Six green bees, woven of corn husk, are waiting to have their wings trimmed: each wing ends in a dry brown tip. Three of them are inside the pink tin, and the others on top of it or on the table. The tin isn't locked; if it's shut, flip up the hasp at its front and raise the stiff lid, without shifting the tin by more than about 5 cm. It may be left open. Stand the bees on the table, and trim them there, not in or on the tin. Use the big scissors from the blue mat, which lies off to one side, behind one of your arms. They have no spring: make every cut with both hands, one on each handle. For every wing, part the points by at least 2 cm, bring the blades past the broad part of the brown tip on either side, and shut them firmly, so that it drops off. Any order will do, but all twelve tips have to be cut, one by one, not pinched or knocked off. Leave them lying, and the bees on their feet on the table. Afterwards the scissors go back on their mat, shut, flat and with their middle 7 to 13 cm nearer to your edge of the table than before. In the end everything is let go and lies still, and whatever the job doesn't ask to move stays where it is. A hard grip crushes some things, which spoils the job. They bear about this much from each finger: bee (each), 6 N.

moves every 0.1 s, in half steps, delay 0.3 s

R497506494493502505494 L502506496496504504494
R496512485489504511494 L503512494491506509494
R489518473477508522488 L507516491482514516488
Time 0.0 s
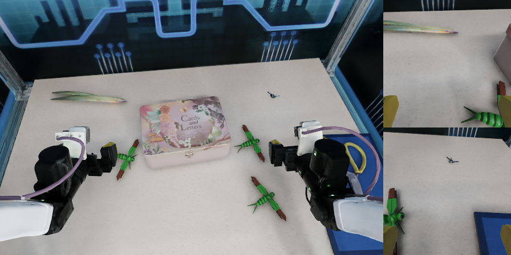C555 R572655350502542591599490502093 L434658349507543590600496494093

R484512462472512531488 L511514491477522524488
R472504448465518542488 L519504494474534531488
R466500442458524552488 L521494496474544537488
R457496433449534559488 L523496493467558543488
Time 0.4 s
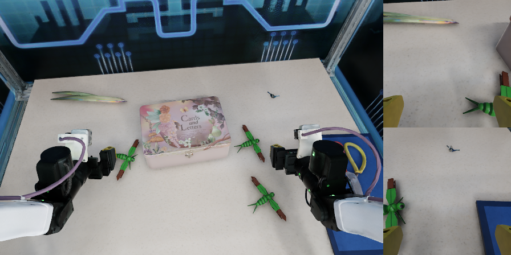C555 R571660346502552586600496500078 L434663347507552585600500491078

R455500420439542561488 L524502485460568548488
R452502412433550561488 L529504479458580548488
R453506404429556556488 L531506473459590546488
R455506400428562550488 L532512469457596539488
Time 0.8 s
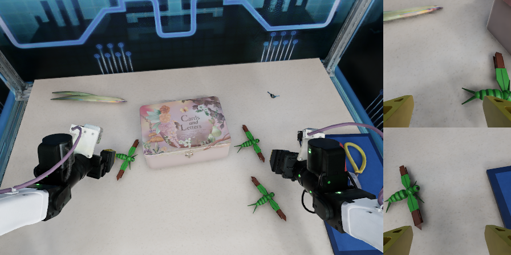C555 R566658338497567574597519486060 L436661349514565575594516469060

R455502398429566544488 L532522465456600535488
R459498405431566536491 L533522459459604527491
R460500409430566530500 L533516455462608520500
R465504420437560521500 L531510457467608510500
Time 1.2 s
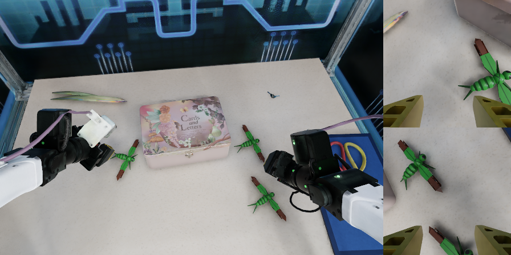C555 R557657327493585552583533456042 L440659351525579556568527431041

R470504428446552516500 L531504457468606502500
R476514443459542509500 L529502457472598495500
R483526458467532506500 L529498457475590491500
R489536469475522503500 L525498459477576487500
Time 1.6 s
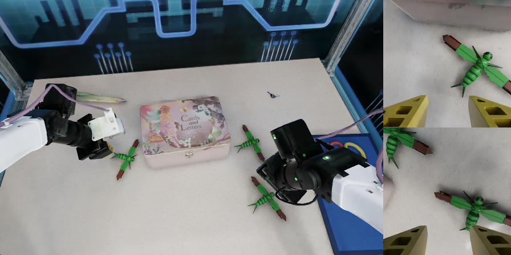C555 R549657319492595530564528428038 L444659353536588530524522405038

R495538475484514502500 L522496462480564484500
R501526478488508501500 L518504466482548484500
R503520476488504499500 L514510467484536484500
R500512482490502499500 L510516469483524488500
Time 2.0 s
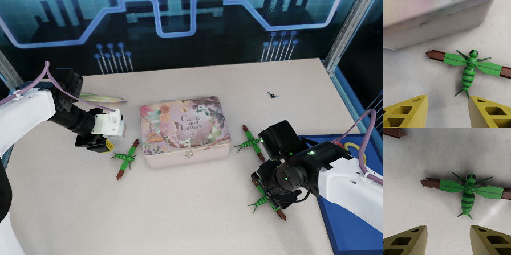C555 R547661316492597521554522419038 L447659355544589510486518403038

R500510484492502499500 L509516471485514488500
R500510484492502499500 L507510475485508490500
R500510484492502499500 L507502475487504490500
R502508484492502499500 L507502475485502490500
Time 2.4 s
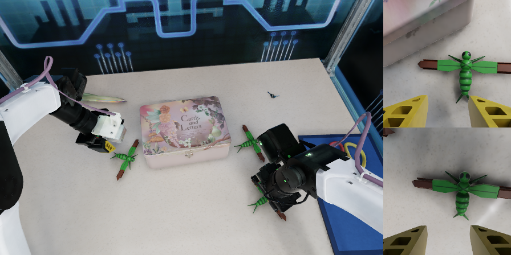C555 R547662315492598520553521418038 L448662354546589503473517405038

R504508486494502499500 L507502475485502490500
R503504490 L507502475485502490500
R503502494 L507502475485502490500
L505500476487500492500
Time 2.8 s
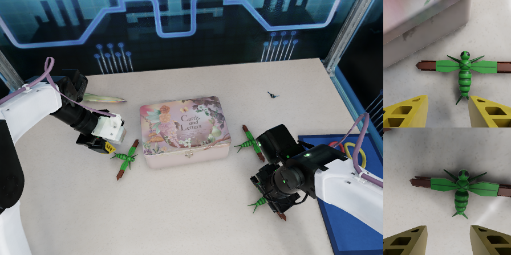C555 R547663314492598518552520417038 L448662354546589503472517406038

L502498482489500495500
L501496488492500497500
L501498494
hold
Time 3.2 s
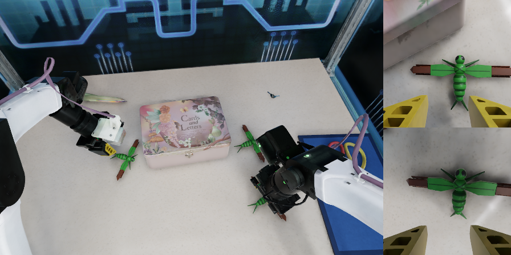C555 R547663314492598518552519417038 L448663352549587498472514405037

hold
hold
hold
hold
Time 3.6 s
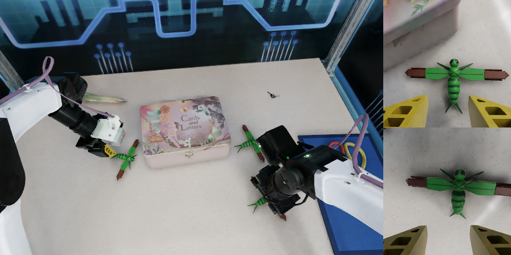C555 R547663313492598517552519417038 L449663351550586496472512405037

hold
R496514498494498497500 L498514500498500502500
R493530495487498494500 L494526499494500501500
R493554493477498489500 L494550499488498501500
R493566495473498487500 L494564499484498500500
R495548506481500490500 L498556498486500500500
R496530514489502495500 L504540498492502501500
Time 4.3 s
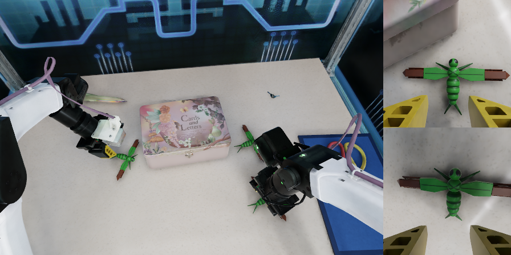C555 R547668311496599510553511416038 L448666351550586493472509404037

R503514523496506498500 L514522500496504502500
R511510527496510498500 L520514500500506500500
R509506523498508498500 L520512500500506500500
R510502521500508500500 L519510496500506500500
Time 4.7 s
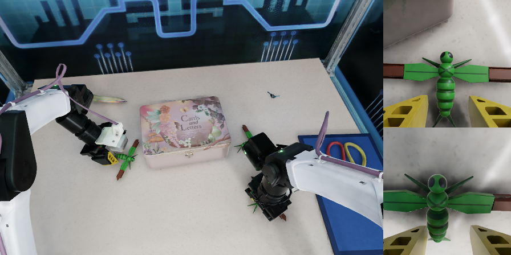C555 R547676310501600499554498416038 L448674350550585487473501404037

R504498515 L516506498
R503496512 L514502500
R501498512502504500495 L512502499502504500495
R501498512502504500495 L512502499502504500495
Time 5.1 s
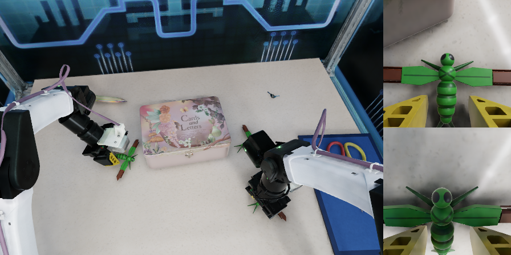C555 R548677312502600497552497414038 L449676350550585485472500404037

R501498512502504500495 L510502501502504500495
R501498508500502500495 L506502501502502500495
R502500504500500500495 L502502502502500500495
R502500500500500500495 L500502504502500500495
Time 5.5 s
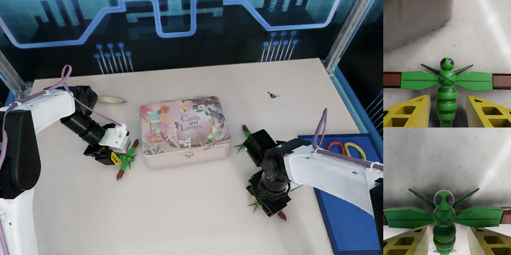C555 R548677313501600498551497414032 L450676349550585485470500405032

R502500498500500498495 L500502504502500500495
R500500498500500498495 L500502502500500500495
R500500498500500500495 L498502502500500500495
R500500498500500500495 L498502500500500500495
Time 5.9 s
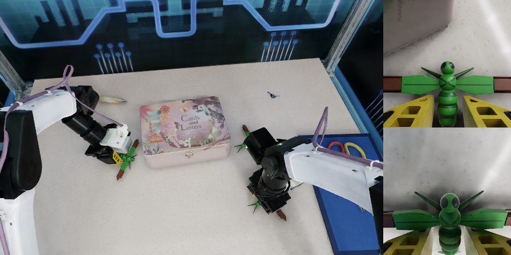C555 R548677314501600498550498414024 L450676349550585485470501405024

R500500498500500498495 L498502500500500500495
L498500502
hold
hold
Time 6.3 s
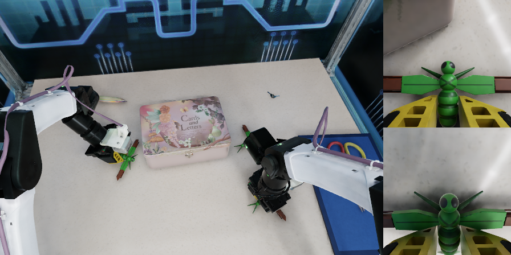C555 R548677314501600498550498413018 L450676349550585485470501405018

hold
R504482498506498503500 L500476504508498501500
R504464498511498505500 L499452508514496502500
R496444498513486506500 L500430498519484506500
R489428495513474506500 L502406486525470511500
R478452501498460498500 L506414450518442516500
R462474512487448492500 L510438427510420519500
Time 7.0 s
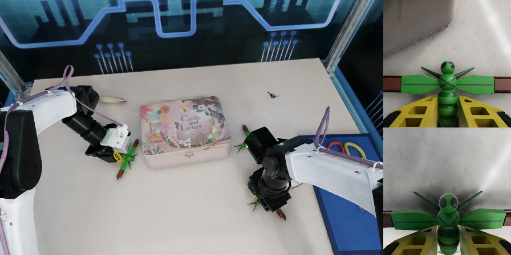C555 R548674314499600502550502413018 L450675350550586487471503404018

R464492518489458493500 L515468403502392516500
R479508508491470495500 L515484401499374512500
R497506494494482495500 L517486438504362504500
R500500496496488498500 L518482482511358495500
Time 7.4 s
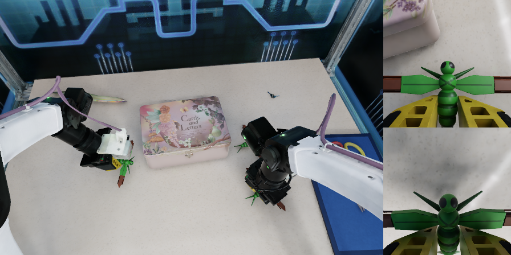C555 R543668318500600501564501423018 L453665334544590503498504400018

R498498498498490498500 L519482530518364486500
R498498500500492500500 L516484550521372478500
R498498502500492500500 L511488560523396478500
R498498502500492500500 L509490561525416479500
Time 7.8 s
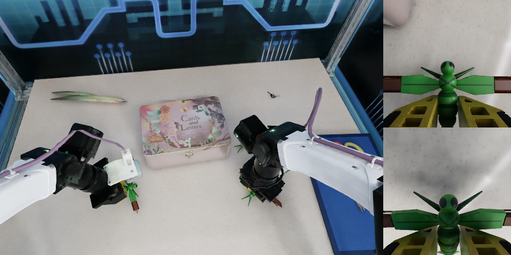C555 R543669317501600498566498425018 L458666318533592521552501415018

R498498502500494500500 L502492551524444485500
L498498536519464490500
L495496528515478494500
L496494522514484498500
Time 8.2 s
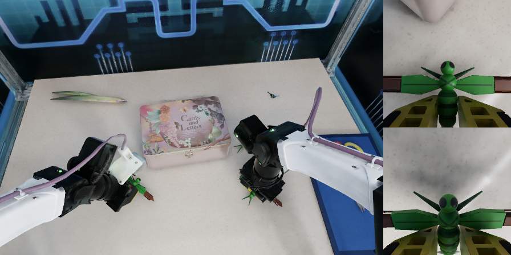C555 R543669317501600498568498427018 L460668322527590535581499441018

L498490522514488498500
L496490520514488498500
L496490518512490499500
L494490517512490499500
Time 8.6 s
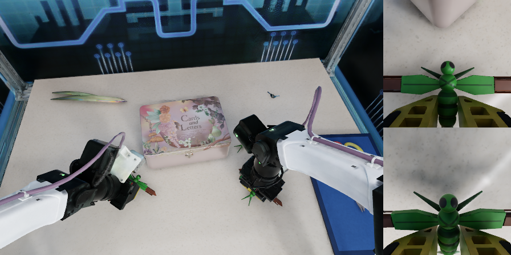C555 R543669317501600498569498428018 L460669323527589538584498445018

L496490516512492499500
L499490512510494499500
L501488510508496499500
L503486508506498497500
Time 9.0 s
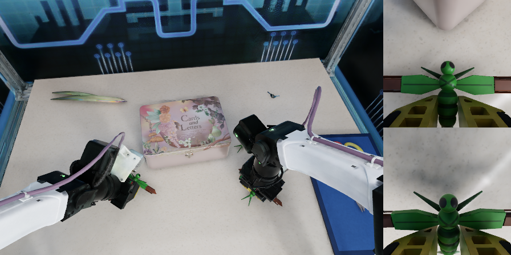C555 R543669317501600498569498428018 L460669324525588540585499448018

L501488506
L502490502
hold
hold
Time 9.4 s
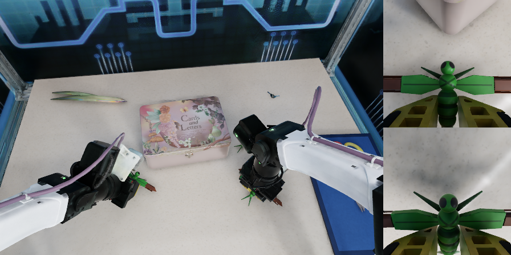C555 R543669317501600498569498428018 L460668325525586544586501449018

L498502498
L498502498
L498502498
L500502496
L500502496
L500502498
L498502498
L498502498
R498510504 L502510500
R495520507504500500500 L504516504502502500500
R497536508 L502534502
R499548508 L502550504
R504548502504500500500 L502550502
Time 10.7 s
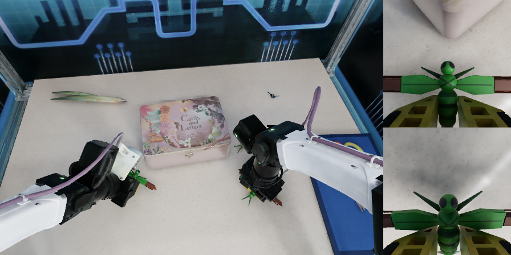C555 R543670317502600497569497428018 L460668325525586544586501449018

R506540499500500500500 L502540504500500500500
R504524502 L503518508
R504516504 L505508511
R504512500502500500508 L503508506500502500504
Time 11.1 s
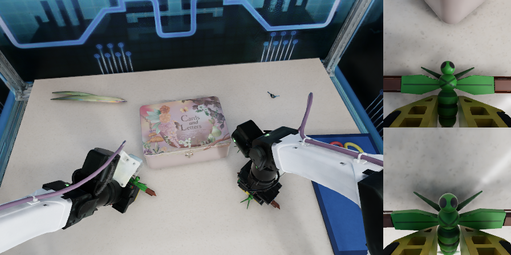C555 R542675317502600497569496428018 L459675323525587543586500449018

R506512499502500500508 L502510504
R509506493500500500514 L500510500498502502516
R509498489498500498510 L500510496496502504514
R510466487496500498505 L499486494494502503507
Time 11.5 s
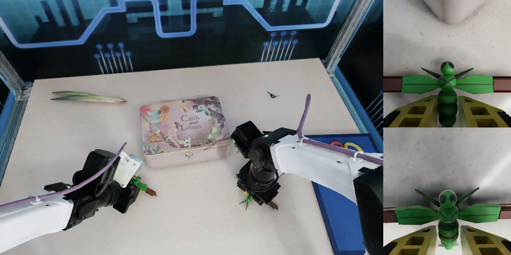C555 R542675317502600497569497428025 L459675324525586544586501449021

R512434485 L497462492494500503500
R511402495496504498500 L498442498
R507376505500506500500 L505426511502502500500
R502374553506522503500 L505448513
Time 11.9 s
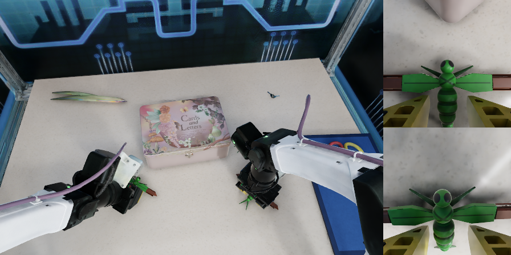C555 R543674315503600494569494428034 L459675322524587542586500449034

R504384587506536503500 L502476504498502502500
R506426638509552505500 L500496498
R506476662507560505500 L502496500
R507536648504556504500 L504494502
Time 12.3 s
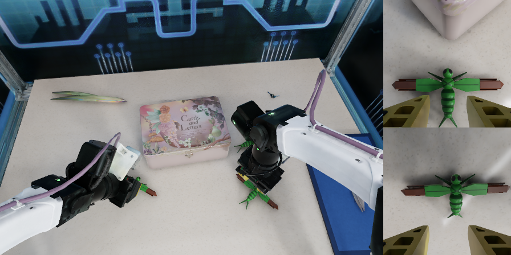C555 R540655326500600501565501424034 L460666325526585545586501449034

R505562635506550505500 L504494504
R507564581504534502500 L502494504
R504556551506522503500 L504494504
R505528525508514503500 L504496504
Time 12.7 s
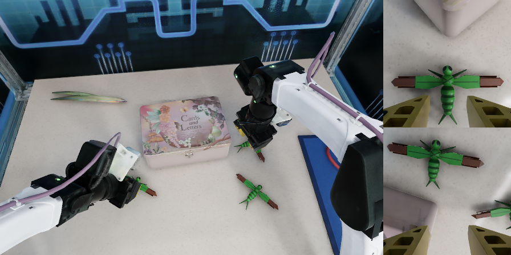C555 R540657351498600505543505410034 L459666324525586544586501449034

R504512519508510503500
R507510513504508500500
R507506511504508500500 L500504498
R507506509504506500500 L500504498
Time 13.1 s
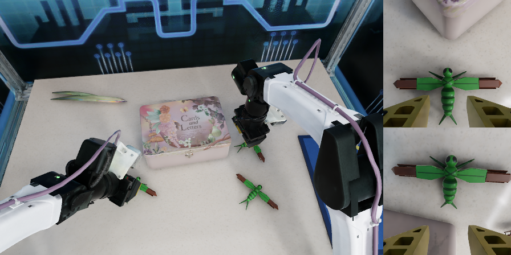C555 R540663356498600506537506407034 L460665325525586545586501449034

R507506509504506500500
R507506507
R507502505
R504500504
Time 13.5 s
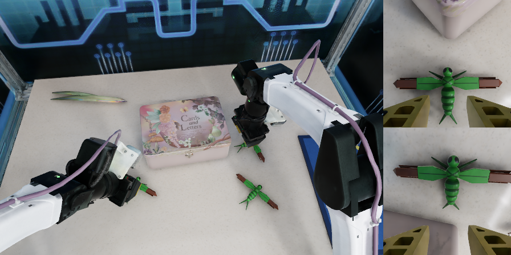C555 R540663357497600507536507407034 L460665325525586544586501449034

hold
hold
hold
hold
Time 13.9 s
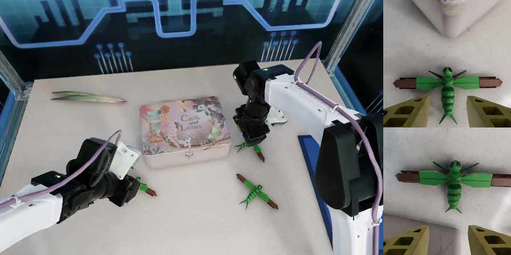C555 R540664358497600508534508406034 L460665325525586544586501449034

R502514498496500498500
R504528498494498497500
R504550496488498497500
R504572496485498494500
R506566499485500494500
R508550503488500497500
R513524512494502499500
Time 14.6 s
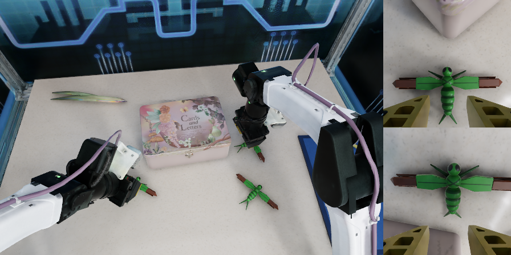C555 R541669357499600504534504406034 L460665325525586544586501449034

R518510518500504500500
R514502518
R508500515
R501500510
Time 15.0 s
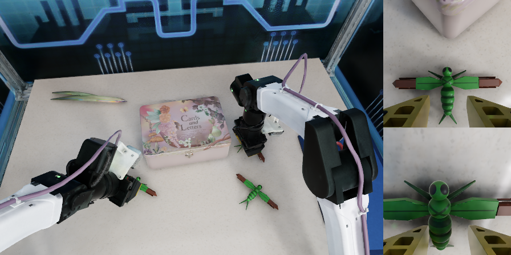C555 R543677357501600498533497405034 L460665325525586544586501449034

R497500510
R497500508500498500495
R497500508500498500495
R497500506500498500495
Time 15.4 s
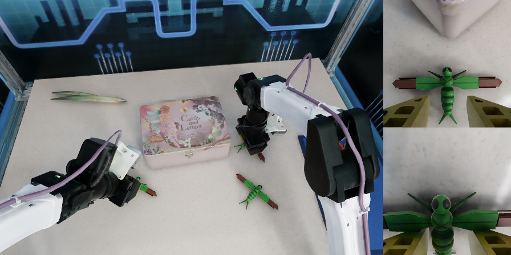C555 R545677357501600498531498405034 L460665325525586544586501449034

R500498502498498500495
R500498500498498500495
R500498496498500500495
R503500492496500500495
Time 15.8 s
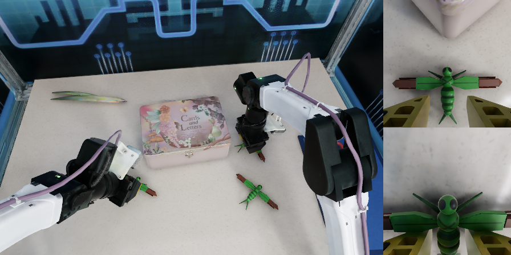C555 R544677359501600499531499405027 L460665325525586544586501449034

R503500490496500500495
R503500492496500500495
R501500494498500500495
R500500496
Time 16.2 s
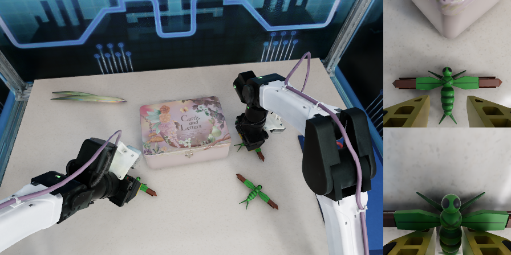C555 R544677359501600499531499405019 L460665325525586544586501449034

R500500496
R500500496
R500500496
R500500496
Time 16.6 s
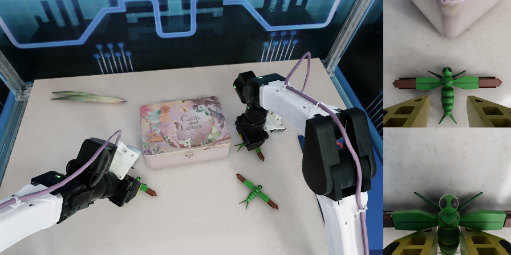C555 R544677359501600499531498405017 L460665325525586544586501449034

R503478492502500502500
R503456490506500503500
R504412484506498503500
R504368480508500503500
R501334492512498503500
R495316506515498506500
R480342498517492506500
R469378474514488504500
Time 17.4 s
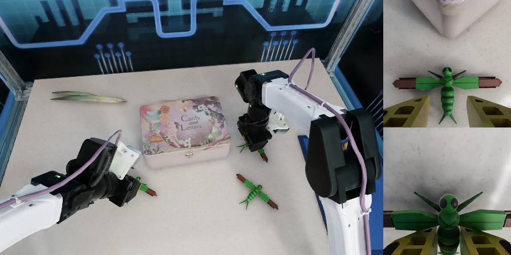C555 R545668356502600496532496405017 L460665325525586544586501449034

R445424433508476503500
R417444412508466503500
R393458381506454503500
R378464371508450503500
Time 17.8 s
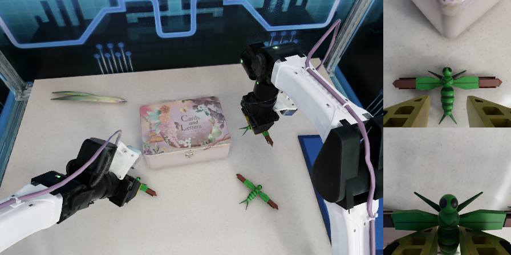C555 R543651355500600502535501406017 L460665325525586544586501449034

R372470369507448505500
R370474368509448505500
R375476375509450507500
R379478380507452509500
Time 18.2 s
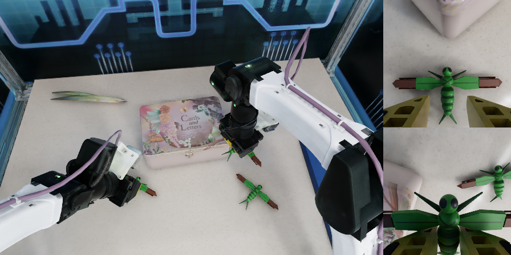C555 R525649331504600496559494419017 L460665325525586544586501449034

R394482405509462511500
R408486423511470513500
R429518454510482515500
R442552477510490517500
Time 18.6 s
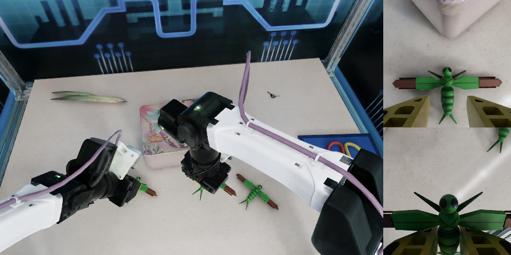C555 R506649310507600496580492441017 L460665325525586544586501449034

R464584496508498515500
R469596507508502515500
R473578509508504515500
R475562509507504513500
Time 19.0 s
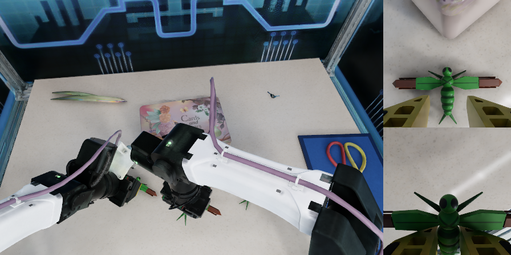C555 R501657301508600496586491450017 L460665325525586544586501449034

R475538511507504513500
R475520509507504511500
R477510507505504511500
R479506506505504509500
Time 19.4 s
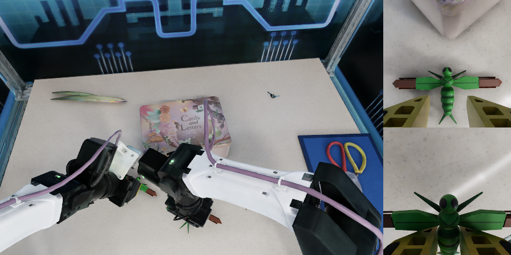C555 R501668301507600497586492450017 L460665325525586544586501449034

R481506506503504508500
R483506504503504506500
R486506502503504506500
R490506501
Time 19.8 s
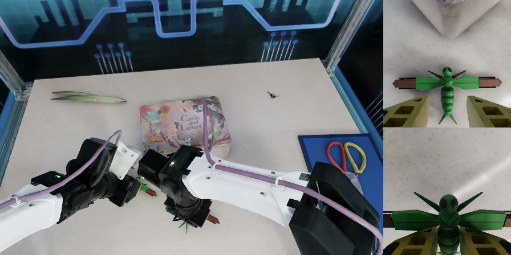C555 R500668302505600498586495450017 L460665325525586544586501449034

R494504497
R494500497
R496498498
R498498496
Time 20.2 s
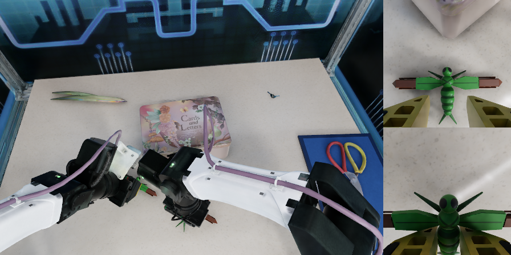C555 R499669302503600499585497448017 L460665325525586544586501449034

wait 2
R498508502
R496518504500498502500
R498534504
R500548504
R502544502
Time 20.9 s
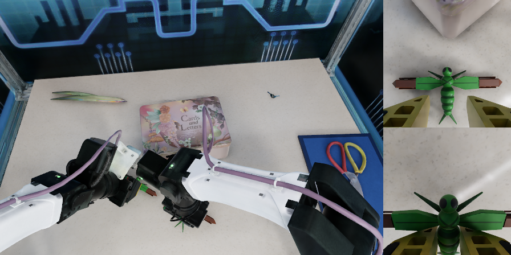C555 R498669302502600500585498448017 L460665325525586544586501449034

R500534504500498502500
R497516506
R497506506500498502500
R499502506500498500504
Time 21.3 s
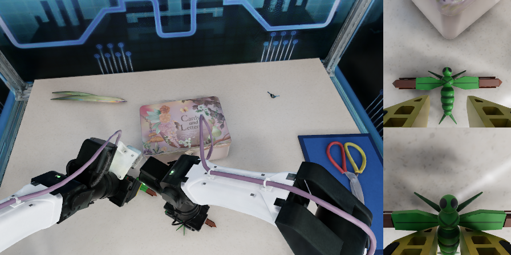C555 R499676301503600499585497448017 L460665325525586544586501449034

R502502504
R504500502498498498516
R506498501496498498514
R508472499496498498507
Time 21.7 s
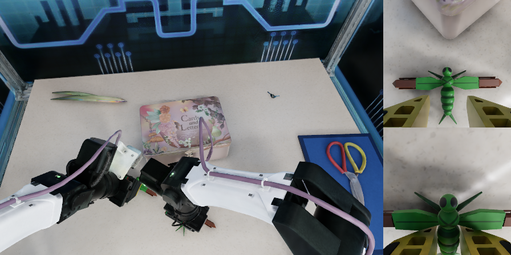C555 R499677302502600499585498448021 L460665325525586544586501449034

R508444497
R502428500
R495418506500498504500
R498432504
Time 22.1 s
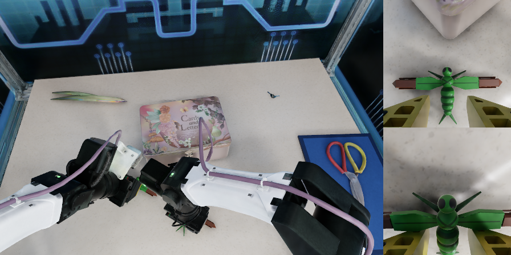C555 R499676301504600498585496448034 L460665325525586544586501449034

R504448496
R507456495
R502456498
R500456500
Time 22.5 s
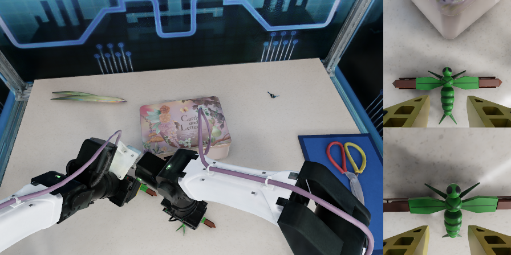C555 R498671302504600498585495448034 L460665325525586544586501449034

R498458500501498506500
R498462502503498506500
R498474502
R500490500
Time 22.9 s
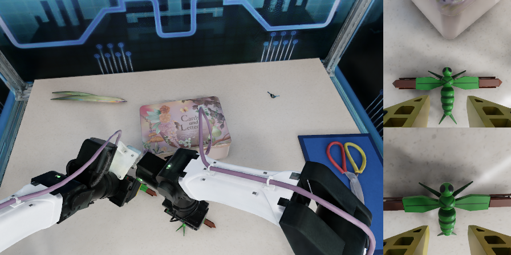C555 R499669302504600498585495448034 L460665325525586544586501449034

hold
R500506500
R500506502
R500506502
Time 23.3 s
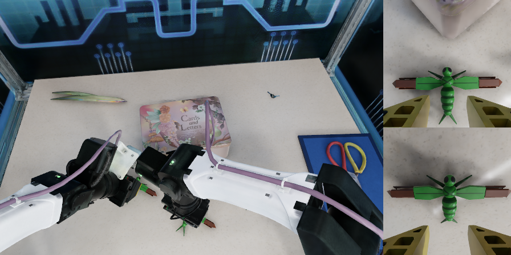C555 R499665302502600499586498449034 L460665325525586544586501449034

R500506502
R500506502
R500506502
R500506502
R500506502
R500506502
R502490500 L497484494498502502500
R504474498500500498500 L496468485494502503500
R499456506506496501500 L499426490500514504508
R496442514510494503500 L501392492508524503508
R496452522519488508505 L504388504522542502510
R499462530527484511505 L501406510532556506506
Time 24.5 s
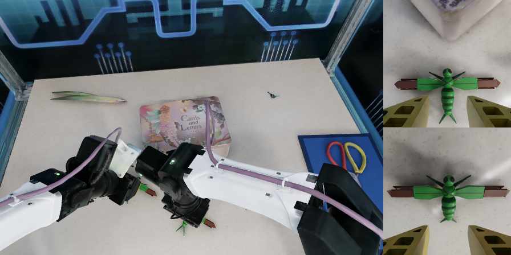C555 R498664302502600499586498449034 L460661325525586544585501448038

R501470540539480512500 L498450514543572511509
R500478552549478514500 L504474517555586514507
R497482564559476513500 L509480525575596517509
R490478573569472516500 L511484527591600516506
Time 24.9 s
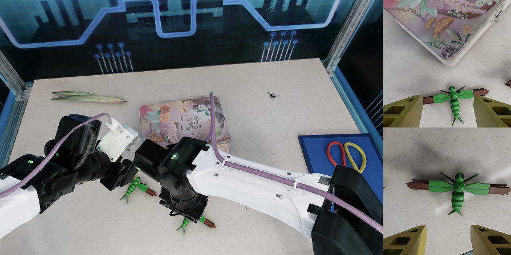C555 R497659304496600506589506455039 L461644330536578551573511432050

R487472581577470515500 L513482532603600518500
R482464587583470513500 L514476536613596519500
R480458590587472510500 L514476538618590522500
R480456590590474508500 L513480532620584522500
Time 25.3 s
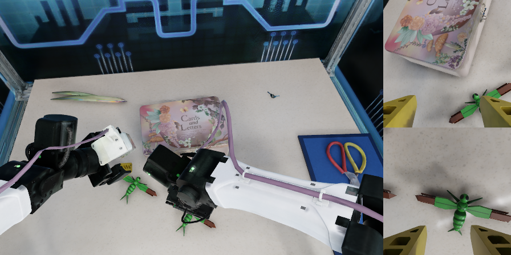C555 R500660310490596526594517470039 L459643335553563557539542418059

R480450586590478504500 L509480527619572520500
R478444584592480502500 L508478521617564517500
R479436582593484500500 L506482515605550514500
R481432580595488499500 L505484509593540513500
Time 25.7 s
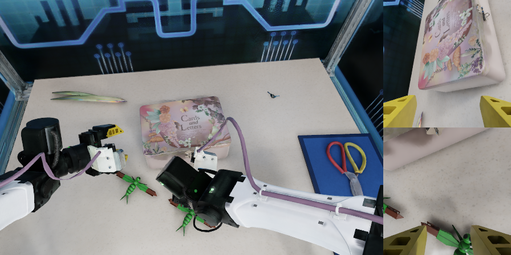C555 R501662319484583553597523492039 L458643343571538559505581441059

R483432575591494496500 L504514500574530508500
R488440569585498494500 L502546496556522506500
R493454558573502492500 L501568488532512504500
R499462548565506491500 L500568484516508502500
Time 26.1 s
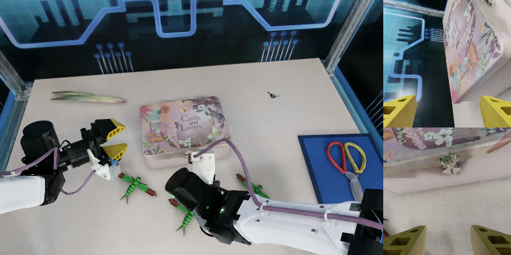C555 R501660328480560578598517512039 L459643348581517556492598482059

R501458540559508495500 L498534484512504501500
R502460534553510498500 L498516484506502501500
R507476525542510503500 L496508483
R508492519534510504500 L496512483
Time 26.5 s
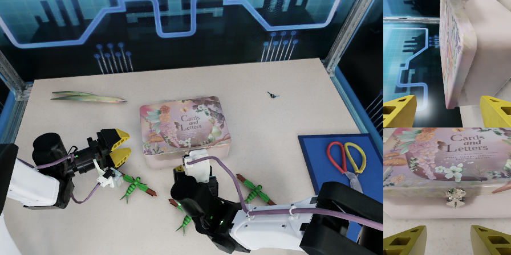C555 R500660335482539590598503519039 L459654349584513553490599492059

R511508511524510505500 L496516483
R511516505515508506500 L496516483
R512502501513508508500 L496518481494502501500
R512490499511508509500 L498516486
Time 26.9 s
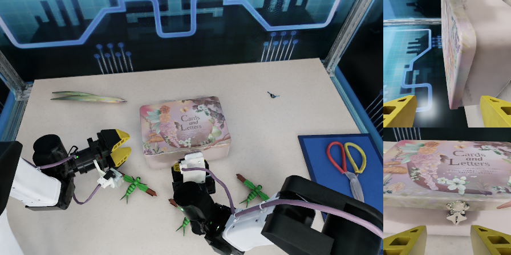C555 R499663337483528594598497519039 L459653349584511554490599496059

R510484499511508509500 L499510492
R512486499509508509500 L501508494
R512488499509508509500 L500508496
R512490499509508507500 L498506498
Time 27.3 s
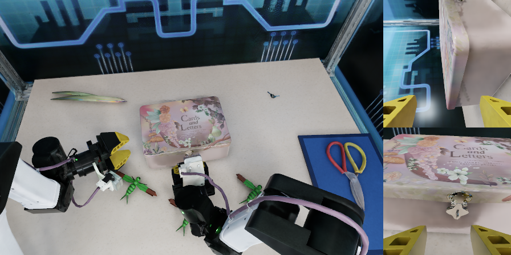C555 R499664338483527595598496519039 L459654347584511553489599495059

R508490499507506507500 L498504500
R506492501505504507500 L500504500
R502490502506502505500
R500494502
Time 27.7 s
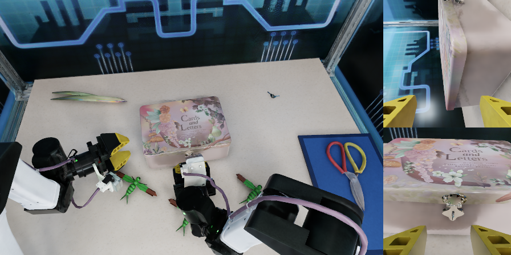C555 R501664338485524596599497516039 L459655347584512553489599494059

hold
hold
hold
hold
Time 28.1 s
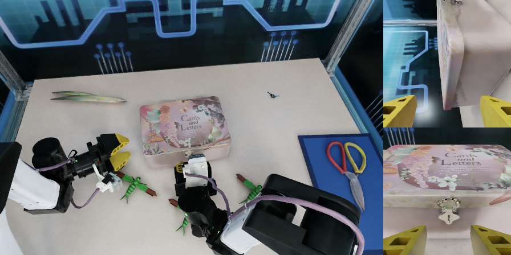C555 R501663338486521597599499514039 L459655347584513552489599493059

hold
R498504504
R495506507
R492510517498496500500
R487508527
R484504538
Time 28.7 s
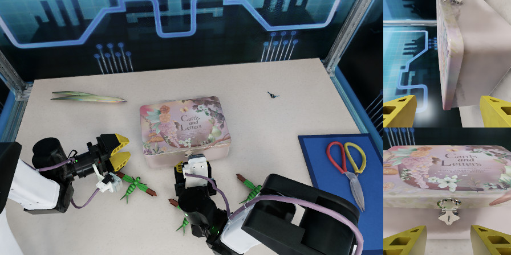C555 R501663338486522597599498515039 L459655347584513552489599493059

R477498544501494506500
R474494537501492506500
R475490527501492506500
R476488517501492506500
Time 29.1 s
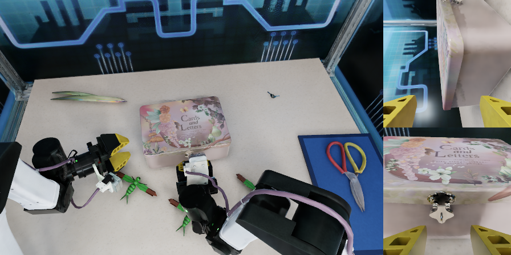C555 R502667342489523597599496513039 L459655347584513552489599493059

R476488513501492506500
R479488512501492506500
R479488512501492506500
R479488510501494506496
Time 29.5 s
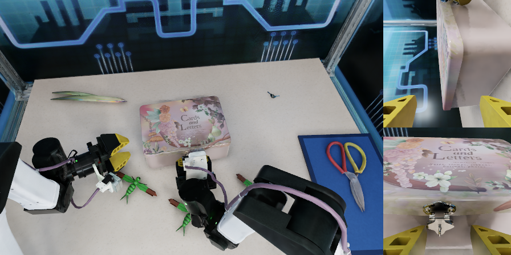C555 R502667344488523597599497513039 L459655347584513552489599493059

R479488510501494506500
R483490508502494504484
R489498505500496502486
R498508500494498499481
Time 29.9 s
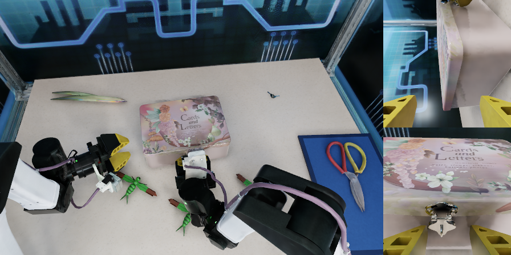C555 R501666345487522597599498514035 L459655347584513552489599493059

R500514496490498497486
R506524487473500491488
R513534477457500485488
R521538460432500480488
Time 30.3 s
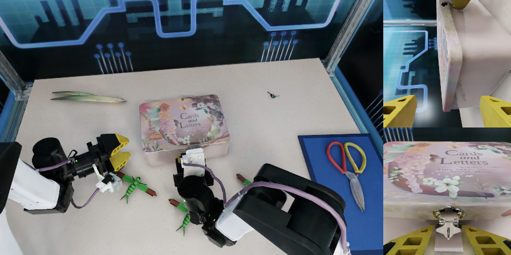C555 R500665346485522596599499515023 L459655347584513552489599493059

R528542447414500476490
R532540433400500473490
R539538422393500472490
R542530418389502471490
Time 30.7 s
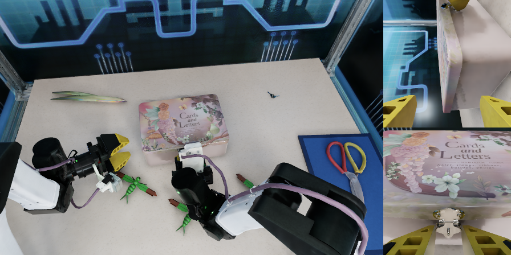C555 R499666345486541590599498516023 L459655347584513552489599493059

R544522412387502471490
R544516418398504474490
R536512428412504478490
R533522439436506483490
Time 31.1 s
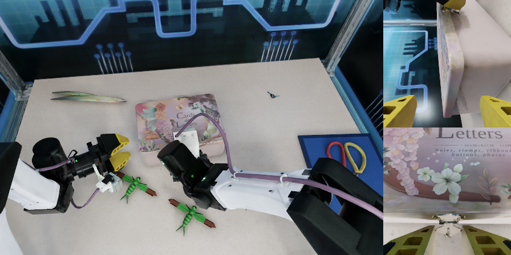C555 R498665343489575566598499519023 L459655347584513552489599493059

R528520453453506485490
R527514461471506489490
R520504470483506492490
R519504474487506494490
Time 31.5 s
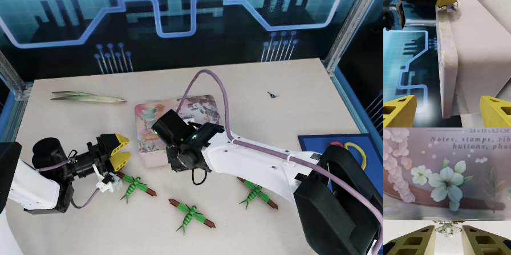C555 R499664339493591540598499519023 L459655347584513552489599493059

R519502478489506495490
R519502478491506495490
R519502478491506493490
R516502482491506495490
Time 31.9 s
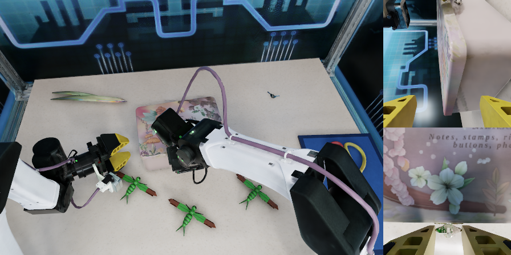C555 R499664338494593537598499519023 L458655347584513553489599493059

R514502483493506495490
R512502487494502495490
R509502491
R507502493
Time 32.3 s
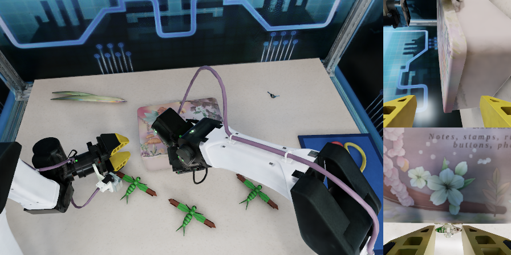C555 R500664337495594535599499517023 L458655347584513553489599493059

R507502493
R507502495
R505502494
R505502494
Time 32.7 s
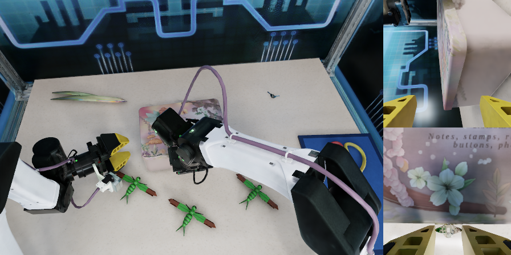C555 R500664337496594534599499516023 L458655347584513553489599493059

R505502494
R505502494
R505502494
R505502494
R504502496
R504502496
R504502498
R504502498
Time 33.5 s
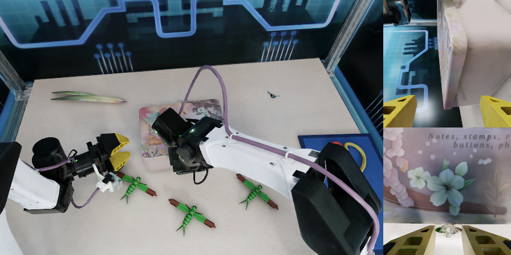C555 R500664336496594533599499516023 L458655347584513553489599493059

R504502498
R502502500
R502502500
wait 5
R502502500500500498514
hold
R499500506504500500508
R486490521511502507500
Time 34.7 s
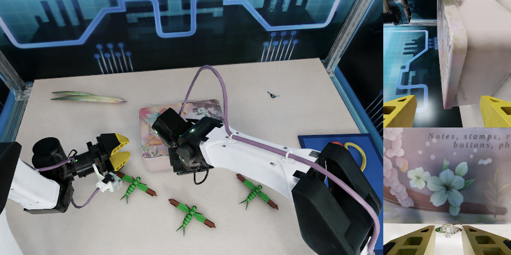C555 R501664336496594533599498516025 L458655347584513553489599493059

R474482535524504515500
R467474545538504518500
R464464552562506525500
R453444559586506536500
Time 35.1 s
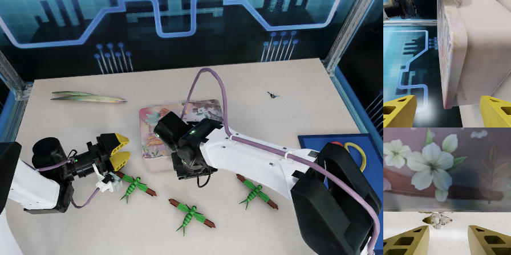C555 R504667333501596529598494517034 L458655347584513553489599493059

R445426558606506542500
R437416561619506548500
R439418559619506550500
R446418552617506550500
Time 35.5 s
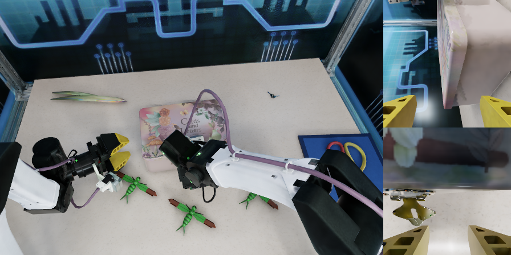C555 R507673331500588548598490518034 L458655347584513553489599493059

R455422545603506548500
R460432536592506543500
R467446526568506536500
R473456521547506530500
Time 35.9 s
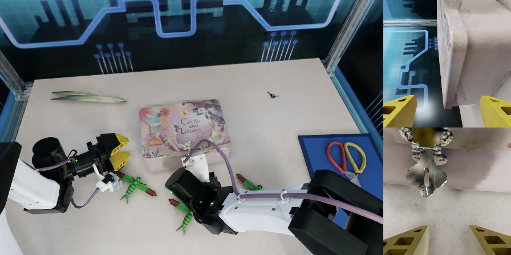C555 R506674331492563577598490519034 L458655347584513553489599493059

R473448523533506528483
R475456521523504525483
R476458517519504524474
R478462516518504522482
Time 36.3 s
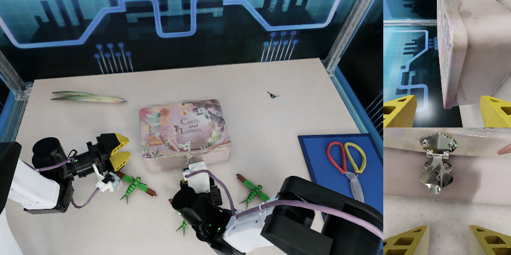C555 R505674332489546588598490518026 L458655347584513553489599493059

R480458516518504522500
R478452518520504520500
R480438520520504520500
R480426520522502521500
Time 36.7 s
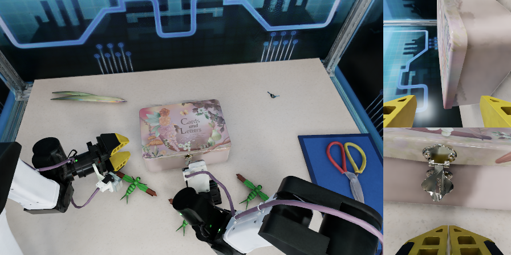C555 R504673333488544589598491517000 L458655347584513553489599493059

R477414522524502523500
R477402524527502525500
R477400524527502527500
R477402524525504529500
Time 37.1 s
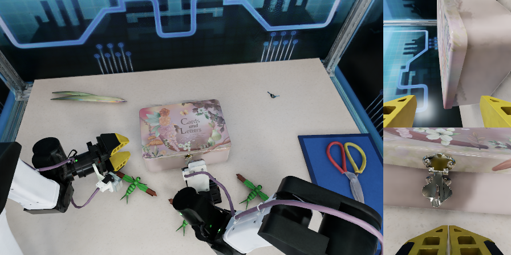C555 R504672333489542590598489517000 L458655347584513553489599493059

R480414520521504529500
R480422518519504528500
R480428518519504528500
R480428518519502528500
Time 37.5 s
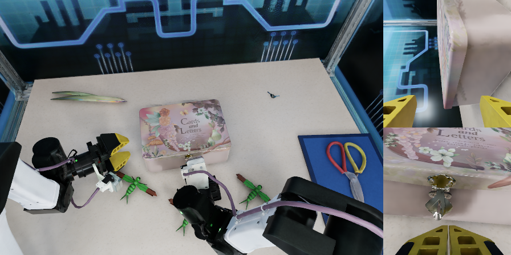C555 R504667334488538592598488517000 L458655347584513553489599493059

R480430518517502528500
R480430518517502528500
R482436516515502526500
R485450512514502522500
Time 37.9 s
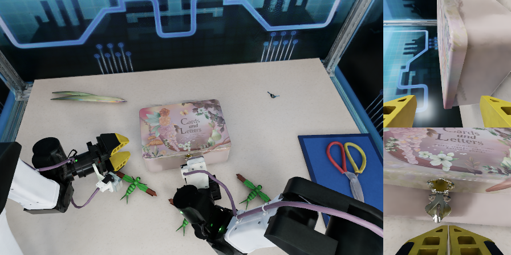C555 R504666335488537592598489517000 L458655347584513553489599493059

R487466511510502515500
R491480507507502511500
R493488505503502506500
R494494503
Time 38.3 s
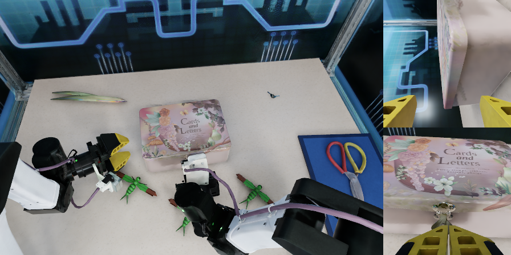C555 R502660336486531594599496516000 L458655347584513553489599493059

R496498502
hold
R500506498
R500506498
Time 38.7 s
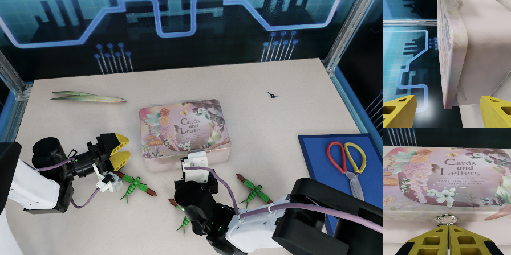C555 R501658337486528595599499515000 L458655347584513553489599493059

R500506498
R500506498
R500506498
R500506498
R500506500
R500506500
R503506490
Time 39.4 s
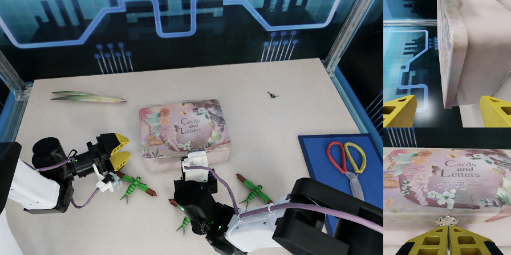C555 R501658337486528595599499515000 L458655347584513553489599493059

R508506481496502498500
R510508467494502497500
R511510455493500495500
R514522461489500495500
R517540472485500494500
R518560484481502492500
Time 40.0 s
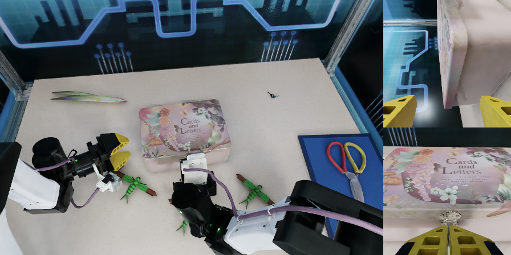C555 R500657334485529595599500515000 L458655347584513553489599493059

R517570490477500491500
R513568493479498490500
R509564495481498490500
R502554496485496492500
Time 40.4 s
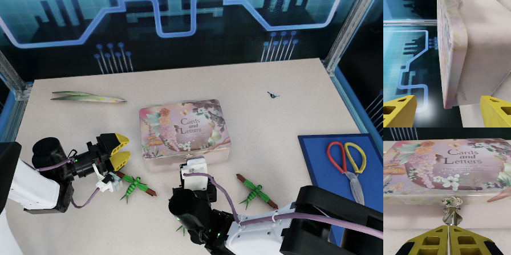C555 R501660331487534593599501514000 L458655347584513553489599493059

R500542498489496493500
R500534498491496495500
R502532498491494495500
R502532498491494495500
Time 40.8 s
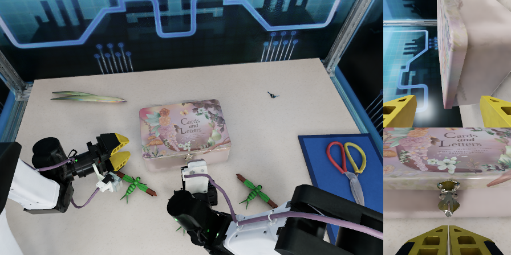C555 R501664331488538592599500513000 L458655347584513553489599493059

R502532498491494493500
R502528496493496493500
R502520496494496495500
R500508498
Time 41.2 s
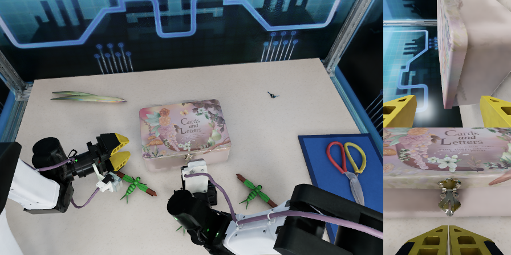C555 R501666331487539591599500514000 L458655347584513553489599493059

hold
hold
hold
hold
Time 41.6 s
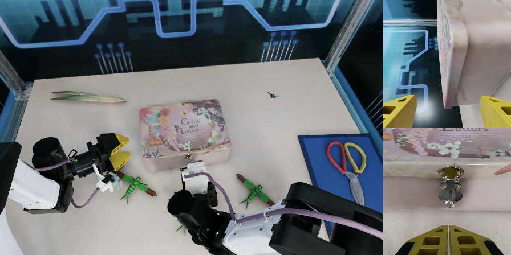C555 R501668330486542590599499516000 L458655347584513553489599493059

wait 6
R501504506
R499506512
R495512524
R490514533
R484504532
R479490528505498507500
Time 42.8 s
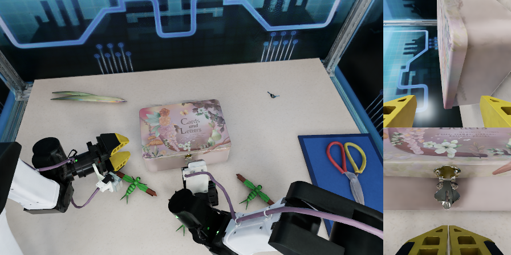C555 R503670331488543589599498514000 L458655347584513553489599493059

R474476519509496509500
R474474515509496509500
R476464513513496510500
R478454516515498510500
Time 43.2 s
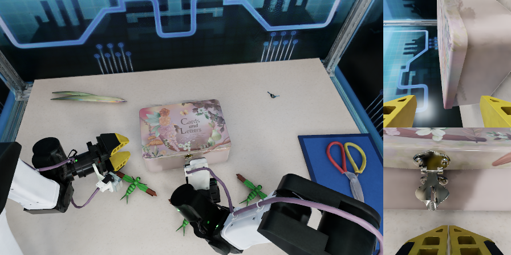C555 R504673335490545589599495514000 L458655347584513553489599493059

R478438516519498510500
R480426516523498511500
R482414516525500513500
R484406514527500513500
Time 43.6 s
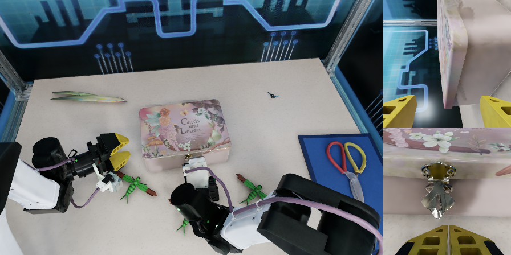C555 R503671335488542590599495515000 L458655347584513553489599493059

R488410513525502513500
R493418509522504515500
R495432507519504512500
R497444506515504512500
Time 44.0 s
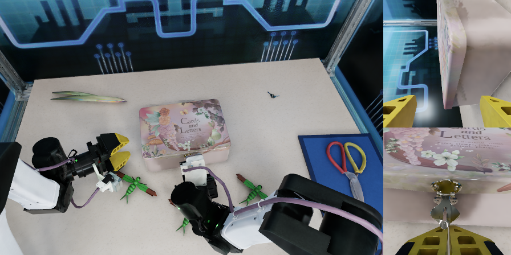C555 R501666336486537592598494517000 L458655347584513553489599493059

R500450504513504510500
R500452504513504510500
R498452504513504512500
R500458504511504509500
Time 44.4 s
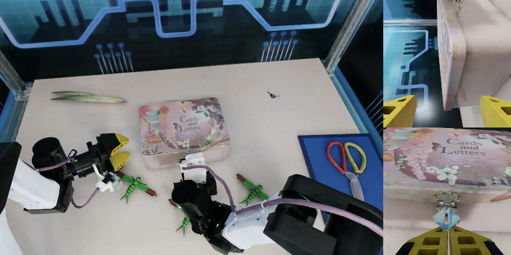C555 R501664337486535593598495517000 L458655347584513553489599493059

R500472504507504507500
R500490500
hold
R498504498
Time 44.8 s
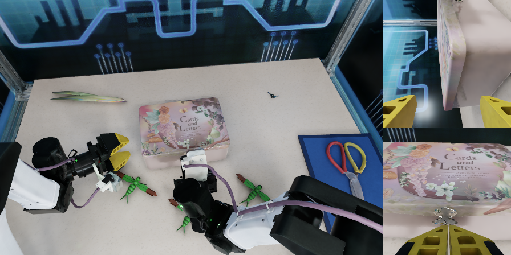C555 R501658338486529595599499515000 L458655347584513553489599493059

R496504498
R496504498
R496504498
R498504498
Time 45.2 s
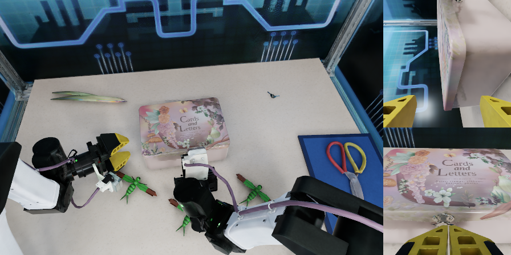C555 R501658338487528595599499514000 L458655347584513553489599493059

R498504500
R500504500
R500504500
R500504500
R501510492498500500514
R502514484498500502507
R500534484496500500508
R499550488494502499500
R498556498494504501510
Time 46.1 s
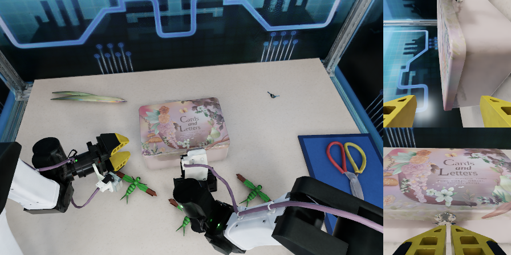C555 R501658337486529595599499515009 L458655347584513553489599493059

R500564502492504499507
R496546516496504500505
R491524529498502504500
R487508545501502506500
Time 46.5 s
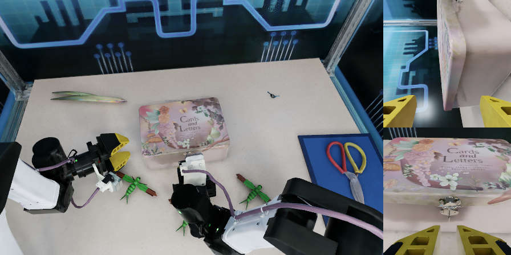C555 R501664335486532594599496515017 L458655347584513553489599493059

R486500553501502506500
R489506545
R488512531
R488518515496494500500
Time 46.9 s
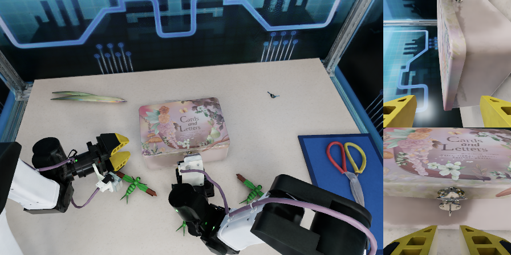C555 R500665339489531594599497513018 L458655347584513553489599493059

R489522509496494500500
R491524509496494500500
R493522509496496500500
R493522509496496500481
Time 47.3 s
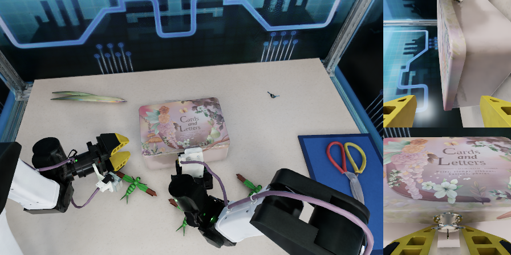C555 R500664342489530595599499512018 L458655347584513553489599493059

R493514507498496500481
R493506505500498500495
R496504502
R498504500
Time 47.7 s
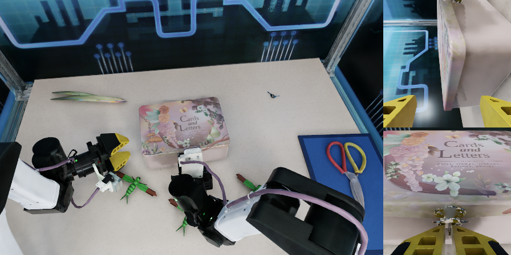C555 R499666343488532594599499513002 L458655347584513553489599493059

R500504498
R502504498
R502504498
R502504498
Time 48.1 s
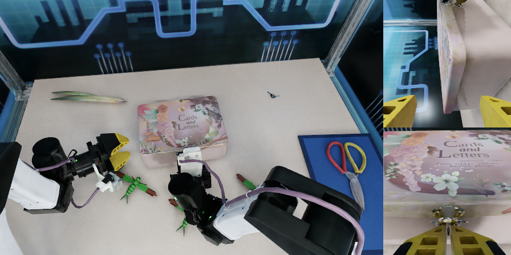C555 R498666343487531594599500514002 L458655347584513553489599493059

R502504498
R502504498
R502504498
R502504498
R502504498
R502504498
R502504498 L508500503
R502504498 L515500506500498498500
R502504498 L529502507
R502504500 L543504509
R502504500 L545508509
R502504498 L539512512
R502504498 L527514513496496500500
L521516510
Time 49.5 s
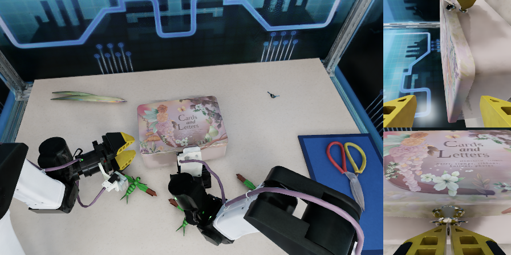C555 R498666343487531594599500514002 L465653347585511552490599496059

R500504498 L518516504
R498504496 L516516502494502499500
R496504496 L514514500494504499500
R496504496 L512510499492504499500
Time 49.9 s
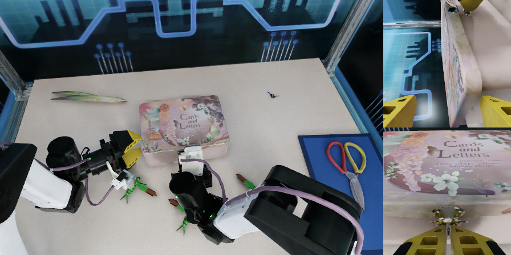C555 R500666344489531594599499512002 L467653348583511554489599496059

R496504496 L514504498492504499500
R496504496 L514498498490504499500
R496504496 L514490500484502496500
R496504496 L514484502481502492500
R496504496 L518476504477502489500
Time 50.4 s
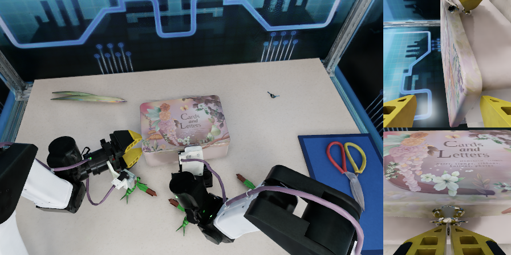C555 R500666344489531594599499512002 L467653348583512554489599495059

R498504496 L523470507477502487500
R498504496 L525460509476502483500
R498502498 L529452509474502481500
R496504496 L526438515470498477500
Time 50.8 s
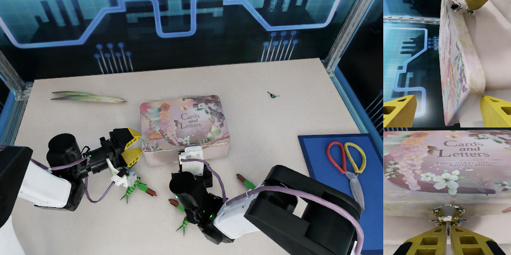C555 R500666344489531595599499512002 L467653349582515555492598484059

R494504495 L524426521467494472500
R492504497498494500498 L518410532460486463500
R492504497498494500498 L511408542450476458500
R494502497 L496414556439466453500
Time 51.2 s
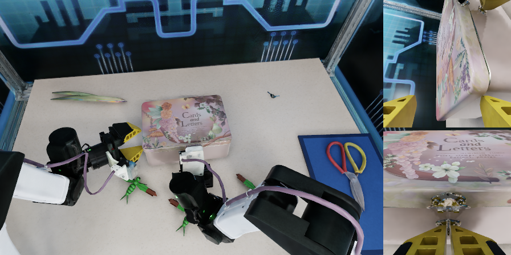C555 R500666344491531595599499510002 L468649352581517556502595468059

R496502498 L489418565433460448500
R496502498 L485424583432456442500
L477432596432454440500
L470448607435452436500
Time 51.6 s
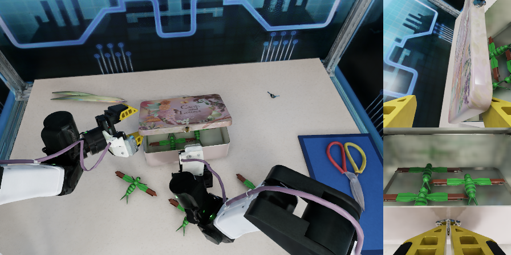C555 R500666344489531594599499511002 L467635359576515563526582449059

R504502498 L465462613437450432500
R506502501 L465488617439452431500
R508502501 L465506617442452429500
R508502501 L467522613449456434500
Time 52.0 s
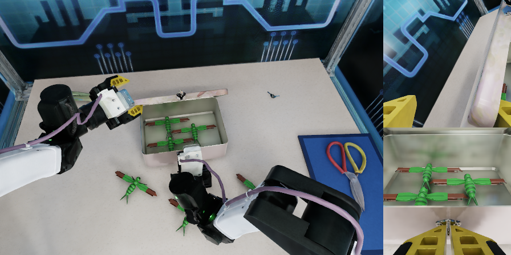C555 R498666344487531594599499514002 L464624373566514574558554439059

R508502501 L468534605453458436500
R508502501 L471542591465466454500
R508502501 L477544580475474469500
R506502501 L481540562484482484500
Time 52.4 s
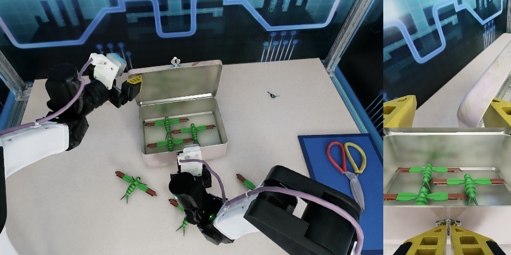C555 R498666344487531594599499514002 L462623389555513582580517443059

R506502501 L484534549489488493500
R506500501 L486530531492492497500
R506500501 L487528523494494499500
R506500503 L488526519494494499500
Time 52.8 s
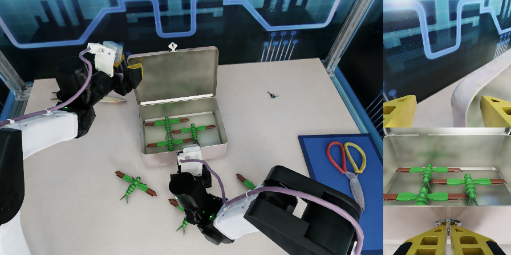C555 R498666344487531594599499514002 L460625397551513585586502449059

R504500502 L488526519496494500500
R504500500 L488526519496494500500
R504500502 L488526519496494500500
R504500502 L488524515496494500500
R504500500 L489522509496494502500
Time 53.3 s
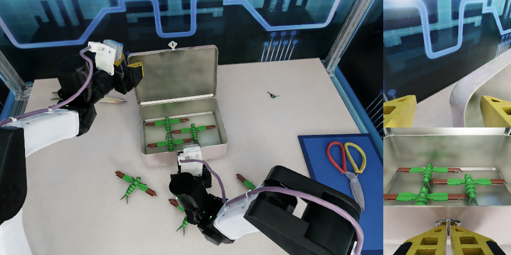C555 R499666344487531594599499514002 L460626398550513585586501449059

R504500500 L489516507
R504500500 L492508503
R504500502 L494504503
R504500500 L494502501
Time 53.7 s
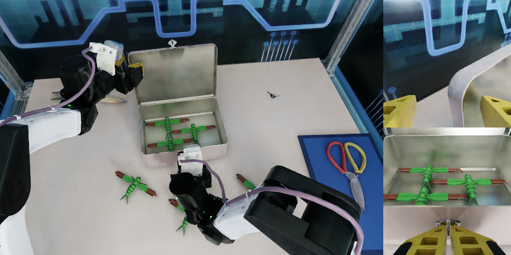C555 R499666344487531594599499514002 L460628400549515586587500450059

L496502502
L496502502
L496502502
L496502502
L496502502
L496502502
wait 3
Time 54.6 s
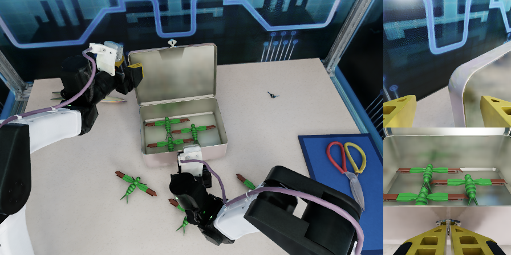C555 R499666344487531594599500514002 L459629400548515586587500451059

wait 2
R502500500500502500517 L498492480
R502500502500502500517 L492484461504502500500
R500492496502502502513 L484492432498500500500
R486460500509502513500 L483486405496500500500
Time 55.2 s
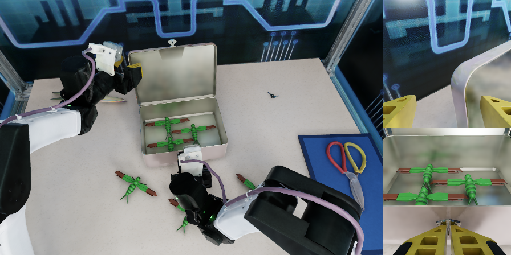C555 R499667343487532594599498514006 L459629400547515587588500452059

R487448490510502515500 L505476404480494502494
R489442477510502515500 L522478412464488502494
R490404483508502515500 L549492403435478507490
R492370497506506517500 L574518382409472508493
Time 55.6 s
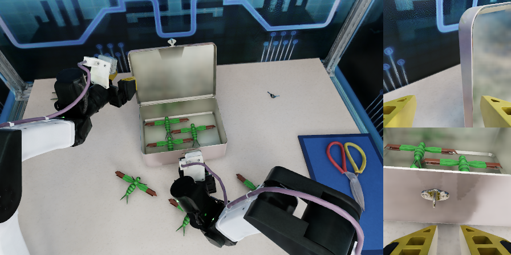C555 R502673340490539591598490515019 L453636391542526587590497457057

R508354515500510520508 L592520366388464509492
R522360523492512519508 L589510353378456510495
R541400533478514518509 L580524342374452514492
R558436541466514516505 L575560335363450517494
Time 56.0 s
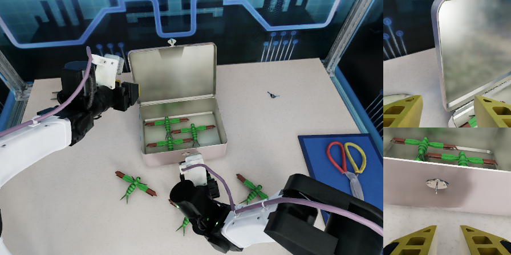C555 R504664335490543590598489517022 L463633380530556577595490471045

R576464541456516515507 L572618347369456517500
R582472538450514514500 L570642361384460515500
R580464539452514517500 L549638385414470510500
R578454541454514519500 L534618411441480503500
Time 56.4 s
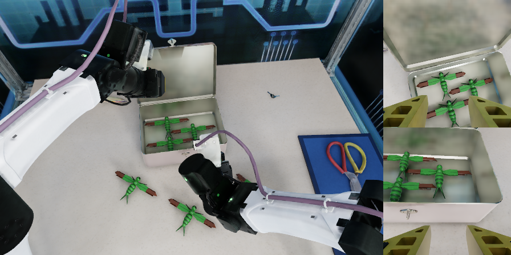C555 R516657340498558581599492509033 L480630369517587547598484494038

R571448544458514519500 L520578434466488498500
R569448548462514518500 L515558453478492496500
R555456547470510515500 L517542460484496496500
R545472545475508511500 L522520470491498493500
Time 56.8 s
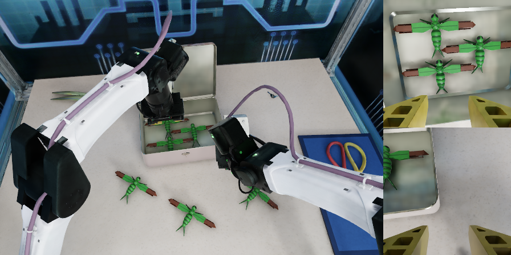C555 R534656346505580560600495498035 L485649359507598519599491510038

R524480537485502508500 L523510474493500491500
R509474541495500507500 L523508474493500493500
R494468538505498507500 L523504474493500493500
R488466539511496507500 L523504474493500493500
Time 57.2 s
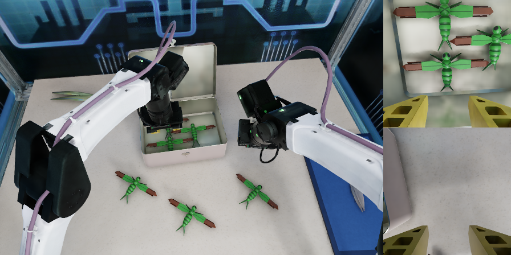C555 R546653350507590544599498489035 L484653357504599515599494512038

R486468539513496508500 L523504476493500491500
R485468541515496506500 L521504476493500493500
R485468543517498506500 L516500482495502493500
R485466543517498506500 L511494491
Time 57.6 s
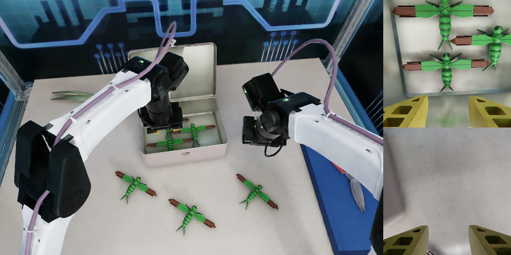C555 R547653350506592539599498489035 L484654356505599514599493513038

R488470539515498506500 L502492496
R490478533513498506500 L500490500
R493488523510500503500 L498490502
R494496513506500503500 L498490502
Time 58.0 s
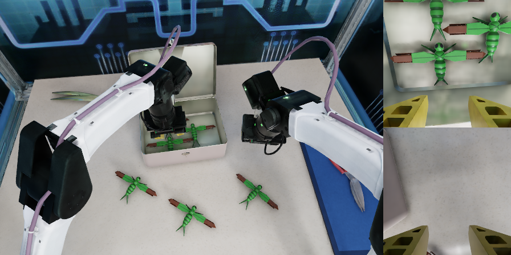C555 R546651352505591542599499489035 L487655354508599510599491512038

R495498507 L498490502
R498498504 L498490502
L498490502
L498492502
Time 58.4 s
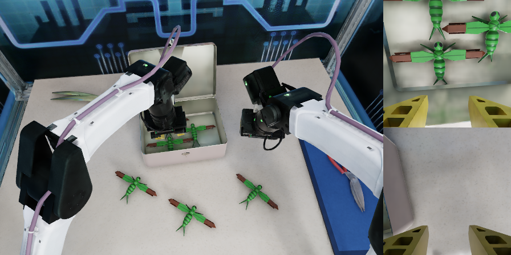C555 R545650355504589545599501490035 L487655354508599510599491512038

L498494502
hold
hold
hold
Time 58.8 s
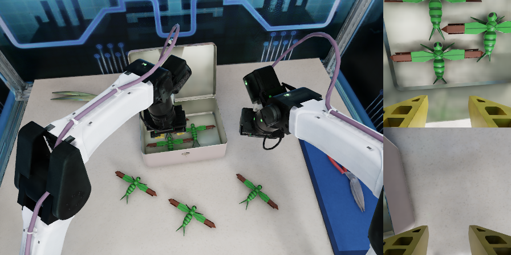C555 R545649355503589546599502490035 L487654354508599511599490512038

L500510502
L500520504498500504500
L498546504493500507500
L496572504487500509500
L494600503481500512500
L492624501476500515500
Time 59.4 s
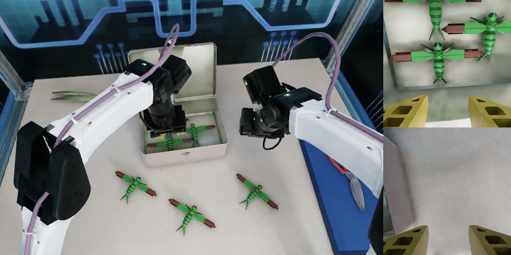C555 R545649355503589546599502490035 L487654354508599511599490512038

L494614501478500514500
L495586506485498510500
L496554514491498505500
L498542520
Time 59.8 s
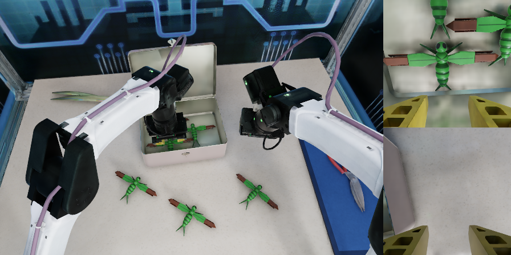C555 R545649355503589546599502490035 L486667353503600502599497513038

L496542518496498504500
L492546513493498505500
L493544509493498505500
L493540507493498505500
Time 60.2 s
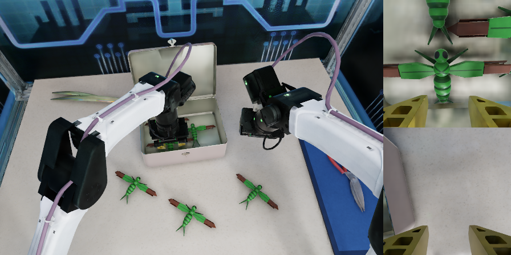C555 R545649355503589546599502490035 L487669354502600501599497513038

L491536505493498505495
L491536505494498503495
L491536505493498505495
L492534503493498505495
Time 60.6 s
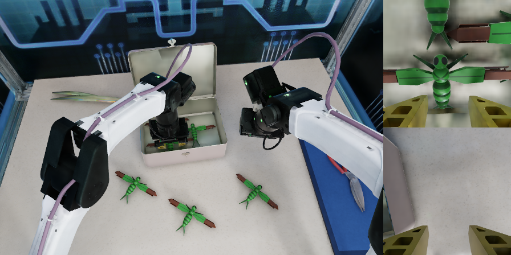C555 R545649355503589546599502490035 L487670355502600501599498513035

L494522499496500504495
L496508498498500502495
L496498498500500502495
L496496498500500502495
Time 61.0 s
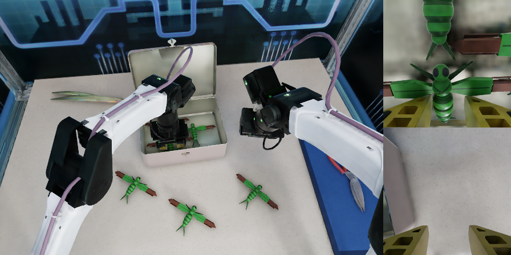C555 R545649355503589546599502490035 L486675356501600499599499514028

L496496498500500502495
L496498498500500500495
L496498498500500500495
L498496498
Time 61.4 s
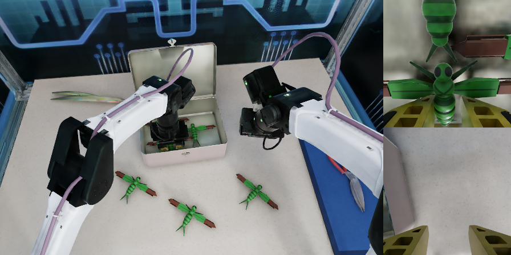C555 R545649355503589546599502490035 L486675356501600499599499514021

L498498498
L498498498
L498498498
L498498498
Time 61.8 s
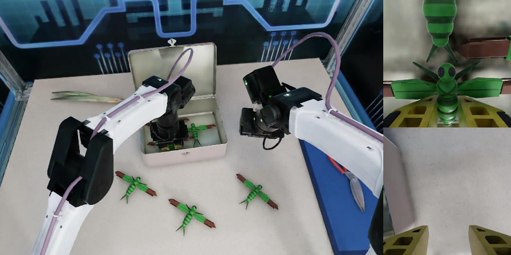C555 R545649355503589546599502490035 L486675356501600499599499514018

L498484500502500500500
L500472502504500498500
L504440504513500493500
L507406509519500490500
L510370515526500485500
L517348524532502482500
L518350522532502482500
R500500498 L518356522532502484500
R500496496498500500500 L513378508526510487500
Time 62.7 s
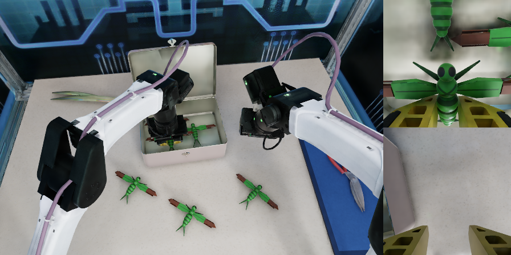C555 R545649355503589546599502490035 L486663356505600507599494514018

R501492494 L509396493523518489500
R478478499498496498500 L497422451514536498500
R453462509498492500500 L490446414508550503500
R404460527504484500500 L482466371501568510500
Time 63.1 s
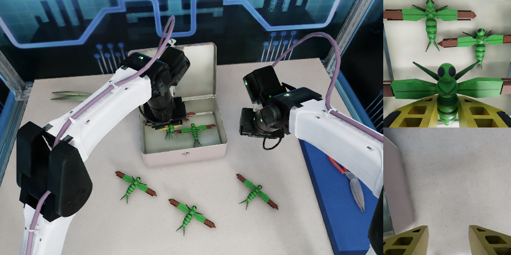C555 R545650355503589545599501490035 L487647358512598518598486511018

R363480537504476502500 L481474345499582512500
R337512536502472500500 L485474331499592512500
R335524538500472500500 L483474329497596510500
R357540538504478502500 L485496335497594510500
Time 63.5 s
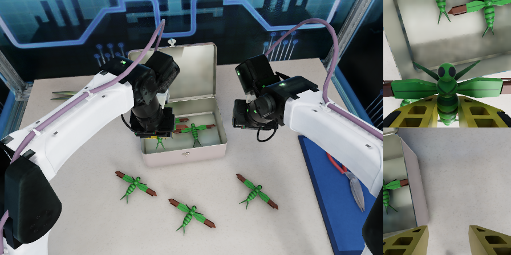C555 R533641359498587549600504498035 L480644339508599510599494486018

R379552537506482503500 L481520335497590510500
R427564524504490502500 L484562353495578509500
R455562523504494502500 L493588380497568506500
R478540518 L506602430502548500500
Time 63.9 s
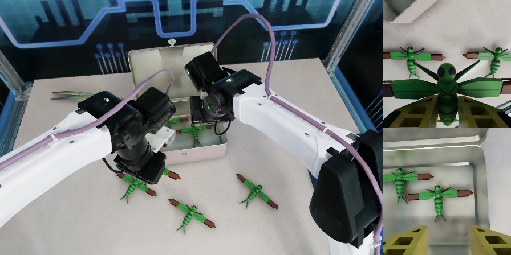C555 R508647364490587549599504513035 L475644310504600504583499444018

R486526513 L516606462505534494500
R489524507 L521578490507520493500
R489518507 L522554502507512493500
R489516507 L525528513507508491500
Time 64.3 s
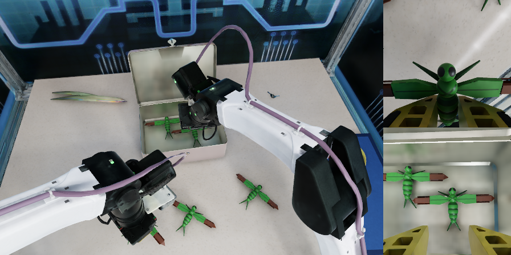C555 R504653365489587549599504515035 L469661291495600495565500424018

R489514507 L523516511507506493500
R491514507 L519508508505506494500
R491516505 L517506506502506496500
R494516503 L516506504502506496500
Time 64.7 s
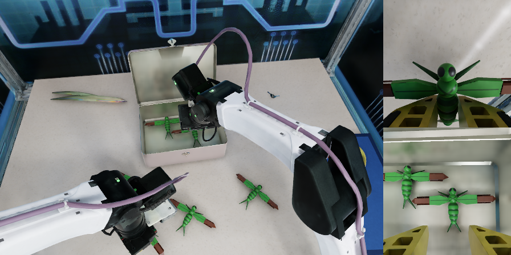C555 R504653365488586549599505515035 L469667290496600497562500422018

R496516500 L514506502502506498500
R498512498 L512504501
R498506498 L508502501
L504500502
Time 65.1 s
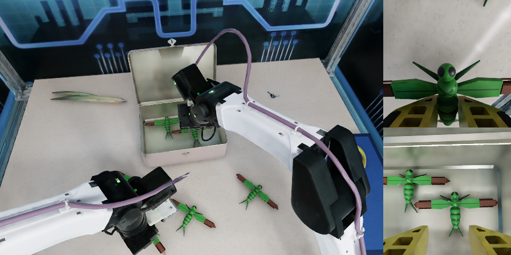C555 R503654366488586550599505515035 L470667291498600499562500421018

hold
hold
hold
R500504502498498496500 L506508503500500498500
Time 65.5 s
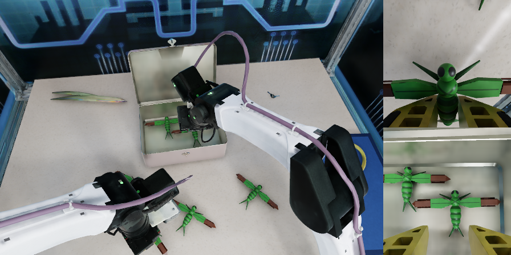C555 R503655366488586550599505516035 L471668291498600499560500420018

R498512504499496494500 L509518505502500496500
R502538504495496491500 L507534505
R504552504491498491500 L502548500
R505562507489500491500 L496544498
R507566509489502491500 L496534498498498500500
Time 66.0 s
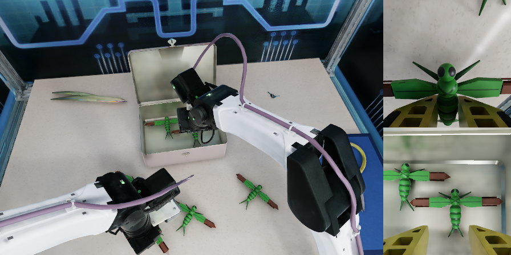C555 R503659366489587547598503517035 L472670292499600500560501420018

R507548511493502493500 L500516500
R507530511494502495500 L498508500
R504508519 L494506495498498500504
R501498524 L493504495
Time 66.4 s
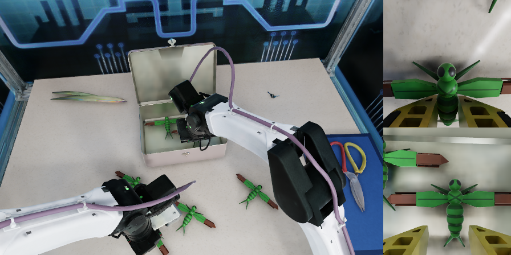C555 R504673365495591540598498518035 L472675291498600499560500420018

R501494522 L489502493498500504516
R504496519 L487500490496500504514
R506494515 L485474488495498506507
R507494513 L483448486495498506500
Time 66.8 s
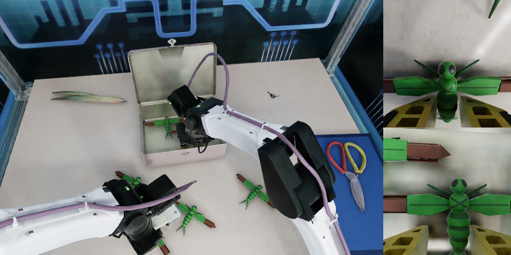C555 R503676366495592540598497519035 L472676292499600500560500420027

R509494511500504500495 L489432493496498504500
R509494511500504500495 L502420502500498498500
R509494511500504500495 L500440500
R509494511500504500495 L491464493
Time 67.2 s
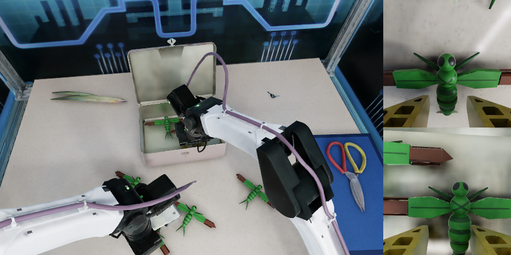C555 R502676367495592540598497519034 L471672291497600498560500420034

R509494507500504500495 L485480488
R510494503500504498495 L487482490
R508496499498502498495 L491482493
R504496498498502498495 L493482493
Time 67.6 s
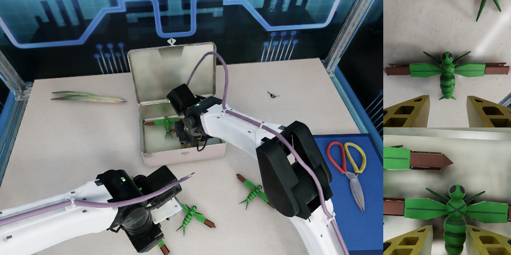C555 R503676368494591540598498518026 L472667292498600499560501420034

R504496498500502498495 L494484495
R504500498500502498495 L498486498
R504502496 L500492500
R504502496
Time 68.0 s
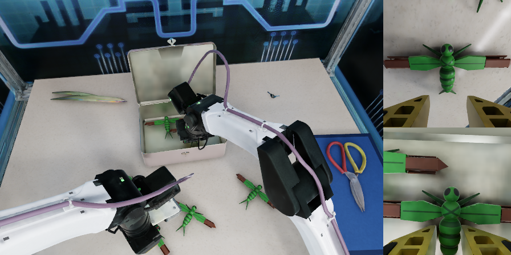C555 R503675368495591540598498518019 L471666291497600499560501420034

R504502496
R504502496
R504502498
R504502498
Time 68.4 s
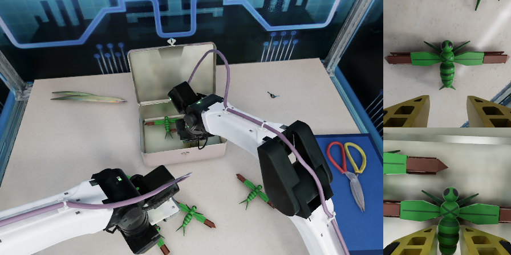C555 R503675368495591540598498518018 L471665291497600499560501420034

R504502498
R502502498
R500488498502500500500
R498474498504498502500
R496438498509498507500
R492404497515498512500
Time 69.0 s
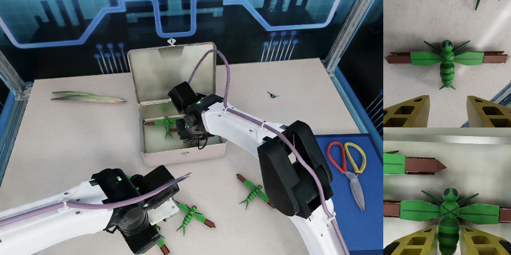C555 R503675368495591540598497517018 L471665291497600499560501420034

R486366498520496516500
R479330508528496521500
R477318511531496526500
R477326507530496523500
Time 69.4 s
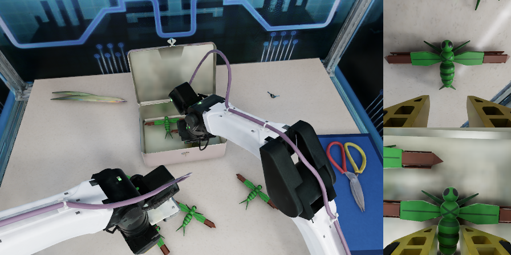C555 R504672367495591541598498517018 L471665291497600499560501420034

R485360492524500519500
R493388477518504516500
R514414445511512511500 L500500500
R534434417505518509500 L496500498
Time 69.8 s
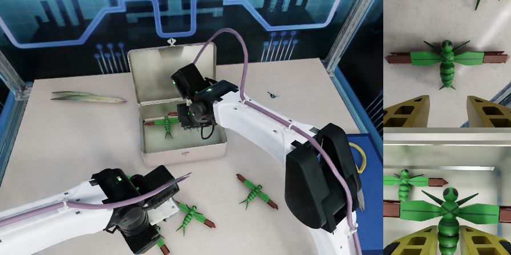C555 R503652368488585551598504517018 L471665291497600499560501420034

R556444382501526506500 L493482495498500502500
R570448359499534506500 L487462490497500506500
R583450338498538504500 L491422509502492504500
R589456333496542502500 L491392525506486505500
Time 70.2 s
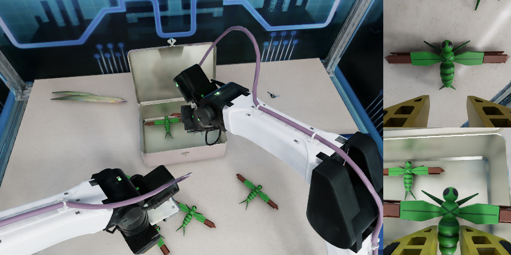C555 R509648356492586550599504510018 L471664291498600499560501420034

R592462329494544501500 L500386570516468500500
R596472328492544501500 L502398603524456499500
R589496337492542501500 L506442644533440496500
R584516347494540501500 L513484673535428494500
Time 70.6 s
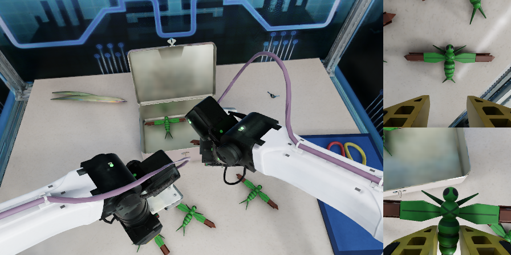C555 R522644328502589546600502492018 L475648297503600504564502424034

R567554375496534504500 L516514693538422488500
R552584397498530504500 L528516715546418481500
R536600434500522504500 L535506723554418472500
R516602462503514506500 L538498728558420468500
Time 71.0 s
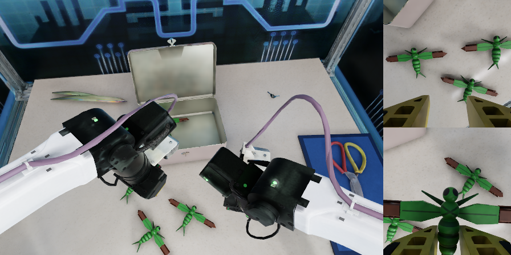C555 R533647302509591541597500477018 L476640320503598521586508449034

R497574490507508511500 L536498711554428468500
R488550503509504511500 L534498697552434468500
R483522510509502509500 L528526658543448473500
R485508508507500507500 L522552627537460478500
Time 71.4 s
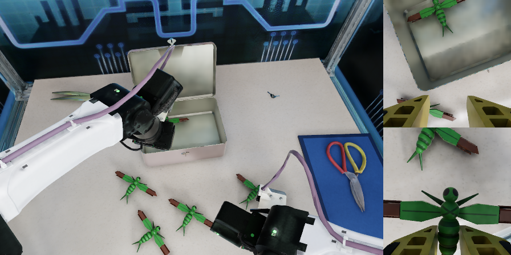C555 R542666290518592535595493469018 L481641350503590543599504486034

R487498507506498505500 L509574580523474489500
R491498505506498505500 L503582549515484496500
R494498503 L495568528508488499500
R496498504 L496550522506492501500
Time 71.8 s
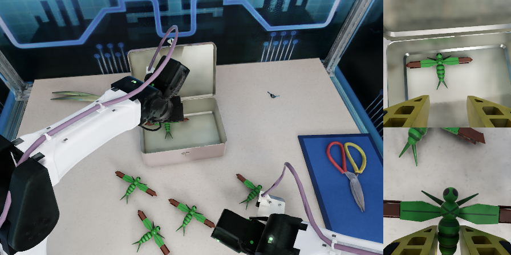C555 R541669291516592536595496468018 L485646368502582557600493506034

R496496504 L496536522506492501500
R496496504 L494532519506492503500
R496496504 L492534515504494502500
R498496502 L492534515504494502500
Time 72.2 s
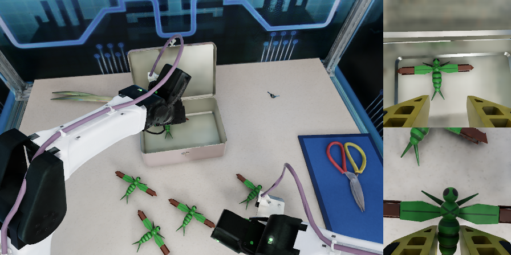C555 R541669291515592537595497468018 L485650370503581558599491508034

R500496502 L493532511502494502500
R500496500 L495522507
L497508506
hold
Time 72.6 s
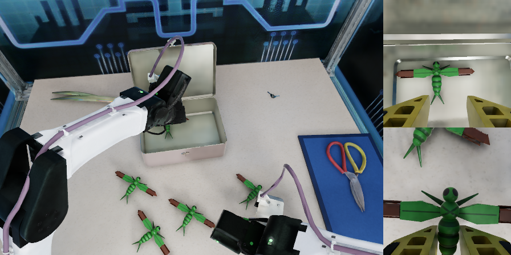C555 R541669291515591538595498468018 L485653371501581559599492510034

hold
hold
hold
hold
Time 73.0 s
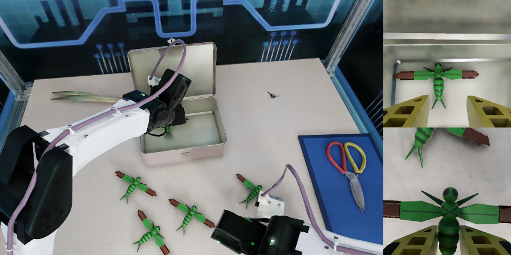C555 R541669291514591538595499468018 L484654372500580560599492511034

R496508502 L498508502498502502500
R492518503500500502500 L495516507498502504500
R492534501 L493542509493500507500
R494548497 L493568509489500509500
R498546496 L495584509485500510500
R498536496498502498500 L497582510487500511500
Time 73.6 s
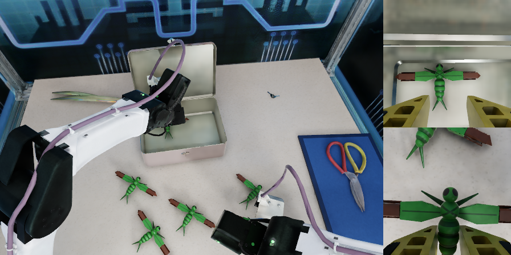C555 R540670291513591539595500468018 L483656372499580559599492512034

R496520500 L500554514491502507500
R496512502 L504528519496502504500
R500510500498502498504 L507506525
R502510500 L507500529502500500500
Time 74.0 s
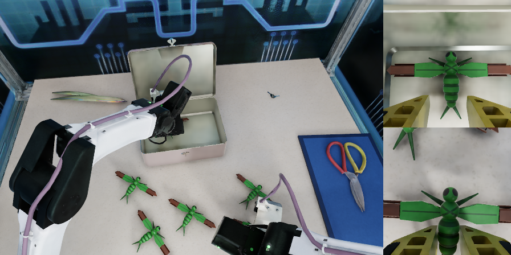C555 R541675290514591538595499469018 L481673371492586550599501514034

R506508497496502496516 L507500525
R511506495497502494513 L508500519
R513480493495502491507 L505496513
R517454492495502491500 L505492511
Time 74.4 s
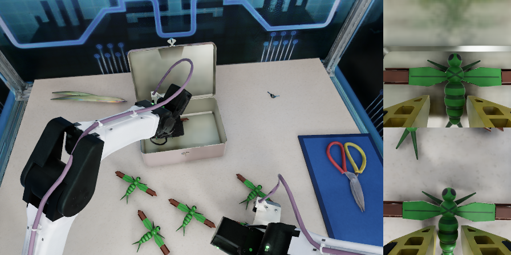C555 R540675290513591539595499469027 L481675374492586550599501515034

R517426492495502491500 L505490511502502500495
R509404495497500494500 L507490509502502500495
R516390498495498493500 L507490509502502500495
R528382497493496489500 L505492507502502500495
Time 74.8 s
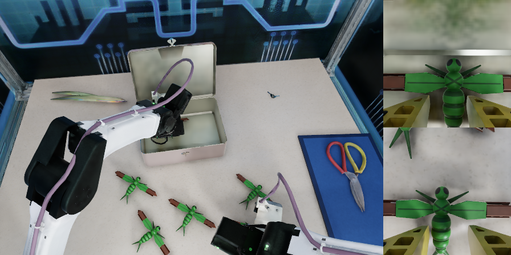C555 R541672290515591537595497469034 L481676375492586550599501515032

R545382509493492491500 L502498502500502502495
R558384521493490493500 L500502498498502502495
R582418538493486493500 L500502498498502502495
R591450547491480495500 L498502496498502502495
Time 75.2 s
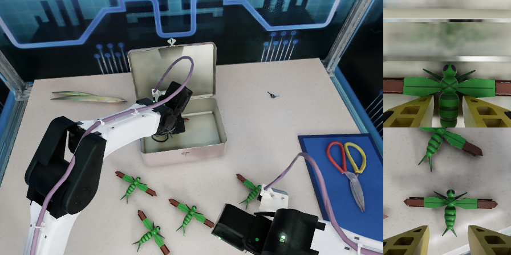C555 R540654292512591540595500470034 L482675376492585551599500515025

R607480554489476495500 L498502496498502502495
R608492563488470499500 L498502496498502502495
R609500571490470503500 L498502496
R606502580493468505500 L498502496
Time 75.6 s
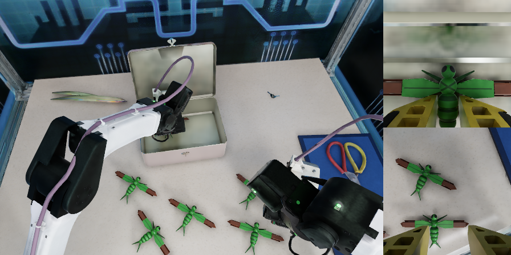C555 R558643302517590540594498465034 L482675376492585552599500514018

R601502588497468508500 L498502496
R600500598501468510500 L498502496
R593486605509472511500 L498502496
R590476607515476510500 L498502496
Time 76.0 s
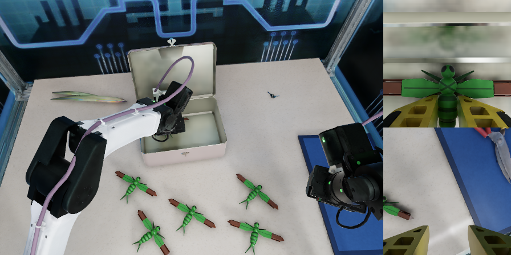C555 R582645310520593530593492464034 L482675376492585552599500514017

R572474595515478510500 L498502496
R559476583515482510500 L498502496
R537478567515484508500 L498502496
R524478555515488508500
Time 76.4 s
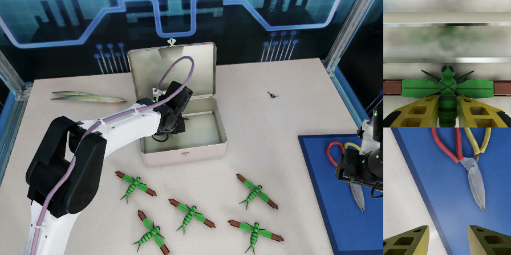C555 R601646321518595527594492466034 L482675376492585552599501514017

R507480543513488508500
R500480538513490508500
R496484534513492508500
R494484532513492508500
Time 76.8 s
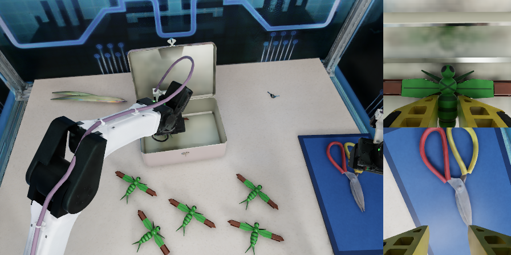C555 R607645325517595528594493468034 L482675376492585552599501514017

R494484532513492510500
R494484532513492510500
R497486528511494507500
R496492522507496505500
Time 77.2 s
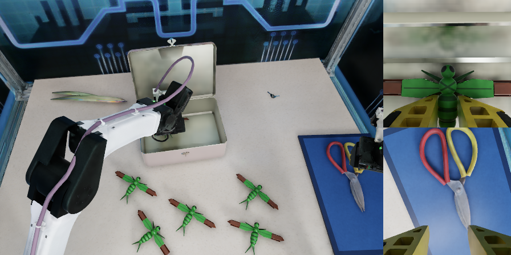C555 R607645326516594529595494469034 L482675376492585552599501514017

R497496512504498502500
R497498506
hold
hold
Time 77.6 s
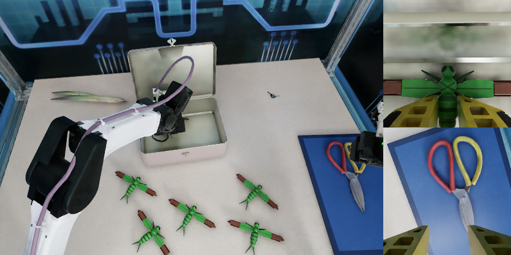C555 R606644329512593533596498471034 L482675376492585552599501514017

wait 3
L502488498502500498500
L502476496
L507442495509500493500
L513410495515502490500
L519372496522502486500
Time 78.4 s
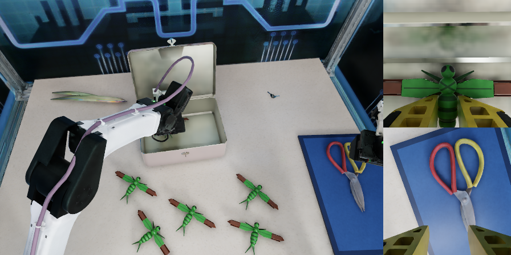C555 R606643330512593534596498471034 L482675376492585551599501514017

L528340505528504481500
L533326512535504478500
L537332508533506478500
L533364496528512481500
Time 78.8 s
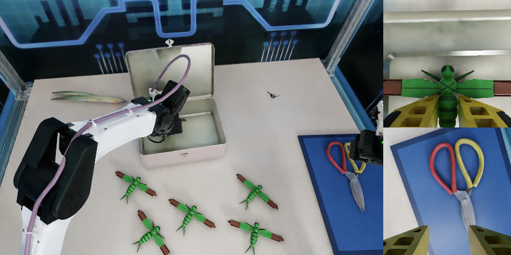C555 R606643330512593534596498471034 L480666373493585553599499514017

L524390487522516484500
L502418462517526492500
L490428449515534494500
L465436420513548495500
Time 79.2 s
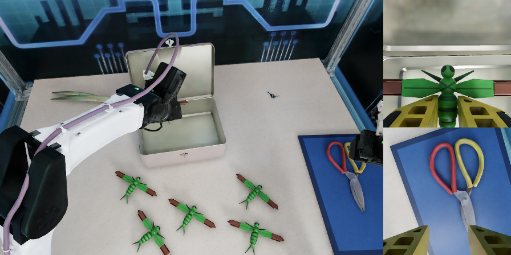C555 R606643330512593534596498471034 L481649371500580561599492510017

L450432406513556495500
L432434390512564497500
L429438381512570497500
L428450373510574499500
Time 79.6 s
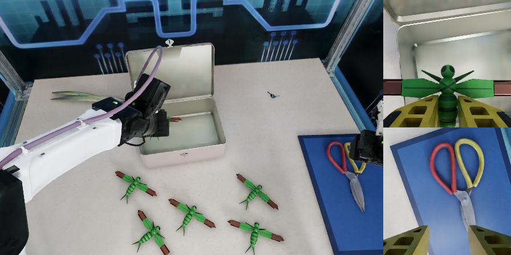C555 R606643330512593534596498471034 L472649353508584553600496491017

L427462363506578503500
L430486371506574505500
L433506378507572505500
L447544401507562505500
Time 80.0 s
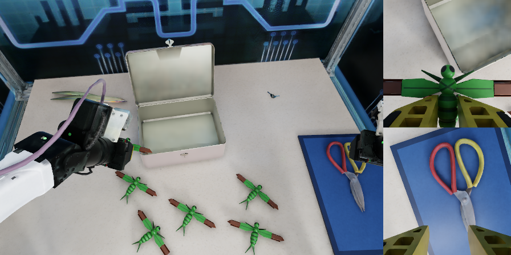C555 R606643330512593534596498471034 L454644331521585548593498463017

L456570425510552503500
L479584457510540499500
L490582485514528498500
L505550513519520494500
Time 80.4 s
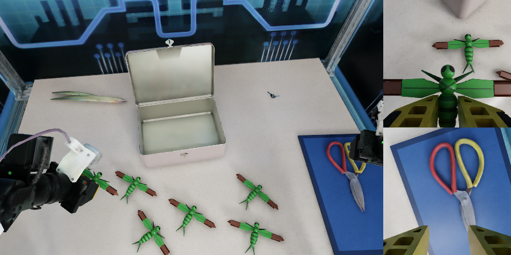C555 R606643330512593534596498471034 L439654312528588539582500442017

L511528529521512494500
L511496544523508495500
L511482546525506493500
L511472546523504493500
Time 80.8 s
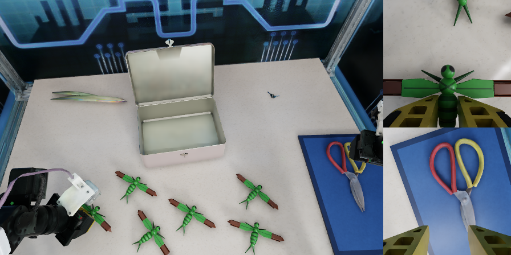C555 R606643330512593534596498471034 L436670302531591530576495435017

L512474540521504492500
L512474538519504494500
L510476535517502494500
L509478531515502494500
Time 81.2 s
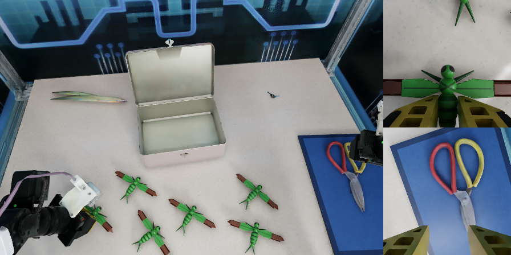C555 R606643330512593534596498471034 L436671303531590532576497435017

L507480525511502495500
L504484519508502497500
L501488512
L499490510
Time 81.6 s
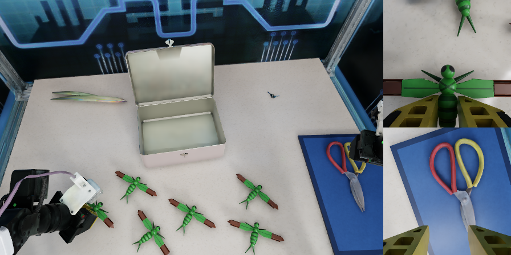C555 R606643330512593534596498471034 L438670306534587536575499434017

L499492508
L497494506
L498498502
hold
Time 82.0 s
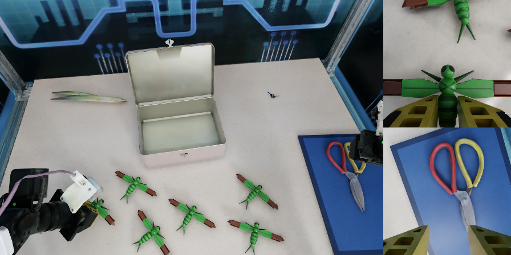C555 R606643330512593534596498471034 L438668307535586538574500433017

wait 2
L500508504502498502500
L501516510504498500500
L501534508
L502552500
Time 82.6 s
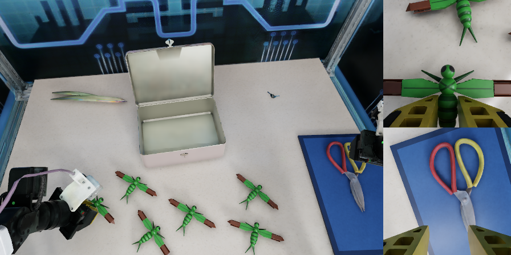C555 R606643330512593534596498471034 L438668308534586539574500433017

L503556488494498501500
L502546484494498501500
L501528488
L502522484
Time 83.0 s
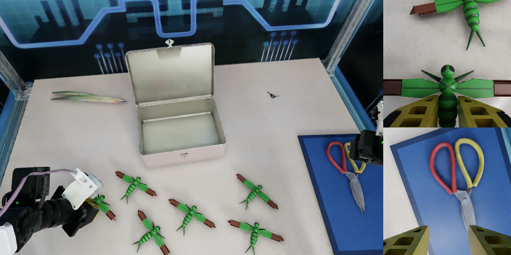C555 R606643329512593534596498471034 L438673310534585540574501433017

L502522480494498501508
L501522478492498501508
L501516472488498501515
L502512466486498500510
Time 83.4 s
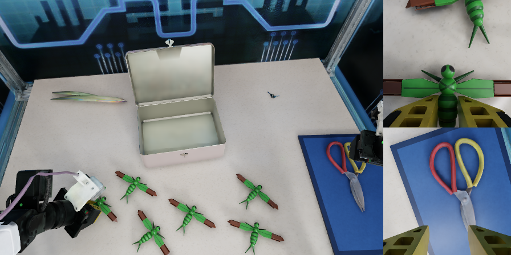C555 R606643329512593534596498471034 L438674311534585541574502433020

L502484462484498500505
L502454462484498500500
L497426475486490502500
L492418483484482502500
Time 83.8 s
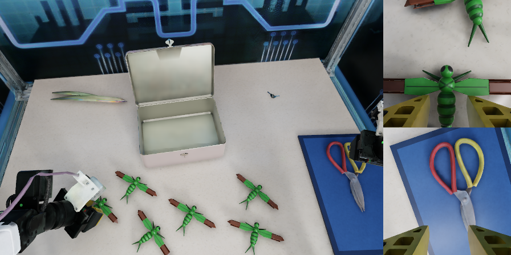C555 R606643329512593534596498471034 L438673309534585539574501433034

L477414524475448505500
L465408562469418507500
L468416583475418507500
L471434579481428506500
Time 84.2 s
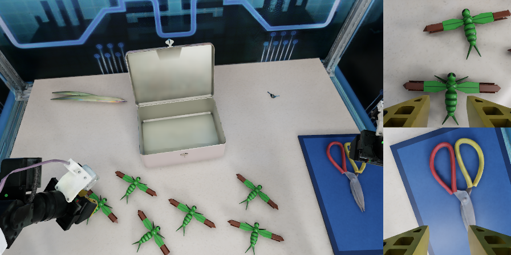C555 R606643329512593534596498471034 L437657313532584543578502438034

L476478532481450506500
L480506500481466506500
L484522478483478506500
L489522477485486504500
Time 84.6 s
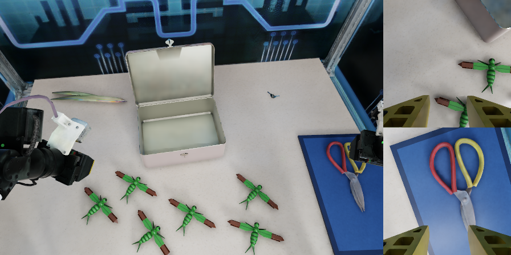C555 R606643329512593534596498471034 L435640331518586548593501464034

L492518481489490505500
L492516483489492505500
L494514485491494505500
L495512487494496503500
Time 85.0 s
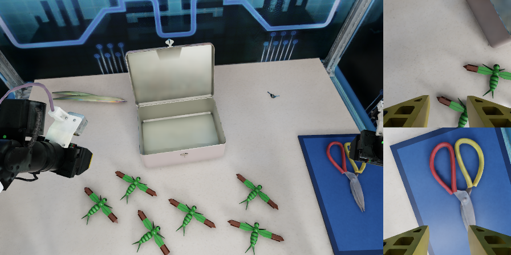C555 R606643329512593534596498471034 L434641330514588546596500470034

L497510492
L498508496
L500506496
L500506496
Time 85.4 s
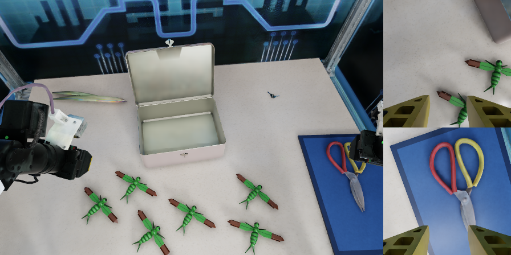C555 R606643329512593534596498471034 L434642328512589544596500473034

L500506496
L500506498
L500504498
hold
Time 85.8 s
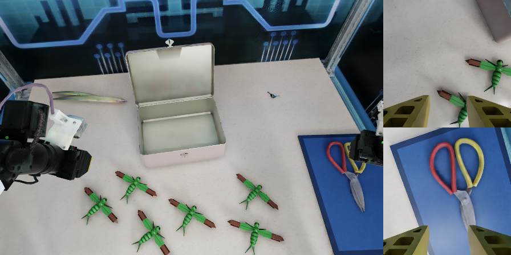C555 R606643329512593534596498471034 L433642328512589543596501473034

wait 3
R511518505492494503500
R523536511481488504500
R551564532465478508500
R571584544450470512500
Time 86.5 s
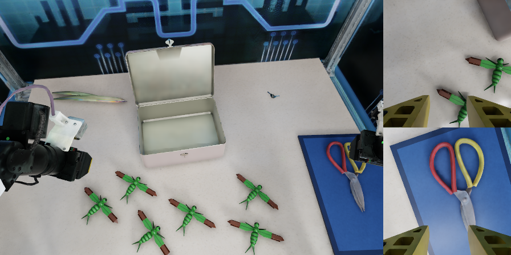C555 R606644330512594533596498471034 L433643327512590543596500473034

R586588558448468514500
R586586558448466514500
R566556542463472510500
R549530530475478505500
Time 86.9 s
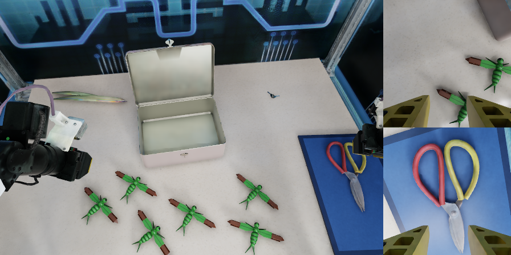C555 R619655341506599515598497478034 L433643327512590543596500473034

R519508496481484504500
R502502482485490504500
R493508471485492506500
R493512473487494507500
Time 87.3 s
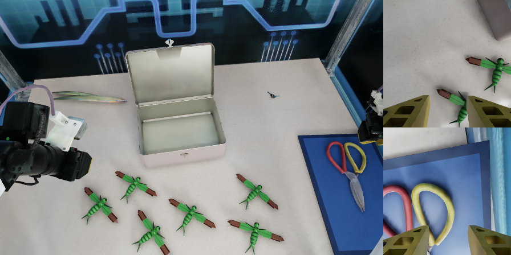C555 R630662353504600505599497487034 L433643327512590543596500473034

R494512479489494505500
R496512481491494505500
R498512486492496503500
R499510490494498503500
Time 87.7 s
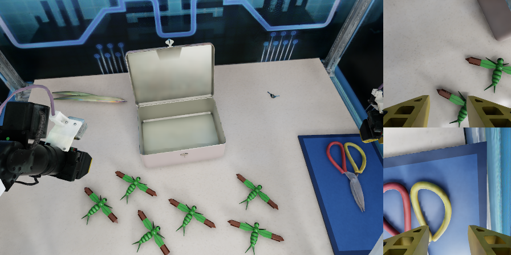C555 R630661351503600503599497489034 L433643327511590543596500473034

R499506494
hold
hold
hold
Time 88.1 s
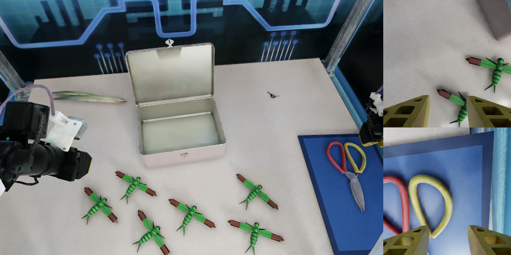C555 R630663349501600499600499491034 L433643327511590543596500473034

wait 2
R502502500502500498500
R504506500504502496500
R506526501504502496500
R506546503506502497500
R507556505506502497500
R507560509509502495500
R507554511509502495500
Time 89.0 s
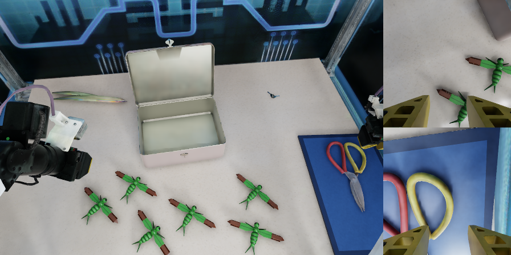C555 R629667348500600497600499491034 L433643327511590543596501473034

R505552509506500497500
R505534509
R503526506504500498500
R502522502
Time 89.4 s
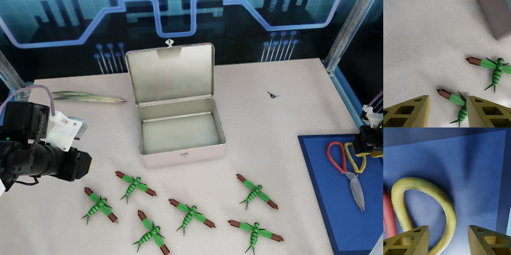C555 R629674347501600498600499491034 L433643327511590543596501473034

R500520500
R500520500
R500520500
R500518500
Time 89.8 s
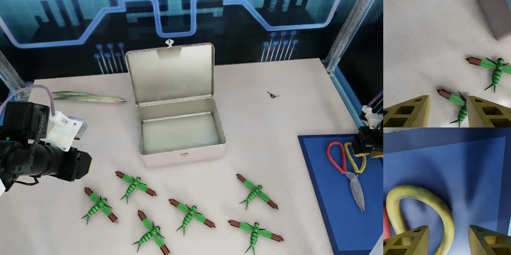C555 R630675348501600499600498491034 L433643327511590543596501473034

R500512500
R500508500500500500475
R498508498498500500475
R498508496498500500477
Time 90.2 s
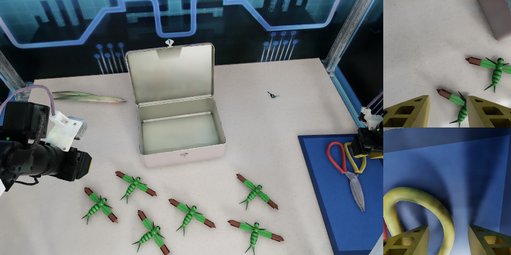C555 R630676348501600499600498491034 L433643327511590543596501473034

R499502492496502502489
R495488487494502501490
R494472483492502503490
R490430479490500503490
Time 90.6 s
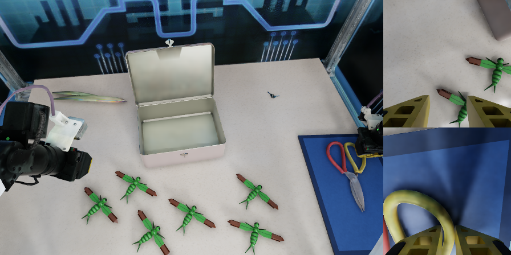C555 R630676348501600500600499491010 L433643327511590543596501473034

R487388476489500505490
R476348483494496501490
R462326484498492500490
R430334478500484500490
R402338477504476498490
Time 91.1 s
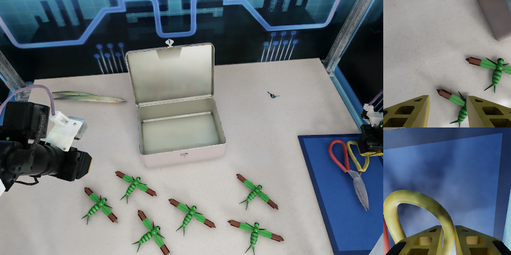C555 R630668348501600498600499491010 L433643328512590543596501473034

R364364474506466497490
R342390472508460497490
R314424457504454498490
R300448453504450500490
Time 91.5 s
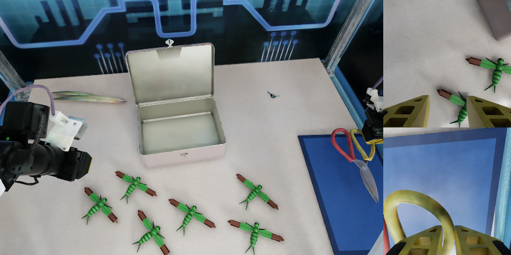C555 R620652348501600499600499500010 L433643328512590543596501473034

R294456456506448501490
R293456462510450499490
R292454466512452501490 L500500498
R293456464510454503490 L500502496498500500500
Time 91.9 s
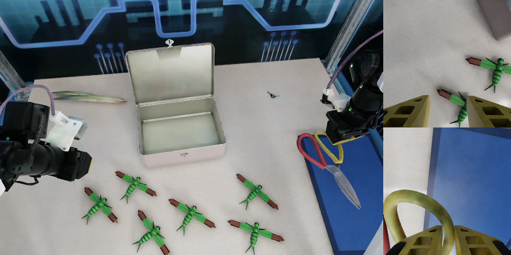C555 R587649341501600494595500530010 L433643328512590543596501473034

R291456462508454515490 L501492488494498499500
R289456460507454527490 L502482482488498497500
R294452469505458549490 L529440473478492483500
R296454475500460568490 L556398468469488470500
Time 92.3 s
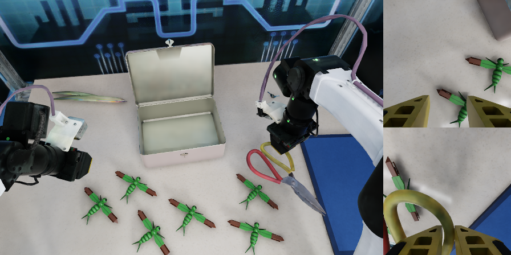C555 R552648336503600496580500561010 L433643328511590543596501473034

R319460479494464584490 L616392469454484444500
R339458482494468592490 L662416454436480422500
R369454483494474590490 L696460440416480408505
R392460478492478586490 L709476433407478401505
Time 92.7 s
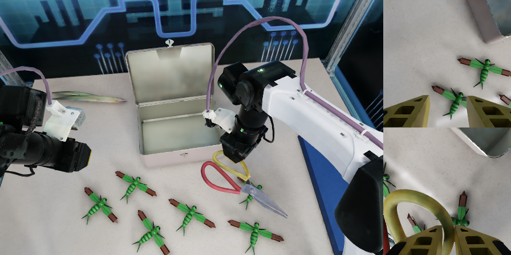C555 R523646331482598495562515577010 L440629329519590539596490475034

R426462479492486568490 L699478436410480405500
R453456487494492554490 L686470443417482412500
R466446494499496540490 L637474459439486433500
R472446495503496530490 L596488467453490454500
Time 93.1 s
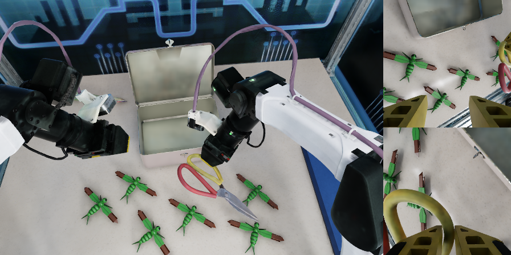C555 R510649329453587486546538580010 L469627323555583509583445493039

R475446491503496525490 L555492480469494472500
R477446487502496520490 L531490489480496482500
R479448488502496520490 L519492494485498488500
R479448488502496520490 L513496491487500490500
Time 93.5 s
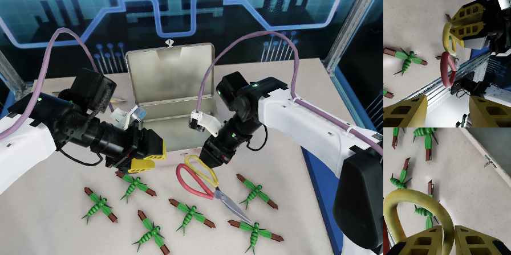C555 R509649329446583485543542580010 L486626318574567496567427512039

R481450488502498518490 L511498491489500493500
R485454490502498514490 L509498491489502495500
R489464493503498510490 L507500491491502495500
R492482497 L505500493492502497500
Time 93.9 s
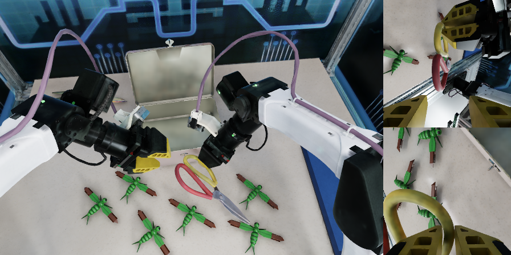C555 R508647329443581484540544580010 L487625318576565495565425514039

R496496502 L503496494
L500498496
R500500504
R500500504
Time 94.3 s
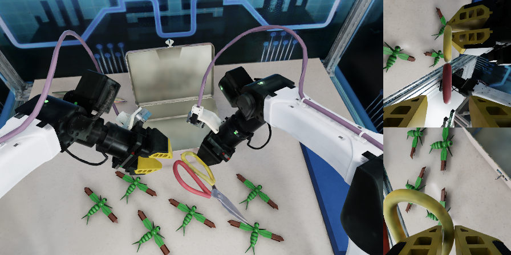C555 R507643328439578485538545581010 L488625317578563493563424516039

R500500504
R500500504
R500502504
R502504502
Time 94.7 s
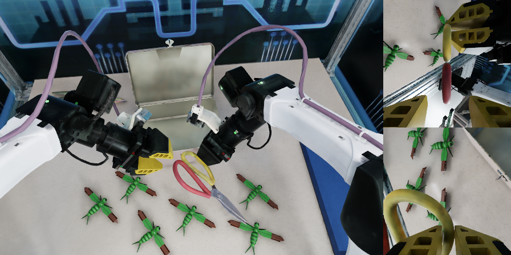C555 R506642328439578485538545581010 L488625317578562492563424517039

R502506502
R502506500 L502496502
R500506500 L502496502
R500506500 L502496502
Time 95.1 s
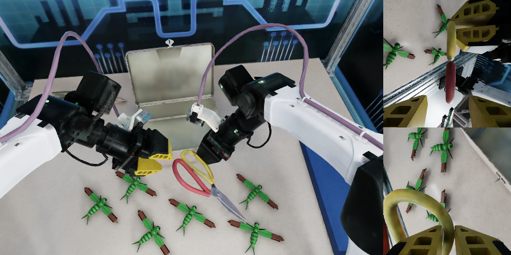C555 R506642328439578485537545581010 L488625317577563491563425518039

R502506500
R502506500
R502506500
R500506500
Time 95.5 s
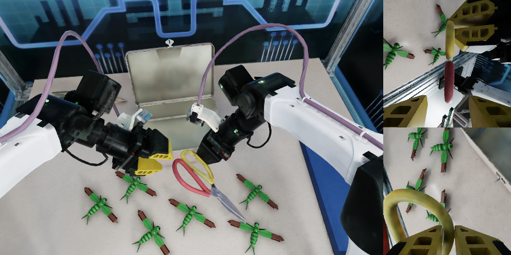C555 R506642328439578485537545581010 L488625317577563491563424517039

R502506500 L507504507504502498500
R502506500 L517506512506504499500
R502506500 L531518514506504497500
R500506500 L543526515508502497500
R500506500 L543528511506500497500
R502506500 L538536506
R502506500 L519536506
R502504500 L507530507500496504500
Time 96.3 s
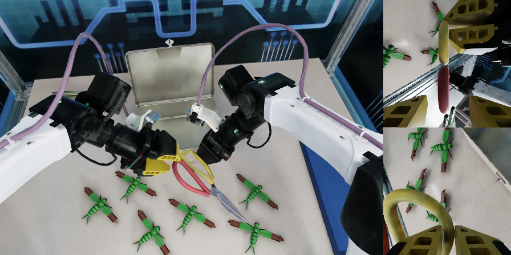C555 R506642328439578485537545581010 L494626316578562489563423513039

R500504500 L501522510
R502504500 L499518508
L499516508
L499514508
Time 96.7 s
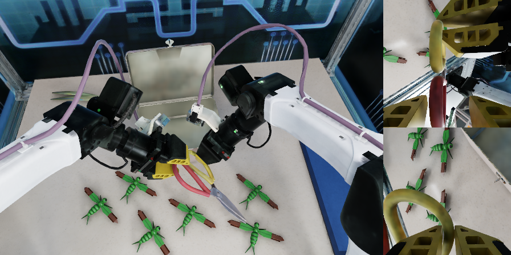C555 R506642328439578485537545581010 L497629316578562488563423514039

L499514508502496502461
L499512508502496500461
L499510508504496500484
R496498498500502500490 L501502508504496498491
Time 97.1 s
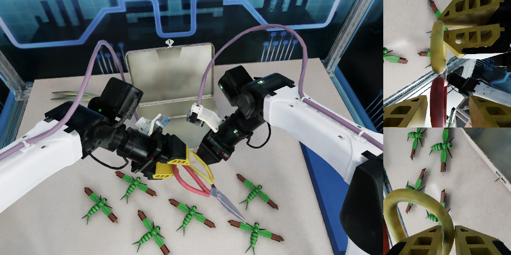C555 R506642329439578485538545581010 L496630316577563489564424514016

R501490508498510504490 L501498510514492504491
R506482517497518506490 L501492510521486506491
R520474533503528512490 L506482515537488514491
R529464548510538519490 L512476519548492520491
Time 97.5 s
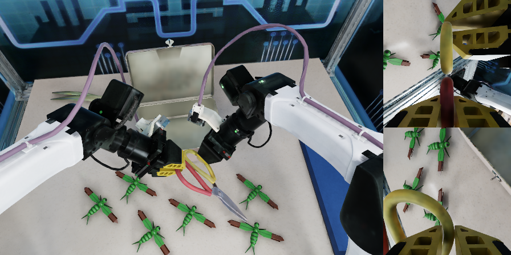C555 R507643329440579486538544581010 L497631317577563490563424514009

R542450555519542524490 L523470529556500522491
R548432560529544529490 L530460536564506521491
R549422562537544532490 L532454540568510522491
R548422560540542535490 L534456540568514520491
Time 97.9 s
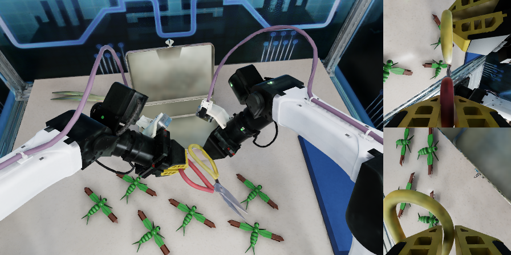C555 R513644334436577495548544576010 L500631318573568502568427504009

R544426555540536535490 L530464540564514519491
R542430553542532535490 L530470540560516519491
R539430549545526531490 L532474540556520518491
R537426543549522530490 L532476538552522520491
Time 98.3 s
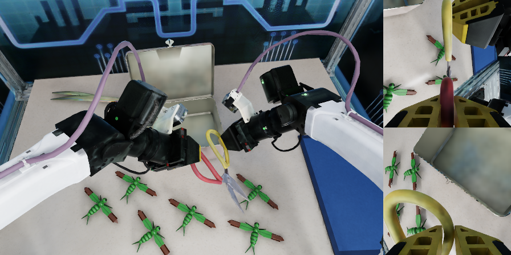C555 R523639341431569520560541569010 L506626320567572516574436480009

R536424538551520528490 L532474538550524518491
R535424532553520526490 L532474536548524518491
R533426528551520526490 L530476534546524517491
R533426526552518524490 L531474532546524517491
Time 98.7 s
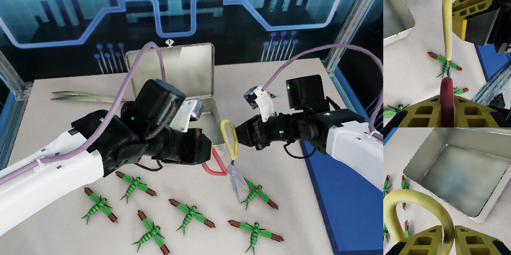C555 R530637345428558539566538565010 L511625324563573524576448461009

R532426524552516524490 L531474530545522515491
R530428520552516522490 L529474525545522515491
R531432514548516522490 L530476523543522513491
R531436512546514519490 L530476523541520511491
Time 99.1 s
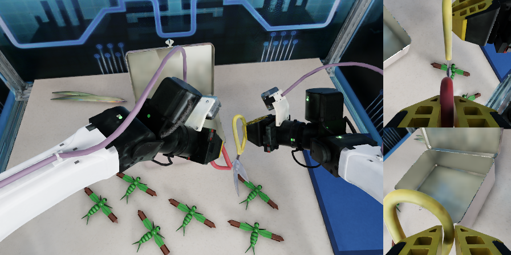C555 R536635348429545554570533564010 L515626327560574529575461446009

R525442509541512515490 L526474521535518508491
R520448504533510510490 L522472519530516505491
R512446503529506507490 L516470516524512503491
R508446503526504505490 L512468515522510501491
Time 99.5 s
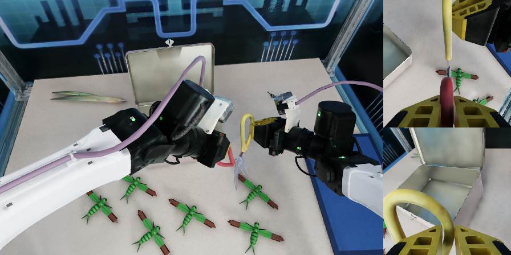C555 R540636348431534564572532561010 L518627328558574533572472437009

R506448503524502505490 L513468514520508500491
R506450501522502504490 L513470514518508500491
R506452501522502504490 L511472511516508500491
R504456498520502504490 L511474509514506500491
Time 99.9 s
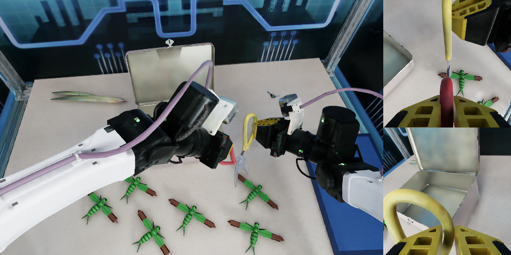C555 R541635349432531566573530561010 L519627328557574535571475434009

R500464496516500504490 L507480507510504499491
R498474498512498503490 L503488506506502499491
R496484498506496503490 L501494506
R494488497 L502498504
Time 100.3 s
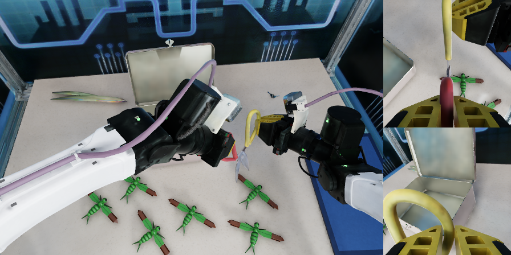C555 R543631349433526570574527561010 L520624329558573537569480431009

R494490497
R494490497
R494492497
R494492497
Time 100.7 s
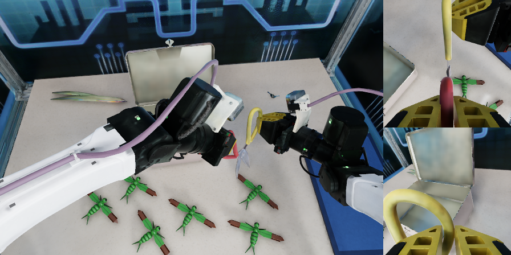C555 R543630350433524571575526561010 L520623329558572538569482430009

R494492497
R494492497
R494492497
R494492497
R494492497
R494492497
R494492497
R494494497
R496498500506496499490 L506508503
R498502500510496497490 L512518503496500502491
R498520500513496495490 L513534508
R496538500515496496490 L515550510495500506491
R492554497511496495490 L507566505491500507491
R491564495507496495490 L504576502489500509491
R491546493507496493490 L498562500487500511491
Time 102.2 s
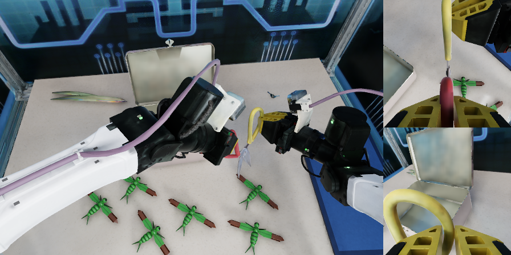C555 R544631350434522571575523563010 L522625330558572537568482429009

R489532493507494491490 L498550498486502513491
R487520492509494489490 L498538498484502516491
R485512492511494489490 L496530500482504518491
R483510490511494489490 L496528500480504520491
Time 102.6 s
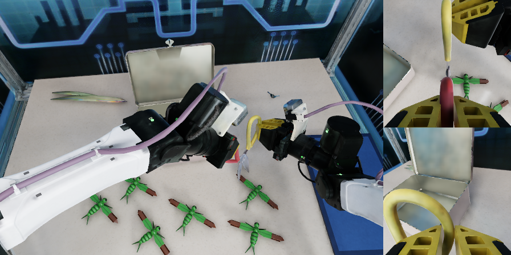C555 R544637349433523571574519564010 L523631331556575534568481429009

R479508488512494487490 L494526497480504520491
R477506487512494487490 L494522499480504520491
R479504486512496487490 L496518502482504518491
R481504488507498491490 L496516500486504513491
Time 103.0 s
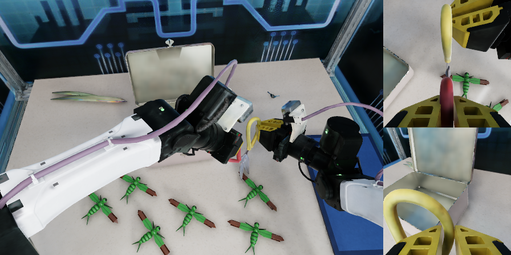C555 R543636349433522571574511567010 L525631333552580530569481430009

R479504486507498491490 L498516500491504507491
R478506483509496489490 L498522500493502507491
R476506483509494489490 L500524500493502505491
R476508483509494489490 L500524500493502505491
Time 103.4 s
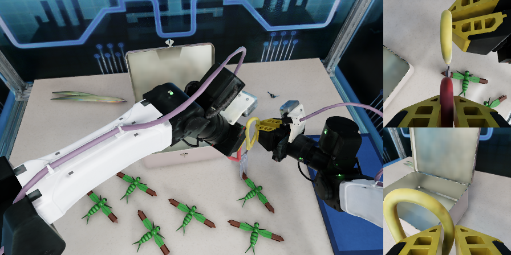C555 R543636349433522571574510567010 L526629334549583526569481430009

R476508483509494489490 L500524500493502505491
R476508483509494489490 L500524500493502505491
R476508483509494489490 L500526500495502506491
R476508483509494489490 L500526500496502504491
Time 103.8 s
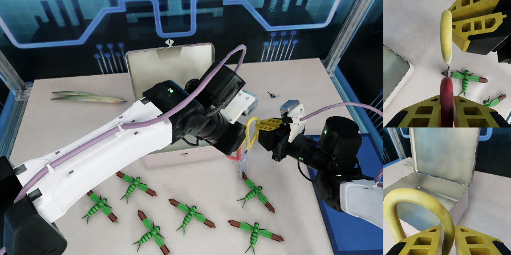C555 R543636349433522571574511566010 L526629334549584525568481430009

R478508483509494489490 L500526500496502504491
R476508483509494489490 L500526500496502504491
R478508483509494489490 L500526500496500504491
R476508481509492489490 L500526500496500504491
R476508483509492489490 L500526500496500504491
R476508483509492489490 L500526500496500504491
R476508481509492489490 L500526500495500506491
R476508483509492489490 L500526500496500504491
R476508483509492489490 L500526500496500504491
R476508483509492489490 L500526500496500504491
R481512486505494494490 L502518500502498496491
R487516490498494502490 L502508502512496487491
R491520493493496507490 L496510498516494482491
R494522497486498515490 L492506497521492478491
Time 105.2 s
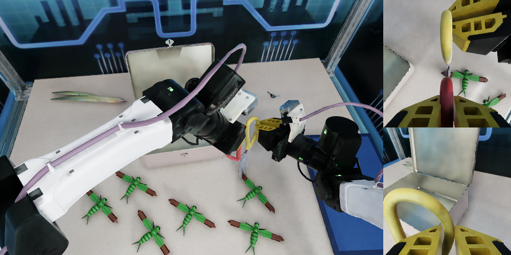C555 R543636349434522572575510566010 L525629334549584525568481430009

R498522498478500520490 L485506490520490482491
R502522498473502525490 L480506484520490484491
R500492498475502521490 L479482486513492491491
R496470496478500516490 L478464485506494501491
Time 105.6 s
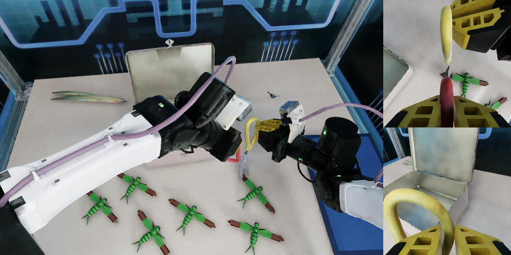C555 R543637349434523571575513565010 L524631332556577531567479429009

R501446490485500510490 L489446489504494502491
R504430482489500509490 L496430485504496502491
R528448451491504509490 L521446460504500502491
R547472427489504511490 L539468440504502502491
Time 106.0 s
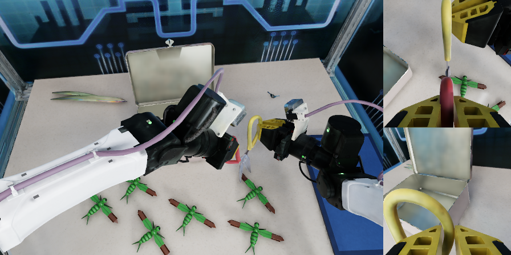C555 R545634349434524571575521563010 L523628330559573535568479429009

R563500405487506511490 L555492422502504502491
R567520393485506510490 L563510410498504504491
R554536412487506509490 L553530427496502504491
R542550434489504505490 L543544444496502504491
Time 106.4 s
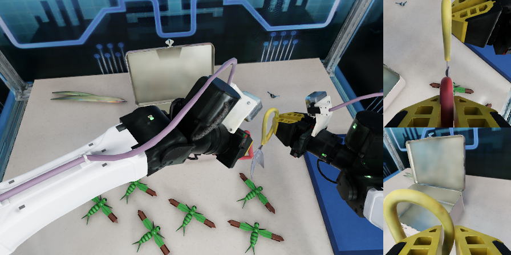C555 R554623341438520576578520559010 L531618323562569536564482425009

R520562464487500505490 L522558470491498505491
R506566483486500502490 L506564485491496505491
R497554492486500502490 L499552494491496505491
R496542496488500503490 L496542498493496505491
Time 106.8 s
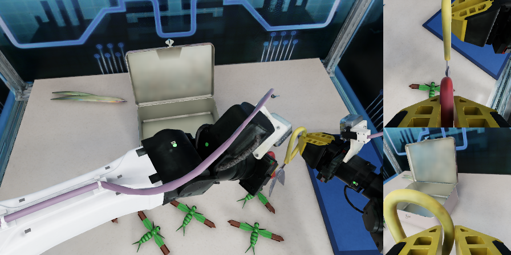C555 R563625330442518579581523554010 L539619312564569534560483422009

R498534498487500505490 L496534500495496506491
R498534498488500503490 L496534500495496506491
R498534498487500505490 L496534500495496506491
R498534498487500505490 L496534500495496506491
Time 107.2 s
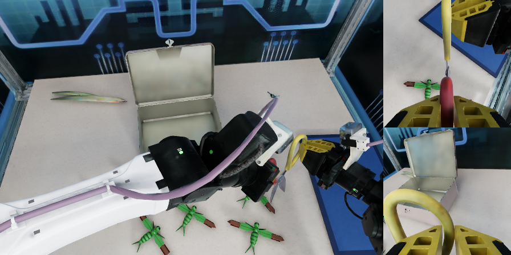C555 R563627329441520579581523555010 L539622312564570533560482422009

R498532498490500503490 L496532500495496506491
R498526498492500503490 L496526500498498504491
R500514500494502501490 L498518502
R500506500 L498512502
L498506502
L498506502
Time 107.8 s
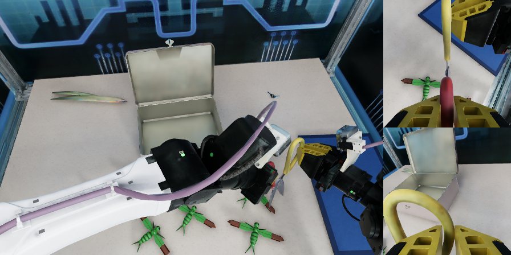C555 R563631329441522577580525554010 L539625311563571532561480423009

L498506502
L498506502
L498506502
L498506502
L498506502
L498506502
L498506502
L498506502
R506502499498512504490 L496506502502510504491
R510502497497520506490 L496508502502518504491
R509518495499520506490 L496524504501518506491
R506532497504516502490 L498540504501518506491
R504544500504510500490 L497552506499512508491
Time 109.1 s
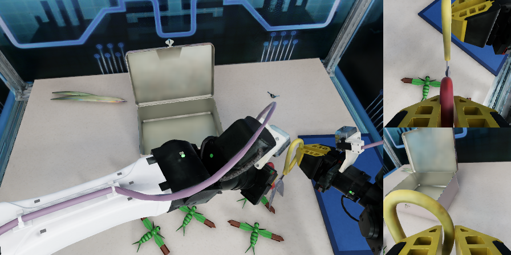C555 R563632328443522579581526552010 L539625311563571530560480423009

R504542502506506497490 L497554506501510508491
R503520506509502493490 L499538508501508512491
R501502506511502489490 L499524508500508516491
R499488506516500486490 L499512508498510518491
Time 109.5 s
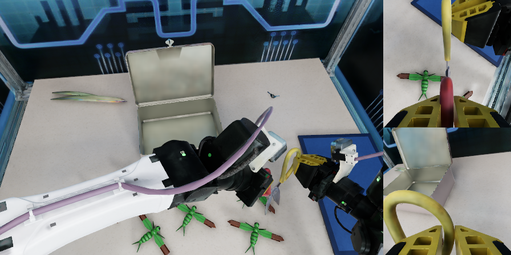C555 R563640326446524581583529547010 L538633310563574524557478421009

R498486504518498482490 L501512508496510522491
R496482502523496478490 L501512510495510524491
R494480501525496475490 L501510510495510524491
R494478501525494473490 L505508513498510522491
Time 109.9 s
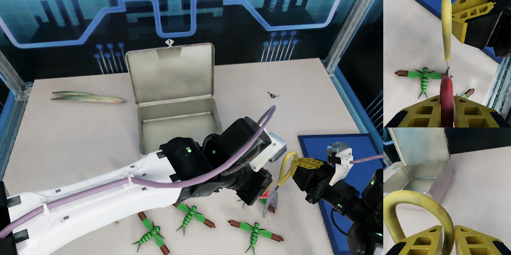C555 R562642326447525581584529546010 L539634312560577520557477421009

R496478502525496471490 L506508515498510518491
R498480504525496475490 L508508515503510512491
R500482504523498476490 L510506515505508507491
R502482504521498478490 L511508513507508505491
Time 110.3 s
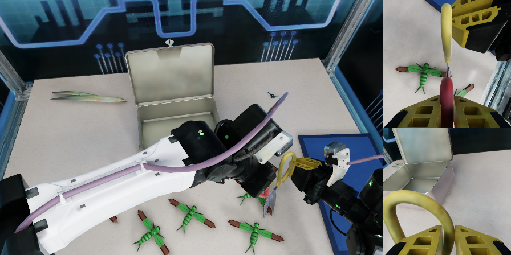C555 R561640326446525581584525548010 L540632313554583515557477421009

R500482504520498480490 L513508514507508505491
R502484504520498480490 L512508515508508503491
R501484506520498482490 L510508515508506503491
R501484506520498482490 L511508513510506501491
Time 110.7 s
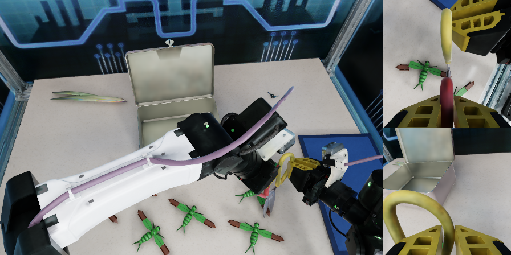C555 R560640325447525581584522549010 L540632313552584513557477421009

R503484506520498482490 L511508513510506501491
R504484504520498482490 L511508513510506501491
R504484504520498482490 L511508513510506501491
R504484504520498482490 L511508513510506501491
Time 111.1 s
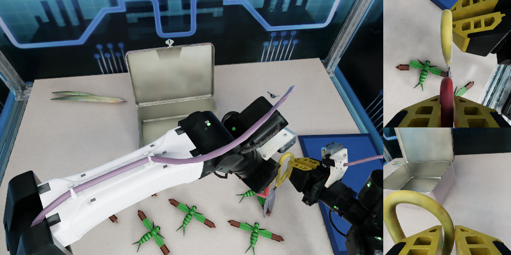C555 R560640325447525581584522549010 L540632313552585513557477421009

R504484504520498482490 L511508513510506501491
R502484504520496482490 L511508513510506501491
R502484504518496484490 L511508513510506501491
R502484504518498486490 L511508513508506501491
R502486504515498488490 L511508513508506501491
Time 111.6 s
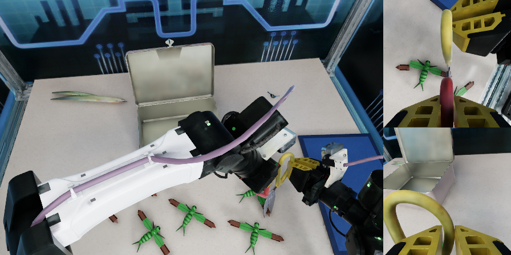C555 R560640325447525581585520549010 L540632313552585513557477421009

R502486504513498491490 L511508513508506501491
R502486504511498493490 L511508513508506501491
R500486504511498495490 L511508513508504503491
R500486504511498495490 L509508513508504503491
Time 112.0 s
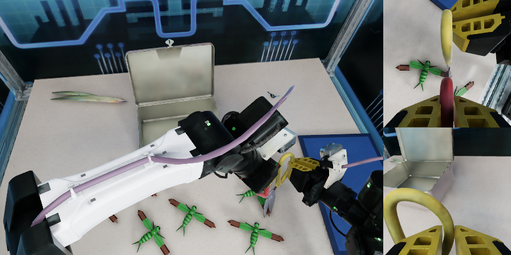C555 R560640325448525582585516550010 L540632313552584513557478421009

R500486504511498495490 L511508513508504503491
R500488504509496495490 L509508511508504503491
R498488502508496497490 L507508511506504503491
R498488502508496497490 L507510511506504503491
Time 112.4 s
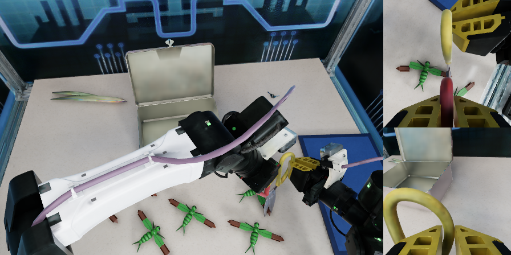C555 R560640325448525582586515549010 L540632313552584514556478420009

R498488502508496497490 L507508511506504503491
R496488502506496497490 L507508509506504503491
R496490500506494499490 L505510509506504503491
R496490500506494499490 L505510509506504503491
R494490499506494499490 L505510509506504503491
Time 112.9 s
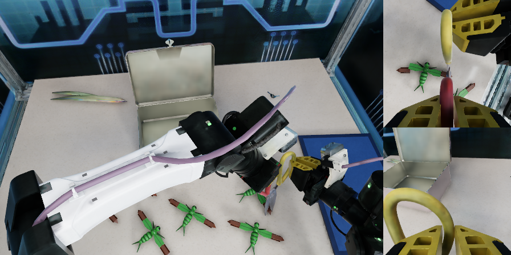C555 R561639326449524583586514549010 L541632314552584514556478420009

R492490499506494499490 L503510508504502504491
R490490499504494498490 L501510506
R490492499504494498490 L501510506
R490492499504492500490 L501510506
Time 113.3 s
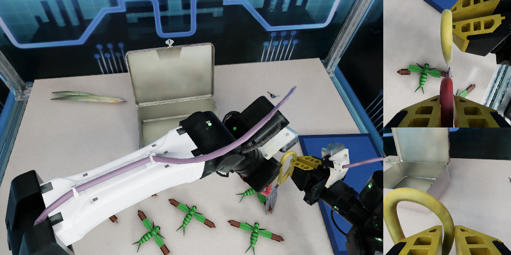C555 R561639326450524583587513548010 L541632314553584514555479419009

R490492499504494500490 L501510506
R490492499504494500490 L501510506
R490492499504492500490 L501510506
R490492499504492500490 L501510506
R490490499504492500490 L501510506
R490492499504492500490 L501510506
R496494502501494506490 L503500506511500495491
R500496504496494514490 L503490508516498484491
R504500504492496519490 L500492504521496478491
R509506505487500527490 L498492502523496476491
R514510504478504532490 L494496497523496478491
R516514502472506537490 L487498492520496480491
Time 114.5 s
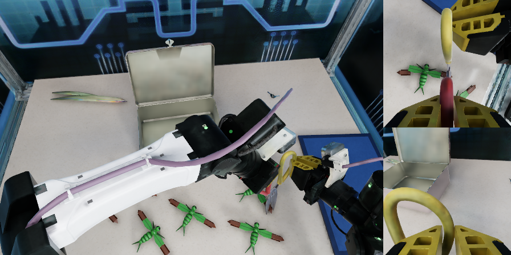C555 R561639326448523582586513550010 L540632314556581517556478420009

R510492499472506533490 L483480490515496490491
R504472496470504533490 L479460488508496501491
R497448494473500529490 L481432492504494504491
R494430495475496527490 L480410496504490502491
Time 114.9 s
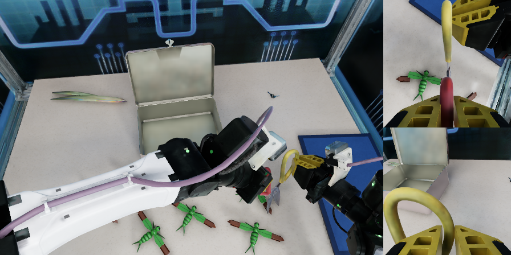C555 R563640327449522583586516548010 L539634312565572524554478419009

R481446486471482525490 L478422483500476500491
R470472477465470524490 L473442471496462496491
R460500463459460522490 L469466452491452493491
R456516459454456519490 L466482444487446490491
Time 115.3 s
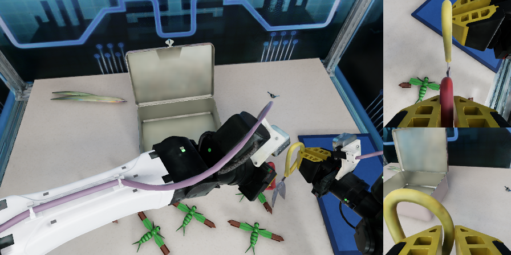C555 R563629328448521583586512550010 L540625313566569529556480420009

R457526457450458518490 L466494442487448490491
R463528456450462516490 L470498442489452493491
R465528454450468514490 L472498444489456493491
R465528452450470512490 L472500444489458495491
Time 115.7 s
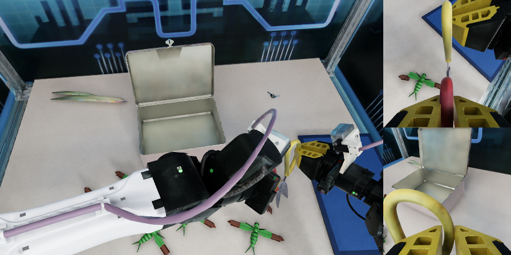C555 R558625325432525569573509568010 L538622305561568541572475435009

R465530450448472512490 L470502442489460495491
R466530446445472510490 L469502438488460497491
R470534446445474510490 L473504437486464496491
R472534446445476506490 L477504435487468494491
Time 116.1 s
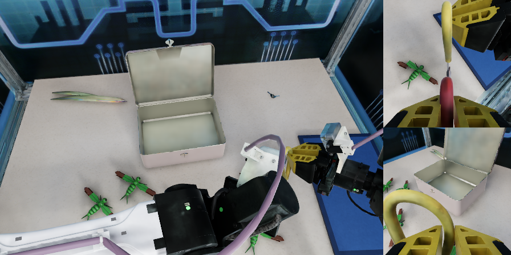C555 R552625322421529554558506581010 L538623298554565553582470452009

R479544453449482506490 L484514442488476497491
R484548460451488506490 L490520445488484499491
R494548467453498507490 L491524457490494503491
R501548474451504508490 L490524465491502505491
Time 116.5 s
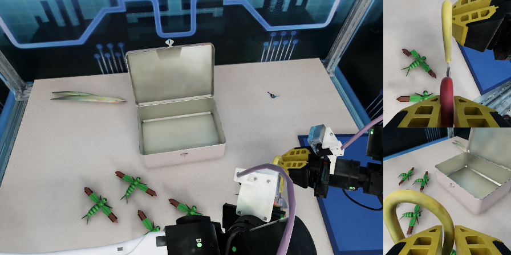C555 R547627317414535538543509590010 L536624291547564561588465469009

R505540476451508508490 L491518469491506505491
R507540477451510508490 L491516469491508505491
R505536476450510510490 L491512469489508507491
R505534476450510510490 L491510469489508507491
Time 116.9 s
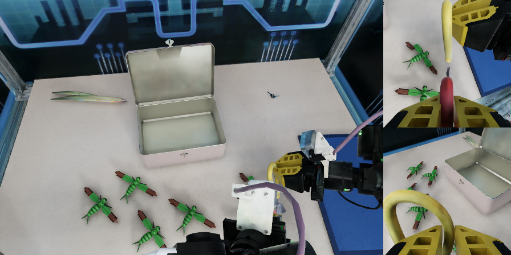C555 R546630316413536533539508592010 L536627289545563563589463474009

R507532477450510510490 L491508471491508507491
R507532477450510510490 L491508471491510507491
R505530476453510509490 L491506473491510507491
R503522476459508509490 L491504477493510507491
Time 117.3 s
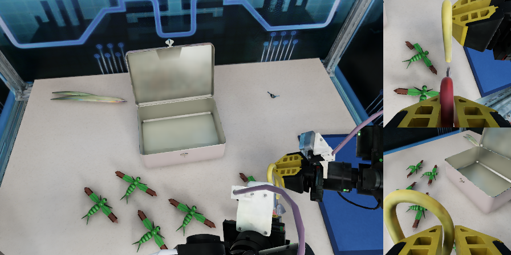C555 R546631316413536533538509592010 L536628289544563563589463474009

R501516478467506506490 L490502481495510507491
R498510480471504507490 L490500485497508508491
R496506481479502506490 L489500489497508508491
R496502485485502504490 L491500491499508508491
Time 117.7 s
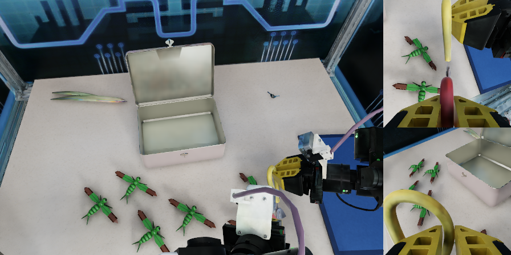C555 R547634315413538532541519589010 L537629287545565561589462475009

R497500490490500503490 L493502495501506508491
R497500492 L496504500501504506491
R499498494 L498504502503504506491
R498498496 L498504504503502506491
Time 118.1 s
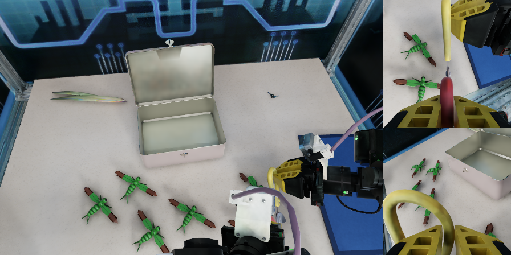C555 R547635314413539530542527587010 L536628285546567559589461474009

R498496498 L500504504503502506491
R498496498 L500504504504502504491
R498496500 L500504504
L500502504
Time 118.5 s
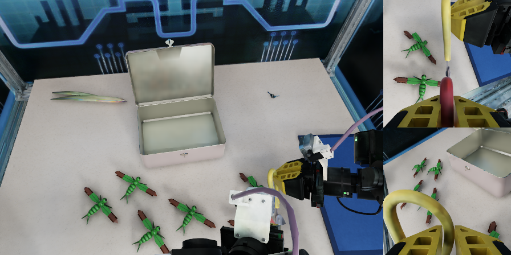C555 R547635313413539530542528586010 L535628285546567558589462473009

L502502504
L502502504
L502502504
L502502504
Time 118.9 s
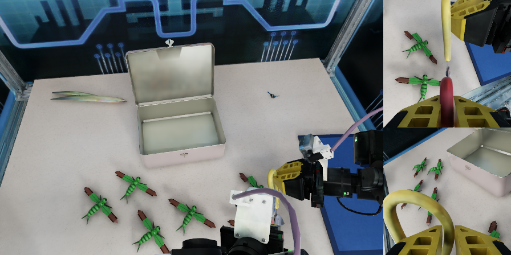C555 R547635313413539530542529586010 L535628285546567558589464472009

L502502504
R498494500508502499490 L502502502500502500491
R498492500514502500490 L502502502500506500491
R498508500516502498490 L504518504498508500491
R496524500518502498490 L504534504496508500491
R496540498512502497490 L502548502494506499491
R496546498510500497490 L500554502492506501491
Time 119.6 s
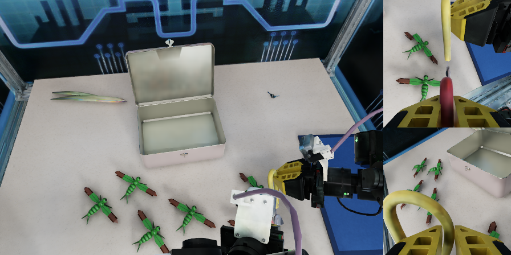C555 R546634313413539531542525587010 L535628285546567558589465470009

R494528497513498495490 L499538506490506503491
R494514497515498496490 L499528508487506505491
R492504497517496494490 L501520510483506504491
R493498495521494494490 L501516510481506506491
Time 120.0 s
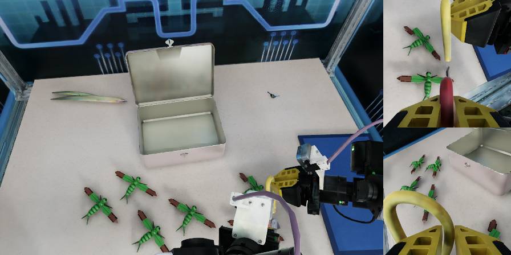C555 R546640311413538532542523588010 L535634285546570555589466468009

R491494493523492493490 L501512510481506506491
R491492491525492493490 L503510510481506508491
R491492491523492493490 L503510510481506508491
R491492489523492495490 L505510511481506506491
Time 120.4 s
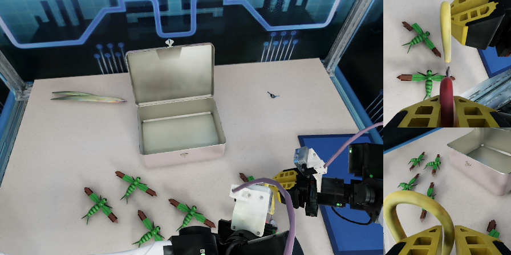C555 R545640311413539532541518590010 L535635287546574549588466468009

R493498491517496496490 L505512509485502504491
R493500491515496496490 L505514509488500503491
R493498491515496496490 L507516511490498501491
R491496493517494496490 L509516513492498499491
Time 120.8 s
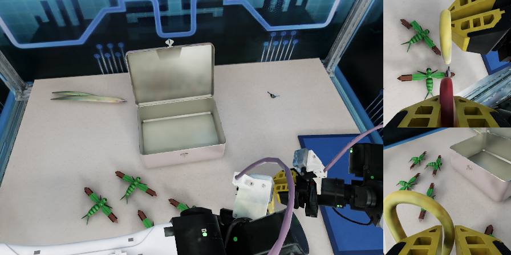C555 R545639310413539532539513591010 L535634289546578543588466467009

R491496493516494498490 L511516511492498499491
R491494493516494498490 L511516513492496497491
R491494493516494498490 L511514513494496497491
R489492493516494500490 L511514511494494497491
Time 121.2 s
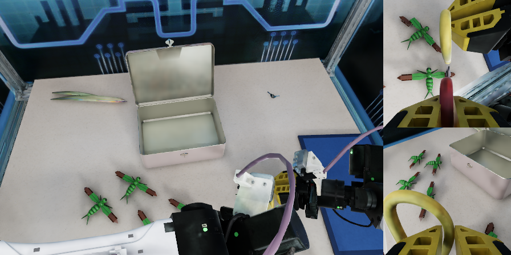C555 R545640310414540532540513591010 L535634289545579541588467466009

R489492493516492500490 L511514511494494497491
R489492493514492502490 L511512513494492495491
R489492495514492502490 L510514517494492495491
R489492495514492502490 L510514517494492495491
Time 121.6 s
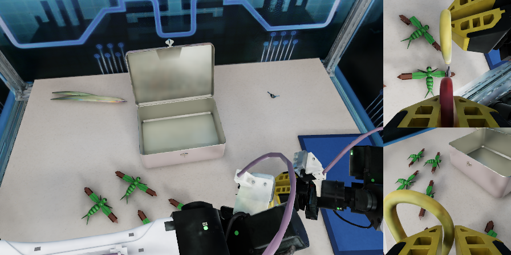C555 R545640310415541533541512590010 L535634289545580540588468465009

R489492495514492502490 L510514515494492495491
R489492495514492502490 L511514513494492495491
R489492495514492502490 L511514513494492495491
R489492495514492502490 L510514515494492495491
R489492495514492502490 L510512515494492495491
R489492495514492502490 L510514515494492495491
R489492495514492502490 L510512515494492495491
R494496501506496505490 L509508511505486489491
R497502508497500508490 L507502507516480484491
R501506510489502511490 L504506500524476483491
R505512513478506516490 L501510494530474481491
R507498511474508515490 L497498494528478485491
R505482507470510515490 L493486491521482488491
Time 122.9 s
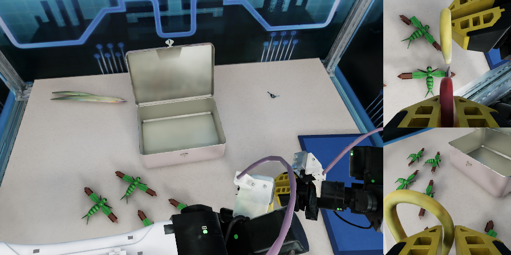C555 R545640310415541533541512590010 L534634287545578544588468466009

R503452506477508511490 L493456493513488491491
R505426511481510510490 L494430497505490491491
R494424519483512510490 L486424502501492490491
R481432524487512509490 L477432505497494488491
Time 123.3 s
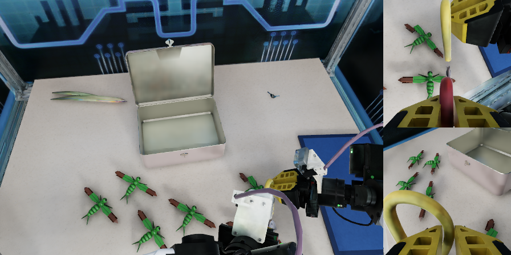C555 R546639311414540532542518589010 L534634285545570556589470466009

R462452530491512507490 L461454508495494487491
R449464539495512506490 L452466515496494485491
R439476543495512506490 L441480520496494485491
R436484547495514506490 L439486523496496485491
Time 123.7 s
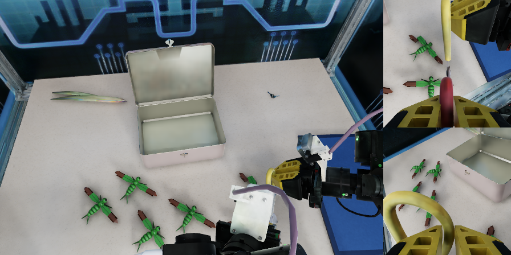C555 R543631313414540532543524587010 L531625285544569558589471466009

R430490550499512506490 L435492527498496486491
R421492553501510508490 L430496532498496486491
R428506550501508508490 L438508531499494488491
R441514544503508508490 L450518529499494488491
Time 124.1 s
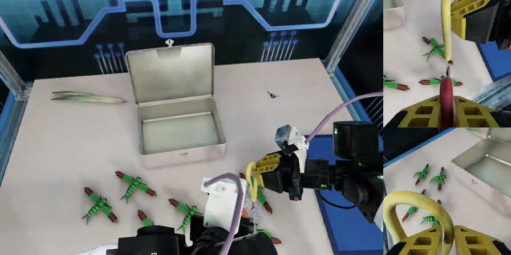C555 R532629316414541530543525587010 L520623288545569557589469468009

R466518532505508509490 L475522523501494488491
R485518524505508507490 L488524519501494490491
R493504523505508507490 L498510516503494490491
R495492524507508507490 L500498516503494490491
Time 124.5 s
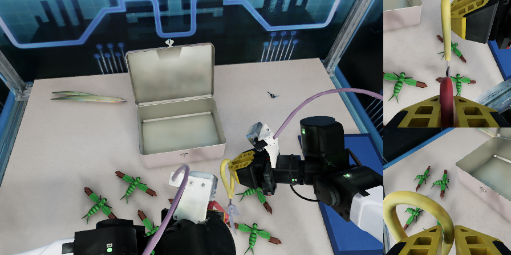C555 R522634318414542527541528587010 L510627290544570556590468469009

R495486524507508507490 L500494518503492490491
R495486524507508507490 L500492516503492490491
R495486524507508507490 L500492516503492490491
R495486524507508507490 L500494516503492490491
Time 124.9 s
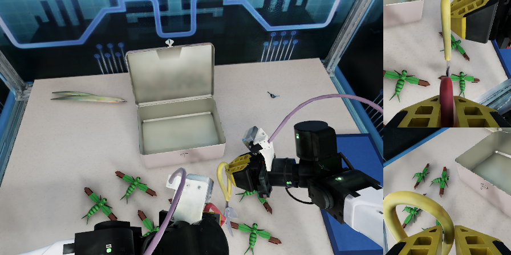C555 R521636318414543527542528586010 L509629291545570556589468469009

R495486524507508507490 L500492514503492490491
R496484522507506507490 L503490512503494490491
R496482520509504505490 L503490510501492490491
R496482516510504503490 L503490510501492488491
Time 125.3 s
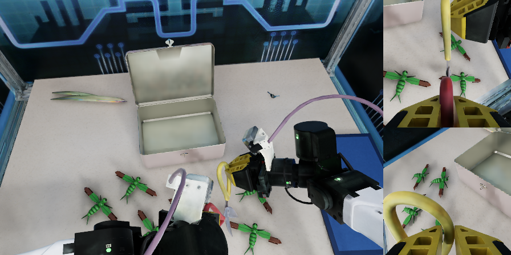C555 R521637319414542528542529586010 L509629291545570556589469468009

R496484514510502503490 L505490509499492488491
R499486512508502503490 L505492507499492488491
R501488510508502501490 L507494507497492488491
R501490506506502501490 L507494505498492486491
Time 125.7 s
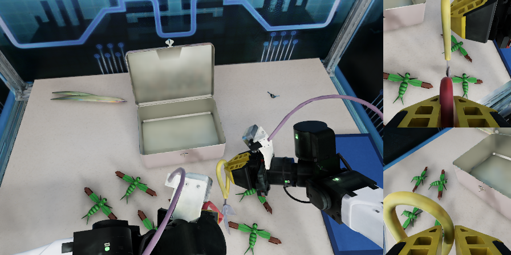C555 R521636320414541529543530585010 L508629292544569557590470467009

R501492506 L510494503496492485491
R502494504 L510496503496492485491
R502494504 L510496501494492485491
R502494502 L510496501494492485491
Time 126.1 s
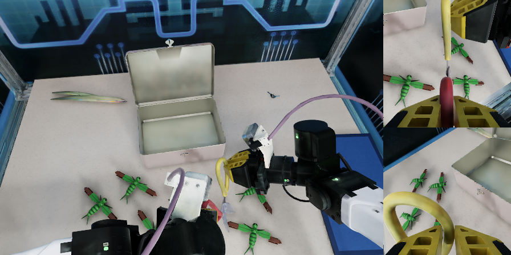C555 R521635320413540530543529585010 L508629292544569558590471466009

R502496502 L510496501494492485491
R502496502 L510496501494492485491
R502496502 L510496501494492485491
R500496502 L510496501494492485491
R500496502 L508496499493492487491
R500496500 L508496499493492487491
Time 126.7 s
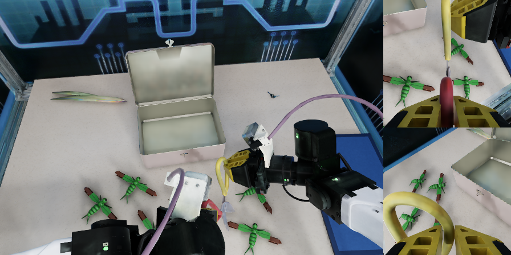C555 R521635321414540531544528585010 L508629293544568558590471467009

R500496500 L508496499493492487491
R500496500 L508496499493492487491
R500496500 L508496499493492487491
R500496500 L508496499495494489491
R500496500 L506494499495494491491
R500496500 L506494501497496494491
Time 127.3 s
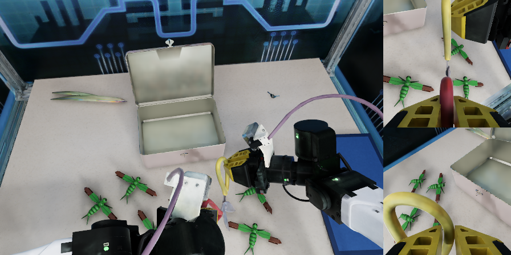C555 R521635321414540531544528585010 L508629293544568558590470468009

R500496500 L504494500499496494491
R500496500 L504496500
R500496500 L504496500
R500496500 L502496500
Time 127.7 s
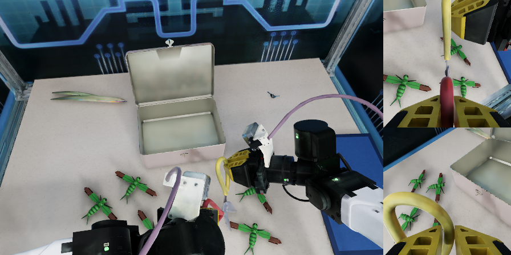C555 R521635321414540531544528585010 L509629292545568558589467470009

L502496502
hold
hold
R494502499500498496490 L498498502498502496491
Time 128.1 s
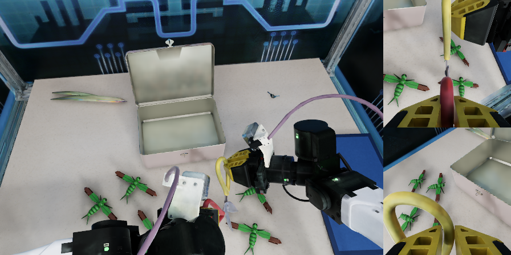C555 R521635321414540531544528585010 L509629292545568558589465471009

R490506499501496492490 L494500499493502493491
R486516498503496492490 L494514501491502493491
R484524500503496492490 L494524503491504493491
R488532501503496494490 L496532502490506497491
R490542499500496496490 L494540499490508501491
R491536495502494496490 L494536499485510506491
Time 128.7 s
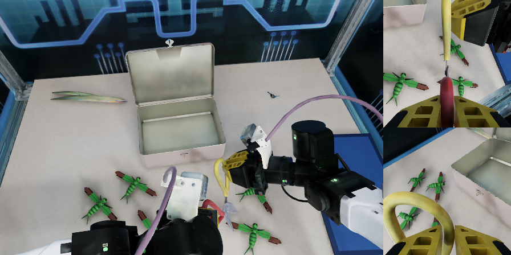C555 R520636320415541532544524586010 L509630293547567557588462472009

R489528491504492496490 L492528499483512510491
R489516491511490495490 L494518501483512512491
R487510490513490495490 L494514503482514514491
R487506488515488496490 L493510505480514516491
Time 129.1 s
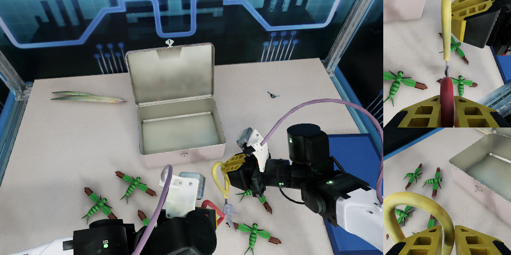C555 R519639320416543532544522587010 L509633293549569554587459473009

R487502488515490496490 L493508505480516516491
R487500488515490496490 L493506505482516516491
R489498489515492496490 L495502506484516516491
R491498489512494497490 L495502506490514513491
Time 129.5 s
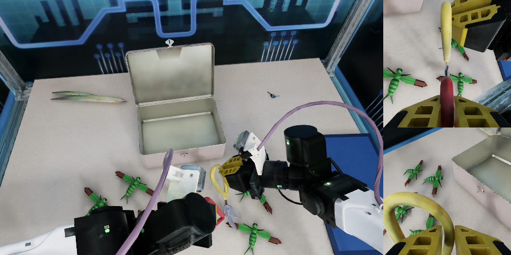C555 R518639319415544531541516590010 L509634296549574546587458475009

R491500489508496499490 L498504504495512511491
R493504489 L496508504497510512491
R491502489 L496508504497508512491
R491502489 L496508504499508512491
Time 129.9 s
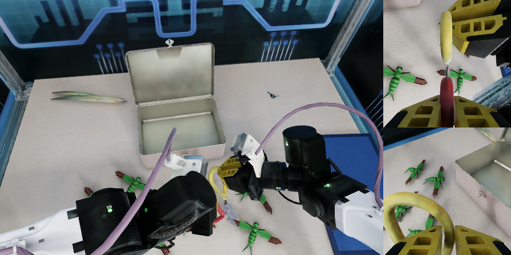C555 R517638318415543531539510592010 L509633297549577541587458475009

R489502489504496498490 L496508504499508510491
R489502489504494498490 L494508501501508510491
R489502489504494498490 L494508501501508510491
R489502487504494500490 L494508501501508510491
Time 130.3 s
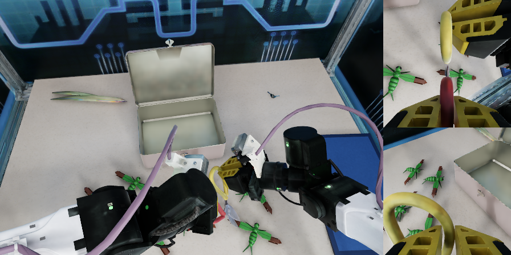C555 R518638318416543532540510591010 L510633297549577540587457476009

R489502487504494500490 L494508503501508510491
R489502487504494500490 L494508503501508510491
R489502487504494500490 L494508503501508510491
R489502489504494500490 L494508501501508510491
R489502489504494500490 L494508501501508510491
R489502489504494500490 L494508501501508510491
R489502489504494500490 L494508503501508510491
R489502489504494500490 L494508503501508510491
R489502489504494500490 L494508503501508510491
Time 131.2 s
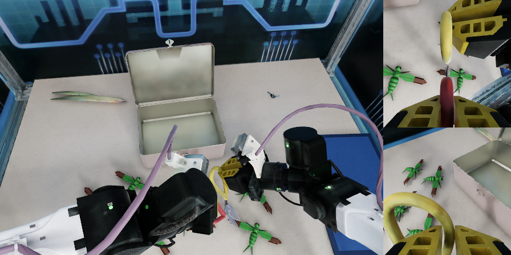C555 R518638318416544532540510591010 L510633297549578540587457476009

R489502489502494500490 L494508501501508510491
R493506495494496503490 L492502499511502505491
R496512502485500506490 L490498497522494501491
R502518504477504509490 L485502490528490499491
R505524507466506512490 L482506484534488500491
R507512507462508512490 L480496484530492503491
R507498505462506512490 L478484483525494507491
R504464504473504511490 L477458489519500510491
R502438504479502508490 L477438491513506512491
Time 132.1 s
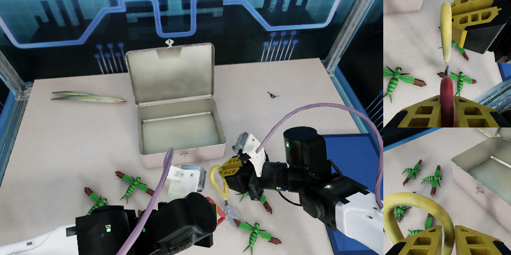C555 R519640319416544532544517588010 L509634294549571551587458476009

R495426507488508513490 L474432495510514517491
R493422509494512517490 L472434495512522519491
R491442509497522524490 L462456494511532525491
R483452510501526526490 L454470495513538528491
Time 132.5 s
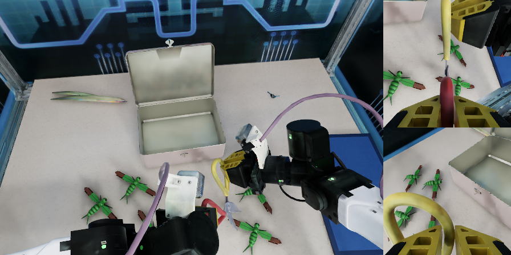C555 R519633321416543533546523586010 L509627293548567557588459475009

R479468506505528529490 L450482494513542532491
R480478502505528531490 L452492495513542532491
R482498498503522527490 L460506495511536527491
R484514498502516520490 L466516498510530521491
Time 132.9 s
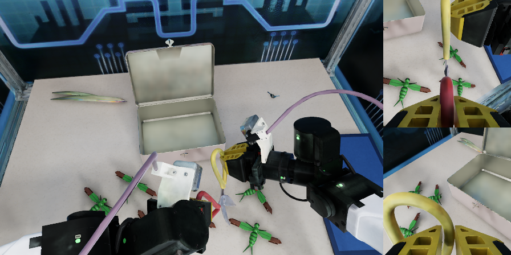C555 R517627321417535543553525581010 L504621294549567556587467464009

R490524497498510514490 L474526499508522515491
R494530497497504508490 L480528500509516513491
R496518502497502506490 L484516502509512511491
R494508503499500506490 L483508504509510511491
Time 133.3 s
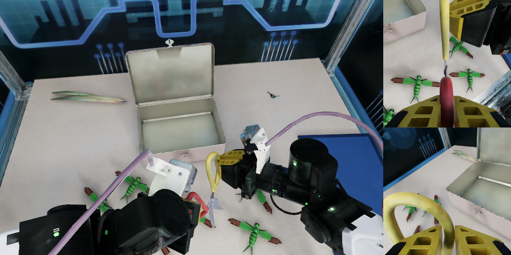C555 R515630320419528551558528576010 L500623293549571551585473455009

R491504505499498506490 L481504504509510511491
R491504505499498506490 L481504504509510511491
R491504505497498506490 L481504504509508511491
R494504503497498506490 L482502502509508511491
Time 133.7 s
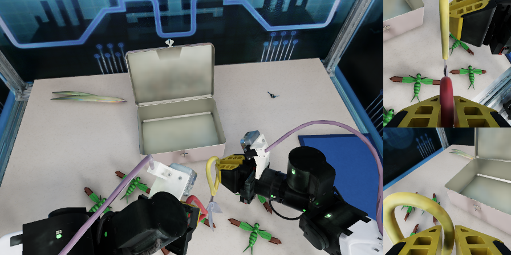C555 R516632319419528552559529576010 L501625293550570550584473453009

R494502501 L484502502507508511491
R496502498 L488504501507508511491
R496504496 L490504499505506511491
R498508496 L492508497503506508491
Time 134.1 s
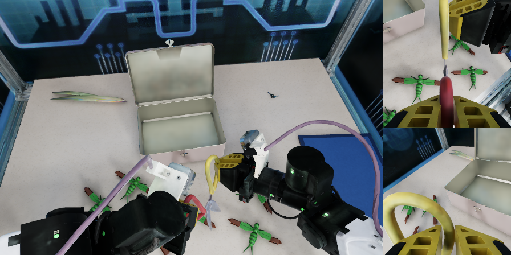C555 R515631320419526552559530575010 L500625294550570551584475452009

R499510494 L492508499501504508491
R499510494 L492510499501502508491
R501512494 L494510497499502508491
R501512494 L494510497499502506491
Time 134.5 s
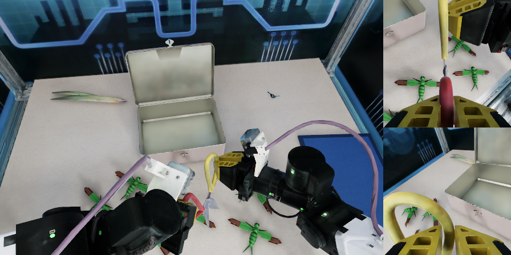C555 R515630321419524553558530576010 L499624294550569552584476450009

R501512494 L494510499499502506491
R500510496 L494508499499502506491
R500510496 L494508499
R500510498 L496506498
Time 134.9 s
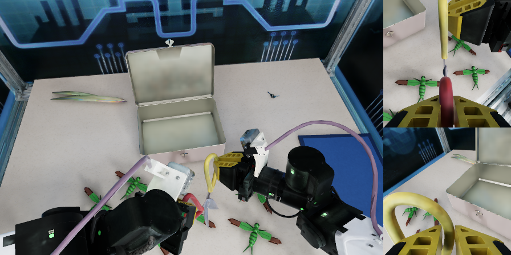C555 R515631320418524552557530576010 L499624294550570551583477450009

R502508498 L496506498
R502508500 L496506500
R502508500 L496504500
R502506502 L498504500
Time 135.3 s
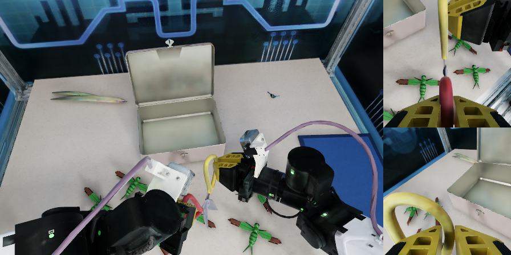C555 R514631320418525551557531576010 L499625294550570551583477449009

R502504502
R504504502
R504504504
R504504504
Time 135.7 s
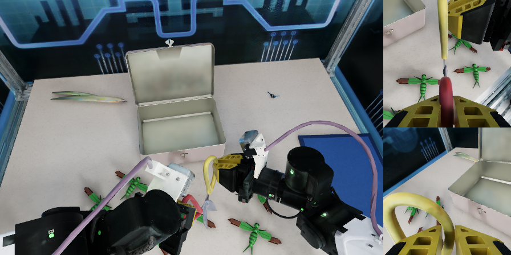C555 R514631319417525550556531577010 L499625293550571550583478449009

R504504504
R504502504
R504502504
R502502504
R504502504
R503502506504506498490 L500502504500502500491
R503500508506510499490 L499504506500506500491
R501512508508510499490 L501518506498506500491
R499526506510508499490 L501532506498506500491
R502538504510508499490 L502544504498504502491
R502538504510506497490 L502546504498504504491
R503518506517506496490 L503530506494504503491
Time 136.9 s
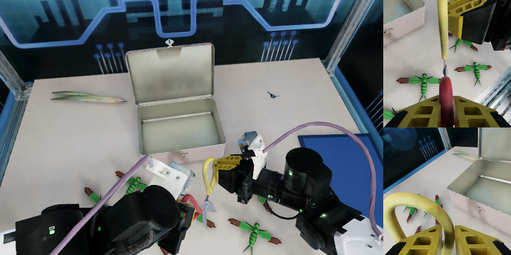C555 R514634319418527551557530576010 L498627294550572548582478448009

R503502508519506496490 L503514508491504505491
R503488508523506495490 L505502511489502505491
R499484506527504493490 L505500513487502509491
R498480504529504491490 L506498515487502511491
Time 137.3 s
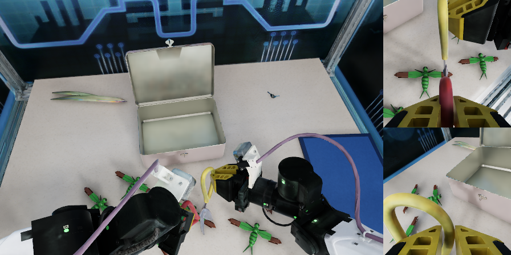C555 R514641318418529550557529577010 L498634294549576543581478446009

R496478502533502490490 L506498515487502511491
R496476500533500490490 L509498513487502509491
R496474500533500490490 L510498515489502507491
R498476500529502491490 L512498515496502504491
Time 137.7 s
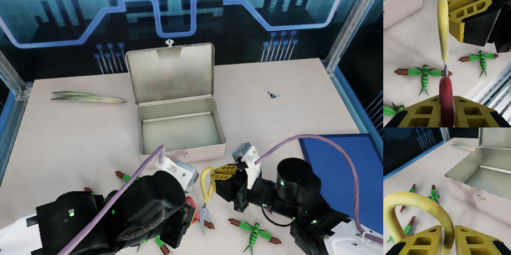C555 R513640317419529550557525578010 L498633296546581537582478447009

R500476502527502493490 L512498515
R500476502525502495490 L514500516
R500478502525502495490 L514500518502498500491
R500478502523502495490 L514500518
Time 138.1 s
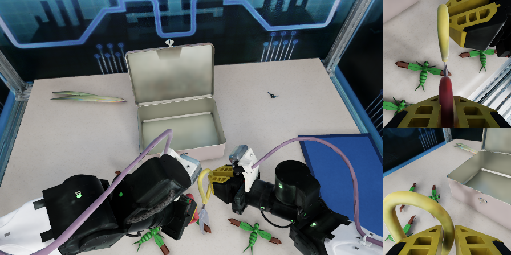C555 R512640316419529551557520580010 L498632297544584532582477447009

R500478502523502497490 L514500518
R500478502523502497490 L514500516
R500478504523502497490 L514500516504496498491
R500478504523502497490 L514500516504496496491
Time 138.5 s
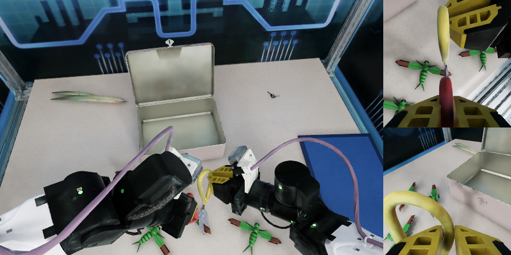C555 R512639316419529551557519580010 L498632297544585530581477447009

R500478504521502496490 L514500516504496496491
R500478504520502498490 L514500516504496496491
R500478504518502500490 L514500516504496496491
R500478504518502500490 L514500516504496496491
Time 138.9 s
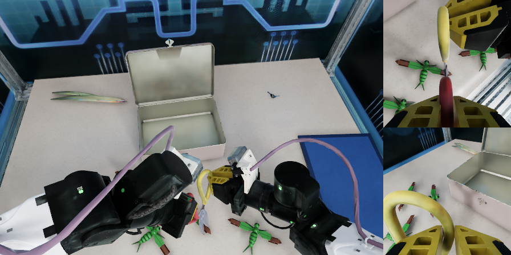C555 R512639316420529552558517580010 L498632297543585530581477447009

R500480504516500502490 L514500516504496496491
R500480504514500502490 L514500516504496496491
R498480504514498502490 L514500516504494496491
R498480504514498502490 L514500518504494496491
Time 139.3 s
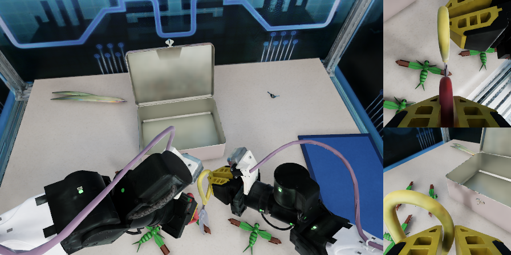C555 R512639316421529553559515579010 L499632297543585530581478446009

R498482504512498501490 L514500518504494496491
R498482504512498501490 L514500518504494496491
R498482504510498503490 L514500516504494496491
R498482504510498503490 L514500516504494496491
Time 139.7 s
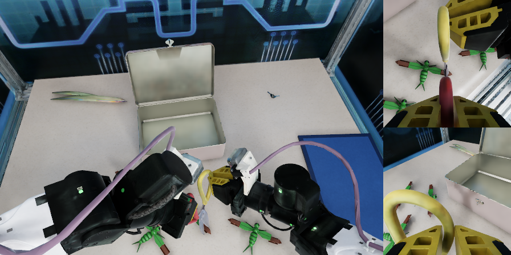C555 R512639316421529553559514580010 L499632297543585530581478445009

R498482504508498503490 L514500518504494496491
R498482504508500503490 L514500518504494496491
R498482504506500503490 L514500518504494496491
R497482506506500505490 L514500516504494496491
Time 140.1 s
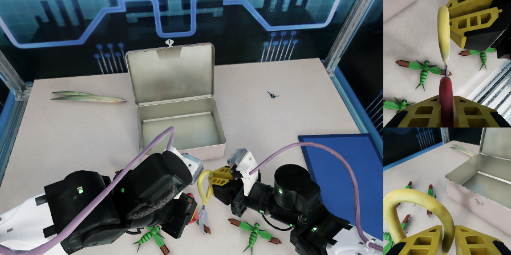C555 R512639316421529554559512580010 L499632297543585530581478445009

R498484504506500505490 L514500518504494496491
R496488500 L513500514502492496491
R494494495493496507490 L513500512499492494491
R495494493491496507490 L513500510499492494491
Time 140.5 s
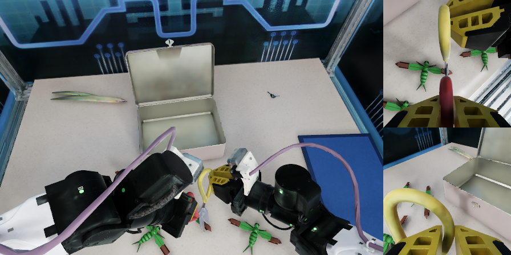C555 R513638317422527556560507580010 L499632298543585532581480444009

R495494493491496507490 L513500510499492494491
R495494493491496507490 L513500510499492494491
R495494493491496507490 L513500510499492494491
R495494493491496507490 L513500510499492494491
R495494493493496507490 L513498510499492494491
R493496493493496505490 L511500507499492494491
R493496493495496506490 L511500507499492494491
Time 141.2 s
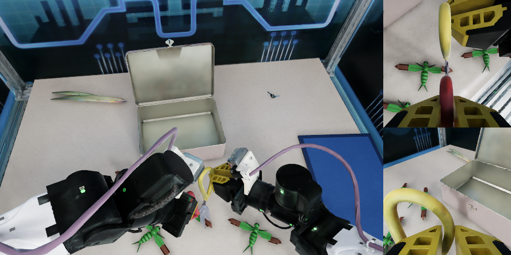C555 R513638317422526556560506580010 L499632298543585532581481444009

R493496495496496504490 L511498509499492494491
R493496495 L511500509499490494491
R493496495 L511500509499492494491
R493496495 L511500509499490494491
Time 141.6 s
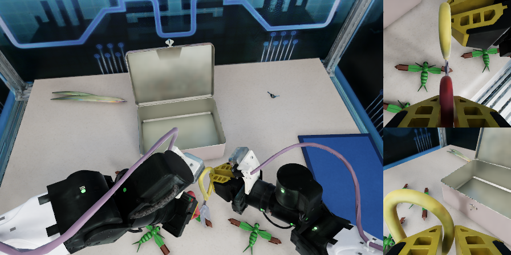C555 R513638317421526556560509580010 L499632298543585532580481444009

R498500500491498509490 L509494507510486485491
R501504506480500514490 L506488505521482478491
R507514509472502519490 L500494496525480475491
R512522515464506520490 L497498494527480473491
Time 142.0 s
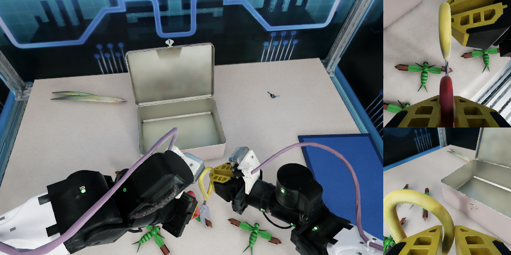C555 R513638317421526556560509580010 L499632298543584532580481444009

R513508514464508516490 L495484493523482478491
R511492509464508512490 L493470491516484486491
R507462513473508509490 L496442496507488489491
R504442515477510507490 L498426496501494490491
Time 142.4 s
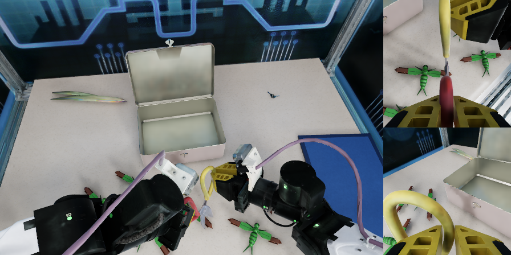C555 R514638318419526553558521579010 L497633294548576544580481444009

R482448530481512508490 L482432514499500492491
R465464546483516508490 L467448526497506490491
R443490558481518506490 L450472537493512489491
R430506563481518504490 L437486541491512491491
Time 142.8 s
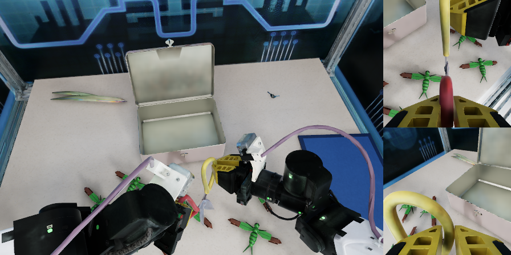C555 R514628320418524553557523579010 L496623295548572549581484444009

R428512564483518504490 L436494547495512489491
R430514565487518505490 L438496549497512490491
R441522556489518507490 L446506546499508490491
R450528547491516507490 L455514541501504490491
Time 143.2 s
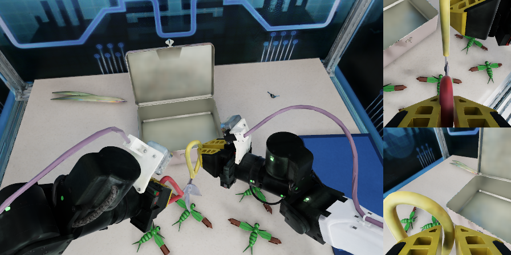C555 R503625328420525555560525576010 L485620303551573546579482442009

R471536529491514505490 L475522525501500490491
R486534521493510505490 L488522517503496492491
R496520516495510506490 L499508512505494493491
R498512514497510508490 L501500510505494493491
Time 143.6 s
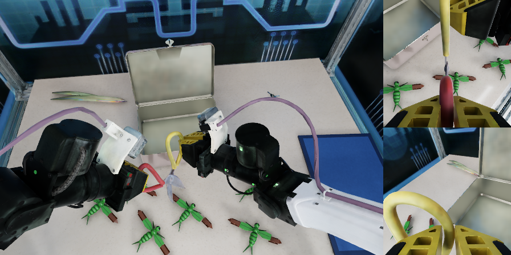C555 R495630333422527556562527573010 L476625310553574542577479440009

R499510512495510506490 L503498508505494494491
R499510512495510506490 L503496508505494494491
R501510512495510506490 L503496508505494494491
R501510512495510506490 L501496510503494494491
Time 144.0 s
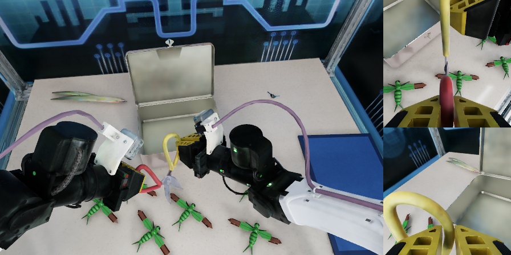C555 R494631334422528556562527573010 L475626310553573542577479440009

R501510510495510506490 L503498510503494492491
R501510510495510506490 L503498508503494492491
R503508508496510504490 L505496507501494492491
R505504507498508502490 L507494507503494492491
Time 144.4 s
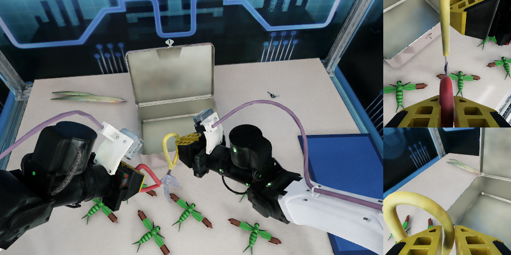C555 R494631334422526556562528573010 L474626310553573543577480440009

R507502505500508502490 L507492507503494492491
R507502505 L507492507503494492491
R506502505 L507492507503494490491
R506502505 L507492507501494490491
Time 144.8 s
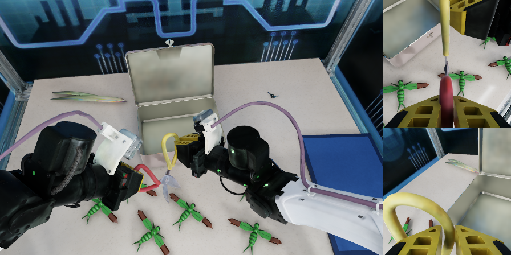C555 R493632335423526557563531571010 L474626311552573543577480440009

R504500504 L507492507501494490491
R504500504 L507492507501494490491
R504500504 L507492507501494490491
R504500504 L507492507501492490491
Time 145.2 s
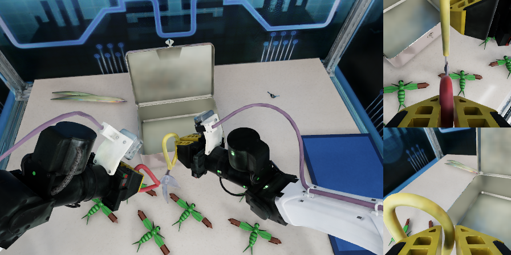C555 R493632335423526558564531570010 L474626311552573543577481439009

R504502504 L507492505501492490491
R504502504 L509492505501492490491
R504502502 L507492505501494490491
L507492505501494490491
L508492503501494490491
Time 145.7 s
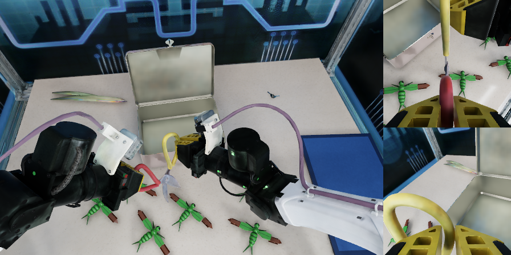C555 R494632335424526559564531570010 L474627311553573543577481439009

L508490503499494492491
L508490503499494492491
L506490503499494492491
R506500505502504498490 L511492509497500494491
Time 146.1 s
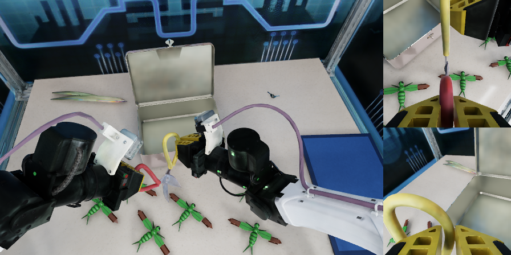C555 R494632335424526559565531570010 L474627311553573544577481439009

R511500509504510496490 L514494516493508495491
R509514507506510497490 L516504522492510497491
R507524507507510495490 L515512524492510497491
R502530504509504495490 L510520515494506499491
R496530502508502497490 L505524511494502499491
R496518500511500495490 L503516508494502501491
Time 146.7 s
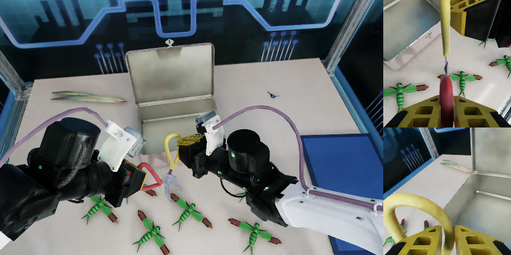C555 R495635335426528562568529568010 L476630313554575538575479437009

R494510497513500491490 L505510507491502505491
R494500497515498488490 L507500509489504507491
R492494497520498486490 L507494511487504509491
R491490495522496484490 L504490515487504511491
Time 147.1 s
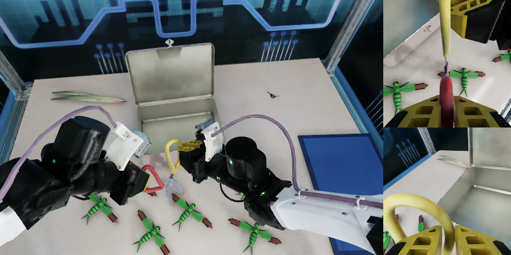C555 R495640335427528562568527568010 L476634314552578535575478437009

R491490495522496480490 L506490515487504511491
R489488493524496481490 L508494515487504509491
R489486493525494479490 L510494517489504507491
R491486493522496480490 L510494517494504503491
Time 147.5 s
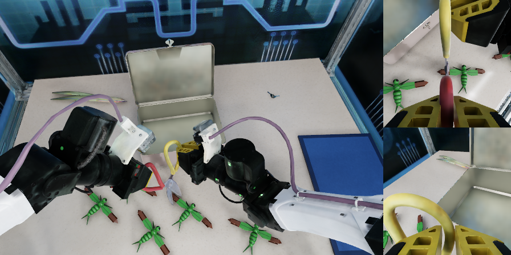C555 R494639334427527563568524569010 L477633315548583529575478438009

R491488493518496482490 L512494517
R491486493516496484490 L512494517
R491486493516494484490 L512494517
R491486491514494485490 L512494517
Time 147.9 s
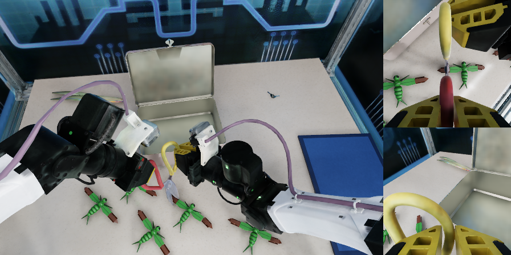C555 R493639334427526564569519570010 L477632316545586524576477439009

R489484491514494485490 L510494517
R489484491514492485490 L510494515
R489484491514492485490 L510494515
R489484491514492485490 L510494515
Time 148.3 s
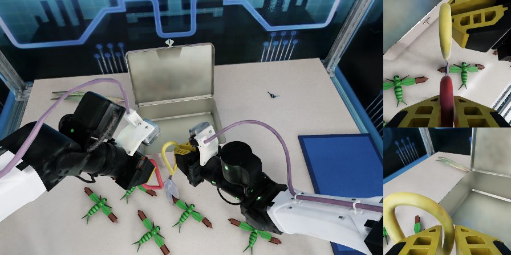C555 R493639334428526564569518570010 L477632316545586524576477439009

R489484491514492487490 L510494515
R489486491511492489490 L510494515
R489486491509492493490 L510494515
R489486491508492497490 L510494515
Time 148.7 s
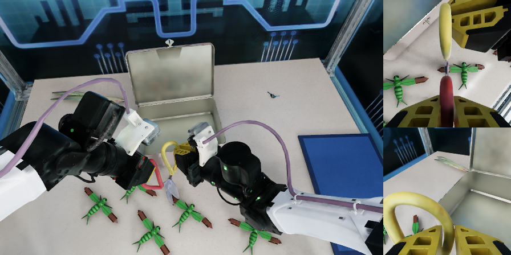C555 R493639334429527565570515570010 L478632316545586524576477439009

R489486491506492499490 L510494515
R489486491506492503490 L508492515
R487486490506492503490 L508492515
R487486490506492503490 L508492515
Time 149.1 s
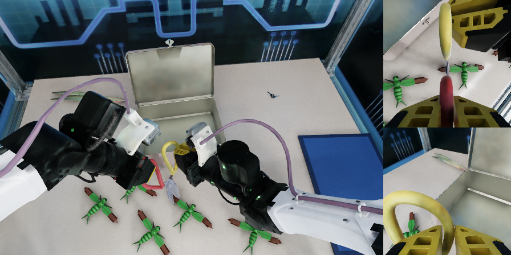C555 R494639334431529566571511570010 L478632316545586523575477439009

R487486490506492503490 L508492515
R487486490506492503490 L508492515
R494492497497494512490 L507488513513500491491
R500496502490494521490 L505482513524498483491
R506504505481498526490 L498488502529496477491
R511512509473500529490 L494492497531494475491
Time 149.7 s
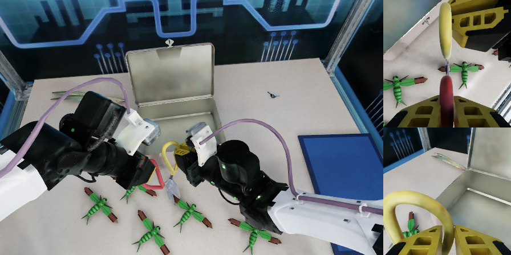C555 R494639334431530566571510570010 L478632316546586523575477439009

R517500512468504531490 L494478497526496481491
R519486512464506530490 L493466493520496486491
R513460510471506527490 L492440497513498491491
R511436509475504523490 L494420499511500495491
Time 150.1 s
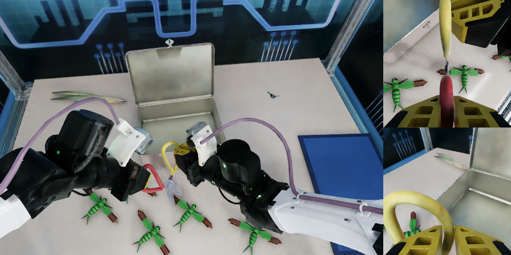C555 R494638334429529564569513571010 L476633313552578534575477438009

R482440514477498522490 L477424503510496497491
R454454519477490524490 L459434507510490497491
R419478523477482524490 L435460507508484499491
R393498524477474522490 L417478507506478501491
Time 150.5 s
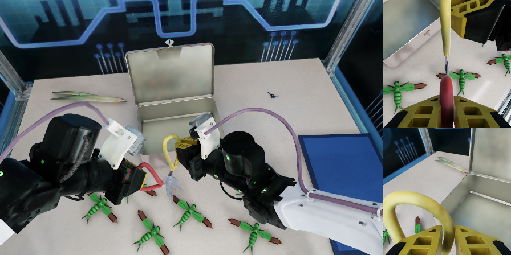C555 R494630335429529564569517570010 L475625313554575539576477438009

R399524517476474519490 L425506504500478502491
R420540511476480517490 L443524502498482500491
R454552501476488515490 L470536499496490500491
R474552501476494515490 L484536500496496502491
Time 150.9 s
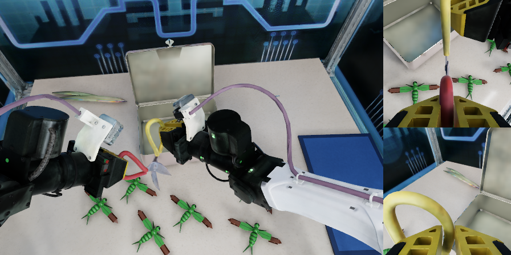C555 R481624340422525557562519576010 L464620315550571549582480446009

R486536502478496516490 L492522501
R492524503480498518490 L494510503
R492520503480498518490 L494506501
R492520503480498518490 L496506502
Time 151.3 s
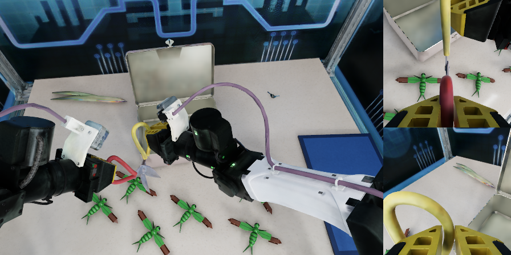C555 R477629340420528553559520578010 L460625314549572550584478450009

R492520503480498518490 L496506502
R492520503480500518490 L494506501
R494516501480500518490 L494504503
R498512502480500516490
R500506500482502514490 L502496500
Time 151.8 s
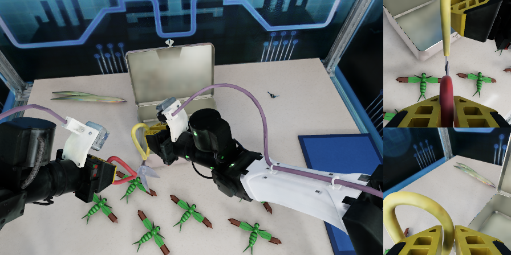C555 R476630340419528552558520579010 L460626314547573550584479451009

R500504496485500510490 L504494498
R501502494489500509490 L504496498
R499500494491500507490 L502496500
R497498492495498506490 L502496500
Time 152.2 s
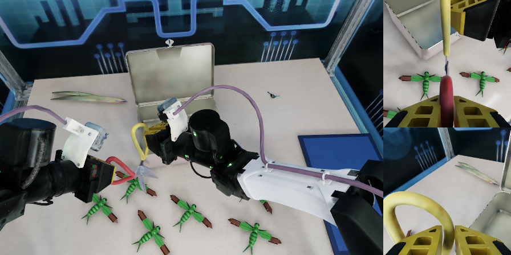C555 R476632341419527552558527577010 L459626315547573550585480451009

R495496491 L502496500
R495496491 L502496498
R495494493 L502496500
R495494493 L504496500
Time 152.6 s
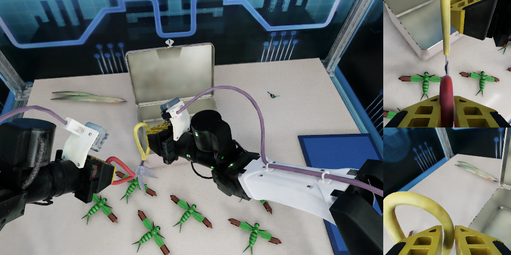C555 R476632342419527552558531575010 L459626315547573550584480450009

R495494493 L504496500
R489494493506496499490 L502498504496502500491
R485494492511496495490 L497500508490504503491
R483506492515496494490 L499508510490504503491
R481518492517496492490 L500520514489504505491
R483530494517496492490 L501530512492502503491
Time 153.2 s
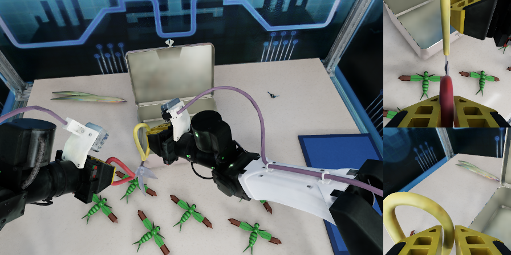C555 R476633341418527551558531576010 L459626315547573549584479450009

R487534492517498494490 L501536508494502503491
R491522493519498492490 L503526506491504505491
R493508495521498490490 L505516509491504505491
R494492499525500489490 L506500517491506507491
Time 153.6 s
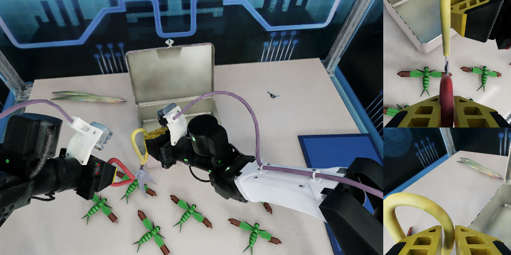C555 R474637340418528550556528578010 L459631315545578543584478451009

R492484499528498487490 L506494519491504509491
R490482497532498486490 L506492519489504509491
R490482497536498484490 L506492521489504509491
R490480497536498482490 L507492523491504509491
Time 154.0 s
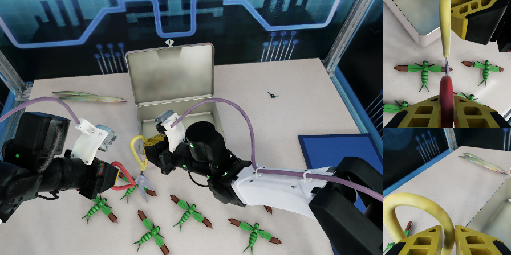C555 R474640338417529549555526579010 L459633316544582536584477451009

R492482497536500482490 L509492525493506509491
R494482499532500482490 L511492525499504506491
R494482497530502483490 L511492525504504502491
R491478493530498483490 L510492521
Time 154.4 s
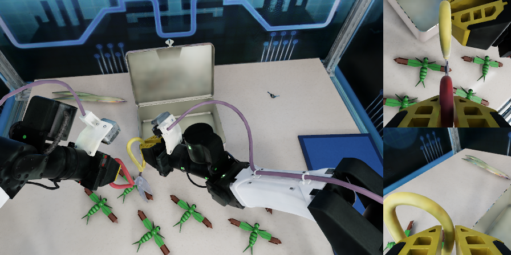C555 R472639337416527548554522581010 L459632317541587529585476452009

R489478491530498483490 L510494521
R489478489530498483490 L510490519506502503491
R489478489530498483490 L510490521506502503491
R489476489530498483490 L510490519506502503491
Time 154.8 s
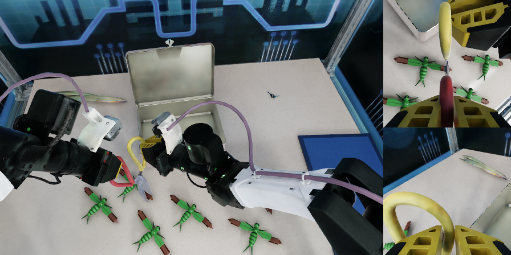C555 R472639338417527549555521581010 L460632318540587528584476452009

R489476489530496483490 L510492519506502503491
R487476488530496483490 L510494519
R487476488530496485490 L510494519
R487476488530496485490 L510494519
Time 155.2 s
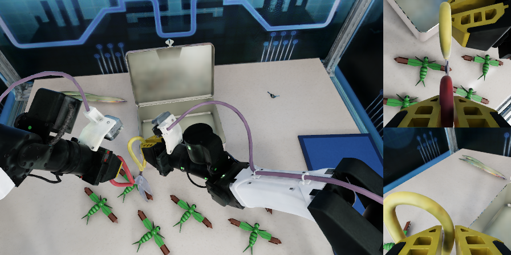C555 R473639338418528550556521580010 L460632318540587527584476452009

R487476488530496485490 L510494519
R487476488530496485490 L510494519
R487476488530496485490 L510494519
R487476488530496485490 L510494519
R487476488530496485490 L510494519
R487476488530496485490 L510494519
R487476488530496485490 L510494519
R487476488530496485490 L510494519
R493482495521498490490 L508492517517500496491
R498486502510500497490 L506488515527498489491
R503492506502502500490 L502494504534496486491
R509498511493504505490 L500498500536494484491
R513486514487506505490 L500484498530496487491
R514474516485508504490 L498470498521498490491
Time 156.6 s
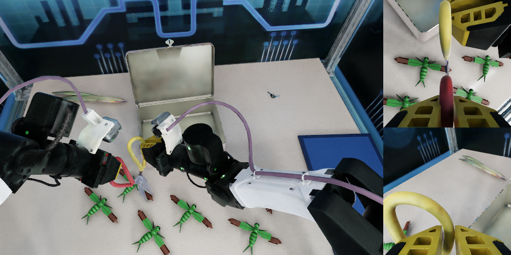C555 R472639338418527549555521581010 L459632316542585533585476452009

R514450518490508503490 L502444502515502494491
R514426522494508499490 L506424503515506494491
R491418525500512498490 L489416507517512492491
R474422531502516496490 L471420511519518490491
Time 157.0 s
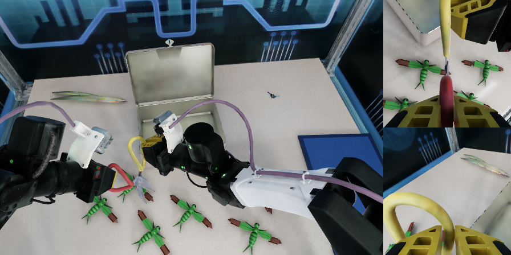C555 R473639338417528548555528579010 L458632314544580540585477452009

R454448537503520494490 L447442522519524490491
R435472539501520494490 L432462529517524492491
R431494559501522494490 L427478554513520495491
R435508575499522492490 L431488577511518495491
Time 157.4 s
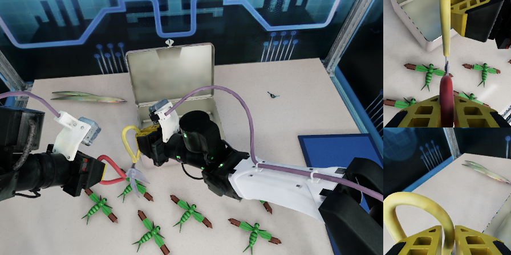C555 R468629341417526550556530577010 L452623316548576544583477449009

R455514579501522492490 L448498583510516497491
R470514573503520494490 L463500576512512497491
R488508549504516496490 L482500548512506497491
R500500536506514497490 L494496532514504498491
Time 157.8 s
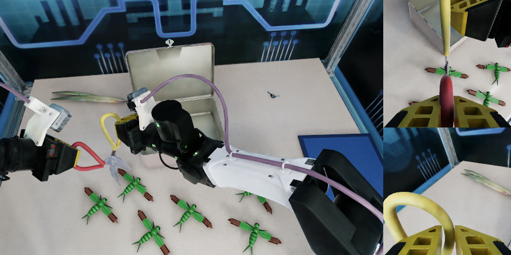C555 R456631349420527554560531574010 L439625326552575541580476444009

R507490529508514497490 L501486524514502498491
R507488527508514497490 L503484525516502498491
R507488527508512497490 L503484523514502498491
R507488527508512497490 L501484522514502498491
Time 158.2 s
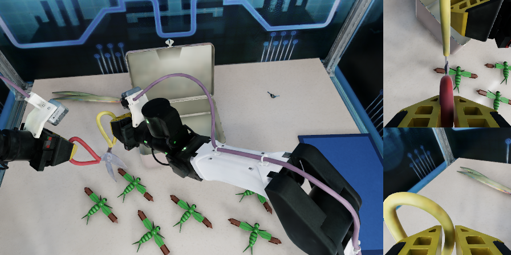C555 R454634352421528554561532573010 L436628328552576539579474444009

R505488525508512497490 L501482522514502500491
R505488525508512497490 L501482522514502500491
R505488525508512497490 L501482522514502500491
R507488523508512497490 L502482520514502500491
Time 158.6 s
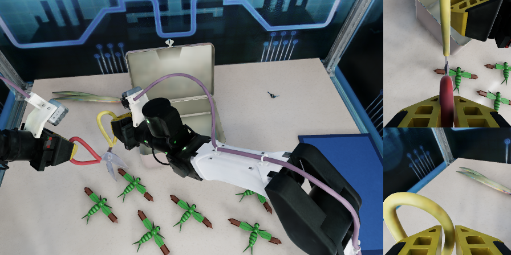C555 R454634352421528554561532573010 L436628329553575539579474444009

R508492519506512497490 L504484519512502499491
R508496517504510496490 L504486515510502499491
R509498513502508496490 L503488512508502499491
R507502509502508496490 L503490510506500499491
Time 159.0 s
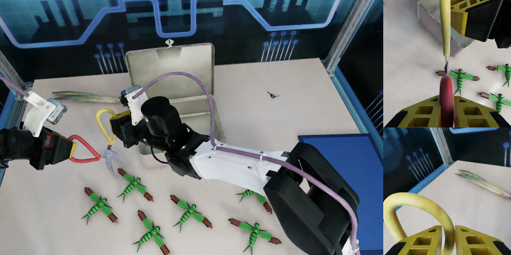C555 R454633354422527556562530572011 L436628330553574541579476443009

R507506507500506498490 L503492506
R506508505 L503494506
R506508505 L504494504
R506510503 L504494502
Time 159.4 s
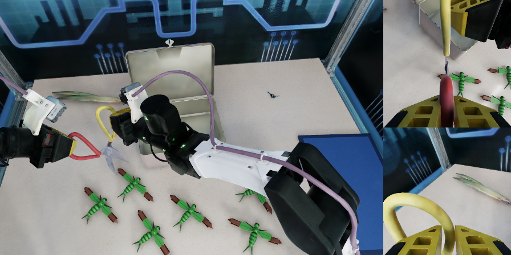C555 R454632355423526558563529572011 L436627331553573543578477442009

R504510502 L504496502
R504510500 L504496502
R504510500 L504496500
R504512498 L502496500
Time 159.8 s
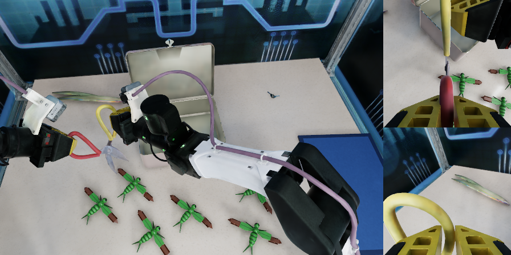C555 R454631355423525559564528571011 L436627331553573544578478442009

R502512498
R502512498
R502512498
R502512498
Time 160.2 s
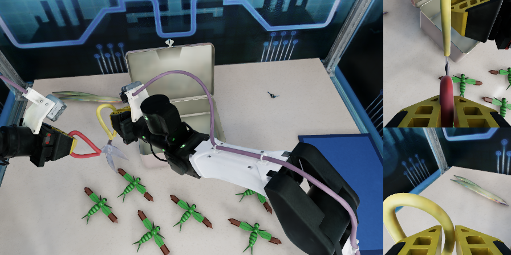C555 R455631356424525560565528571011 L436626332553573544578478442009

R502512498
R502512496
R502512496
R502512496
R500510496
R508510499496508502490 L502500502498510504491
R516510502493518505490 L501502506493520507491
R516526500495520506490 L501514512493520509491
R514540498500516502490 L502528514497520508491
R509544495502508498490 L501536508497512506491
R504548496504504496490 L501540506497508506491
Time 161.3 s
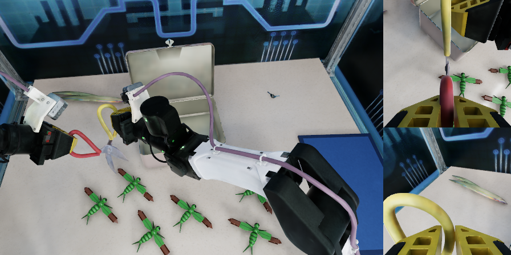C555 R456633356427525563568531567011 L436627333553575539576478439009

R500542496507500493490 L502536504493506507491
R498536496509498489490 L501532506489506509491
R496524498512498485490 L503520508487508511491
R494512497516496484490 L503510510486508513491
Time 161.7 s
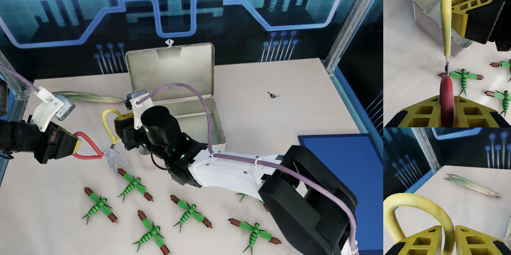C555 R456637354429525565570531565011 L437631333553577535575478437009

R494504495518496484490 L503502510486508515491
R493502495518496484490 L503500508486506515491
R492500497518496484490 L503498510488506513491
R492498497518496484490 L505498513491508511491
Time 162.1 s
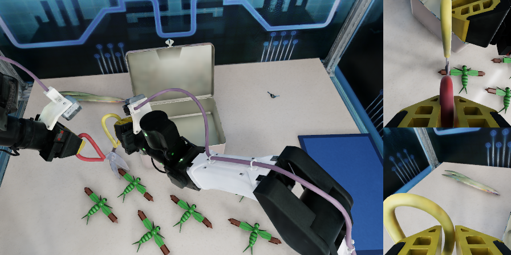C555 R456639354429526566571525566011 L438633334550582529574477437009

R494498499516496484490 L505498513495508507491
R494498499514496485490 L505498513500506504491
R491498495514496485490 L503498510500506504491
R489496495514494485490 L503498510500506504491
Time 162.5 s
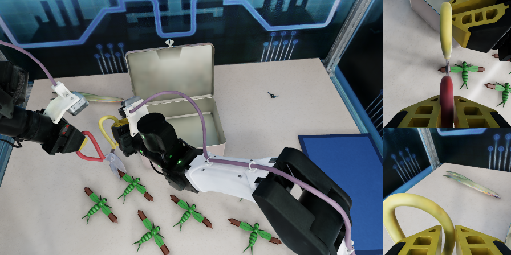C555 R455638353429525566571521567011 L439632336546586523574477437009

R489496495514494485490 L503498510
R487496492512492485490 L501500508
R487498492512492485490 L501500508
R487498492512492485490 L501502508
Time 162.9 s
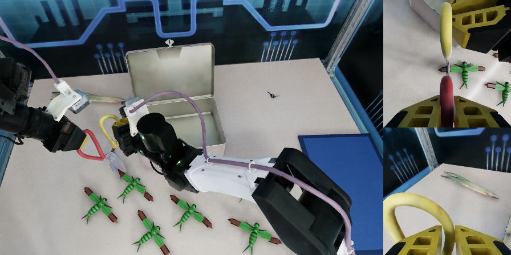C555 R455638353430525567572521567011 L439631336545586523574478437009

R487500490512492485490 L501502506
R485500488512490485490 L502504504
R485500488512490487490 L500504502
R485500488509490489490 L500504502
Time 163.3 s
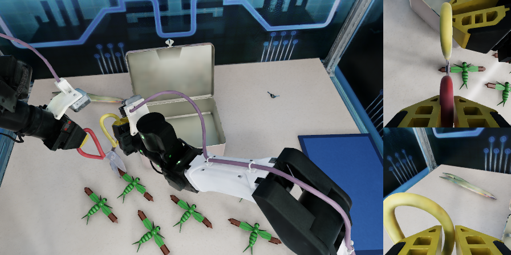C555 R456638354431525568573520566011 L439631337545586522574478437009

R485500488509490491490
R485498488507490495490
R487498488506490499490
R487498488504492500490
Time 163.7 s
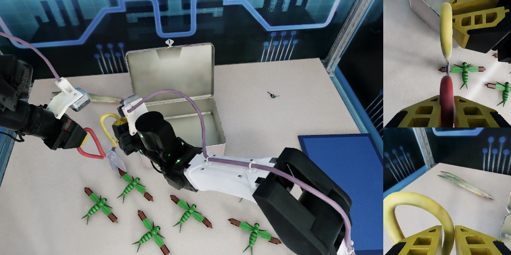C555 R456638354432526569573515567010 L439631337545586522574478437009

R487498488502492500490
R487498488502492502490
R487498488502492502490
R495502493493494511490 L498500500513502493491
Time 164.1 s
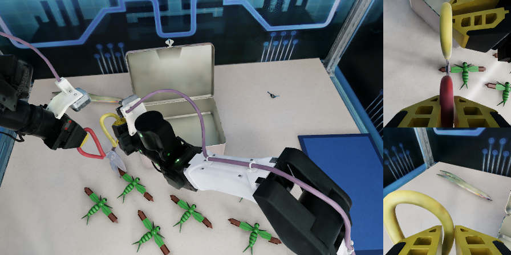C555 R456638354432527568573513567010 L439631337545587522574478437009

R500508500484498520490 L494496497524502485491
R506514503477500524490 L491500489529498479491
R513516508470502531490 L490500483533498476491
R517502510466504530490 L492484483527498477491
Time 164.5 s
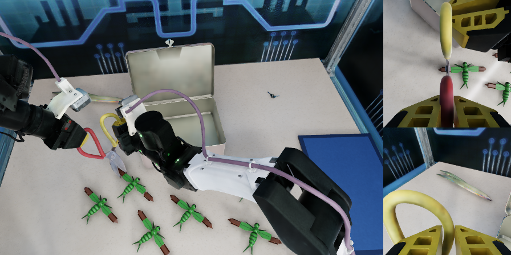C555 R455638354432527568573512568010 L439632336546586523574477437009

R521488512464506530490 L494468481522498480491
R522454515473508527490 L498442486518502484491
R522422519479508524490 L501420488518504486491
R504408498491510529490 L488414466525512493491
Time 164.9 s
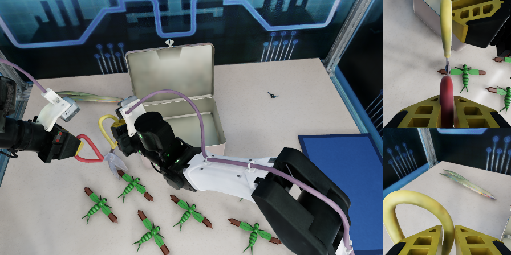C555 R454639353430527566571517568010 L436633333551580532575477438009

R491402477500514534490 L472414443532516498491
R468420442504514537490 L454434410536518502491
R454434424508516539490 L441446397540518507491
R465468436504514537490 L451474414536516504491
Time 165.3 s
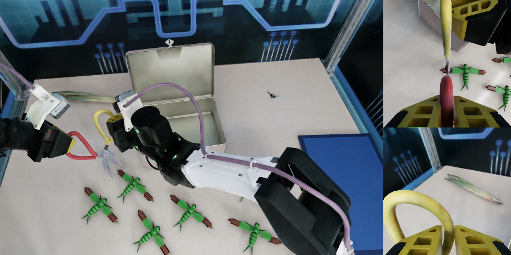C555 R451632351428523566570520569010 L432626330549579536576481438009

R479500453498512532490 L465502440530512503491
R500526484491510525490 L485520474520510498491
R512536501487508523490 L499526492515508496491
R521520512486508521490 L506512503515506494491
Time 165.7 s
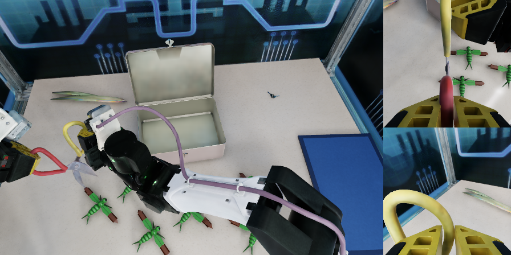C555 R440626337427510568568519571010 L421621315545577545576493435009

R522510517485508522490 L507502505515504494491
R522504517486508521490 L507494505515504494491
R522502517485508522490 L508492503515504494491
R522502517486508521490 L508492503515504494491
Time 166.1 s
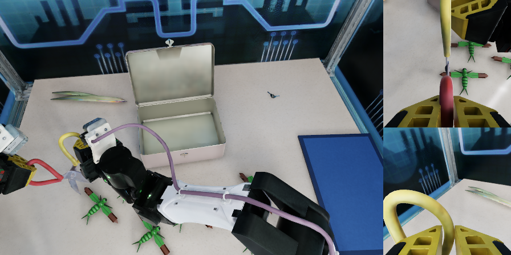C555 R438630335427510568569519570010 L419625314545578544575494434009

R522502517486508521490 L508492503515504494491
R519502514486506521490 L510490503513504493491
R517498514486506519490 L509488505511502493491
R513498512488504515490 L507488505509502495491
R507500507491502511490 L506492503505500494491
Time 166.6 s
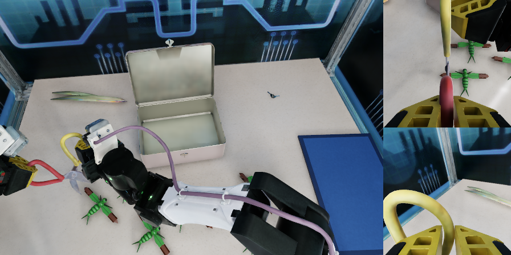C555 R440631336428508569569521569010 L420626314546576545574495433009

R502502502491500505490 L504496500
R500502498494500503490 L504498498
R498504498 L504498498
R498502496 L504500498
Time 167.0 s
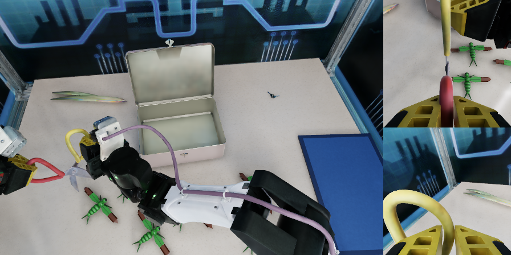C555 R441630338429506570569528567010 L420625315547574548573498431009

R496502496 L504500498
R496502496 L504500498
R496502496 L504500498
R496502496 L504500498
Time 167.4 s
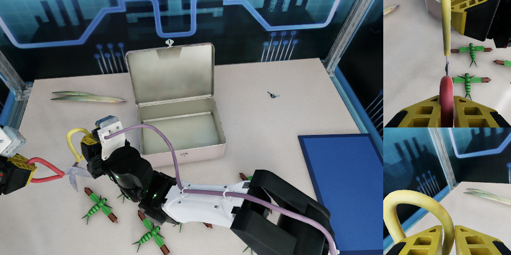C555 R441630338429506571569529566010 L420624315547574548573498432009

R496502496 L504500498
R496502496 L504500498
R495506493501498494490 L504506500492496499491
R493510491503498490490 L504510502486494502491
R493524489505498489490 L506524505485494506491
R491536487510498487490 L507538507483496508491
R491548487510498487490 L506550505485496506491
R489552487509498489490 L502554502485496506491
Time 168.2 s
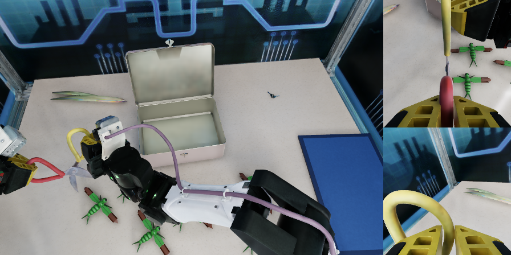C555 R442631338429507570569529566010 L420625315547575547573497432009

R489538487512498487490 L502540502483496508491
R489520489515498488490 L504522502483498512491
R491506491518500486490 L505510507483498512491
R491502491520500484490 L505506509480498514491
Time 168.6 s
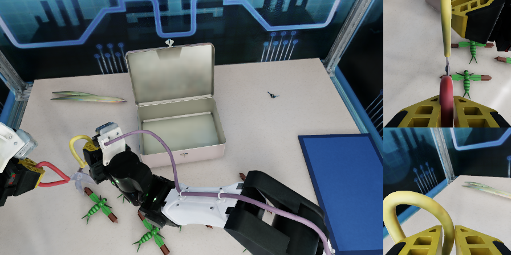C555 R441637336429510570570525567010 L421631315545578543574495433009

R489498491520500484490 L507500509480500516491
R487496488522500480490 L507500511480500516491
R487494488525500479490 L507502511482500514491
R485494488525500479490 L509502513483500512491
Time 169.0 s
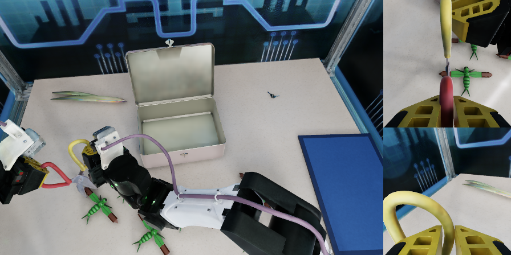C555 R440638335429510569570521569010 L423632316540583539575495434009

R485494490522500480490 L507502513487500509491
R485494492520500480490 L507502513489500505491
R485494492520498482490 L507504511494500503491
R483492490520498480490 L507504511494500503491
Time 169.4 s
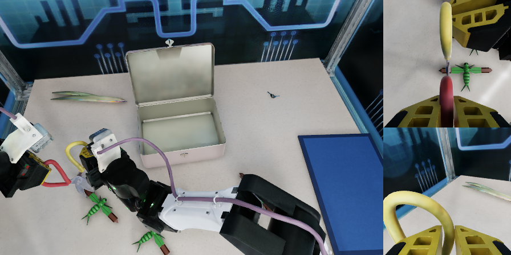C555 R440637334429509570570517569010 L424631317536587534574495433009

R481492490520498482490 L505504511494500503491
R481492490520498482490 L505504511494500503491
R481492490520498482490 L505504511494500503491
R481492488520498482490 L505504509494500503491
R481492488520496482490 L505504509494500503491
R481492488520496482490 L505504509494500503491
R481492488520496482490 L505504509494500503491
R481492488520496482490 L505504509494500503491
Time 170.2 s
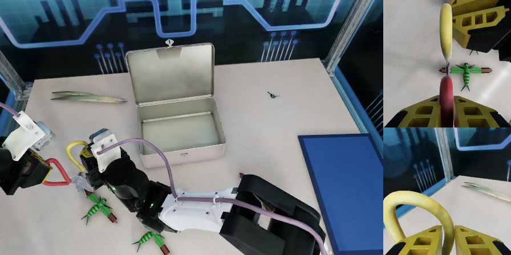C555 R440637335430509571571517568010 L424631317535587533574495433009

R481492488520496482490 L505504509494500503491
R481492488520496482490 L505504509494500503491
R481492488520496482490 L505504509494500503491
R479492488520496482490 L505504509494500503491
R479492488520496482490 L505504509494500503491
R479492488520496482490 L505504509494500503491
R479492488520496482490 L503504508494500503491
R487496492511496491490 L502502504502502496491
R492500499504496500490 L500502502513504489491
R496506504498496504490 L497506494518504482491
R499512506491496509490 L495508487521504478491
R503502508487496511490 L495496487516504480491
R505490511483498512490 L498482486512502481491
R505460509489496511490 L501454490508502487491
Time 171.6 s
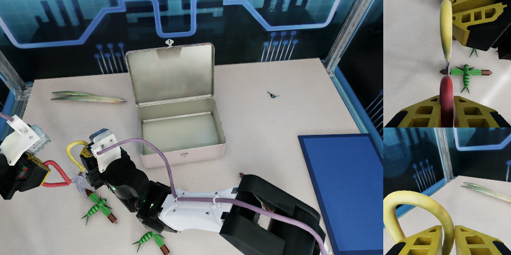C555 R440637335430509571571518568010 L422632316541582539574495433009

R504430504495496506490 L505430491505500489491
R517412492504496502490 L522420482505498491491
R535404480508496501490 L535422474507498491491
R557428458508496501490 L558446452505496491491
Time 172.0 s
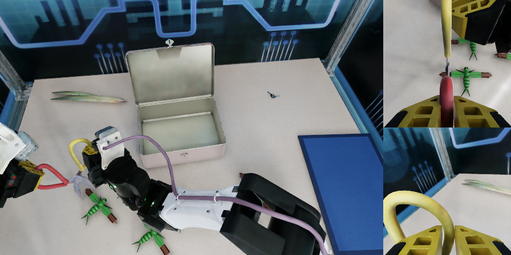C555 R441637336430510571570529565010 L420630314545579543574495433009

R573448438506496501490 L574466436503494490491
R579468426506496501490 L581486427501494492491
R577484422506496499490 L577500426499494494491
R560502434506498499490 L561516443
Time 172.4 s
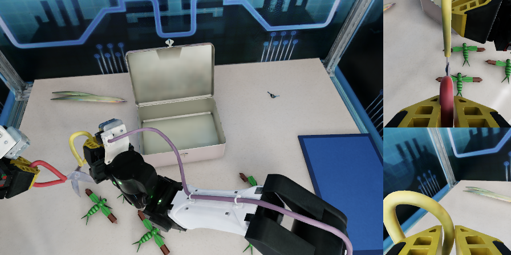C555 R448626332430507571569531565010 L427620309546575548574498433009

R546514449506498499490 L549524461498500498491
R525520473504498496490 L528528483
R515518490504500496490 L516524498500504498491
R508502499 L507508507504504498491
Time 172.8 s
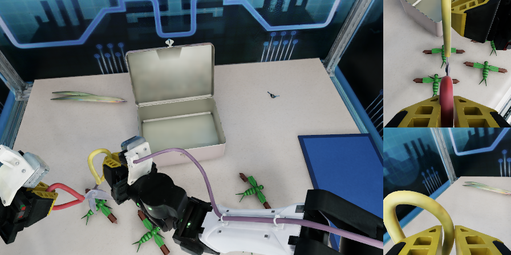C555 R459628320428508569568530567010 L438622297546574549575497434009

R506492503506500501490 L505498509506504499491
R504488502506500501490 L503494508506504501491
R504488502508500501490 L503492508506504501491
R504488502508500501490 L503492508506504501491
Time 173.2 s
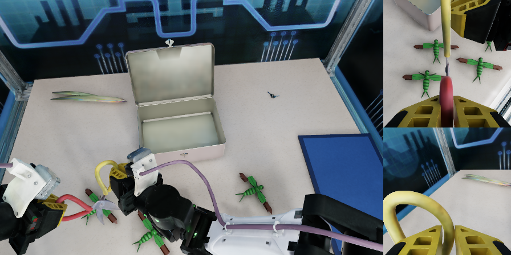C555 R460632318428510569569529567010 L440626295547575547575494434009

R504486502508500501490 L503492508506504501491
R504488502506500501490 L503492508506504501491
R502488502506500501490 L503494508506502501491
R502490502 L501494506
R500490502 L501494506
R500494500 L500496504
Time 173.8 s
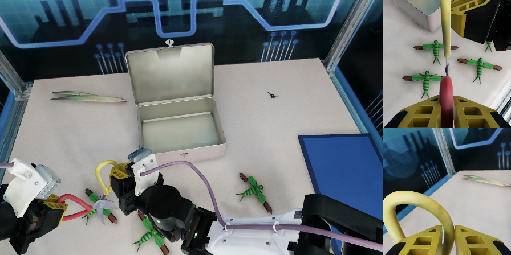C555 R461632318429509570569529566010 L440626295547574547575495433009

R498494500 L500496504
R498496500
hold
hold
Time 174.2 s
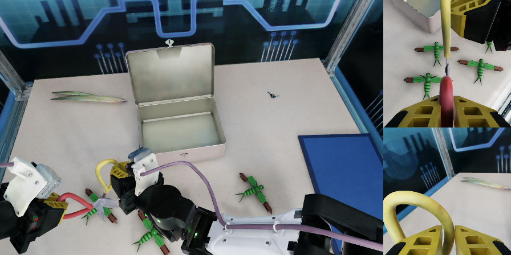C555 R461631319429508570569528567010 L440625296547574548574496433009

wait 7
R496500500500502500490 L496500504500504504491
R494502499502506502490 L491502509499506506491
R492516499504506502490 L491516511499506508491
R490528497506506501490 L488530515497506510491
R489542495506504499490 L489544511495502509491
R487558490504502496490 L489558507491500511491
R487550486507502493490 L491550505486498513491
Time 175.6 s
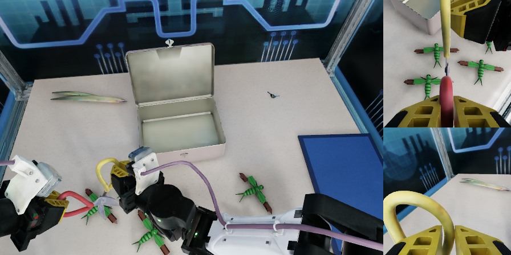C555 R461631319430507571570527566010 L440625297548573548573497431009

R490536485507502491490 L494536503484498514491
R490522485511502489490 L497522506482498516491
R490516485511502489490 L497516506482498518491
R488512483511502489490 L496512504482498520491
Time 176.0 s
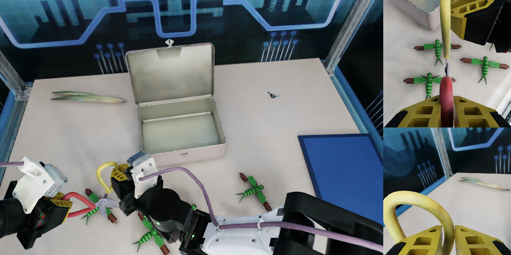C555 R460636319430507571571522567010 L440630298547576545573496431009

R486508482511502489490 L496508504482498520491
R484506484511502489490 L496506504484498520491
R482504484511500489490 L496502504484498520491
R482502484509500493490 L494502501488498517491
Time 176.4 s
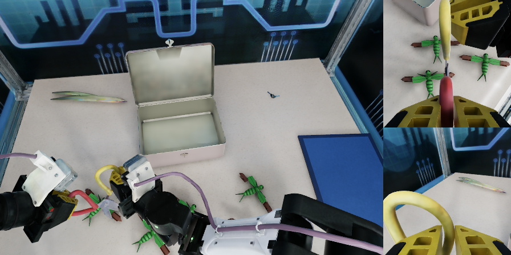C555 R460636318431507572572514568010 L442631300543581540572496430009

R481502486507500495490 L492500501492498513491
R478502483507500493490 L492502499493498511491
R476500481507500493490 L492504499493498509491
R476502481507500493490 L492506499493498509491
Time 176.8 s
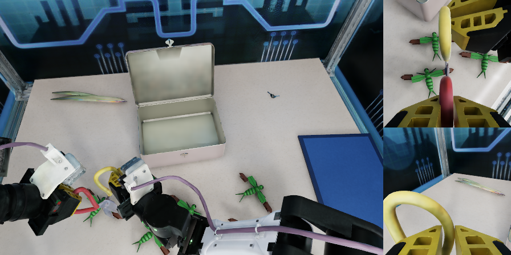C555 R460636318431507572572512568010 L443630301540584536571496430009

R476502481509498493490 L492506499495498509491
R476502481509498493490 L492506499495498509491
R476502481509498493490 L492506499495498509491
R476502481509498493490 L492506499495498507491
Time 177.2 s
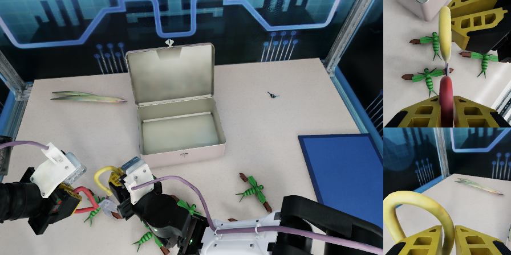C555 R460635318431507572573512568010 L443630301539585535571496430009

R476502481509498493490 L492506499495498507491
R476502481509498493490 L492506499495498507491
R476502481509498493490 L492506499495498507491
R476502481509498493490 L492506499495498507491
R476500481509498493490 L492506499495498507491
R476502481509498493490 L492506499495498507491
R476502481509498493490 L492506499495498507491
R476502481509498493490 L492506499495498507491
R476502481509498493490 L492506499495498507491
R476502481509498493490 L492506499495498507491
R481506488500498502490 L491506491504502500491
R489510493491498511490 L490504485511506491491
R492516497484498516490 L484512478516506486491
R498524502478500520490 L485516474518506482491
R502510504476500517490 L487500476514504485491
R505496507476500515490 L488484481507502489491
R507472505481502510490 L493456489503502492491
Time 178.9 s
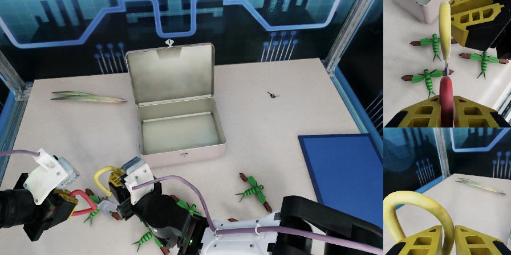C555 R459636318431507572572516568010 L441631298545579542572496430009

R507450505486504502490 L498434496501500494491
R527450507487510494490 L515434510495504491491
R545470511481514486490 L530450522489506487491
R567498512476520481490 L548480534482512484491
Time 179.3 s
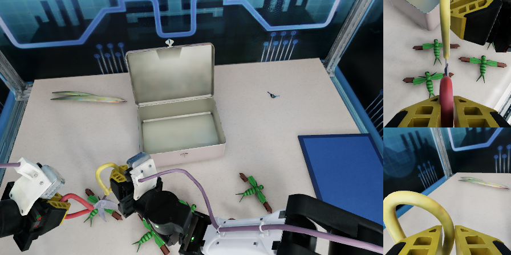C555 R460631319431507572571527566010 L440626297549574546571497430009

R583510513472524481490 L562494541480518482491
R575522515475524487490 L556510537486516484491
R563528513481522494490 L545520529491514487491
R536532506488514501490 L524528517495506493491
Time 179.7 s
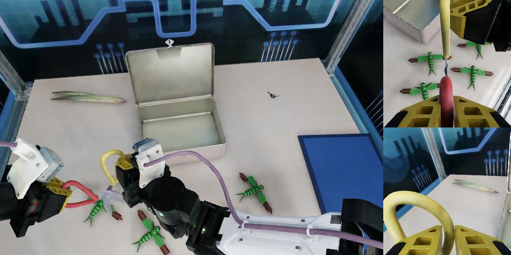C555 R469625321437516576577525559010 L446620301557573538566487426009

R520534502492510503490 L511534507496504496491
R514526502493508505490 L506526505
R510514503495508506490 L503516506
R507508505497508506490 L501508508
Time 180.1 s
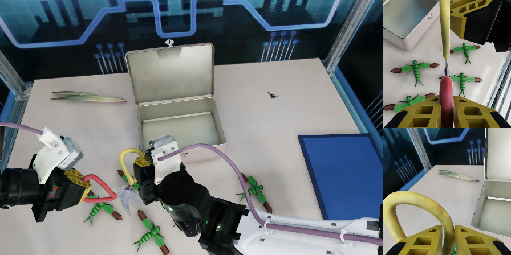C555 R475629322442524578581524553010 L451624304563572530560479423009

R506506505497508506490 L499508508
R506506505497508506490 L499508508
R506506505497508506490 L499508508
R506506505497508506490 L499508506
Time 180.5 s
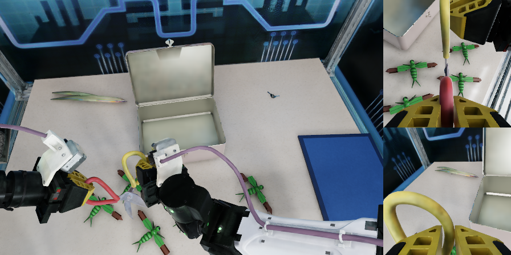C555 R476630321442525578581524553010 L452625304564571529560478423009

R506506505497508506490 L499508506
R506506505497508506490 L499508506
R506506505497508506490 L499508508
R506506505497508506490 L499508508
R506506505497508506490 L499506506
R506506505497508506490 L499508506
R511512511497510510490 L502514518502502504491
R514518520494514513490 L505520529501504506491
R516534520496514514490 L506536533499504506491
R510548517497512512490 L505548531499504508491
R503556512499508508490 L499558522497502510491
R497556508502506504490 L496558514497500512491
R495538506504504500490 L497542512494498513491
R496524504506504497490 L497530510492498517491
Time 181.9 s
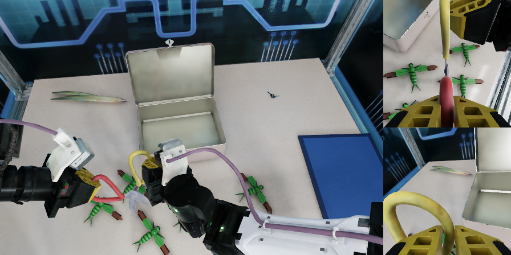C555 R478635323444526579583526550010 L454630306564572526557477421009

R494512501509504493490 L499520512490500519491
R490506501511502491490 L497514512488500521491
R488500501513502491490 L497508512487500523491
R484498498515502488490 L497506512487500525491
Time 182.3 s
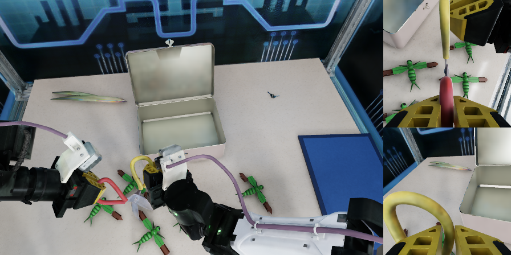C555 R478639323445526579583523551010 L455634307563575523557476421009

R482496498518500486490 L497506512489500525491
R480494498518500484490 L496506514489500523491
R482494500516502486490 L494508513492500519491
R482496500511502489490 L494510513494498515491
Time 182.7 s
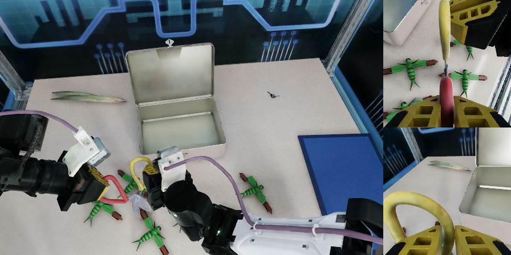C555 R478639323445526579583520552010 L457633308558580517556476421009

R482498502509504491490 L493510511496498514491
R480496500509502491490 L493510511499498512491
R478496499509502491490 L493510511499498512491
R478496499509502491490 L493512509499498512491
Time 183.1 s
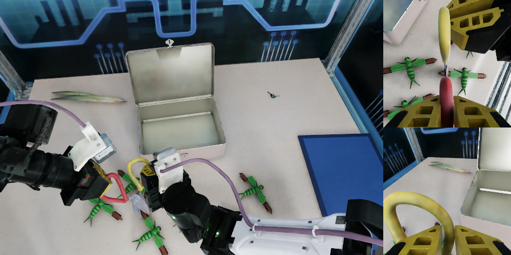C555 R477638322444525579583516553010 L458632309556582515556476421009

R478496499509502491490 L493510509499498512491
R478496499509502491490 L493510509499498512491
R478496499509502493490 L493510509499498512491
R478496499509502493490 L493510509499498512491
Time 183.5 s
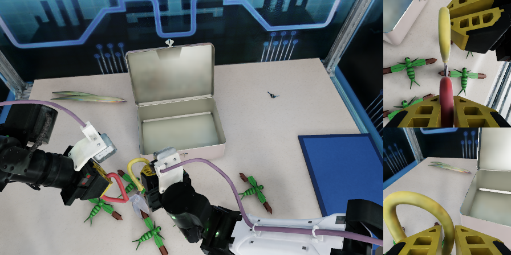C555 R477638322445525580583516553010 L458632309556582515556476421009

R478496499509502493490 L493512509499498512491
R478496499509502493490 L493510509499498512491
R478496499509502493490 L493510509499498512491
R478496499509502493490 L493510509499498512491
R478496499509502493490 L493510509499498512491
R478496499509502493490 L493510509499498512491
R478496499509502493490 L493510509499498512491
R478496499509502493490 L493510509499498512491
R478496499509500493490 L493510509499498512491
R485500504504502502490 L489508507506498503491
R493504507497504512490 L486506502515498494491
R499512510490506519490 L478510496518494486491
R505520513483510524490 L477514489520494482491
R511508513481512524490 L479498490516494486491
R514494516482512520490 L483484492509496489491
R515462514488512515490 L488456497507496495491
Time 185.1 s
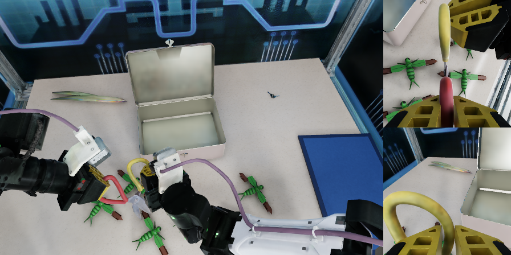C555 R477638322444525579583519553010 L455633307561577521557476421009

R515434510493510507490 L493434495502494496491
R530426485497510506490 L509430477502494500491
R544434465502512504490 L522438462504492500491
R557462438500512502490 L535468442500490502491
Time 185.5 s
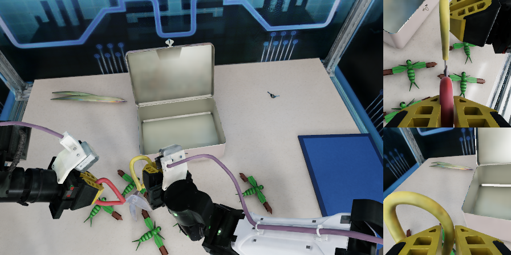C555 R478635323444526579582528549010 L454629306564573524557476421009

R563486423500514500490 L542488430496490504491
R561502420498514500490 L544504433496492504491
R560512428496514500490 L545514441496492504491
R550522449498514504490 L537526460498494504491
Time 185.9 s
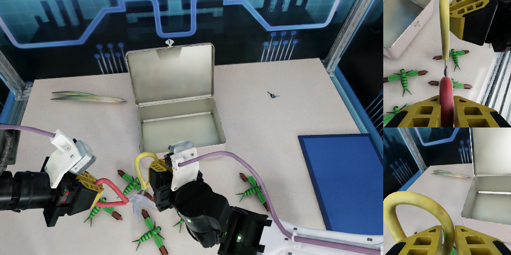C555 R485625314445523580583528549010 L460619297566570528556479420009

R544528467497514506490 L531532475504498502491
R529534489498514504490 L514540498506498505491
R522532504500514504490 L505538509509498505491
R518514516501516506490 L498522518513498506491
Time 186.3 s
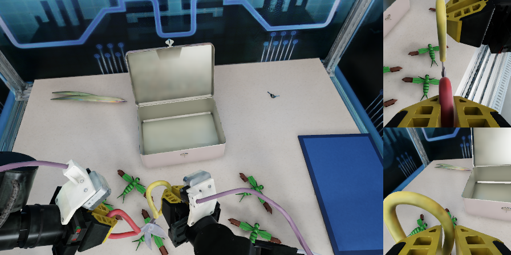C555 R491628301443525579582526551010 L468621284568570522553474419009

R516506520503516506490 L496512522513496506491
R512500519503516506490 L494508521513496508491
R512500521503516506490 L494506521513496508491
R512500521503516506490 L494508521513496508491
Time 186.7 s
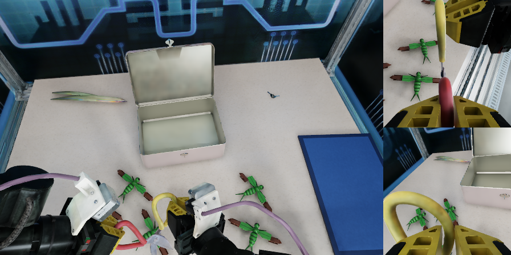C555 R493632299443527578582526551010 L469625283568570520552472420009

R512500521503516506490 L494508521513496508491
R512500519503516506490 L494506521513496508491
R512496519504516504490 L494504521511496507491
R512494517502516504490 L496502520511496505491
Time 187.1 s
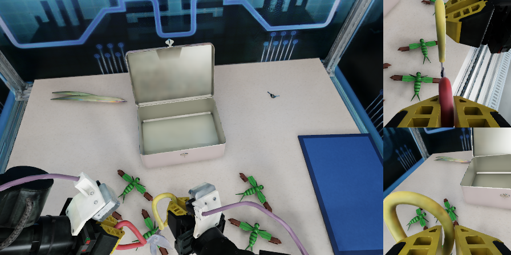C555 R493632299443527578582527551010 L469626283568570520552473419009

R512494517502514502490 L496502520511496505491
R512494517502514502490 L496502518509496505491
R512494515502514502490 L496502518509496505491
R512494515502514502490 L494502517509496505491
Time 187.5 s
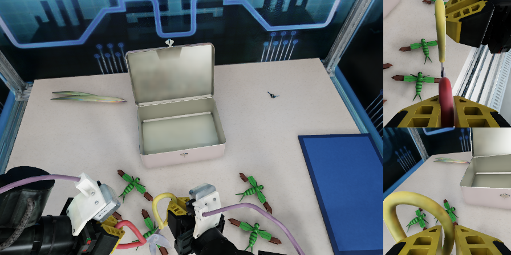C555 R493632299444526578582527550010 L469626283568570521552474419009

R512494515502514502490 L494502517509496505491
R510496515502512502490 L494502517509496505491
R510496515502512502490 L494502517509496505491
R510496515502512502490 L494502517507496505491
R510496515502512502490 L494504517507496505491
R510496515502512502490 L494502515507496505491
R510496515502512502490 L494502515507496505491
R510496515502512502490 L494504515507496505491
R510496515500512502490 L494504515507496505491
R511496513500512502490 L494504515507496505491
R511496513500512502490 L494504515507496505491
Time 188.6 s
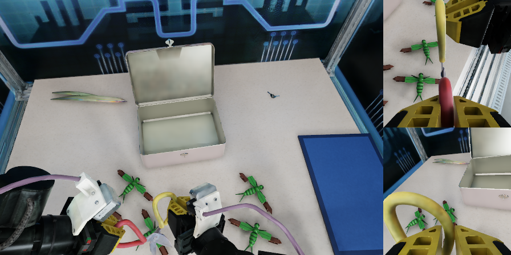C555 R493632300445525579583527549010 L469626283568570522552475418009

R511496513500512502490 L494504515507496505491
R511496513500512502490 L494504515507496505491
R509496513500510502490 L494504515507496505491
R509498513500510502490 L494504515507496505491
R509496513500510502490 L494504513506496505491
R509496513500510502490 L494504513506496505491
R509496513500510502490 L494504513506494505491
R509496513502510502490 L494504513506494505491
R509498513502510502490 L494504513506496505491
R509496513502510502490 L494504513506494505491
R509496513500510500490 L494504513506494505491
R509496511500510500490 L494504513506496505491
R509498511500508500490 L494504513506496505491
R514498516500518504490 L494504517510504499491
R520500520499526508490 L496506522515512496491
R518514518499524508490 L495522524513512495491
R514524516501520506490 L495534524510508497491
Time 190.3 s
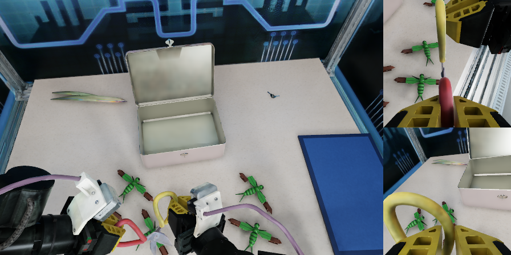C555 R493632300446525580583528548010 L469626284568570522552476418009

R511534511502514502490 L496544520506502503491
R507536505502510500490 L496546516503500508491
R506522505505506494490 L496532514499498512491
R506508505507506491490 L496520514496498516491
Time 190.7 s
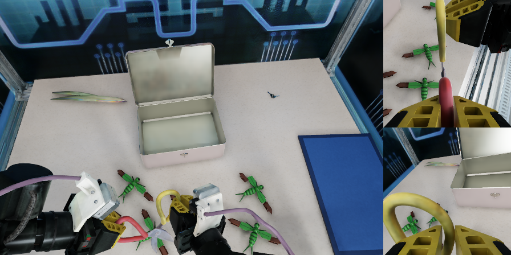C555 R494636301451525584586528542010 L469630286571567521547477415009

R504498504510504487490 L500510516496498518491
R502490504512504485490 L500504516496500520491
R498486502514502481490 L498502516493500523491
R492484501514500479490 L498502514493498523491
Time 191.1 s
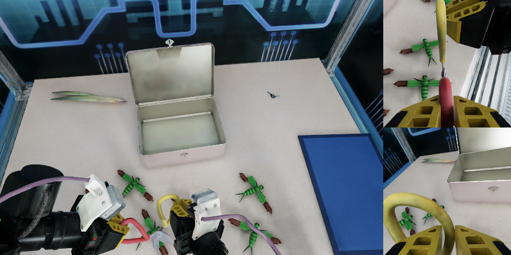C555 R494639301452525584587526541010 L470634287570569518546476415009

R488484499515498478490 L497502512491498523491
R484482498515496476490 L495502511491496523491
R484484498512496479490 L495504509494496519491
R484486498510496481490 L493504509496496516491
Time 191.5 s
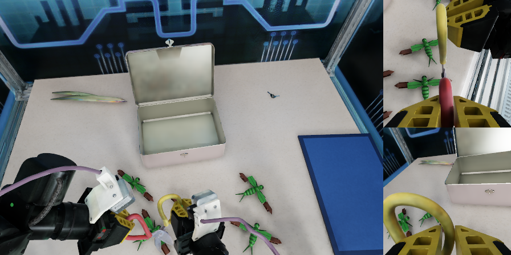C555 R495639301454524586588522541010 L472633289566574514545477414009

R484488498508498483490 L491506507496494514491
R484488498508496485490 L493508507497494512491
R486488500508498485490 L493508507497494512491
R486488500508498487490 L493508507499494512491
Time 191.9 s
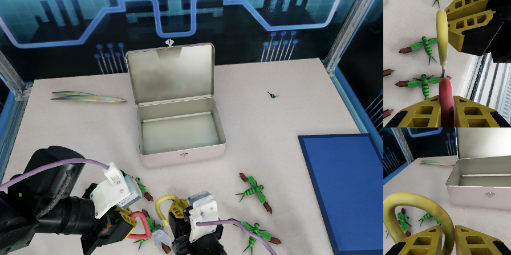C555 R494638301454523586589519543010 L473632289563577512545477414009

R486488500508498487490 L493508507497494512491
R486488500506498487490 L491508507497494510491
R486488500506496487490 L491508507497494510491
R486488500506496487490 L491508507497494510491
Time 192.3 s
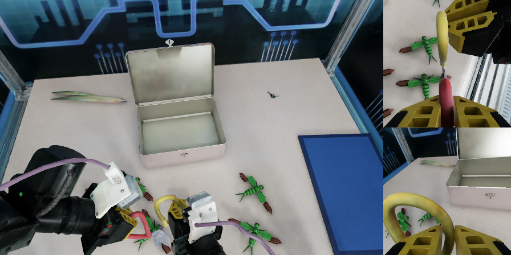C555 R494638301454523586589518542010 L473632289563577513545477414009

R486488500506496487490 L491508507497494510491
R486488500506496487490 L491508507497494510491
R486488500506496487490 L491508507497494510491
R486488500506496487490 L491508507497494510491
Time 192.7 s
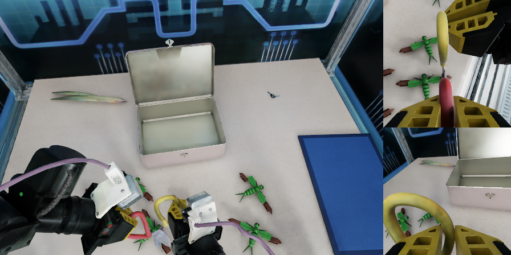C555 R494638301454523586589518542010 L473632289563577512545477414009

R486488500506496487490 L491508507497494510491
R486490500506496487490 L491508507497494510491
R486488500506496487490 L491508507497494510491
R486488500506496487490 L491508507497494510491
R486488500506496487490 L491508507497494510491
R486490500506496487490 L491508507497496510491
R486490500505496489490 L491508505497496510491
R486490500505496489490 L491508505497496510491
R494492503500498500490 L486506500502494500491
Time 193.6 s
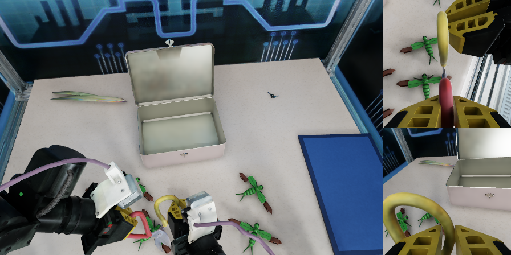C555 R494638301455523586589517542010 L473632289562577513546477414009

R501496506495500509490 L482502496509494489491
R507506507490502515490 L475512491510492483491
R515514510483504522490 L472514485512490479491
R519498508482504520490 L476496485506490487491
R521482506484502514490 L479478488499490494491
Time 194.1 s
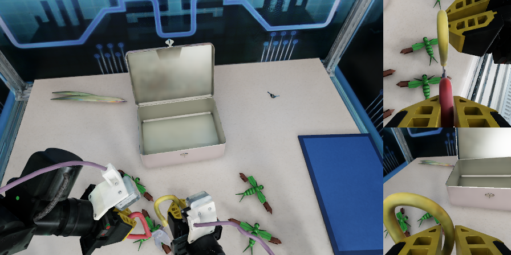C555 R494638301455523586589518542010 L471632288566573516546478414009

R518454502489498507490 L488450497496488500491
R510434499492492501490 L492430503492484503491
R508442501493478495490 L507438511490474501491
R510462503491464491490 L524456519486464500491
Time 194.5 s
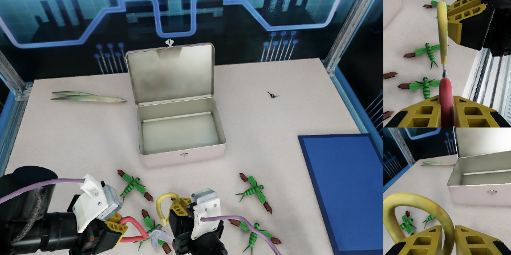C555 R495635302454524586587529539010 L469629287572566523547479414009

R517488508489454487490 L540482523482456498491
R523498511491450487490 L551490526482454496491
R529504511491450489490 L557496529487456494491
R533510510491452491490 L559500527489458495491
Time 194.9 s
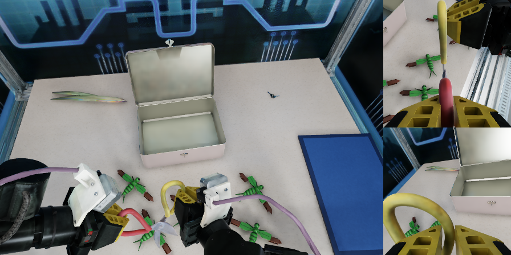C555 R498627304447526580584529546010 L473621288570565528554477419009

R533512508491454493490 L560504525489460495491
R534514506491454493490 L558506523489462495491
R534516504491454493490 L560506521489462495491
R534512500493454493490 L560506519489462495491
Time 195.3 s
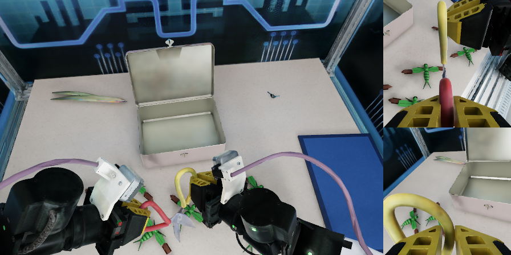C555 R505626311435532569576528559010 L483620290567564537566471431009

R534510498493452491490 L564504517489462495491
R536506498493450491490 L564502517489460493491
R536500504495450491490 L566498518491460493491
R536500506495452493490 L568504518489460493491
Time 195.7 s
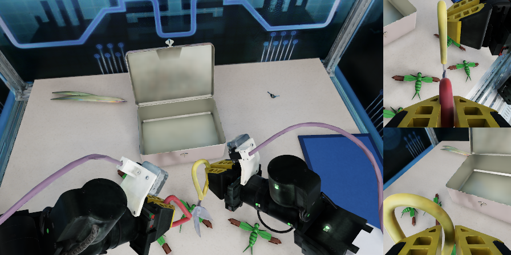C555 R512629316426537556567531568010 L494622292563564545575466443009

R530510505496460496490 L559516511489466495491
R526522503496468496490 L552530504489474495491
R515532492494478497490 L531540493488484499491
R507532489494486497490 L515542490490492501491
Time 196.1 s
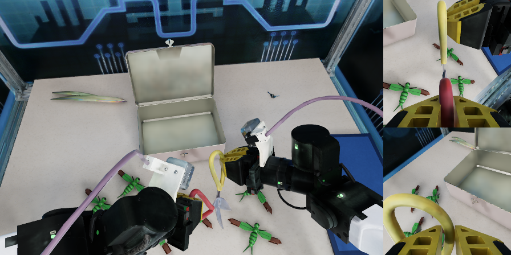C555 R520628322419540543556529578010 L505622296556562554582463457009

R504522484494492497490 L508532487490496501491
R504518484494492497490 L506530487490498503491
R504518482492494499490 L504528486490498503491
R504516484492494499490 L504526486490498503491
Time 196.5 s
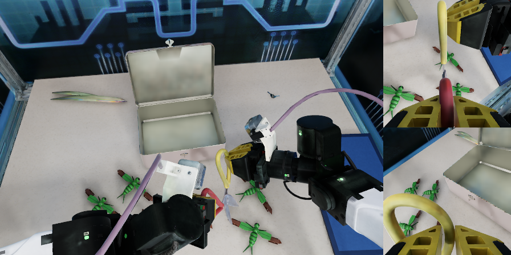C555 R521631323417540538551529581010 L508625296554562557584462462009

R504518484492494499490 L504526486490498503491
R504518484492494499490 L504526486490500503491
R504516484492494499490 L504526486490498503491
R504516484492494499490 L504526486490500503491
R502514484494494499490 L501524488492500503491
R499510488496496502490 L497520492493500505491
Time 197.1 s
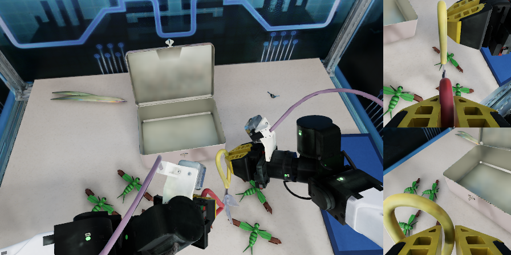C555 R522631323417541538551529581010 L509625296554562557584462462009

R497506490 L497518494493502505491
R497502494 L494514495495502506491
R496498496 L494512497497502506491
R496496496 L494510497497502506491
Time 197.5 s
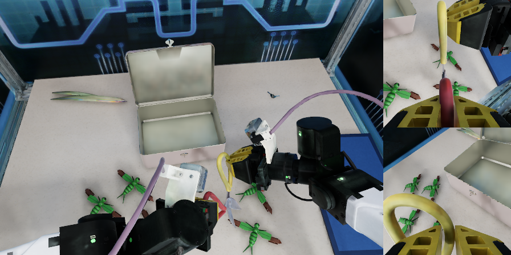C555 R522633322417542536550530581010 L510627295554563556584460464009

R496496496 L492510497497502506491
R496496496 L494510499497502506491
R496496498 L492510499499502506491
R496496498 L492510499499502506491
R498494498 L492508499499502506491
R498494498 L492508499499502506491
R498494500 L492508499499502506491
R498494500 L492508501499502506491
R498494500 L492508501499502506491
R501492506506508503490 L495508506506510505491
R506490515510516501490 L497508510510518501491
R506506515512516501490 L497526512510518501491
R503516512514512502490 L494538513510514501491
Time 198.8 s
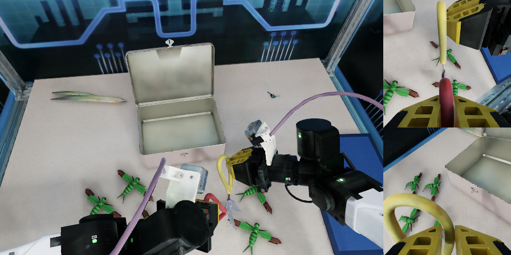C555 R522634321417542535550531581010 L510627295554564555584459464009

R501522508510508501490 L493544509507510505491
R499522506508506501490 L489542509507506507491
R497506510508504501490 L489526511507504507491
R497500512506502501490 L488518513505502509491
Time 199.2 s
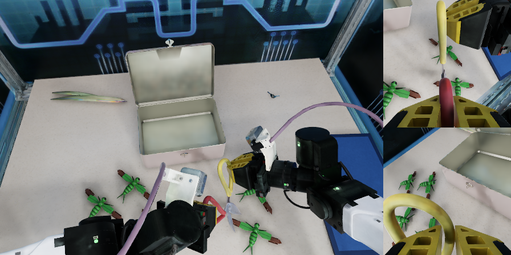C555 R523640321419543539554530578011 L510634295558562552581458459009

R495492511506502501490 L488510513505500509491
R495492511506502501490 L488510513505500509491
R495492511506502501490 L488510513505500509491
R495492511506502501490 L489510511505500509491
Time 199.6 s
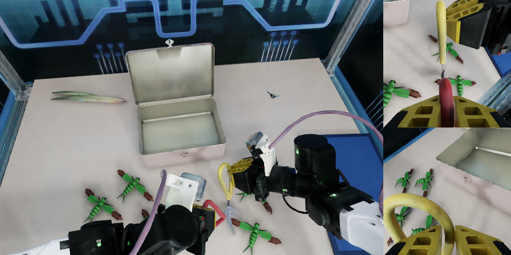C555 R524642321419542540555530578011 L510636295559562552581458458009

R497492510 L489510511505500509491
R497492510 L489510511505500509491
R497492510 L489508511505500509491
R497492510 L489510511505500509491
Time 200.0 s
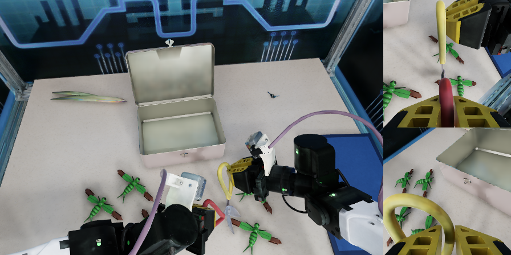C555 R523642321419542540555530578011 L510636295559562552581459458009

R497492510 L489510511505500509491
R497492508 L489510509505500509491
R499492508 L489510509505500509491
R499492508 L489510509505500509491
R499492508 L489510509505500509491
R499492508 L489510509505500509491
R499492508 L489510509505500509491
R497492510508500499490 L489512511501504512491
R495490511510500497490 L488516513496508514491
R491486511517498494490 L490514519490510517491
R489482509521494492490 L490512521484512520491
R487478505525492491490 L492508521481512522491
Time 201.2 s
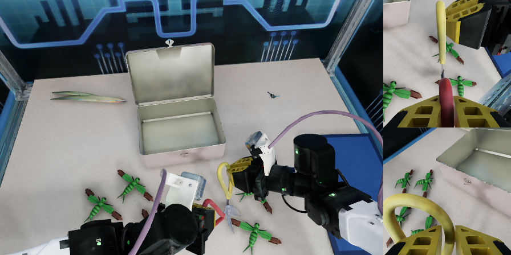C555 R523642321419542541555529579011 L509636296559562551580459457009

R486474502532490487490 L492508521483512522491
R486472500534488486490 L493508523486512521491
R486470498536488486490 L495504526488512519491
R490470501534492488490 L499506524496510516491
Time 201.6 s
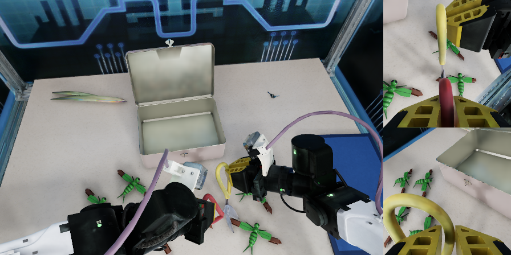C555 R522642321419542540553526580011 L509635298559569542580457459009

R494472503529494489490 L501506524504508515491
R492470499529492489490 L499506522507506513491
R490470497529492491490 L499506522507506513491
R489470495527490491490 L498506520507506511491
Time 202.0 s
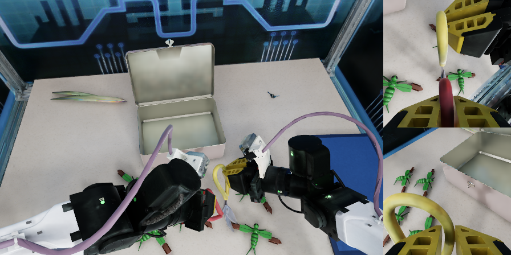C555 R521642321419542541553522582011 L510635300558574535581456461009

R489470493527488491490 L498506518509506511491
R487470490527488493490 L496506518509506511491
R487470490527488493490 L496506516509506511491
R487470490527488493490 L496506516509506511491
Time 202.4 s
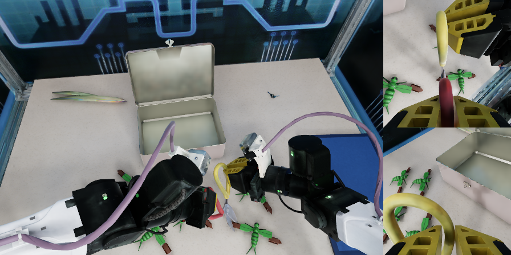C555 R521642321420543542554521581011 L510635301557574534581456461009

R487470490527486493490 L496506516509506511491
R487470490525486493490 L496506516509506511491
R487470490525486493490 L498506516509506511491
R487470490525486493490 L498506516509506511491
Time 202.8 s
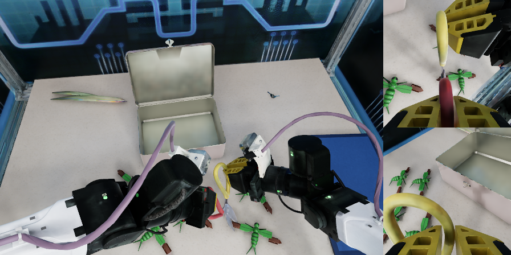C555 R521642321420543543555521581011 L510635301557574534581456461009

R487470490525486493490 L496506516509506511491
R487468490525486493490 L496506516509506511491
R487470490525486493490 L498506516509506511491
R487470490525486493490 L498506516509506511491
R487470490525486493490 L498506516509506511491
R487470490525486493490 L496506516509504511491
R492474497516490498490 L494500513520498504491
R496478504508494503490 L492494513528492499491
R501484506499496506490 L488500503537488496491
R507490511491500509490 L486502498541486495491
R509482509485502508490 L482496496536488500491
R509472509481504508490 L480488496530490505491
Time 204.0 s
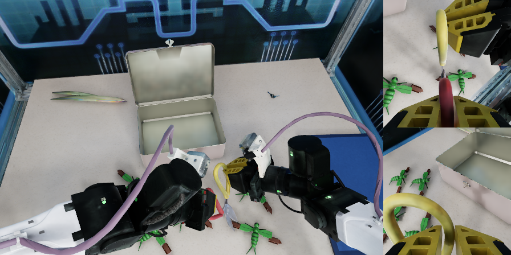C555 R521642321420543543555521581010 L510635300558571539581456460009

R506446505485500504490 L480462496517494510491
R508426503488500503490 L480444496509498513491
R506418497491494495490 L490432501494502513491
R505418493493492491490 L496428502485506512491
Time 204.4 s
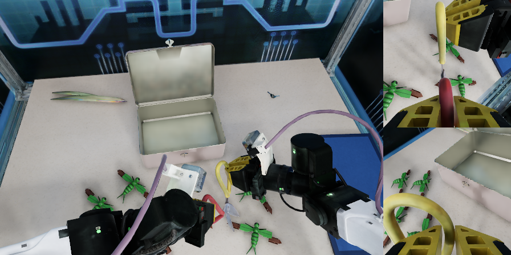C555 R522640323420542542555527579010 L509634297559564550581458459009

R507442493490488483490 L505446511473508507491
R511472491485486476490 L513466514462508500491
R513504493475484473490 L518490516455508493491
R513526495467482470490 L520504516449506490491
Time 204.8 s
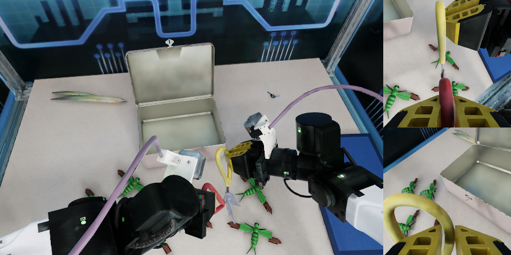C555 R521627325418543539552527581010 L509620300557566549582457463009

R515538494463480470490 L520514516447506486491
R517540492463480468490 L522516517447506484491
R520542486461480467490 L523520513448508480491
R522542482461480467490 L525520511448510478491
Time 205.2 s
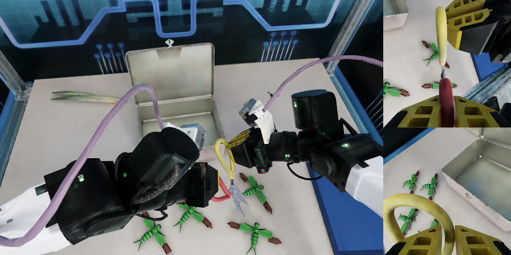C555 R521627328421555528549528582011 L511618306561571535579444475009

R527546477459478467490 L527524509446510476491
R529546473460476465490 L531526510445510474491
R529546471459476467490 L531530510445510472491
R532544469459474467490 L531534510445510472491
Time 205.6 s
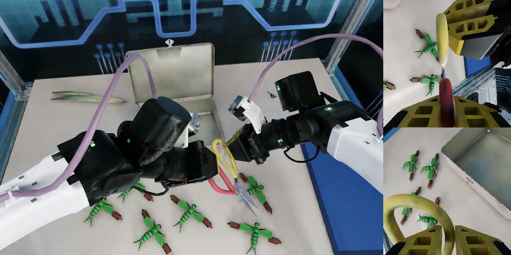C555 R522633330427568511545535582011 L512622312569570518572431493009

R529534473465480474490 L526532501458508479491
R527526475470486480490 L521528492469504486491
R522512470479488486490 L516518482481504492491
R516504468485488490490 L513510477486504496491
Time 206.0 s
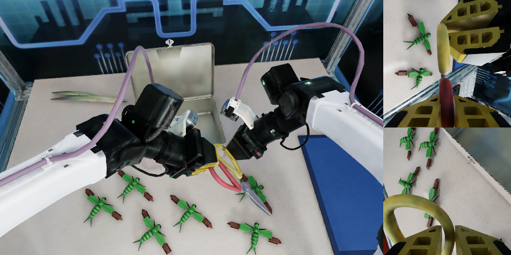C555 R523640331436577494543542580011 L514628318577563502563423511009

R513500471489490493490 L510508479490504499491
R511500473491490495490 L508508481492504501491
R511500475491490495490 L508510481492504501491
R511500475491490495490 L508508481492504501491
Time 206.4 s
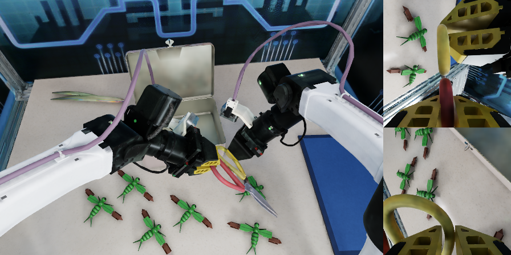C555 R525641331439579490544544578011 L515629318580560499560421516009

R511500475491488495490 L508508483494504501491
R509500475490488497490 L508508483494504501491
R509500475490490497490 L508510483494504501491
R509502475490490497490 L508510483494504501491
R509502475490488497490 L508510483494506501491
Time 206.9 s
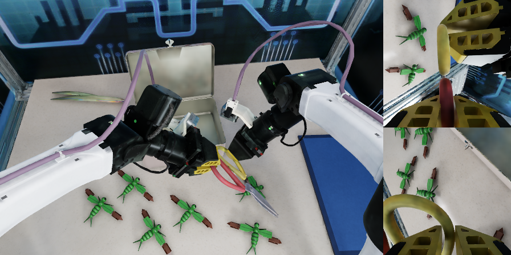C555 R525641331440579490544544578011 L515629318580560498559421516009

R509500475490488497490 L508510483494504501491
R509500475490488497490 L508510483494506501491
R509500475490490497490 L508510483494506503491
R509500475490488497490 L506510481494506503522
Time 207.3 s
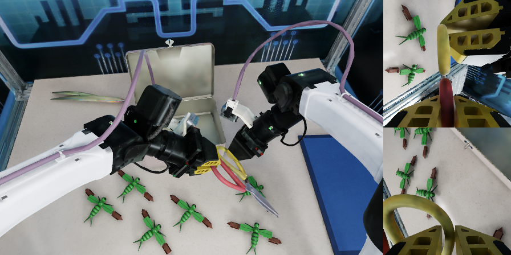C555 R525641331440579490545544578011 L515629318580560498559421516009

R509500475490488497490 L506510481494506503522
R509502473490490497490 L494504483495506506519
R533528459479492486490 L464494512505494509500
R544542453474494479490 L432478531509488511500
R542542450474496477490 L410466532513488514500
R544536453474498477490 L387464535524490521500
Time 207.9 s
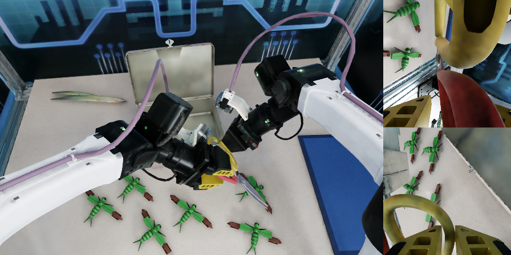C555 R520636334433574494538541583011 L519630310581557485559421517033

R541528454477502475490 L375462534533494526500
R549524459482508464490 L352480542548498540500
R556522464487512454490 L332504545556502553500
R581518463493524435490 L301526552569504568500
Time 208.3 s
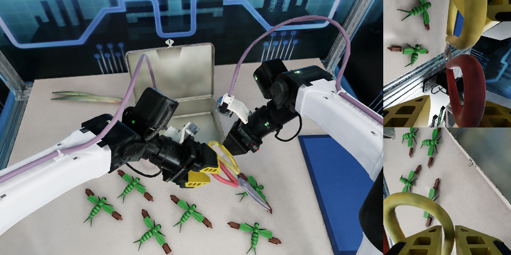C555 R521639333436576491538542583010 L510629312579559485561423517033

R603508461499536421490 L281532554576508579500
R636494455502546412490 L264536556579512585500
R660482454504554408490 L255544551578512591500
R693482451500564413490 L255550545572512595500
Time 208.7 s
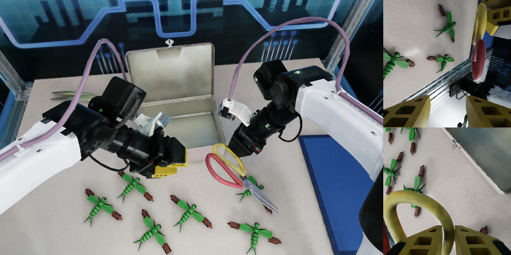C555 R528644334453588497551530580010 L489630318567574500574433499033

R715488450495570419490 L260544541568510594500
R735492450487574436490 L288530538561508583500
R739490451486574450490 L312518539554506575500
R735486448486570466490 L355504532544502559500
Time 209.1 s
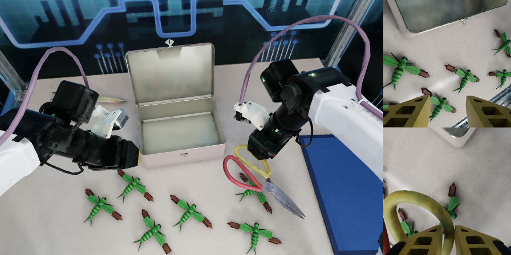C555 R548642332486599509576505565010 L459639324541588522590463479033

R724486445487568476490 L384496525533498548500
R713496446488564483490 L415486519524496539500
R705506451489560487490 L432482514518494532500
R683544464489552487490 L440480511517492528500
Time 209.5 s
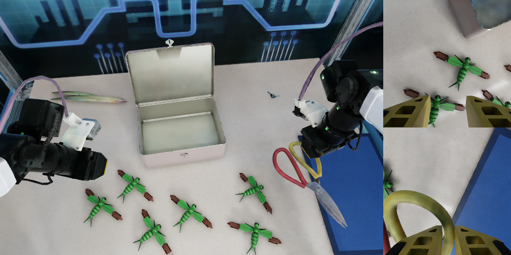C555 R585643332503600509596495529010 L442645326525590535594485471033

R665580479491544489490 L441480509515490526500
R629606482491534489490 L441480507513488526500
R599618475489528491490 L441478507513488526500
R558596468485518494490 L441480507513488526500
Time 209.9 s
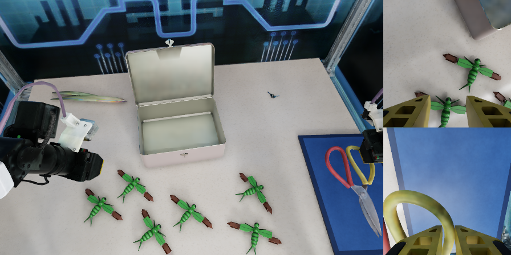C555 R617649328506600506600494494010 L441645327524590537594488469033

R536568466483512494490 L447482506511490523500
R522530470487506492490 L459492505506492521500
R512512469487504492490 L470500503502492516500
R508504467485504494490 L480502502499494512500
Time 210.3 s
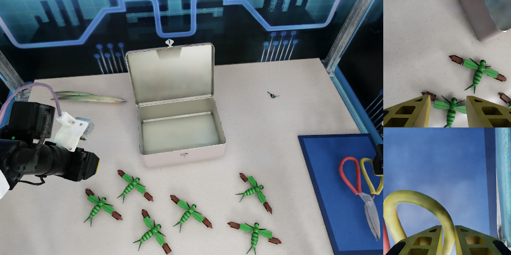C555 R629666327506600505598495483010 L437643327519589542595494470033

R504504464482504496490 L486502500499496508500
R502504462482504496490 L494502499
R502504462482504496490
R500504464482504496490
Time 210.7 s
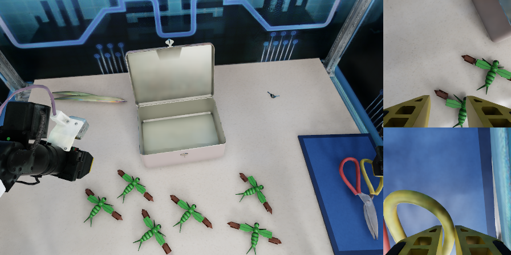C555 R630667328508599507598494483010 L434643328512589544596500472033

R498502468484502498490
R495502473488502501490
R494500483492502501490
R495500489
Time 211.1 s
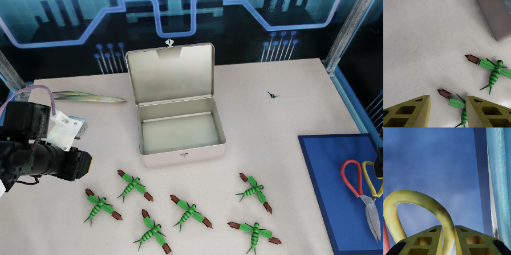C555 R631667326510599502598490483010 L434643328511589544596501473033

R498500496
R498500500
R500498502
hold
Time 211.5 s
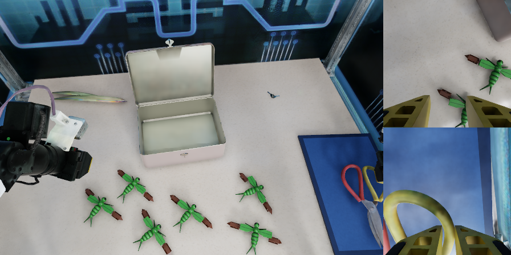C555 R630668323510599498598490483010 L434643328511589544596501473033

hold
hold
hold
hold
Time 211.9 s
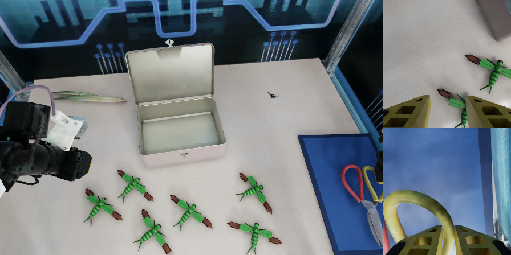C555 R630668323510599498598490482010 L434643328511589543596501473033

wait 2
R498502504503490508490
R497506506504482517490
R499518508504482515490
R501530512507484513490
R498536518507488509490
R498540520507490507490
R496536516507492507490
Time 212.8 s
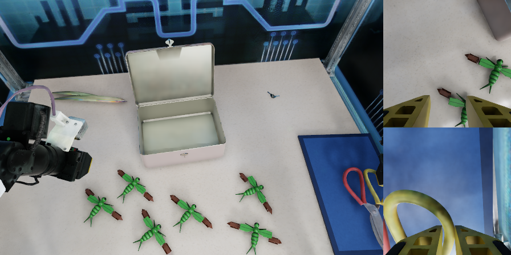C555 R631670321506600497599494485010 L434643328511589543596501473033

R494530513505494507490
R496520514507494505490
R498514516507494505490
R496512516507494505490
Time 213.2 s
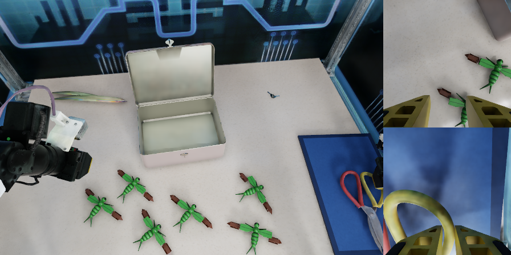C555 R631674321504600496599495487010 L434643328511589543596501473033

R496510516507494505490
R496510516507494505490
R496510516507494505490
R497510512506494505514
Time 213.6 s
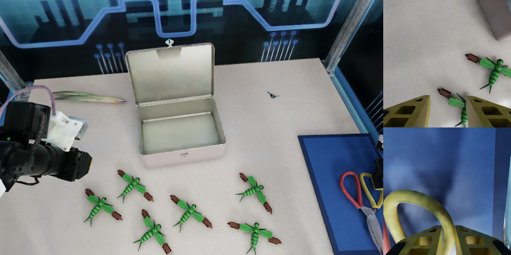C555 R631674321504600497599495487010 L434643328511590543596501473033

R496508504502496504512
R494484499500500502512
R494462497
R477410507512512499500
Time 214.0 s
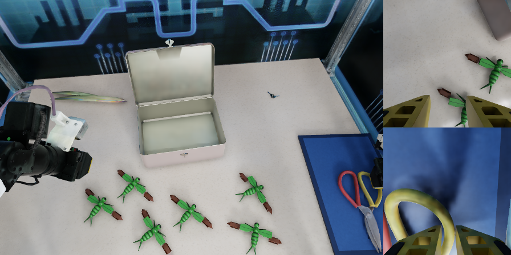C555 R630675323502600499599498489021 L434643328511590543596501473033

R460356520525520495500
R421320537550530488500
R385308551568536484500
R375356538560528489500
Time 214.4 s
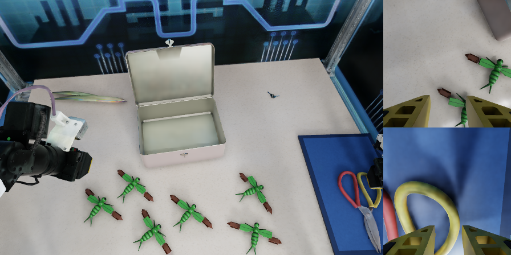C555 R628670322501600501599500486023 L434643328511590543596501473033

R395412524545522495500
R450460518526520499500
R486482515514518500500
R504480515512516497500
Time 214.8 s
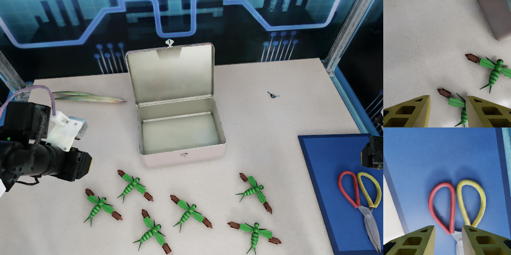C555 R608645328509595529598497479023 L434643328511590543596501473033

R506476515513512495500
R508478515513510495500
R509478513513508493500
R509478511511506493500
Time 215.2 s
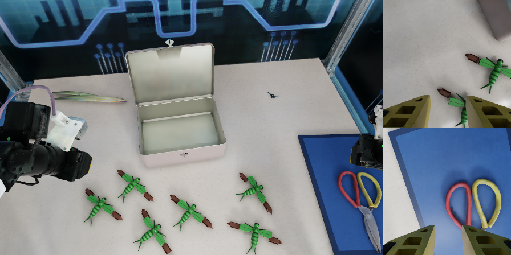C555 R606646328508595530597499474023 L434643328511590543596501473033

R505482507509504495500
R504488502504502496500
R502494500
hold
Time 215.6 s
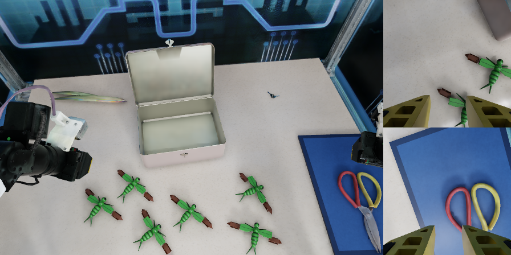C555 R607644329510594534596500471023 L434643328511590543596501473033

hold
hold
hold
hold
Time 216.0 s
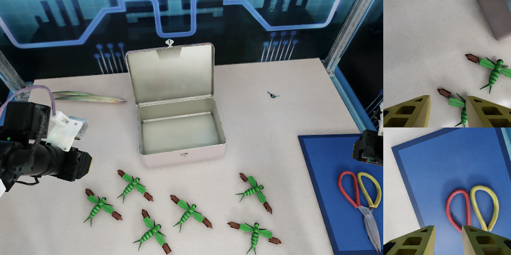C555 R607643329511593535596500471023 L434643328511590543596501473033

hold
hold
hold
hold
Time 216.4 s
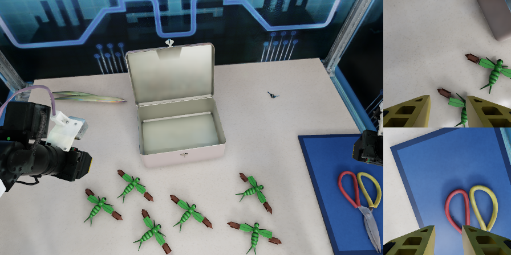C555 R607643329511593534596499471023 L434643328511590543596501473033

hold
hold
hold
hold
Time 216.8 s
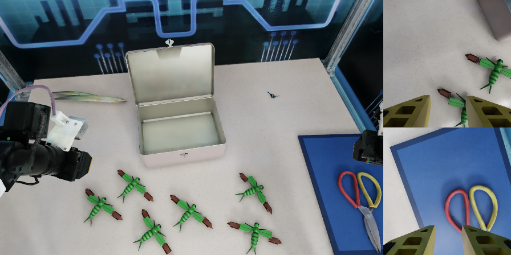C555 R607643329512593534596499471023 L434643328511590543596501473033

done
